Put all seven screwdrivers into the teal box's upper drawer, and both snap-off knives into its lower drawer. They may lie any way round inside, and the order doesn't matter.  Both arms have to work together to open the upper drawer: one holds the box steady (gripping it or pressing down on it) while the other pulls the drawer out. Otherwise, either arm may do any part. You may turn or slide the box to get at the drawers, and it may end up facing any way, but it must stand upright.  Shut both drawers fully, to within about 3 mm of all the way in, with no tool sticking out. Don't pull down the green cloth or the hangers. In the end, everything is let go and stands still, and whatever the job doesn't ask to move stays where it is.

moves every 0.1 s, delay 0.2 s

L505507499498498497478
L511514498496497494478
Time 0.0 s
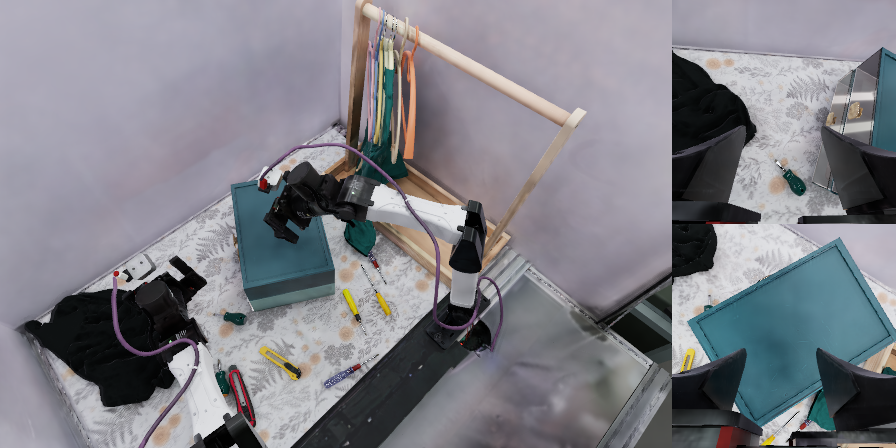C558 R465713385425560527530495595085 L402725352456538581578473556086

L518523495492493488484
L524530494489491483500
L526533493487489480500
L524531492486487478500
L519527493485485478500
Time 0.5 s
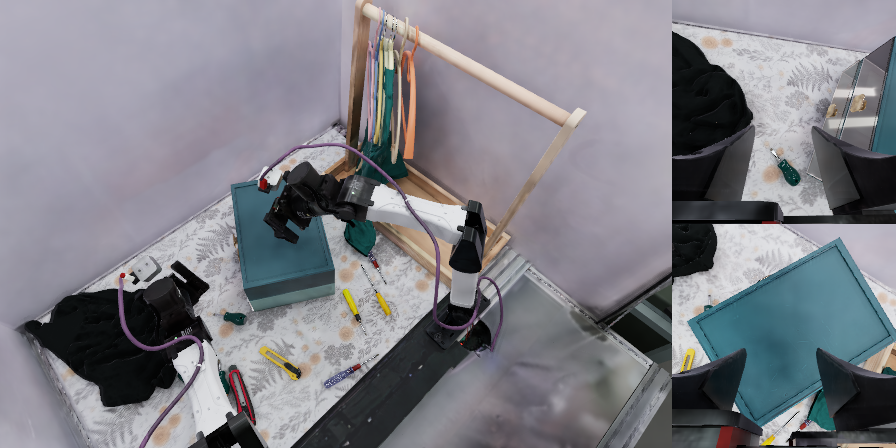C558 R465713385425560527530495595085 L408733350456551574572470563064

L518522493486485478500
L519521492486485478500
L521522490485485478500
L522523489485485478500
L523522490484486477500
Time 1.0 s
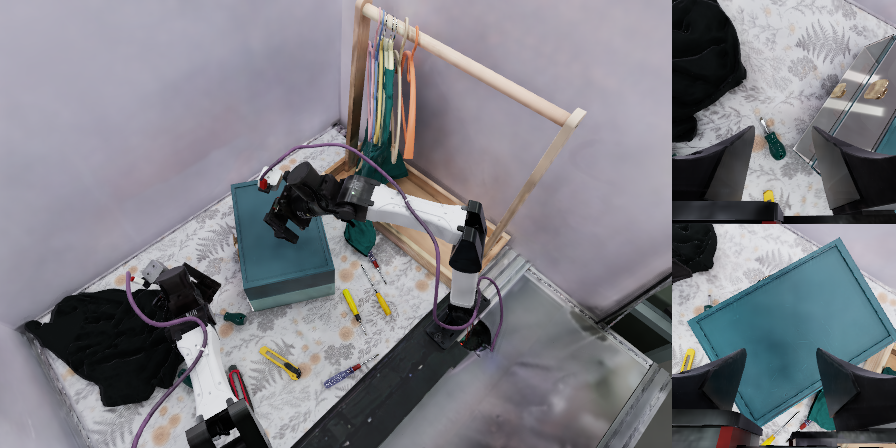C558 R465713385425560527530495595085 L415742349462573557553466578064

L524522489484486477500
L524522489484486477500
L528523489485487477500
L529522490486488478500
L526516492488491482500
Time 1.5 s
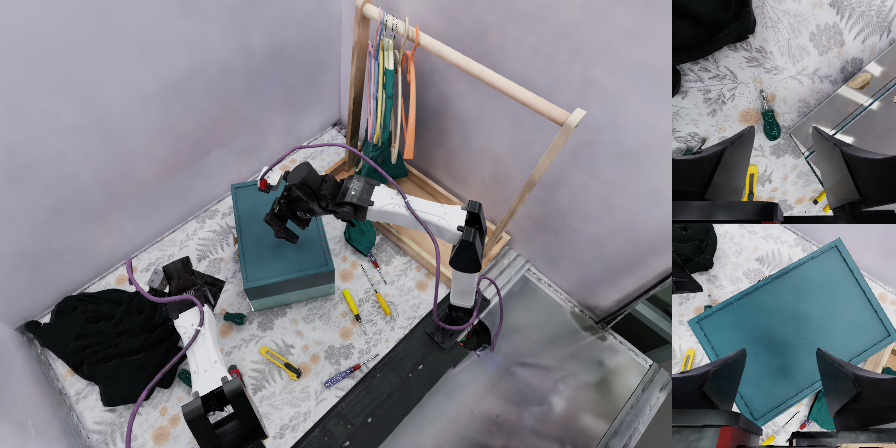C558 R465713385425560527530495595085 L419750347473588540533470589064

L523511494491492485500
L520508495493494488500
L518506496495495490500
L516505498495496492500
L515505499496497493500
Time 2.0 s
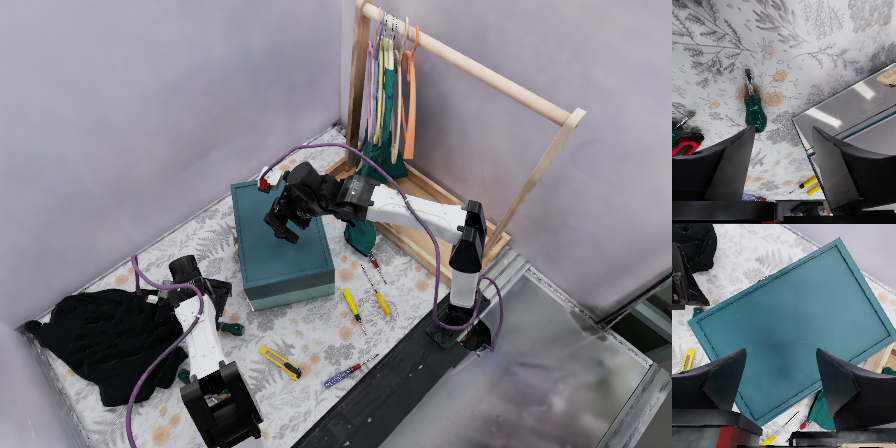C558 R465713385425560527530495595085 L426758344487596526518477596064

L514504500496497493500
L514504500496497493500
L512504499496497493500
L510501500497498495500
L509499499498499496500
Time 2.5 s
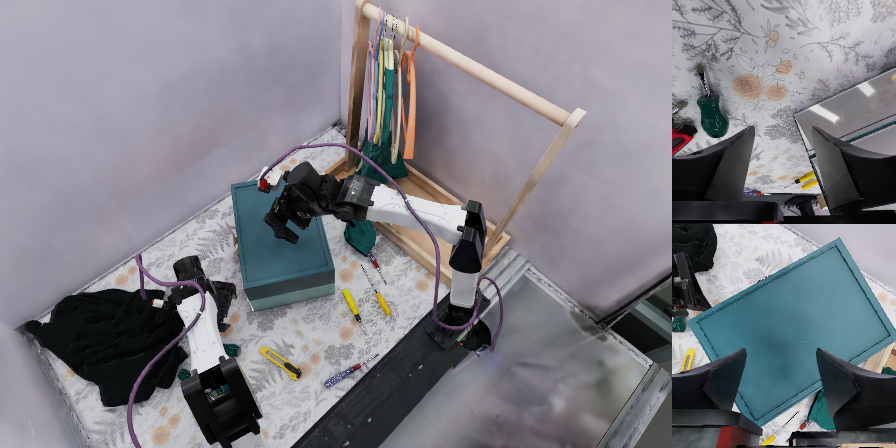C558 R465713385425560527530495595085 L429761344491597522514480597064

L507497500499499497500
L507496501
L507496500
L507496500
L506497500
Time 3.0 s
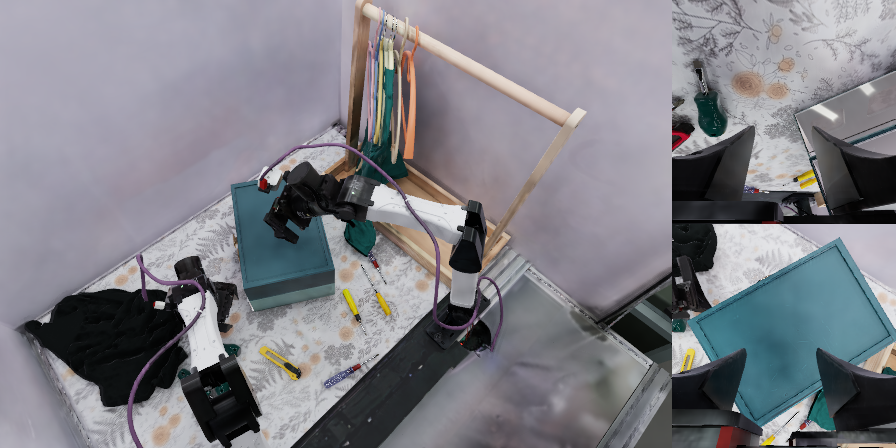C558 R465713385425560527530495595085 L430761344493598521512480597064

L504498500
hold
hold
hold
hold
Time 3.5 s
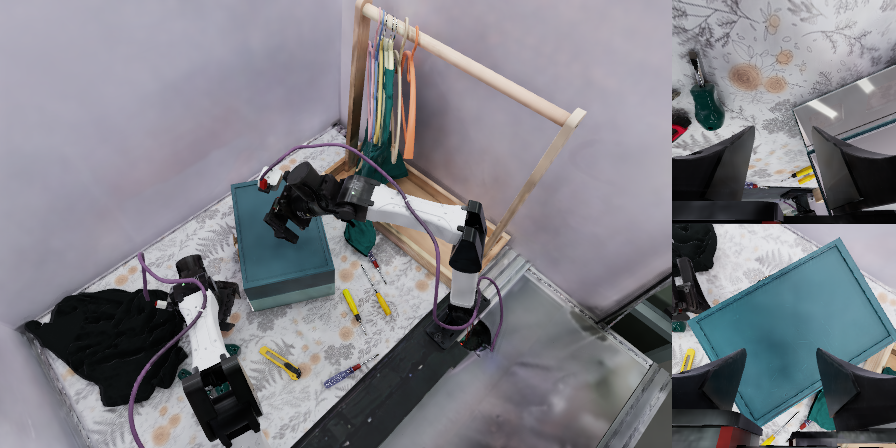C558 R465713385425560527530495595085 L431760344495598520512481597064

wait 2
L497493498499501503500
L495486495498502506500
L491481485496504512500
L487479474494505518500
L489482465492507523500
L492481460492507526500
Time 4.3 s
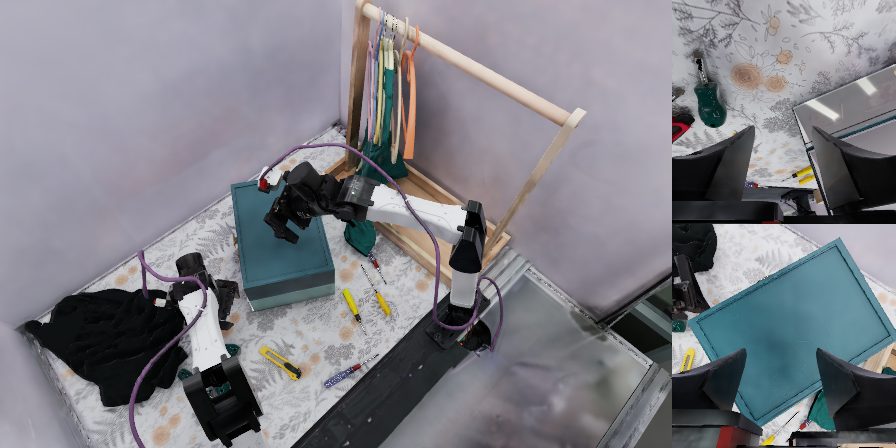C558 R465713385425560527530495595085 L430759343490598518514484598064

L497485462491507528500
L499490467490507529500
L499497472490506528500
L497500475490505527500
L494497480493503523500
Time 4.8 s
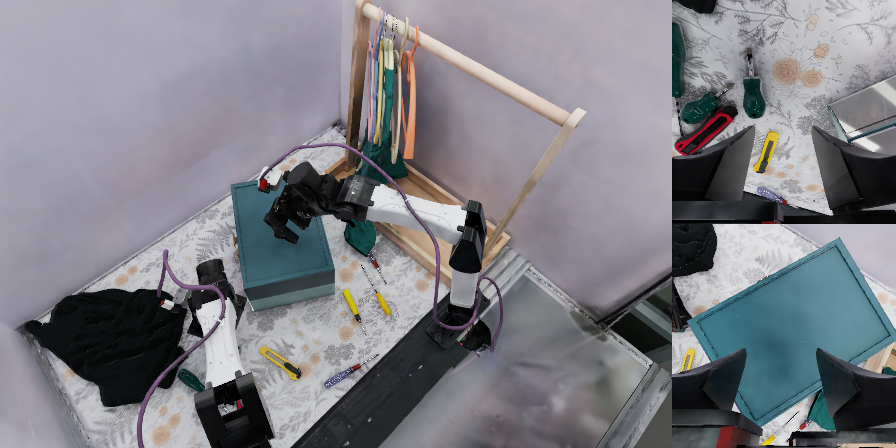C558 R465713385425560527530495595085 L434758330467594506526502597064

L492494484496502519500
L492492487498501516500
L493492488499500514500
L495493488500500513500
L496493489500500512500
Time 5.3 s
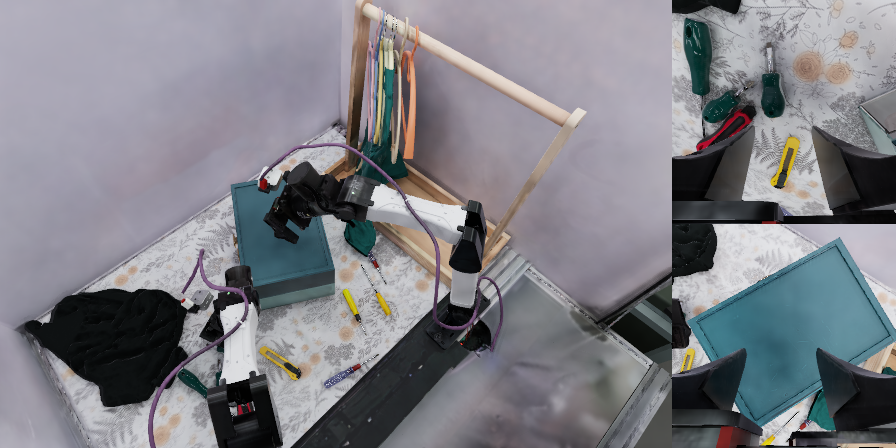C558 R465713385425560527530495595085 L436761325452588499530517594064

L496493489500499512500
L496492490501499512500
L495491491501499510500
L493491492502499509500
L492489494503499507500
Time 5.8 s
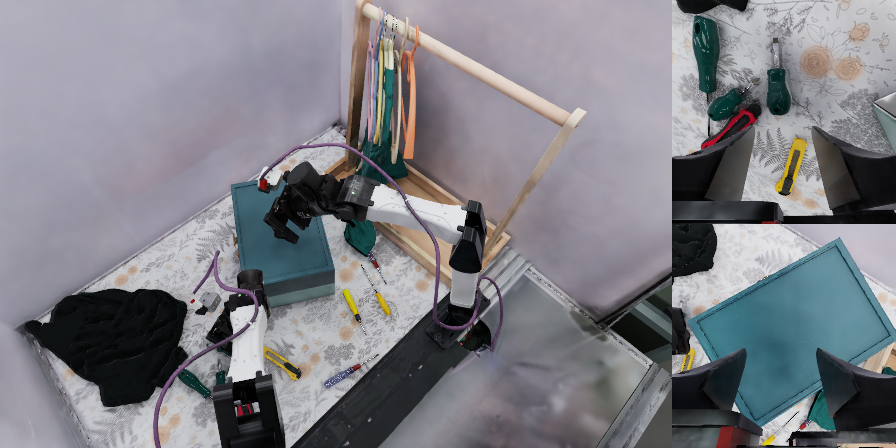C558 R465713385425560527530495595085 L437763323446584497530523593064

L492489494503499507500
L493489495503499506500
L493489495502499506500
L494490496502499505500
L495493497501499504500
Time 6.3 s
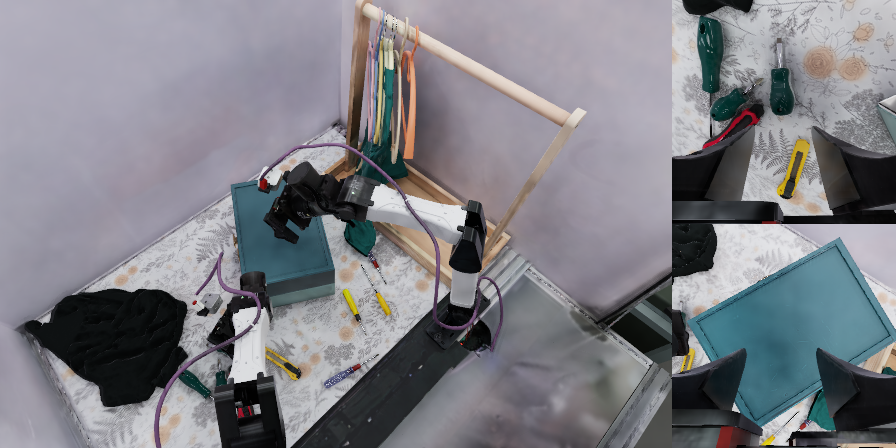C558 R465713385425560527530495595085 L436762322443582498529522593064

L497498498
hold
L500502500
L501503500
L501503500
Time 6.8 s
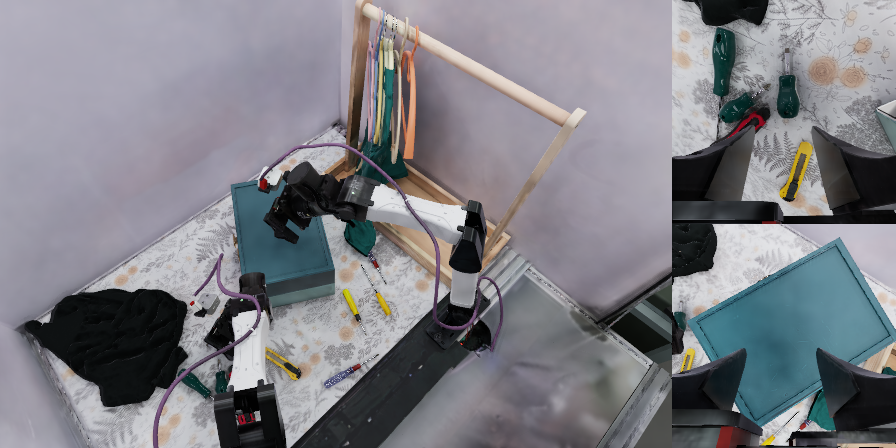C558 R465713385425560527530495595085 L435759321440580499528522594064

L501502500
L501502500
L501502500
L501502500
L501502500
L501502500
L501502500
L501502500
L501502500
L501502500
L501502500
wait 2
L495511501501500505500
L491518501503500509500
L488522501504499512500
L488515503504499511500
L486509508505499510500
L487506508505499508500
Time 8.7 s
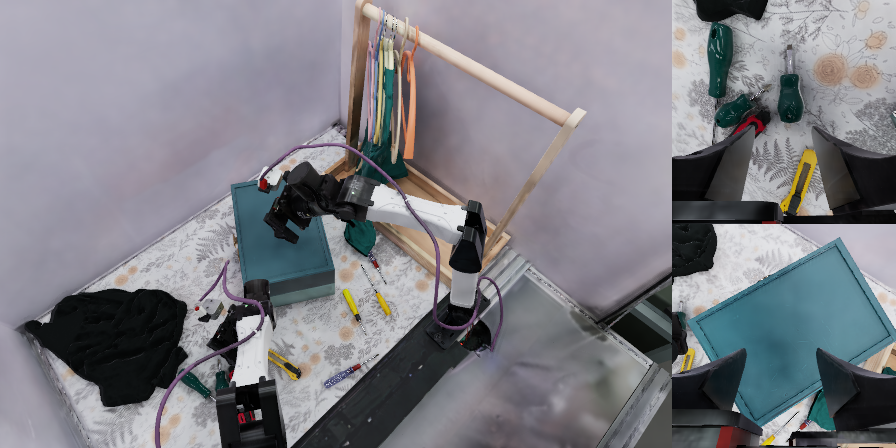C558 R465713385425560527530495595085 L434766320436577498527524593064

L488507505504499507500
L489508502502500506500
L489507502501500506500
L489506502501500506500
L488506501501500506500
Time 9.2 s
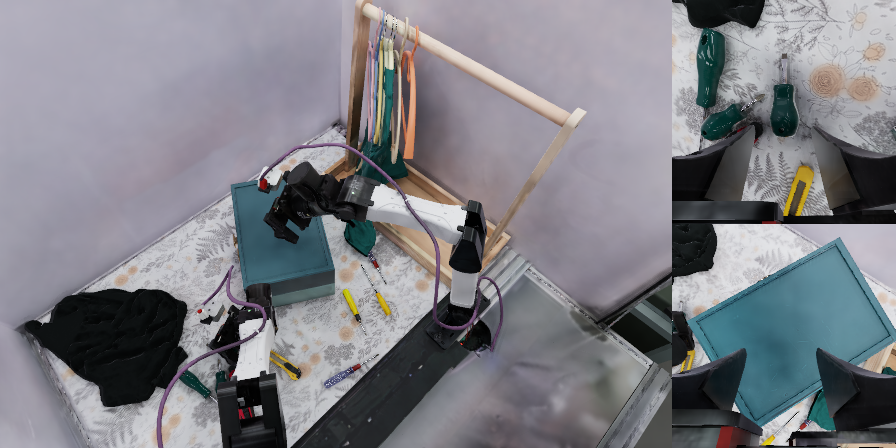C558 R465713385425560527530495595085 L432770322432573501525521594064

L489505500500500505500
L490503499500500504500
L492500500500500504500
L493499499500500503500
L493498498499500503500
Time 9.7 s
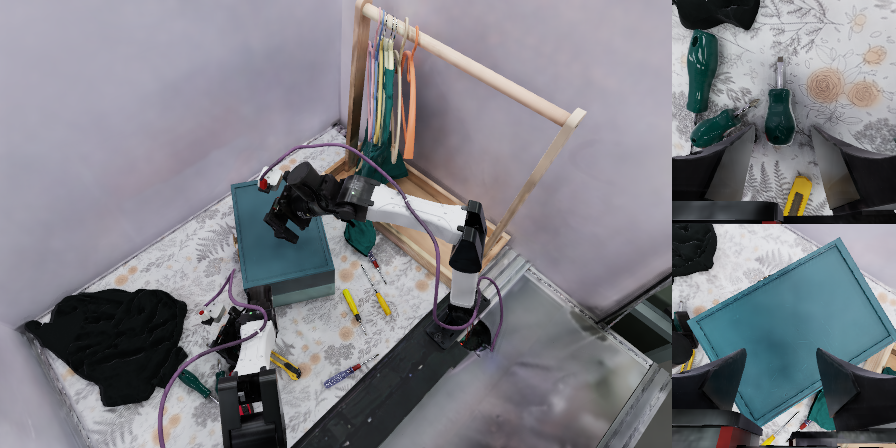C558 R465713385425560527530495595085 L431772323431572503525520595064

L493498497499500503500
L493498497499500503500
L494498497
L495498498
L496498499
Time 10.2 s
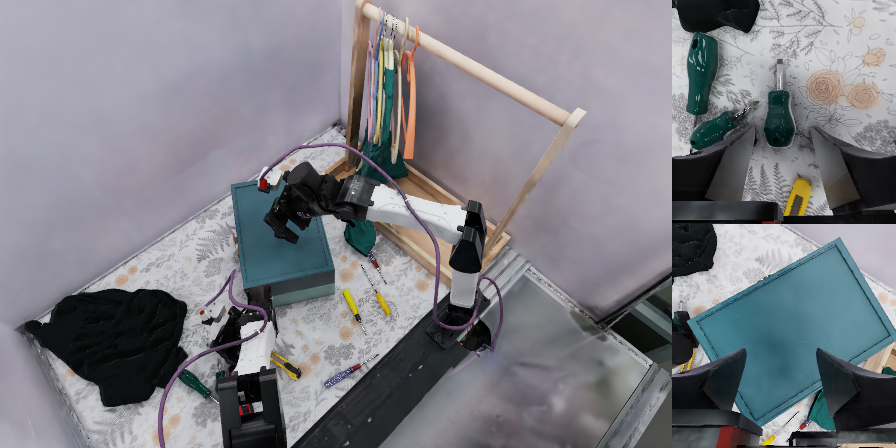C558 R465713385425560527530495595085 L431772322429571503525521594064

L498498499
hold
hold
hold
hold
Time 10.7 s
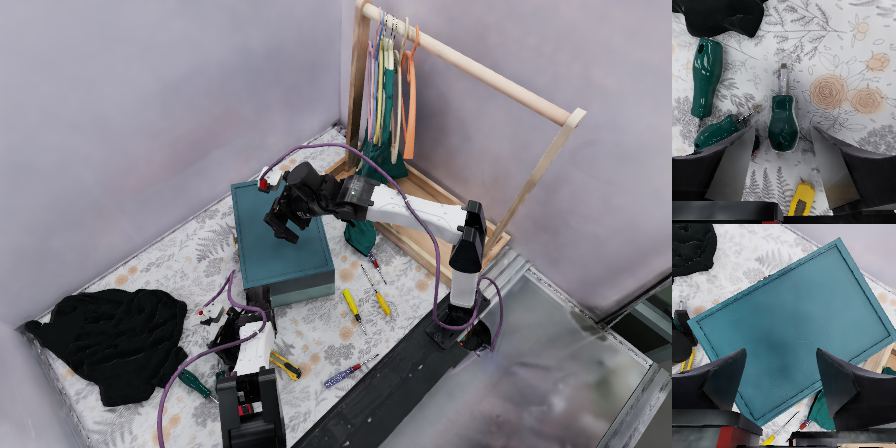C558 R465713385425560527530495595085 L430772322428570502524522594064

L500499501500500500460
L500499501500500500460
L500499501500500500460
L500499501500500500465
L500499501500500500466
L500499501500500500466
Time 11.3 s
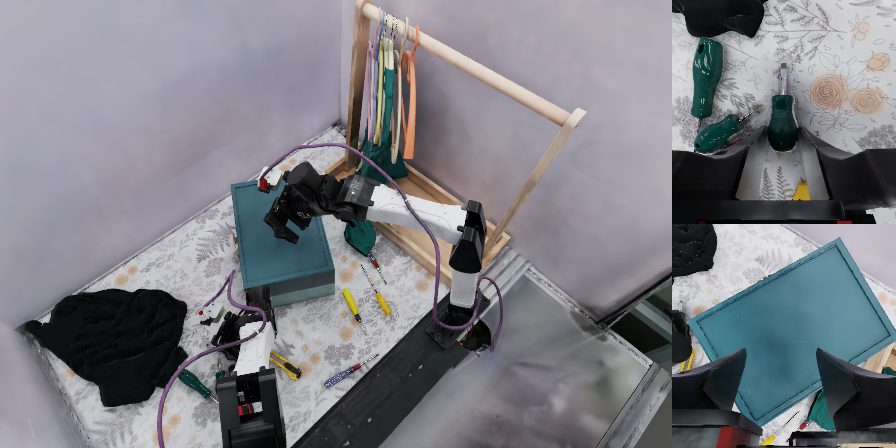C558 R465713385425560527530495595085 L430772322428570502524522594036

L502487501502500499490
L503475501504500498490
L511474504505500498490
L516474509506500498490
L518480512506500498490
L515493510503500499490
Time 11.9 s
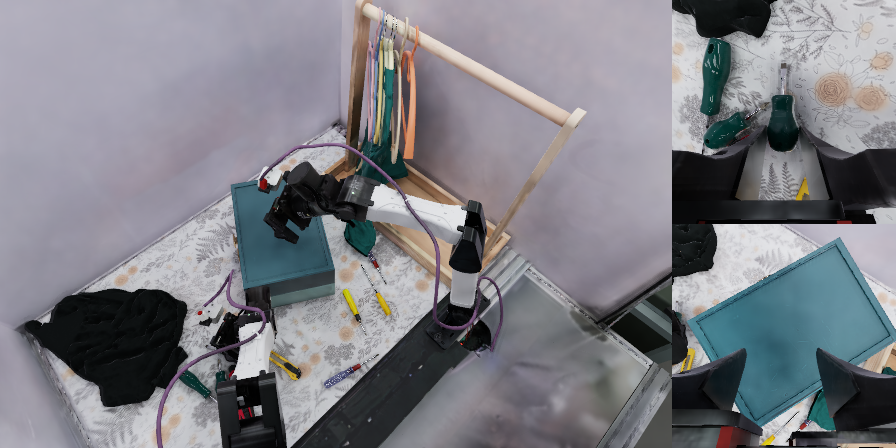C558 R465713385425560527530495595085 L430768321429570502524522595036

L511501507
L506505506501499500490
L504508506
L504510506499500500490
L503511507
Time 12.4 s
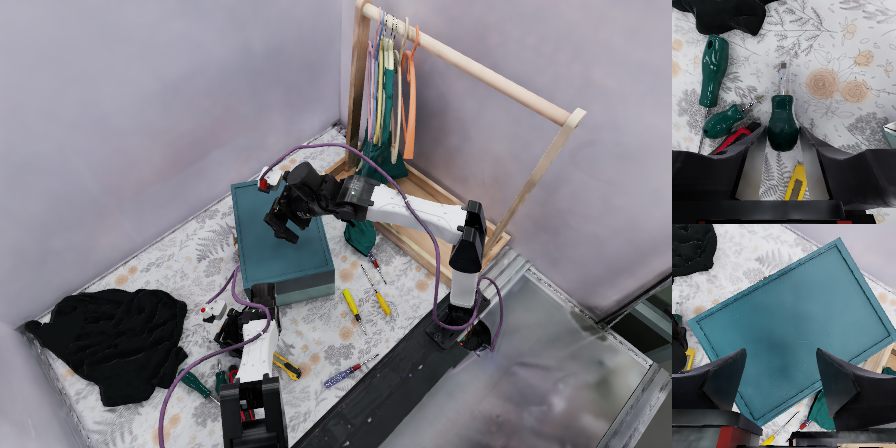C558 R465713385425560527530495595085 L433767322429570503524520595036

L503511507
L503508508
L503505508
L503503507
L503503507
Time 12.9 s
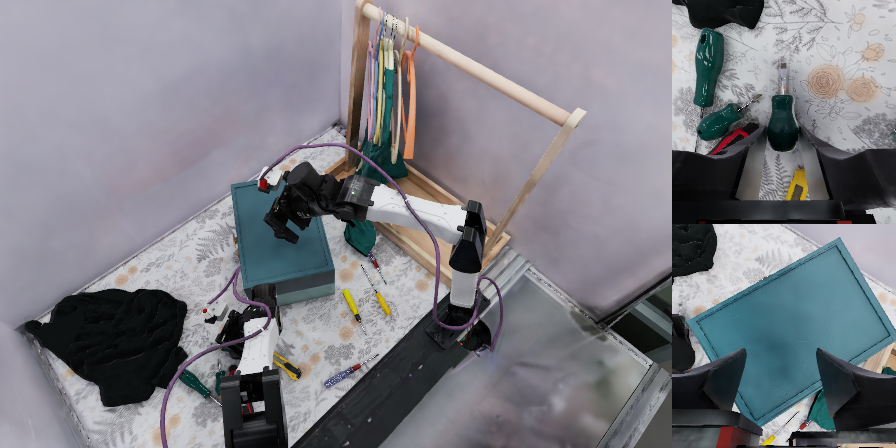C558 R465713385425560527530495595085 L433770322429571501524523594036

L503503506
L503503506
L503502505
L502501504
L501499503
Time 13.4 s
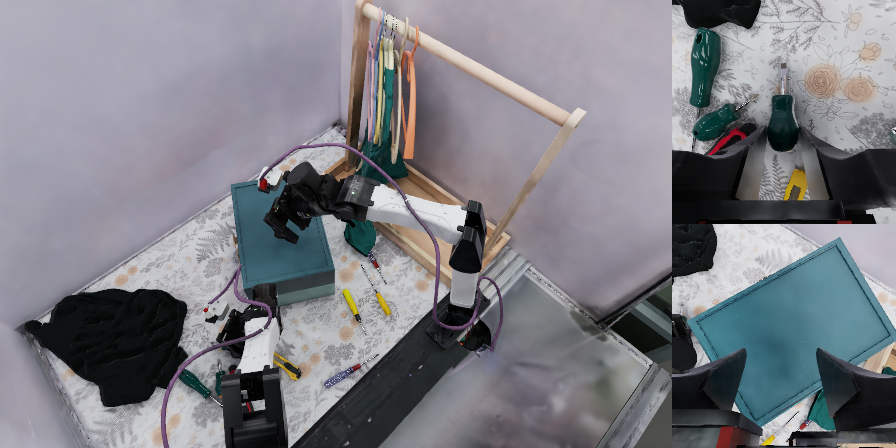C558 R465713385425560527530495595085 L434771323429571501524522594036

L500499502
L499499502
L499498501
L499498501
L500499501
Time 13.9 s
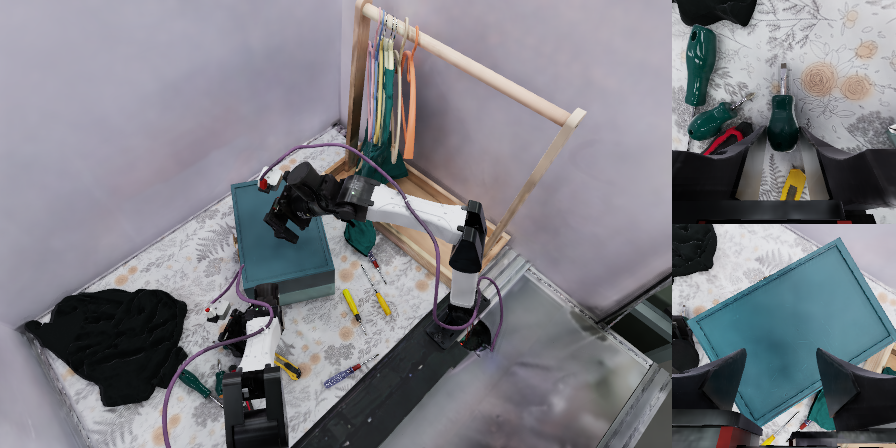C558 R465713385425560527530495595085 L434771324429570502524522595036

hold
hold
hold
hold
R500500500500500500460 L500500499499500501517
R500500500500500500460 L500500499499500501517
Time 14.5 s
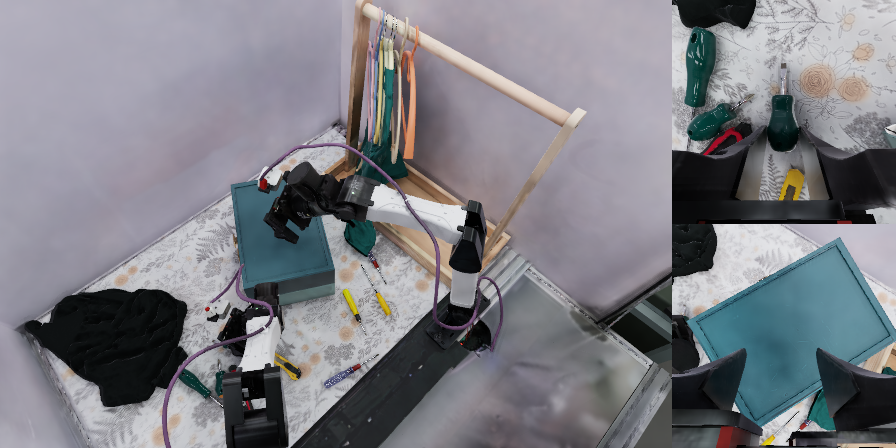C558 R465713385425560527530495595085 L434771324429570502524521595036

R500500500500500500460 L500500499499500500516
R500500500500500500460
R500500500500500500460 L500501498
R500500500500500500474 L501502499
L501502499
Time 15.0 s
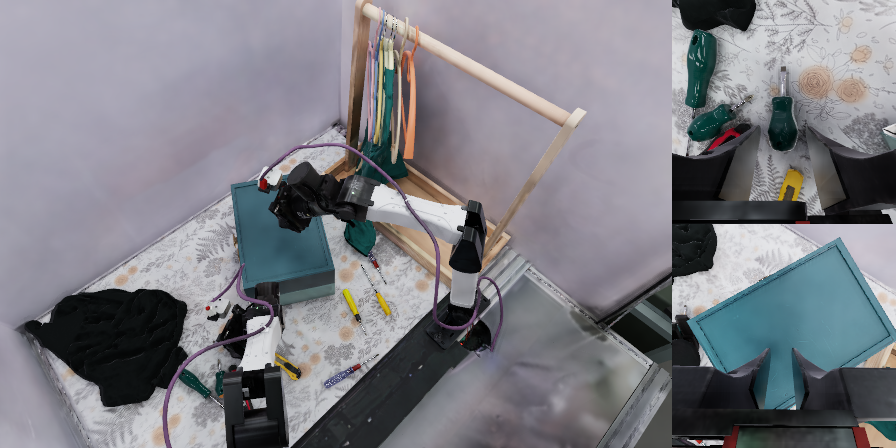C558 R465713385425560527530495595004 L434771324428569503524521595051

L500502499
L500501499
hold
R500507504499501497500 L503492500502500498500
R500515508498502495500 L506484500504500496500
R500526513494504488500 L505471505509500492500
R499533517492505483500 L504458510514501488500
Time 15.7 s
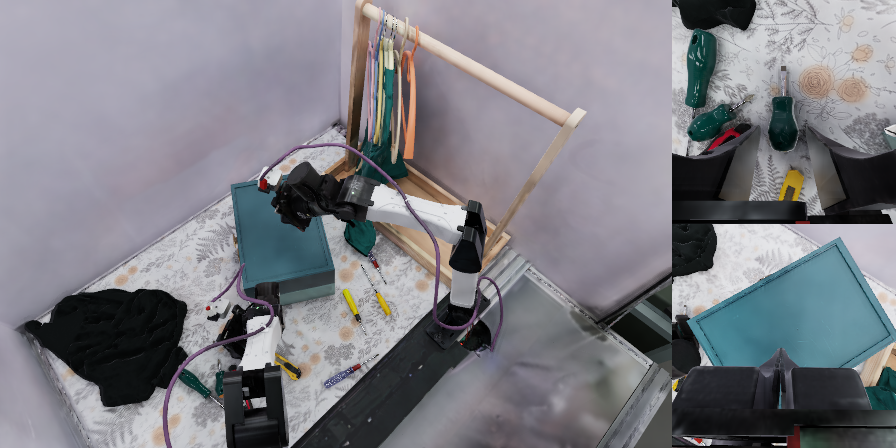C558 R466714385426562527530495595000 L434771324428570502524522595051

R500532520489507481500 L498449518520501485500
R505533518487507480500 L492448521523501483500
R509531512488506483500 L488456523522502482500
R511529507490504486500 L488465525521504480500
R511524500492502491500 L490470530522506480500
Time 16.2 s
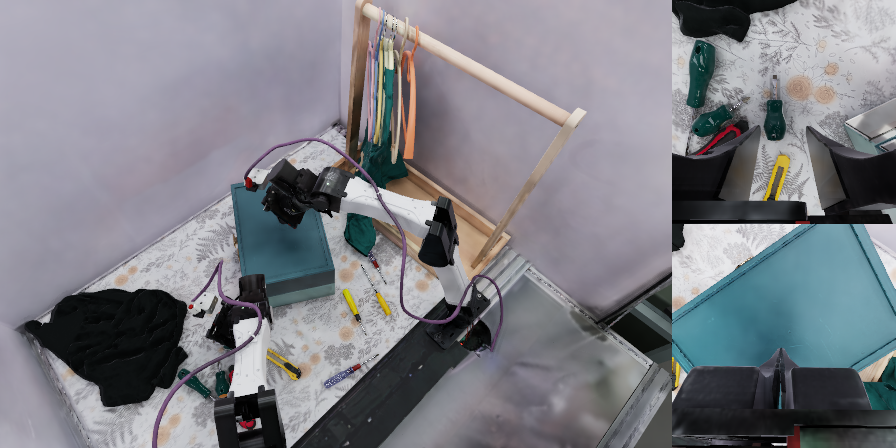C558 R463726393441577525535497594000 L431757329439578514522500597051

R507516498495501495500 L491471534524507480500
R503511498497501499500 L492472538526508481500
R502513499497501500500 L493473543528508481500
R502514499 L495477547528508481500
R500509500 L496482550528507481500
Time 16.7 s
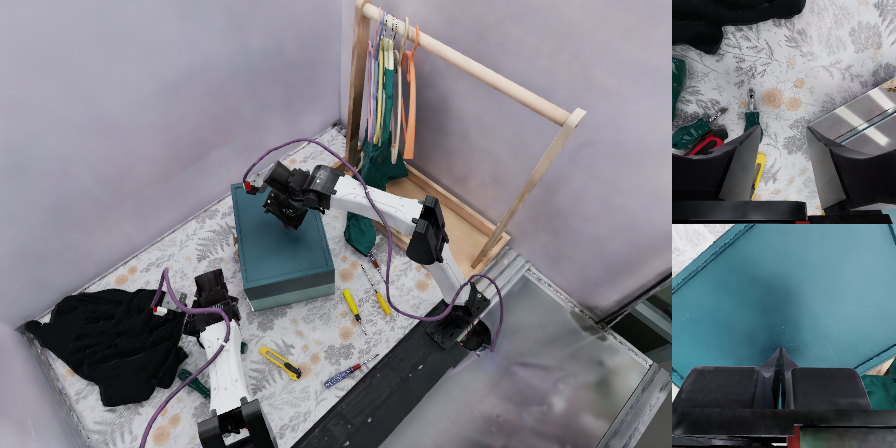C558 R466734393449584521536498593000 L425750337458585532519473594051

R501515499 L499488552527507480500
R502521499 L500490553527506479500
R502527499497501498500 L501487555528505479500
R503532499496501497500 L501484556529505480500
R504534498496501495500 L501482558529505480500
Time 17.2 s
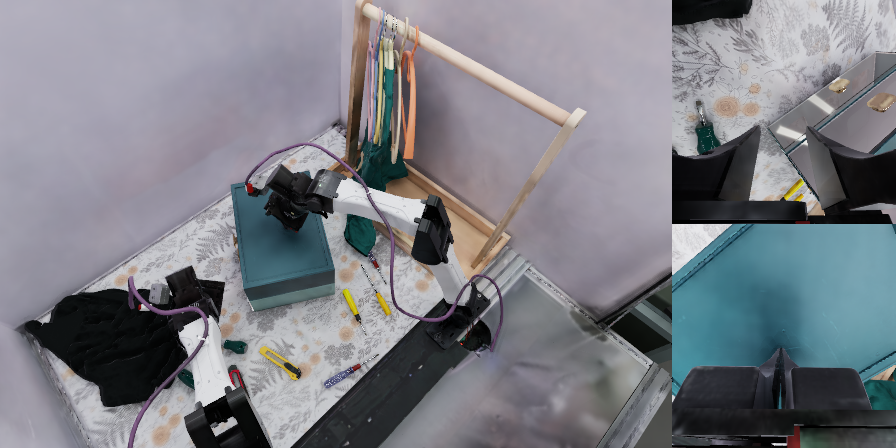C558 R464734393444580523536498593000 L422750351478582553511448585051

R507537497495501494500 L501480559529504480500
R509537496494501492500 L501477557528504482500
R510537496494501491500 L501476551525504484500
R512537495494501490500 L501474543522504487500
R512538495493501489500 L500474532518504492500
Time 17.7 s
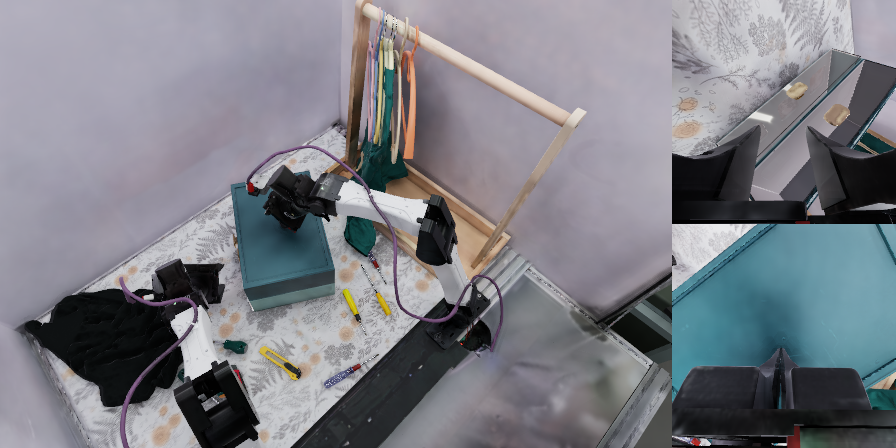C558 R462734394440576525537498593000 L422751369495571571496429571051

R513538495493501489500 L500475526516503494500
R514538494493501488500 L501478522514503495500
R514538494493501489500 L500479522513504496500
R514538494493501489500 L501482521512504497500
R514538494493501488500 L502483519511504497500
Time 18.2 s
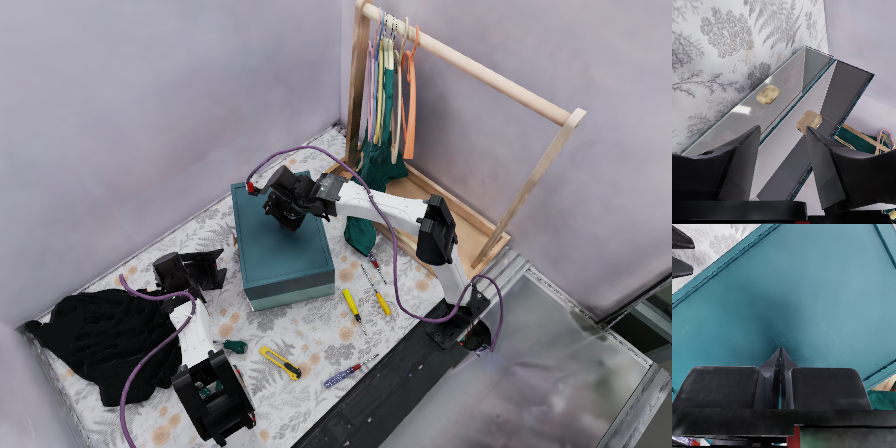C558 R462734394440576525537498593000 L421748377501563578489423562051

R514538494493501488500 L502483517511504498500
R514538494493501488500 L502482517511504498500
R514538494493501488500 L502482517511505498500
R514538494493500488500 L503483514510505499500
R514537494493501488500 L504483511509505500500
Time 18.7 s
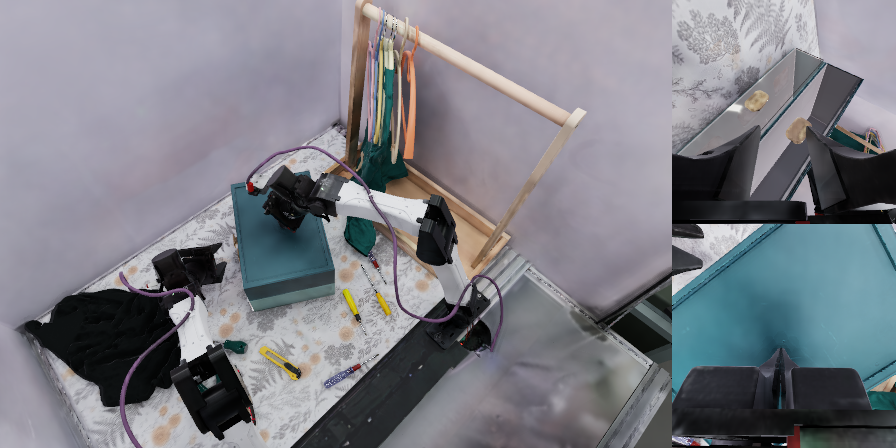C558 R462734394439575525537498593000 L420748381502560580486421559051

R514538494493500488500 L504484507508504500500
R514538494493501488500 L504484507508504501500
R514538494493501488500 L503484507508504501500
R514538494493501488500 L504484506508505501500
R514538494493501488500 L503486505507504501500
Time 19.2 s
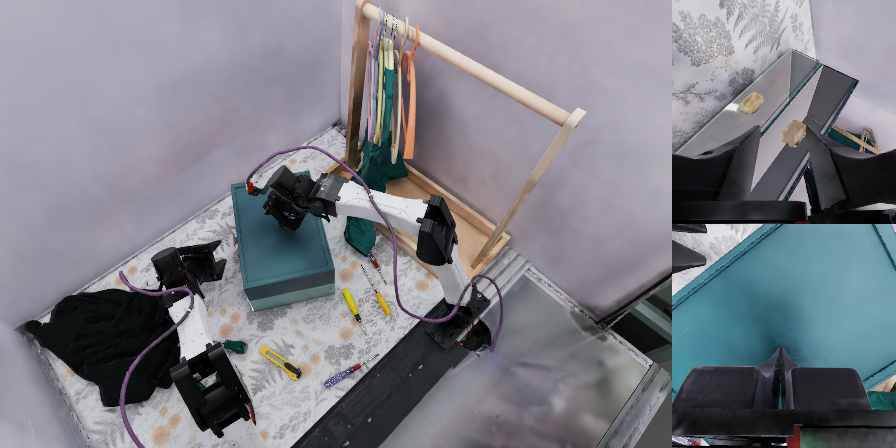C558 R462734394439575525537498593000 L420747382503558581485420558051

R514538494493501488500 L502489504505503501500
R514538494493500488500 L501493502503502501500
R515538494493501488500 L501496501
R514538494493501488500 L500498500
R514538494493501488500
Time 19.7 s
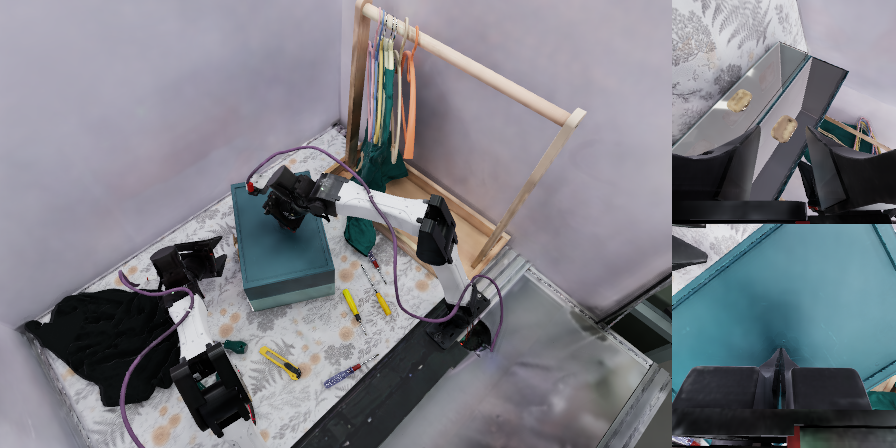C558 R462734394439575525537498593000 L421744384506553585487416553051

R514538494493500488500
R514538494493500488500
R514538494493500488500 L507500504499500500508
R514538494493501488500 L513501507499500500508
R514538494493501488500 L517502509499499500506
R514538494493501488500 L515504508
R514538494493501488500 L512505508
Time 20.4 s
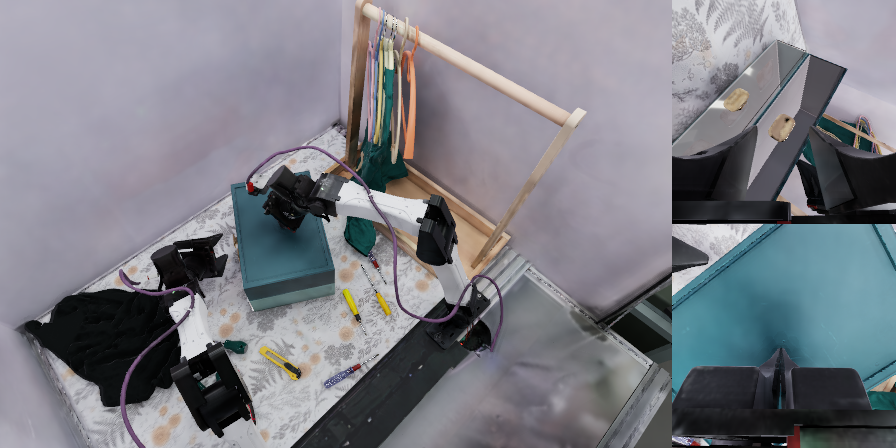C558 R462734394439575525537498593000 L423743385507553585488416553059

R514538494493500488500 L507506507
R514538494493500488500 L504507507
R514538494493500488500 L505509507
R514538494493501488500 L506510508
R514538494493500488500 L506510509
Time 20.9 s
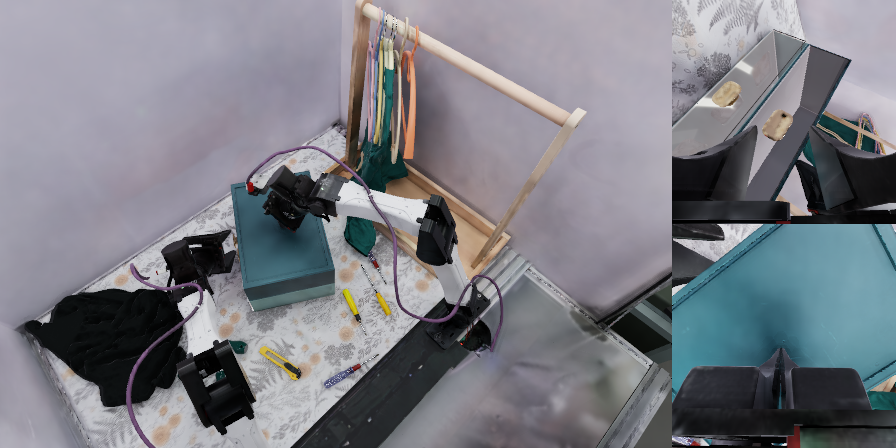C558 R462734394439575525537498593000 L427743387507552585488416553059

R514538494493501488500 L505511508
R514538494493500488500 L503511507
R514538494493501488500 L501510504
R514538494493501488500 L499509503
R514538494493500488500 L500509503
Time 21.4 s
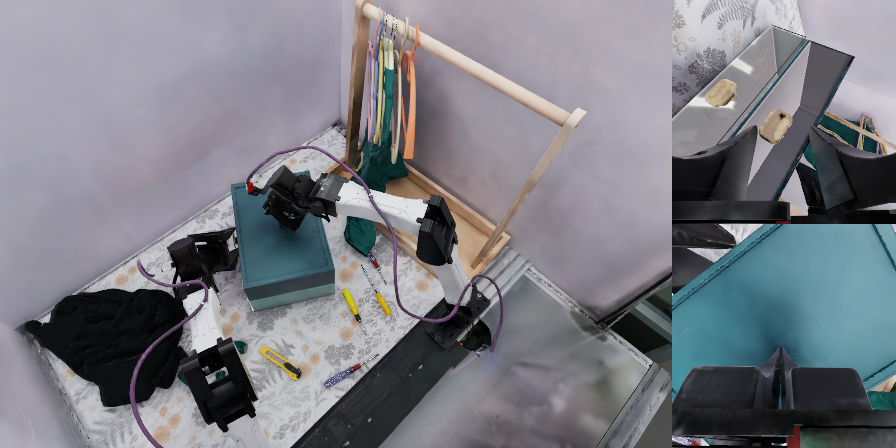C558 R462734394439575525537498593000 L429744389507552585488416553059

R514538494493501488500 L500509503
R514538494493501488500 L500509503
R514537494493500488500 L500508502
R514538494493501488500 L500505501
R514538494493501488500
R514538494493501488500
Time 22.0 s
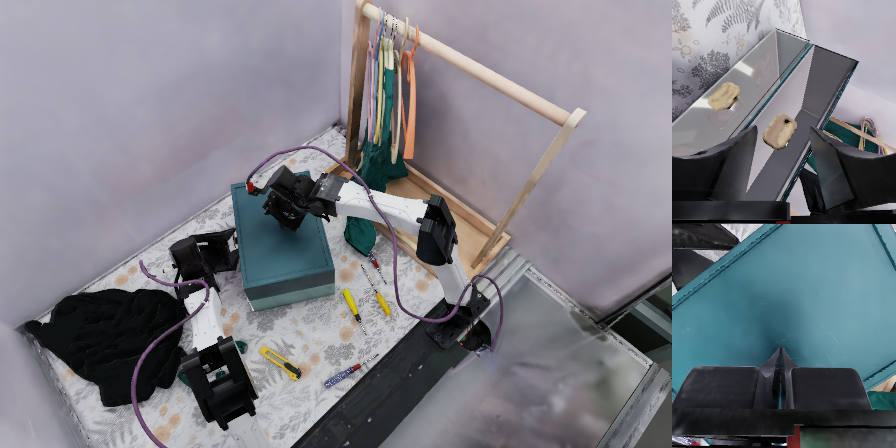C558 R462734394439575525537498593000 L429746390505554584487417554059

R514538494493500488500 L500499500501501500460
R514538494493500488500 L500499500501501500460
R514538494493501488500 L500499500501501500460
R514538494493500488500 L500498500501501500465
R514537494493500488500 L501498500501501500465
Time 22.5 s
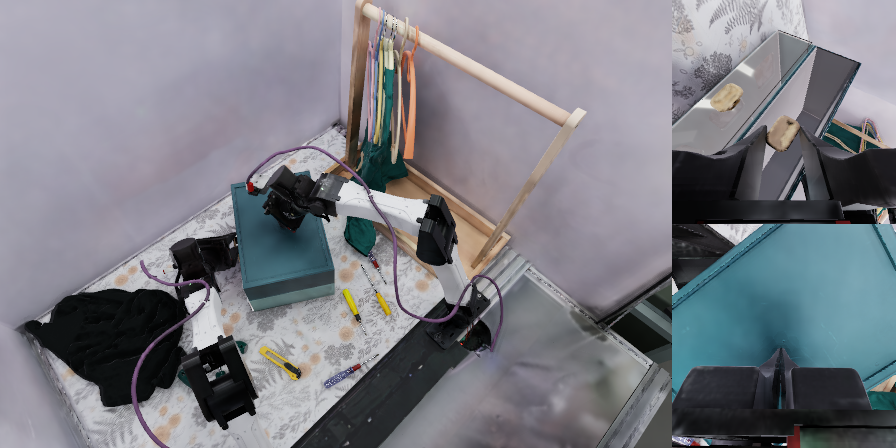C558 R462734394439575525537498593000 L429746390505554584487417554036

R514537494493500488500 L501498500501500500465
R514537494493500488500 L492499498
R514537494493500488500 L484499496
R514537494493500488500 L471498493
R514537494493500488500 L460498491
R514537494493500488500 L449498488
R515537494493500488500 L445498487
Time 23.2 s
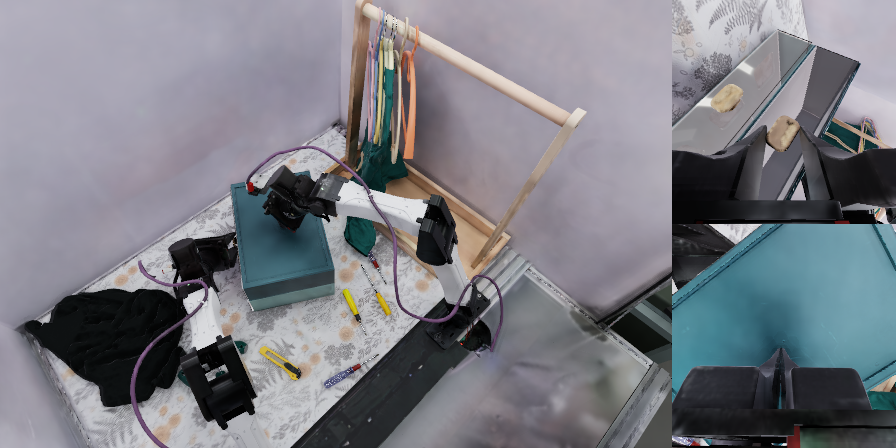C558 R462734394439575525537498593000 L426746389507553584487417554037

R515537494493500488500 L446498487
R515537494493500488500 L449499487
R515537494493500488500 L453499488
R515537494493500488500 L458499489
R515537494493500488500 L464499491
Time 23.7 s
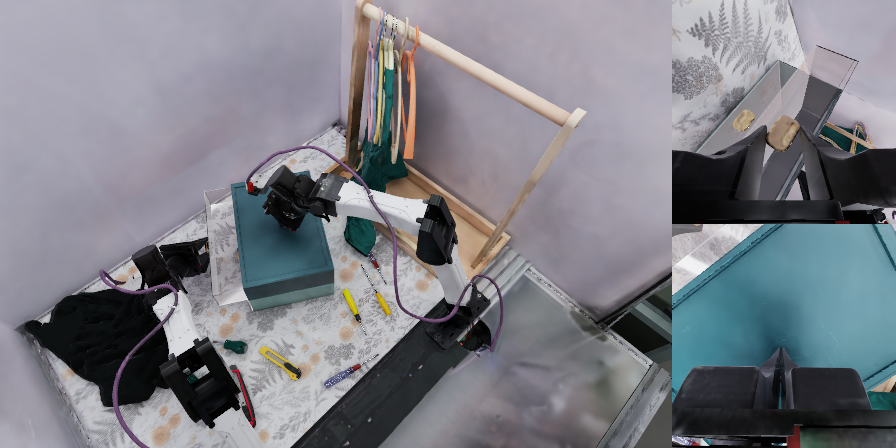C558 R462734394439575525537499593000 L407746385507553585487416553036

R515537494493500488500 L475499494
R515537494493500488500 L479499494
R515537494493500488500 L482499495
R515537494493500488500 L482499495
R515537493493500488500 L482499494
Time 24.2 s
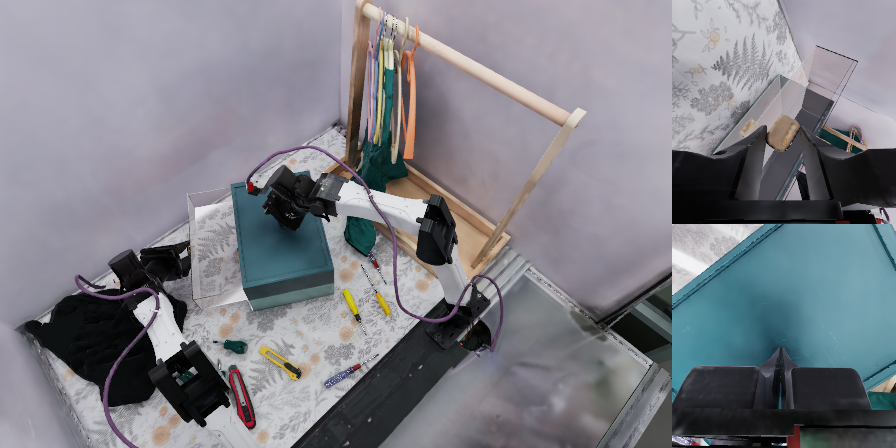C558 R462734394439575525537499593000 L399746383507553585487416553036

R515537493493500488500 L482499494
R515537493493500488500 L483499494
R515537493493500487500 L483499494
R515537493493500487500 L484499494
R515537493493501487500 L486499495
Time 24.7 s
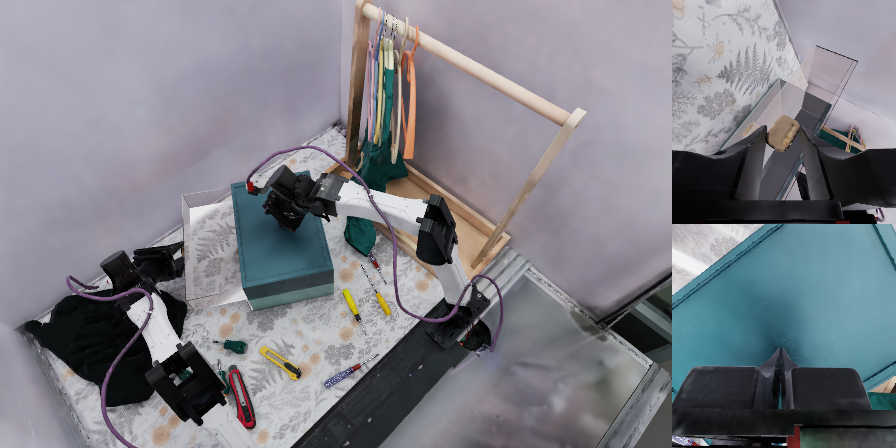C558 R462734394439575525537499593000 L395746383507553585487416553036

R515537493493501488500 L489499495
R515537493493500488500 L492499496
R515537493493500487500 L493499496
R515537493493500487500 L493499496
R515537493493501487500 L493499496
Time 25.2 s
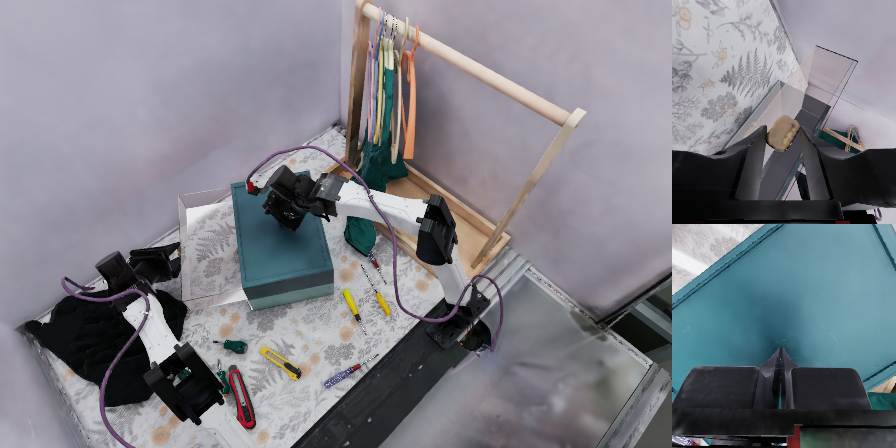C558 R462734394439575525537499593000 L393746382507553585487416553036

R515537493493500488500 L493499496
R515537493493500488500 L493499496
R515537493493501487500 L494499496
R515537493493500487500 L495499497
R515537493493500487500 L497499497
R515537493493500488500 L498499498
R515537493493500488500 L499499498
R515537493493500487500
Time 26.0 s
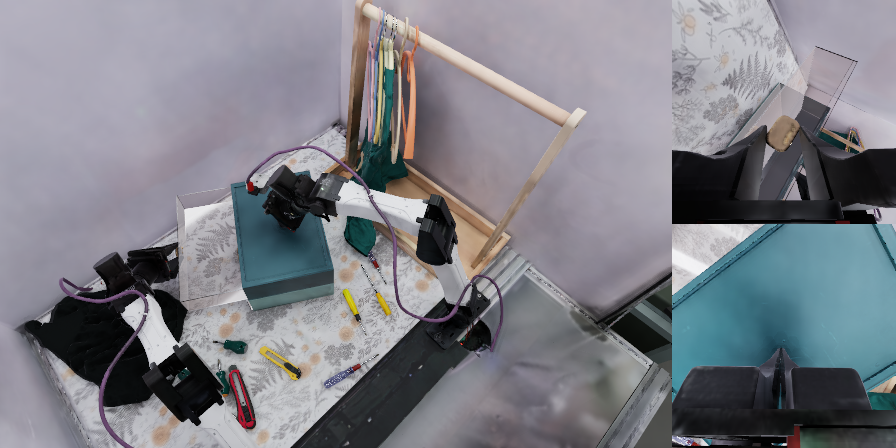C558 R462734394439575525537499593000 L391746382506553585487416553036

R516537494493501487500
R516537494493501487500 L502500500
R516537494493501487500 L502500500
R516537494493501487500 L502499500
R516537494493501487500
R515537494493501487500
R515537494493501487500
R515537494493501487500
R515537494494501487500
R515537494494501488500
R510523496493501488500 L502500500499501499522
R505509498493501487500 L502500500500501499522
R501501499494501488500 L502500500500501499521
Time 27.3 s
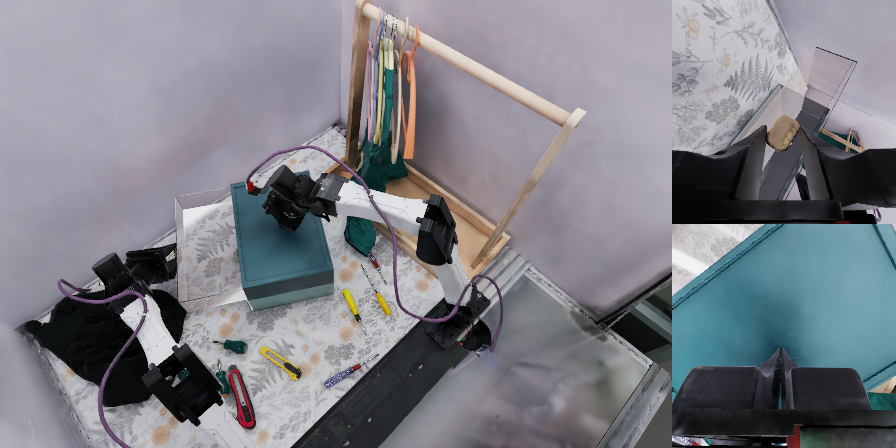C558 R461734394439575525537499593000 L391746381505553585487416553036

R506491497495500490500 L502505501
R515482494496500493500 L504506501
R516482493497500495500 L504506502
R511482495 L504505502
R504485498 L503505501
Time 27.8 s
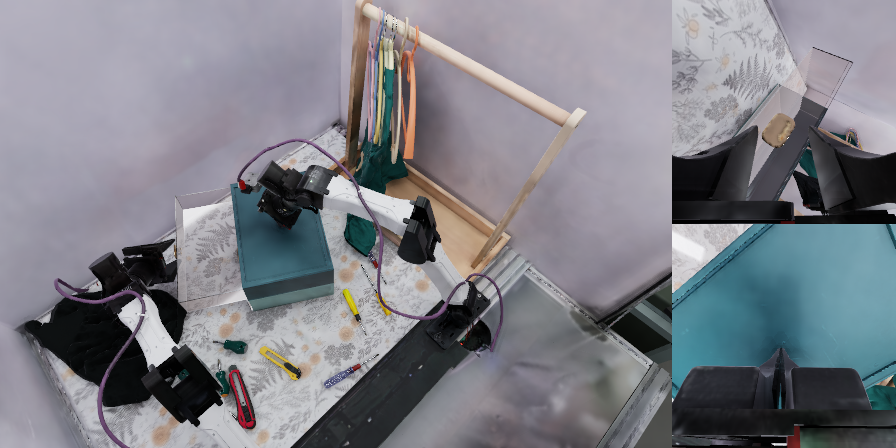C558 R462733394449583521537499593000 L390745381505553585487416553057

R501487499 L503505501
R498486501501500504500 L502504501
R497487501501500504500 L501502502
R498490501501500503500 L494497496
R498490501501500503500 L488494490
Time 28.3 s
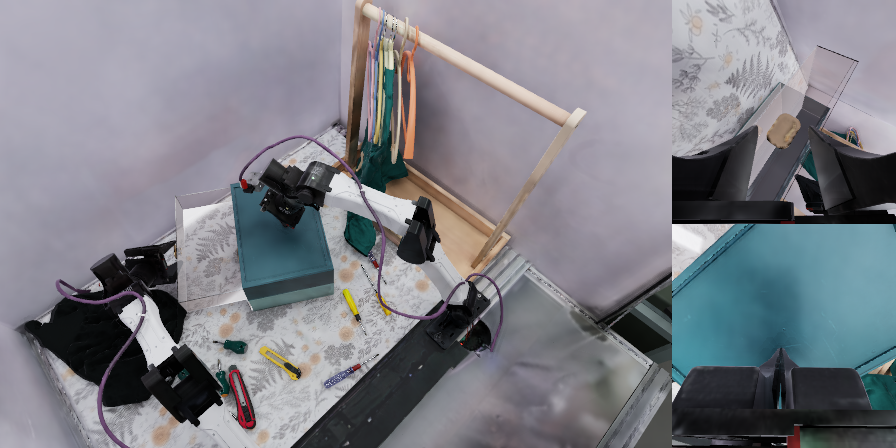C558 R464732393451585520537500593000 L391746381506553584486417554057

R502485499 L482492480
R507481497 L476489470
R515471494501500502500 L479489460499500503500
R522464491502500503500 L487489454498500505500
R529459488504500504500 L499489452497501509500
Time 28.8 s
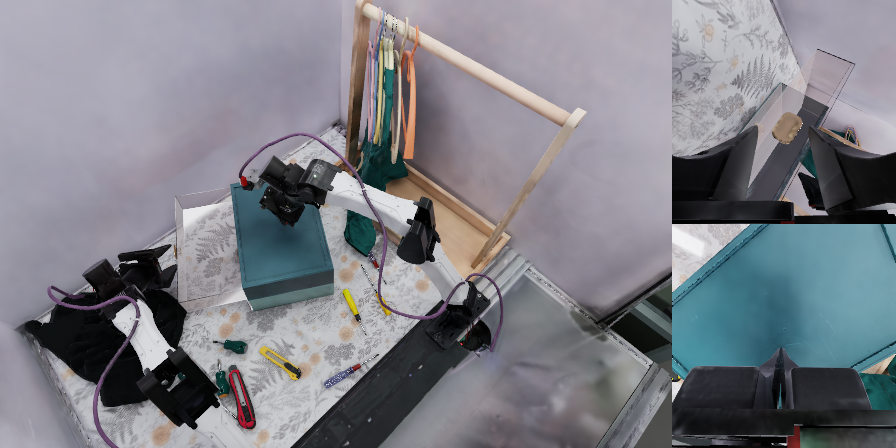C558 R464728393449583521537500593000 L385746375506553585485417553057

R532453486505500507500 L506478454498502514500
R534454485506500508500 L505467457500503520500
R531459487507500509500 L501465458500502524500
R527464489508501510500 L497472456497501527500
R524466491508501511500 L496481454495500528500
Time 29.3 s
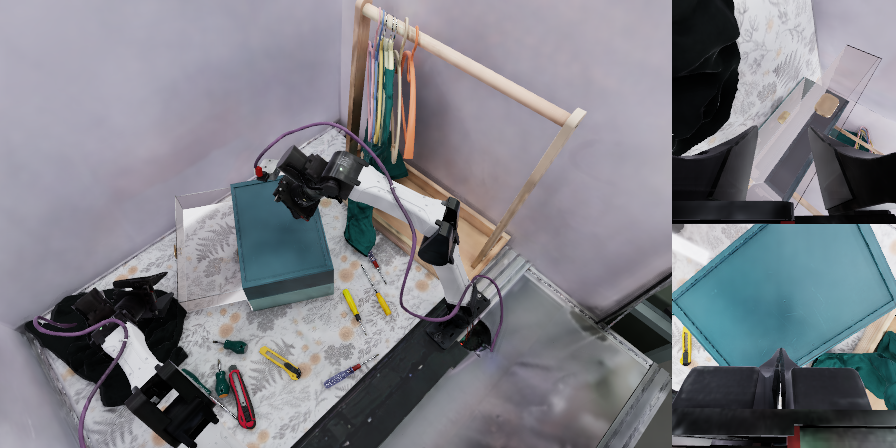C558 R475712388442578523537500593000 L388749357505559580490420559057

R523466493508501512500 L497486453493500529500
R522464493508500513500 L497488453492499529500
R523464492507500513500 L498488454491499531500
R524464491506501513500 L498488454490499532500
R524466490505501511500 L501490456489499533500
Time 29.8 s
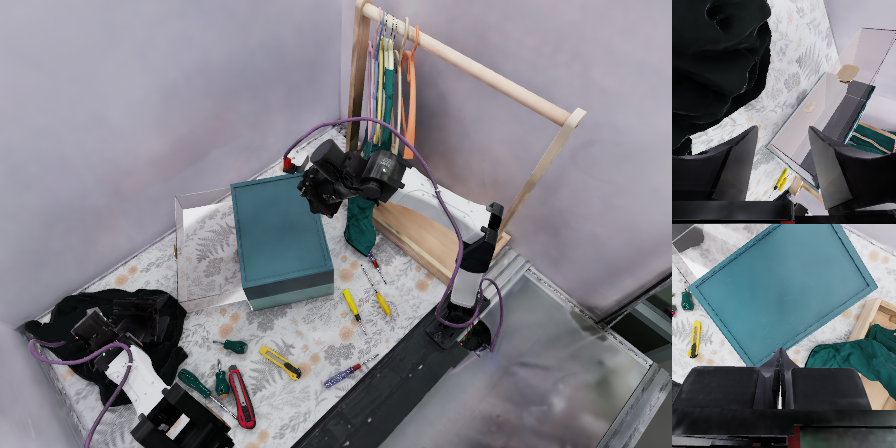C558 R486699384433568528537499593000 L391749340491565575510425566057

R524469490503500508500 L503492457489499533500
R524471489502501505500 L505496458489498533500
R526473488500501502500 L508498460488498533500
R525474488 L508499463488498533500
R526475488 L509498466488499533500
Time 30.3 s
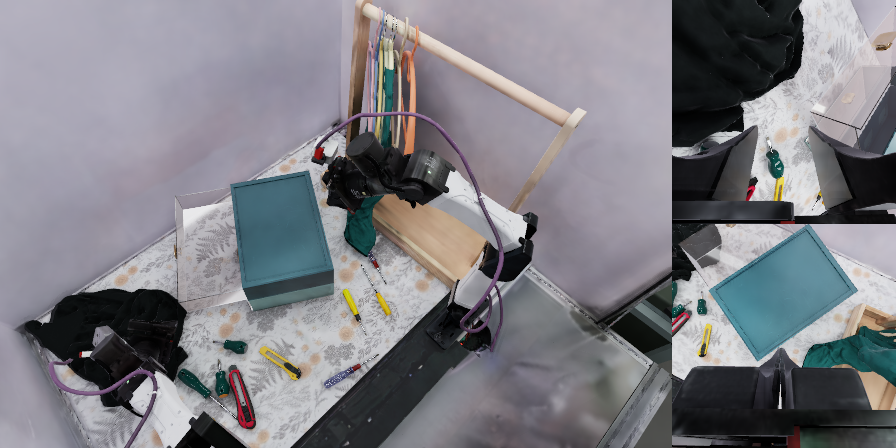C558 R495685380425559531537499593000 L398751323471569567531441574057

R523483489 L510499468489499532500
R519489490 L509500467489498530500
R513497494 L508503467490498528500
R507500496 L507504467491497526500
R502504499 L506509469493497523500
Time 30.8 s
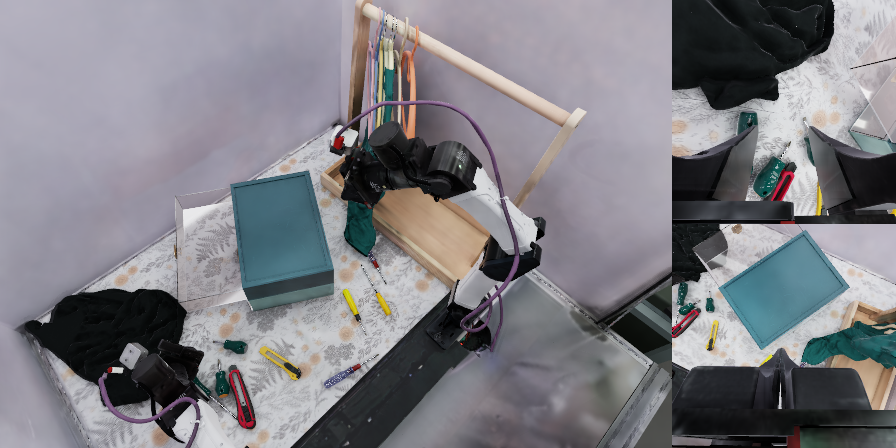C558 R503676377424558531538500593000 L408756310452566558547463580057

R500504499 L503510473494497519500
R499502500 L498505482497497515500
R499502500 L490504492498498511500
R499502500 L487504500500498509500
L486506503500498508500
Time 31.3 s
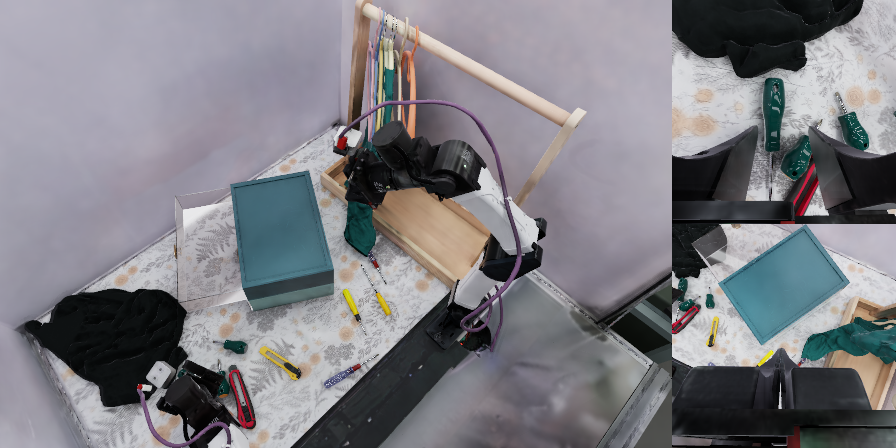C558 R504677377425559531538500592000 L413764300443562554552476582057

R499502500 L488509501499498506500
R499502500 L489508501499498505500
L488503502500498505500
L488503502500497505500
L489505501499497504500
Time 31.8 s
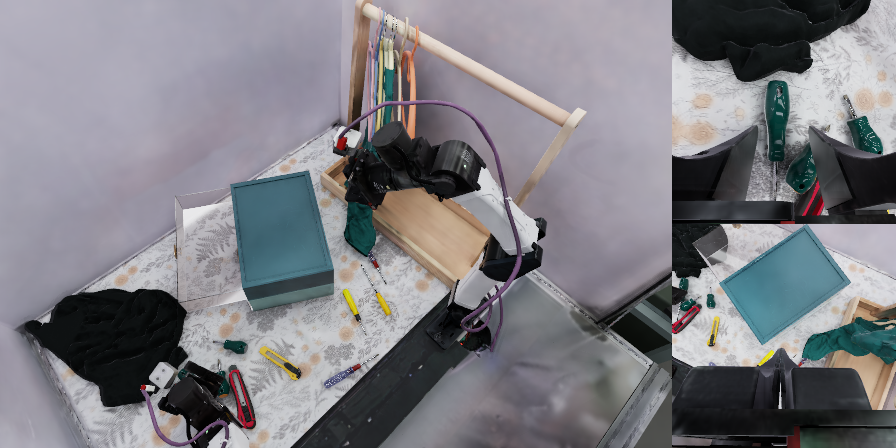C558 R504677376425559530538500593000 L411768302441559555553477582057

L490506501499498504500
R499498501 L490506501499498503500
R499498501 L491503500499498503500
R499498501 L492501499499497503500
R499498500 L493498498499498504500
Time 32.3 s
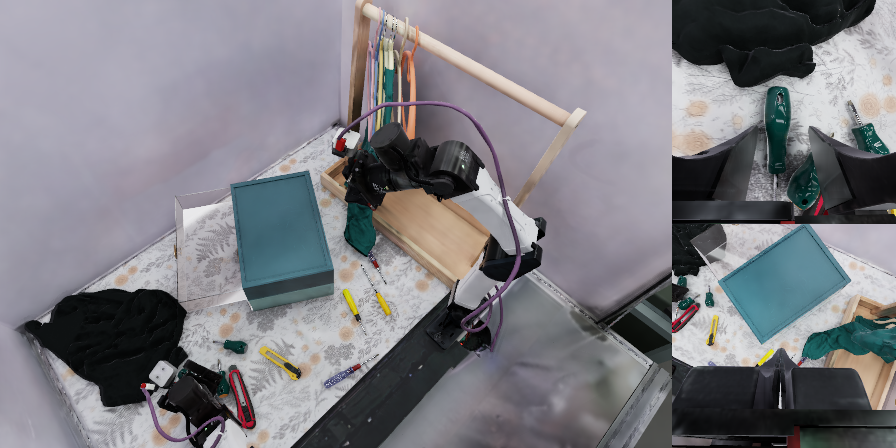C558 R504678376426560530538500592000 L410771303441559555553477582057

R499498500 L494498498499498503500
L494499497498497503500
L495500497498498502500
L495500497498498502500
L496500498
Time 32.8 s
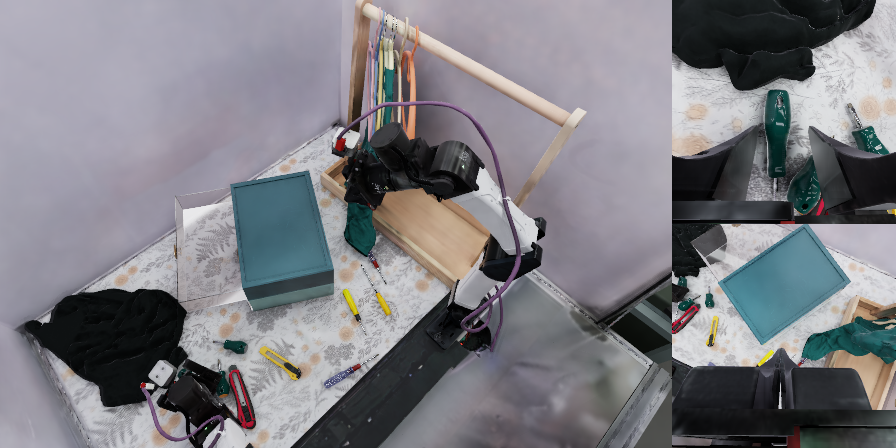C558 R503677376426560531538500592000 L409770303440558555553478582057

L497499498
L498499499
hold
hold
hold
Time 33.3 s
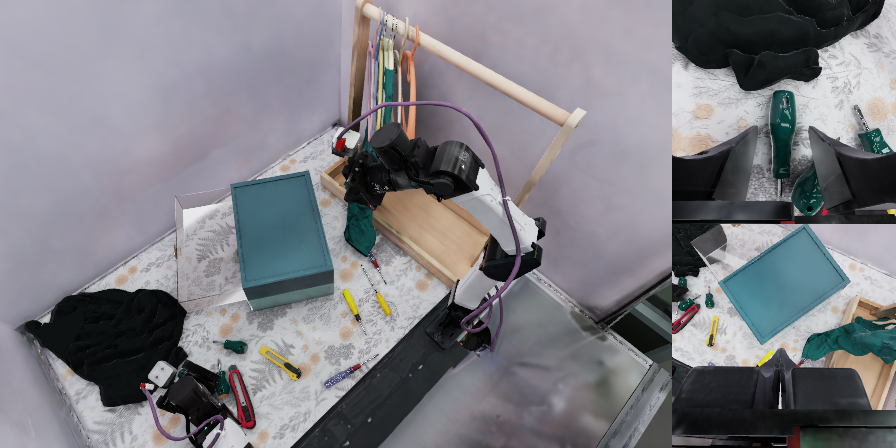C558 R503677376426560531538500592000 L408771302439558553552480583057

hold
hold
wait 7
L500499501500500500460
L500499501500500500460
L500499501500500500460
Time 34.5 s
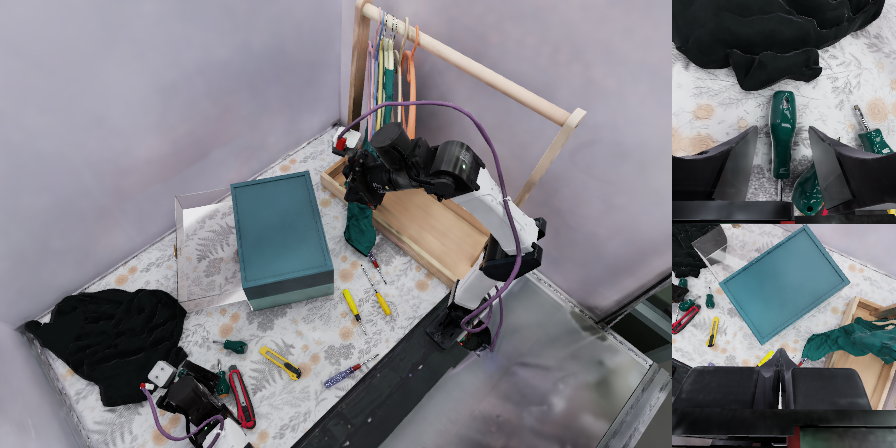C558 R503677376425559531538500592000 L408771302438558553552480583047

L499499500500500500471
L499499500500500500471
L499499500500500500471
L500491501
L500482501
L500468503
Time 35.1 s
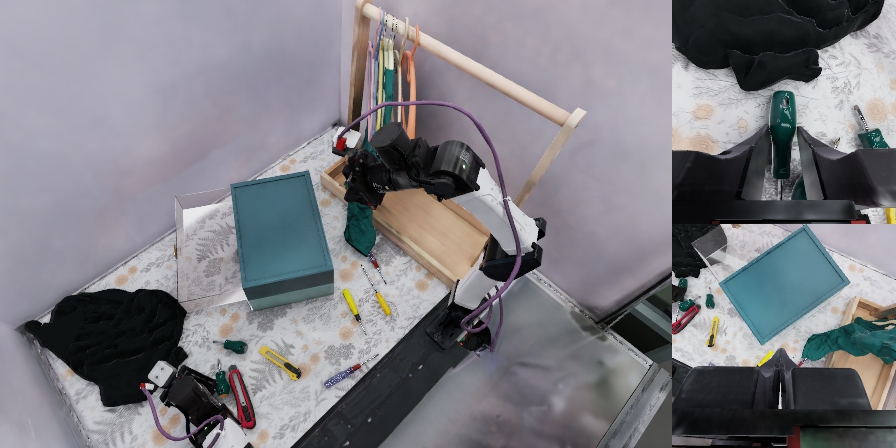C558 R503677376425559531538500592000 L408771302439558553552480583031

L499455504502501501490
L499449507503503500490
L502453508502504498490
L505460509500506496490
L508463511499507494490
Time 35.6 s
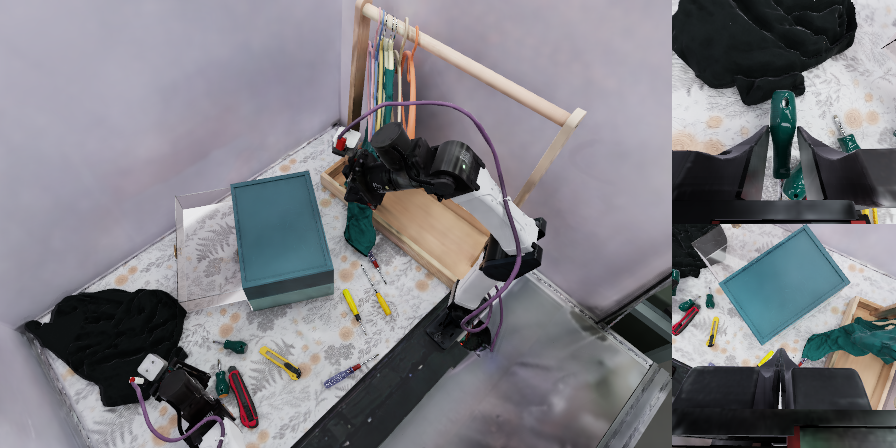C558 R503677376425559531538500592000 L406755305437555556554478582031

L509464514499508494490
L508462517500508495490
L509464522501509495490
L510468526501510494490
L509475531500510493490
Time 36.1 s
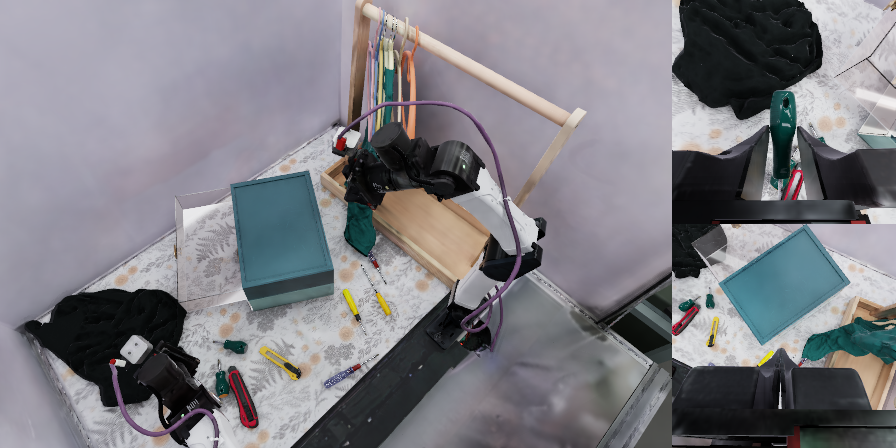C558 R503677376425559531538500592000 L405738311442555560558476578031

L509478533500510493490
L509480536501510493490
L508480537502510493490
L507481540503510493490
L507482541503509493490
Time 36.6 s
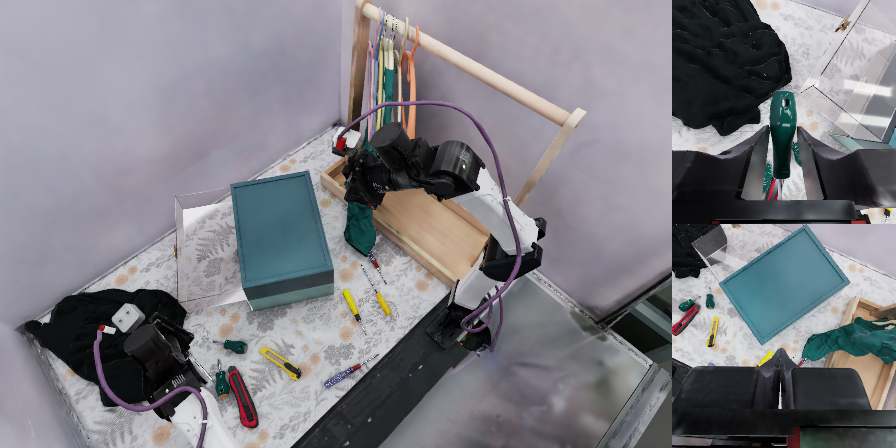C558 R503677376425559531538500592000 L405728322451556566564473571031

L507484543504510493490
L507484544505510493490
L506485544505510492490
L506485544506510492490
L507487545506510493490
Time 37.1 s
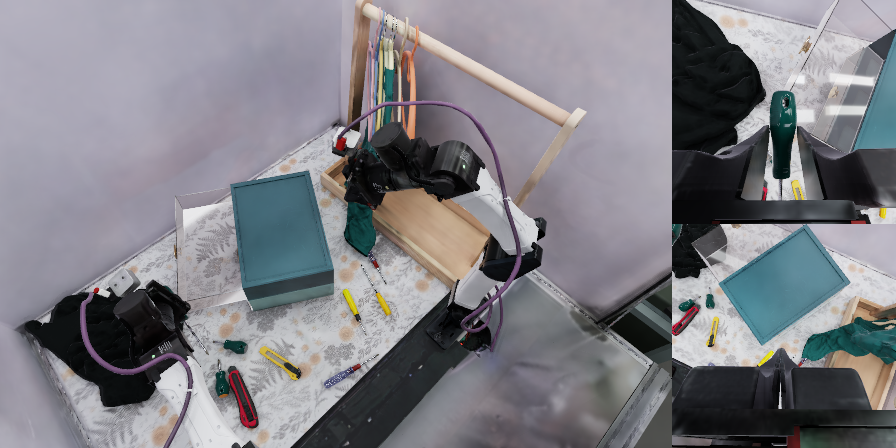C558 R503677376425559531538500592000 L404720340461556574571467562031

L508488546507510493490
L510491547507510493490
L510493548508511493490
L512497548508511493490
L513500548509511493490
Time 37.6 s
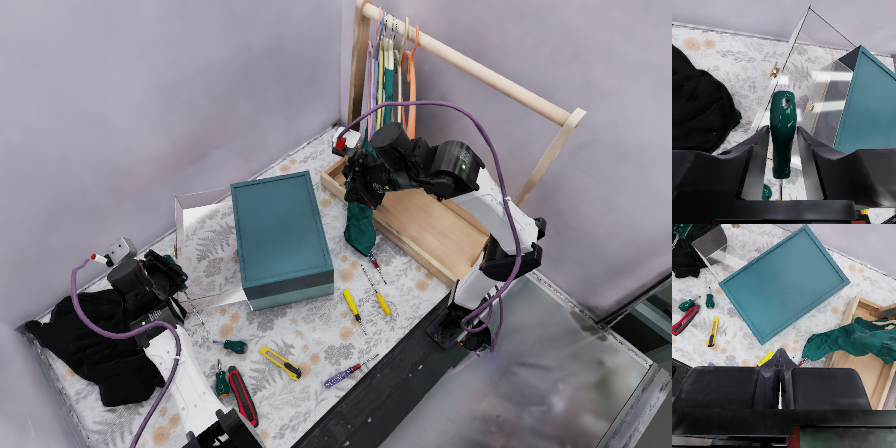C558 R503677376426559531538500592000 L404716357472552581575459552031

L515501549510510494490
L516501550511510495490
L517501550512510496490
L518500550512509497490
L518502548512509497490
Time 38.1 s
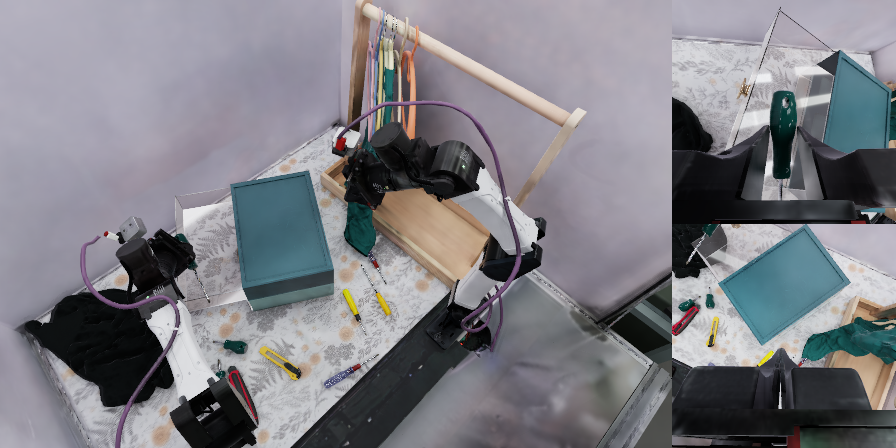C558 R503677376426559531538500592000 L407721373484549586576451542031

L518503547512508497490
L518505546513508497490
L517506545512508498490
L517509544512508498490
L517510543511507498490
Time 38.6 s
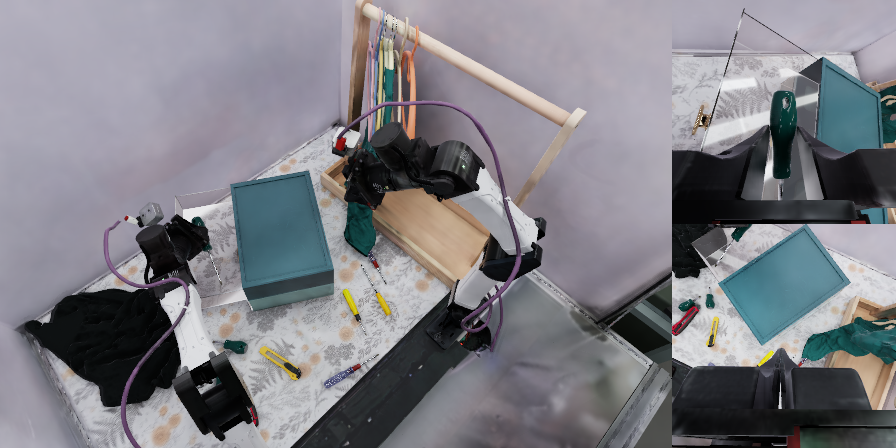C558 R503677376425559531538500592000 L413729388492542590577445532031

L513502531510506499490
L512503527508504499490
L510501524508503500490
L508500524508503500490
L508500520507502500490
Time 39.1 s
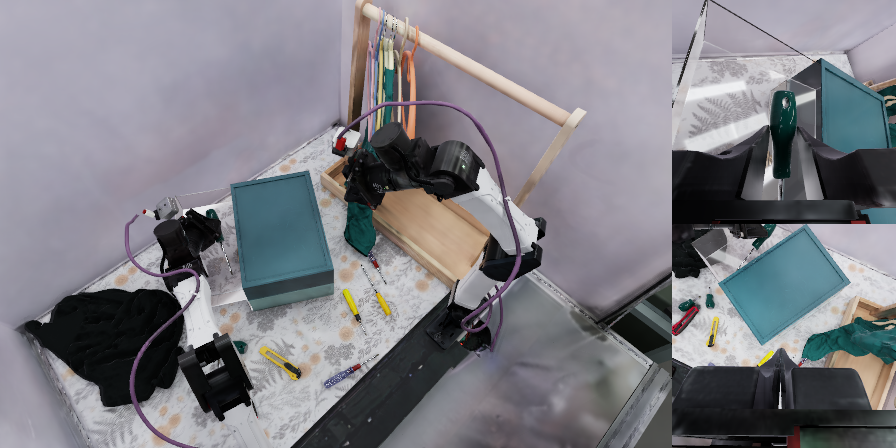C558 R503677376425559531538500592000 L416736399497537593578442525031

L507502516505502500490
L506502514505501500490
L504500513505501500490
L503500513505501500490
L503501512504501500490
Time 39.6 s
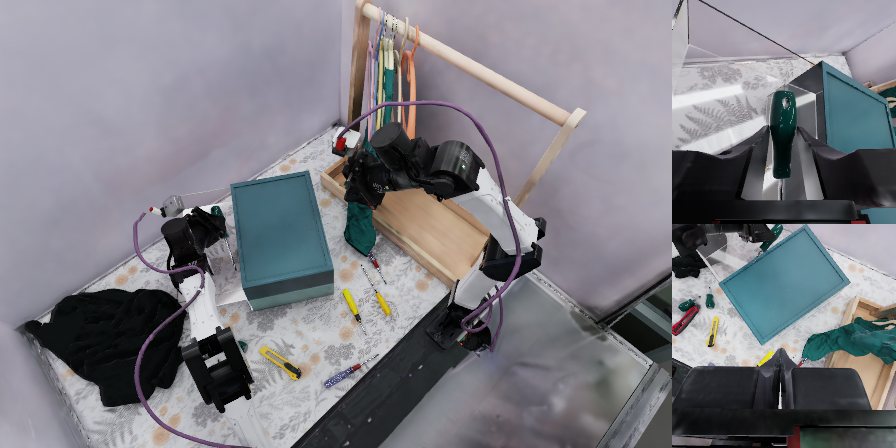C558 R503677376425559531538500592000 L418740403499535594578442523031

L504500512504501500490
L504499512504501500490
L505499511504501500490
L504500510503501500490
L504500507
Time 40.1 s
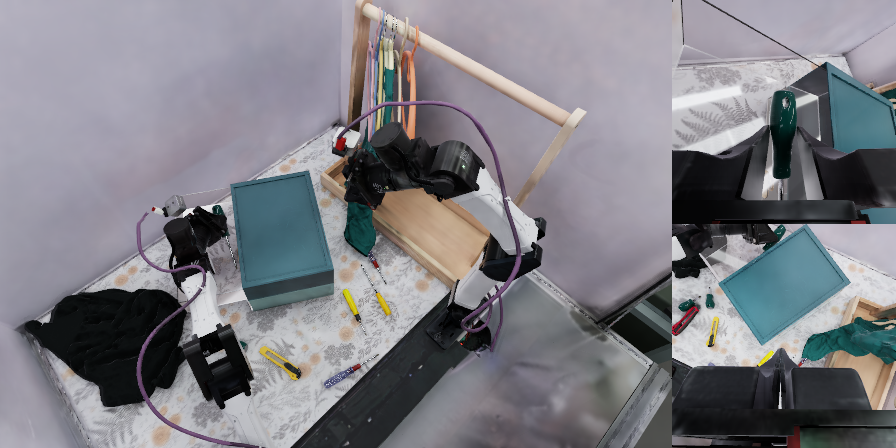C558 R503677376425559531538500592000 L418742406499534594578441522031

L503498507
L504498506
L503498505
L504498505
L503498505
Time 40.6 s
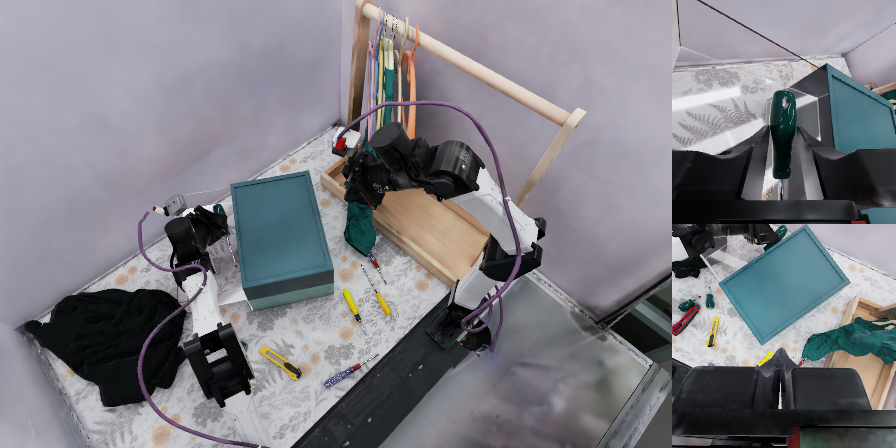C558 R503677376425559531538500592000 L418743406499534594578441522030

L503498504
L501498502
L500498500
hold
hold
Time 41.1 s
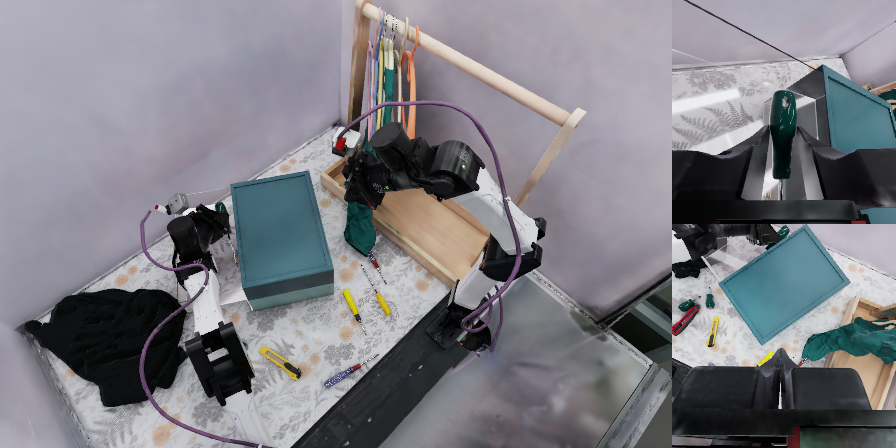C558 R503677376425559531538500592000 L419742408500532595578441520030

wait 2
L499500499500500500517
L500500499500500500517
L500500499500500500516
hold
L500502498
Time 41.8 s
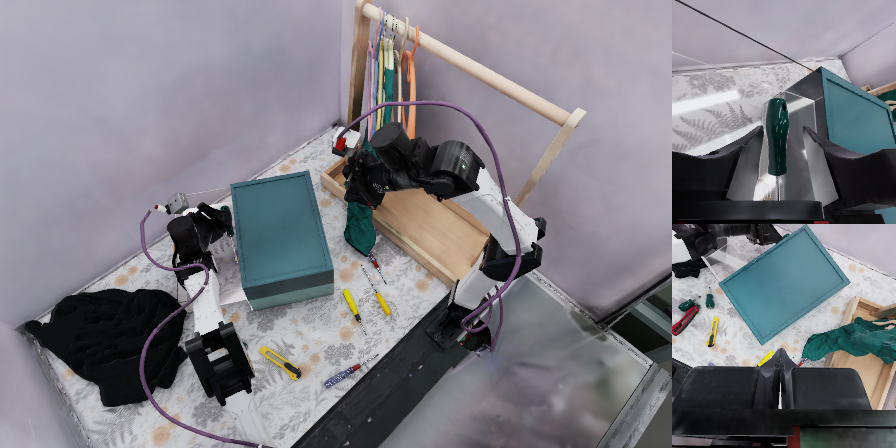C558 R503677376425559531538500592000 L419742408500531595578441519046

L500503498
L500503498
L501496493
L501489488
L503478479
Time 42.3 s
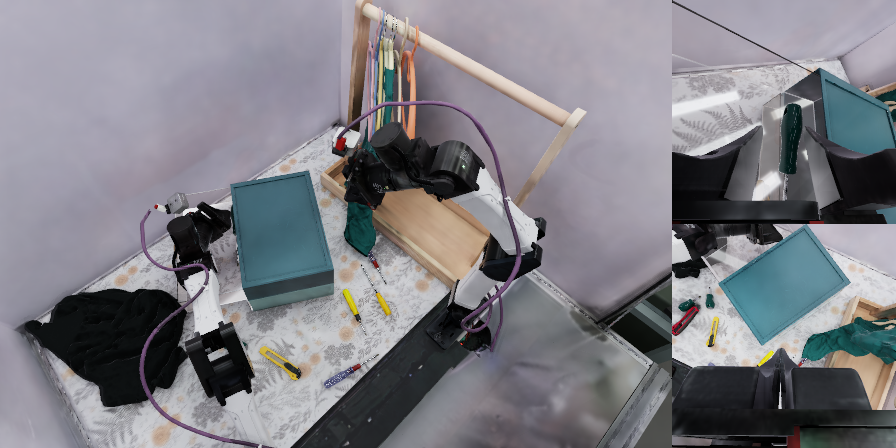C558 R503677376426559531538500592000 L419742408500531595579441519046

L506462472
L509443467501500502500
L509433465502500504500
L513439463501500504500
L516454461497500504500
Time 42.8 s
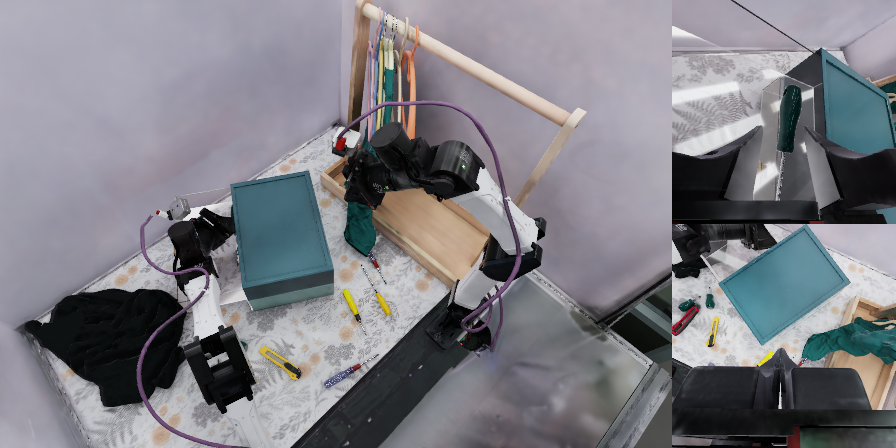C558 R503677376426559531538500592000 L422737400500534594577440522046

L522472460494500503500
L526482462492499504500
L531489463491499504500
L537489465491499505500
L541491467491500506500
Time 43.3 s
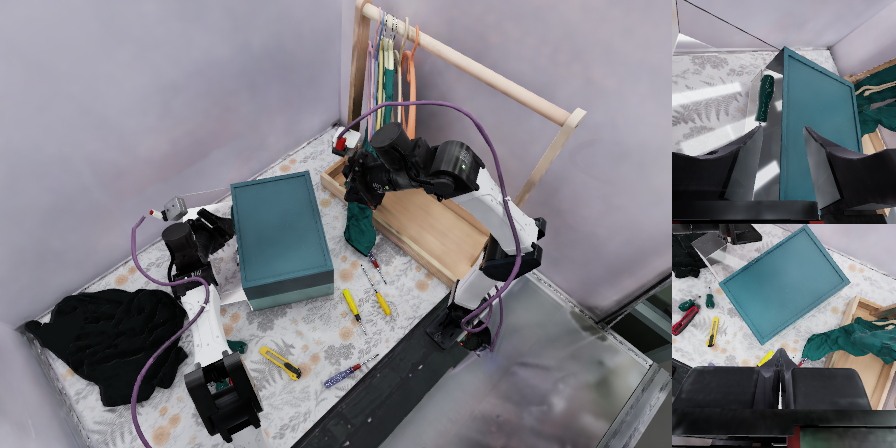C558 R503677376426559531538500592000 L428724388499538593579443524046

L540493467491499506500
L538496467491498506500
L536500467490498506500
L536501467489498507500
L535501467489498507500
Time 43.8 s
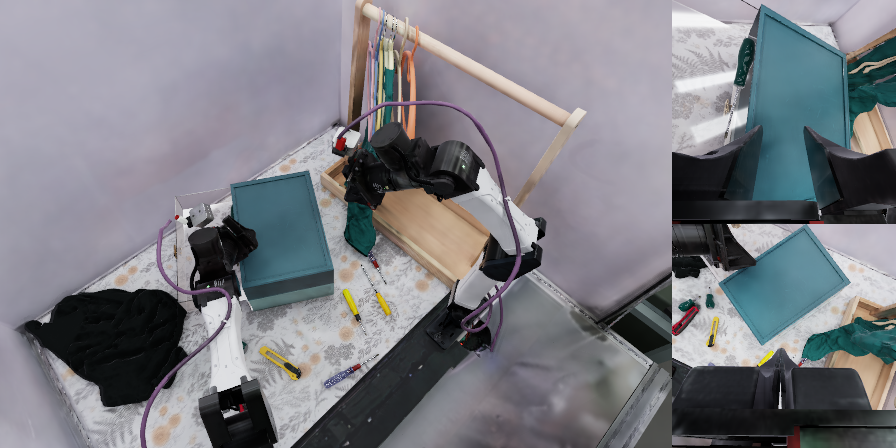C558 R503677376426559531538500592000 L445722378499545589581449527046

L535502466488498507500
L534503465488497507500
L534504464487497508500
L533506464487497508500
L533508464486497508500
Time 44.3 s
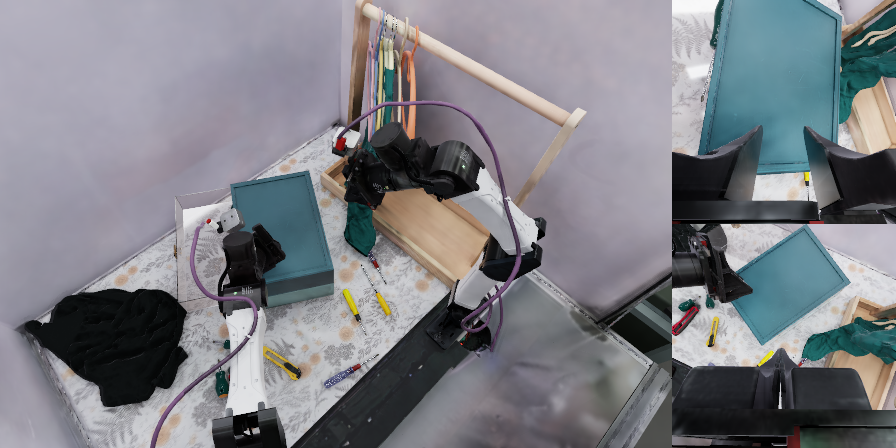C558 R503677376426559531538500592000 L462721369497554584585457531046

L532510465486496507500
L532512466485495508500
L532512468486495508500
L532511470487495508500
L531507474488494508500
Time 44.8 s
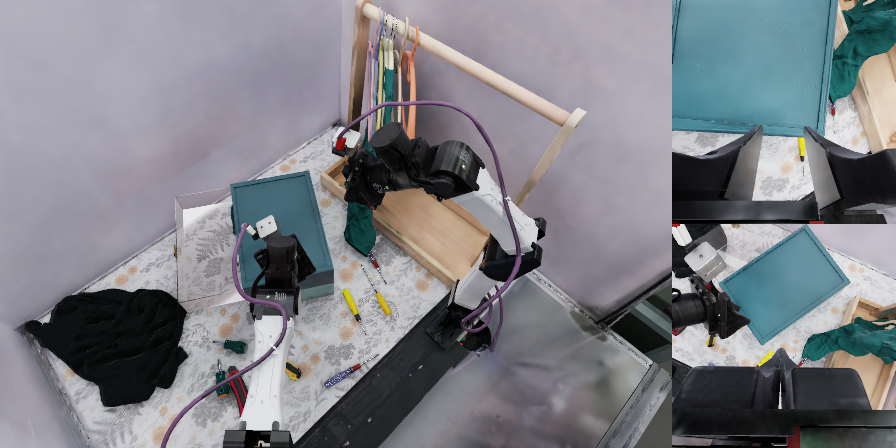C558 R503677376426559531538500592000 L478725360494566575589469535046

L530508479489494508500
L530512483489494509500
L529524486487494509500
L528533487485494510500
L527533489486494510500
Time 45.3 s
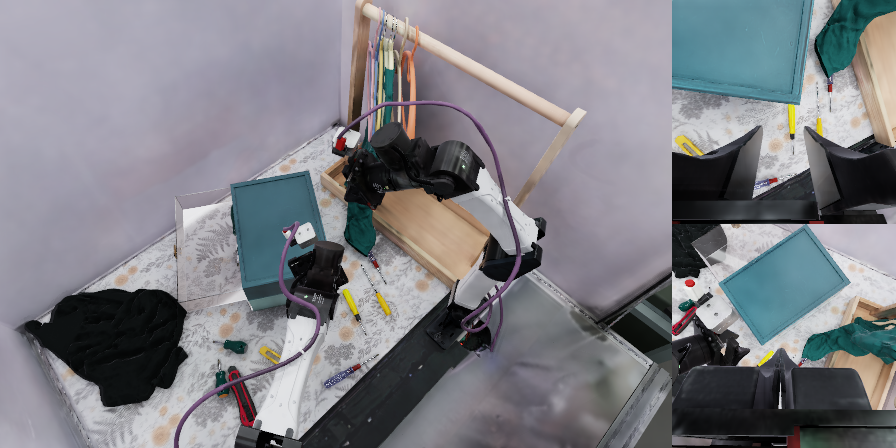C558 R503677376426559531538500592000 L495727354490572568590478537046

L526531491487494510500
L525529493489494510500
L525529495489494510500
L524531495490495510500
L524532496491495509500
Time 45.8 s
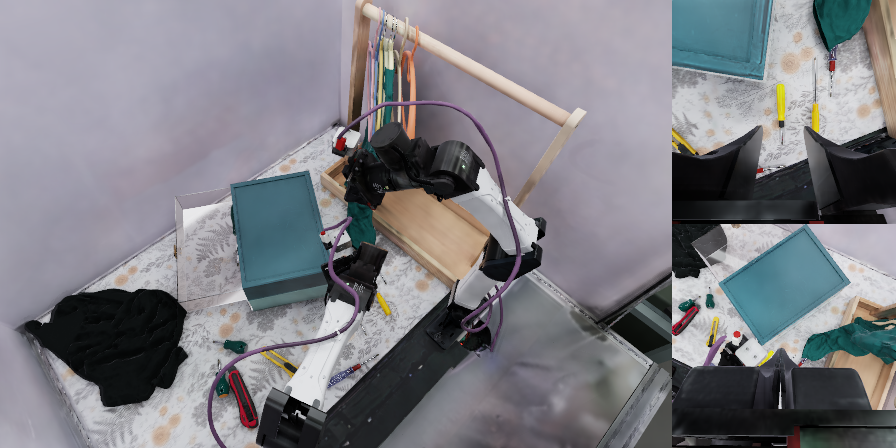C558 R503677376426559531538500592000 L511738353484580558591489540046

L523533496492496509500
L522532497494496508500
L512522497496496507500
L509521497497496507500
L507518498498496506500
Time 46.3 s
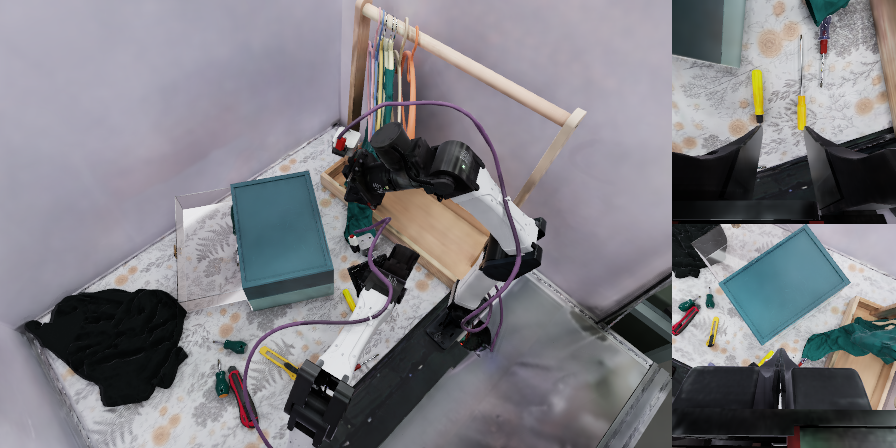C558 R503677376426559531538500592000 L524749354481583552591496541046

L509517501499497506500
L506516498498498506500
L504516498498498507500
L501513499499498506500
L501511501500497506500
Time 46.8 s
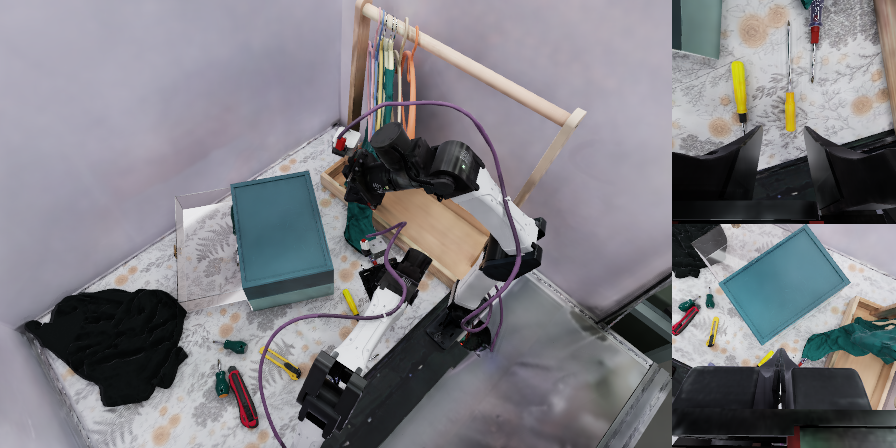C558 R503677376426559531538500592000 L530755354480584551591496542046

L500512500499498506500
L501511500499498506500
L500511500499498506500
L500510499499498506500
L499511498499498506500
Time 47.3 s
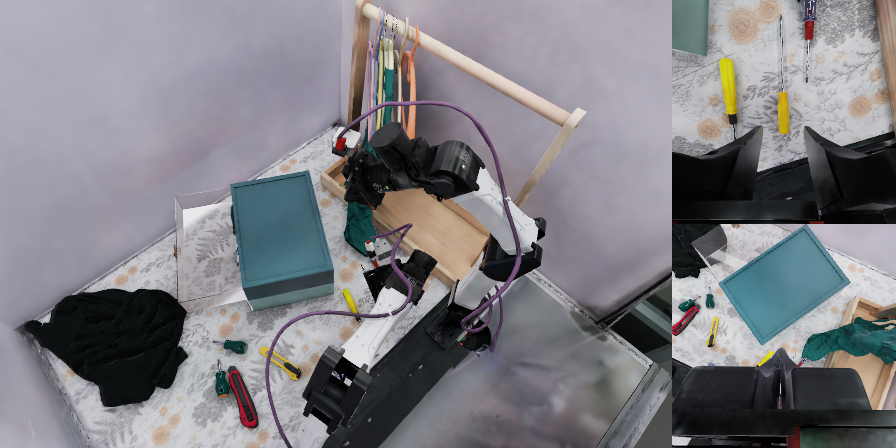C558 R503677376426559531538500592000 L532758355480584551590496542046

L497509498499498506500
L495507497499499507500
L494505498499499507500
L493504498500499506500
L493504497499499506500
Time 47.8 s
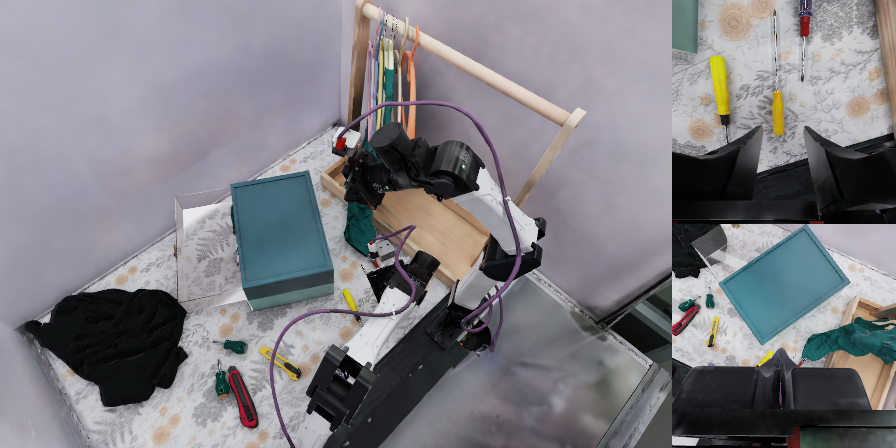C558 R503677376426559531538500592000 L534759355479584551590496543046

L493505496499499506500
L493505496499499506500
L494505496498499505500
L495503497499499503500
L497501498
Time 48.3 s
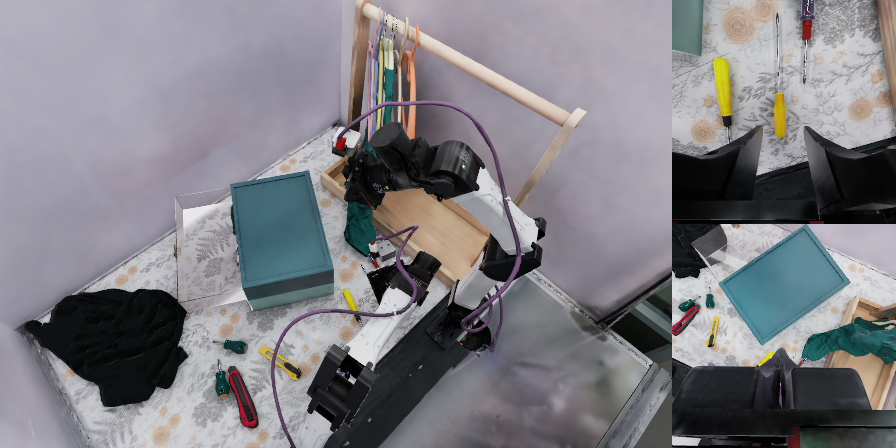C558 R503677376426559531538500592000 L533760355476583551590500543046

L499498500
L500498500
hold
hold
L500498500
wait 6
L501509500
L501517501
L501522502
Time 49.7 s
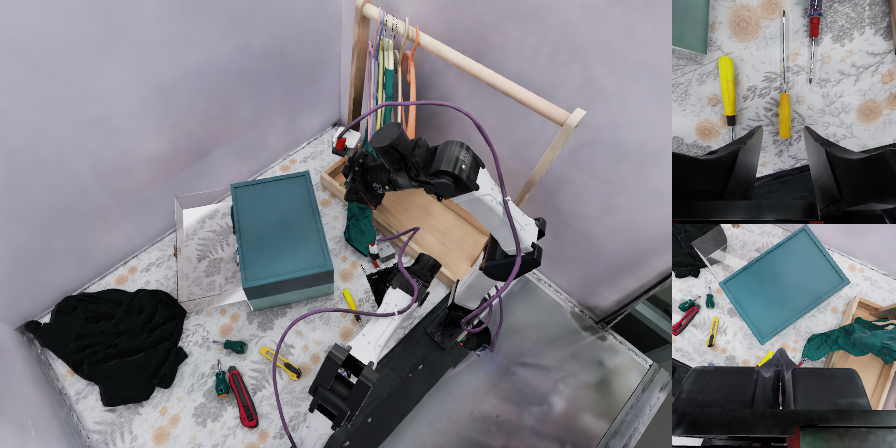C558 R503677376426559531538500592000 L532761355474583550590502544046

L503515503
L503513506
L502514506
L501516506
L500517505
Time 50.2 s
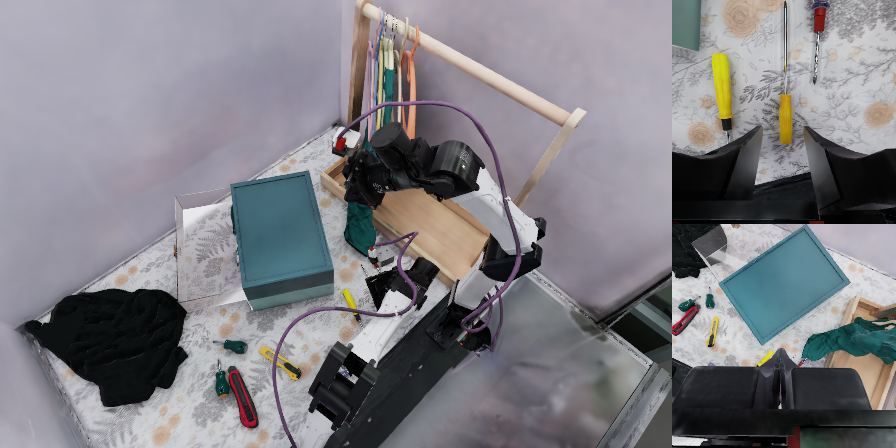C558 R503677376426559531538500592000 L532766355474582550590501544046

L500517505499500500500
L500519504
L499522503
L498522503
L498520502
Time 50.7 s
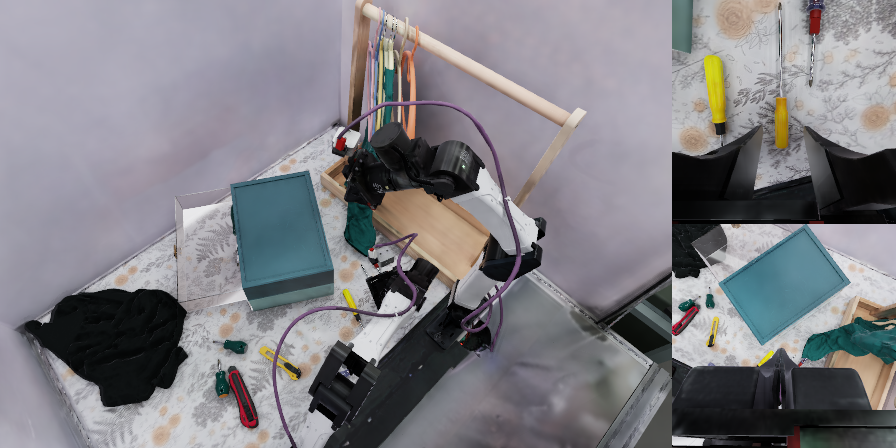C558 R503677376426559531538500592000 L533768356475582552590500544046

L498518501
L497516501
L497516501
L497516500497500501500
L497515500
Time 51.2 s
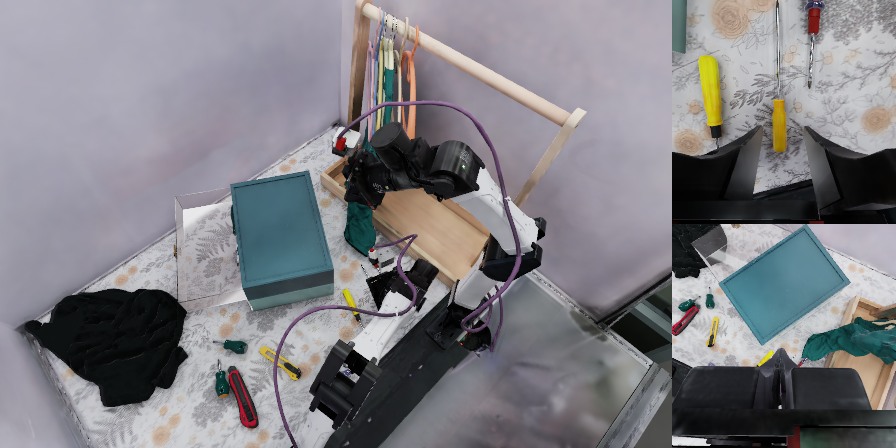C558 R503677376426559531538500592000 L533769356475582552590499544046

L497510500
L499504500
L501498501
L501497500
L501497500
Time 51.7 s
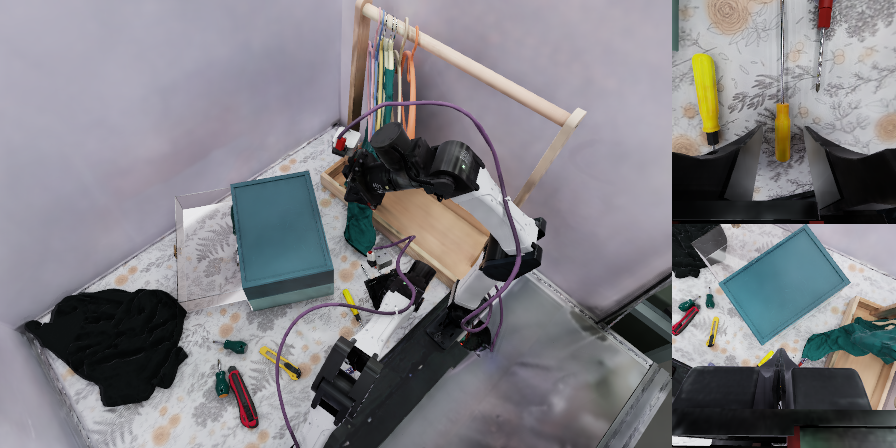C558 R503677376426559531538500592000 L532773356474583549589502545046

L501497500
L501497500
L501497500
L501497500
L501498500
L501498500
L501498500
L501498500
L501498500
L501498500
L500498500
L500498501
L500498500
L501498501
L500498501501500500460
L500498500501500500460
L500498500501500500466
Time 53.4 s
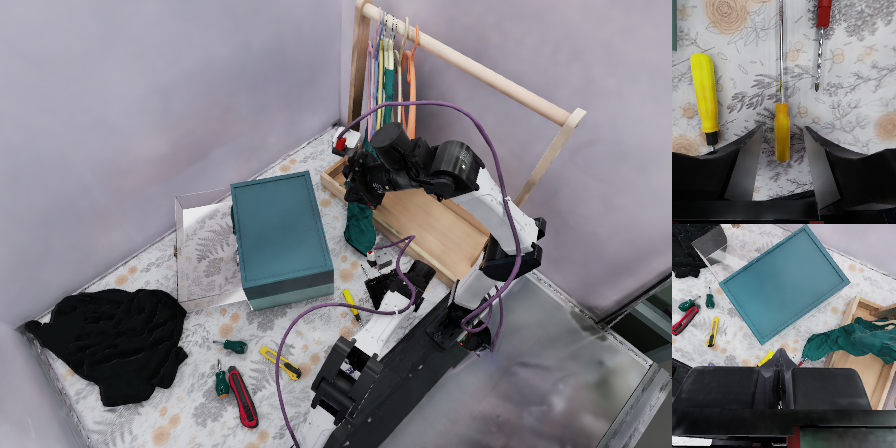C558 R503677376426559531538500592000 L532773356474583549590502544035

L500498500501500500484
L500498500501500500484
L500498501501500500484
L499490500
L499481500
L498467499
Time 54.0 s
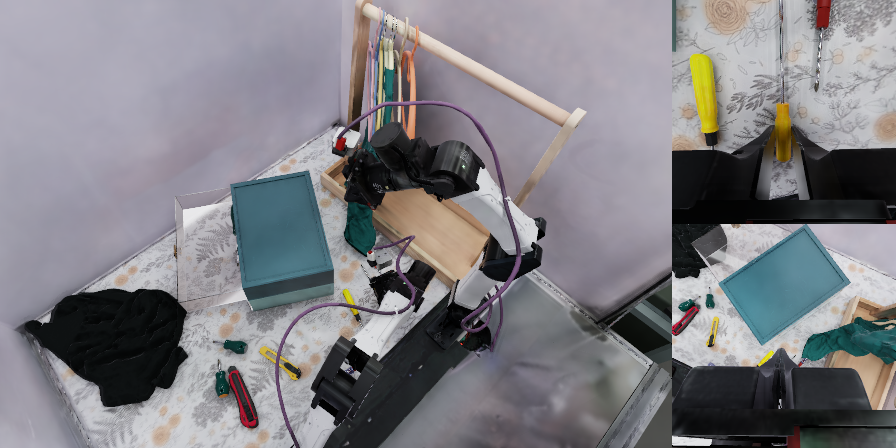C558 R503677376426559531538500592000 L532773356474583550590501544017

L497454499
L495442499503500499490
L493436497504500499490
L488437494505500499490
L485439494505499499490
L480444493505499499490
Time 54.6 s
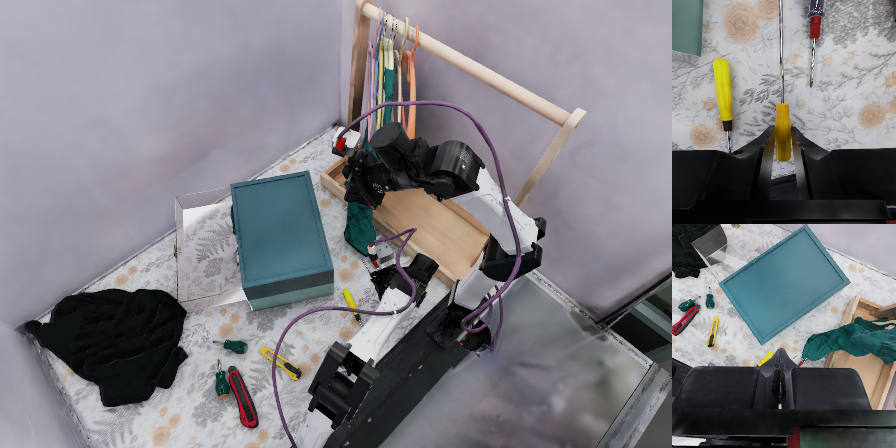C558 R503677376426559531538500592000 L532759355475582551590500544017

L476447493505499500490
L471450493506499500490
L467453492506499500490
L463460490505499501490
L462464492505500501490
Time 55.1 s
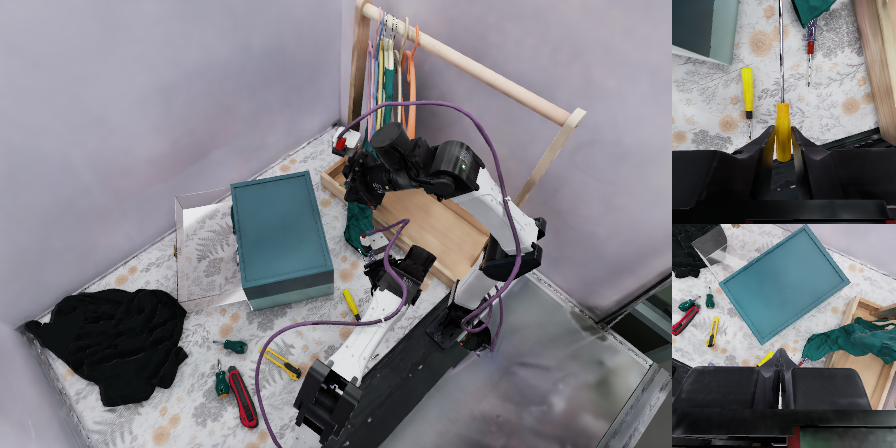C558 R503677376426559531538500592000 L527743353478580556590494543017

L460469494505501501490
L460471496506501501490
L460473500506502501490
L462474502506503500490
L462478506506504500490
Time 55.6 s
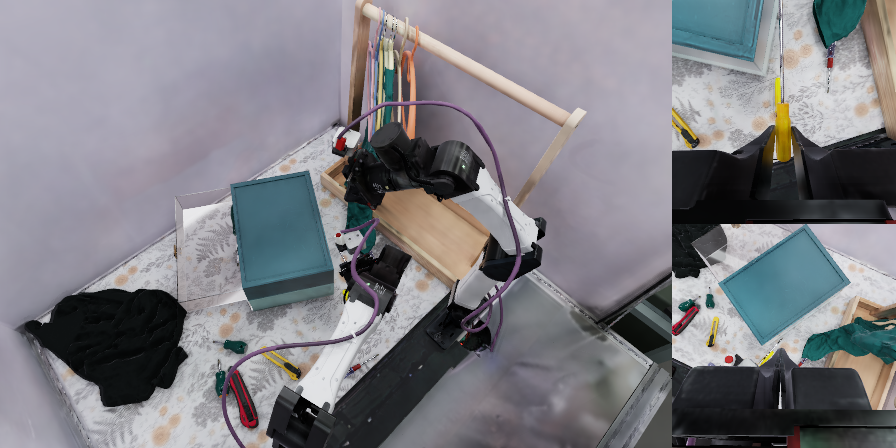C558 R503677376426559531538500592000 L510730349476576560590493544017

L462481509506504500490
L462483514505505500490
L464484518505505500490
L465486521504506500490
L466488523504506501490
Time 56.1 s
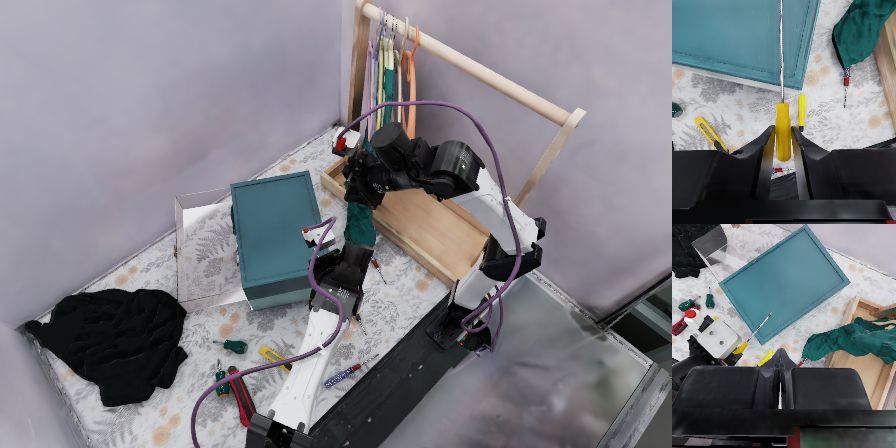C558 R503677376426559531538500592000 L493723351475573564590493543017

L467488525503507501490
L468487528503507501490
L469487532503507501490
L469491536502507502490
L469499537499507503490
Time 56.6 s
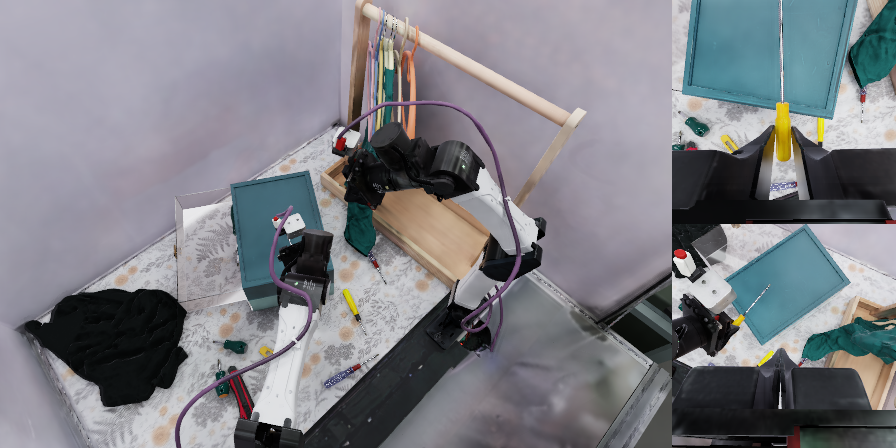C558 R503677376426559531538500592000 L477719357475571566591494540017

L468504536497507503490
L467505534496507503490
L466506529495507503490
L464508525494507504490
L463510522493507504490
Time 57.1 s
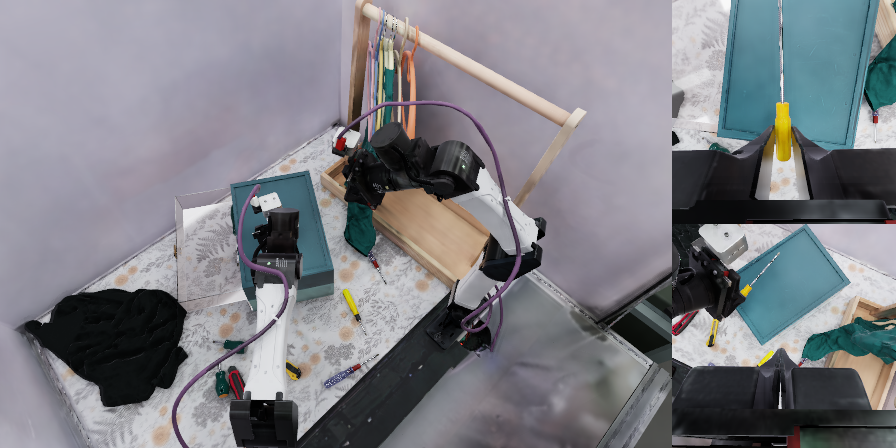C558 R503677376426559531538500592000 L462717368475571566593499537017

L462512517492506504490
L461514514491506503490
L460517507491506503490
L459518502491506503490
L460521495490506503490
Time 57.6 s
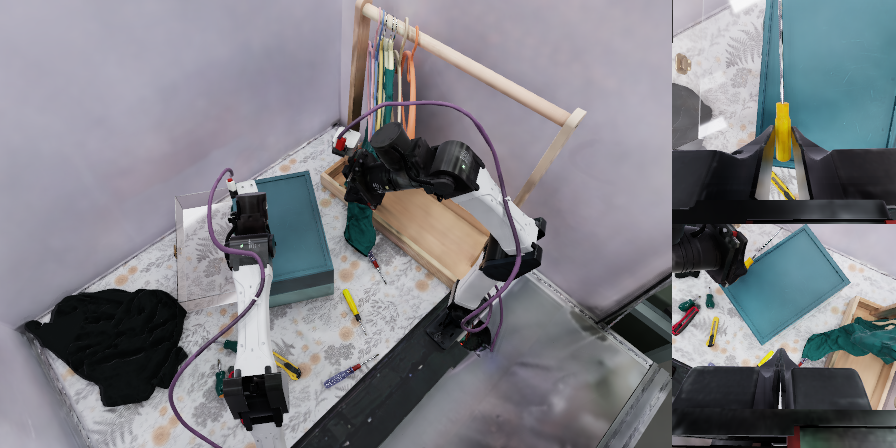C558 R503677376426559531538500592000 L446718374472573563594507533017

L460519494491506503490
L462521493492507502490
L463524492493507502490
L465528491493506502490
L467533490493506501490
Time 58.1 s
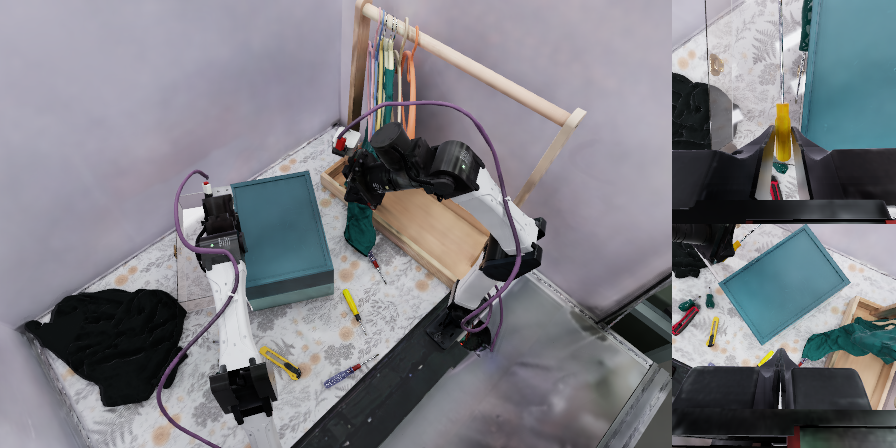C558 R503677376426559531538500592000 L430722369470577556594516529017

L470531492496506502490
L471527495500506502490
L476524499502505502490
L481513504506504502490
L485503509508504503490
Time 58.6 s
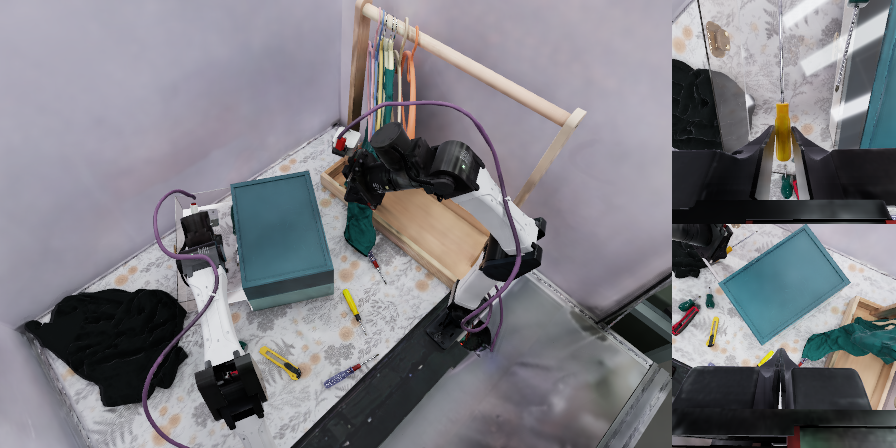C558 R503677376426559531538500592000 L418742361471585543595520523017

L491494511509503502490
L493493512509503502490
L494494512508502501490
L495498510507501500490
L495498509506501500490
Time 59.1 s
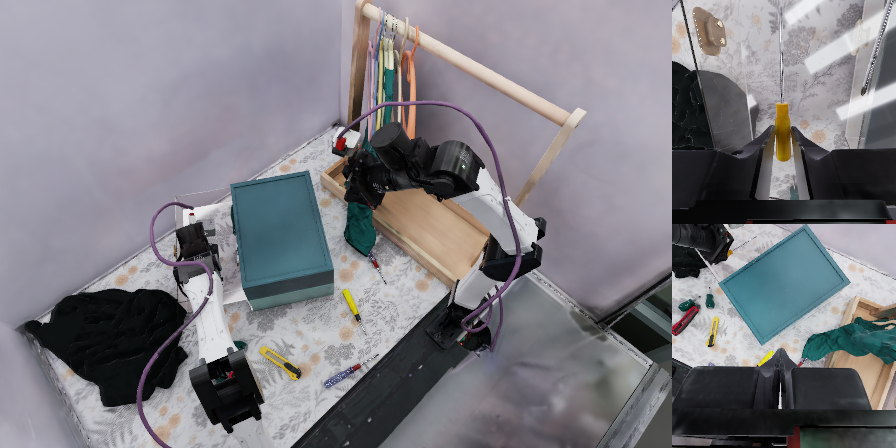C558 R503677376426559531538500592000 L414747362470584545595522521017

L495499508506501500490
L496501507505501500490
L496501507505501500490
L496500508505501500490
L496497508505501499490
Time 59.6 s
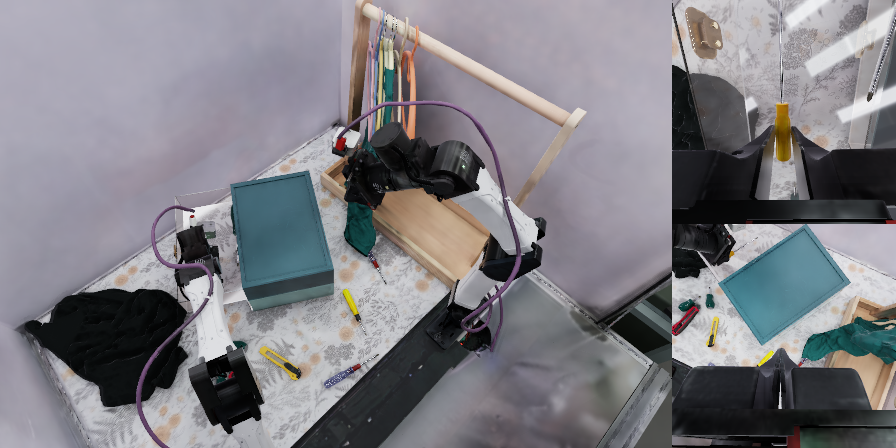C558 R503677376426559531538500592000 L414750362470584546595522521017

L496495507505501499490
L496494507505501499490
L497495506504501499490
L498495506504501499490
L498495506504501499490
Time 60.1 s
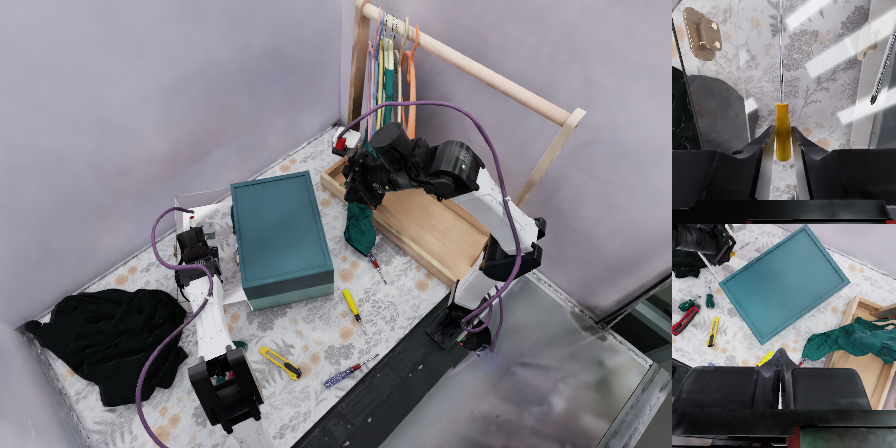C558 R503677376426559531538500592000 L413750363470583547595523522017

L498495506504501499490
L499496505
L500496503
L500497502
L500498501
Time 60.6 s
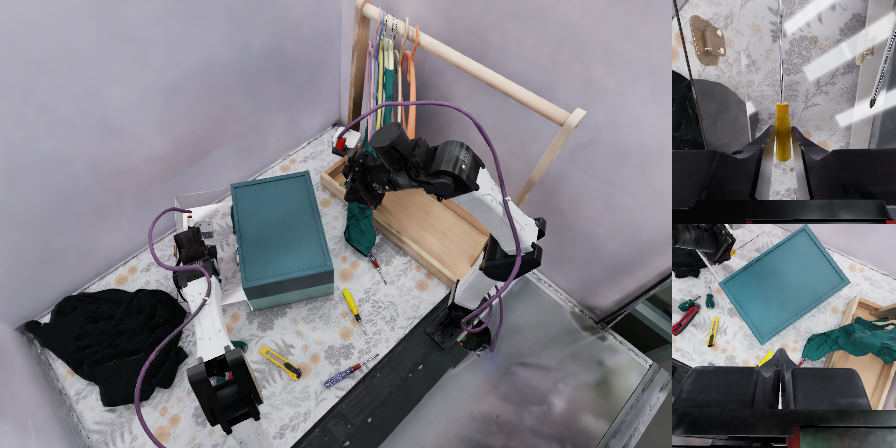C558 R503677376426559531538500592000 L413750364471582550595521522017

hold
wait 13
L500498500500500501531
L500498500500500501531
L500499500500500500528
hold
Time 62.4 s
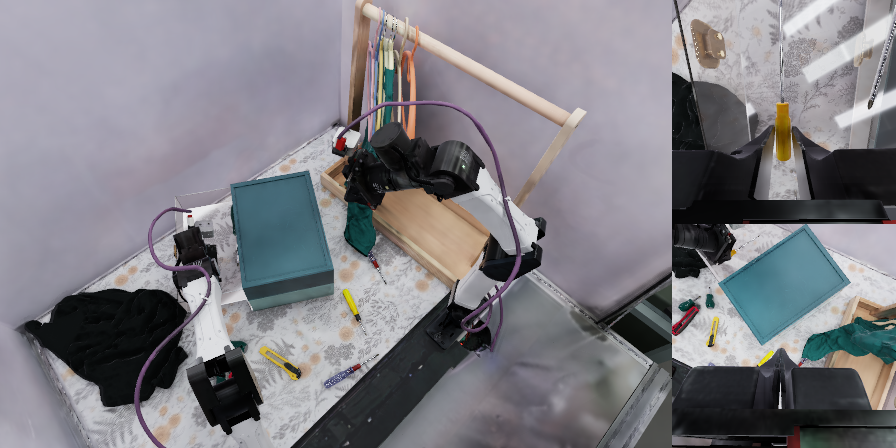C558 R503677376426559531538500592000 L413750364471582550596520521045

hold
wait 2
L502491497
L503483495
L507471491
L511463487
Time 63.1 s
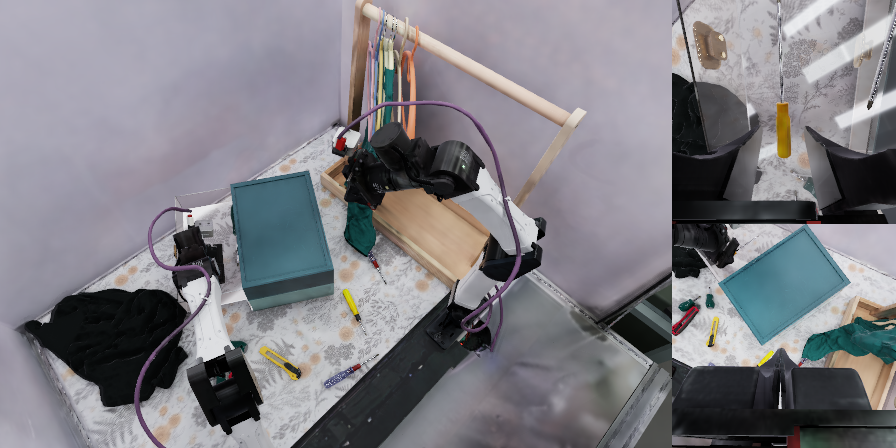C558 R503677376426559531538500592000 L413748364471581551595521521047

L516461483497500498500
L520463481496500497500
L525470480495499495500
L532477479495499494500
L540484479495498493500
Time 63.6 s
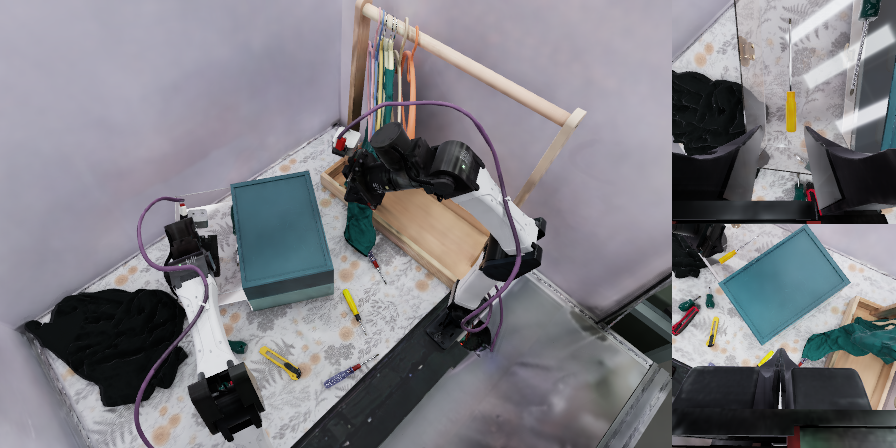C558 R503677376426559531538500592000 L414730361470579554595521522047

L544487480496497493500
L546491482498496493500
L547497483498496493500
L548508483498495493500
L548518484497494493500
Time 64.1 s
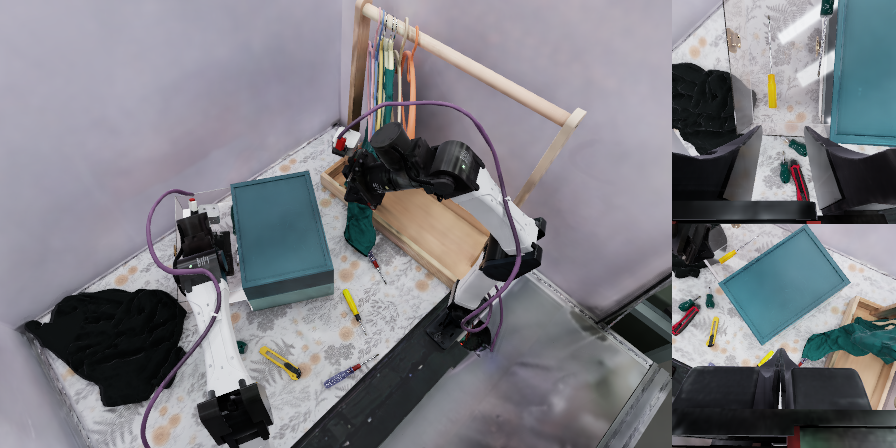C558 R503677376426559531538500592000 L429719356473579556596516523047

L547524486498494493500
L545524490501493494500
L542522492503493495500
L541520493505492496500
L540520494506492497500
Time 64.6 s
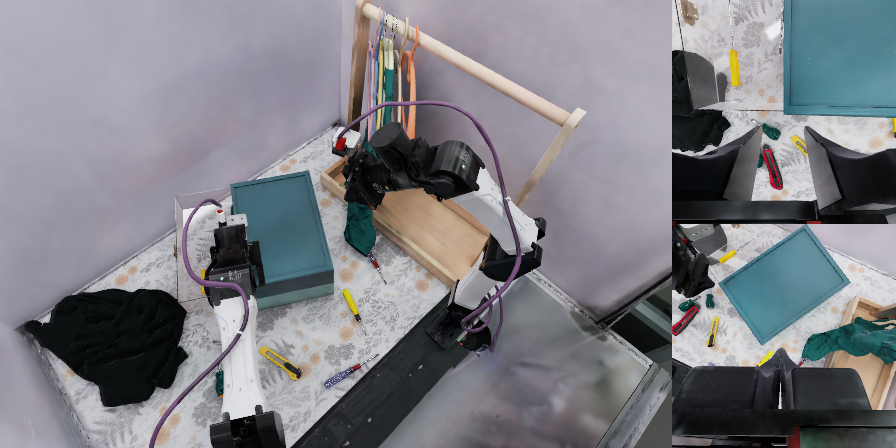C558 R503677376426559531538500592000 L447722349477580555596510525047

L540523493506492497500
L539525494506491498500
L538527495506491498500
L537528496506491499500
L537529497507491499500
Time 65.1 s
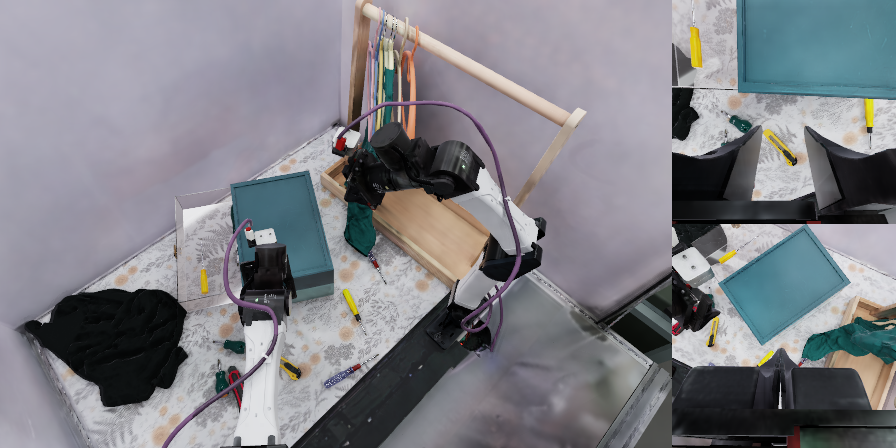C558 R503677376426559531538500592000 L464726345477576560595505530047

L536530499507491500500
L535531500508491501500
L534532503508490502500
L533533504508490502500
L532533506508490502500
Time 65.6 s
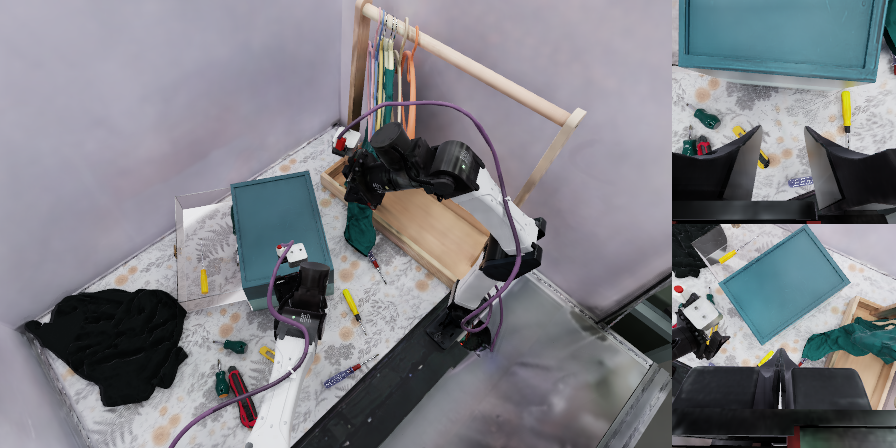C558 R503677376426559531538500592000 L480734342475571566594502533047

L531536508507491503500
L530542509506491503500
L530548509504491504500
L529551509502492505500
L529550509502492505500
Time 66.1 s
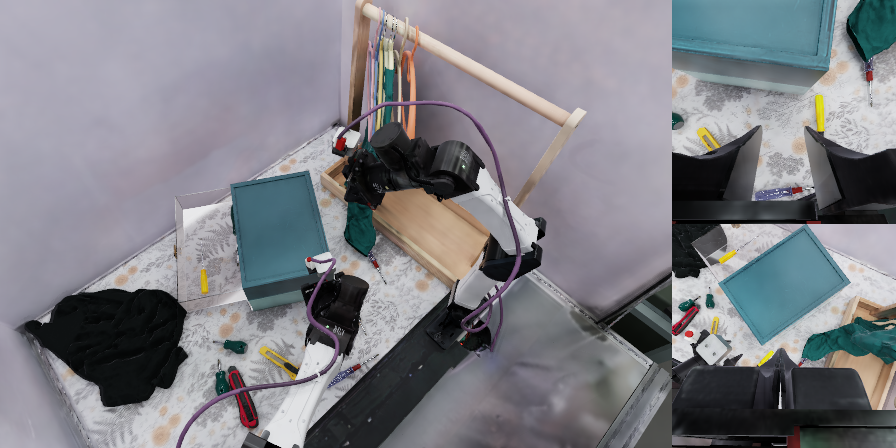C558 R503677376426559531538500592000 L495740345472563573593498537047

L518540506501493504500
L516537505501494504500
L514532505501494504500
L515533506500495504500
L512532504498496504500
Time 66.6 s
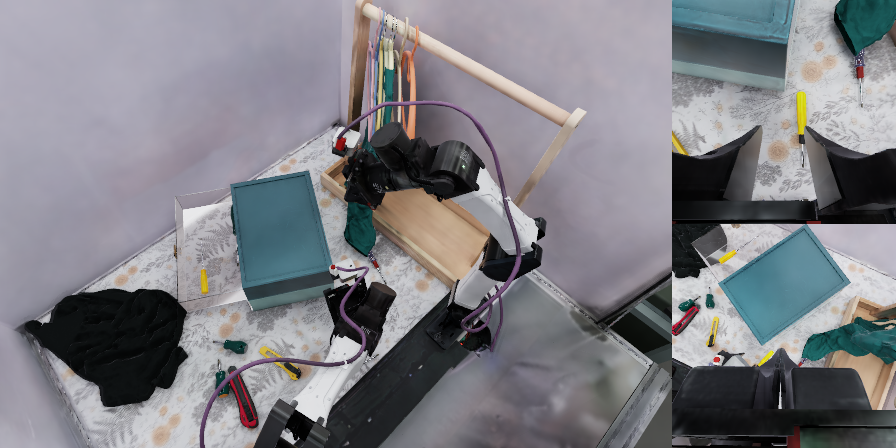C558 R503677376426559531538500592000 L505748347469559574591497541047

L510528504498496504500
L507524504499496504500
L509524503499497504500
L508527501498497505500
L507527500497497505500
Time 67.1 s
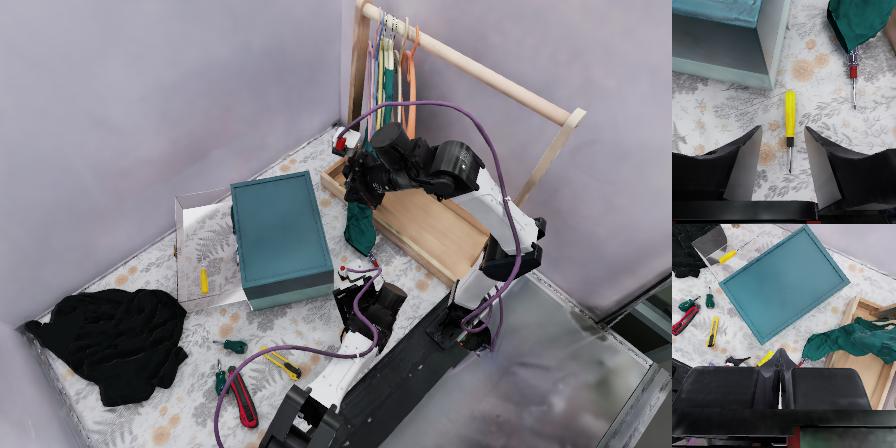C558 R503677376426559531538500592000 L510752350468558575591497542047

L506526501498497505500
L505526501498497504500
L504526499497497505500
L502525499497497505500
L501522499497498505500
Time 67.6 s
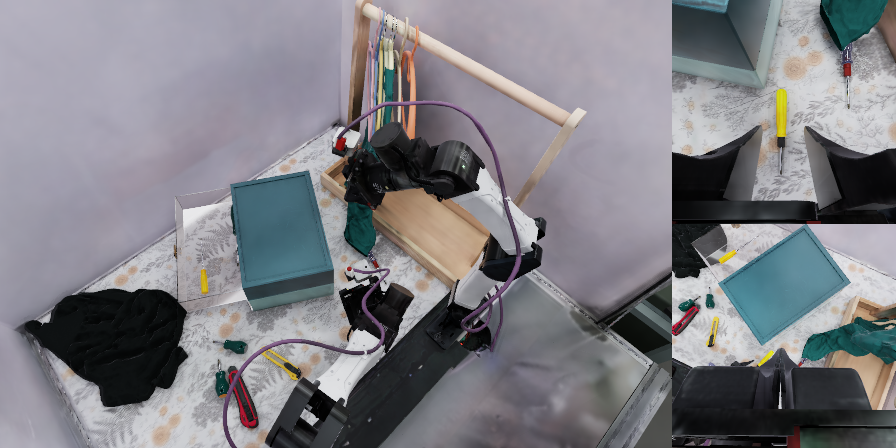C558 R503677376426559531538500592000 L513755350468558575591497542047

L498522497497498505500
L497522497497498505500
L497522497497498505500
L497522496497498505500
L498521496497498505500
L498515496497499503500
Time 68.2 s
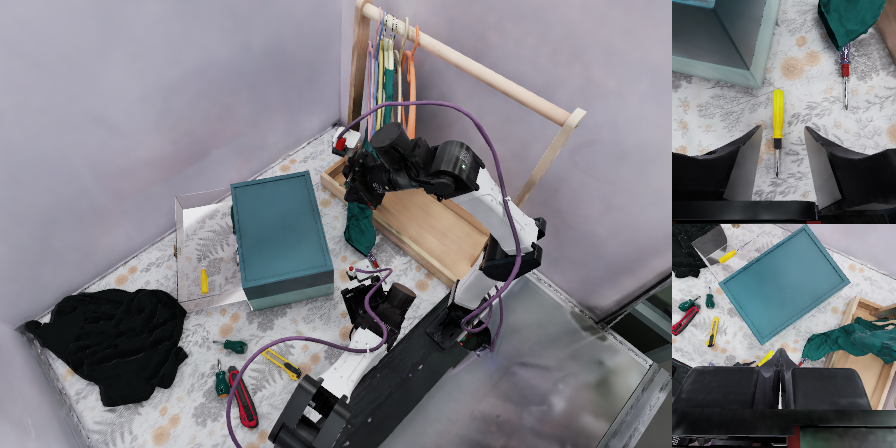C558 R503677376426559531538500592000 L513757351466558574590498543047

L498508497
L497502498
L497501498
L497501498
L497501498
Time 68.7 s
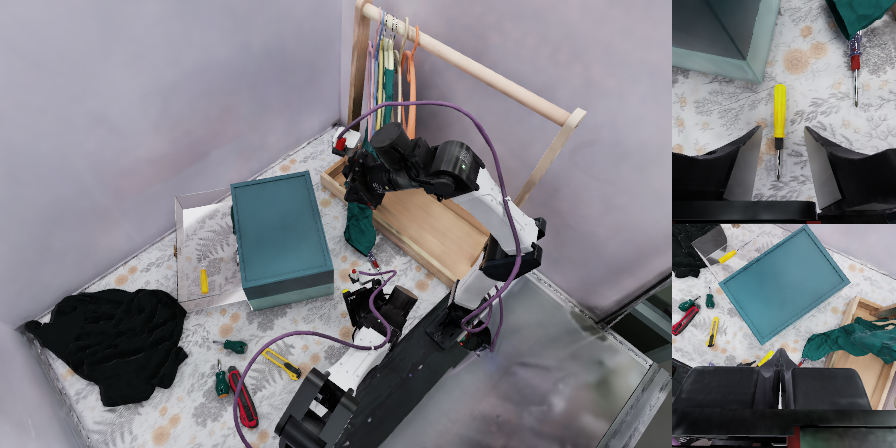C558 R503677376426559531538500592000 L514760351464558573590501543047

L498501498
L498501498
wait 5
L497508503
L495515506
L495520508501501500500
L497516510
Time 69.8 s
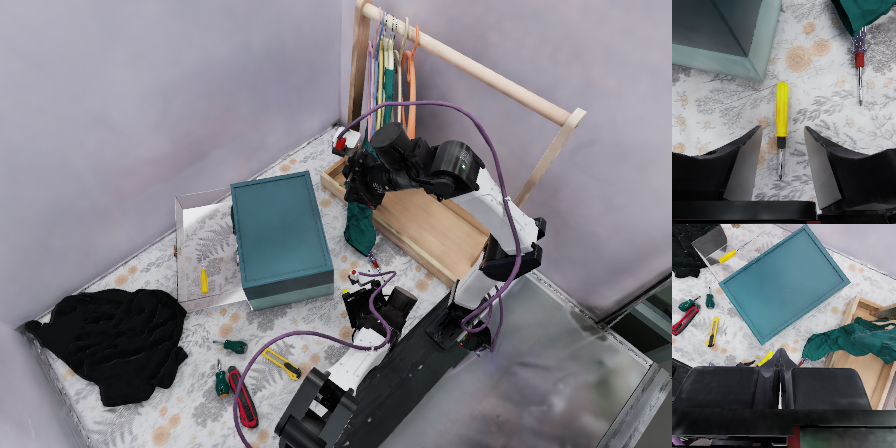C558 R503677376426559531538500592000 L513762350464559572590502543047

L498517511
L500516511
L500516511
L499517510
L499516510
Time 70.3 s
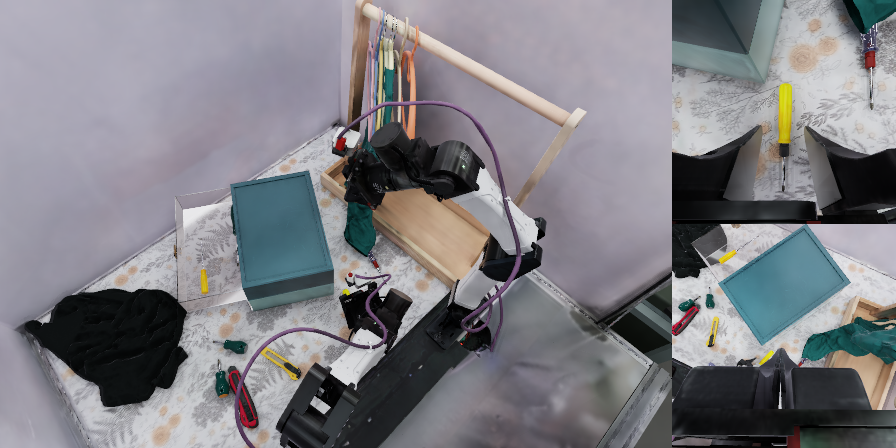C558 R503677376426559531538500592000 L511766351463558573590501544047

L500515509499503499500
L500515509499503499500
L501514508499503499500
L502512507
L502510505
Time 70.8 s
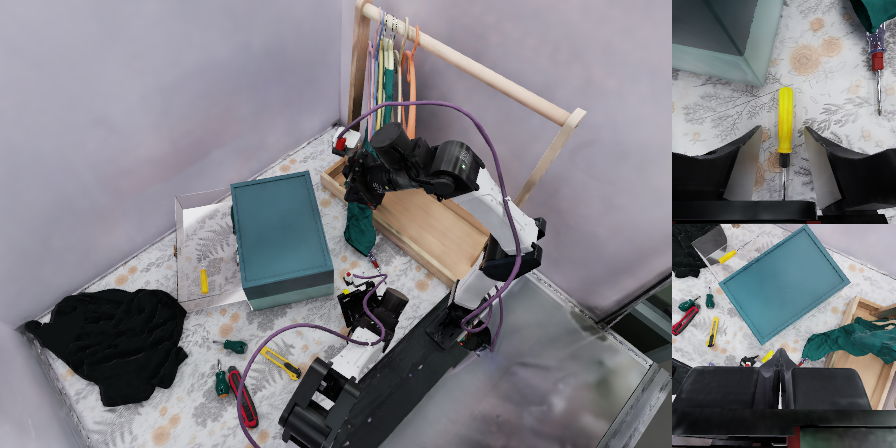C558 R503677376426559531538500592000 L510769353463558573590502544047

L502508504
L502507504
L502508504
L501507503
L501505502
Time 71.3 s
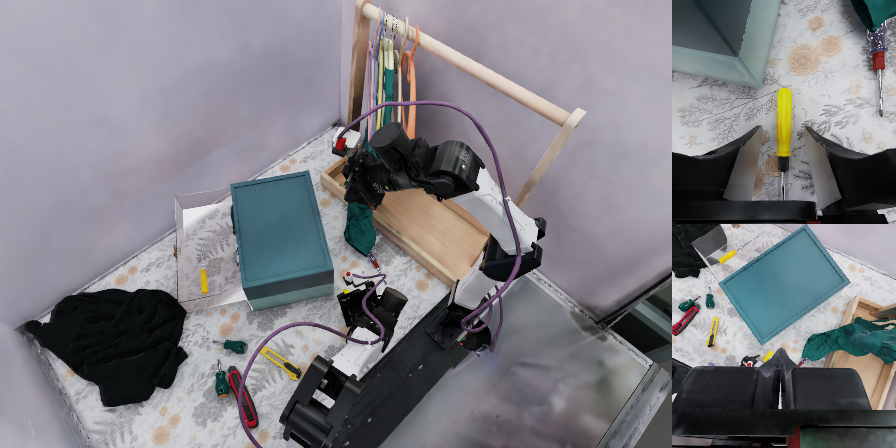C558 R503677376426559531538500592000 L510771354464558573590501543047

L501502501
hold
hold
hold
hold
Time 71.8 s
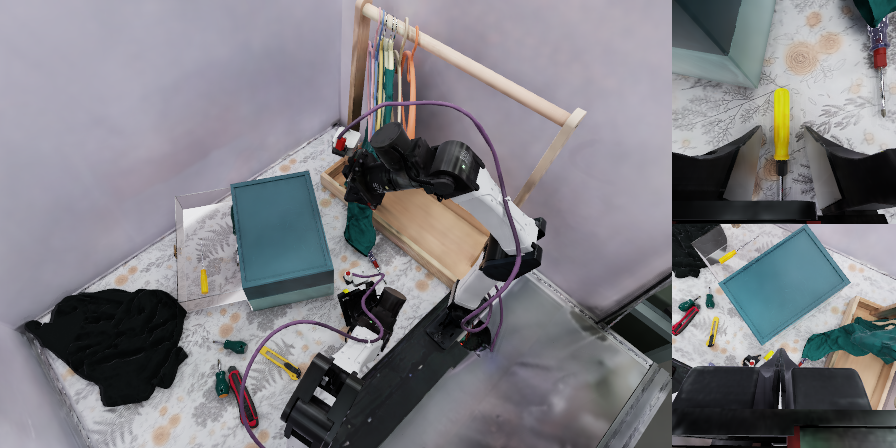C558 R503677376426559531538500592000 L511772355466559573591501542047

L500500500500500500460
L500500500500500500460
L500500500500500500465
L499500500500500500485
L500500500500500500485
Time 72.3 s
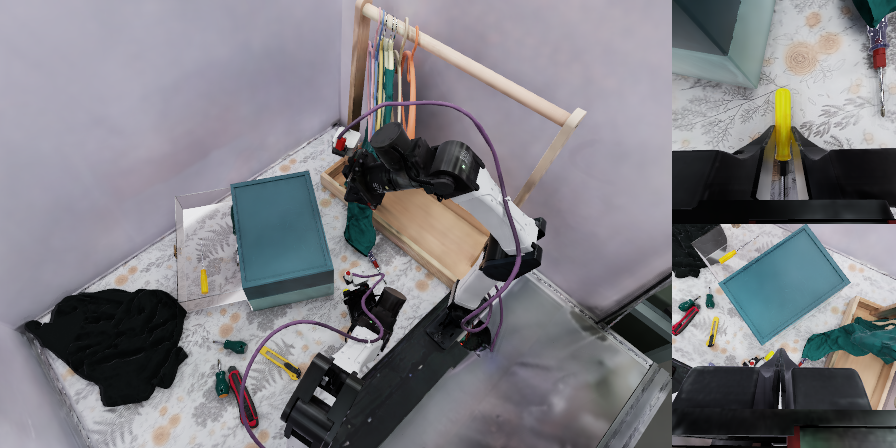C558 R503677376426559531538500592000 L511772355466559573591501542016

L500500500500500500485
L500491499
L500483499
L502470498
L503456497
L506443496502500499490
L510432497505500497490
L513426496507499496490
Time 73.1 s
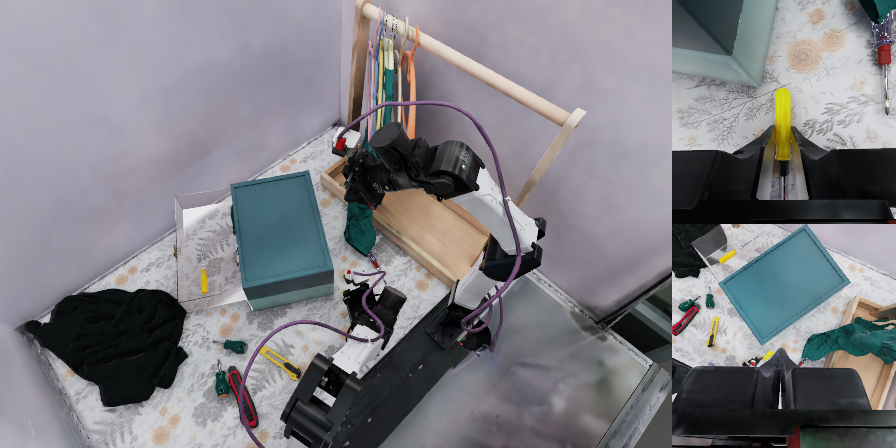C558 R503677376426559531538500592000 L510769353464561571591505541016

L515428494507499496490
L516432491506499496490
L513434489506499497490
L509433490506499498490
L507431491507498498490
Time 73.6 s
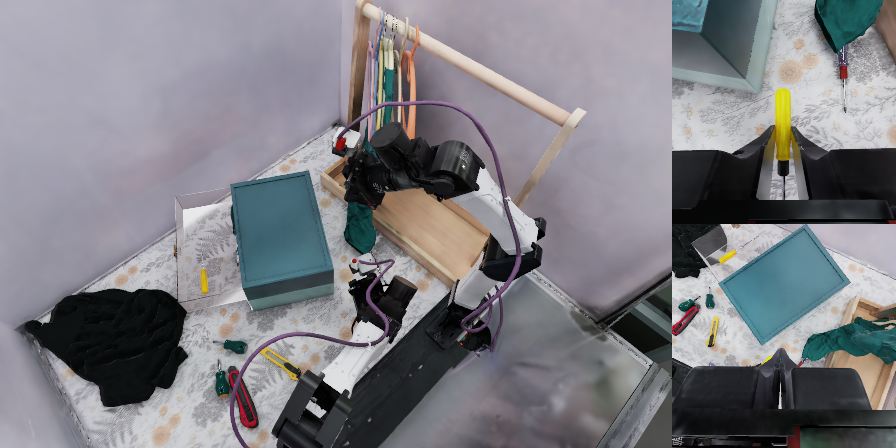C558 R503677376426559531538500592000 L515751353468560573592500540016

L502429494507498497490
L498429496508499497490
L487434502507499498490
L478438507507499498490
L470446513506500498490
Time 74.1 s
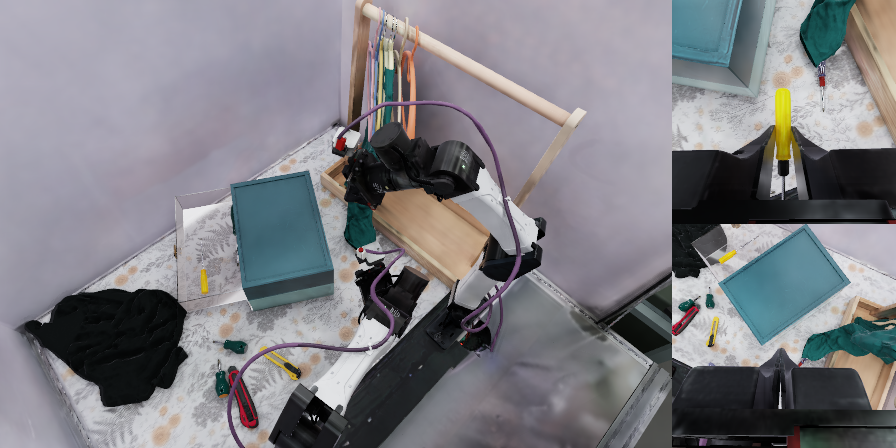C558 R503677376426559531538500592000 L518735353469557576592496540016

L463453517506501498490
L462459519506503498490
L466459521507504497490
L470460523508505496490
L471461524508506496490
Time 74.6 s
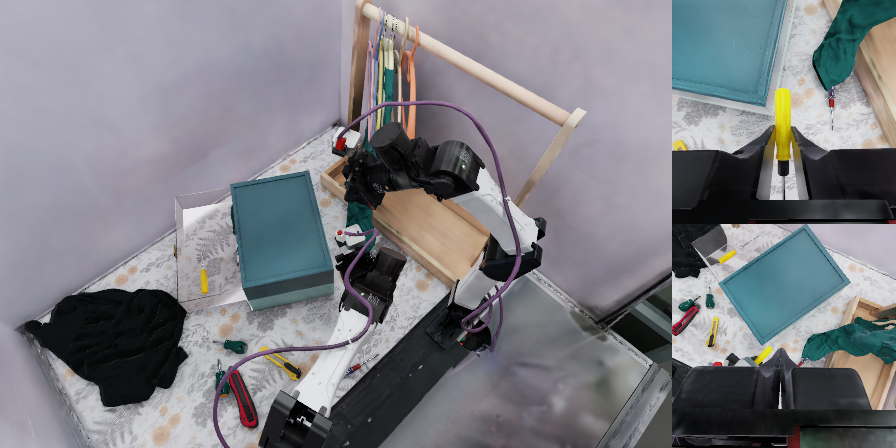C558 R503677376426559531538500592000 L503727360467557575591497542016

L471460525509506497490
L471460527509506497490
L472462527509506498490
L472465528508506498490
L472472528506506499490
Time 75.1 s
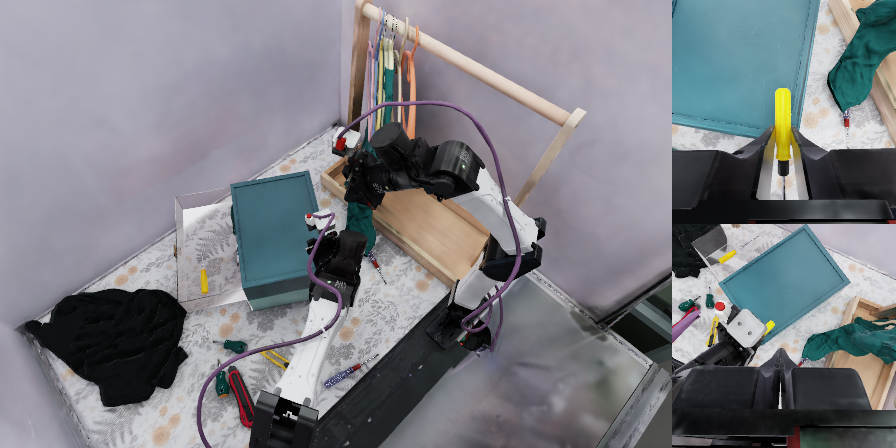C558 R503677376426559531538500592000 L488724368469557576592496540016

L471479529504507500490
L471485529502507501490
L470487528501507502490
L469486526501506502490
L469486523501506503490
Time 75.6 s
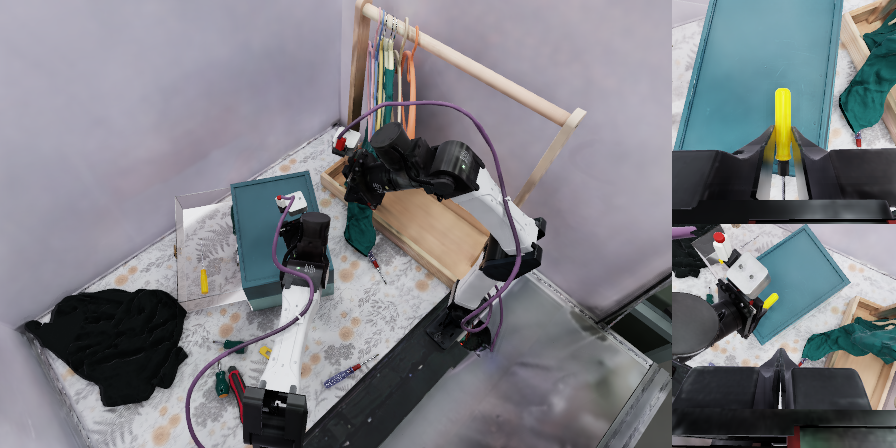C558 R503677376426559531538500592000 L474721378471556577593497538016

L468488521499506503490
L467489519498507503490
L466491518498507504490
L466493515497506504490
L466495513496506504490
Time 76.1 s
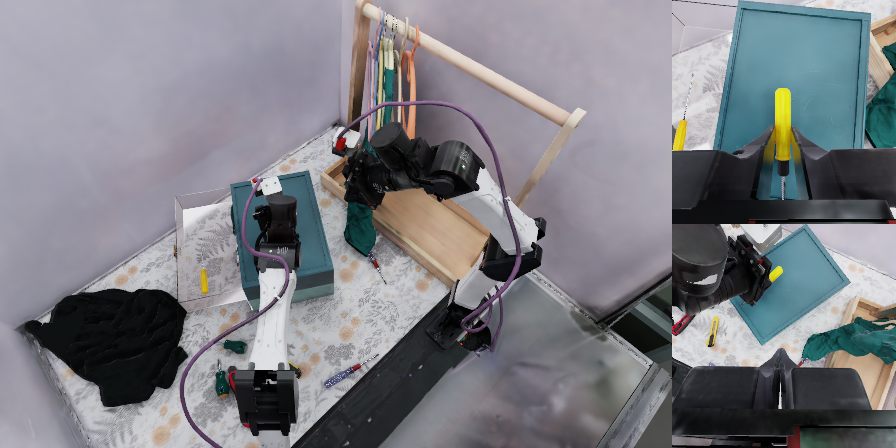C558 R503677376426559531538500592000 L460720386471557577594500535016

L466494512496506504490
L465497508496506504490
L463499503495506504490
L463501498495506504490
L464500495496506504490
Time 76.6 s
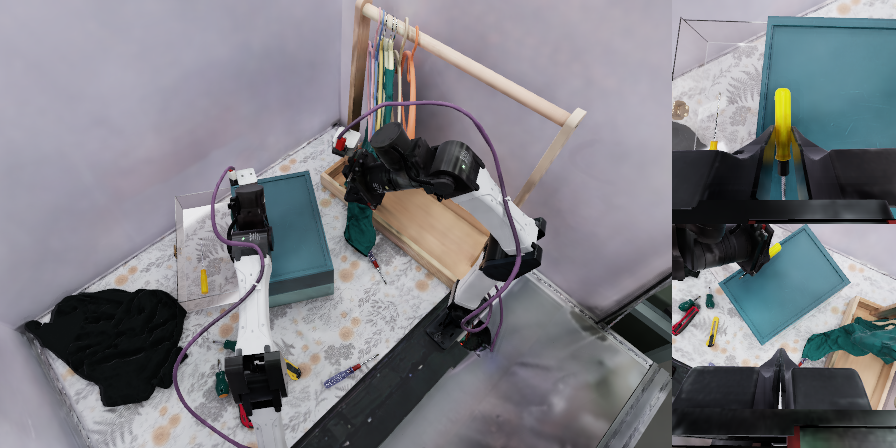C558 R503677376426559531538500592000 L441723390470561573594508532016

L467503489496506504490
L469503487497506504490
L472508484497506504490
L474508482498506504490
L477501482502506504490
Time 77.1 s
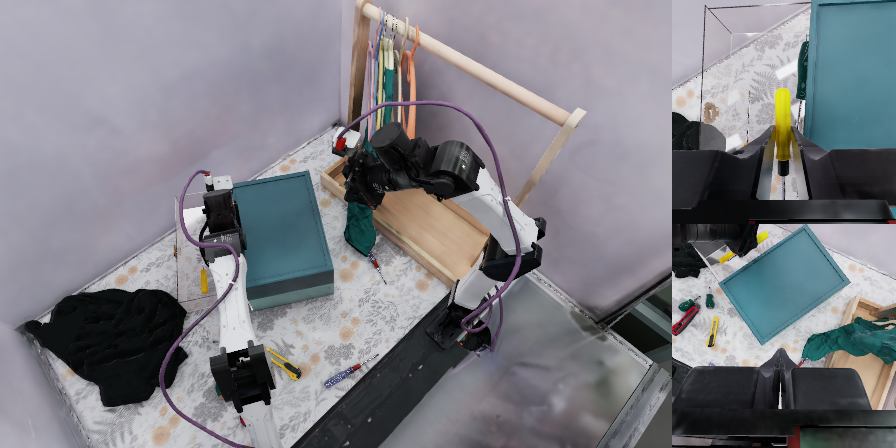C558 R503677376426559531538500592000 L426732386469568566595515528016

L479488483507506505490
L487468493511505506490
L491464500513505506490
L494467506514505506490
L495479502511504504490
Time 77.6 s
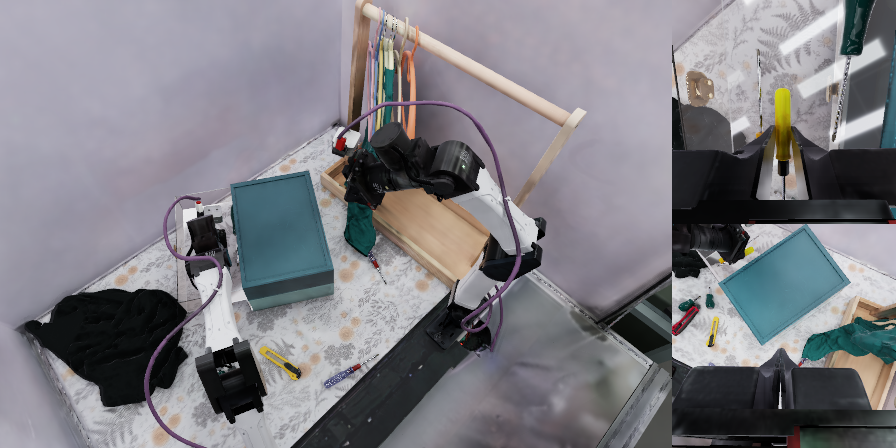C558 R503677376426559531538500592000 L417746376470574560595519524016

L496479502510503503490
L495477506510502503490
L497480505508502503490
L499483504507502502490
L500485503506502502490
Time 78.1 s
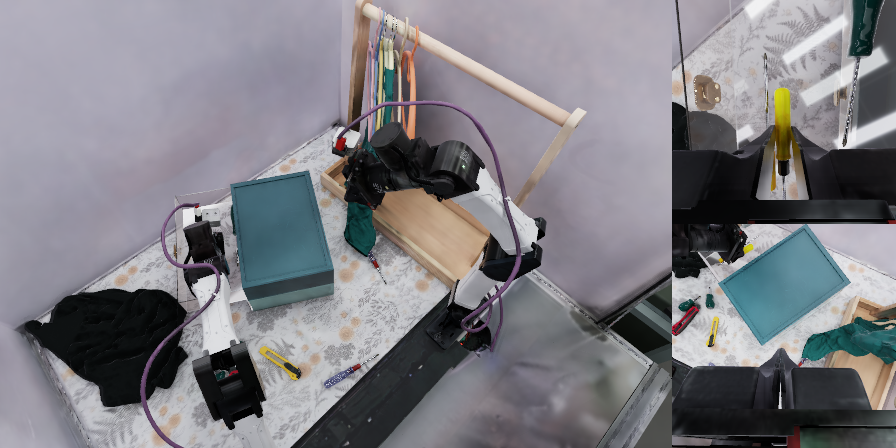C558 R503677376426559531538500592000 L415749376469571563595521523017

L500487502505502501490
L501489501504502501490
L501492500503502500490
L502494499503502500490
L502493498
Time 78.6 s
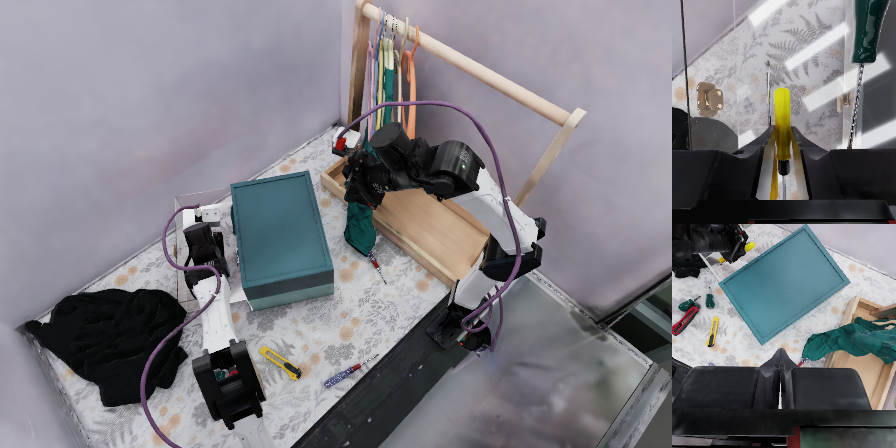C558 R503677376426559531538500592000 L414749378468568566595522523017

L503493497
L504492496
L504492496
L505492495
L505492495
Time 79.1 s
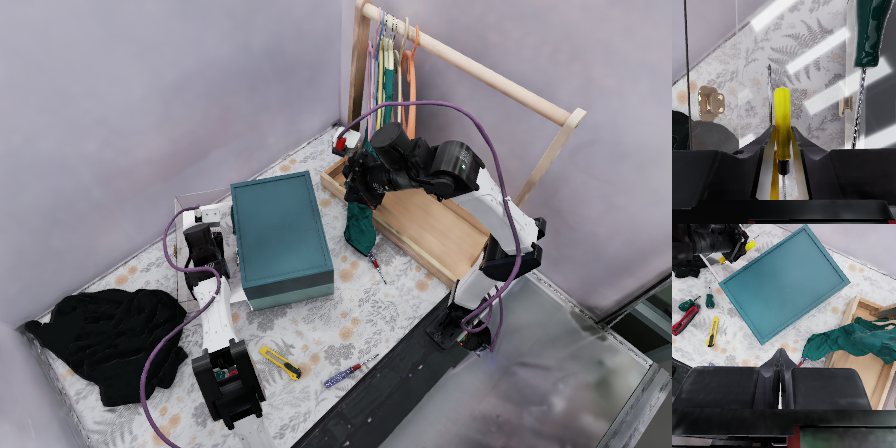C558 R503677376426559531538500592000 L413749378468567567595523523017

L505492495
L504492496
L503493498
L502493499
L501493501
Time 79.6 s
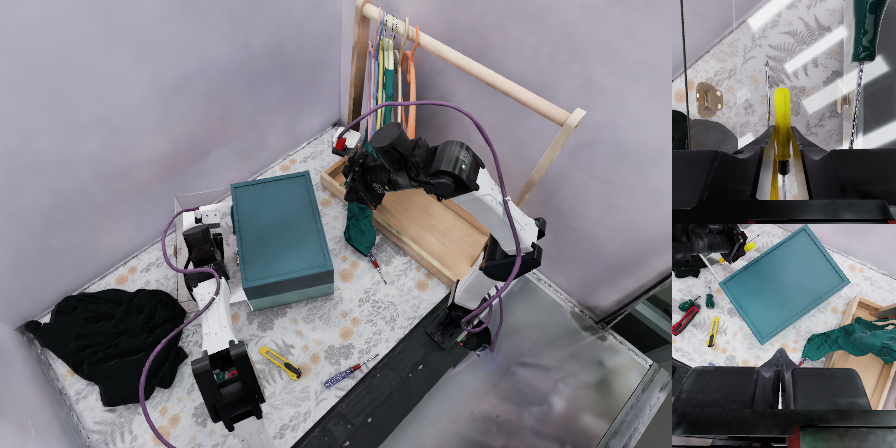C558 R503677376426559531538500592000 L414749377470568567595521521017

L500494502
L499494503
L499494504
L498494503
L498494503
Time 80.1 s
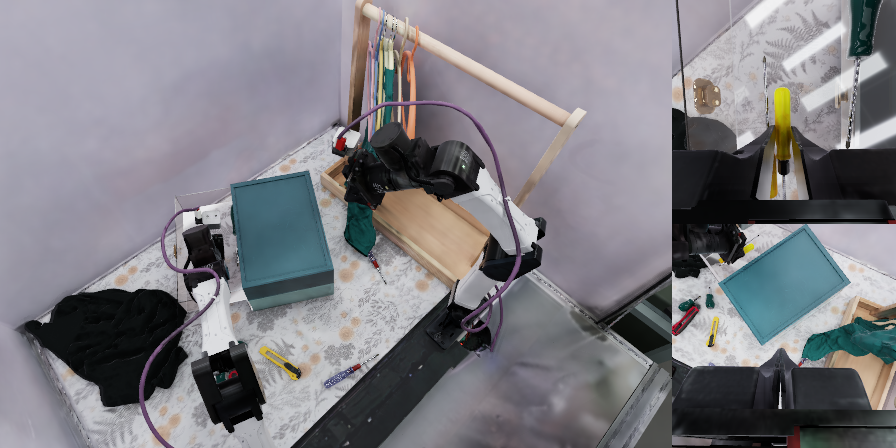C558 R503677376426559531538500592000 L415749376471569566596521521017

L499494503
L499494503
L499495503
L499495503
L498497503
L499498503
L499498502
L499499502
hold
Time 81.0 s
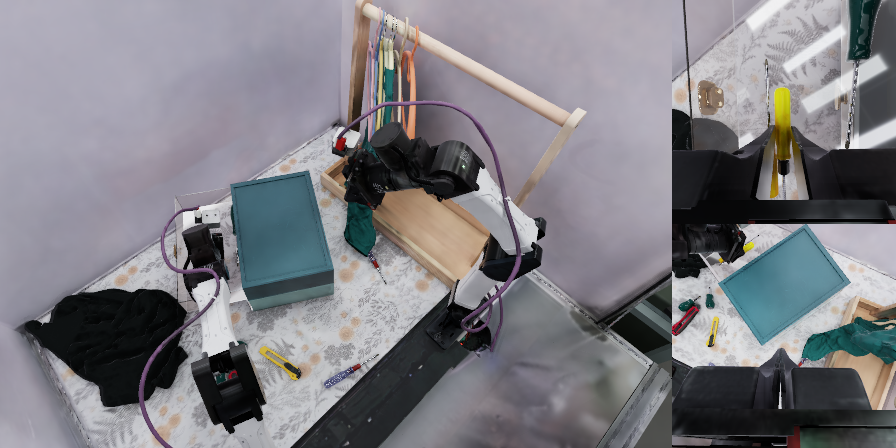C558 R503677376426559531538500592000 L414748377470568567595521521017

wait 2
R500500500500500501540 L500500500500500500540
R500500500500500501540 L500500500500500500540
R500500500500500501534 L500500500500500500540
R501498501 L500500500499500500511
R501496501 L500500500499500500507
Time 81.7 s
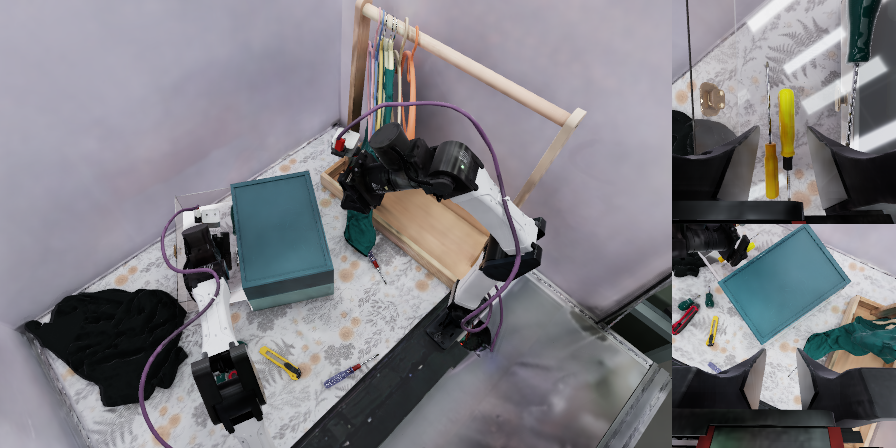C558 R503678376426560530538500592040 L414748377470567568595521521056

R501496500
R501497499
L501503499
L501504498
R500508500499501499500 L502497495
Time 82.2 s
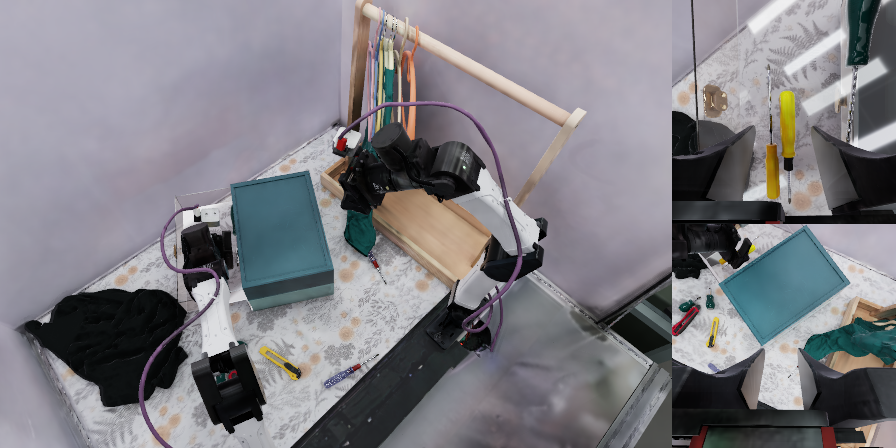C558 R503677376425558531538500592041 L414747378470566568595521522063

R500515499 L503489492
R502528498498504497500 L506478486500500498500
R504534498497506498500 L508466481502500498500
R504536497497509498500 L509458475504499497500
R504537498497511498500 L510459470504499495500
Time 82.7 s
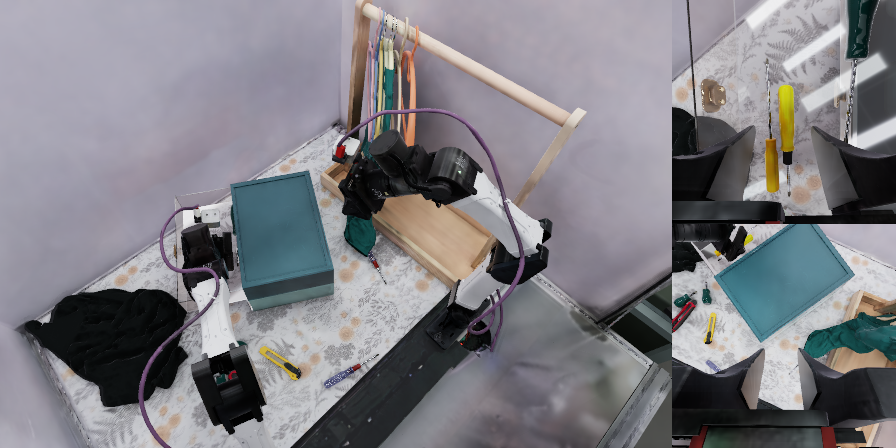C558 R505686375428563530539500592041 L415744375470568567596521521063

R504536500497513498500 L511471465503496493500
R505538501496514497500 L512485461502492491500
R507539502496515496500 L513497458500488489500
R509539501496516495500 L513500458501484489500
R511539501495516495500 L512500457501480490500
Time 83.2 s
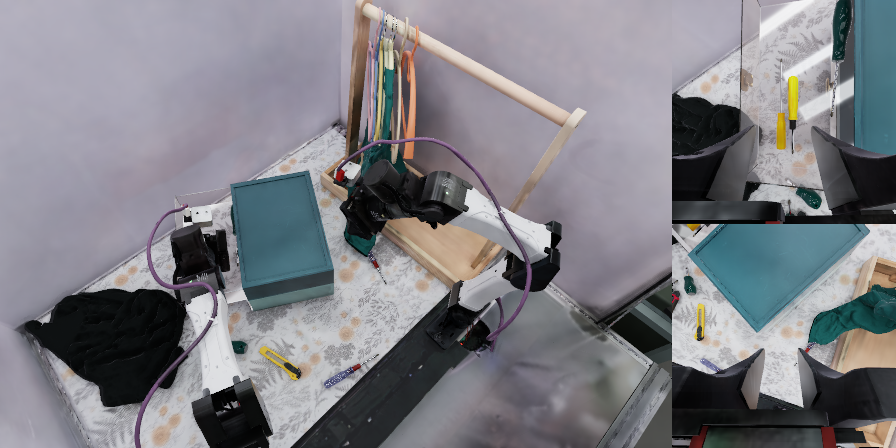C558 R508702374437569535550502587041 L419726364469563571595516527063

R512540501495517494500 L511501456501478491500
R514540502495518494500 L512505455500475493500
R514541502495518494500 L512510455499474494500
R515542502494518494500 L516516456498473495500
R516542503494518494500 L516520456497472496500
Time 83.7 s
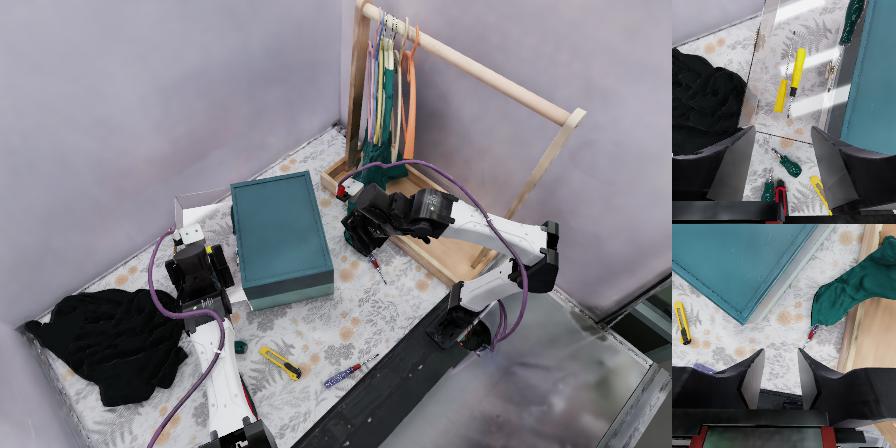C558 R513719373450577539564503576041 L423721348458563566587507549063

R516541504494518494500 L517526457495471498500
R517541505494518494500 L517530458494470500500
R517541507495517494500 L518536463493469502500
R518542509495517494500 L518541466493468504500
R518542513495516494500 L516545470493469506500
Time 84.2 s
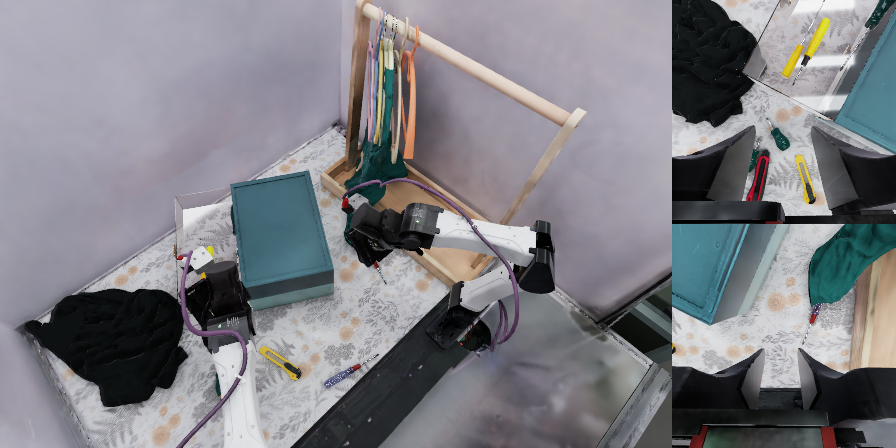C558 R519736372463584540577503564041 L432725336442564550570507571063

R517542515495515494500 L513549473492469507500
R516542518495514494500 L509553475491470508500
R514543518495512494500 L506558476490472509500
R510532513496508495500 L501547478491479508500
R507528513496506496500 L499542478493482508500
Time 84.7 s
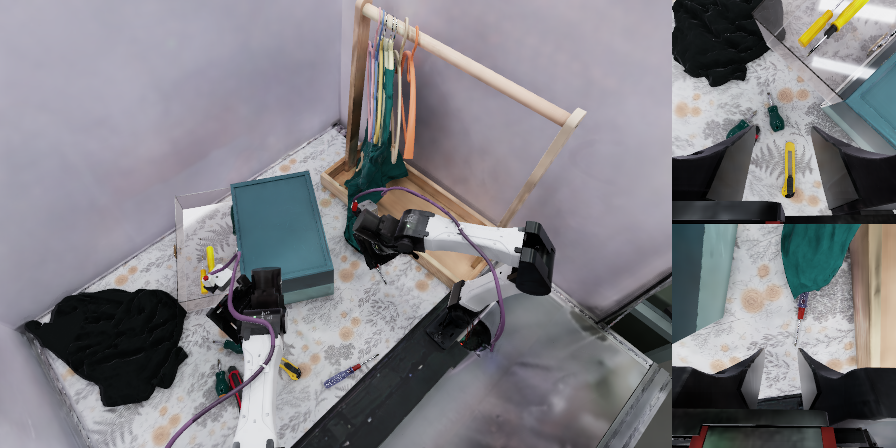C558 R526751378476588540587502549041 L440737331428563529546512588063

R505523513496505497500 L497536480494484508500
R507525514496505496500 L498537481493486508500
R508522509496503495500 L499535482491490507500
R507515503497500495500 L496533482491492506500
R505509500498499496500 L494529483492494506500
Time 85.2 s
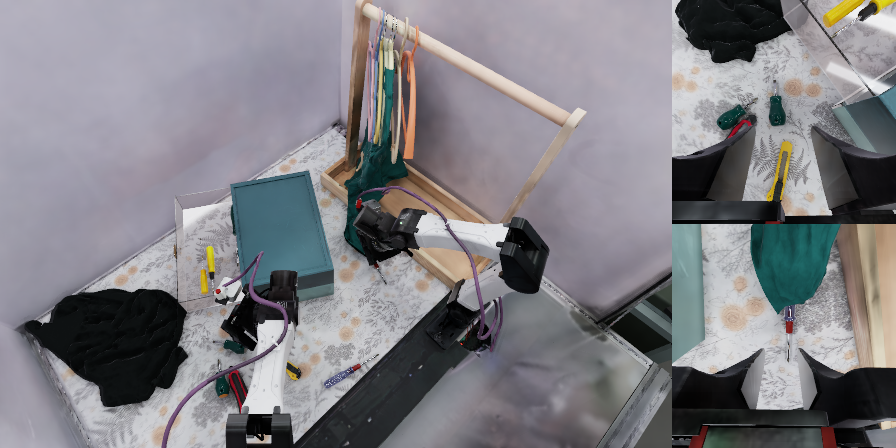C558 R527759383480590540591502541041 L441747329422561517531513594063

R506507498498499496500 L493528484491495506500
R507507498497499495500 L493528485491497506500
R508508497497499495500 L493527487492497506500
R508508497497499495500 L493526487492497505500
R508507497497499495500 L493525488493497505500
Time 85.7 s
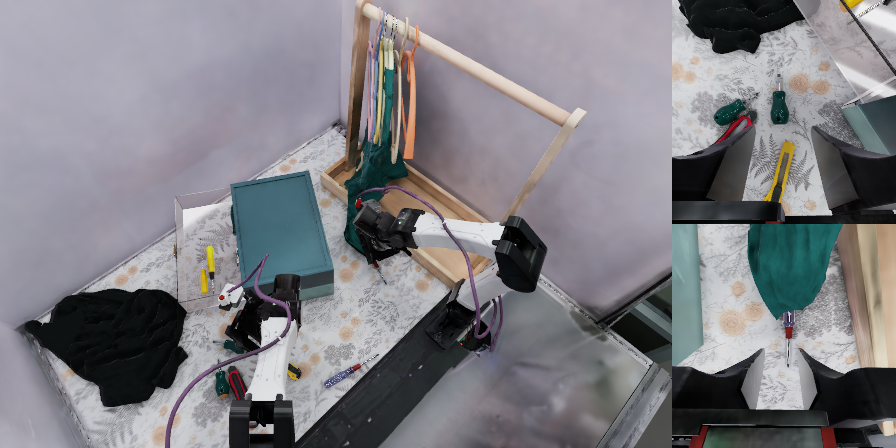C558 R527760384479589540591503541041 L441751327421560513527515595063

R507506497498499496500 L493524488492497505500
R506504497498500497500 L494521488492498505500
R504502498 L494518488492498505500
R503500499 L494517487492498505500
R501500499 L494517487492498505500
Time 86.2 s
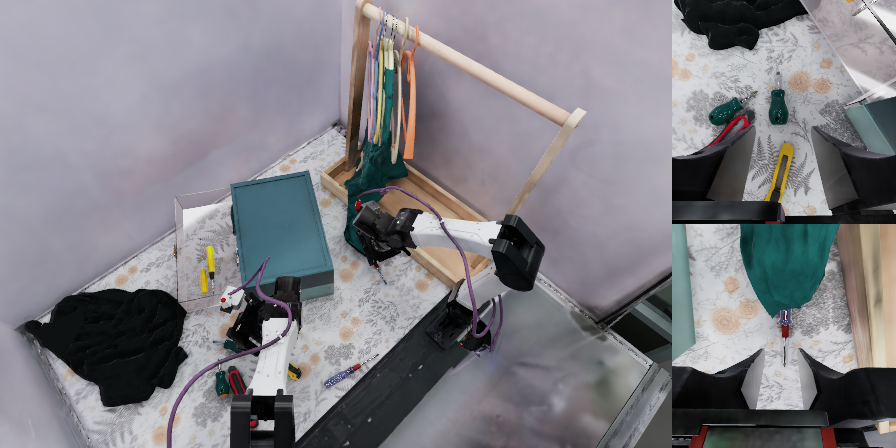C558 R528761384482591538591500542041 L441754327421560513526514595063

L494517486492498505500
L495515488492498505500
L496508492495499503500
L497501497
L499498498
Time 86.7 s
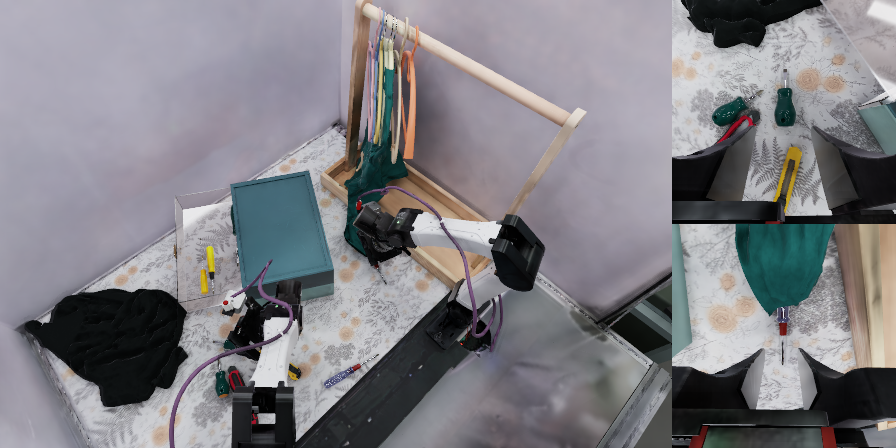C558 R529762383483591537591500542041 L440759325419558508524521595063

L500498499
L501498499
hold
hold
hold
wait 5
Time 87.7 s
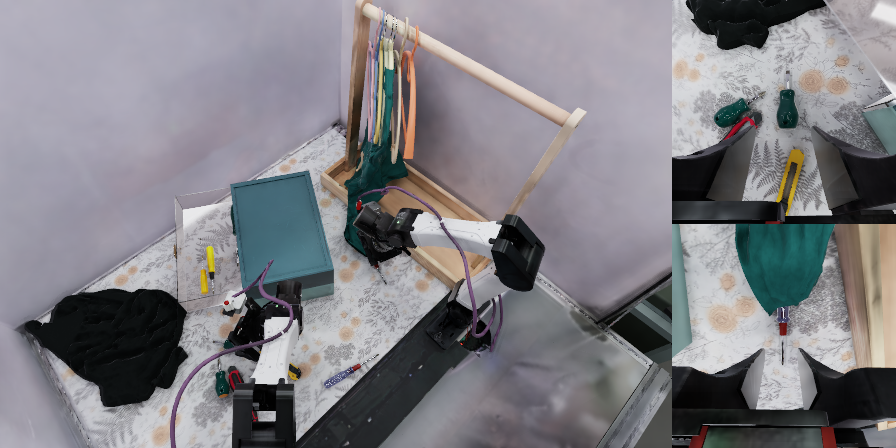C558 R529762383483591537591500542041 L439758324418557507524522595063

hold
R501509498
R502517495
R503523493500499500500
R501517495
R496512499
R494511503502499502500
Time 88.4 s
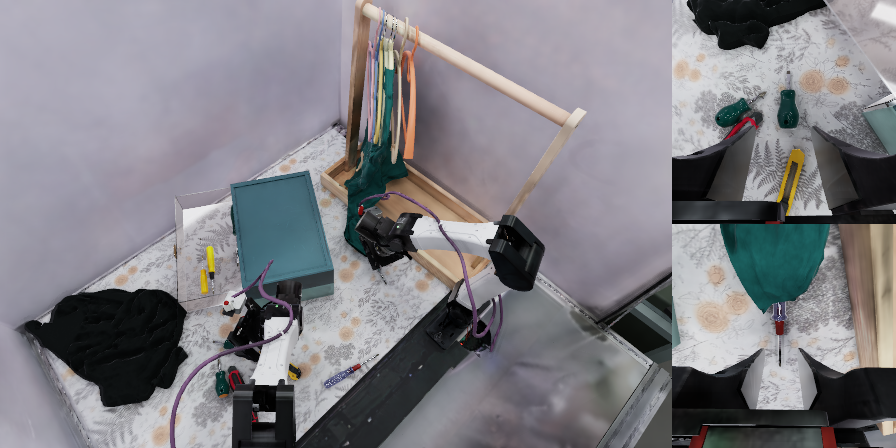C558 R531767381485592536591499542041 L439758324418557508524522595063

R495513502
R497514502
R497512502
R497511503
R497511503
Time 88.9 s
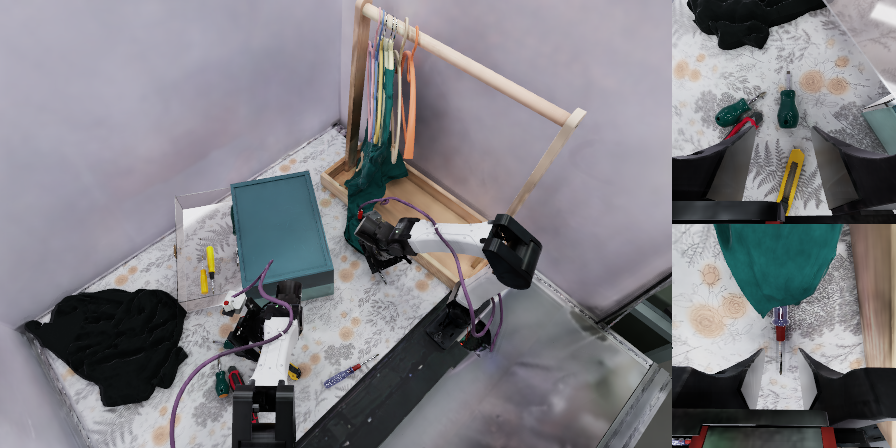C558 R530771382484592536591500542041 L439758324418557508524522595063

R498510502
R498507502
R499504502
R499503502
R500503501
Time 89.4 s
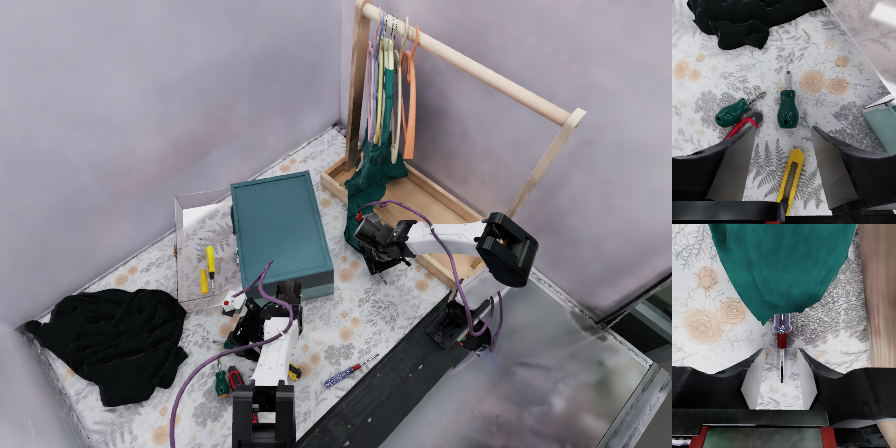C558 R529773382483591537591500542041 L439758324418557508524522595063

R501503500
R501503500
hold
hold
hold
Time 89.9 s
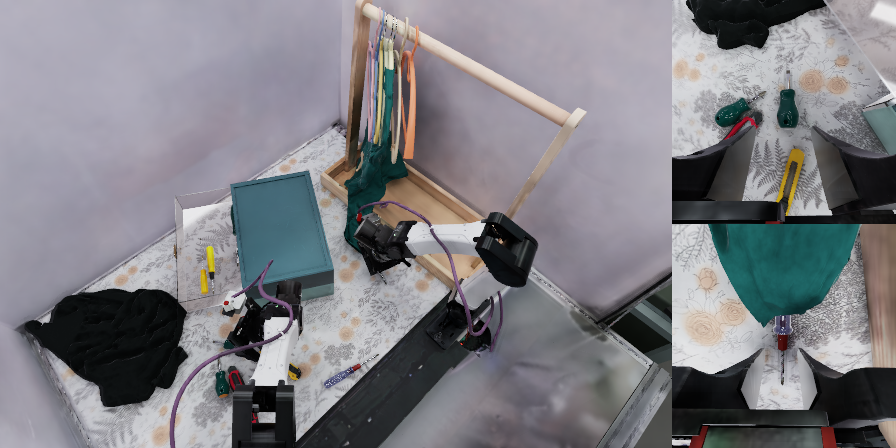C558 R529774382483591537591500542041 L439758324418557508524522595063

hold
hold
L495509501
L491517501
L489522502
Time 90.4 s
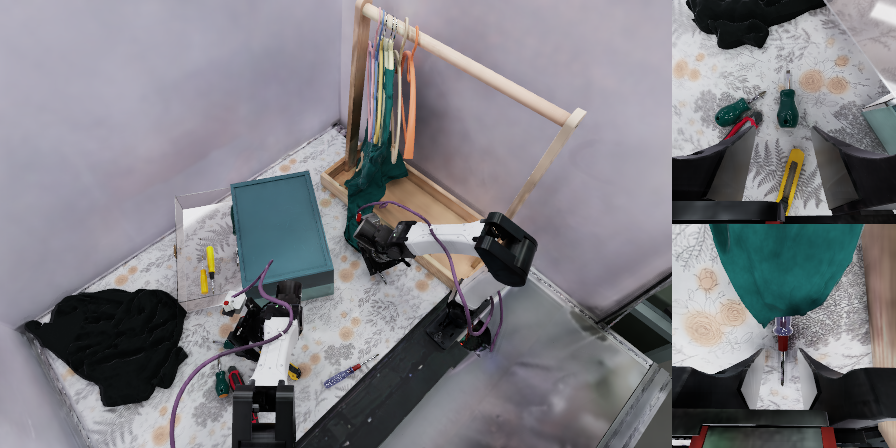C558 R529774382483591537591500542041 L439758324418557508524522594063

L490517505
L491515507
L493516508
L493518506
L492519504
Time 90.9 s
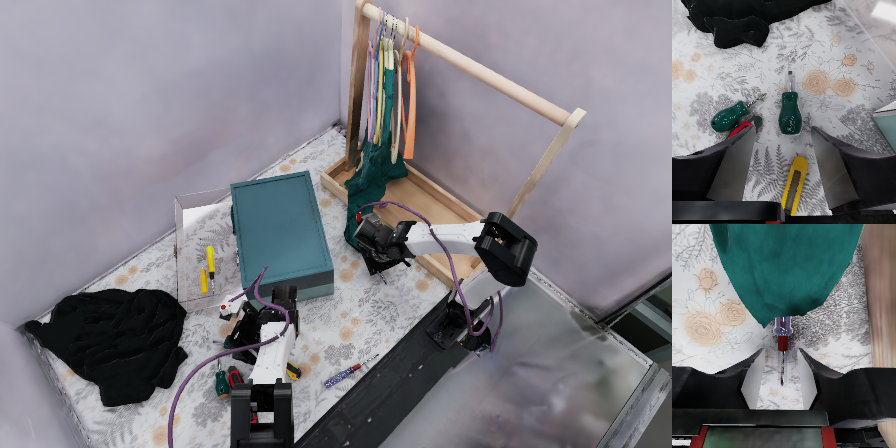C558 R529774382483591537591500542041 L437762323418557508524521595063

L492519504
L493519503
L493519504
L494517504
L495514503
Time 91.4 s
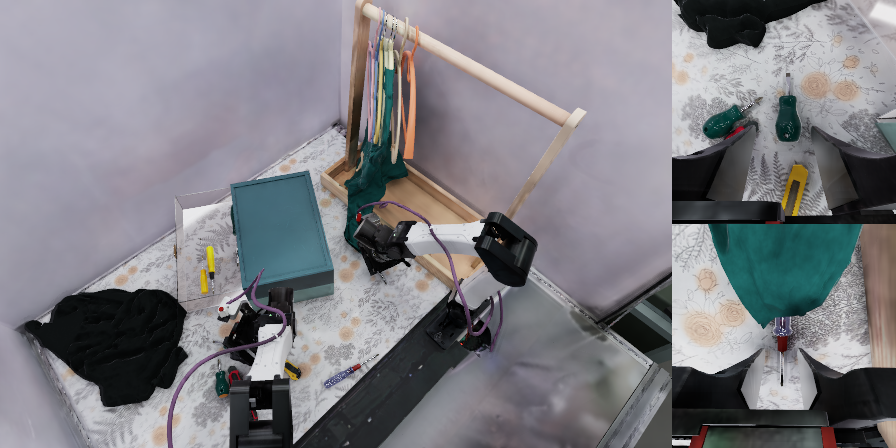C558 R529774382483591537591500542041 L435766324418557508524521595063

L496512503
L497510502
L497510502
L498510501
L498509501
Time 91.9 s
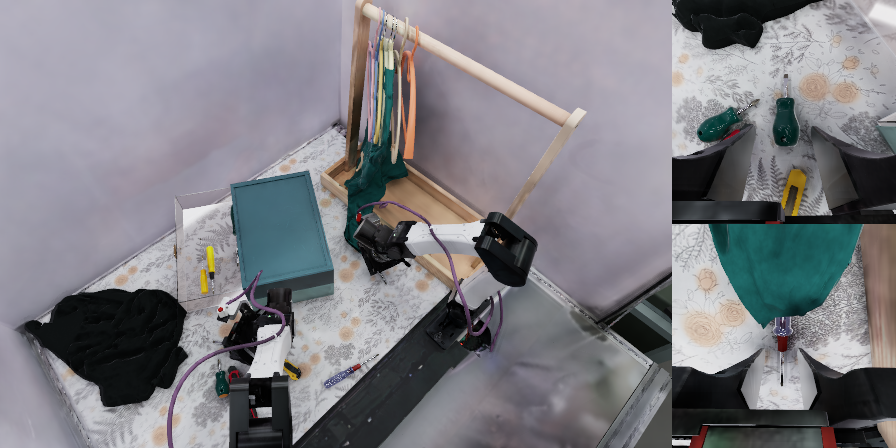C558 R529774382483591537591500542041 L434767324418557509525521595063

L499506501
L499502501
hold
hold
hold
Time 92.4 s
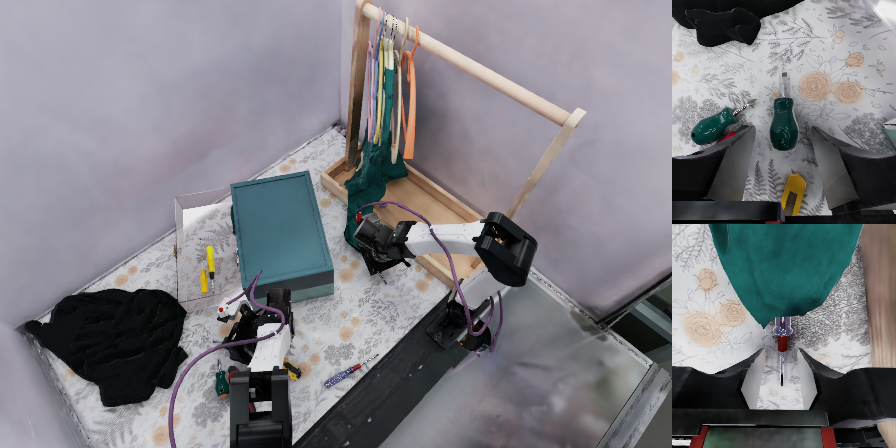C558 R529774382483591537591500542041 L434770324418557508524522594063

hold
R500500500500500500460 L500499499500500500460
R500500500500500500460 L500499499500500500460
R500499500500500500473 L500499499500500500460
R500500500500500500491 L500499499500500500467
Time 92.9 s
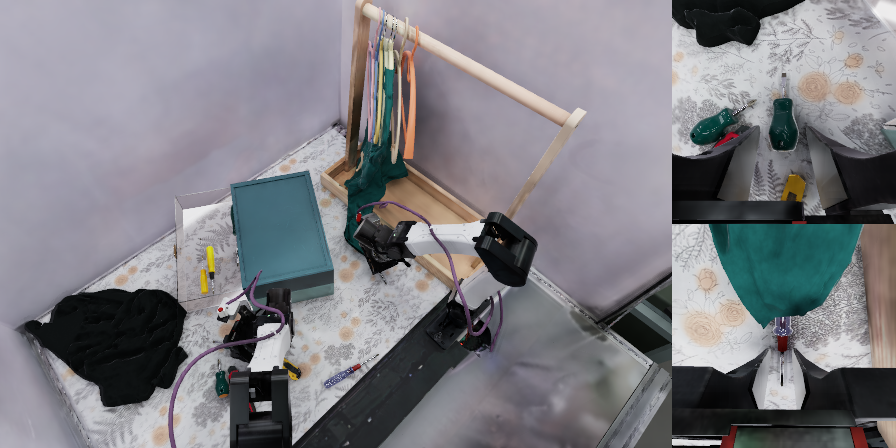C558 R529774382483591537591500542010 L434770325418557508524522594035

R500500500500500500491 L500499499500500500467
R500500500500500500491 L500500499500500500467
R503498493 L500491500
R506497487 L500482500
R510497476 L500468500
R514496468 L500454502
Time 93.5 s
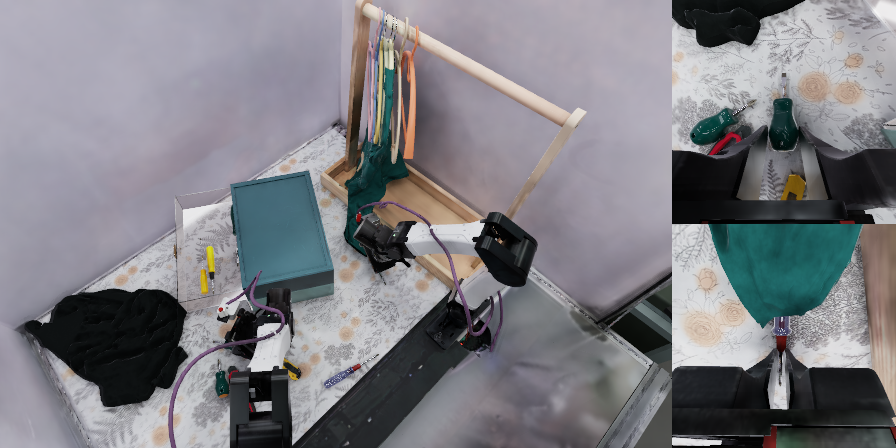C558 R529774381483591538590499543010 L434770324418557508524522594035

R516495465 L499441506
R516494466500504501491 L498435508504500501490
R516494468500505501491 L498436506504501501490
R517495469500506501491 L498440504503503500490
R516496472500506500491 L498441505504504500490
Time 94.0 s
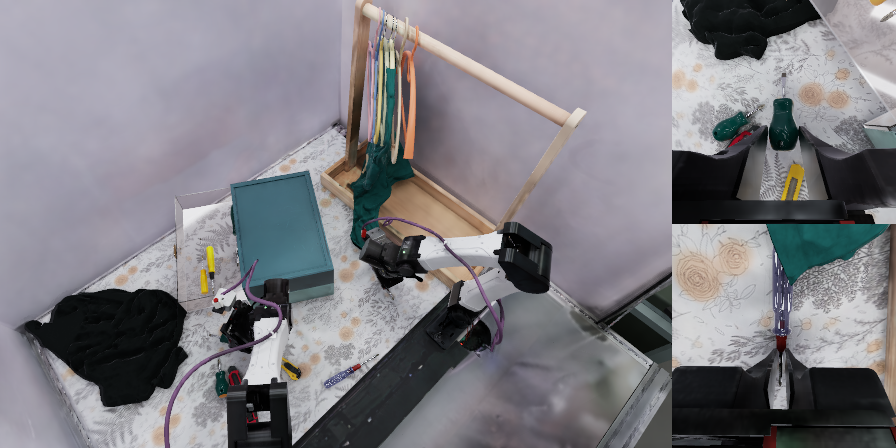C558 R534773368481591536588500547010 L434755327419557508525521595035

R516496476501506500491 L497440507505506500490
R513496482501507500491 L497440511507507500490
R512497487501507500491 L496440514508508500490
R509497495501506500491 L495442519509509500490
R507498500501506500491 L494444524509510500490
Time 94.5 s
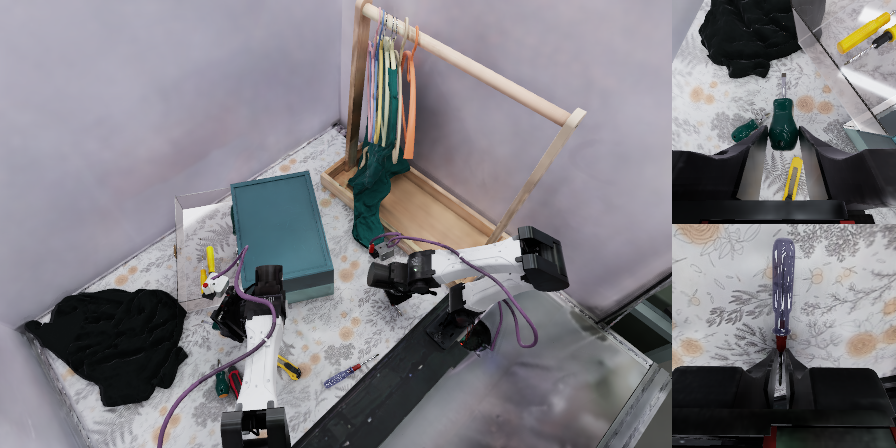C558 R538772357481591536588500547010 L432738329420558515530518594035

R505498503501505500491 L493449530510511500490
R503499503501504500491 L491452536511511500490
R502499503501503500491 L490462543513512500490
R502499503 L488471550514512500490
R502499503 L487485555513512500490
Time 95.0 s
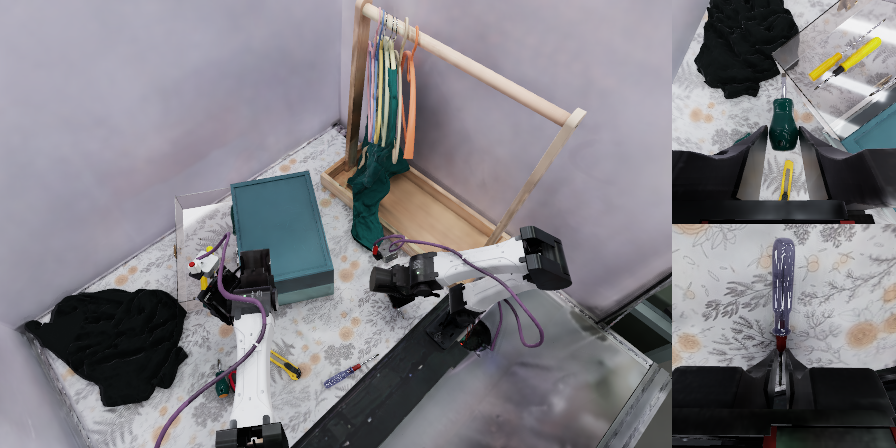C558 R539772356482591537590500544010 L429723338423557528540510591035

R501499502 L487493559513513500490
L487494561515513501490
L487491561517513501490
L486487563519513501490
L486486563519513502490
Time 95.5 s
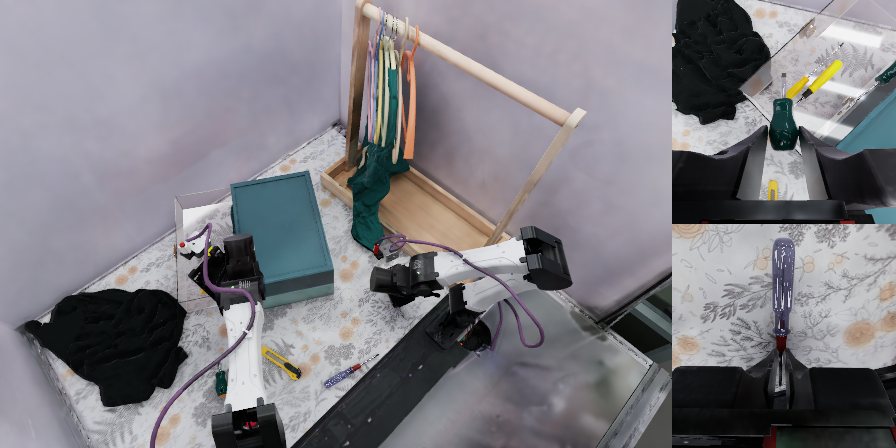C558 R540772357483591538590499543010 L424726353428556541551503586035

L485485564520513502490
L485484564520513502490
L485483564520512502490
L485482563520512503490
L486484562519511503490
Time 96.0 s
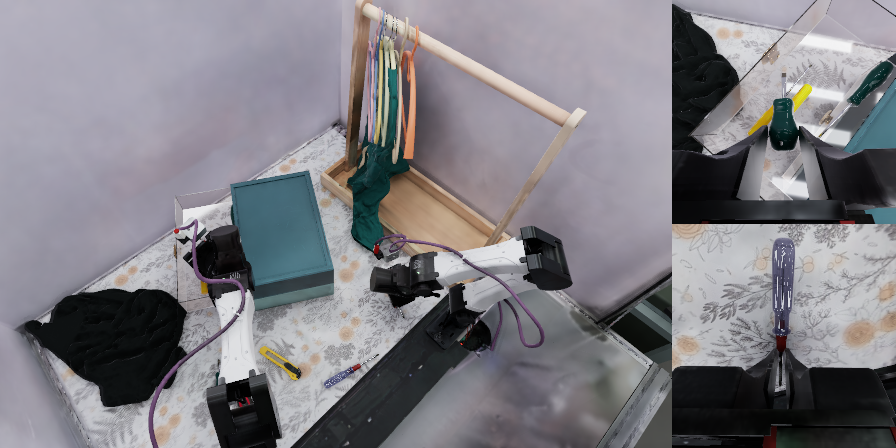C558 R540772357483591538590499543010 L418732369435552555561493579035

L486486560518511503490
L485489558517510503490
L485492555516509503490
L490486541515507503490
L491487537513505503490
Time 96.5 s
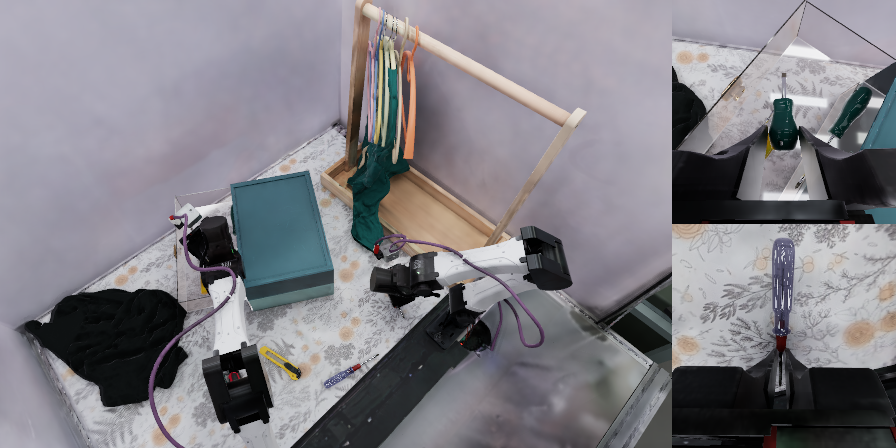C558 R540772357483591538590499543010 L412739386440547565568486572035

L492486533512504503490
L491485534512503503490
L493485528511503503490
L494488523510502503490
L495485521510502503490
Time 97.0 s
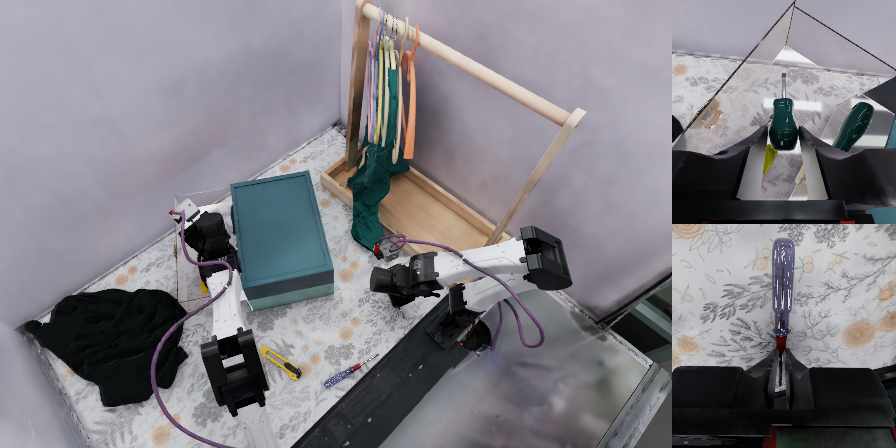C558 R540772357483591538590499543010 L409745394442545568570484570035

L494483522511502503490
L495484521510502503490
L495486519509502502490
L495489518508502502490
L496492517508502502490
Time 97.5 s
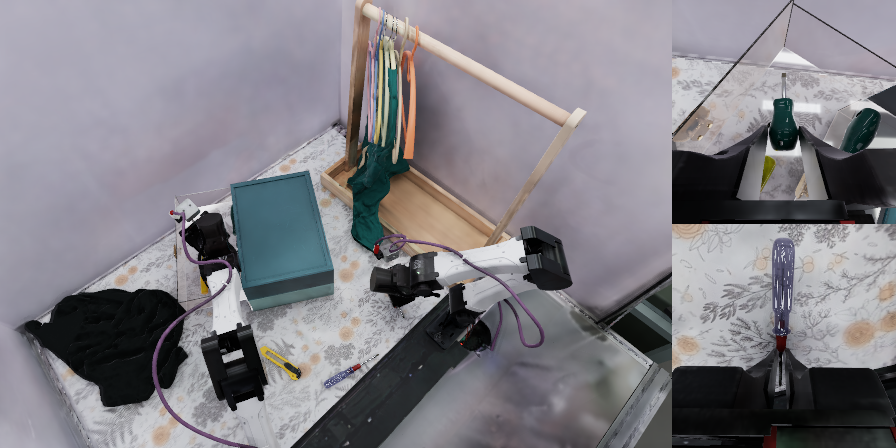C558 R540772357483591538590499543010 L407746396442543569570483569035

L496494516507502502490
L497494514506502501490
L498494513505502501490
L499494511505502501490
L500494510504502501490
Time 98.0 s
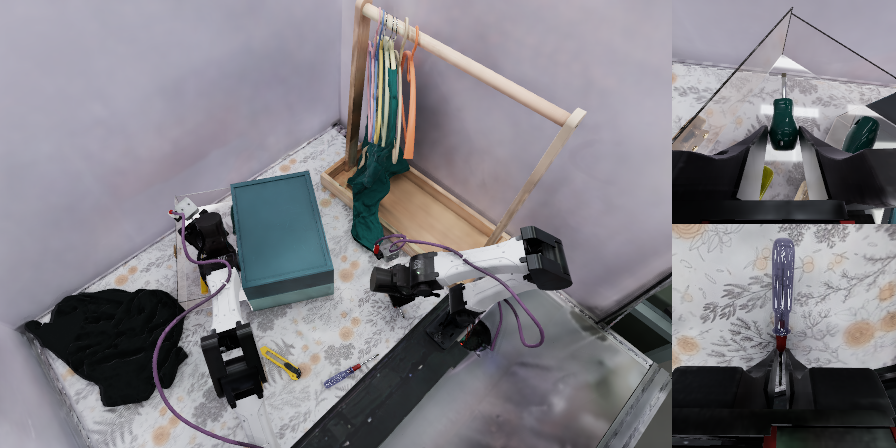C558 R540772357483591538590499543010 L406746398441541570570482569035

L500494510504502501490
L500494510504502501490
L500494509504502501490
L500494507503501501490
L501495504
L500495503
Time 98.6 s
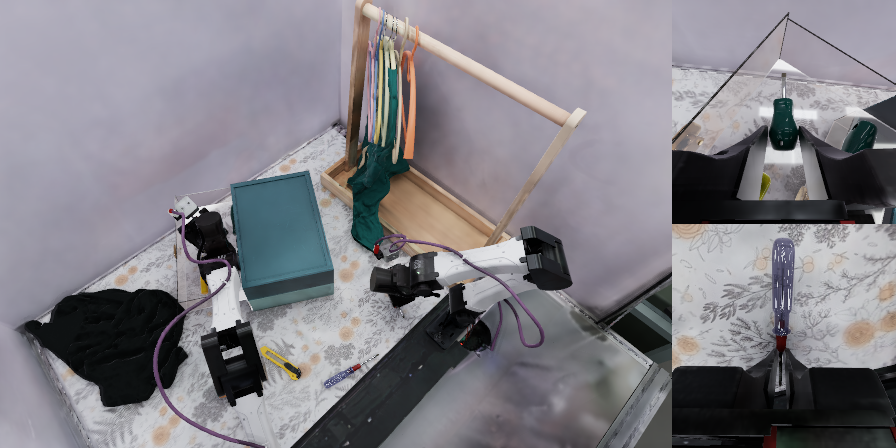C558 R540772357483591538590499543010 L406746400442539571571481568035

L500495501
L500495501
L501495501
L500495501
L500496501
L500496501
L500496501
L500496501
L501497501
L501498500
hold
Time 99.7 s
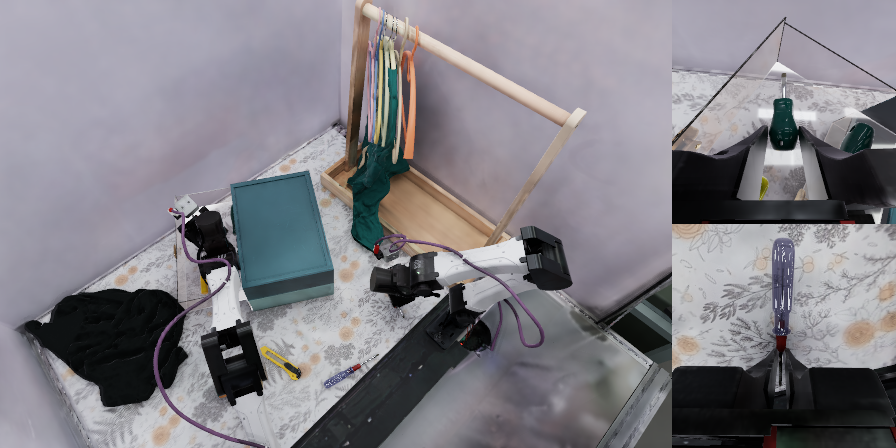C558 R540772357483591538590499543010 L406745401442538572571481568034

hold
L501499500501501500530
L501500500500501499530
L501500499500500499528
L501502498
L501502498
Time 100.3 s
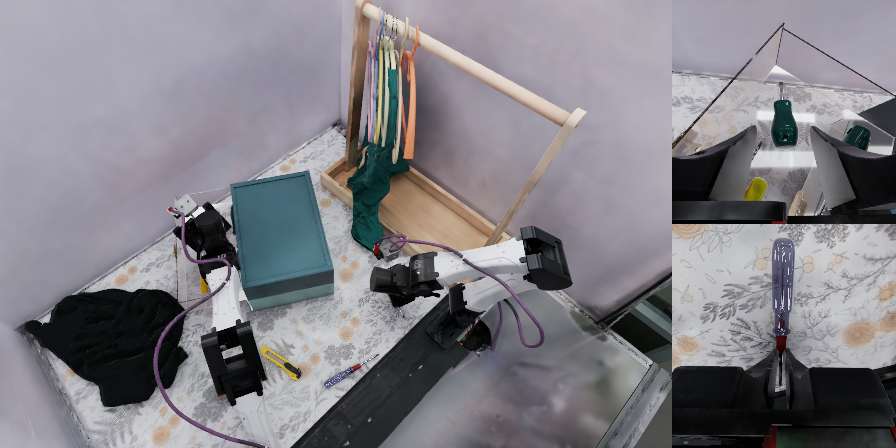C558 R540772357483591538590499543010 L406745401442537573571480567063

L501503498
L501502498
R498492500 L503496494498501499500
R495485500 L506489490
R484479500501501499491 L510478483497503498500
R477478501501503497491 L513466476497504497500
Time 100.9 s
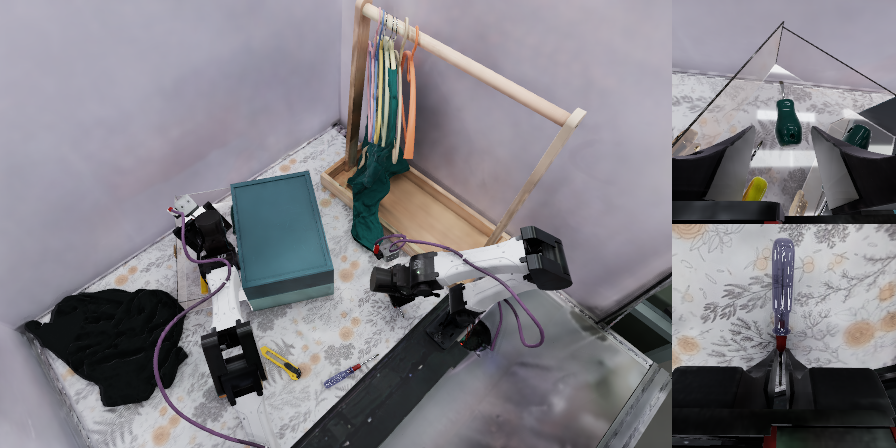C558 R539770357482591538590500543010 L406745401442538572571481567063

R471486502501505496491 L515453470497506496500
R470494503502507496491 L514446467499507496500
R471504504502508497491 L511451463498507495500
R471511506501508499491 L508463458495507494500
R475517507501507501491 L506475455492508493500
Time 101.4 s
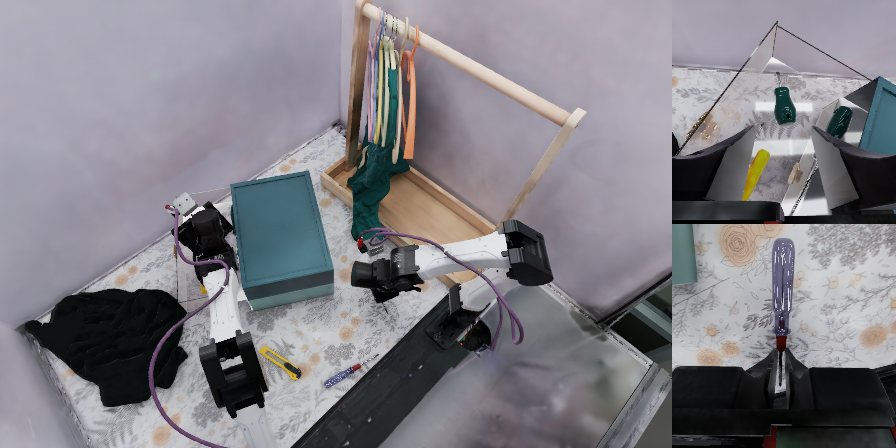C558 R526765357485591538592498539010 L411733393449542575575479563063

R477519508501505503491 L506483453491509492500
R483516507501504504491 L506487451491510492500
R487514507501503503491 L506488450491511491500
R493509505501503502491 L506490449492512492500
R498507504 L506491449492512492500
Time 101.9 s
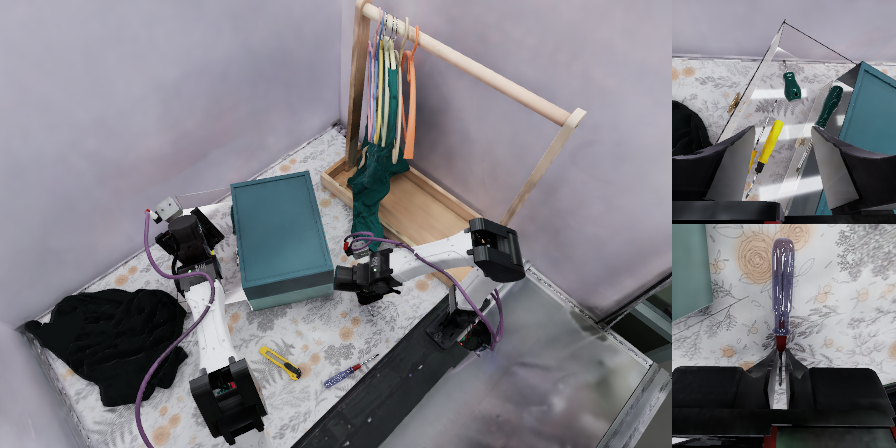C558 R519772358487591538594499535010 L411724378459551575578476558063

R501504503 L506496448492513492500
R503503503 L506499449492513492500
R504503503 L507503449492514492500
R504503503 L508506449492514493500
R504503503 L511508449493514493500
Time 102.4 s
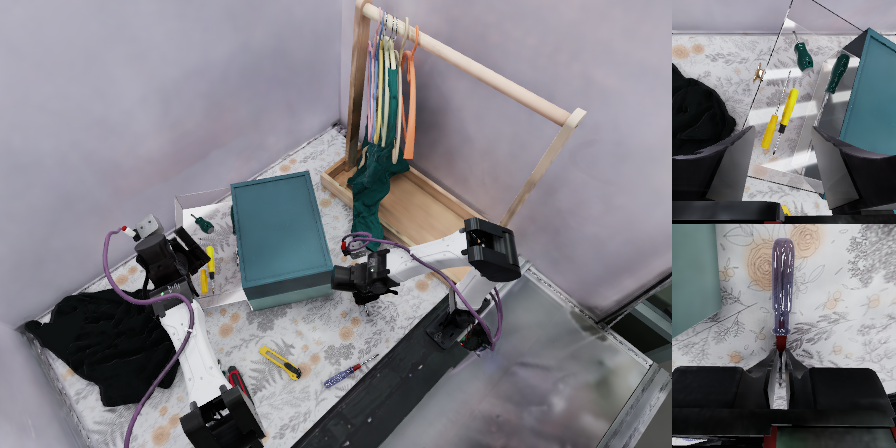C558 R517773359486591538594500535010 L409721361472560575581473552063

R504503502 L513508450494514494500
R504503502 L517511451495514495500
R504503501 L520512453495514496500
R503502501 L525516457496513497500
R502502500 L528519460496513498500
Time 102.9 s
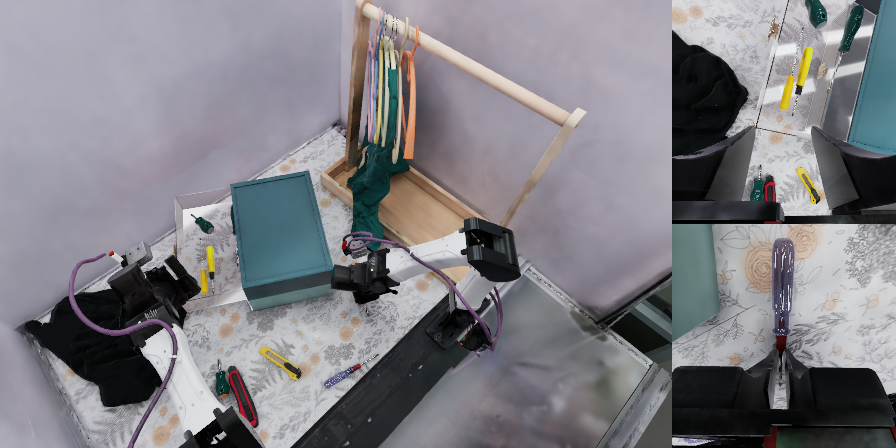C558 R518773359487591539594500533010 L410725343485568572585471545063

L529522463497512499500
L528523465497511499500
L525524466498509501500
L522523468499508502500
L518523468501506503500
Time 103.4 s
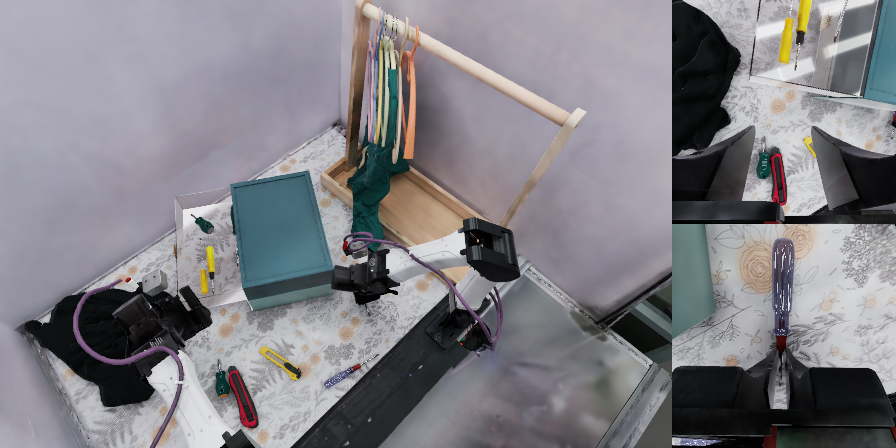C558 R518773359487591539594499533010 L419734329494573569588472537063

L515521469503505504500
L512522468504504505500
L511522468504504505500
L509521469504504505500
L508521469504503505500
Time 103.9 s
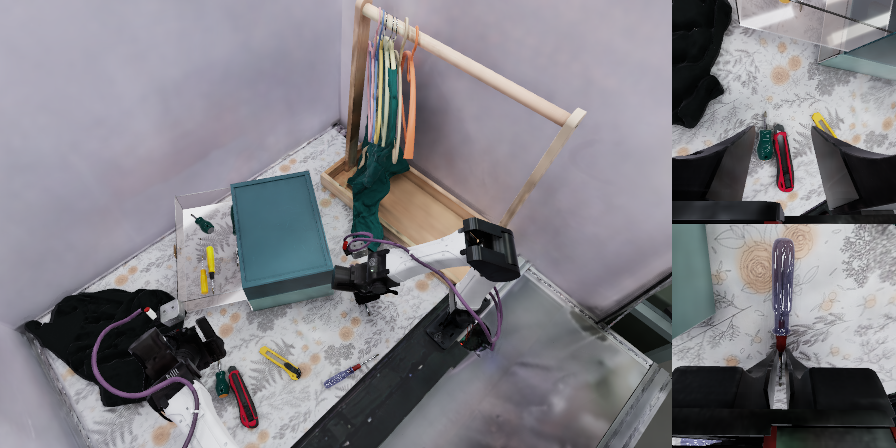C558 R518773359487591539594499533010 L425745314494573568590475535063

L508521471503503504500
L508519474503504503500
L507516479503504503500
L506511488503504502500
L507509490502504501500
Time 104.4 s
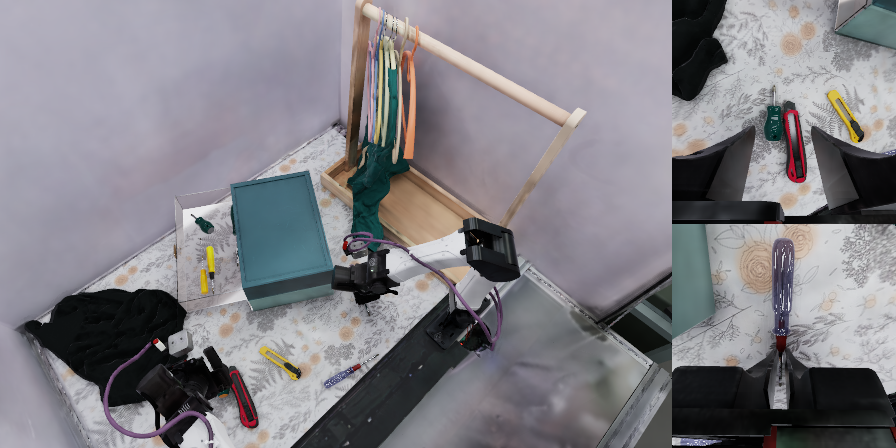C558 R518773359487591539594499533010 L427753302490572569591479535063

L507508492502504500500
L507509490502503499500
L508510489502503499500
L508508491502503499500
L507508492502503499500
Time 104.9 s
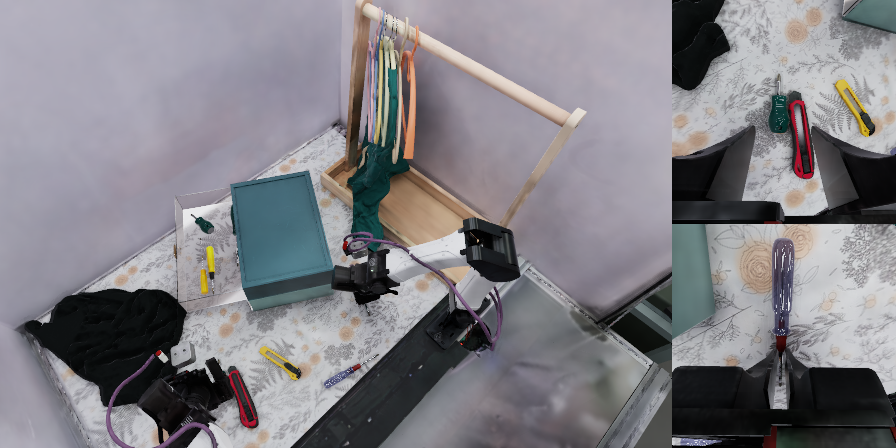C558 R518773359487591539594499533010 L427755298490572569592480535063

L507508492502503499500
L508508492501503498500
L508507495501503498500
L508504498501503498500
L509504498501503498500
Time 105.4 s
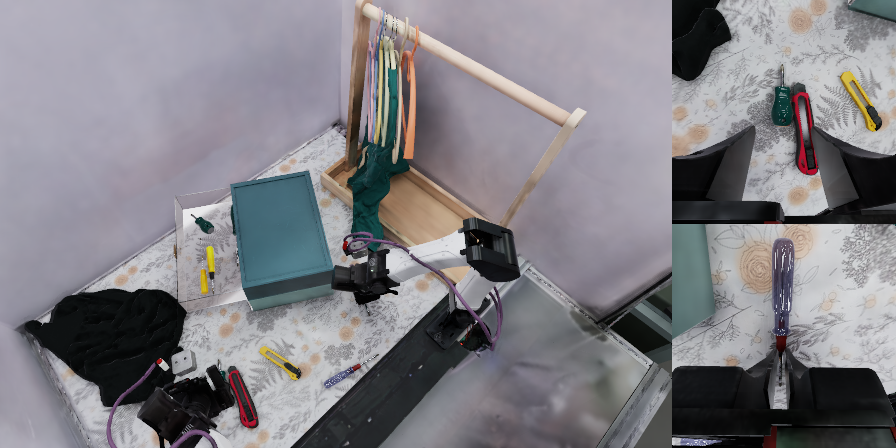C558 R518773359487591539594499533010 L427757296489571569592481534063

L508504498501503498500
L509504498501503497500
L507504498501502497500
L506503499
L504502499
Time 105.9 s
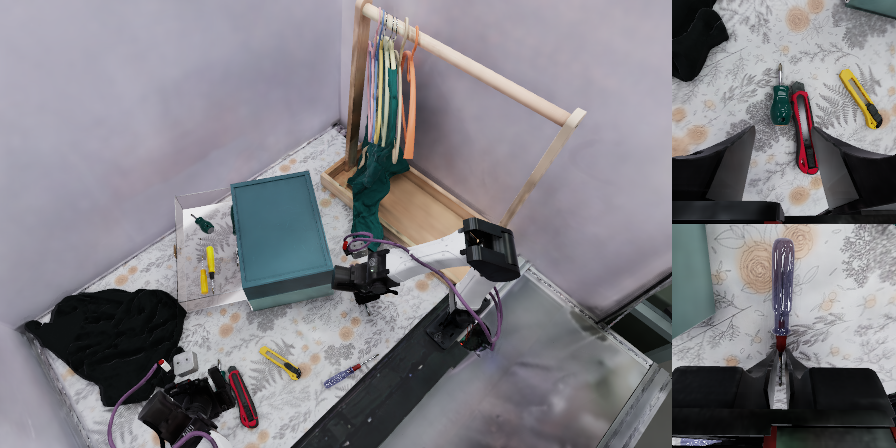C558 R518773359487591539594499533010 L428757296491571570593481532063

L503501499
hold
hold
hold
hold
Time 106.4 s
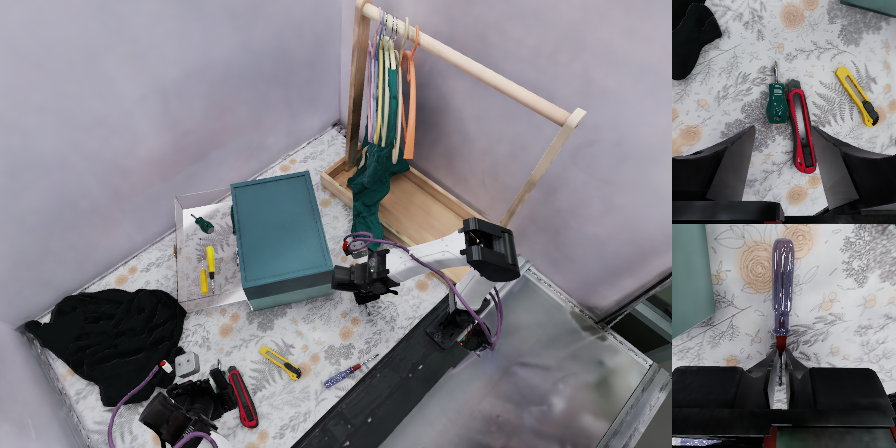C558 R518773359487591539594499533010 L429758295493571570593479531063

hold
L499505503500500501490
L498510507500500501490
L496519511500500501493
L491524513
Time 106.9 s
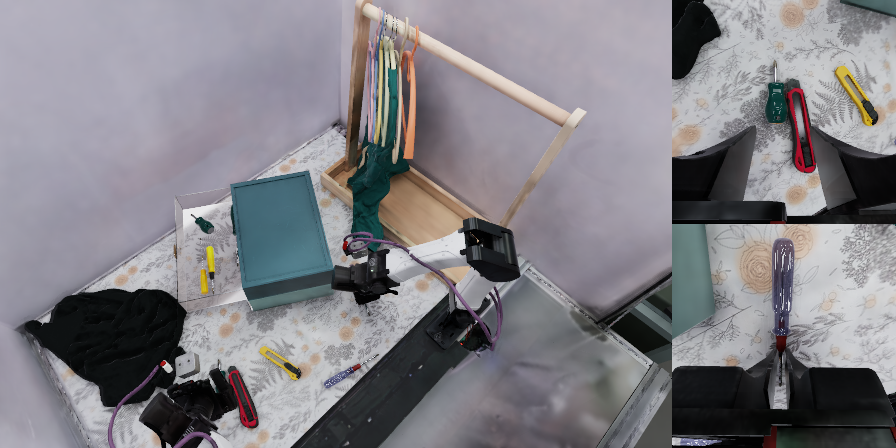C558 R518773359487591539594499533010 L430759295493571570593478531054

L491520512
L489518510
L487514510500498503500
L489512509
L489511505
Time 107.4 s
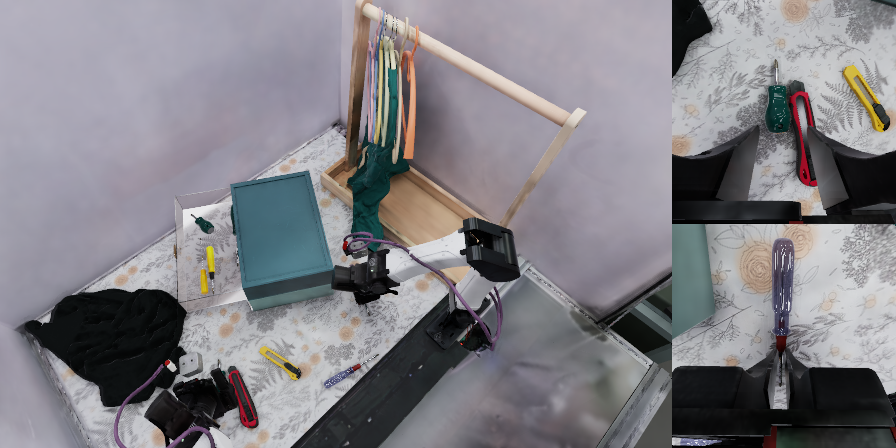C558 R518773359487591539594499533010 L429765298494570571593478530054

L488508503
L486507501
L485506501
L485504501
L485502502
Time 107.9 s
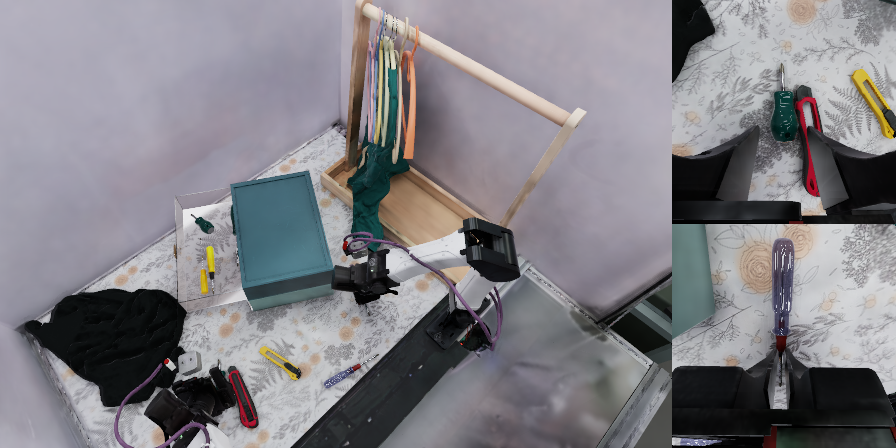C558 R518773359487591539594499533010 L427769298494571570592477531054

L485501503501500503500
L485502504501500503500
L487503505502500503500
L488501506502500503500
L489500505502500503500
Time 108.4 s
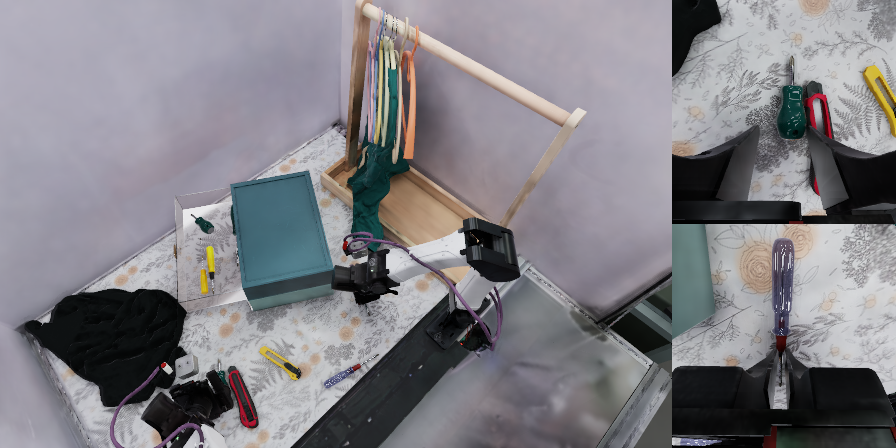C558 R518773359487591539594499533010 L426771297494572569592477532054

L491499505
L492500504
L493500504
L493500504
L494500504
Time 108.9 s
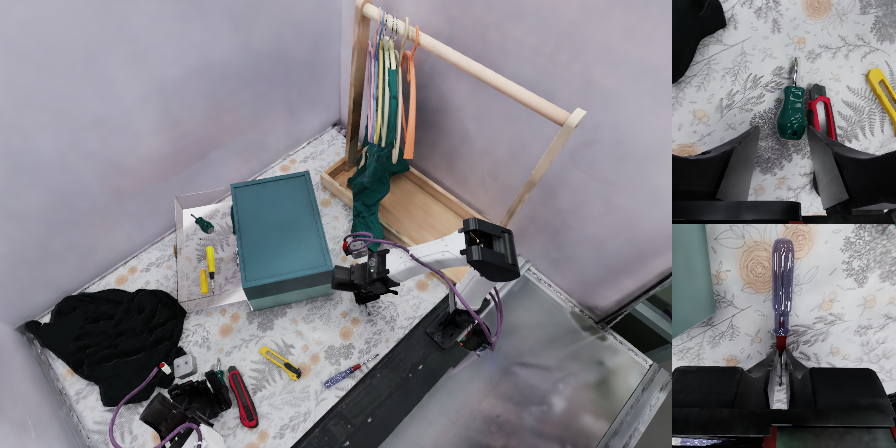C558 R518773359487591539594499533010 L424771297493571570592478532054

L494498503
L495497503
L496496502
L497497502
L499499501
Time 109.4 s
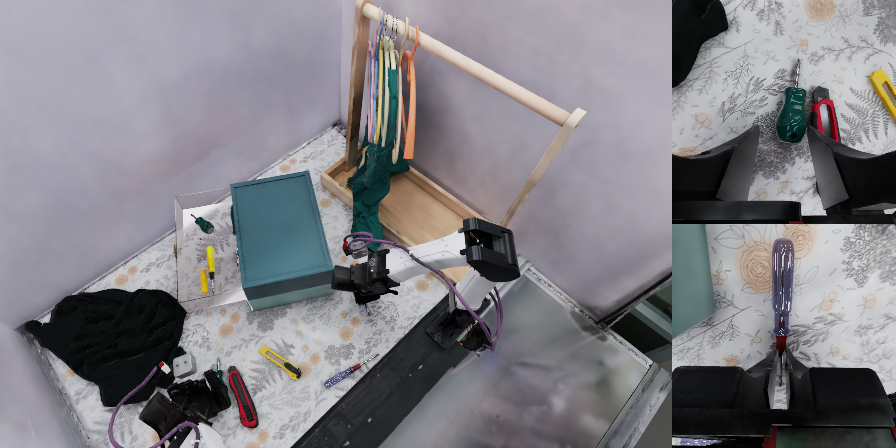C558 R518773359487591539594499533010 L423771298492570571592478532054

hold
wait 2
R500500500500500500520 L501501502
R500500500500500500520 L500501505
R500500500500500500518 L500501508
L499501507
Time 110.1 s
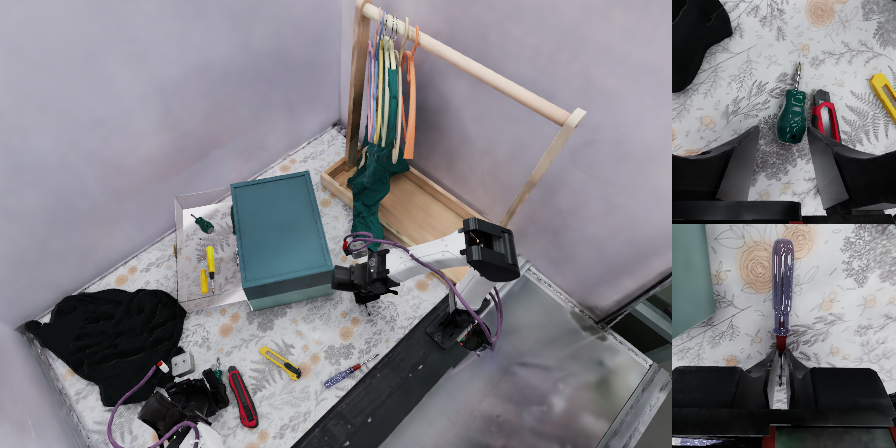C558 R518773359487591539594499533027 L422771299492570571593479531054

L500500506
L501500503
hold
hold
hold
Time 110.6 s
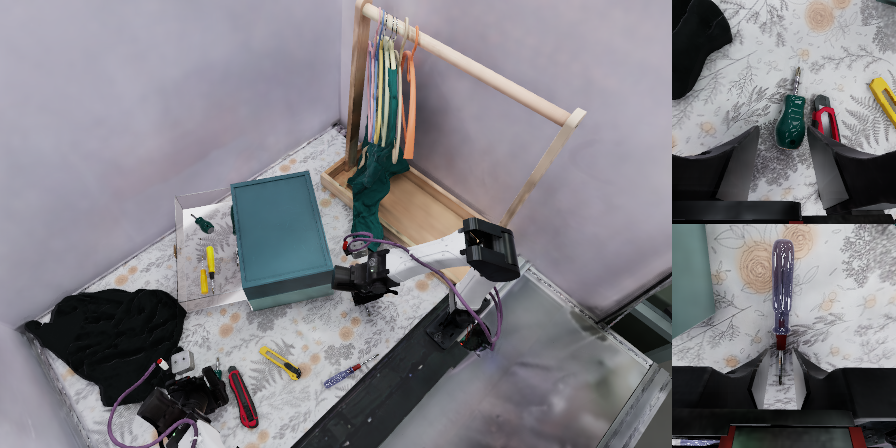C558 R518773359487591539594499533028 L422771300492570571593479531054

hold
hold
hold
hold
hold
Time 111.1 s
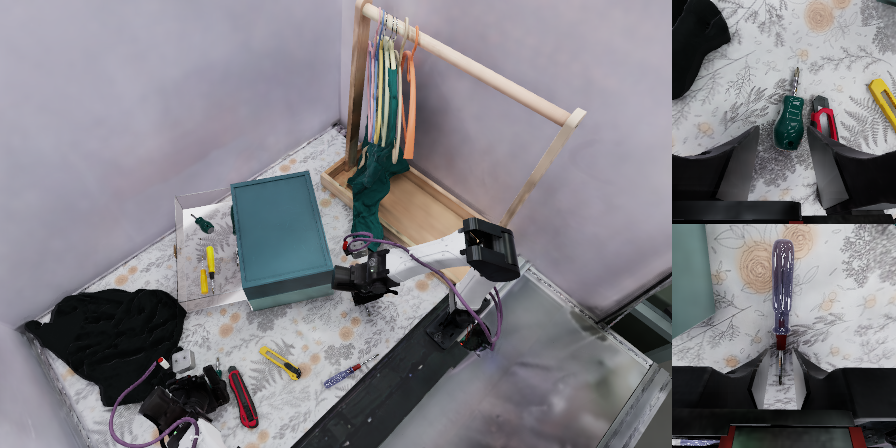C558 R518773359487591539594499533028 L422771300492570571592479532054

hold
L500499500500501500460
L500499500500501500460
L500499500500501500460
L500499500500501500464
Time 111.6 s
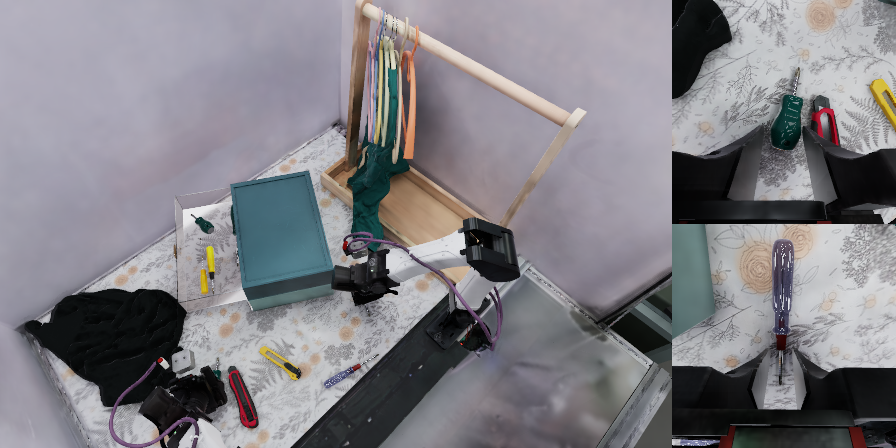C558 R518773359487591539594499533028 L422771300492571570592479532037

L500499500500501500464
L500500500500500500464
R503492500 L501492500
R505484499 L501484501
R514475500499500501500 L501470504500501501490
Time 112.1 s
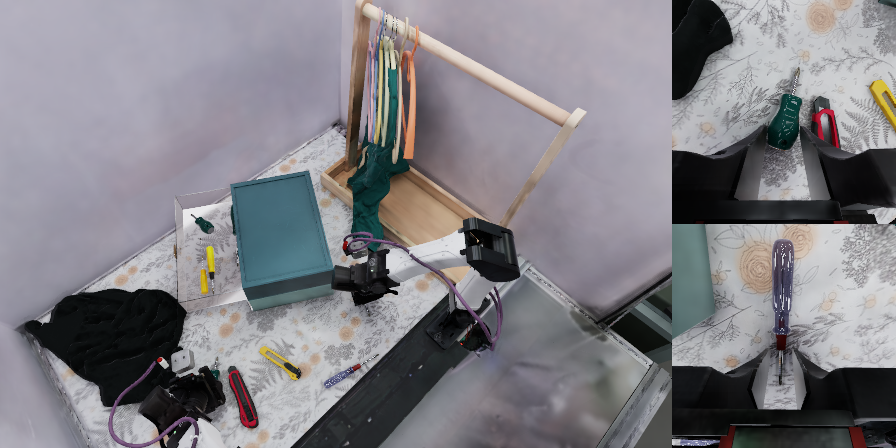C558 R518773359487591539594499533028 L422771300492571570592479532037

R522466502497499502500 L500458506502501502490
R529463506495499503500 L501452510503501503490
R537469508492498501500 L503454511503500502490
R544480508489496498500 L505458513502500501490
R548488505487493495500 L506461515502499501490
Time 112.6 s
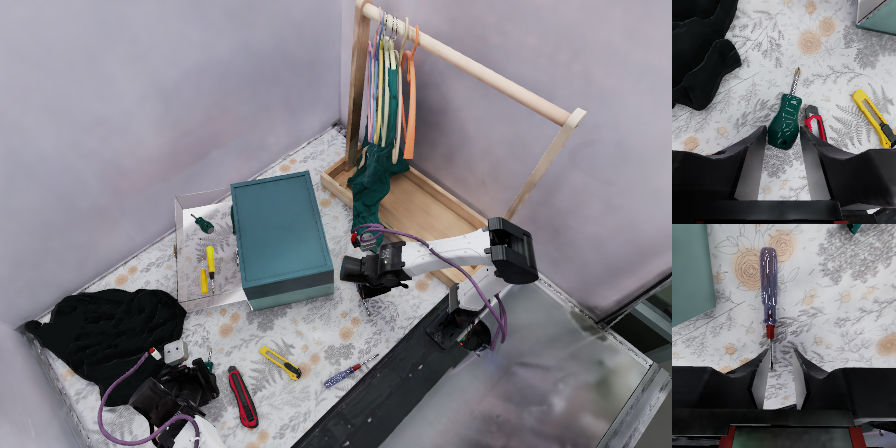C558 R524763362483591539595504531028 L420756304490568573594482529037

R549491503486492495500 L503461518503498501490
R547491502485490495500 L502461520504498502490
R546493500486490495500 L499461523505498503490
R546494499486489495500 L498462525505498503490
R546494496487489494500 L497464528505498504490
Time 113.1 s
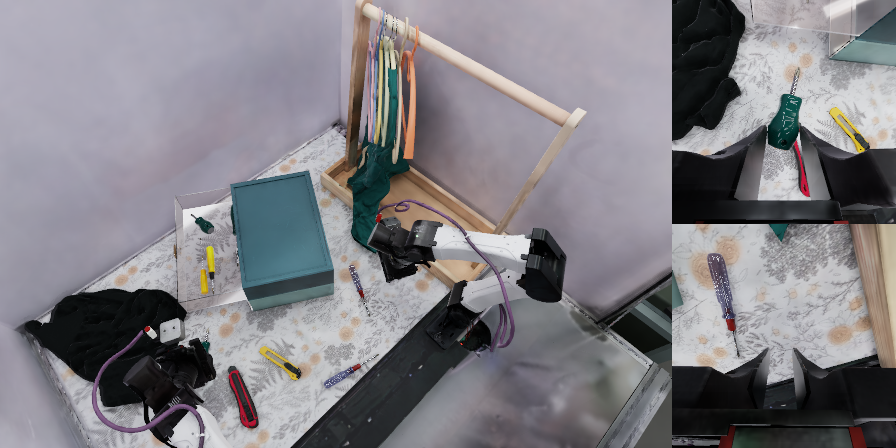C558 R541758369486595528595505530028 L421742313490564576595484526037

R545491495488489495500 L495467530504497503490
R544488495491490495500 L493473533504497503490
R542485495494491496500 L491477534503497502490
R540481497496491498500 L489480536503497503490
R538479499497492499500 L487480539504497504490
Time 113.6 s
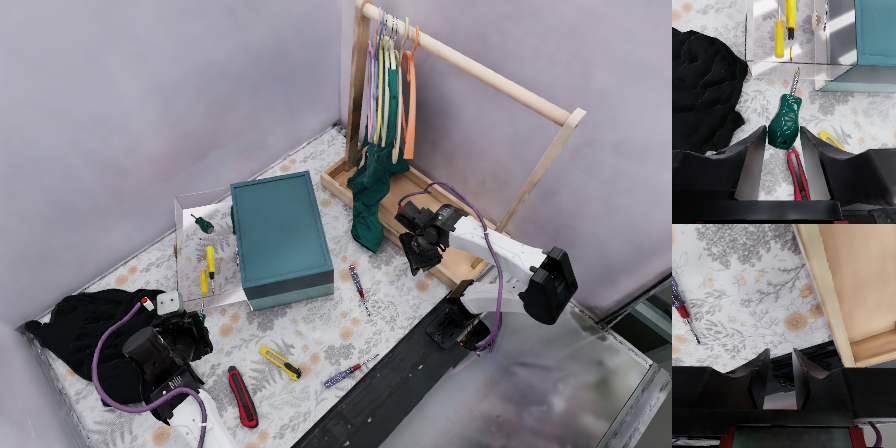C558 R559756371493598518595501532028 L421728325488559580596488524037

R531479500498492500500 L487483542504497504490
R524479500499492501500 L487485544505497505490
R516483499499491502500 L487488547505497505490
R511485499499492503500 L487490548505497506490
R504488498499493503500 L488492549505496506490
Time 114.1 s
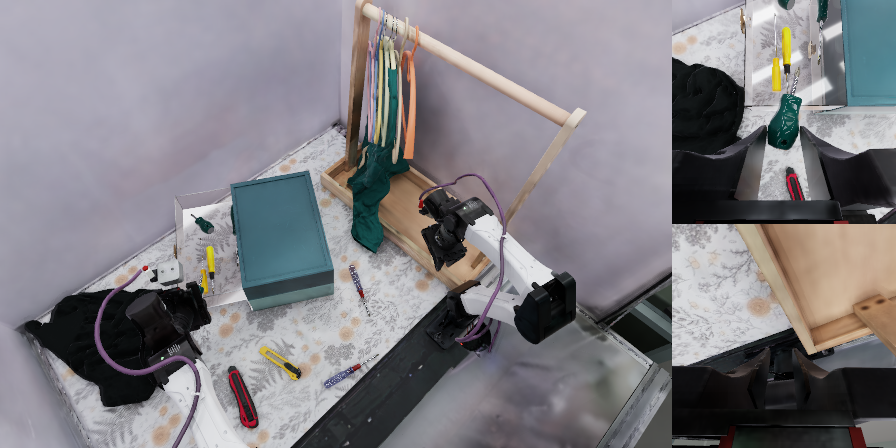C558 R572751373497599516594497533028 L419724340487557581597491522037

R498490498499494504500 L489493550505496506490
R495491499500495504500 L491495549504496505490
R494492499500497505500 L491495550504497505490
R494492500501498505500 L492498549504497505490
R493492500501498505500 L493500548504497505490
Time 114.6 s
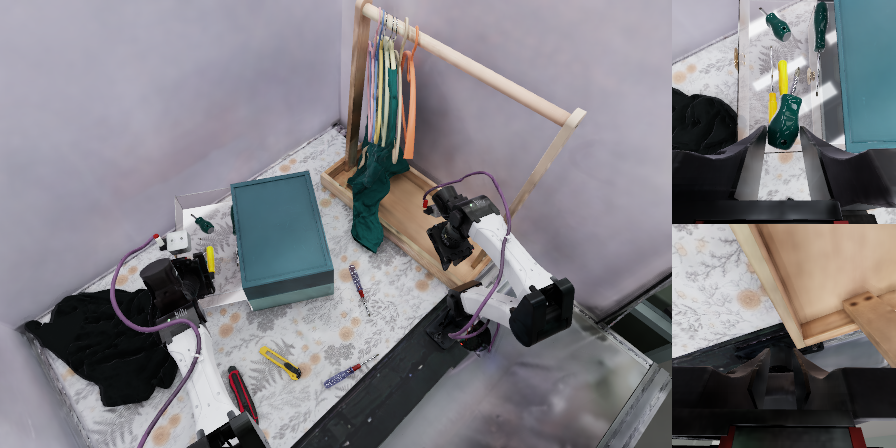C558 R575750372498599514593497537028 L418724358485556582598495521037

R494493500501499504500 L495504547504496504490
R496495500 L495506547503496504490
R498498499 L495510545504496504490
L494513544504497503490
L493508530504496503490
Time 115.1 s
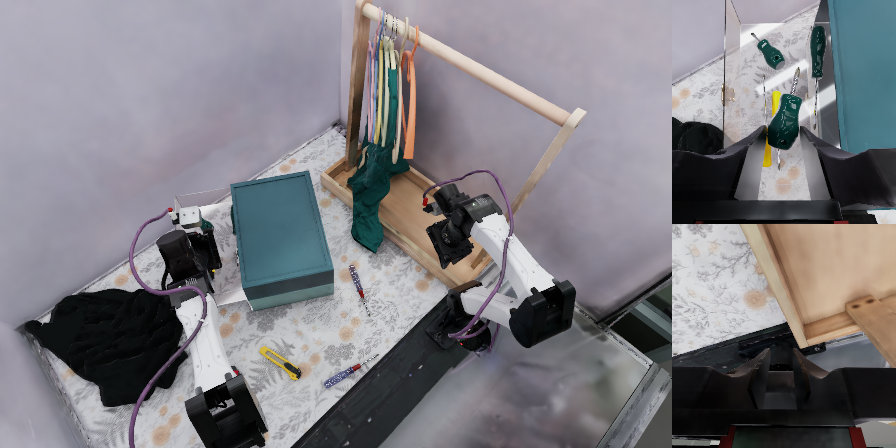C558 R573748372493599515592501538028 L419729375484556581598499520037

L492508526504496502490
L493507523504496502490
L493505525505497502490
L494504521505497502490
L495506517504497501490
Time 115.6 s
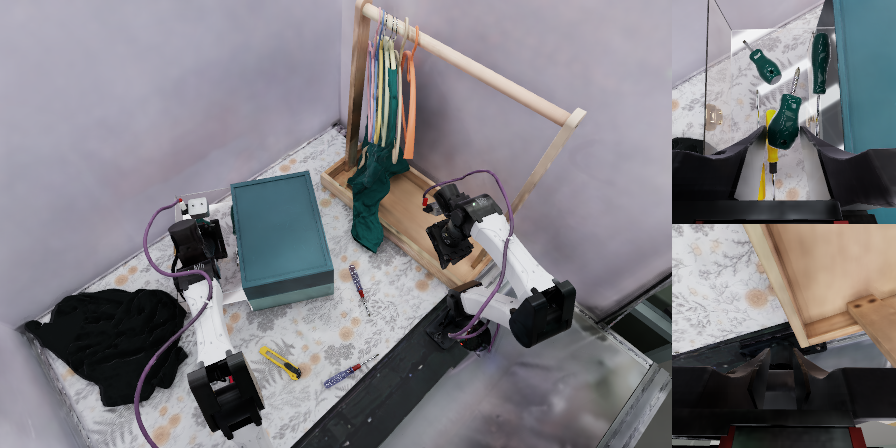C558 R573748372493599515592501538028 L418736384483557581598500521037

L495504514504497502490
L494502514505497502490
L494502514505497502490
L495502514505498502490
L494502513505498501490
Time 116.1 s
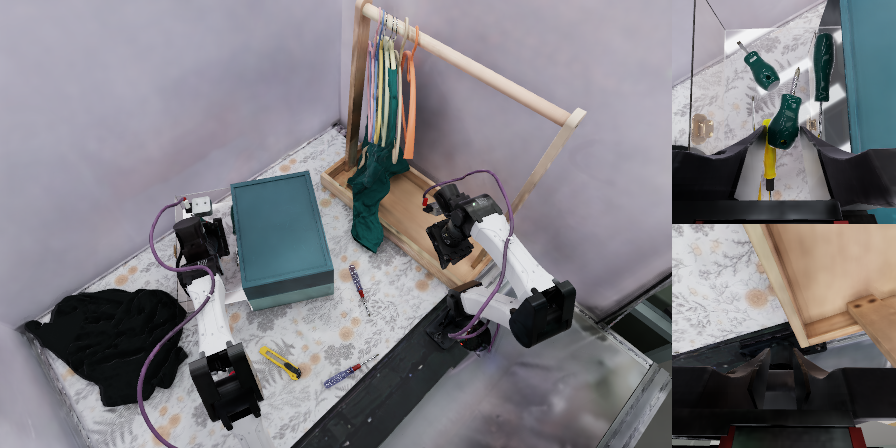C558 R573748372493599515592501538028 L418741387483558580598500521037

L495501513505498501490
L495500513505498502490
L495497512506498502490
L496494511506498502490
L496493510505498502490
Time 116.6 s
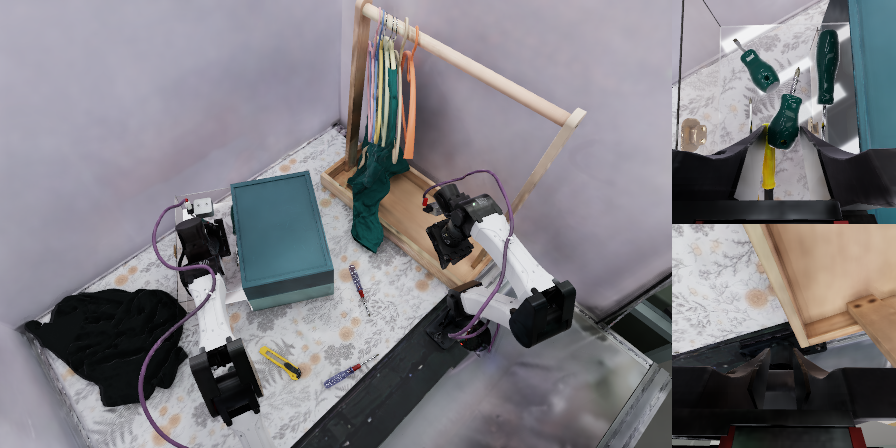C558 R573748372493599515592501538028 L418744388483558580598500521037

L496494508505498501490
L496494508504498501490
L496495508504497501490
L497495507504498501490
L498497505503498501490
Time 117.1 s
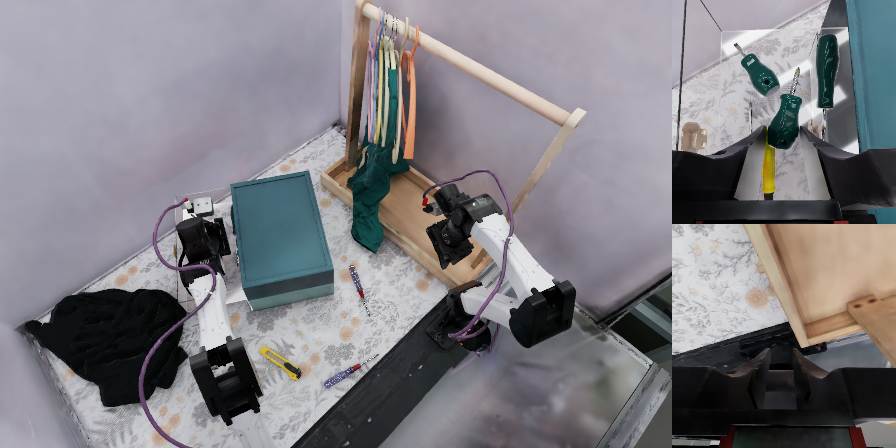C558 R573748372493599515592501538028 L417743389482556581598500522037

L499497503
L499500500
hold
L500502498
L500503498
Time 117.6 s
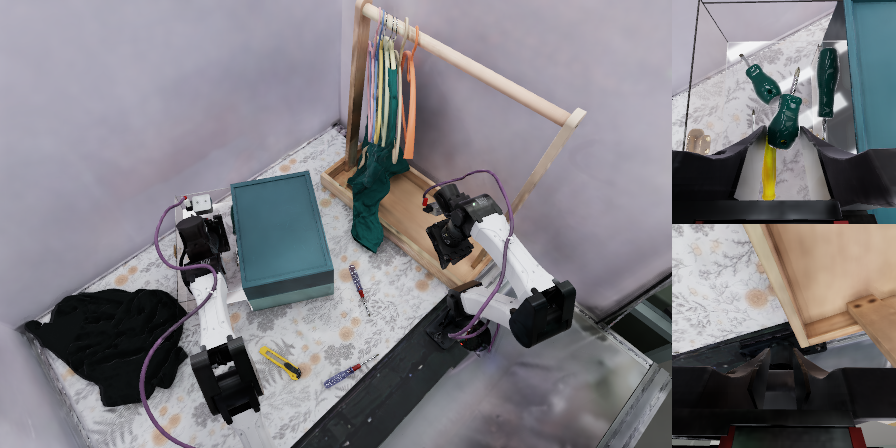C558 R573748372493599515592501538028 L416742391480553582597500523037

L500503498
L500503498
L500503498
L501503498
L501503498
L501503498
L500503498
L501503498
L500503498
L500503498
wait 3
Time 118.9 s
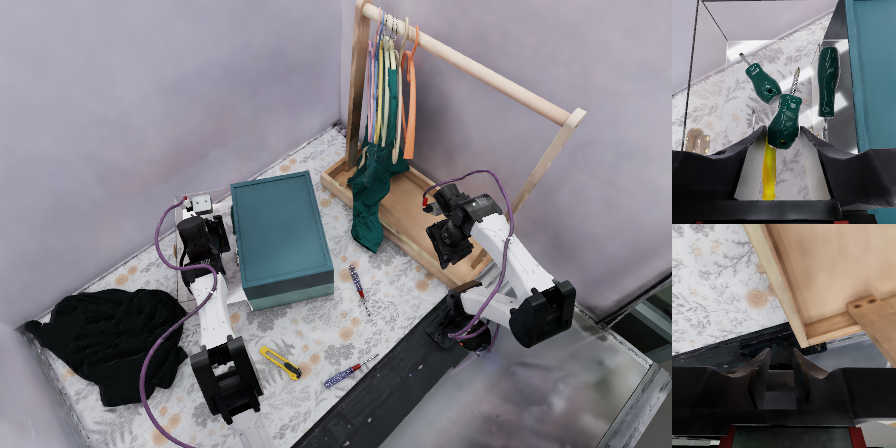C558 R573748372493599515592501538028 L417742391480553582597500523037

hold
hold
L500499500500500500515
L500499500500500500515
L500499500500500500515
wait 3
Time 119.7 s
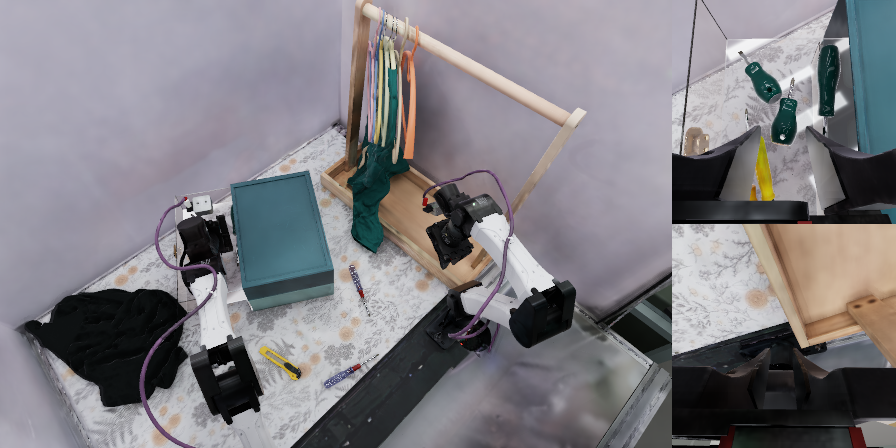C558 R573748372493599515592501538028 L417743391480554582597500523051

hold
L501492496
L502485491
L505475483
L508464475
L512454468
L513445465505501502500
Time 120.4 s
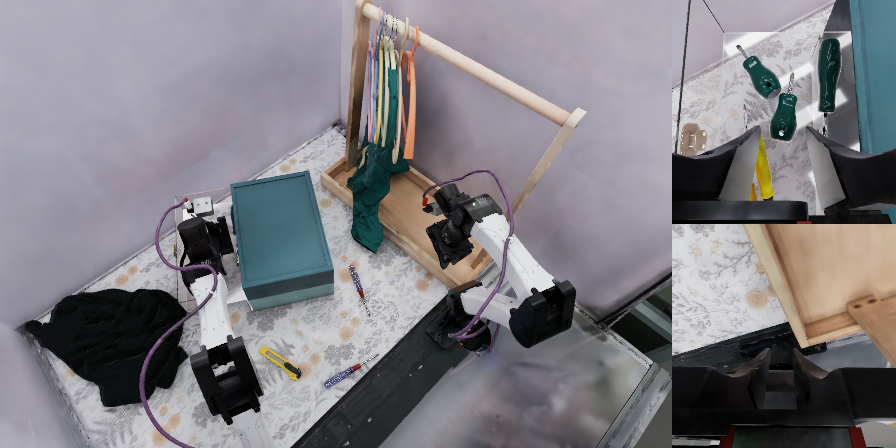C558 R573748372493599515592501538029 L418744388481557580597499523051

L515447464505503503500
L516456462503505503500
L517467461501508503500
L519475459499511503500
L521480458498513503500
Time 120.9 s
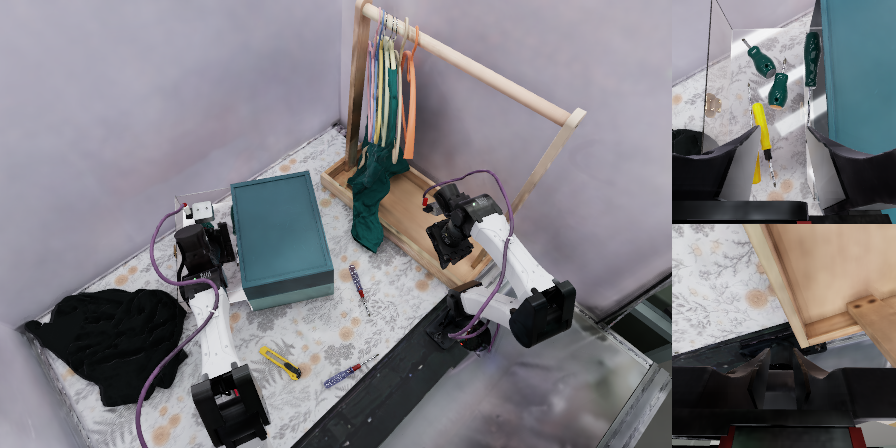C558 R573748372493599515592501538029 L424729375482555582598501521051

L522481458497515504500
L525484459497517504500
L528487459497519504500
L530493459496520504500
L532497460495521504500
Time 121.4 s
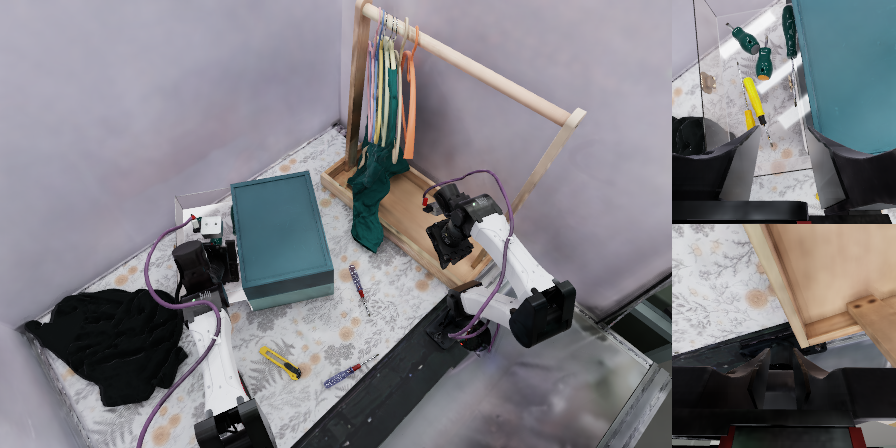C558 R573748372493599515592501538029 L431725361493558581600505505051

L534500462495522504500
L536503463494523504500
L539507465494524504500
L542509467494524504500
L545512469493525503500
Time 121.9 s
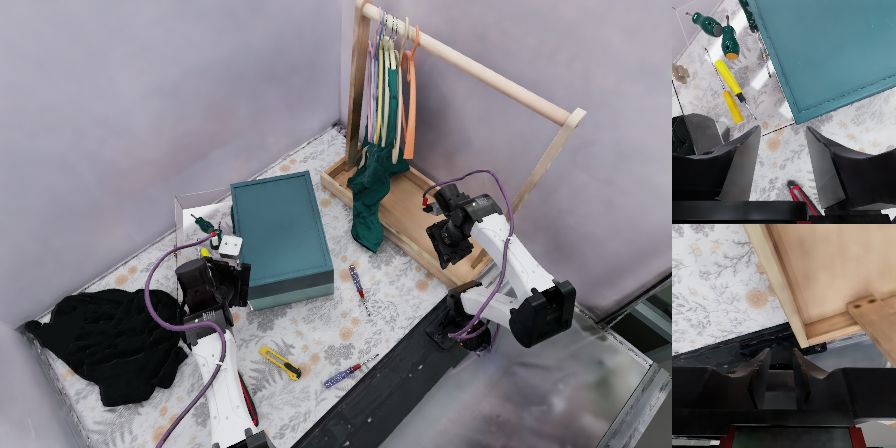C558 R573748372493599515592501538029 L441727348508564576598509482051

L547513470493526503500
L546514472493526502500
L545516471493525502500
L545516472493525502500
L545517472493525501500
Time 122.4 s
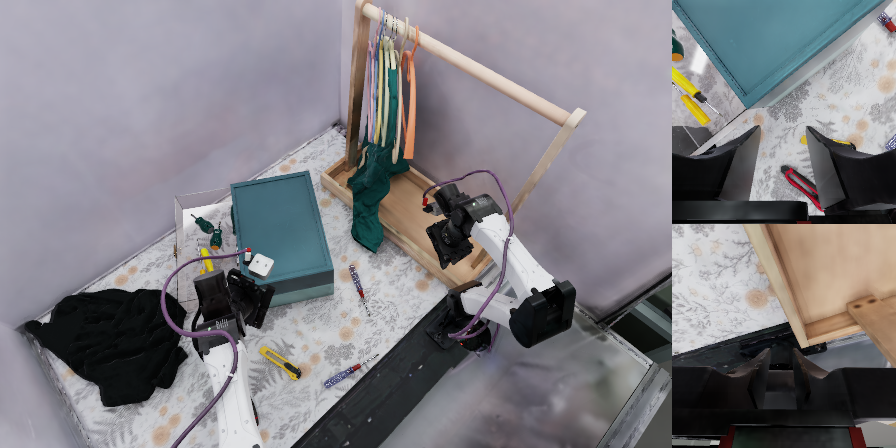C558 R573748372493599515592501538029 L455733339524572565589510456051

L544517473493524501500
L543518472493523500500
L543518472493522500500
L542518471494521500500
L541517471494520499500
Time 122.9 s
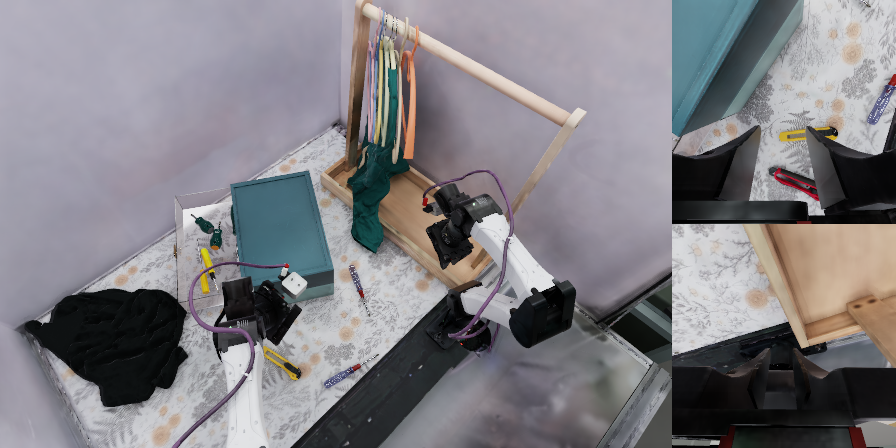C558 R573748372493599515592501538029 L469741331537579549574508433051

L540517471494519499500
L539517471495517499500
L538518470495516499500
L537518469496514498500
L534516471498511498500
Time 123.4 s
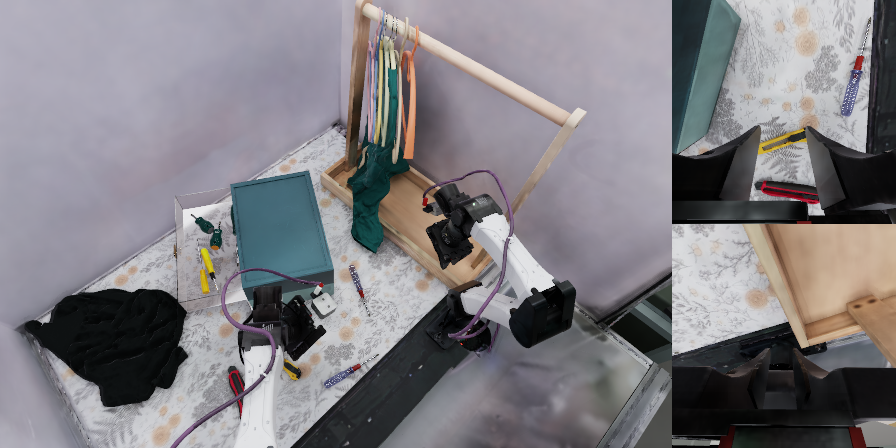C558 R573748372493599515592501538029 L483750321544583533557502418051

L531514474500507498500
L527511478501504498500
L523508484
L514504492
L511504493
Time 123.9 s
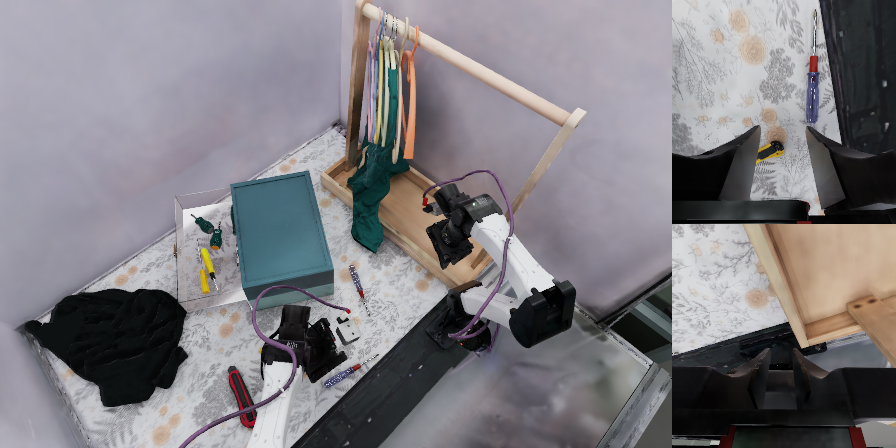C558 R573748372493599515592501538029 L495757311548584525547499412051

L509504493
L509504491
L509503491
L508502493
L508502493
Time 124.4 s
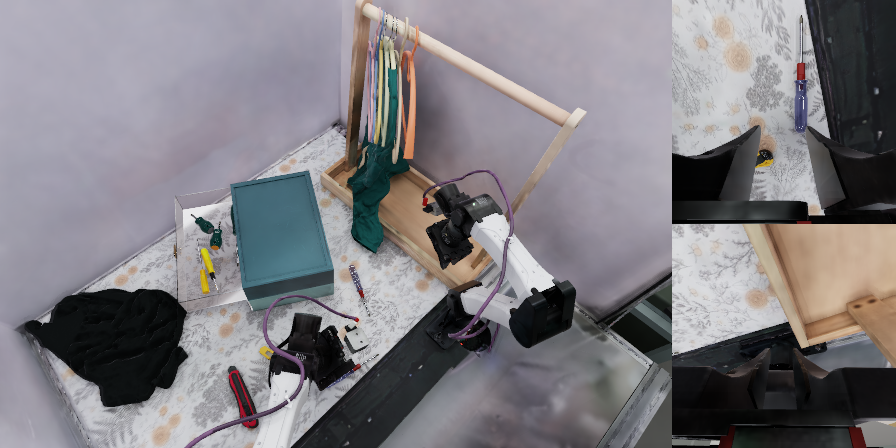C558 R573748372493599515592501538029 L498759308548583526548500412051

L508503492
L507503493
L505501495
L503499497
L502498498
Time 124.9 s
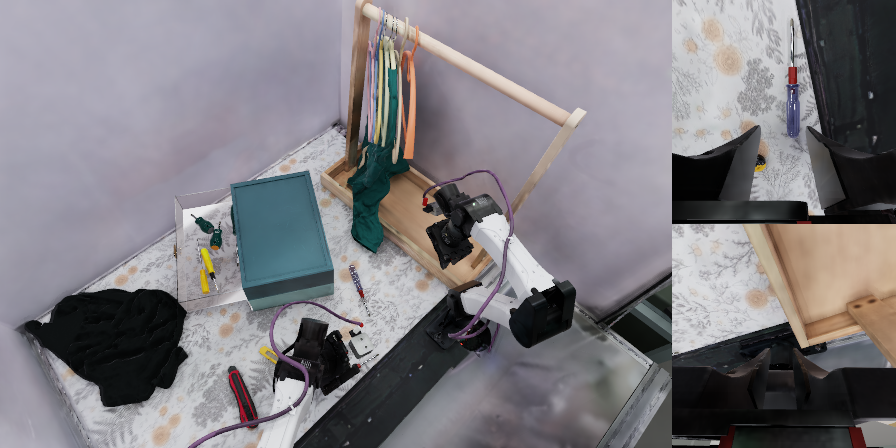C558 R573748372493599515592501538029 L500761307548583526548500412051

L502498497
L502499497
L501499497
L501500498
hold
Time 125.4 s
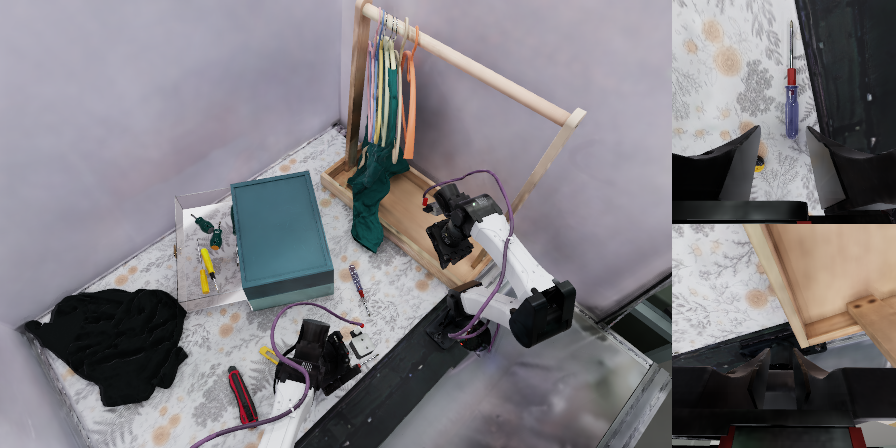C558 R573748372493599515592501538029 L501760306549583527549500413051

hold
hold
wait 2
L504510498
L507517497500499500500
L509522496500498500500
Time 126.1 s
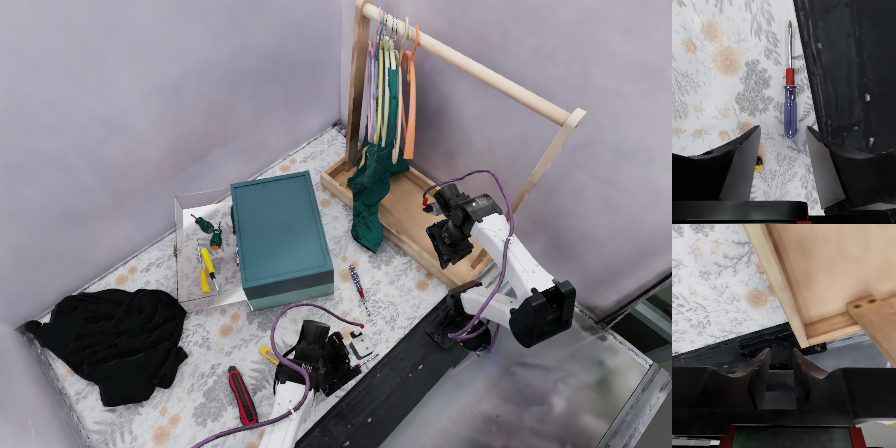C558 R573748372493599515592501538029 L501761306549583527549500413051

L507515500
L505512506501497500500
L504511508501497500500
L503513507
L503516504
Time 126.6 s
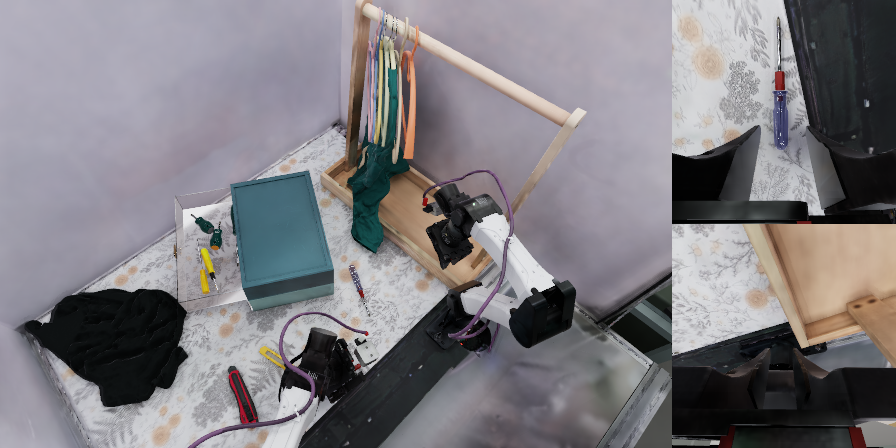C558 R573748372493599515592501538029 L504766304549583528550500413051

L502515504
L502514504
L502513503
L502512503
L502510502
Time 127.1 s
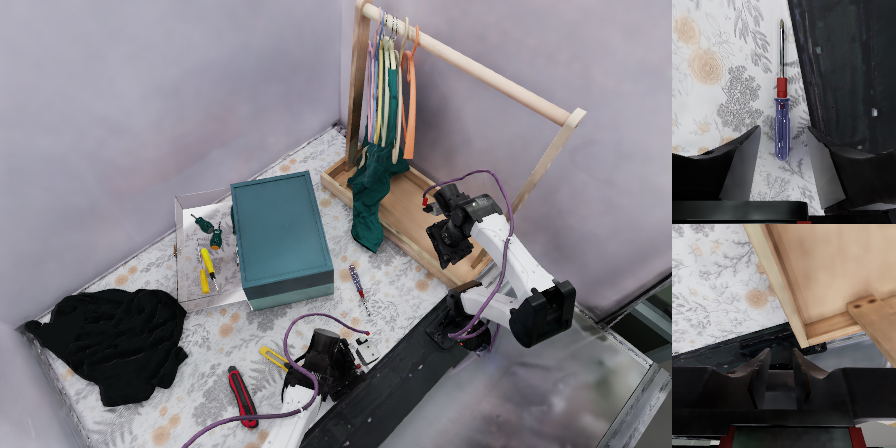C558 R573748372493599515592501538029 L505770305548583529551500414051

L501507502
L500506501
L499506501
L499506500
L499506500
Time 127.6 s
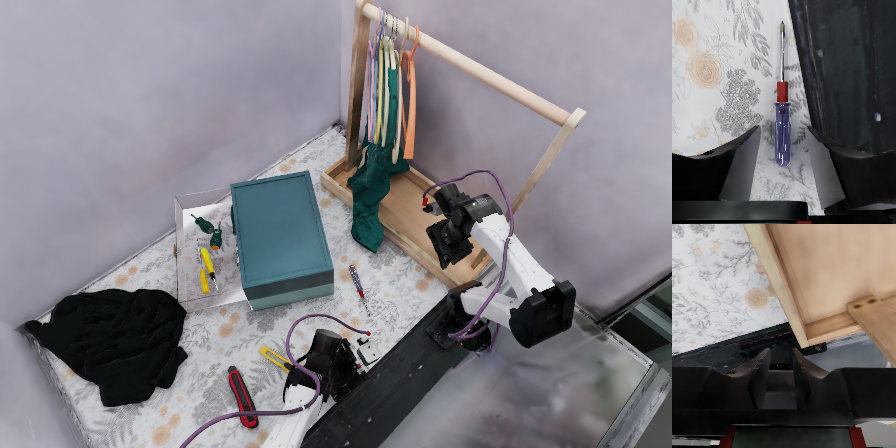C558 R573748372493599515592501538029 L505771306549582529551501414051

L499505500
L499503500
hold
hold
hold
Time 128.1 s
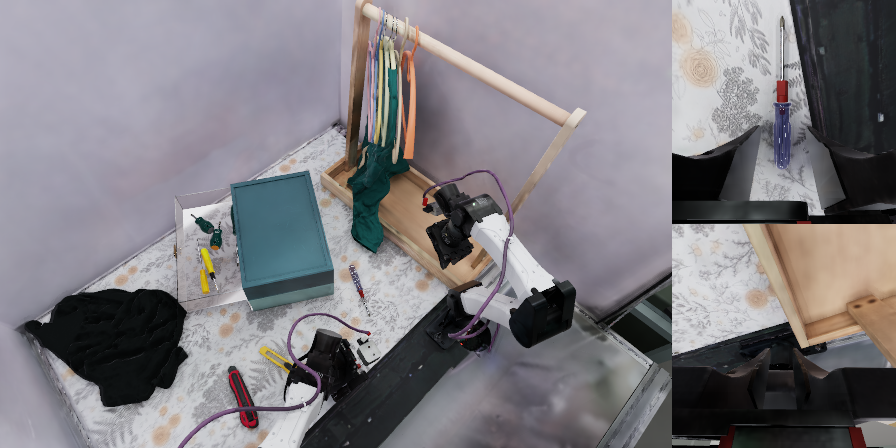C558 R573748372493599515592501538029 L505773305548583528551500414051

L500500501501500500460
L500500501501500500460
L500500500500500500460
L500500499500500500483
L500500499500500500483
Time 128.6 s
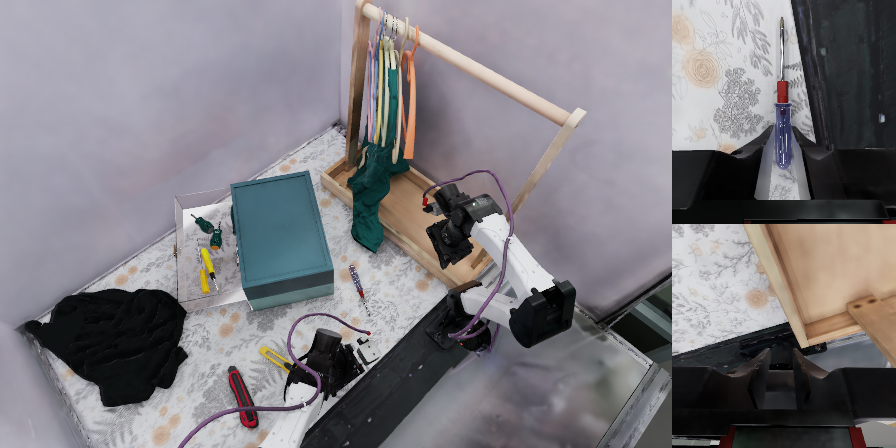C558 R573748372493599515592501538029 L505773306548583528551500414018

L500500499500500500483
L499492500
L498483500
L493471502
L489458505
L484449511
L480448513503501499490
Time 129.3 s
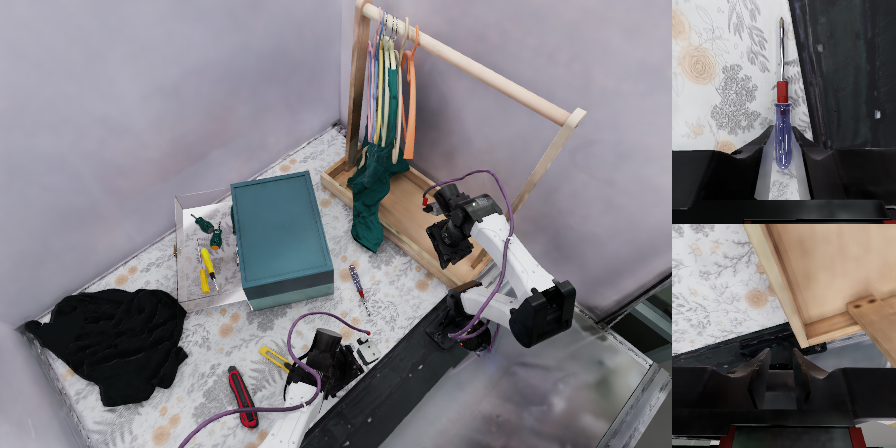C558 R573748372493599515592501538029 L504770305547584527551499414018

L477453510
L476457507500503499490
L476459507501502498490
L475461509502499498490
L475464510503495497490
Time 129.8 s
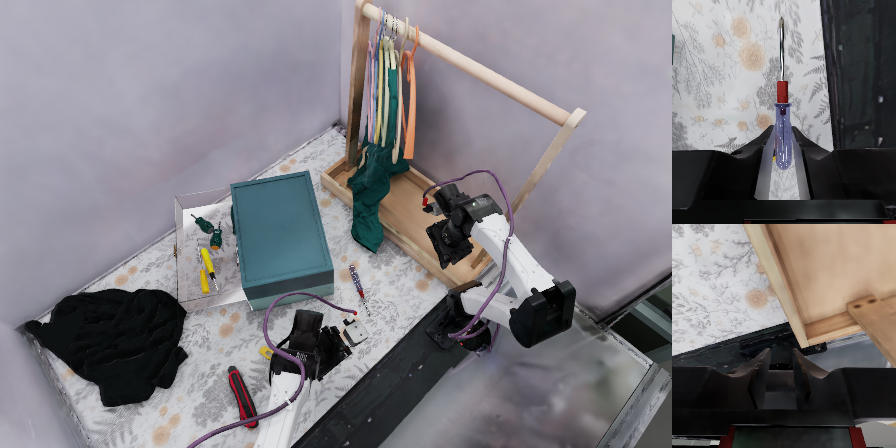C558 R573748372493599515592501538029 L495753313545583532555503416018

L475465512503492496490
L475465516505488495490
L474464519506486495490
L474465522506483495490
L474465523507480494490
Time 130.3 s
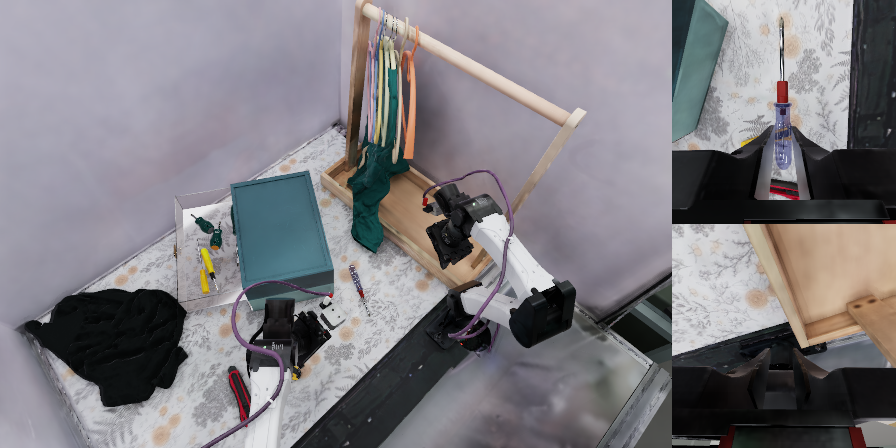C558 R573748372493599515592501538029 L483743319540581542566506425018

L474467526507478494490
L472469529507476494490
L470469535509475495490
L468468539510474495490
L468469541510474495490
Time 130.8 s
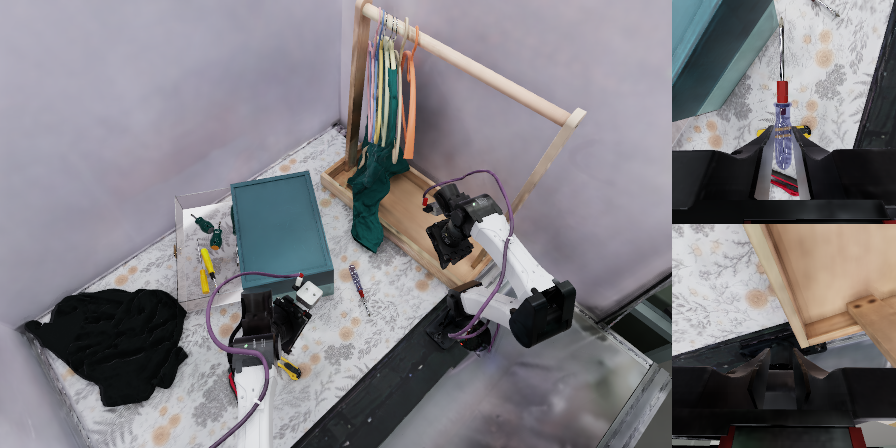C558 R573748372493599515592501538029 L474734327532576556583506444018

L467468542510473496490
L467469544510474496490
L466469544510474496490
L466470544510476497490
L465471544510477497490
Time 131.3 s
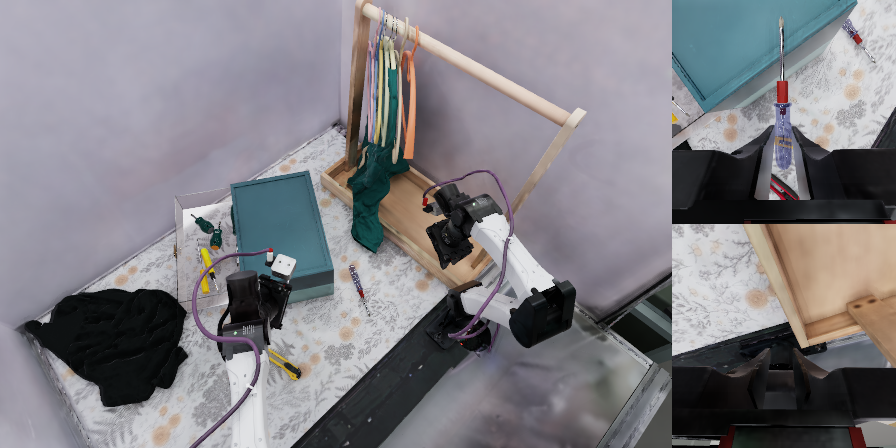C558 R573748372493599515592501538029 L464728340518571568596504471018

L465472544509480498490
L464472544508482498490
L463474543507488499490
L463476541506492500490
L461481536504495500490
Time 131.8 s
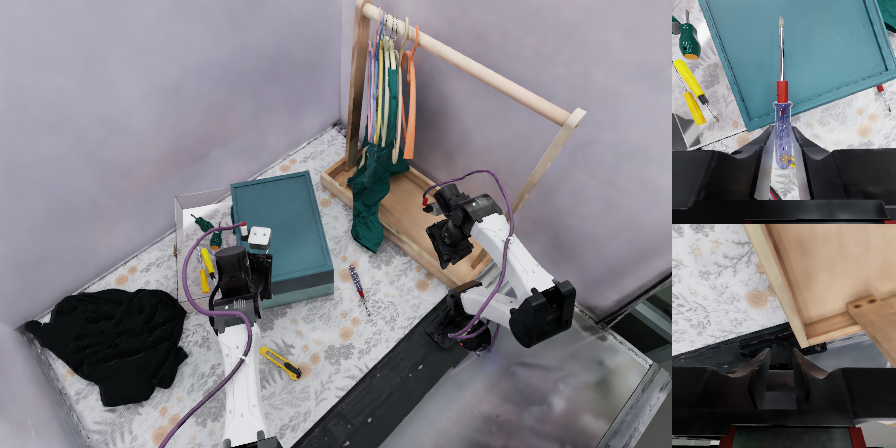C558 R573748372493599515592501538029 L454723355505568573600501492018

L461485531502497500490
L460492523
L460497516500501500490
L461505508
L462510504500503500490
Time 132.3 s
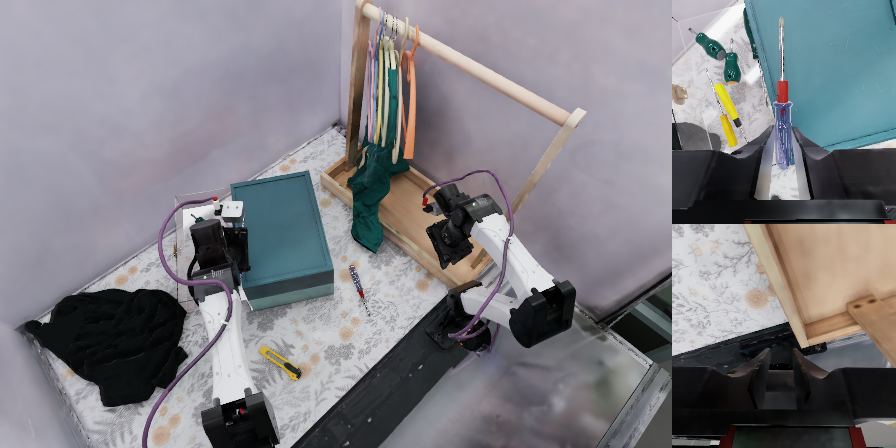C558 R573748372493599515592501538029 L439722368500567574600500499018

L469518502501504500490
L474522504502504501490
L482524507503504501490
L487525510504504501490
L489522511504503501490
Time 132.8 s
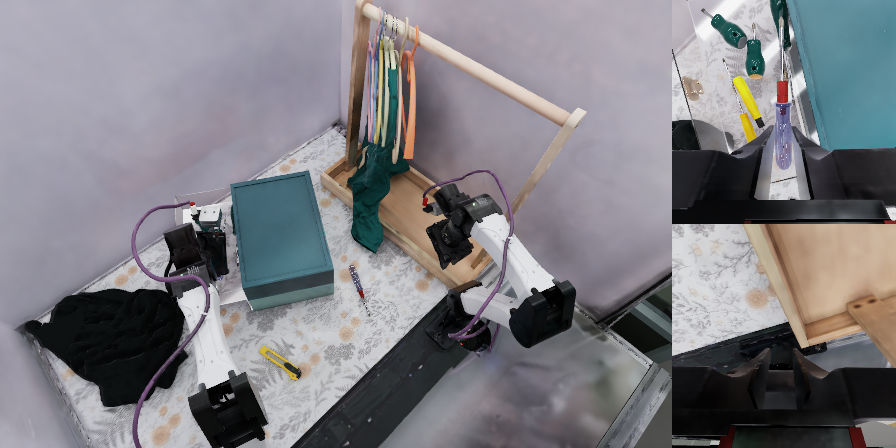C558 R573748372493599515592501538029 L427731367501570571600499500018

L491511510505503502490
L491506510505502502490
L492503510506502502490
L493504510505502502490
L494507508504502501490
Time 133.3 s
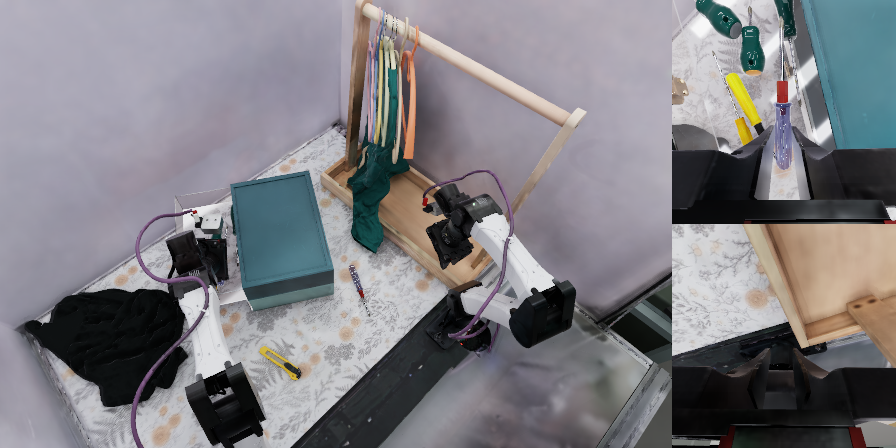C558 R573748372493599515592501538029 L426739369502570572600499499018

L494507507503502501490
L494506507503502501490
L494505507504502501490
L495505507504502501490
L495503506503502501490
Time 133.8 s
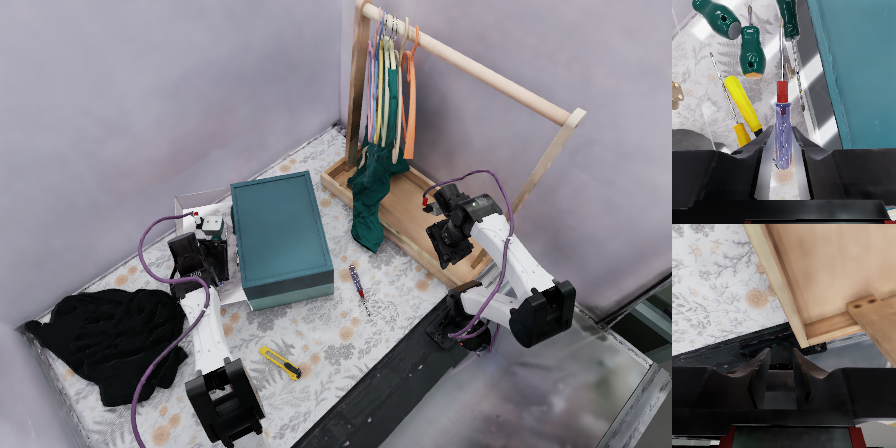C558 R573748372493599515592501538029 L426743370502570572600499499018

L495499506503502501490
L495497505503502501490
L495495505504502501490
L495493505504502502490
L495494505504502502490
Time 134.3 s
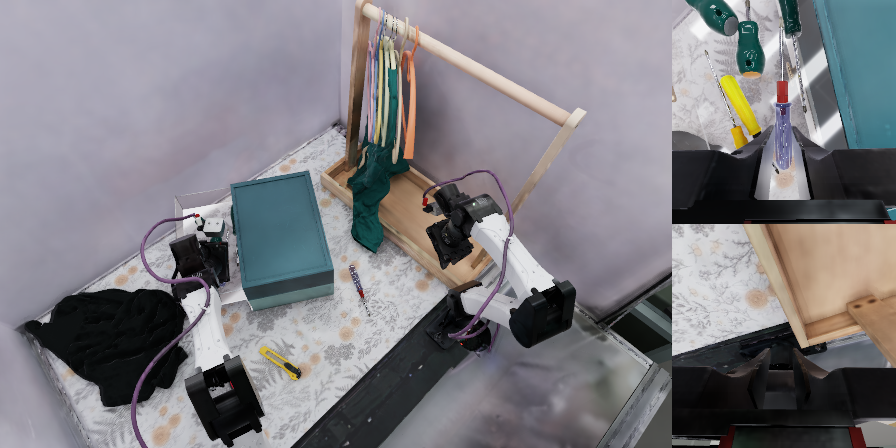C558 R573748372493599515592501538029 L426746370502570571600498498018

L495494504503501501490
L496496503
L497497502
L499497502
L500497502
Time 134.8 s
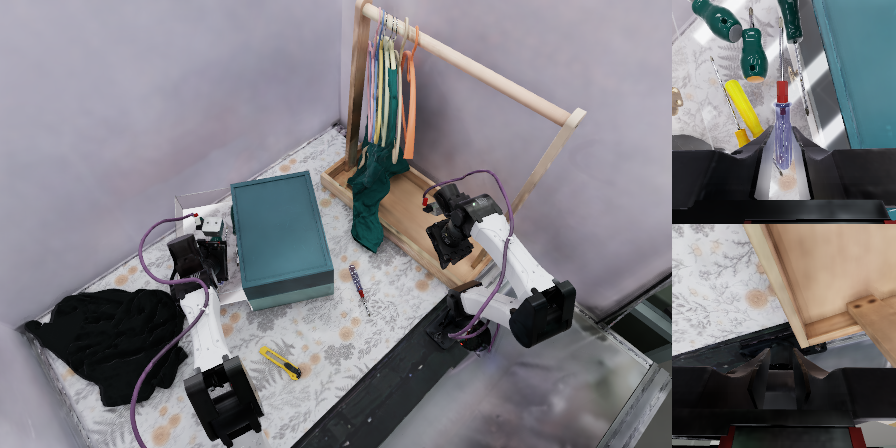C558 R573748372493599515592501538029 L425745371503568573600499497018

L500497501
L500497501
L500497501
L500497501
L500498501
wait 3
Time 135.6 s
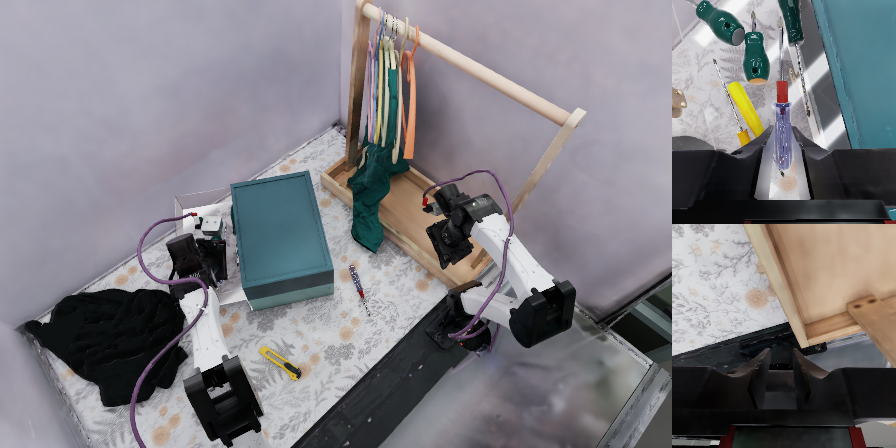C558 R573748372493599515592501538029 L424744372503568574600499497018

L501500500500500500532
L501500500500500500532
L501500500500500500530
hold
hold
hold
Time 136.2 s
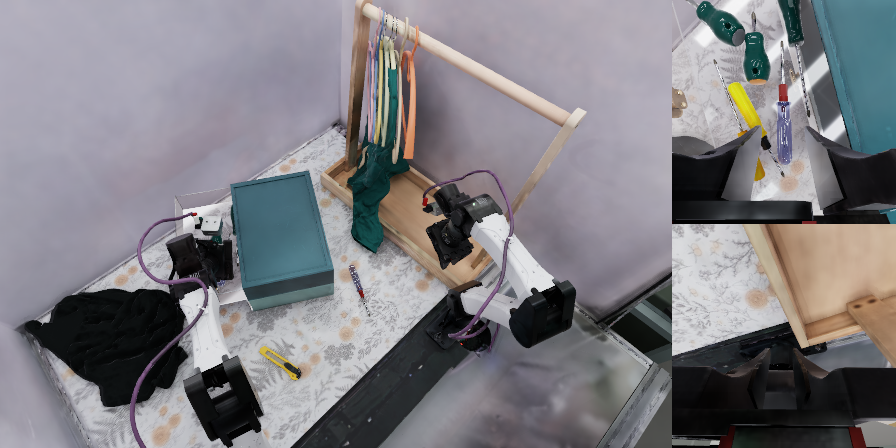C558 R573748372493599515592501538029 L424744372503567574600499497049

hold
L500493496
L500485492
L501473485
L503462479
L507452473
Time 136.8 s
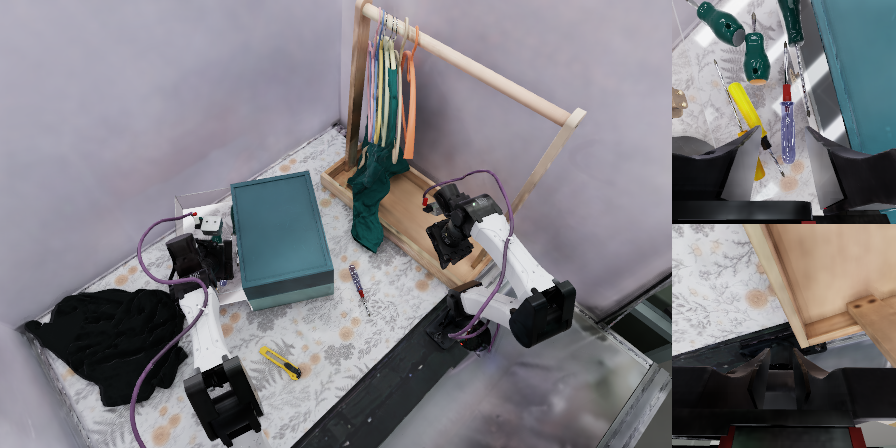C558 R573748372493599515592501538029 L424743372503568574600499497049

L509443468
L517443466503500501500
L525450465503501500500
L534465467
L542482468499499498500
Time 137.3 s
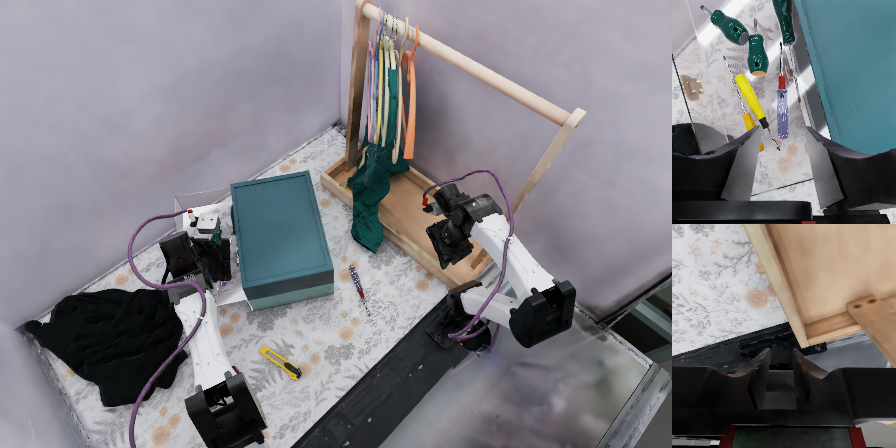C558 R573748372493599515592501538029 L427728365502566575600501497049

L549497472496498497500
L551503477495495497500
L547502480496493497500
L543501482496490498500
L540500484497489499500
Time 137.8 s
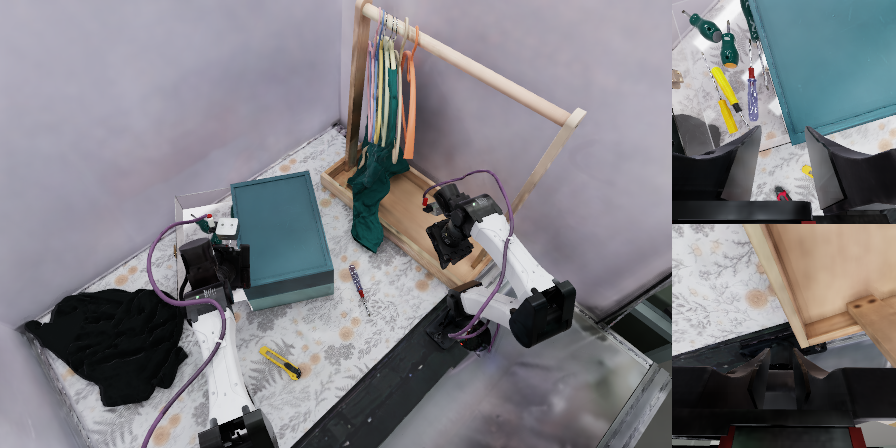C558 R573748372493599515592501538029 L444724357504567574600498495049

L539499486497488499500
L539500487497488499500
L537501487496487499500
L537503486496486500500
L537504485494485500500
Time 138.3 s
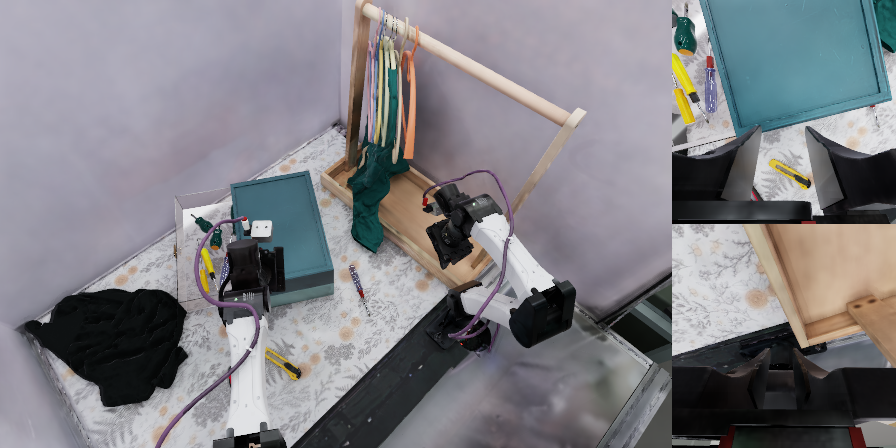C558 R573748372493599515592501538029 L461725355502569572600497501049

L536505484493485500500
L534506485493485500500
L533505488493485500500
L533506492493485501500
L533512494492485501500
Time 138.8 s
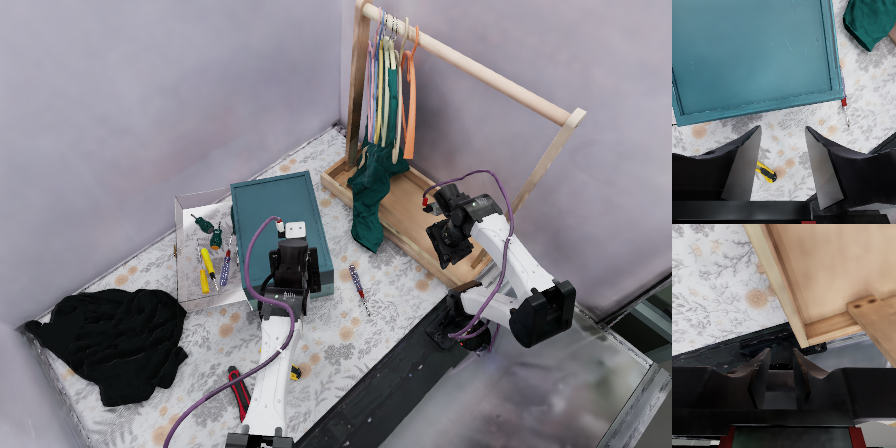C558 R573748372493599515592501538029 L481725353497573569599495510049

L533517494491485502500
L532518494490485502500
L531517495491486503500
L530518497492486503500
L528520497492487504500
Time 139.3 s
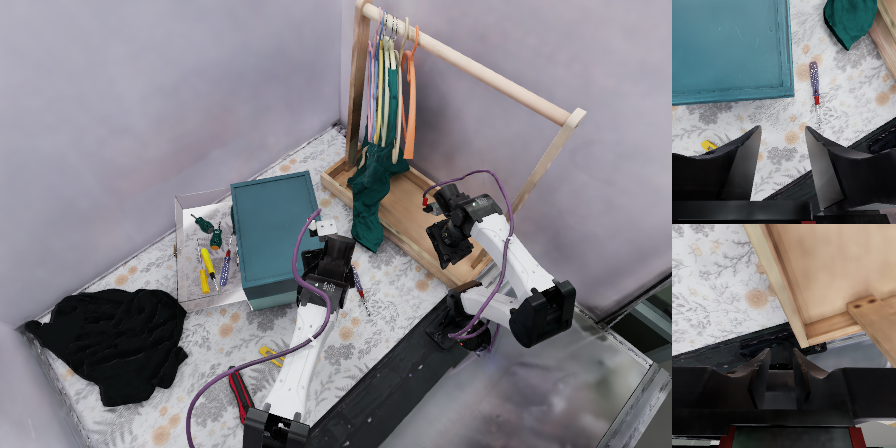C558 R573748372493599515592501538029 L499728355492577563598494519049

L526524499492488504500
L524526502492489505500
L518531506493490505500
L513533509495492506500
L505537512496494506500
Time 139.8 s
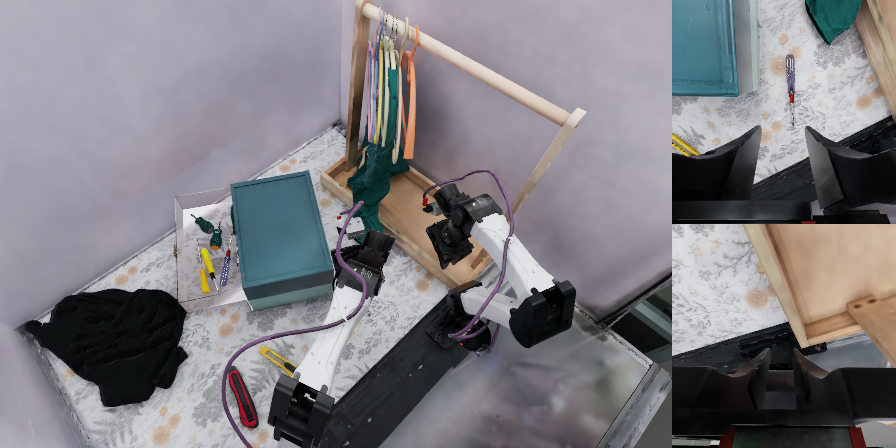C558 R573748372493599515592501538029 L515736358488581557596495527049

L500537515497495506500
L496534519499496505500
L494529520501496504500
L491523518501496504500
L491513513502497504500
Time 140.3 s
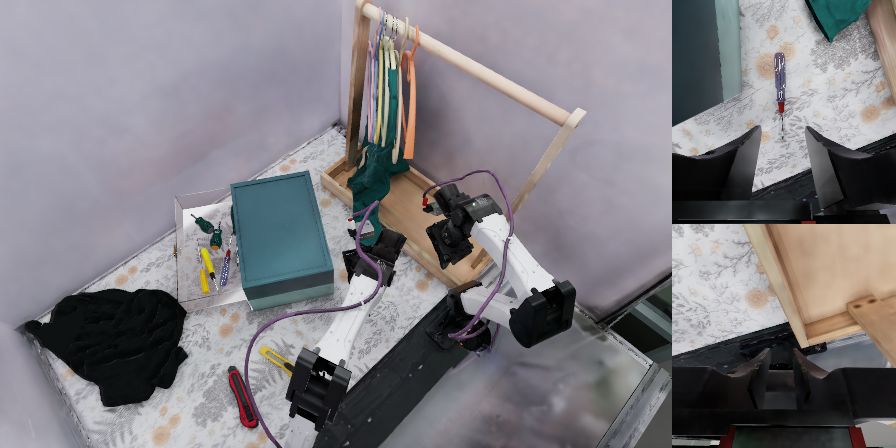C558 R573748372493599515592501538029 L519751364485584552596499529049

L488511511501497504500
L487511509501497504500
L486512508501497504500
L486514507500497504500
L486515505499497505500
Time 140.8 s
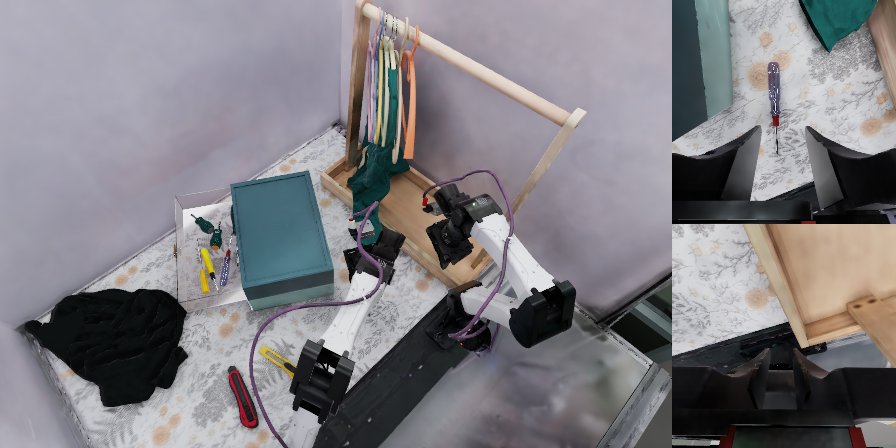C558 R573748372493599515592501538029 L519755368486583554595497530049

L486517503498498505500
L486519502497498505500
L486517502498498505500
L486514501498498505500
L488511499498498505500
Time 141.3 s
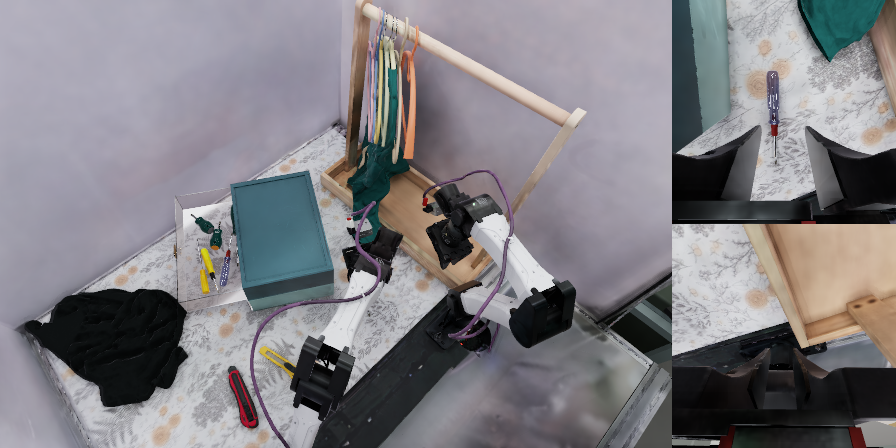C558 R573748372493599515592501538029 L519757370485583554595497531049

L488511497497498505500
L488511496497498505500
L488511496497498505500
L488509496497498505500
L488509496497498505500
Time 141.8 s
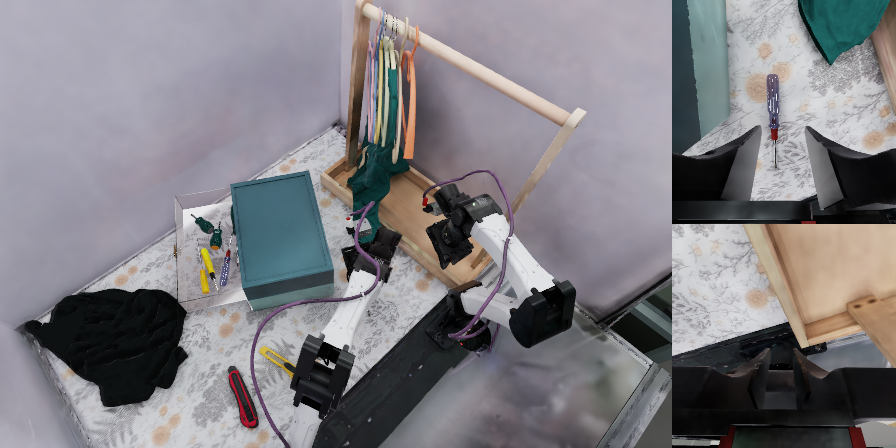C558 R573748372493599515592501538029 L518758371485583555595496531049

L489508496498499505500
L492506496498499504500
L495503496498500502500
L499499498
hold
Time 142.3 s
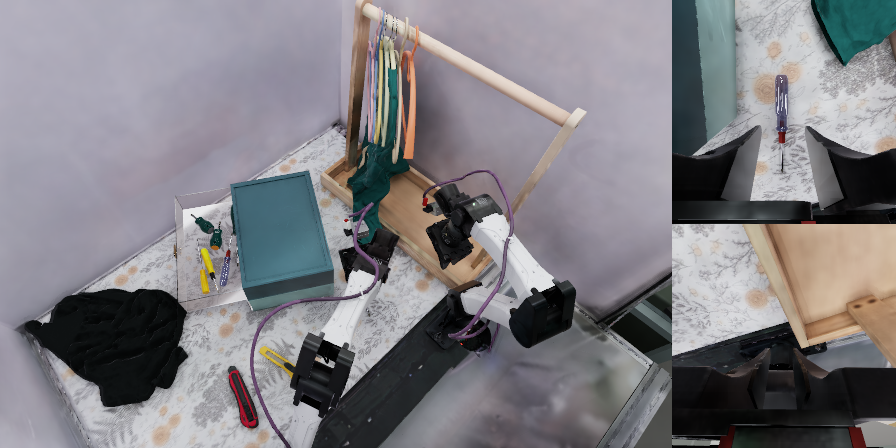C558 R573748372493599515592501538029 L515761370481583553595501532049

hold
hold
L501498500
L501498500
L501498501
L501498501
L501498500
L501498500
L501498500
L501498500
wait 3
L500508503
L499516505
L498522506
L499519506
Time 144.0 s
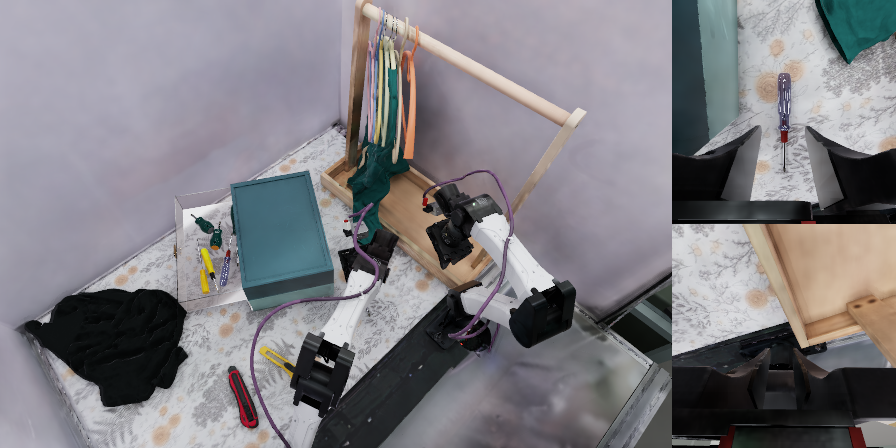C558 R573748372493599515592501538029 L515762370481583552595502532049

L501519507
L502520508
L502523507
L500525505
L500524504
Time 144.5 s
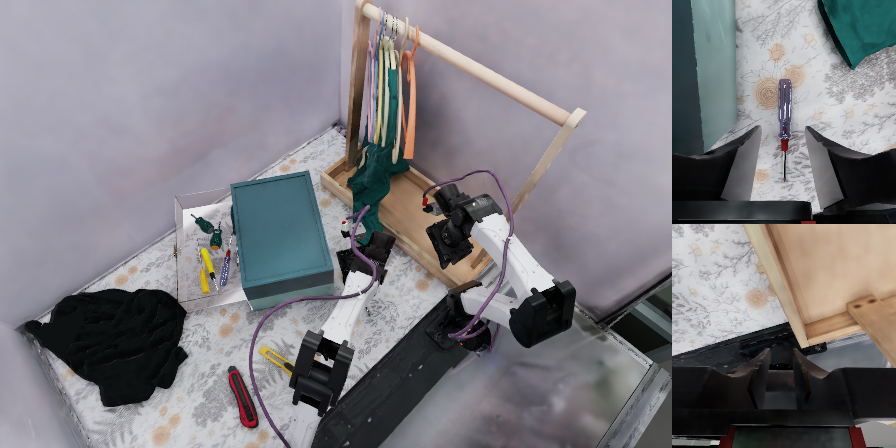C558 R573748372493599515592501538029 L514765372482583553595500532049

L500522504
L500521504
L500520504
L500518503
L501515502
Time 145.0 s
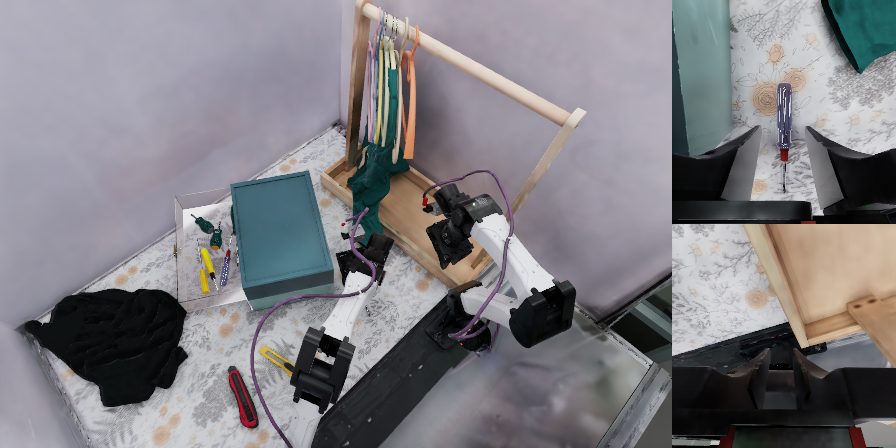C558 R573748372493599515592501538029 L514769373482583553595500532049

L501513501
L501512501
L501511500
L500509499
L500504499
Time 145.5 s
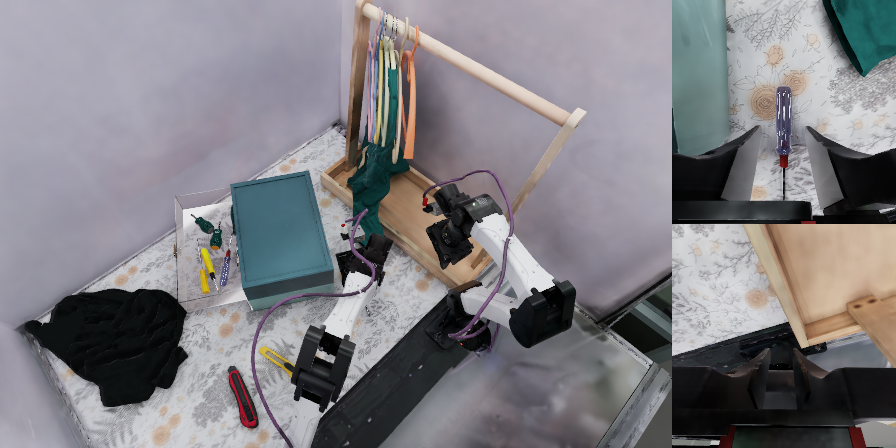C558 R573748372493599515592501538029 L514772373482583553595501532049

hold
L501497501
L501497501
L501497501
L501497501
L501497501
L500498501
L500498501
L501498501
L501498501
L500498501
L500498501
L500498501
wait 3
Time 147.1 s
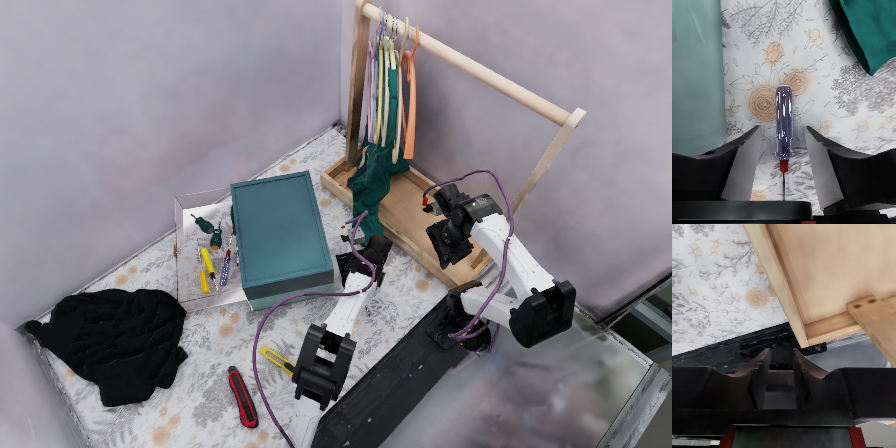C558 R573748372493599515592501538029 L514773373482583552595501532049

hold
hold
L500500499500500501460
L500500499500500501460
L500500499500499501462
L500500499500499501481
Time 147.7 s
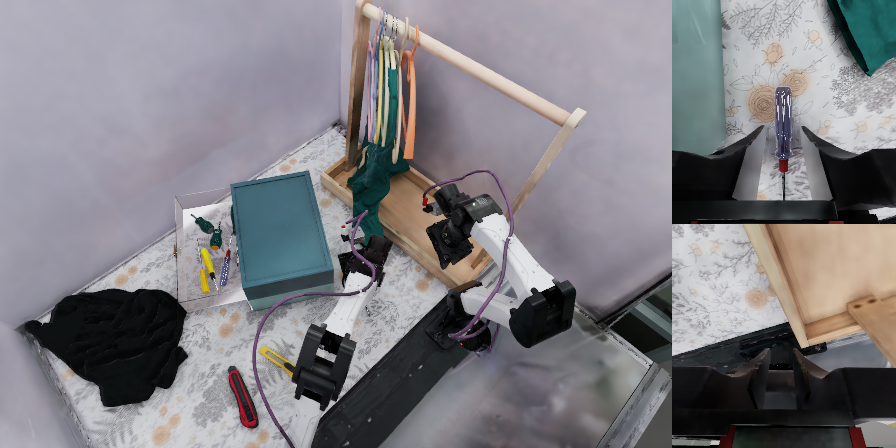C558 R573748372493599515592501538029 L514773373482583552595501532021

L500500499500500500481
L500500500500500500481
L500491500501500501490
L500483500
L499468499501500502490
L498456499502500503490
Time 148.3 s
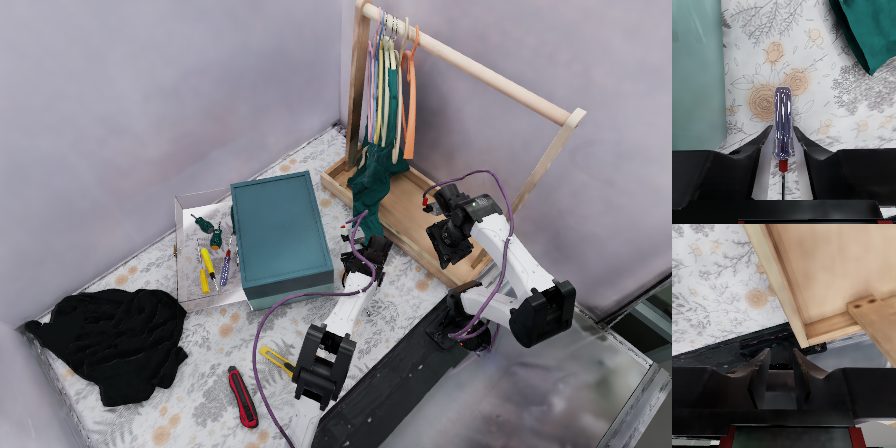C558 R573748372493599515592501538029 L514772373481584552595502532021

L497448496503500505490
L496446492503501506490
L495443487503501507490
L496437485504502507490
L495431484506502507490
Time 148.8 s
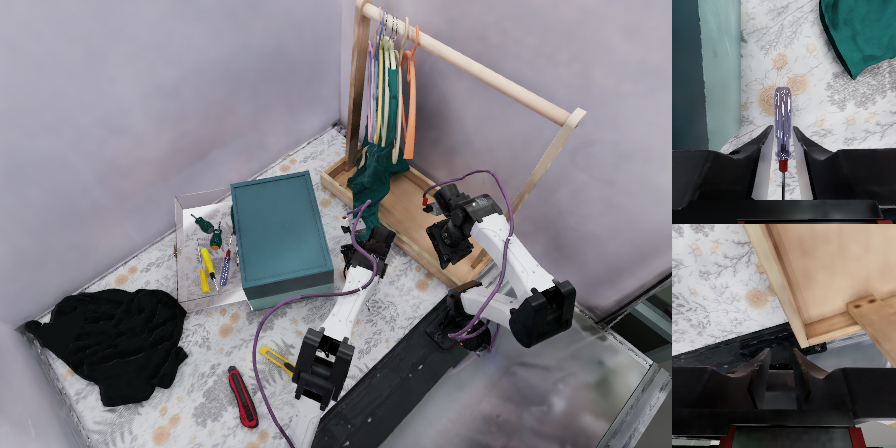C558 R573748372493599515592501538029 L513761373477582552595506532021

L493426483508502508490
L490425482509502508490
L488427481509502509490
L484430480509501509490
L481433479509501510490
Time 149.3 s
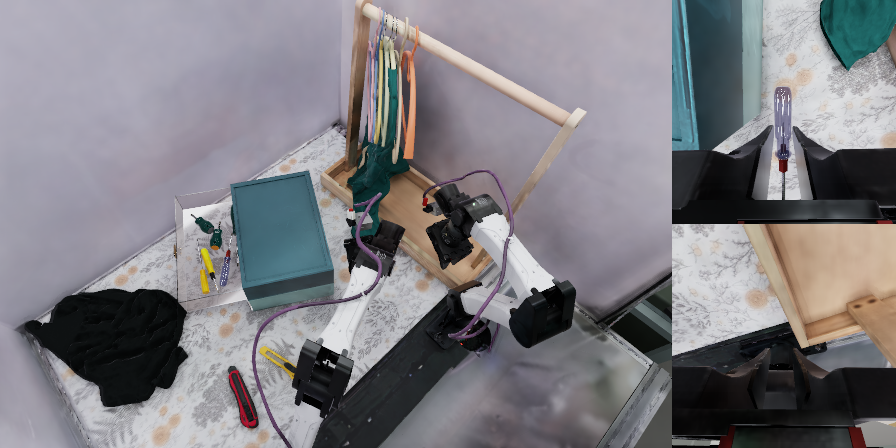C558 R573748372493599515592501538029 L512744369472578555595513530021

L477436479509501510490
L474437480509502510490
L468441483508502510490
L463448484507501511490
L457457490506501511490
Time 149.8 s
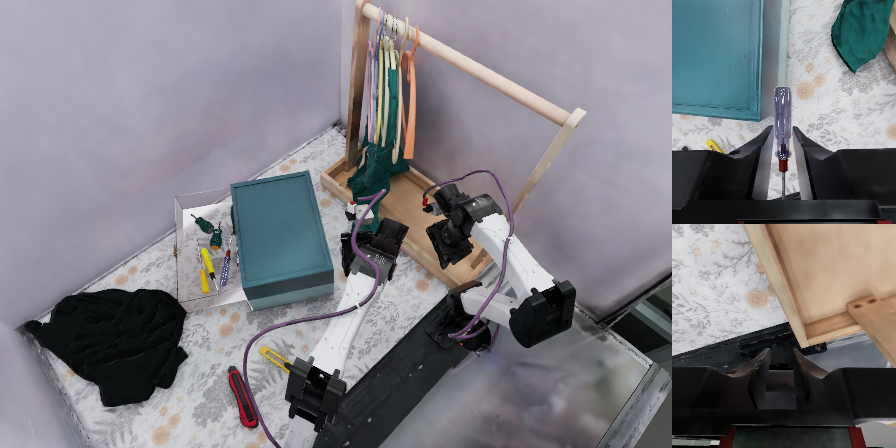C558 R573748372493599515592501538029 L506726364466570562594520529021

L451464495505500511490
L447467502506500511490
L448468508507500510490
L450470511508502509490
L453470514509502508490
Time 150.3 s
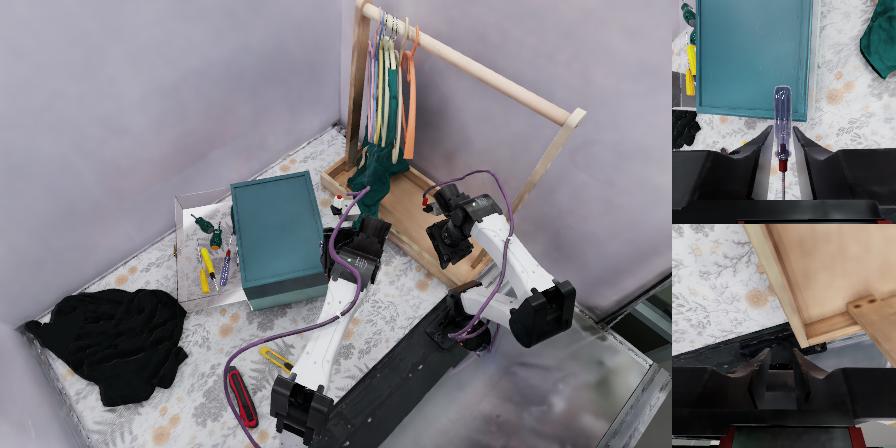C558 R573748372493599515592501538029 L490717363458565563591531527021

L453472515508503507490
L455473517509503506490
L457476518508504505490
L459478518507504504490
L461478519507505503490
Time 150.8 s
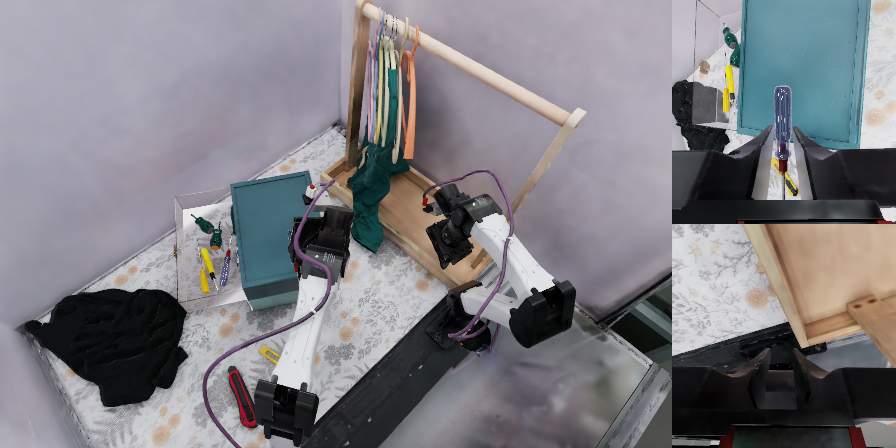C558 R573748372493599515592501538029 L472715368452559565587540528021

L461480521507505502490
L461483523506505502490
L462486525506505502490
L462491527505505501490
L463499527503505501490
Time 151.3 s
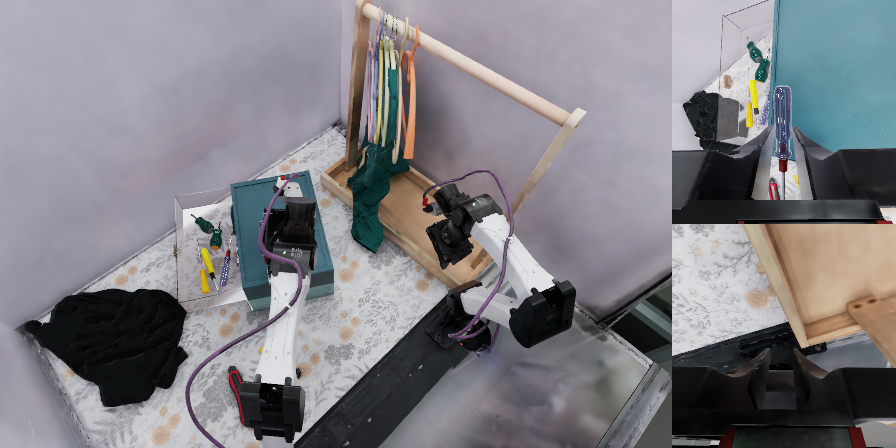C558 R573748372493599515592501538029 L455711373450556566586543528021

L462502526502505500490
L461502525502505500490
L461502522502505500490
L461502520502505499490
L462506516502506499490
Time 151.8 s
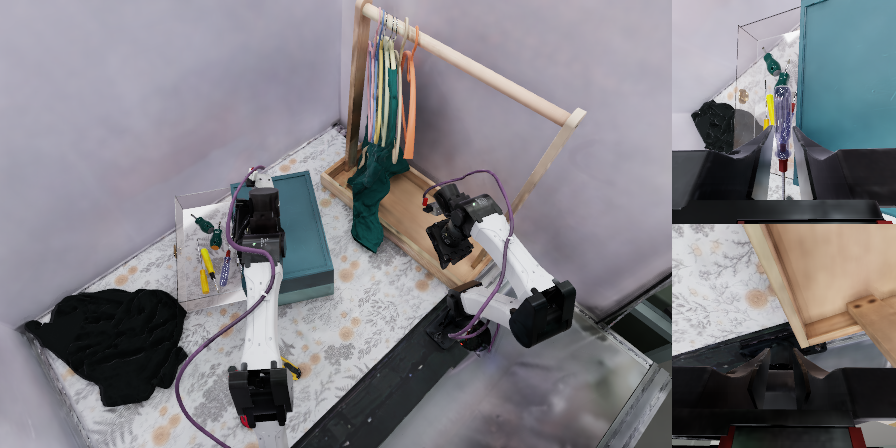C558 R573748372493599515592501538029 L438714380451557565586545526021

L462508514502506499490
L463513510501505499490
L463515510502505499490
L465519510503505498490
L467522508503505498490
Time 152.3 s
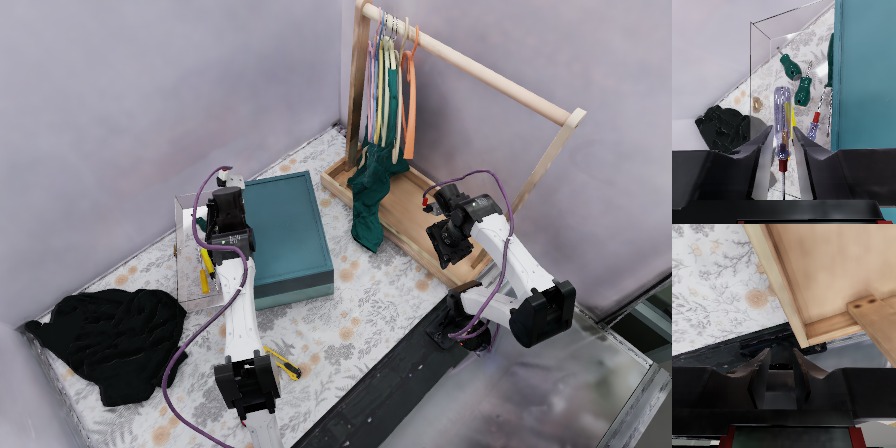C558 R573748372493599515592501538029 L422719381452560564587544523021

L470529507503505498490
L473534507502504498490
L483524509503504498490
L487521512505504499490
L490519512505504499490
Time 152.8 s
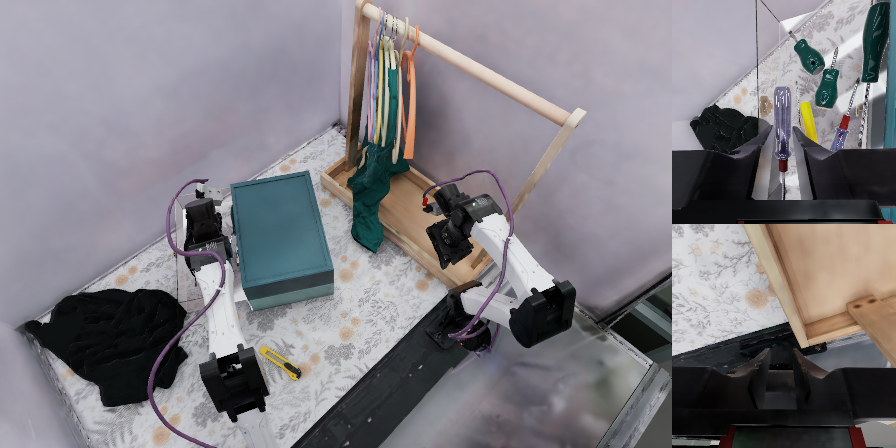C558 R573748372493599515592501538029 L409731379454564562588543521021

L490522511505504499490
L491515510505503499490
L492513510505502500490
L494512511505502500490
L496513511504502500490
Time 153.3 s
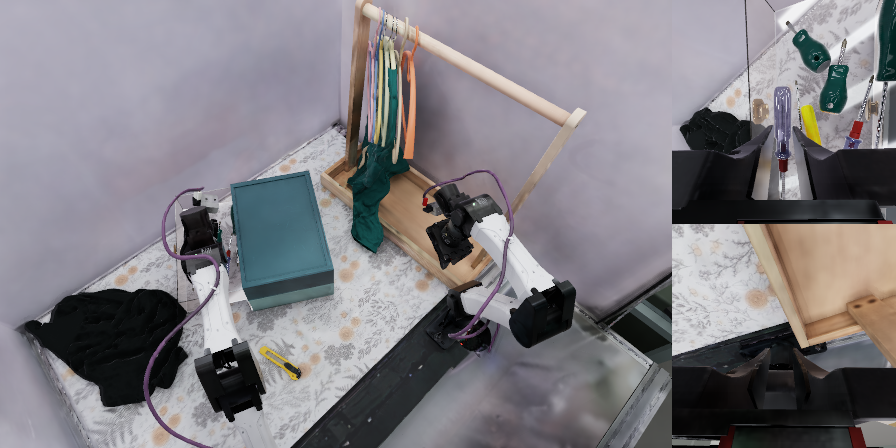C558 R573748372493599515592501538029 L406737380456564563589542520021

L496514510504502500490
L496514509504502499490
L496513508503502499490
L495511508504502499490
L494511508504502500490
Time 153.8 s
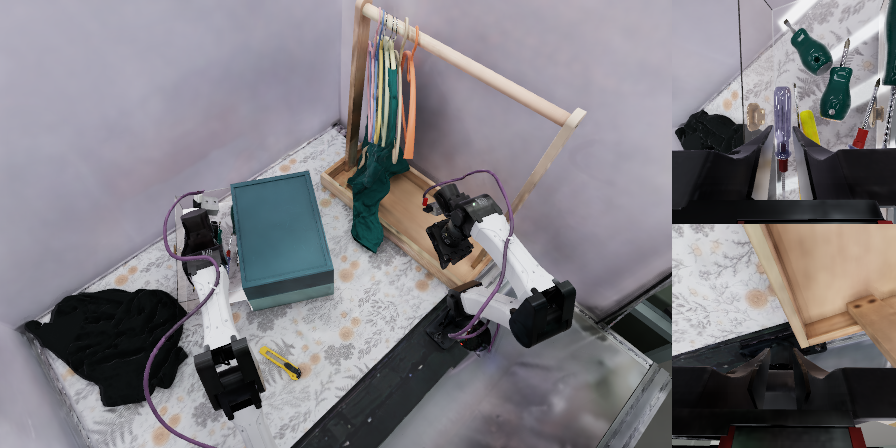C558 R573748372493599515592501538029 L406741382456564563589542520021

L496508507504502500490
L496505507504502500490
L498504506504502500490
L498503506503502500490
L498503506503502499490
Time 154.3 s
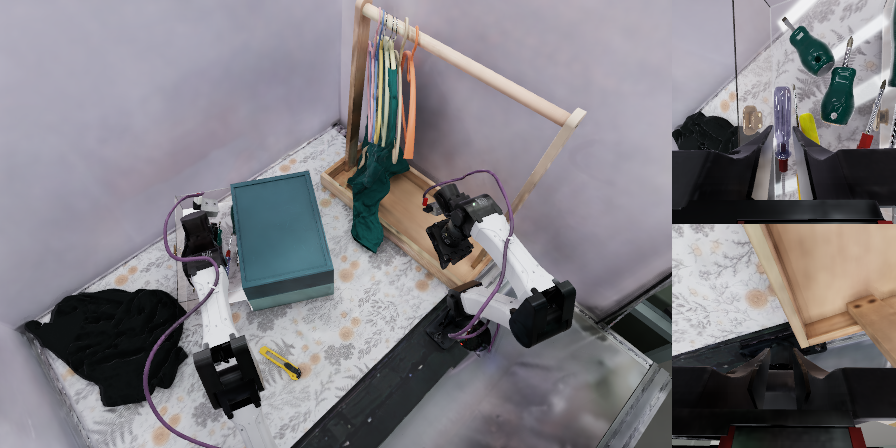C558 R573748372493599515592501538029 L405743382456563563589542520021

L498503505503502499490
L498502505503502499490
L498501503
L499500502
hold
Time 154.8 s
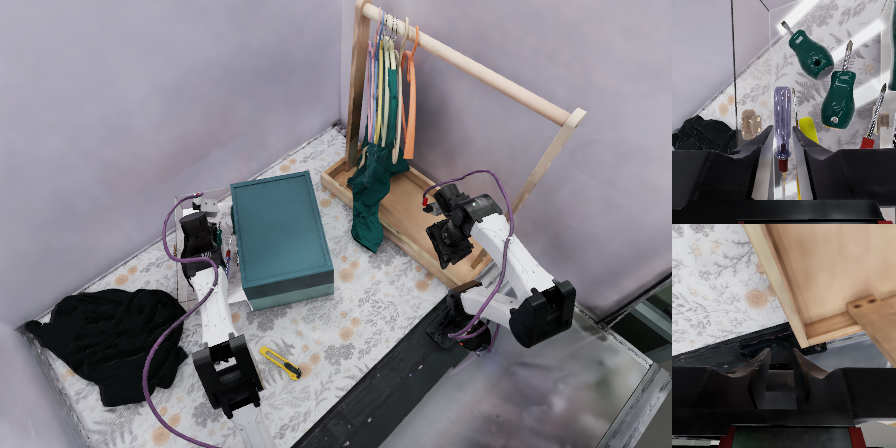C558 R573748372493599515592501538029 L404744383457562565589541520021

hold
hold
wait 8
L501501499499499500518
L501501499499499500518
L501501499499500500516
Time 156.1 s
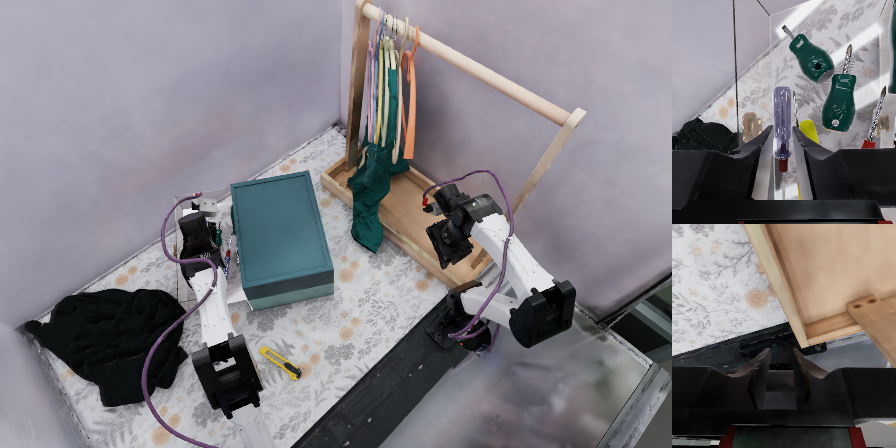C558 R573748372493599515592501538029 L404744384458561566589540520021

hold
hold
hold
hold
L503493497
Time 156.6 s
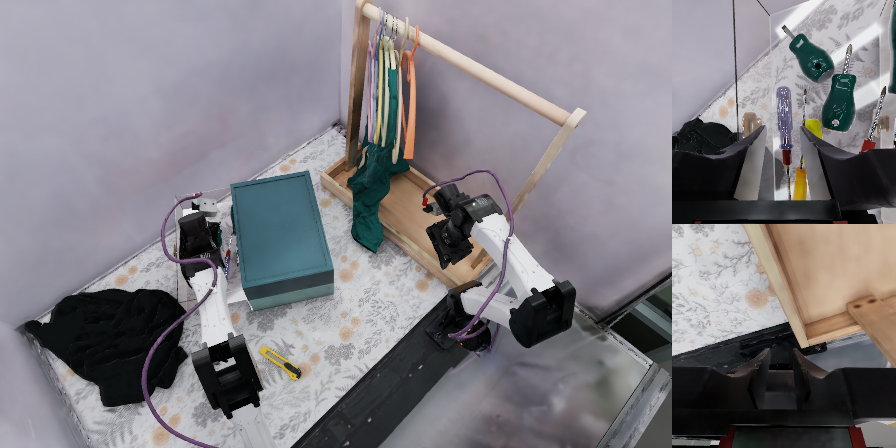C558 R573748372493599515592501538029 L404744384458562566589540520037

L504485494
L506472489503500496500
L506458485507500493500
L505444483512501488500
L504430480517501484500
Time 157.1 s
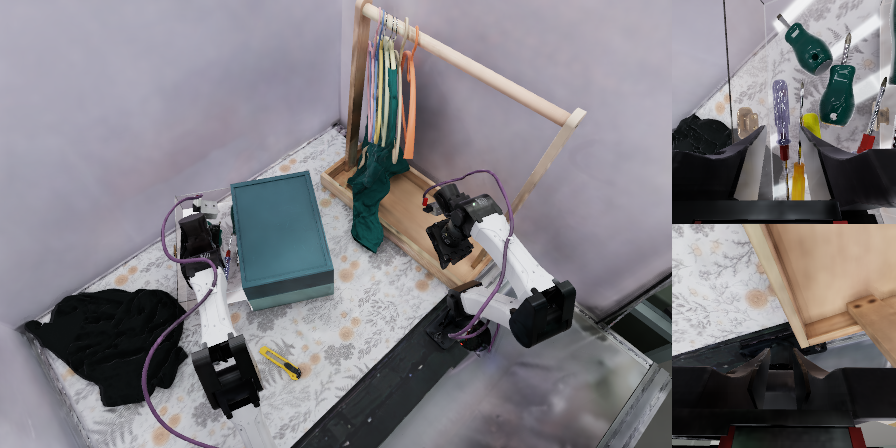C558 R573748372493599515592501538029 L406746382460566564591539518037

L495426478520501480500
L490430478521502478500
L484446481520503476500
L481458484519504475500
L481468486518506474500
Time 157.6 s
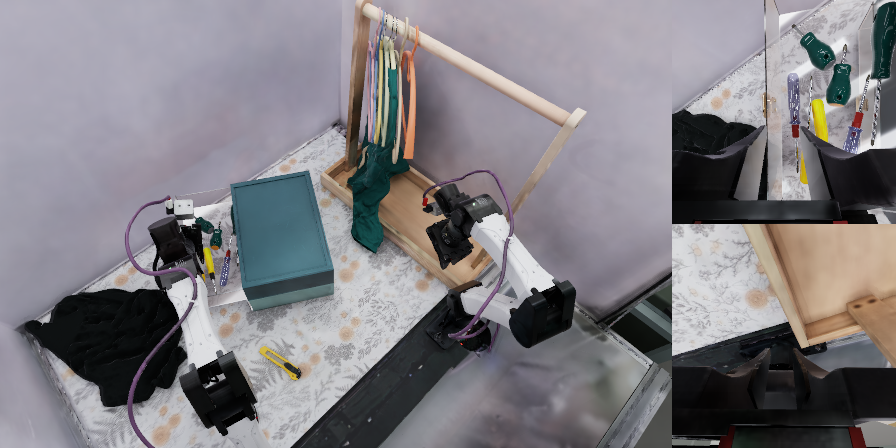C558 R573748372493599515592501538029 L400732374472562573596515523037

L481475487518507474500
L481490489516508473500
L482507490513509471500
L485519492510509470500
L488523493509509471500
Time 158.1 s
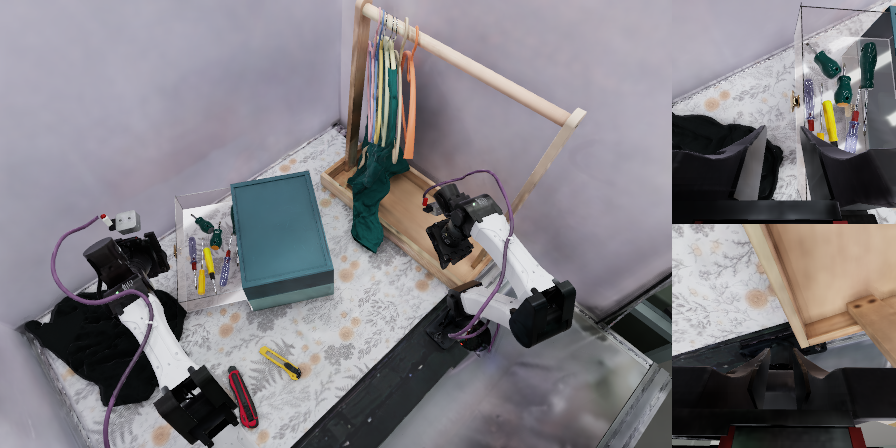C558 R573748372493599515592501538029 L388725367487554583597487523037

L498524498509508473500
L505524503509507475500
L517521510510507478500
L523521515510506480500
L534513515508505485500
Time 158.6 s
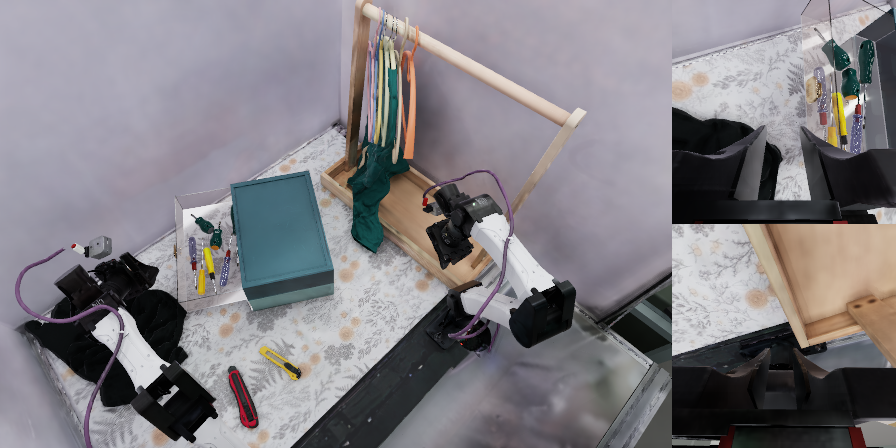C558 R573748372493599515592501538029 L381741365508549587587454517037

L538501516508504491500
L545490517507504496500
L548472519509504500500
L545454519511503505500
L542446519512502506500
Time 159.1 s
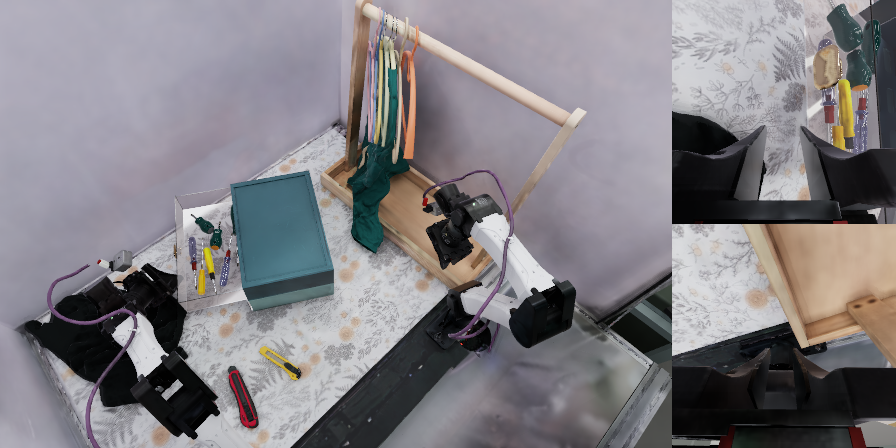C558 R573748372493599515592501538029 L394758367519549585577439518037

L542450518511501506500
L543457518509501505500
L542465515507500504500
L542469515507500503500
L542469514507500503500
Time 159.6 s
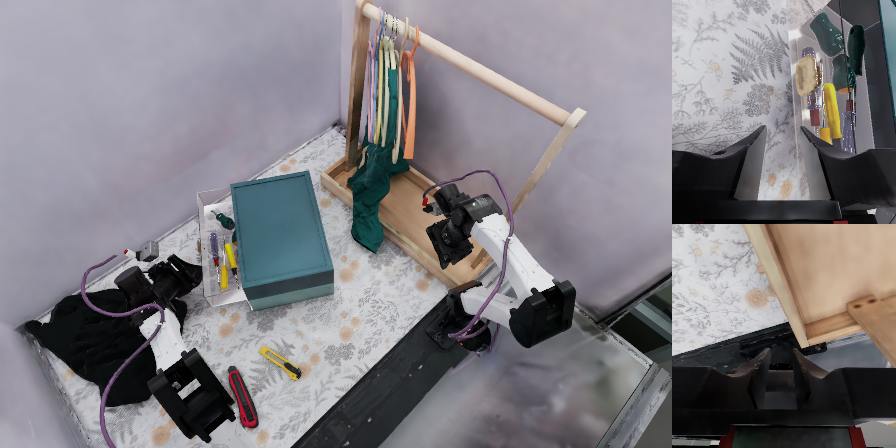C558 R573748372493599515592501538029 L410752372519546587580441514037

L542469514507500503500
L542468514507500503500
L542468514507499502500
L540468513507499502500
L535468512508499502500
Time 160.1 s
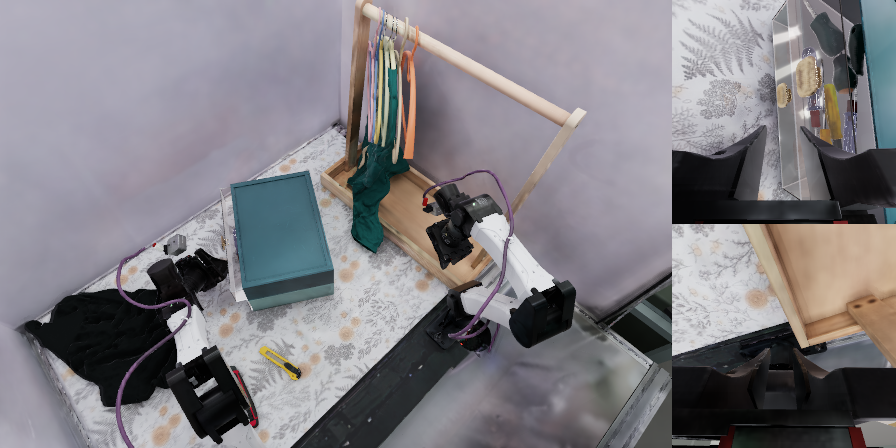C558 R573748372493599515592501538029 L426752376519546587580442514037

L529468510508499502500
L523468508508501501500
L527469508508503501500
L532469509508505500500
L535469508508505499500
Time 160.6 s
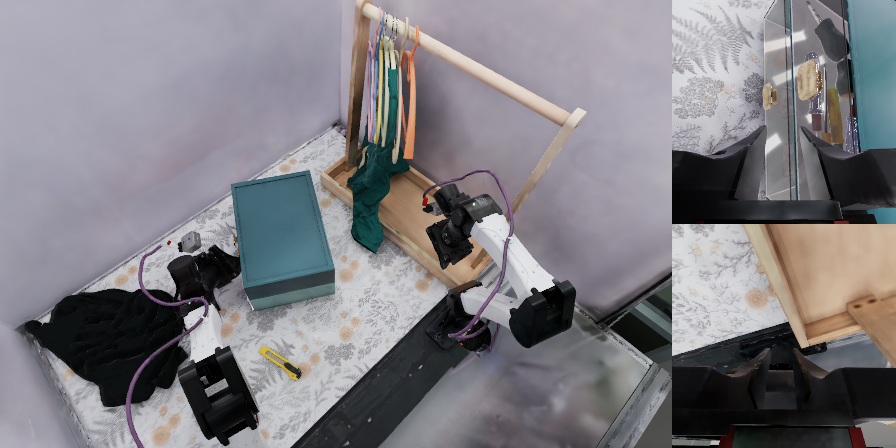C558 R573748372493599515592501538029 L430752377513547587581444518037

L537469508507506499500
L540469508507507498500
L541469508507508498500
L541469507507509497500
L539470506507509497500
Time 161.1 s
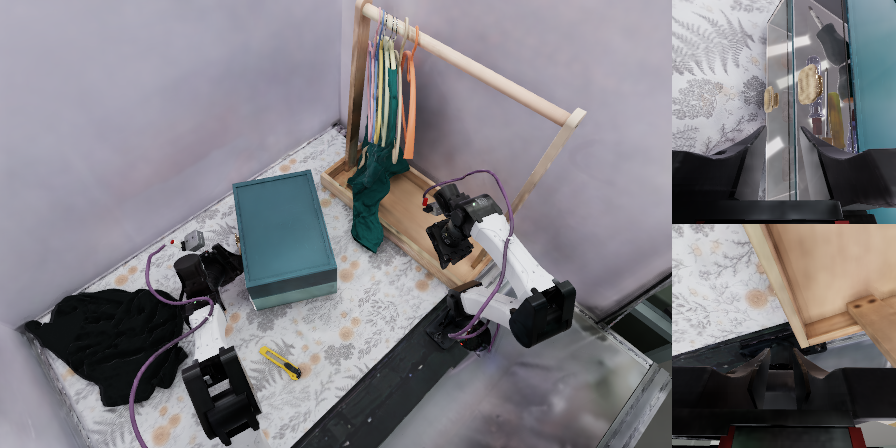C558 R573748372493599515592501538029 L432752379509547588581446521037

L536469505507508497500
L533470504507508497500
L531470504507508498500
L531470504508509498500
L531470504508509498500
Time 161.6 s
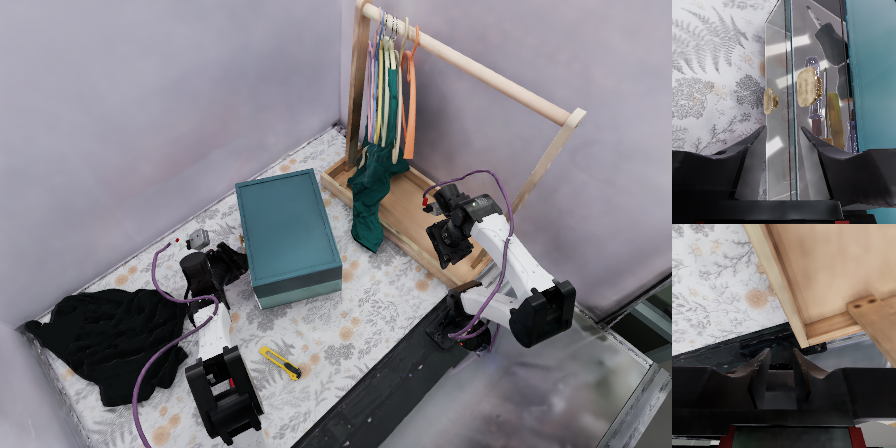C558 R573748372493599515592501538029 L434752379509547588581445521037

L531470504508509498500
L529471504507508498500
L523473504507507498500
L515479503506505498500
L507485502504504499500
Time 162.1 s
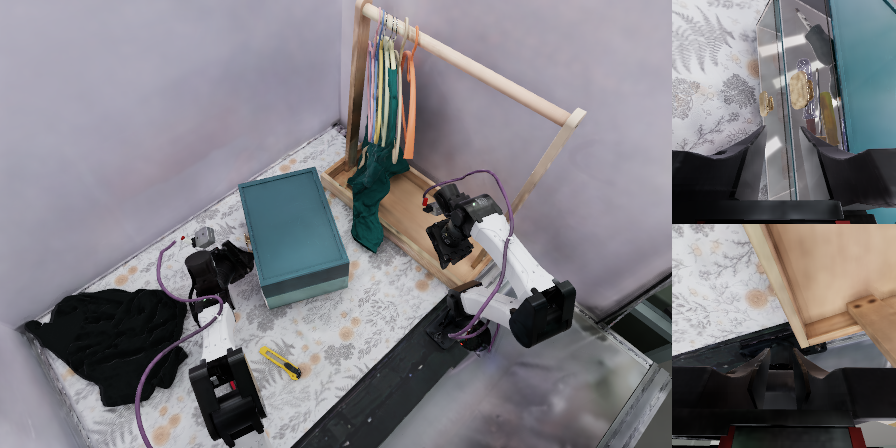C558 R573748372493599515592501538029 L440748380513545588582444516036

L502491501503502499500
L500496500
L499498500
L498498500
L497499500
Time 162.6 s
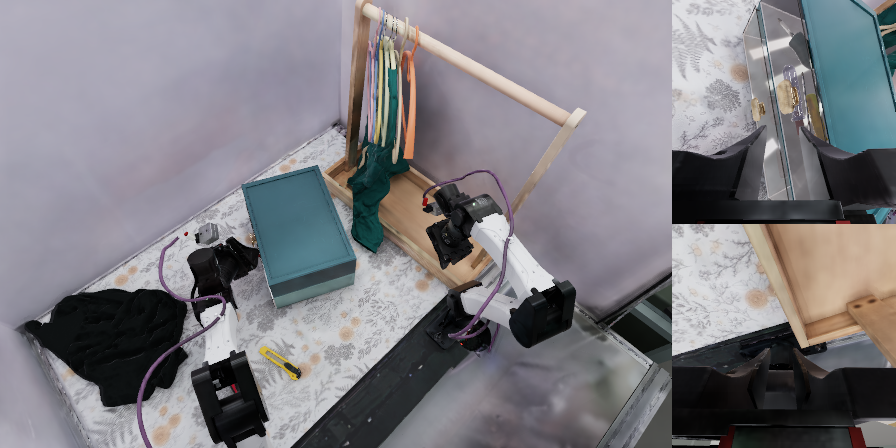C558 R573748372493599515592501538029 L442745380517541590581443511036

L497500500
L497500500
L497500500
L497500500
L497500500
L497500500
L497500500
L497500500
L497501500
L498501500
L484498495499499501527
L471496490499499501527
L474496491499500501520
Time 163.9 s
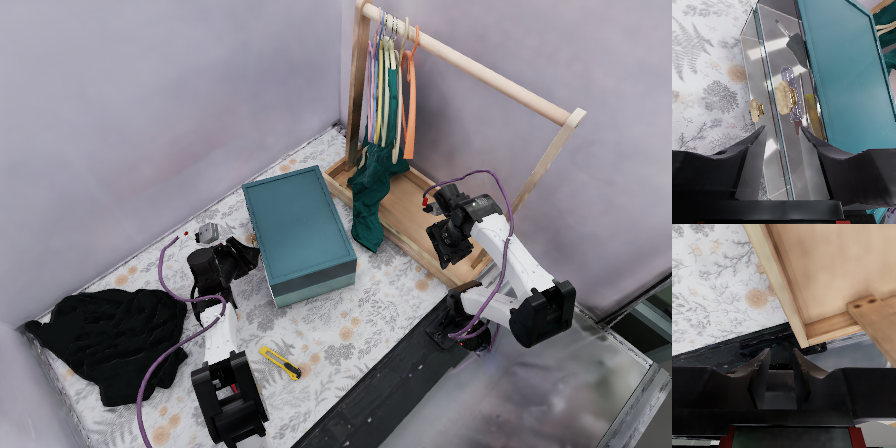C558 R573748372493599515592501538029 L442744380517540590581442510043

L482498494
L486502496498498502500
L486506497497496503500
L485507497497495503500
L484507497497495503500
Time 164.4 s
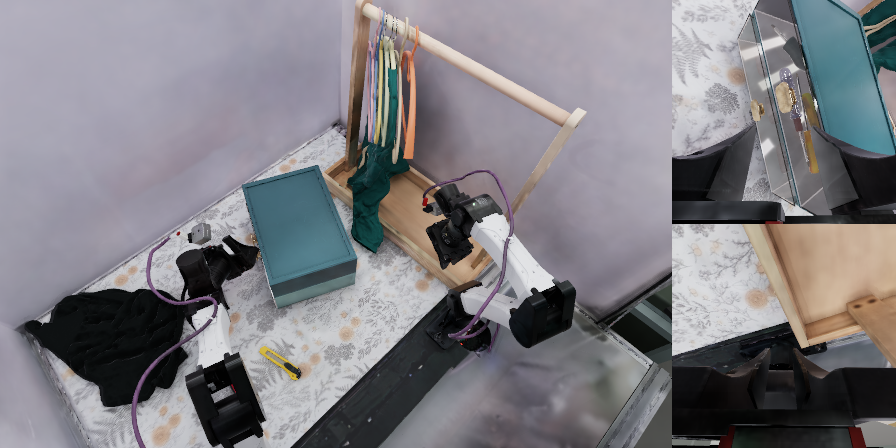C558 R573748372493599515592501538029 L440741379523538590580440505063

L484506498497495503500
L486505499497495503500
L484503498497495501500
L482502496497496499500
L480505495494493493500
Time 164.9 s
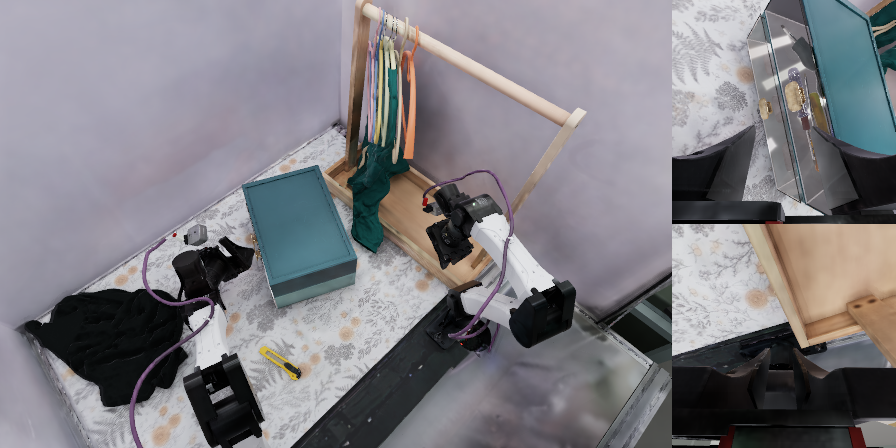C558 R573748372493599515592501538029 L436742378519540590581442509063

L478509495491489488500
L482515497488487483500
L488522498485485480500
L492530500483484477500
L493538501482484476500
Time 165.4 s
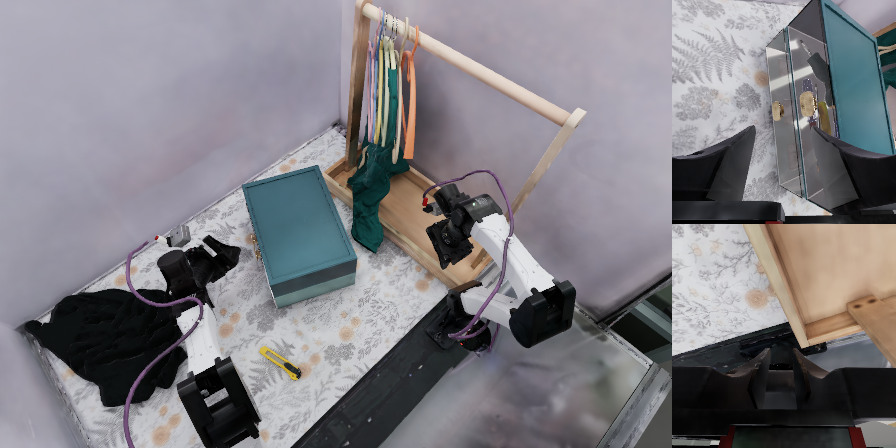C558 R573748372493599515592501538029 L428738377511544589575437521063

L494545501481483475500
L496547500480483474500
L498544501480482474500
L499540502481482475500
L501539503481482475500
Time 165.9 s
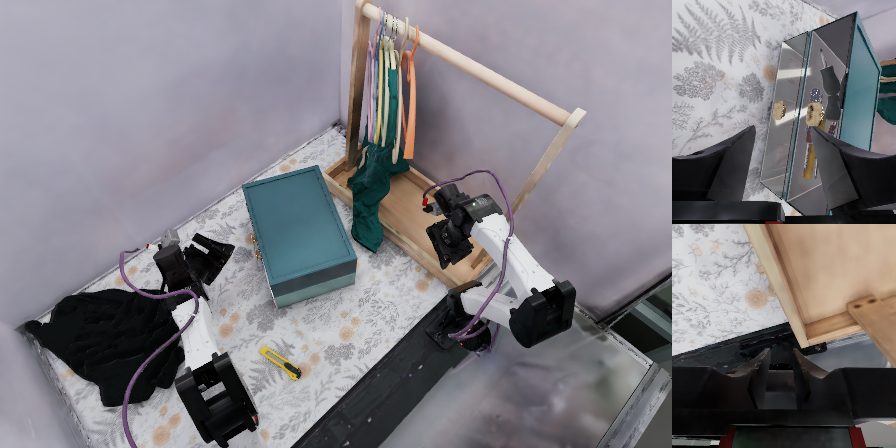C558 R573748372493599515592501538029 L425743378507555583553428544063

L504540502481482475500
L507542503480482475500
L509543502480483475500
L510542503480483475500
L513542503479483475500
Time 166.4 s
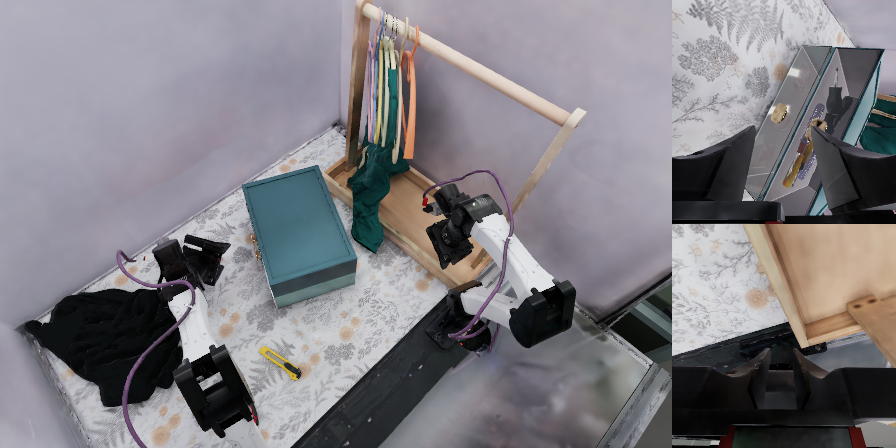C558 R573748372493599515592501538029 L423748379505566575525427563063

L516542504479484475500
L519542504479484474500
L522543503478484474500
L523544502477484474500
L526545504477484475500
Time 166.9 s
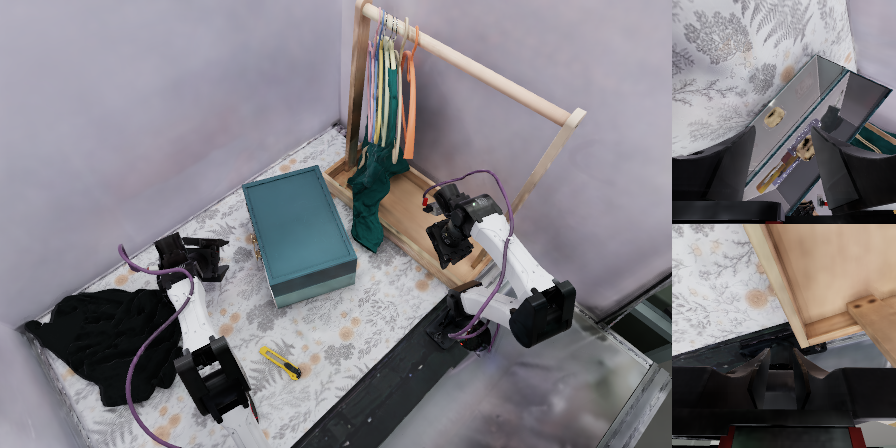C558 R573748372493599515592501538029 L423752382508575565496435576063

L530546505478485476500
L534544505481489482500
L535542504485493486500
L532538503488496491500
L525533503491497493500
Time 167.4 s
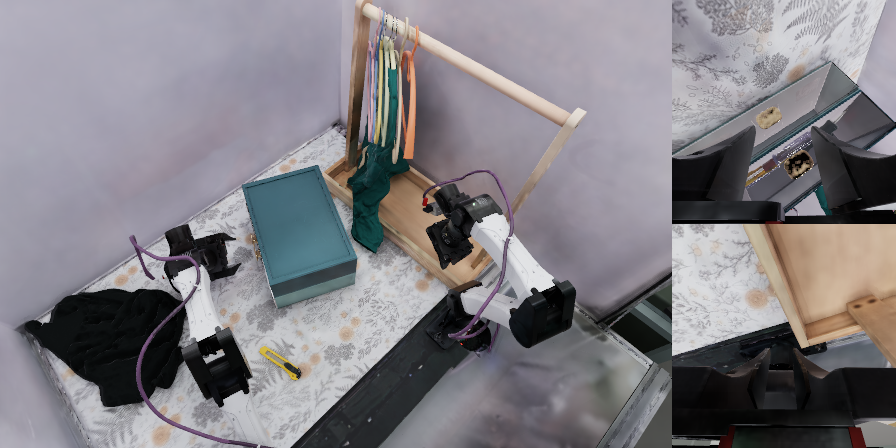C558 R573748372493599515592501538029 L430758386515582555474450583063

L519533502492497494500
L517534502492497495500
L516535502493498495500
L518535502493499496500
L519536503493499496500
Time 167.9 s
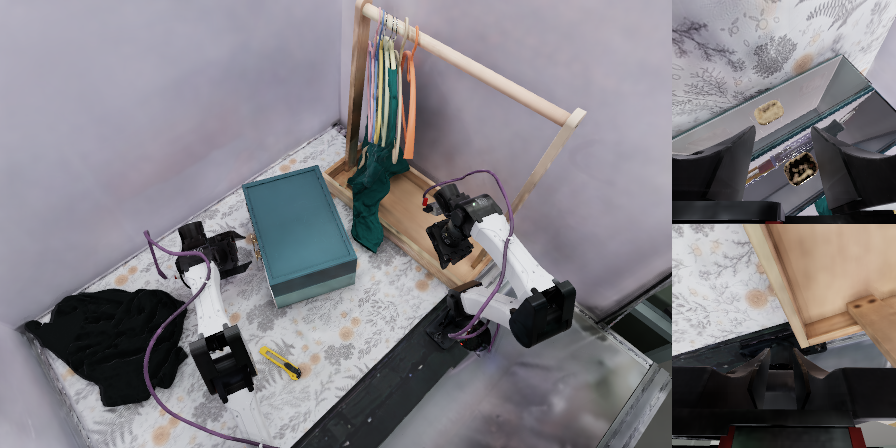C558 R573748372493599515592501538029 L435758387516583554472452583063

L519537503493499496500
L517537502493499496500
L514537500493499496500
L511537498493499496500
L509537497493499496500
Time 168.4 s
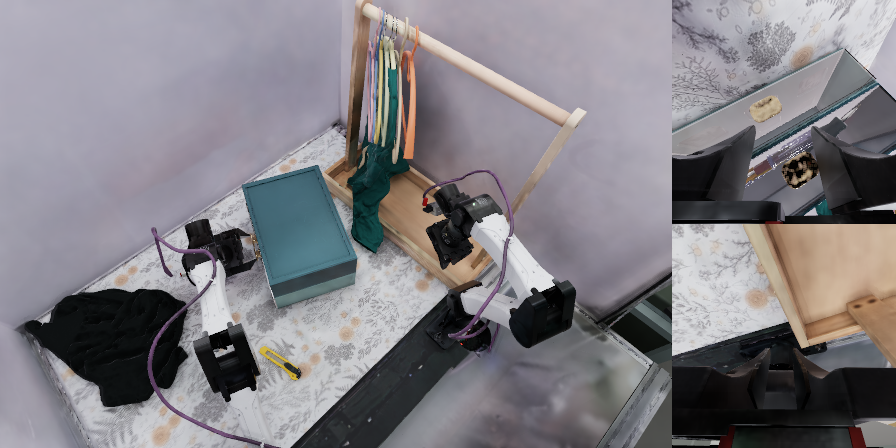C558 R573748372493599515592501538029 L438758389516583554472451583063

L509537497492499495500
L510536497492499495500
L509533497493499496500
L508522498495500497500
L505507499
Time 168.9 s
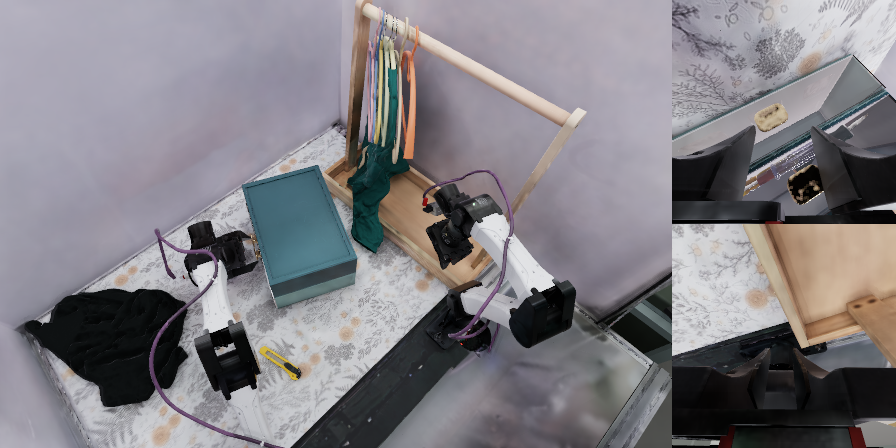C558 R573748372493599515592501538029 L439765389518585550470456585063

L500496501
L498494501
L499494501
L499494501
L499494501
L499494501
L499494501
L499494501
L499494501
L499495501
L499495501
L499495501
L500496501
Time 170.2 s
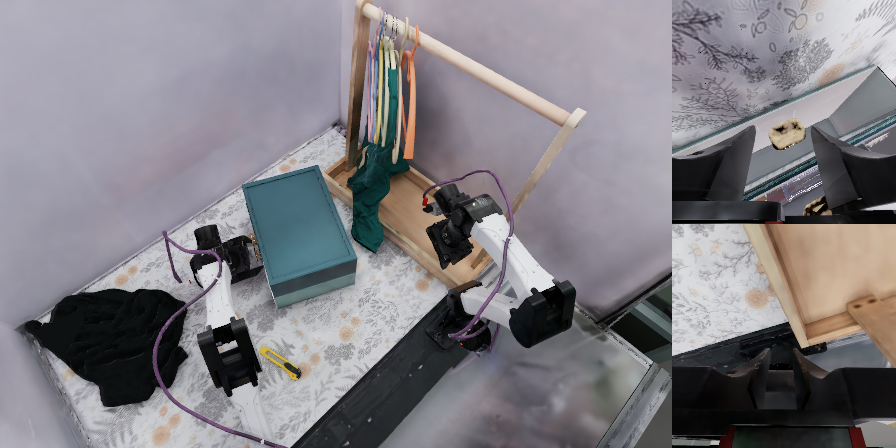C558 R573748372493599515592501538029 L441768388519586548469459586063

L500497500
hold
hold
hold
L501499499500500500460
L501499499500500500460
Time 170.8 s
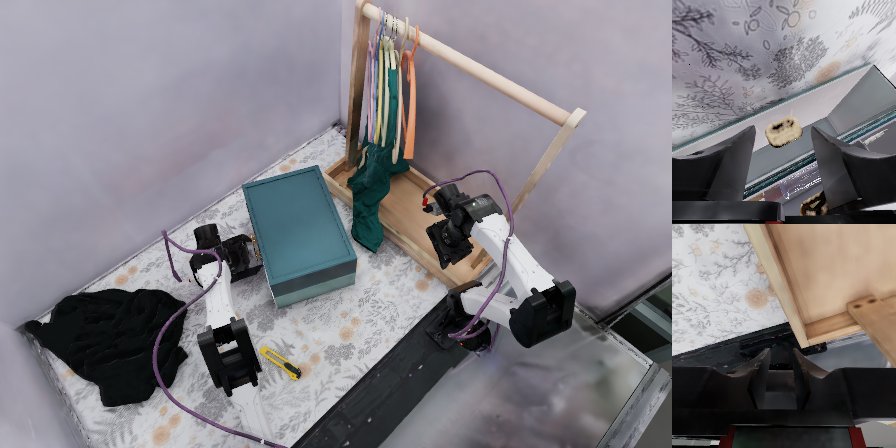C558 R573748372493599515592501538029 L441768389519585549469458586063

L501500499500500500460
L501500498500500500462
L501500498500500500462
L500500498500500500462
L493500496498499503490
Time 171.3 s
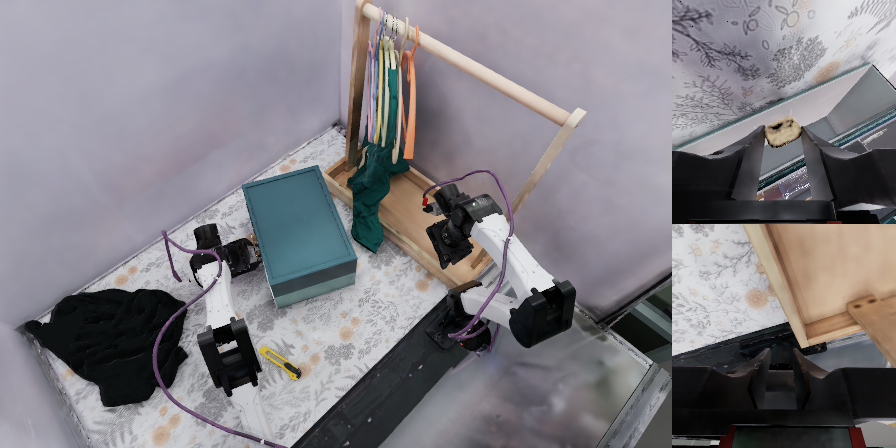C558 R573748372493599515592501538029 L441768389519585549469458585040

L486500493497497505490
L476500489495495510490
L466500486494493514490
L456500482493491518490
L448500479492490520490
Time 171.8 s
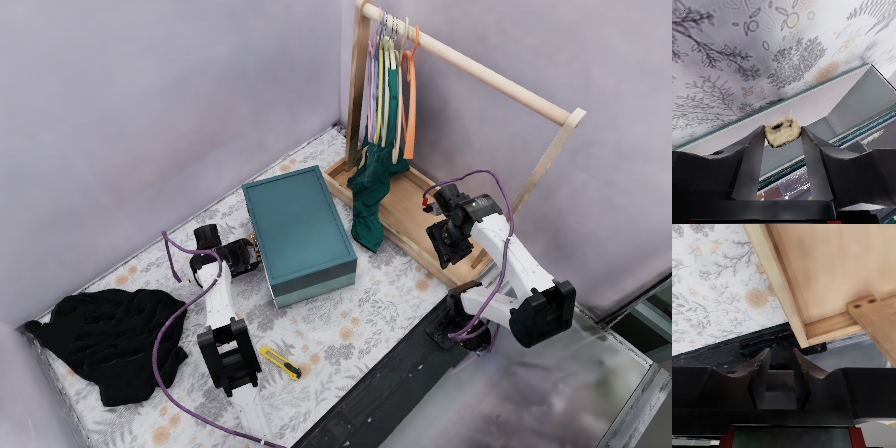C558 R573748372493599515592501538029 L439767389516586549469458585040

L445501477493492516490
L444501477494494512490
L448500478495496509490
L453500480496497507490
L460500484496498505490
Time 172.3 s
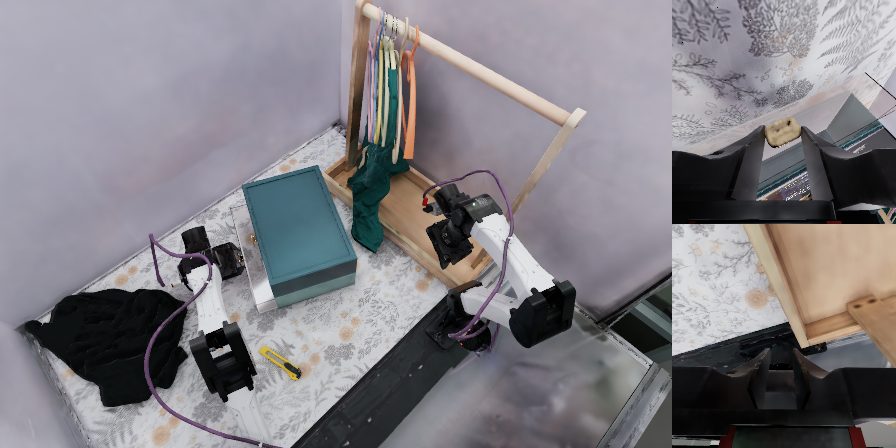C558 R573748372493599515592501538029 L425767383502589546469457585040

L473500489497499504490
L479501493497500503490
L484501495
L484501495
L483501495
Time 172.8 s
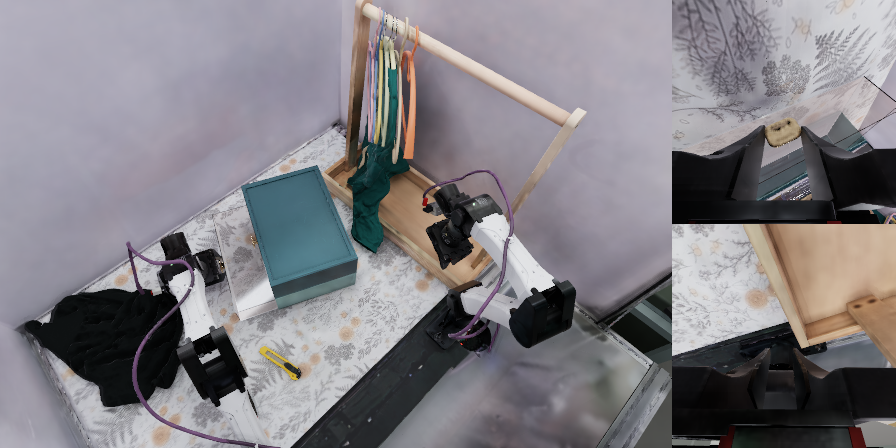C558 R573748372493599515592501538029 L416767379497590543469458585040

L482501495
L482501495
L483501496
L486501497
L490501498
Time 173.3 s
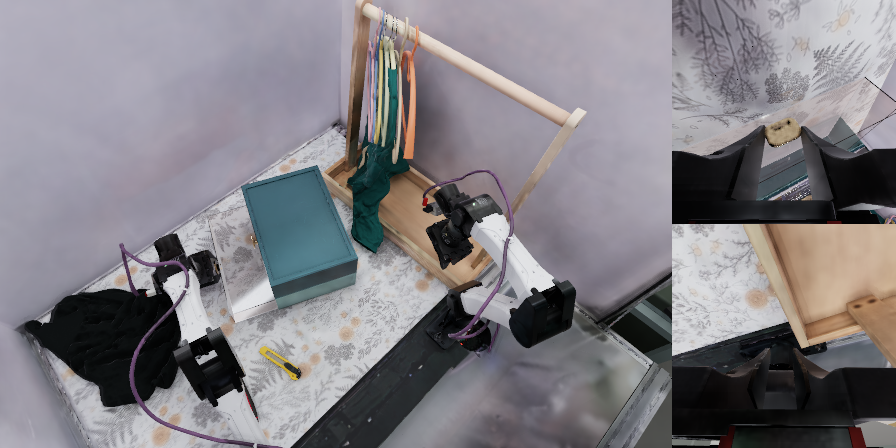C558 R573748372493599515592501538029 L412767378496590543469458585040

L492501499
L494501500
L494501500
L494501500
L494501500
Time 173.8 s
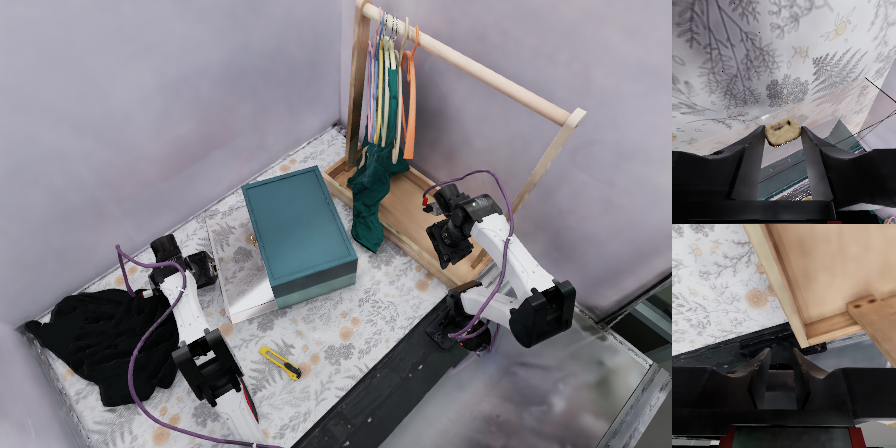C558 R573748372493599515592501538029 L411767377496590542469459585040

L496501500
L498501501
L500501502
L500501502
L500501502
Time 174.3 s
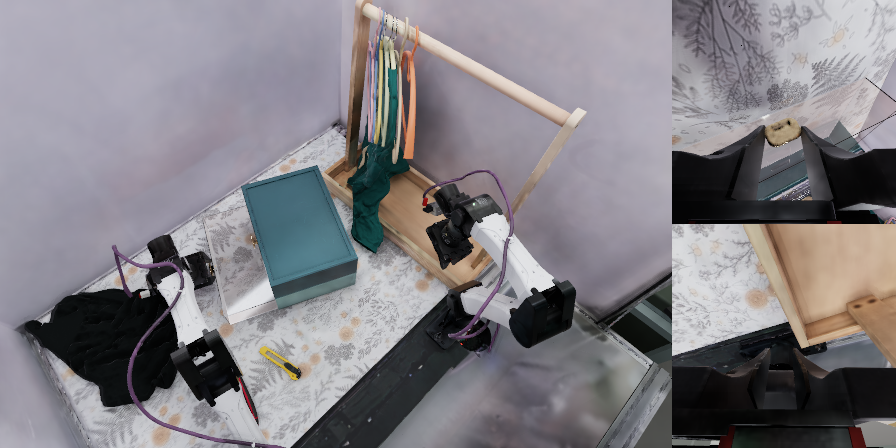C558 R573748372493599515592501538029 L409767377496591542469459586040

L500501502
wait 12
L500501501501500500518
L500501501501500500518
L500501501501500500518
L501503497499498499500
L502505494497496498500
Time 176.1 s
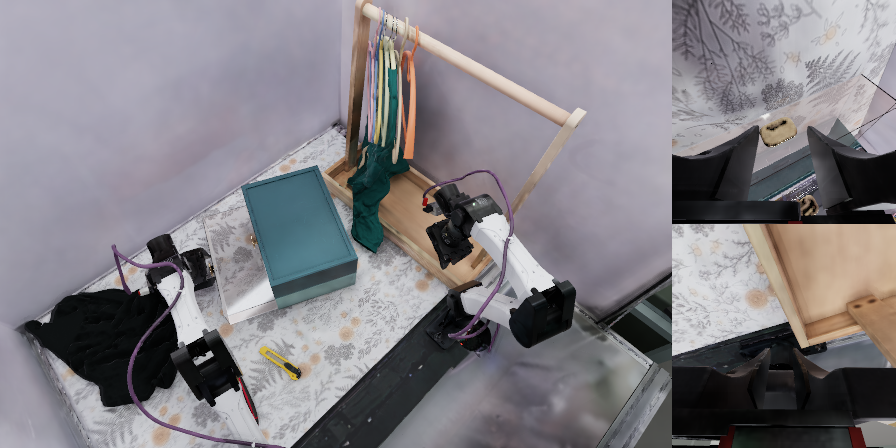C558 R573748372493599515592501538029 L409766379496589546473455585056

L502505494497496497500
L502503494497497498500
L501500496498497498500
L501500495498498499500
L501500496498498499500
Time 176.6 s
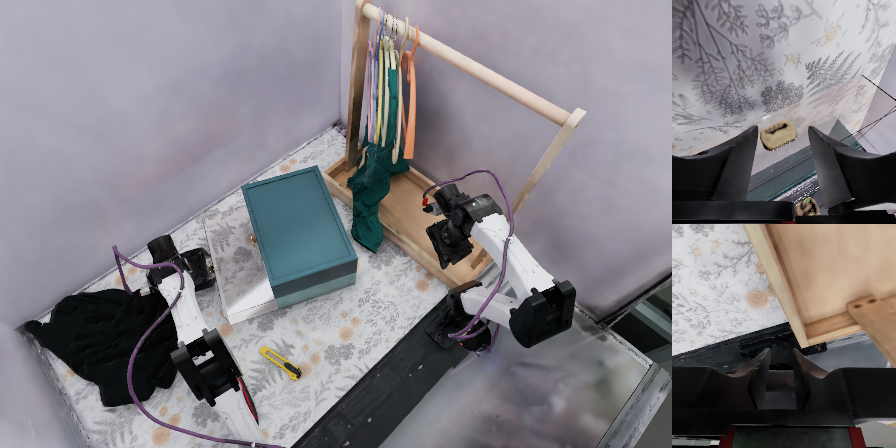C558 R573748372493599515592501538029 L409767378496589545471456585057

L501499496
L499496498
L499495499
L493490496
L488485492
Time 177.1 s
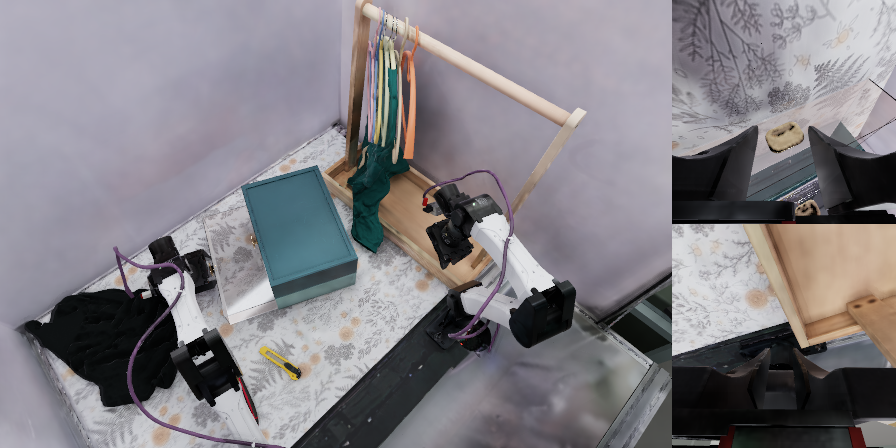C558 R573748372493599515592501538029 L410769377497591542469459586057

L483477484
L477468478
L485461472502503504500
L495459467502505506500
L509462465501509508500
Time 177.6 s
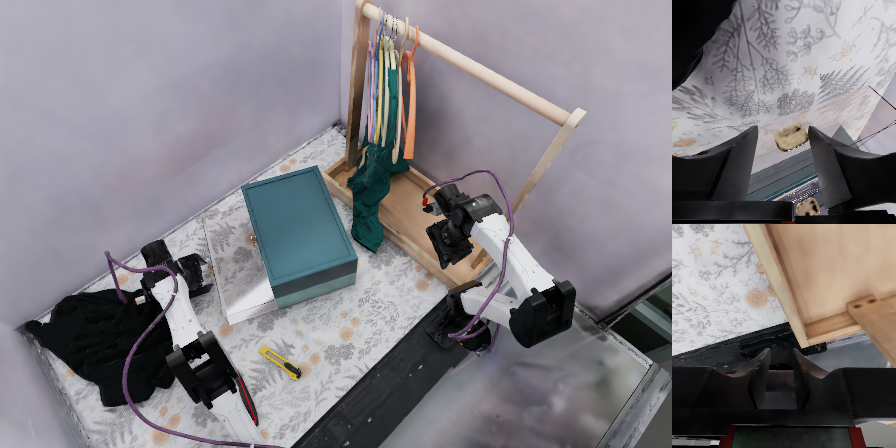C558 R573748372493599515592501538029 L404766371497591540466461586057

L516467467501511510500
L516472471501513513500
L515478472501514515500
L516481472500515517500
L519483473500516519500
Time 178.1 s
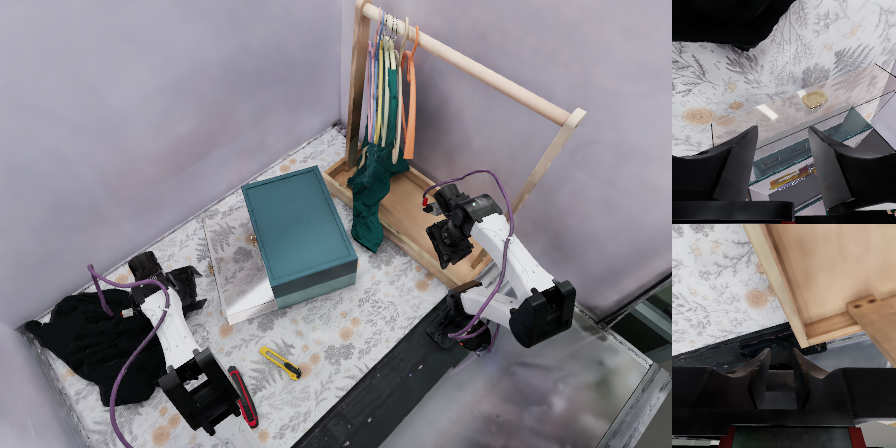C558 R573748372493599515592501538029 L410755355494592538476462589057

L522484475499517520500
L523485477499517521500
L523489478499517522500
L523494478498517523500
L524499479497517524500
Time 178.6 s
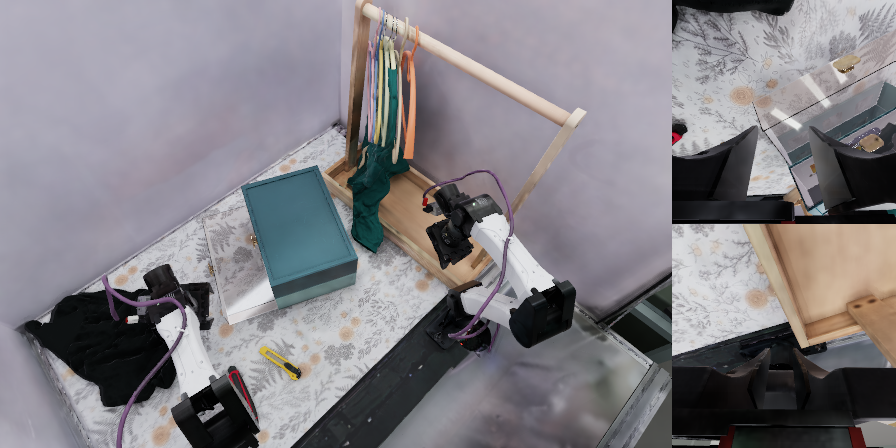C558 R573748372493599515592501538029 L421749341484592536499463593057

L524501481497517525500
L524503483496516526500
L524505484496515527500
L524507487496514527500
L524508488496513527500
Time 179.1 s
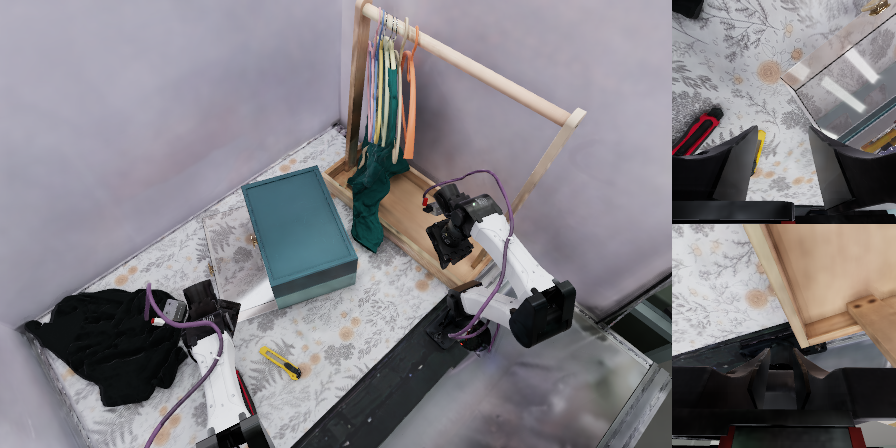C558 R573748372493599515592501538029 L435751330469588535526472592057

L523509489496511526500
L523509489496510526500
L523509489496509524500
L524509488497507523500
L512504493499503517500
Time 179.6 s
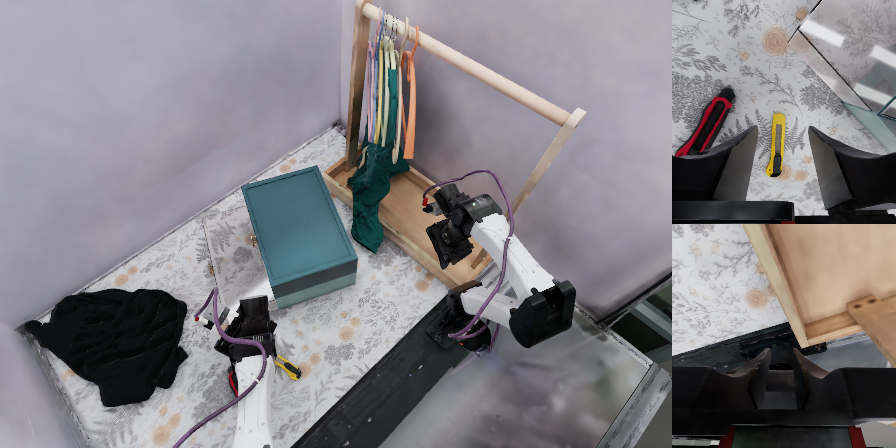C558 R573748372493599515592501538029 L450756322453581536549489587057

L511503494500500513500
L509502495501498510500
L513505492501498509500
L511506492500499507500
L507505491500498506500
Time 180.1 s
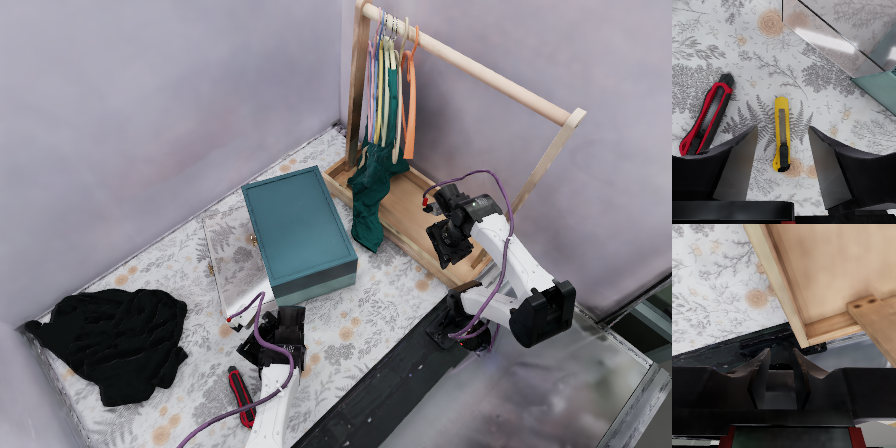C558 R573748372493599515592501538029 L458758319445575538555498583057

L504503493500497505500
L506503493500498505500
L506504493499498504500
L504505493499498504500
L503505492499498504500
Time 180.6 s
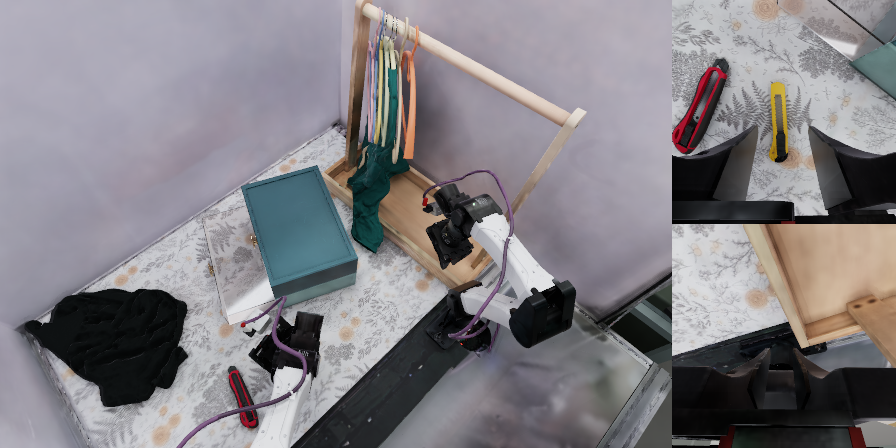C558 R573748372493599515592501538029 L463759317444573539555498583057

L504506492498499504500
L504506493498499504500
L501504495499499504500
L498503496499499504500
L496503496498499504500
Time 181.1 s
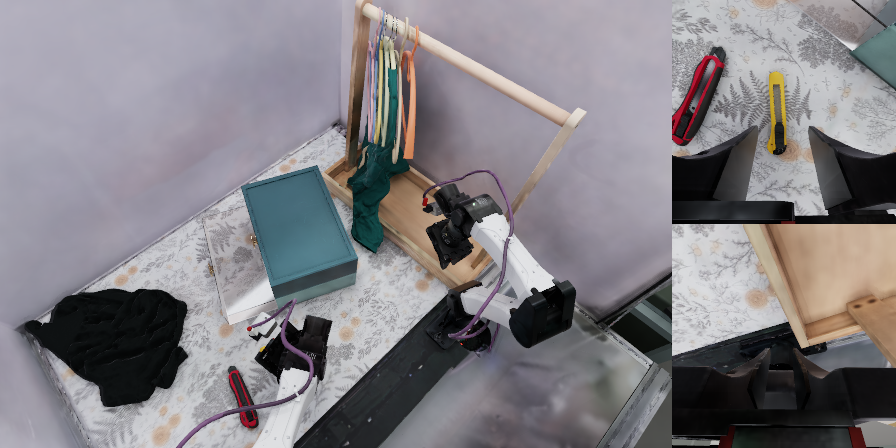C558 R573748372493599515592501538029 L466760316444573539555498584057

L496503497498499504500
L496502497498499504500
L497502498499499504500
L497502498499499504500
L498503499499500503500
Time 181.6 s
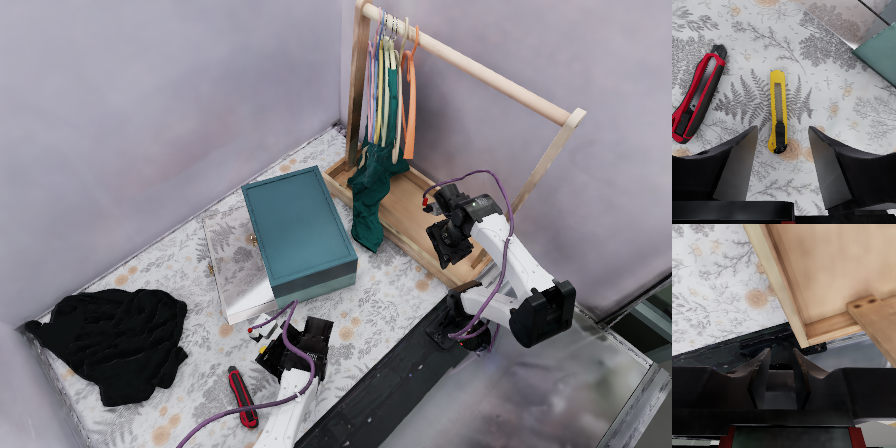C558 R573748372493599515592501538029 L465760315443573538554499584057

L498504499
L499504499
L500504500
L500502500
hold
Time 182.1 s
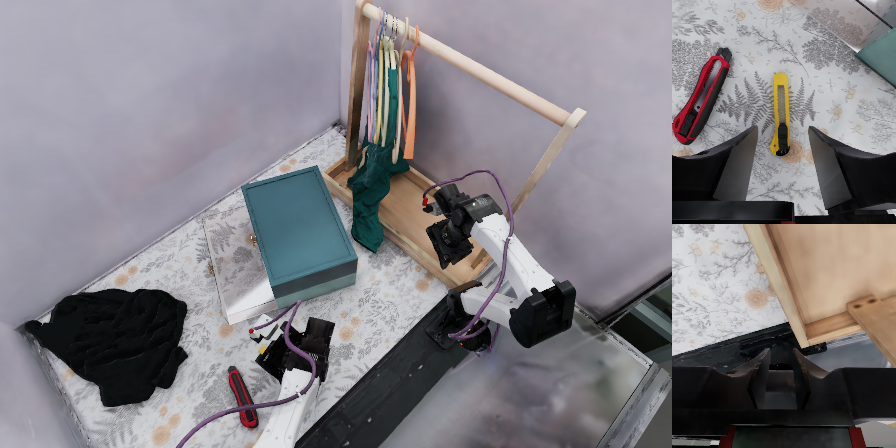C558 R573748372493599515592501538029 L464760315441571537554501584057

hold
hold
L499510501500500500495
L498518501500499500495
L497523501500499500495
L497516503
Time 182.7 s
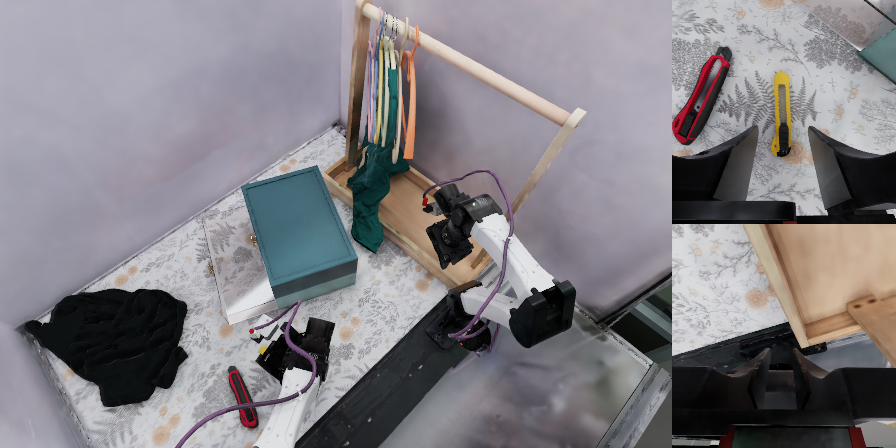C558 R573748372493599515592501538029 L464763314440572536554502584053

L497510507503499499500
L497507509504499499500
L496509508503499499500
L495510506
L494509506
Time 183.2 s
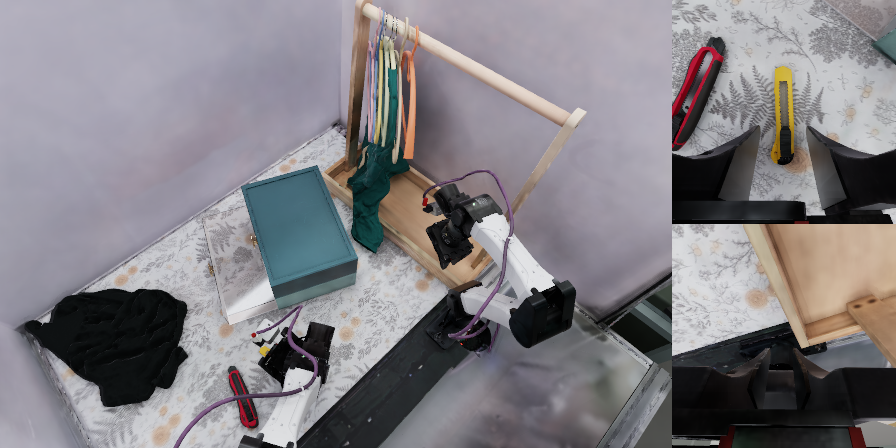C558 R573748372493599515592501538029 L464769314440572536554502584052

L495508507
L495508506
L496506506
L497503505
L498501505
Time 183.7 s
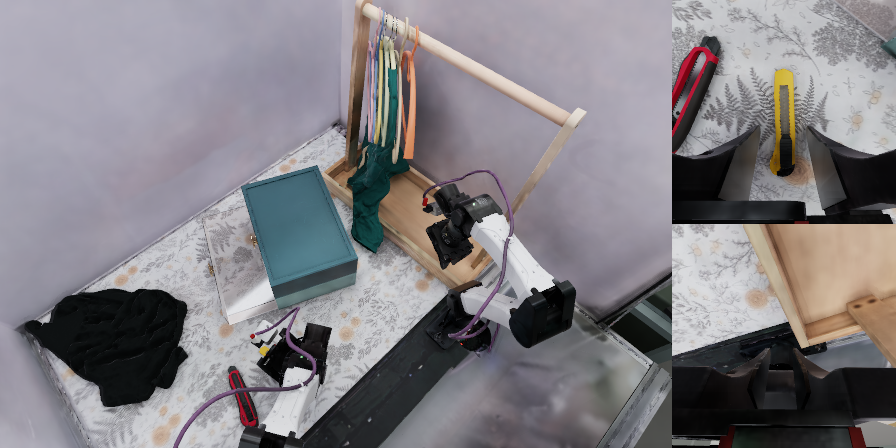C558 R573748372493599515592501538029 L462772315440571536553502585052

L499500504
L499501502
L499501502
L499501502
hold
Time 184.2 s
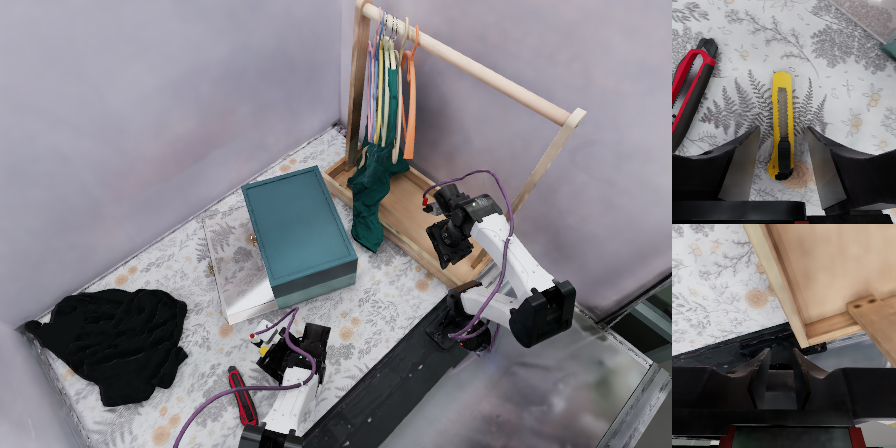C558 R573748372493599515592501538029 L462772316440571537553501585052

hold
L502500501
hold
hold
hold
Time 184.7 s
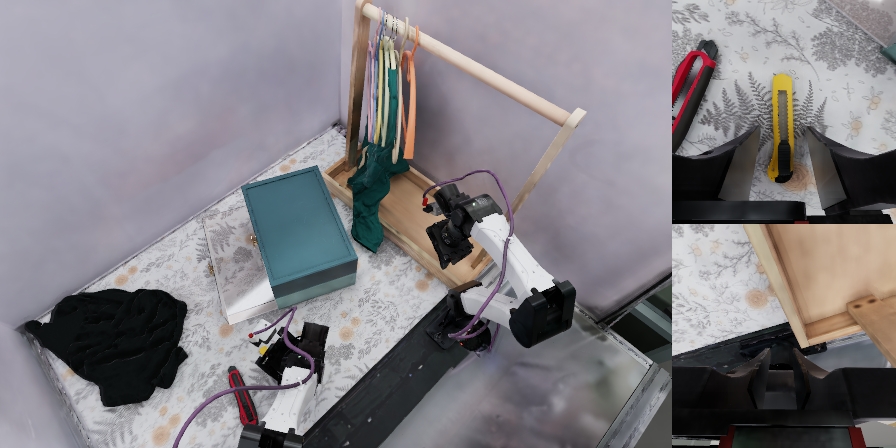C558 R573748372493599515592501538029 L462772316440571536553501585052

hold
L500500500500500500460
L500499500500500500460
L500499500500500500460
L500499500500500500479
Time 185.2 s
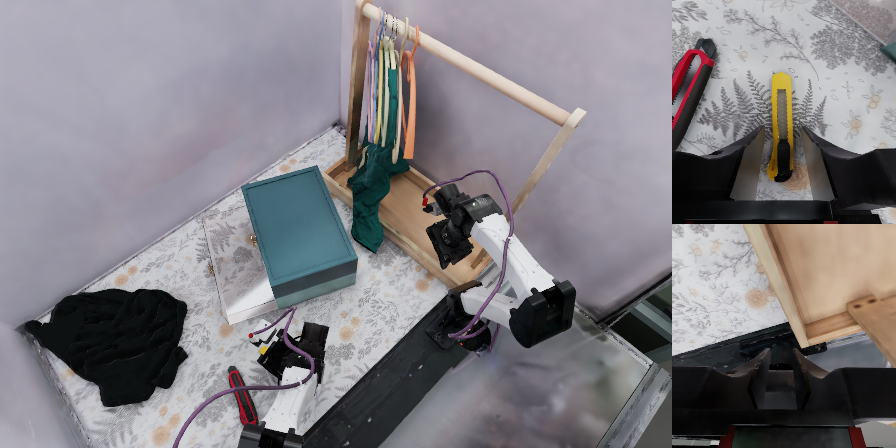C558 R573748372493599515592501538029 L462773316440572536553501585022

L500499500500500500479
L500499500500500500479
L500491501
L499482501
L498469505500500499490
L496456510502500498490
L493449516505500497490
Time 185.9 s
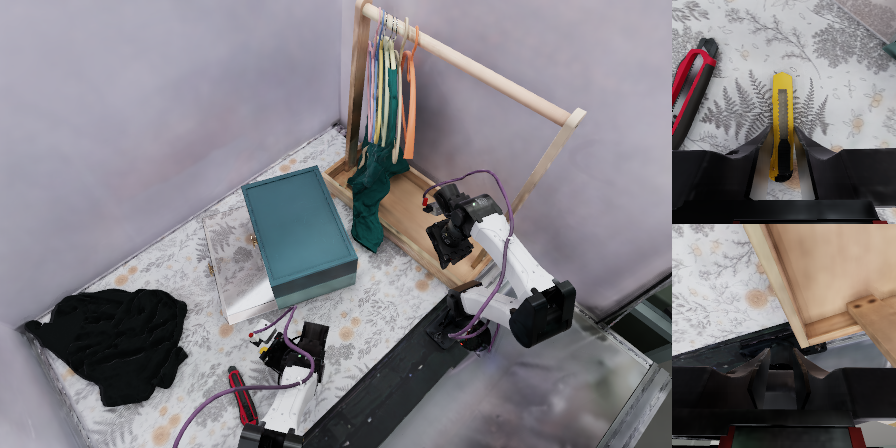C558 R573748372493599515592501538029 L462771316440572535553503585022

L491449518505502496490
L488455520505504495490
L487460523504505494490
L486464528506507493490
L486465532507508492490
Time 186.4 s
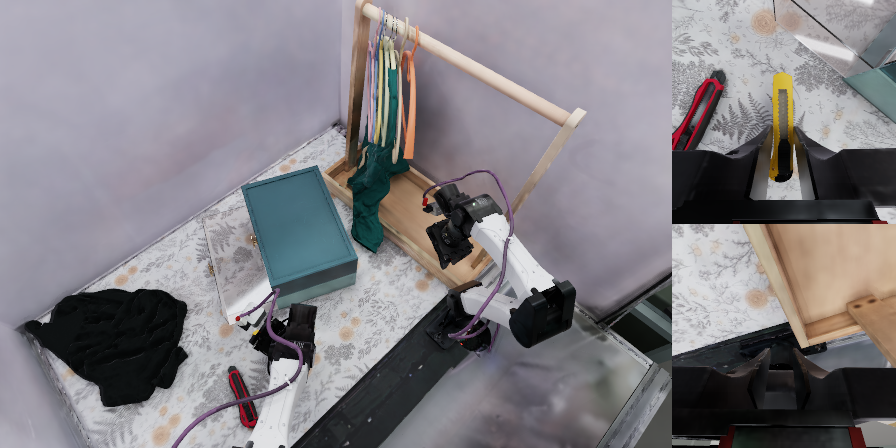C558 R573748372493599515592501538029 L457756323444573538552496585022

L485470536508509492490
L484473540510510492490
L483478544510510493490
L483481546511511493490
L481481548512511494490
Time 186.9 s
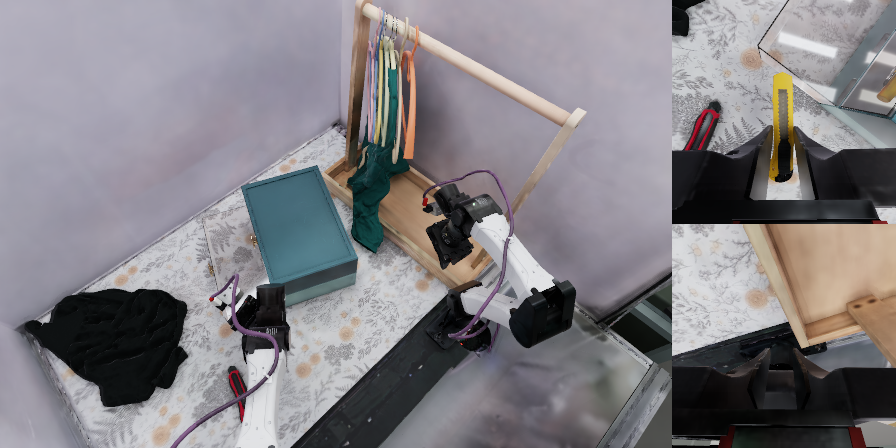C558 R573748372493599515592501538029 L449746333453575545555485582022

L479480549513511495490
L477480549513511496490
L476481550513512497490
L475482549513512499490
L474483549513512500490
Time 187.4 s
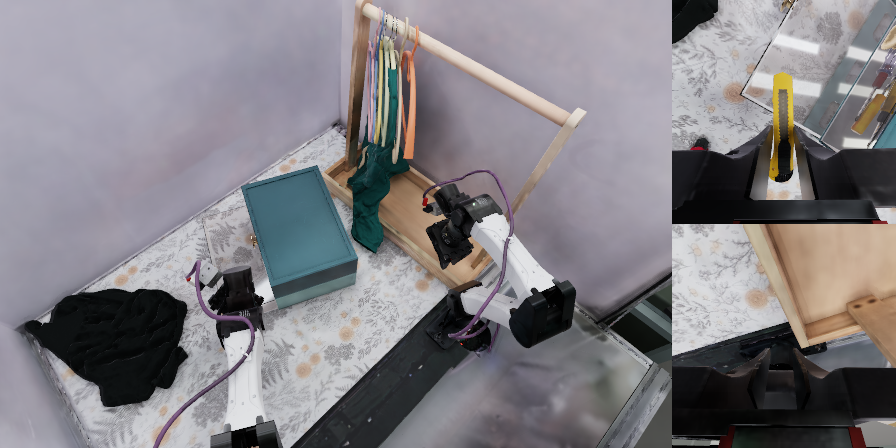C558 R573748372493599515592501538029 L439745347462575554560476576022

L473484548512511502490
L473484549512511504490
L473485550511511506490
L474486550510511507490
L476487551509510508490
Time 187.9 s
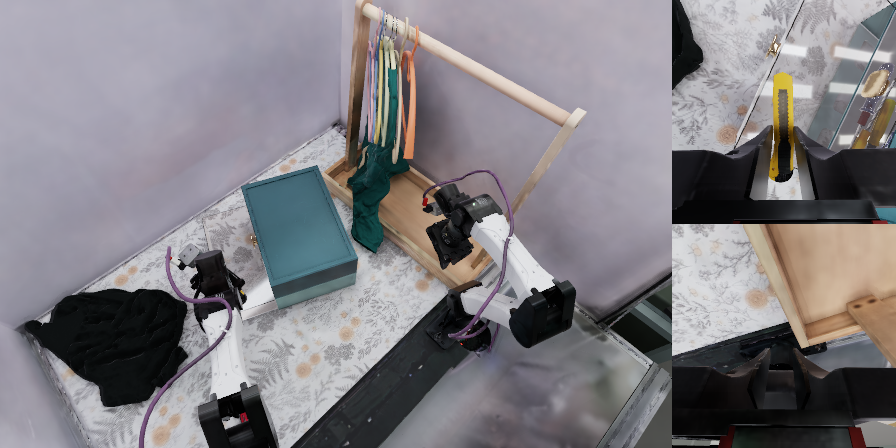C558 R573748372493599515592501538029 L427745360467572561566472569022

L478488552508509508490
L485490553507509509490
L491492554507508509490
L499498552505508509490
L504502550505507509490
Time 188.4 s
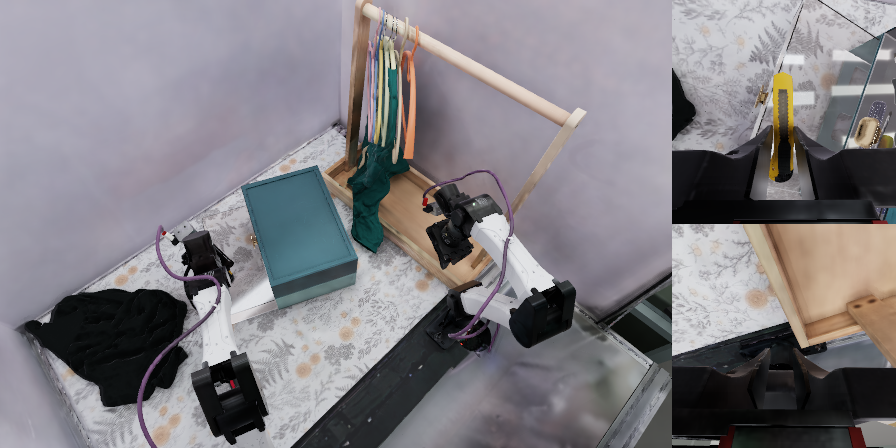C558 R573748372493599515592501538029 L419747376467568565574475563022

L510510547503506509490
L512515543502504509490
L507517537503503508490
L502515531504501507490
L499509526505501506490
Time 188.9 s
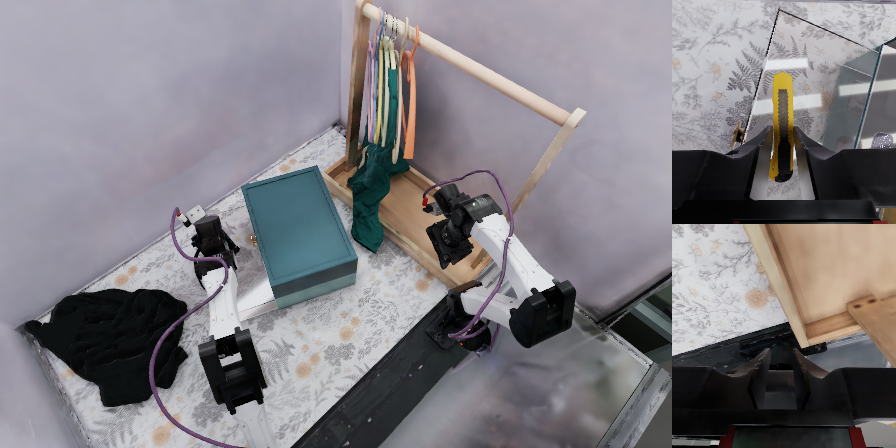C558 R573748372493599515592501538029 L420756389467568566579482558022

L498497522507500505490
L499491522508501505490
L500489522509501505490
L501491522509501504490
L502495521508501504490
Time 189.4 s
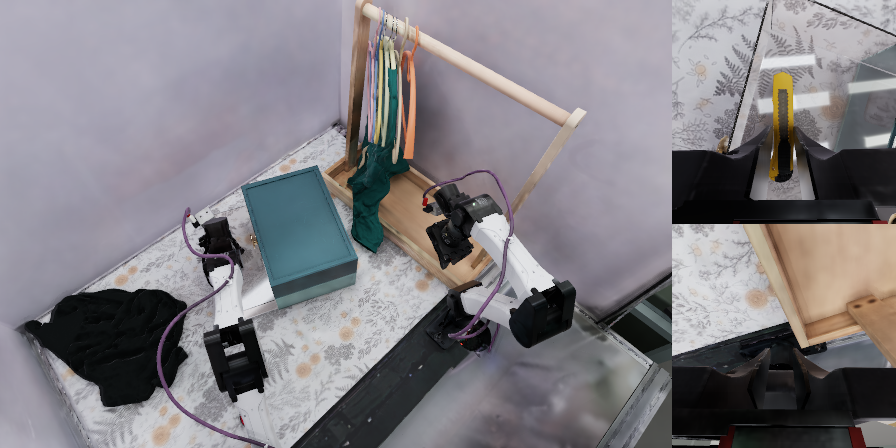C558 R573748372493599515592501538029 L420765393465568564580486559022

L503496520507502503490
L503494519507502503490
L503493519507502503490
L503491520507502503490
L503489519508501503490
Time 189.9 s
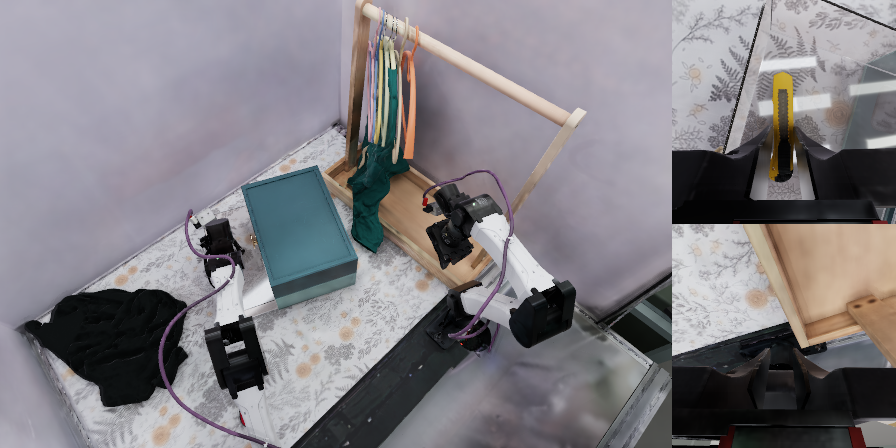C558 R573748372493599515592501538029 L419769394464568564580487559022

L504489517507501503490
L504489515506501502490
L505490514506501502490
L505489514506501502490
L505490514506502502490
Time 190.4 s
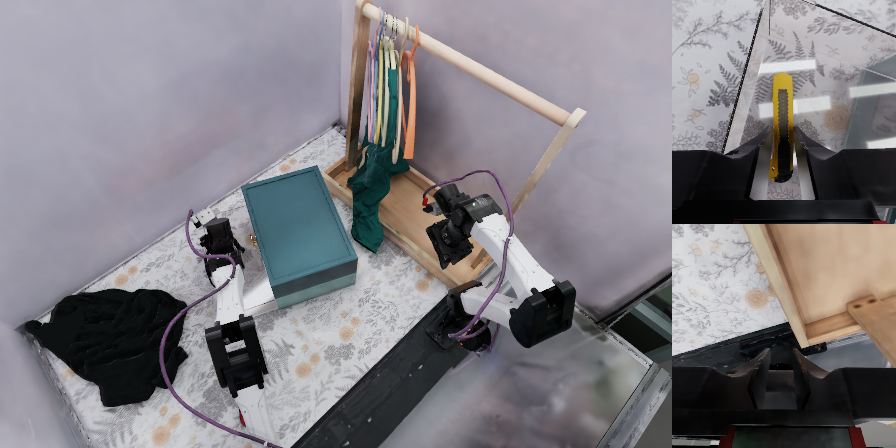C558 R573748372493599515592501538029 L419769395464567565580487559022

L504490513505501502490
L503491510505501501490
L500492506503500501490
L498495502
L498497499
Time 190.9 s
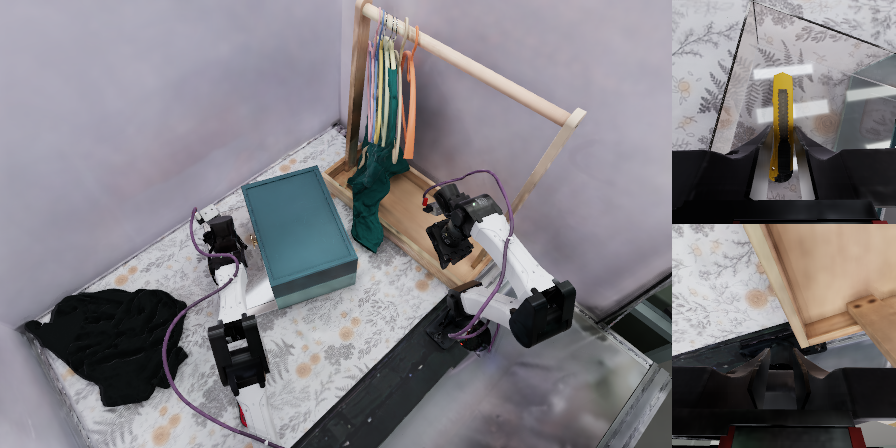C558 R573748372493599515592501538029 L420767399464563568581485557022

L498498499
L498499499
L498499499
L499499499
L499499498
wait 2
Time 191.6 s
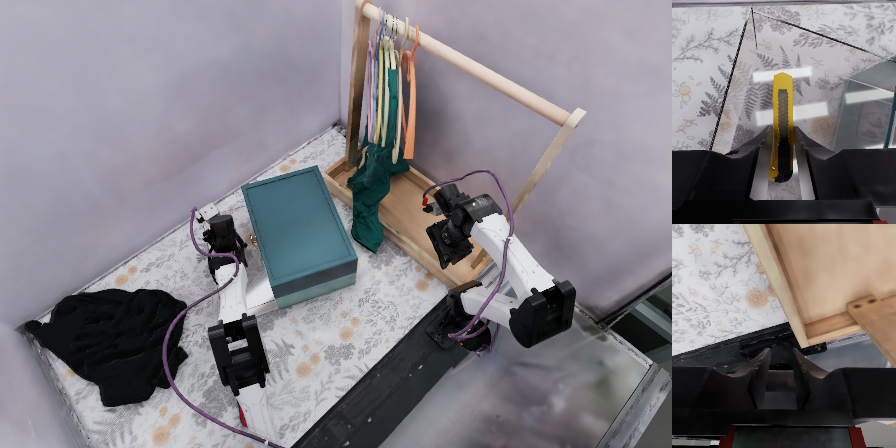C558 R573748372493599515592501538029 L420767399463563569581485557022

L500500499500500500518
L500500499500500500518
L500500499500500500517
hold
hold
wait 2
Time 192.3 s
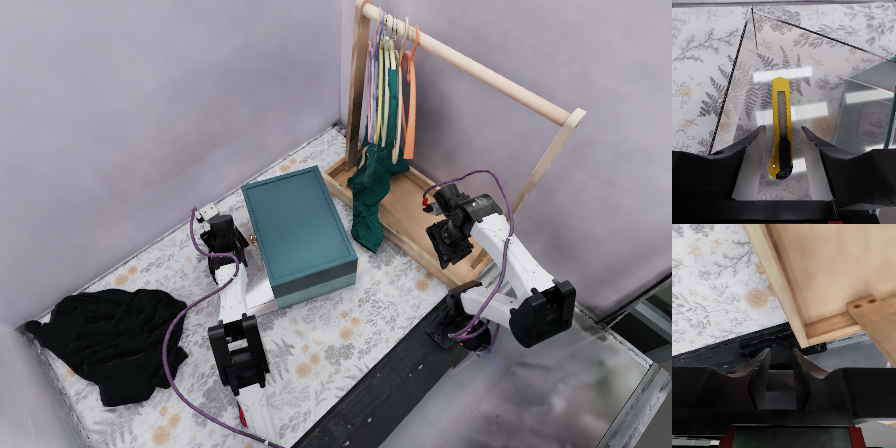C558 R573748372493599515592501538029 L420767399463563569581485557039

L502493495
L504486492499501500500
L505474486
L505456482500501499500
L504443477501502499500
L504438475502502498500
L503445470501503497500
L500456465499503496500
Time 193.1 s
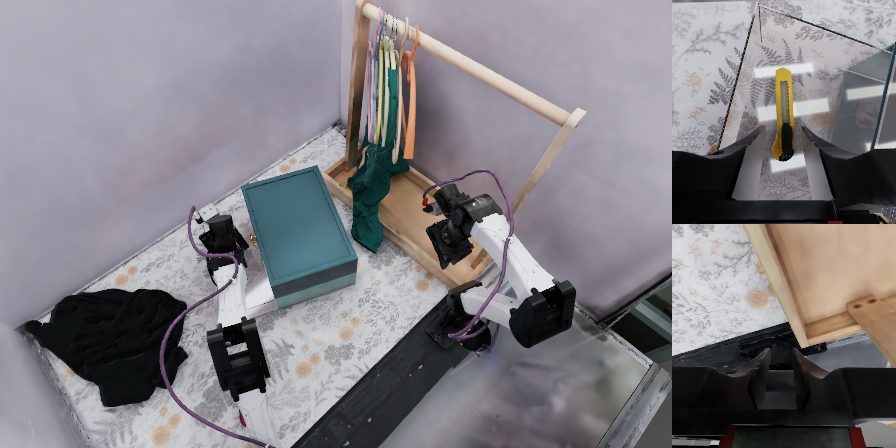C558 R573748372493599515592501538029 L422757394464564568581485557039

L497467461498503495500
L497471459497504495500
L498473457498504495500
L499472457499505495500
L501475455499505495500
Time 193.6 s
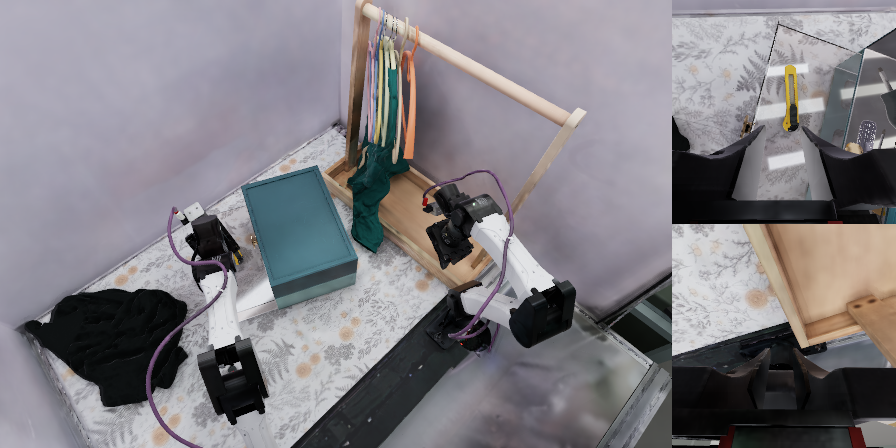C558 R573748372493599515592501538029 L419744382466565568581482556039

L501477455499506495500
L504483453499506495500
L506489452498506495500
L509495451498506496500
L511497453497507496500
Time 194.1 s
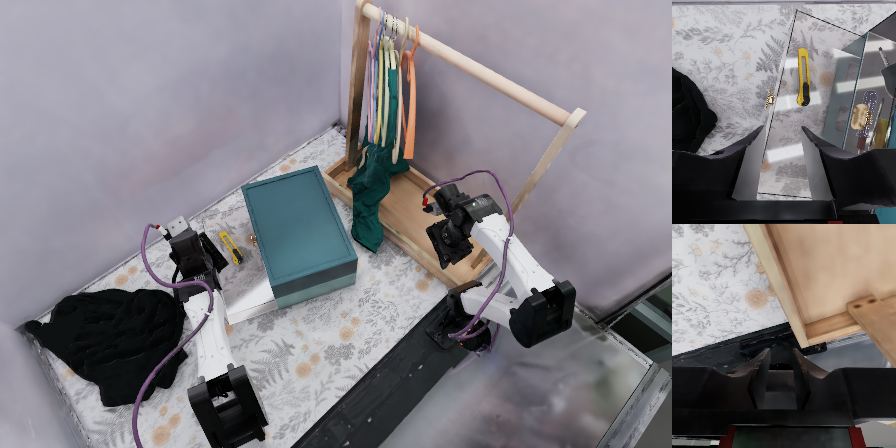C558 R573748372493599515592501538029 L418737366471566569581479555039

L513501454497507497500
L514502455497507498500
L516507455496507499500
L517508456496506499500
L517510457495506500500
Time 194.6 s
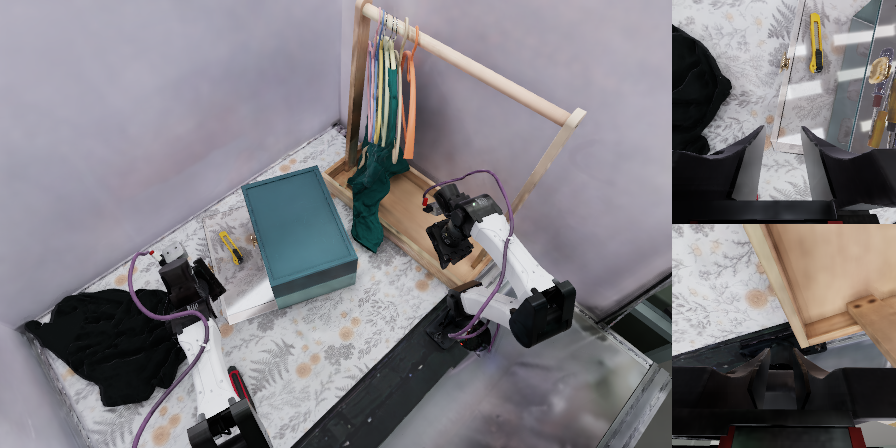C558 R573748372493599515592501538029 L420738348475570567583480552039

L517512458494506500500
L517514458493506500500
L518516457493506500500
L519519457492505501500
L519520456492505501500
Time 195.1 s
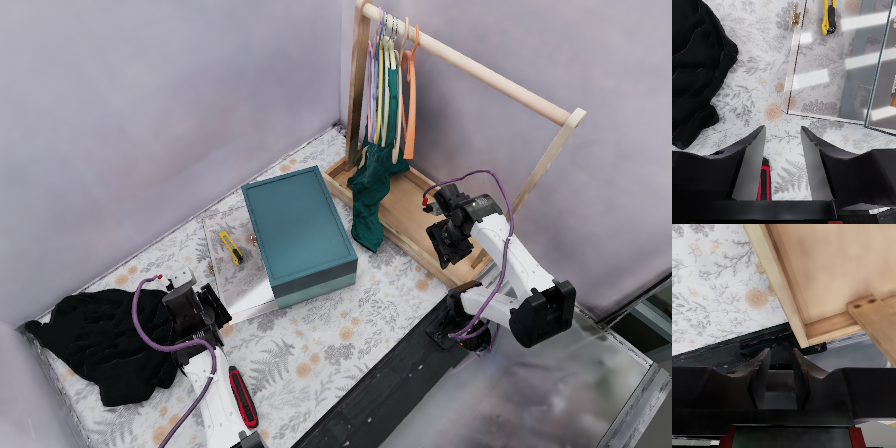C558 R573748372493599515592501538029 L425742333476573564585485550039

L519520457491504502500
L518521457491504502500
L517522457490503502500
L518523457490503502500
L518524456490503502500
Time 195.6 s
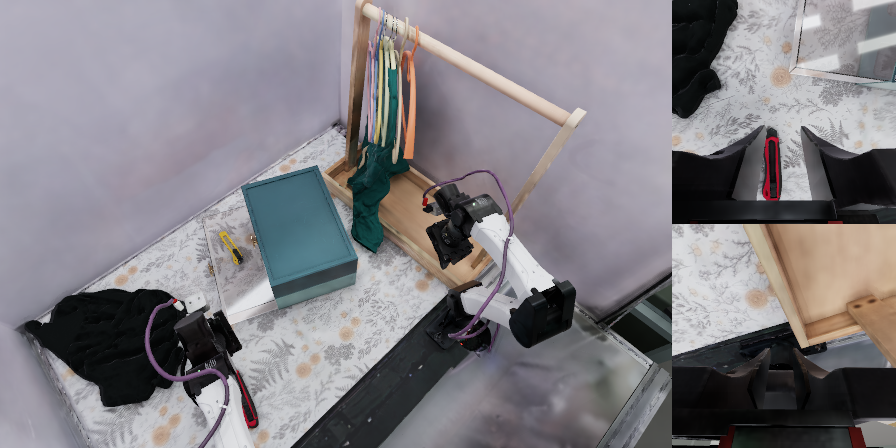C558 R573748372493599515592501538029 L432748318476577559588492547039

L518524456491503502500
L513518467492502500500
L512516470493502500500
L511516473494502499500
L513519470493502499500
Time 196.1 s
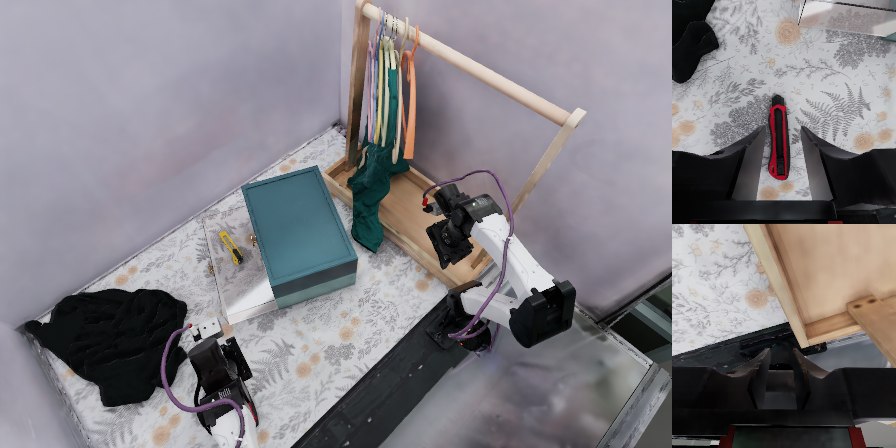C558 R573748372493599515592501538029 L436753306474579555589498546039

L510515476494502499500
L508511479495501498500
L507512480495501498500
L507513479495500497500
L508512480496501497500
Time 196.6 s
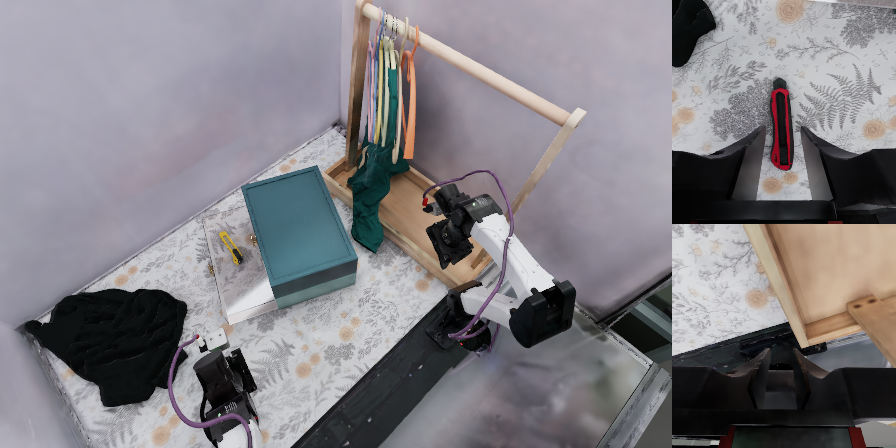C558 R573748372493599515592501538029 L439756300473580553589500545039

L507511482496501497500
L508512483496501497500
L509512484496501497500
L509512485496501496500
L508510487496501496500
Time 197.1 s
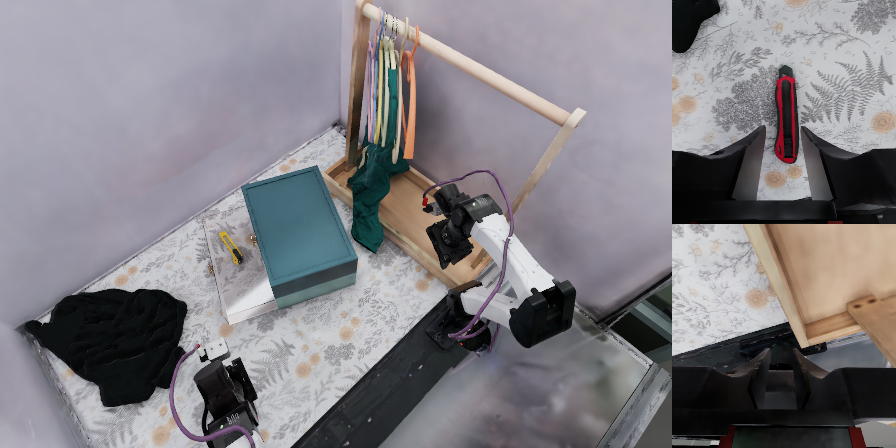C558 R573748372493599515592501538029 L439758295472580552589502546039

L507509490496501496500
L507509492496502496500
L507509493496502496500
L507509493496502496500
L507509493496501496500
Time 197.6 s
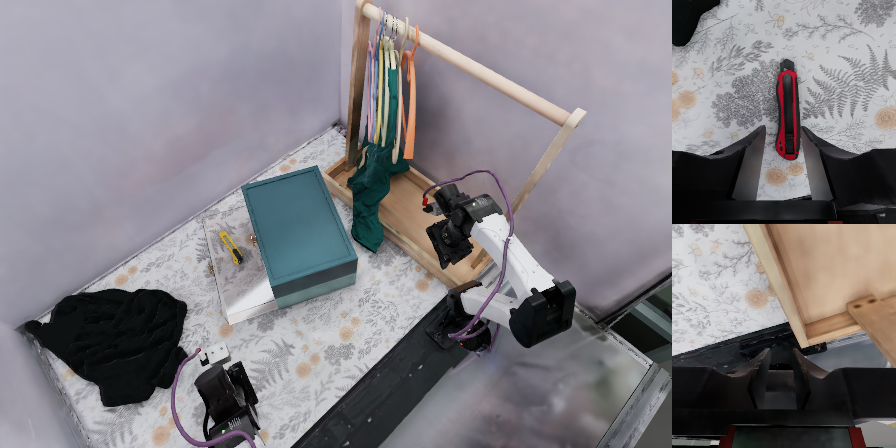C558 R573748372493599515592501538029 L439758294471580552589502546039

L507508494497501496500
L505506495498501497500
L503504497
L502502499
hold
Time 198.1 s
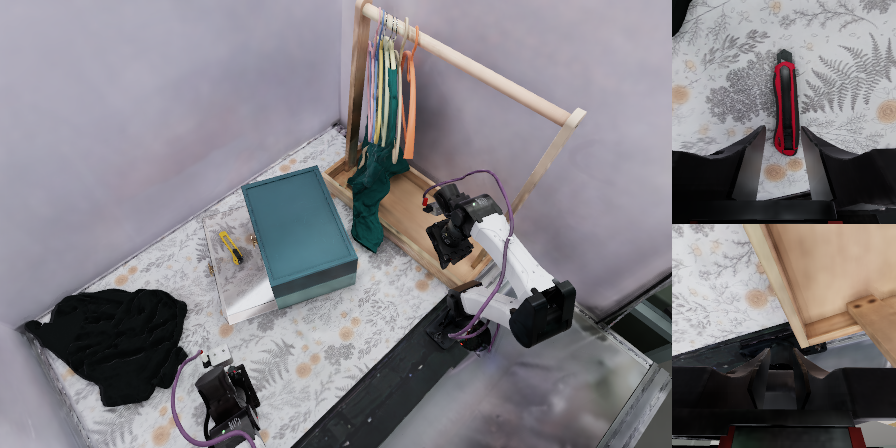C558 R573748372493599515592501538029 L441760292474583550589501545039

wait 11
L499499501
hold
hold
L499509505500499500523
L498517507500498500523
L498522509500497500517
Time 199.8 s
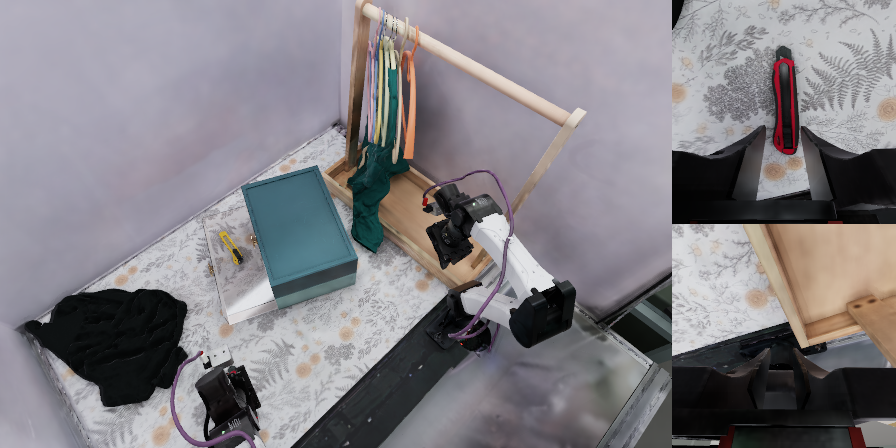C558 R573748372493599515592501538029 L441761292475583550589501545045

L498517508500497500500
L496512509501497501500
L495509509502497502500
L495511508501497501500
L496511506
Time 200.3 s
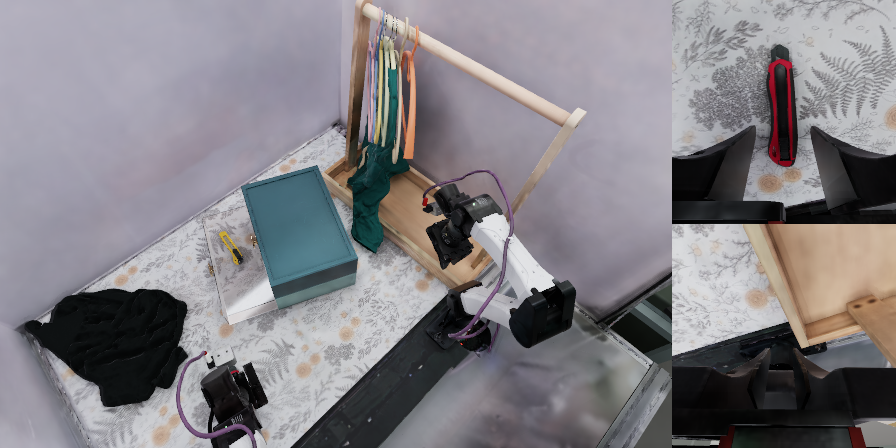C558 R573748372493599515592501538029 L441767294475583549589500545062

L496510506
L496509506
L497510506
L498509505
L498506504
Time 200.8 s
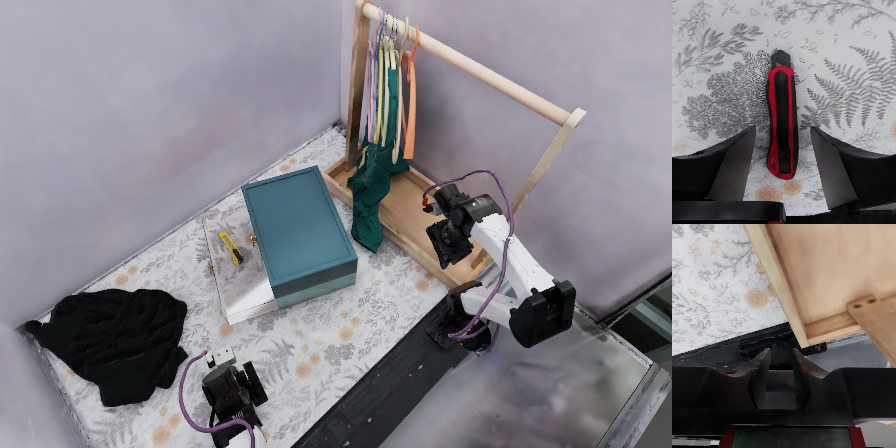C558 R573748372493599515592501538029 L441771295474583549589500547062

L498503503
L498501502
L499502501
L499502500
hold
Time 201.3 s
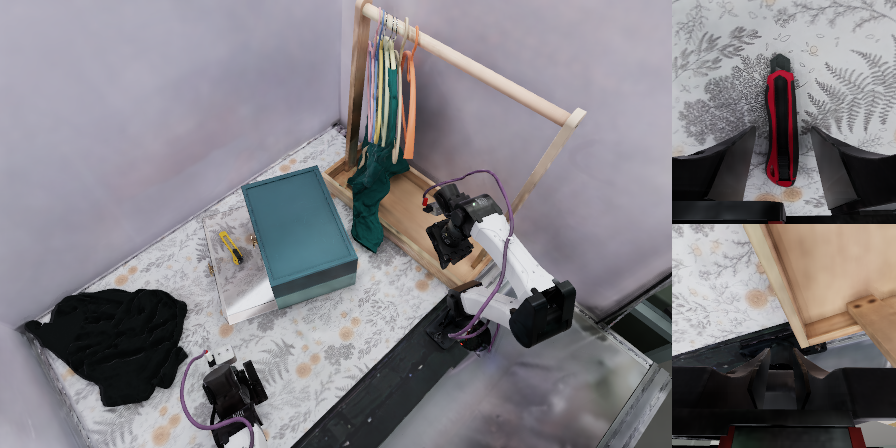C558 R573748372493599515592501538029 L440772296474583550588500547062

hold
hold
hold
hold
L500500501500500500460
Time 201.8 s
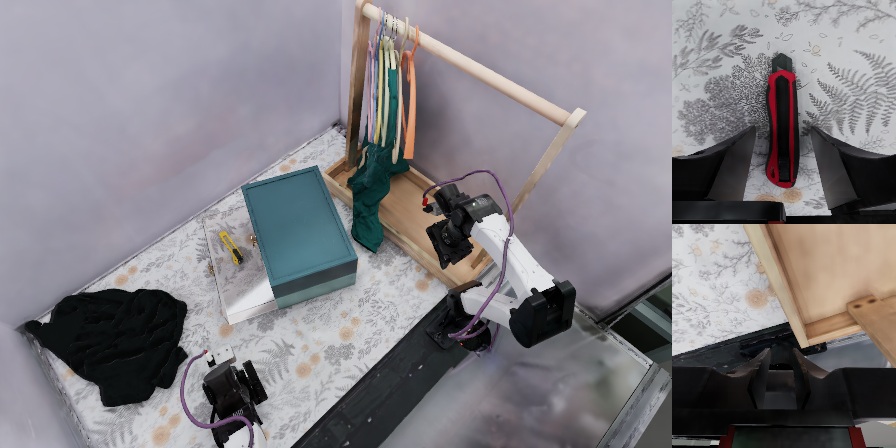C558 R573748372493599515592501538029 L440773296473583549588500548062

L500500501500500500460
L500500501500500500460
L500499500500500500465
L500499500500500500465
L500500500500500500465
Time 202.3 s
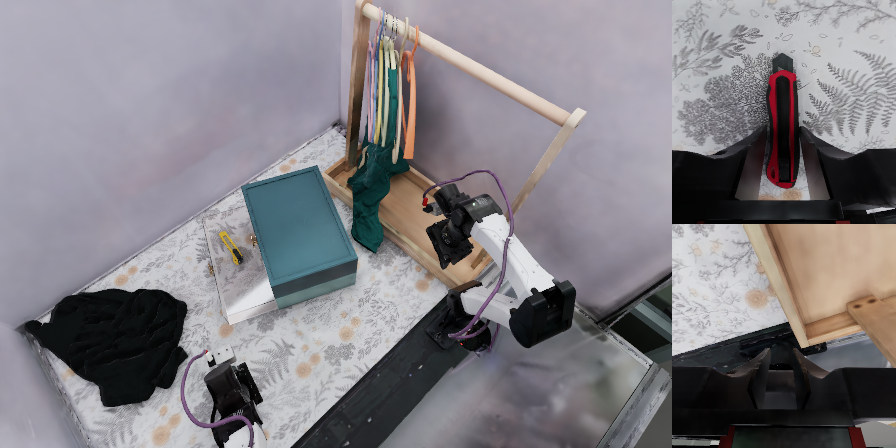C558 R573748372493599515592501538029 L440773296473583549588500548036

L500491502
L499483504
L496471512501500499490
L493460520503500499490
L490457527504500498490
L491461529504500496490
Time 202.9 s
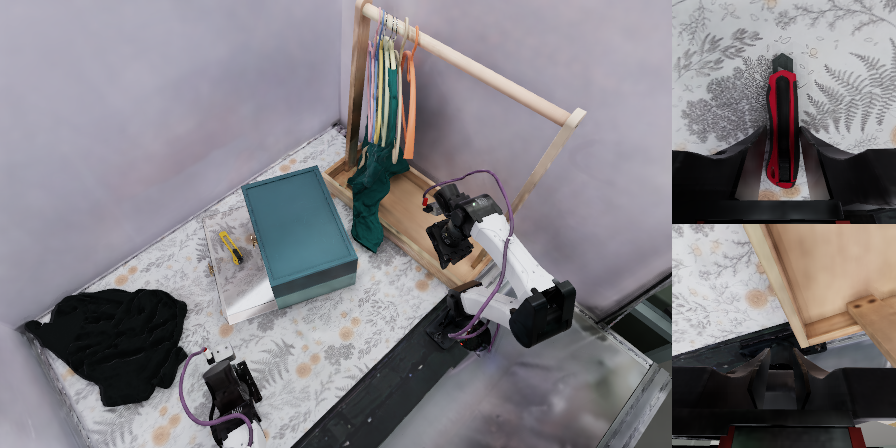C558 R573748372493599515592501538029 L439767298473583549588500548036

L494467530503500494490
L495469533504501493490
L495470536506501493490
L495471539507501493490
L496473540507501493490
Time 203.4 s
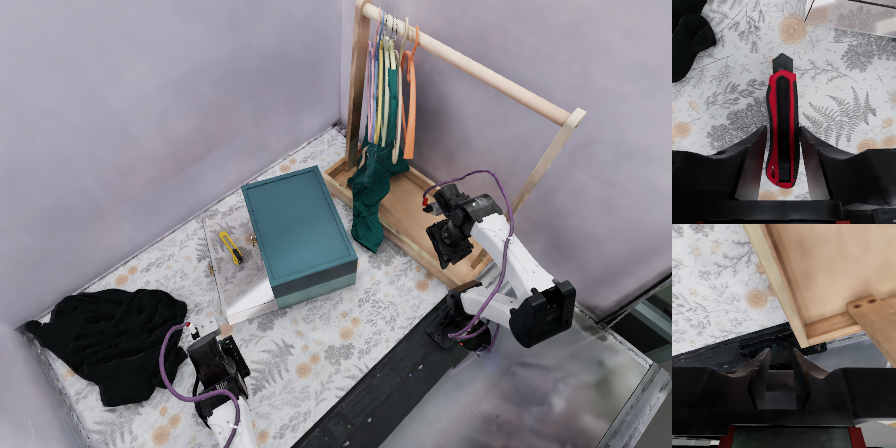C558 R573748372493599515592501538029 L434755311475582552587495549036

L496473542507501493490
L496475544507501493490
L496476545507501494490
L496478545505500494490
L497479545504499494490
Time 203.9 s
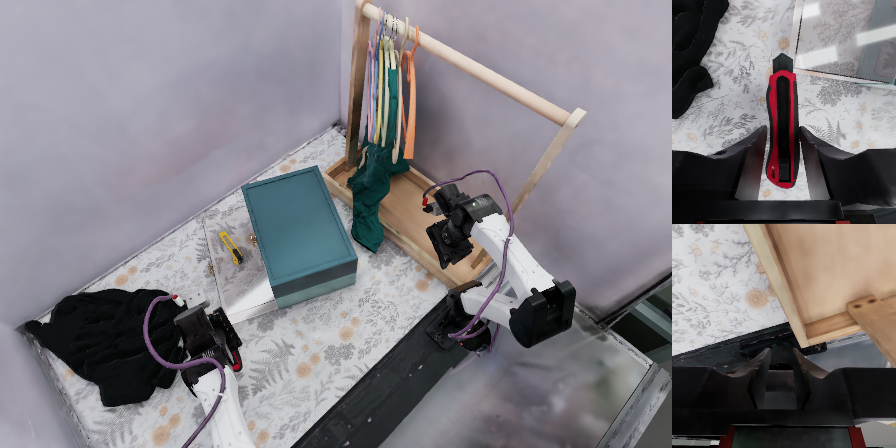C558 R573748372493599515592501538029 L430748327480580557586486549036

L497479546503498494490
L497481545502496494490
L498483544500494495490
L498485542498492495490
L499488540496491496490
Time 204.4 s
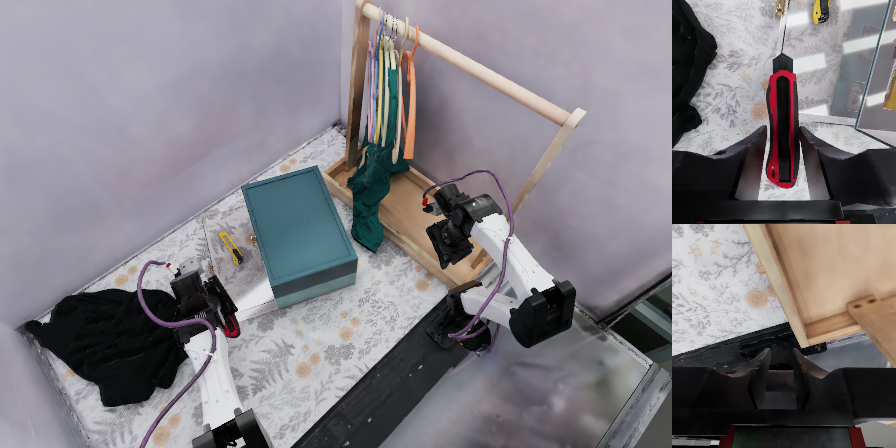C558 R573748372493599515592501538029 L428744345483579559584480550036

L499489537495490497490
L502492534494490497490
L505495531493489498490
L509506526493489498490
L512516521492488499490
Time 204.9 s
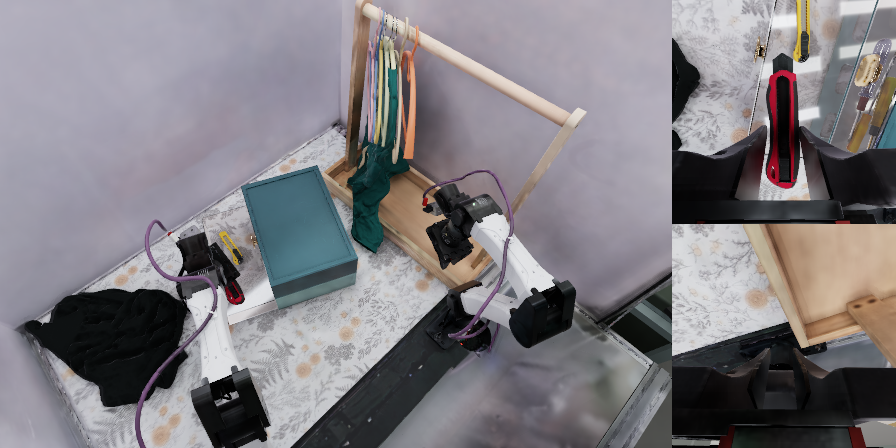C558 R573748372493599515592501538029 L428741364481582554579479558036

L510528512492488499490
L505534508492487499490
L499533504494488500490
L494527504497489500490
L493520504499492501490
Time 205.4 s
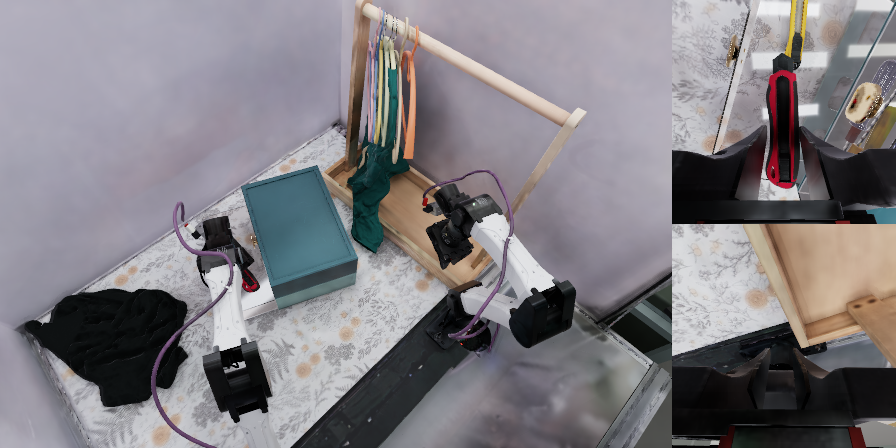C558 R573748372493599515592501538029 L434754371478588543571484569036

L494510504501494502490
L495510504501496501490
L496512503500497501490
L497513503
L497514501500497501490
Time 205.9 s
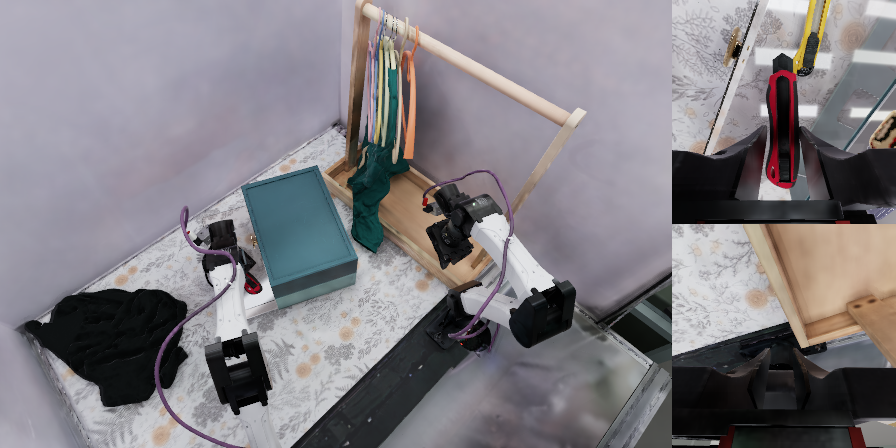C558 R573748372493599515592501538029 L432760372475588540566485574036

L497512501
L497510501
L497508503500498501490
L497509502
L497507501
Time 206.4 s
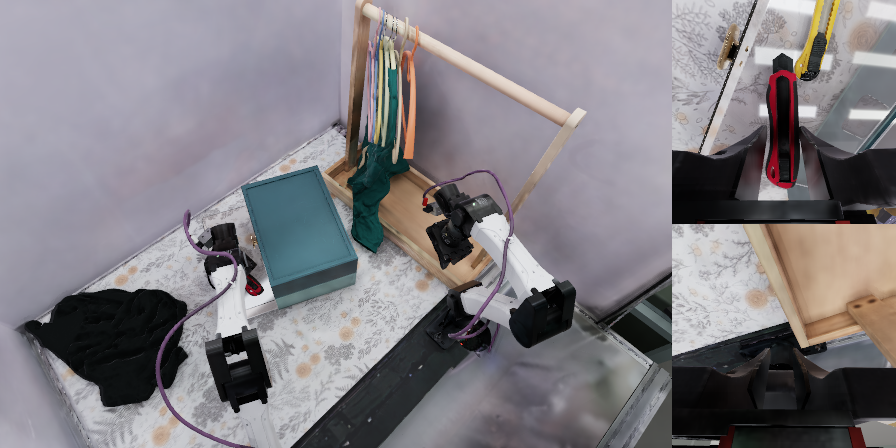C558 R573748372493599515592501538029 L432765372475588539564485575036

L497503501
L497499501
L497498501
L497498500
L498498500
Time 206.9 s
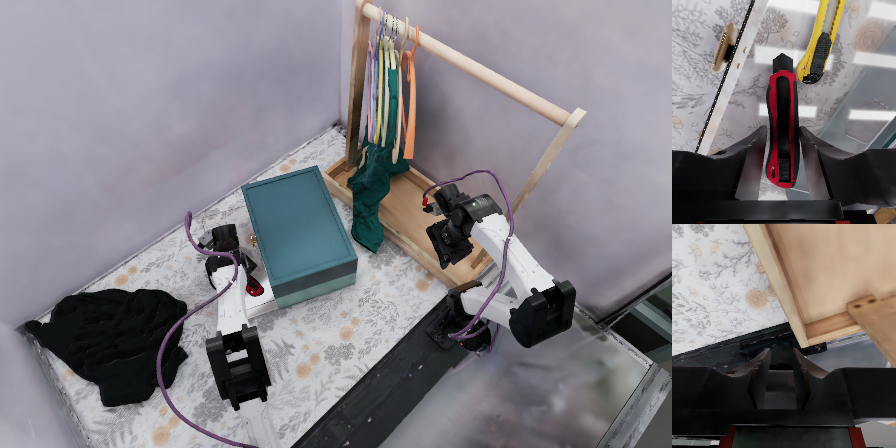C558 R573748372493599515592501538029 L432767373475589539564485575036

L498498500
L498498500
L499498500
hold
hold
hold
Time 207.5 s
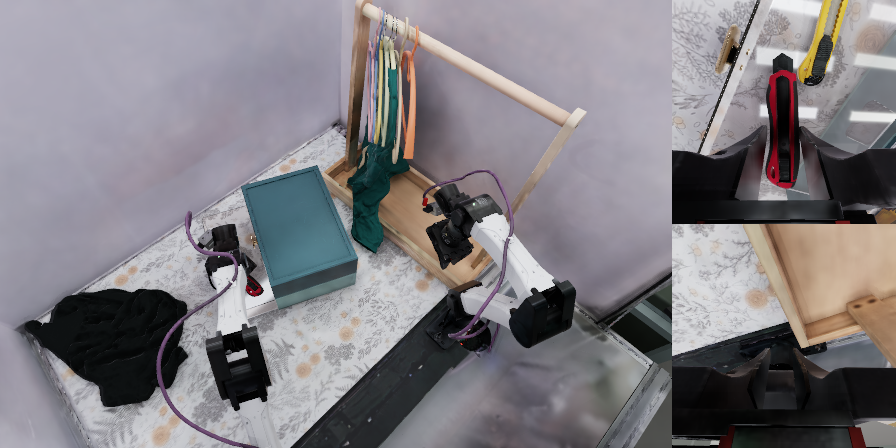C558 R573748372493599515592501538029 L431767373474589538564486576036

L500499500501500500515
L500499500501500500515
L500499500500500500514
hold
L501499498
L501499498
L501499498
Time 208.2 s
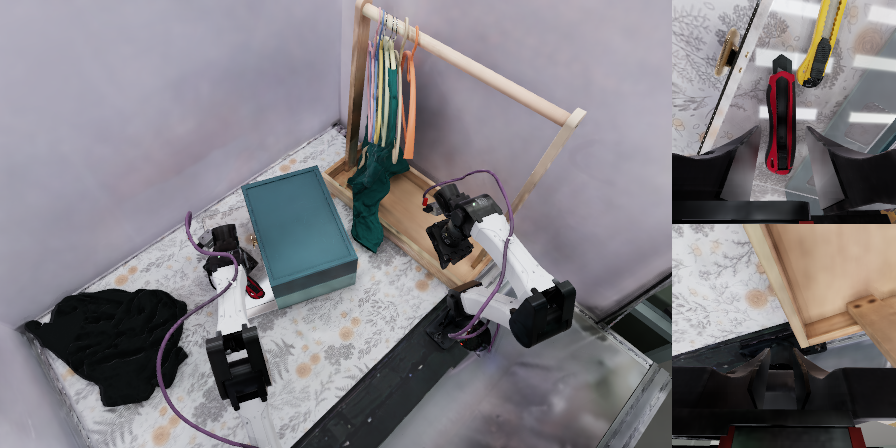C558 R573748372493599515592501538029 L431767373473588539564486576050

L502491496500501498500
L503483495501501497500
L503469492504502494500
L503455491507504492500
L500443489512505489500
L495435487515506488500
L486441483515507486500
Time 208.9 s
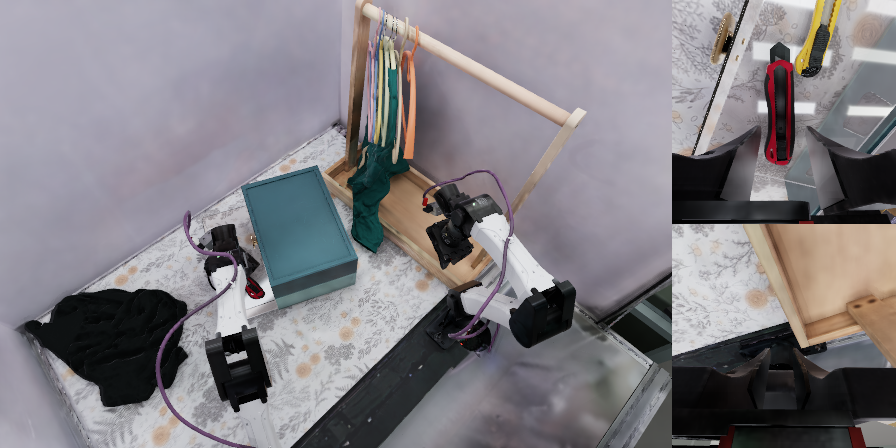C558 R573748372493599515592501538029 L434762371480589541564481574050

L481451481514509485500
L477469480512511484500
L474480480511513484500
L472486482511514485500
L471489484511514486500
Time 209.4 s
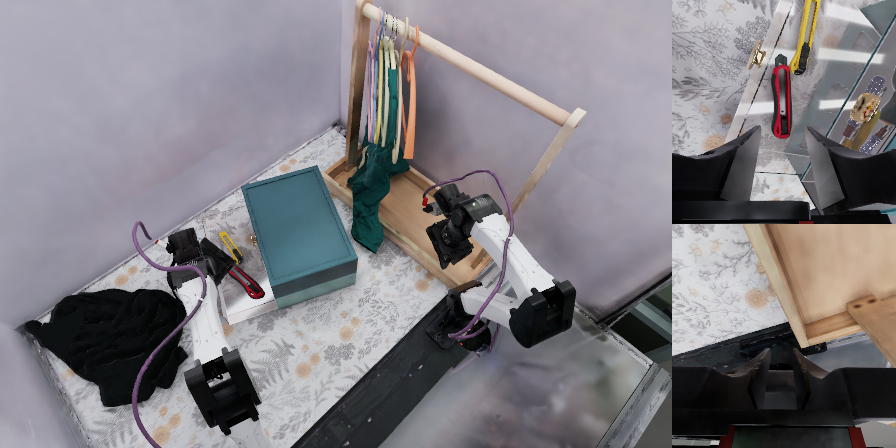C558 R573748372493599515592501538029 L423747365495584554561460568050

L470496489509514488500
L471508492507514489500
L477526494503513489500
L483536495500513489500
L492540501500511491500
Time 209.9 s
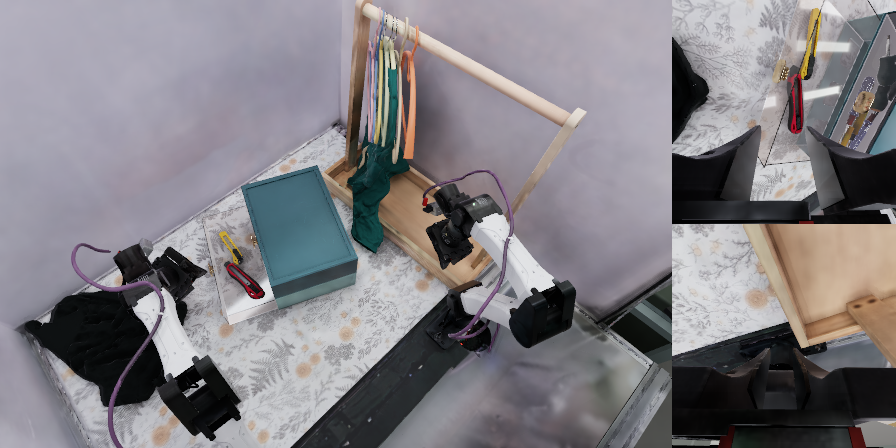C558 R573748372493599515592501538029 L407746360509578562561447559050

L499540507500509494500
L513535510500507495500
L520528515502505497500
L530519518503504498500
L539513520503504498500
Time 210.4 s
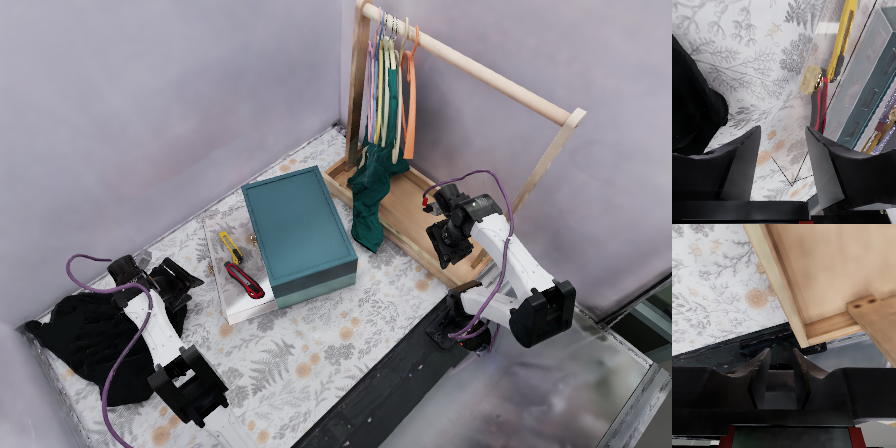C558 R573748372493599515592501538029 L405760360517580557561446557050

L541500522504503499500
L538487523506501501500
L538478522507500502500
L538474522508500502500
L538474523508500502500
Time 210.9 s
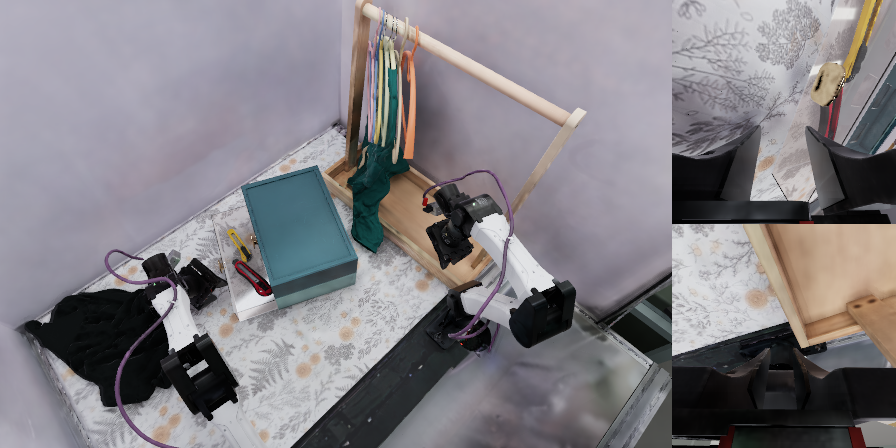C558 R573748372493599515592501538029 L421770365521582553562447558050

L538477522507500501500
L536480520506500500500
L532481518506500500500
L527481516506499500500
L516481512506499500500
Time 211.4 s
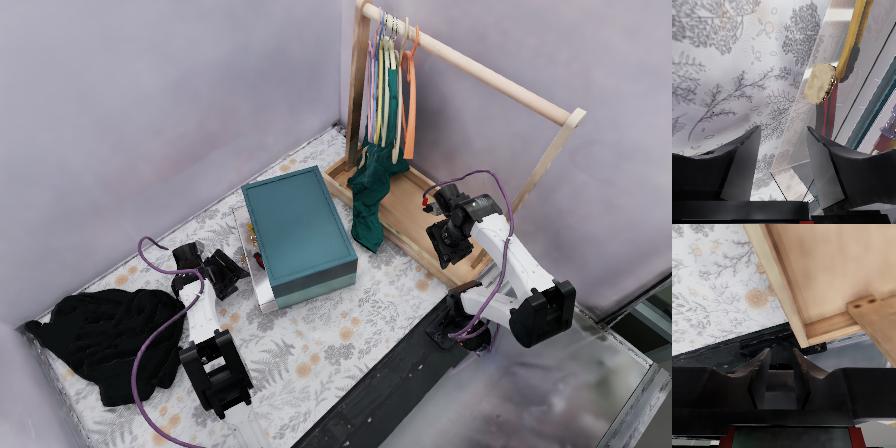C558 R573748372493599515592501538029 L435768371520581554563447556050

L513481510506499500500
L511481509506500500500
L512481509506500500500
L514480509506501500500
L515480509506502500500
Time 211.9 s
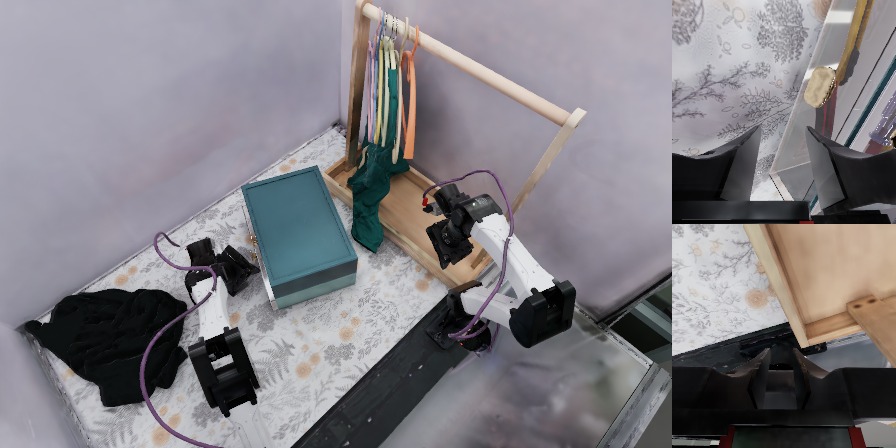C558 R573748372493599515592501538029 L440768374519581555562446558050

L515480508506502500500
L514480508506502500500
L511480507506501500500
L509480506505501500500
L509480506506502500500
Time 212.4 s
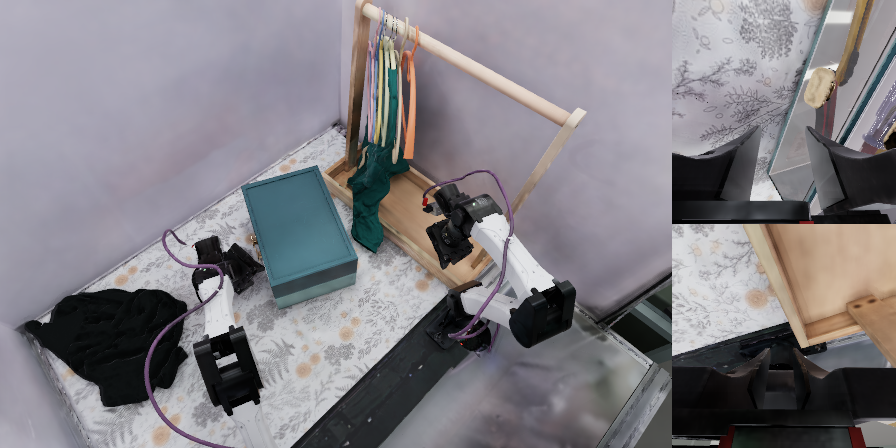C558 R573748372493599515592501538029 L443768375519581555562447558050

L509480506506502500500
L509480506506503499500
L509480506506503499500
L509481506506503499500
L509484505505503499500
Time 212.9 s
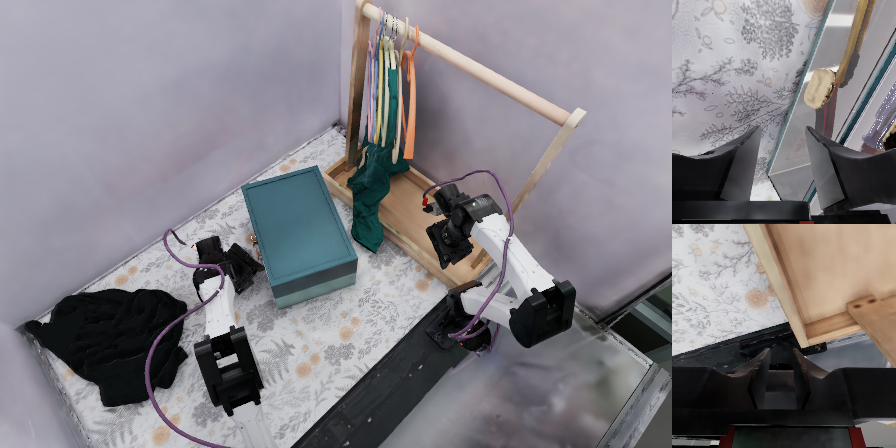C558 R573748372493599515592501538029 L443768375517581556562447558050

L509490504504503498500
L509496503502503497500
L508500502501503497500
L508501501501503497500
L508501501501503497500
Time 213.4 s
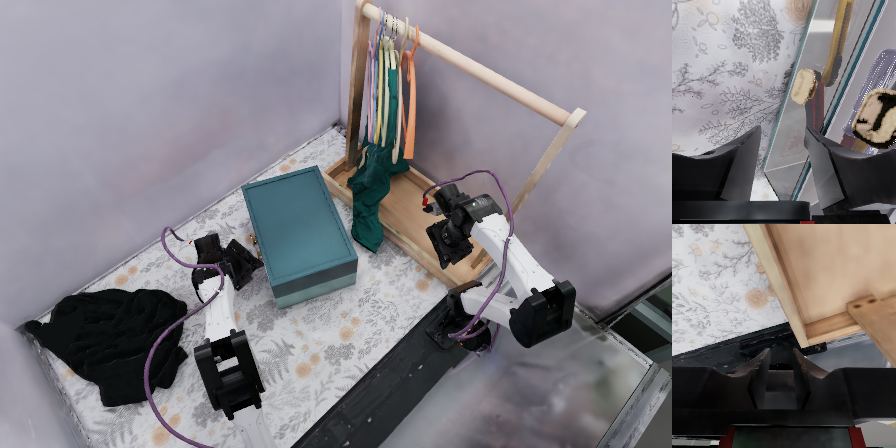C558 R573748372493599515592501538029 L443763376516579559563446556050

L497498498501503497500
L487495495500502498500
L477490492
L467486489
L460482486
L455484483497498501500
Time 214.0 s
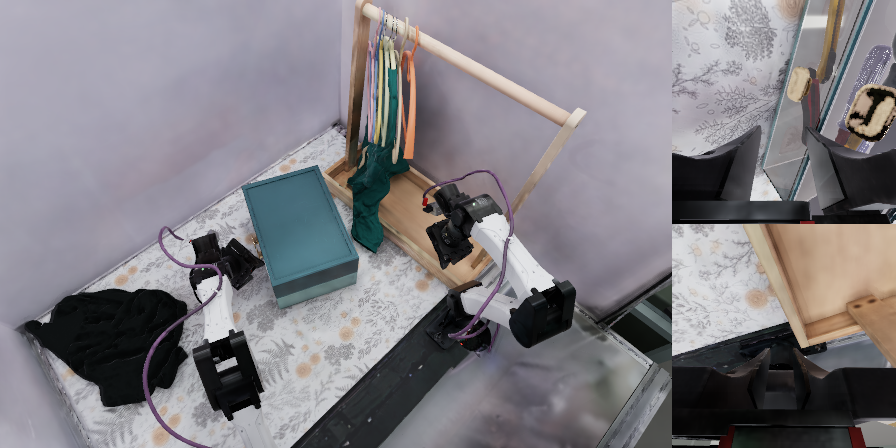C558 R573748372493599515592501538029 L443760376522577560563442551050

L452485480495497502500
L453486478493496503500
L457487478492496503500
L462491478490496502500
L468506479489496501500
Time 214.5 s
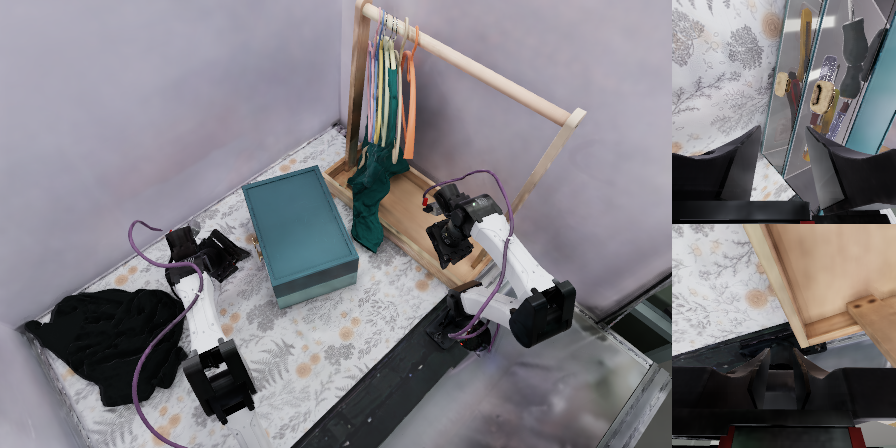C558 R573748372493599515592501538029 L434744376523572565564438546050

L472521481488495501500
L476536482486495500500
L476539484487495500500
L475538486488495501500
L474535488489495501500
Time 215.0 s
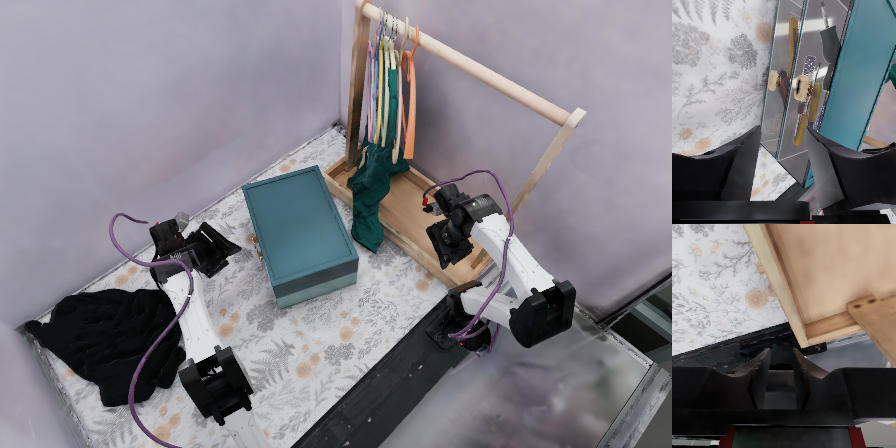C558 R573748372493599515592501538029 L433736374524572565564438545050

L476531489490495502500
L481522492493495502500
L490508496497497503500
L497497500
L501496502
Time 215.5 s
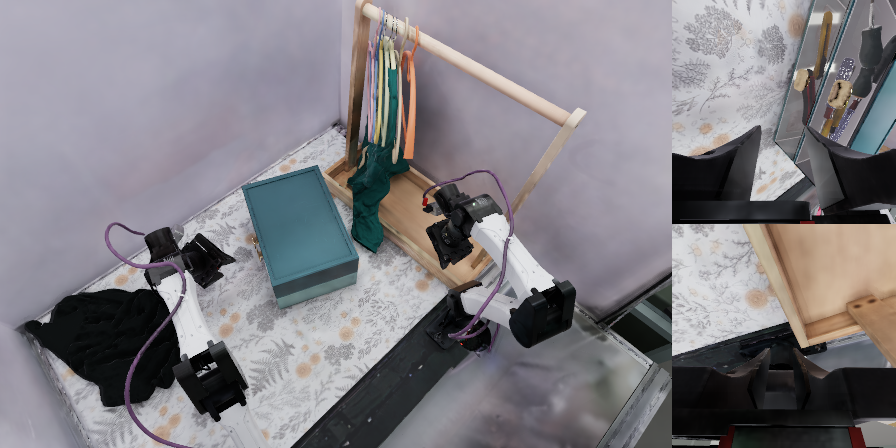C558 R573748372493599515592501538029 L426746370521578558562443554050

L502495502
L502495502
L502495501
L501495501
L501495501
L501495501
L501495500
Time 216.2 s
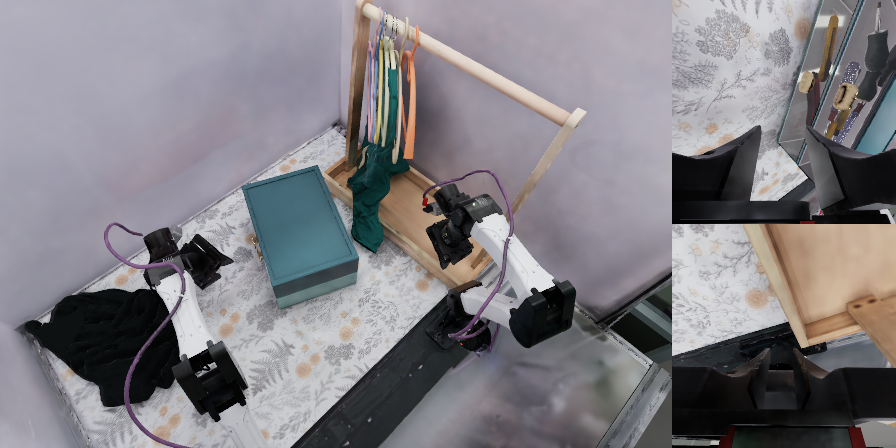C558 R573748372493599515592501538029 L425747370520579558562444555050

L501495500
L502495500
L501495500
L501495500
L501495500
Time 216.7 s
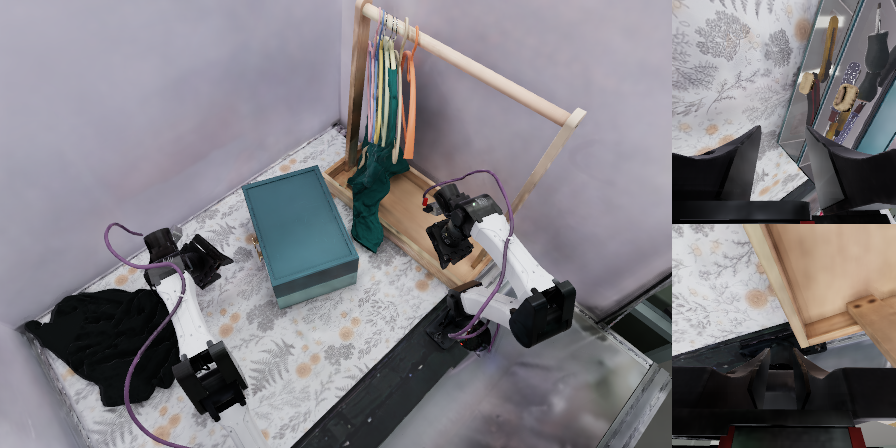C558 R573748372493599515592501538029 L425747370520579558562444555050

L501497500
hold
hold
hold
hold
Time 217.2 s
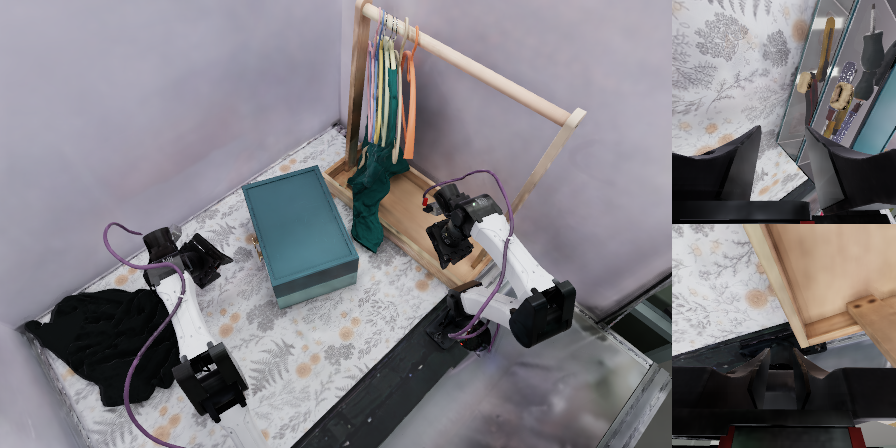C558 R573748372493599515592501538029 L425745370519578559563444554050

hold
hold
hold
hold
hold
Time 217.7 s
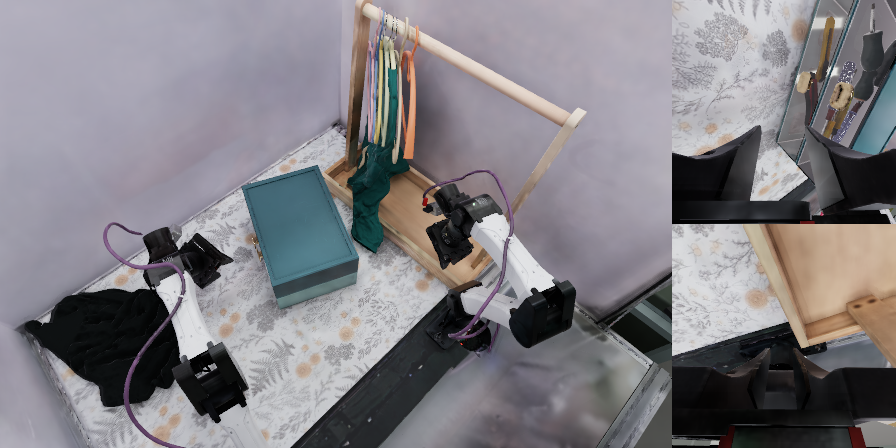C558 R573748372493599515592501538029 L425745370520578559563444554050

hold
hold
hold
hold
hold
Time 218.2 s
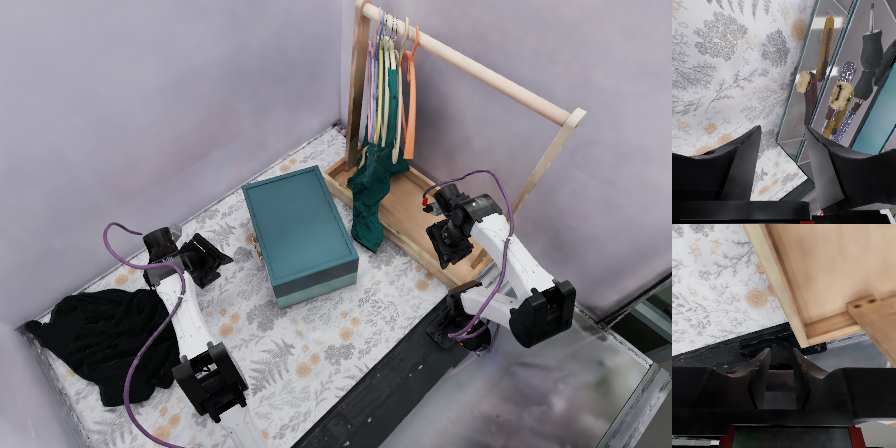C558 R573748372493599515592501538029 L426745370520578559563443554050

done
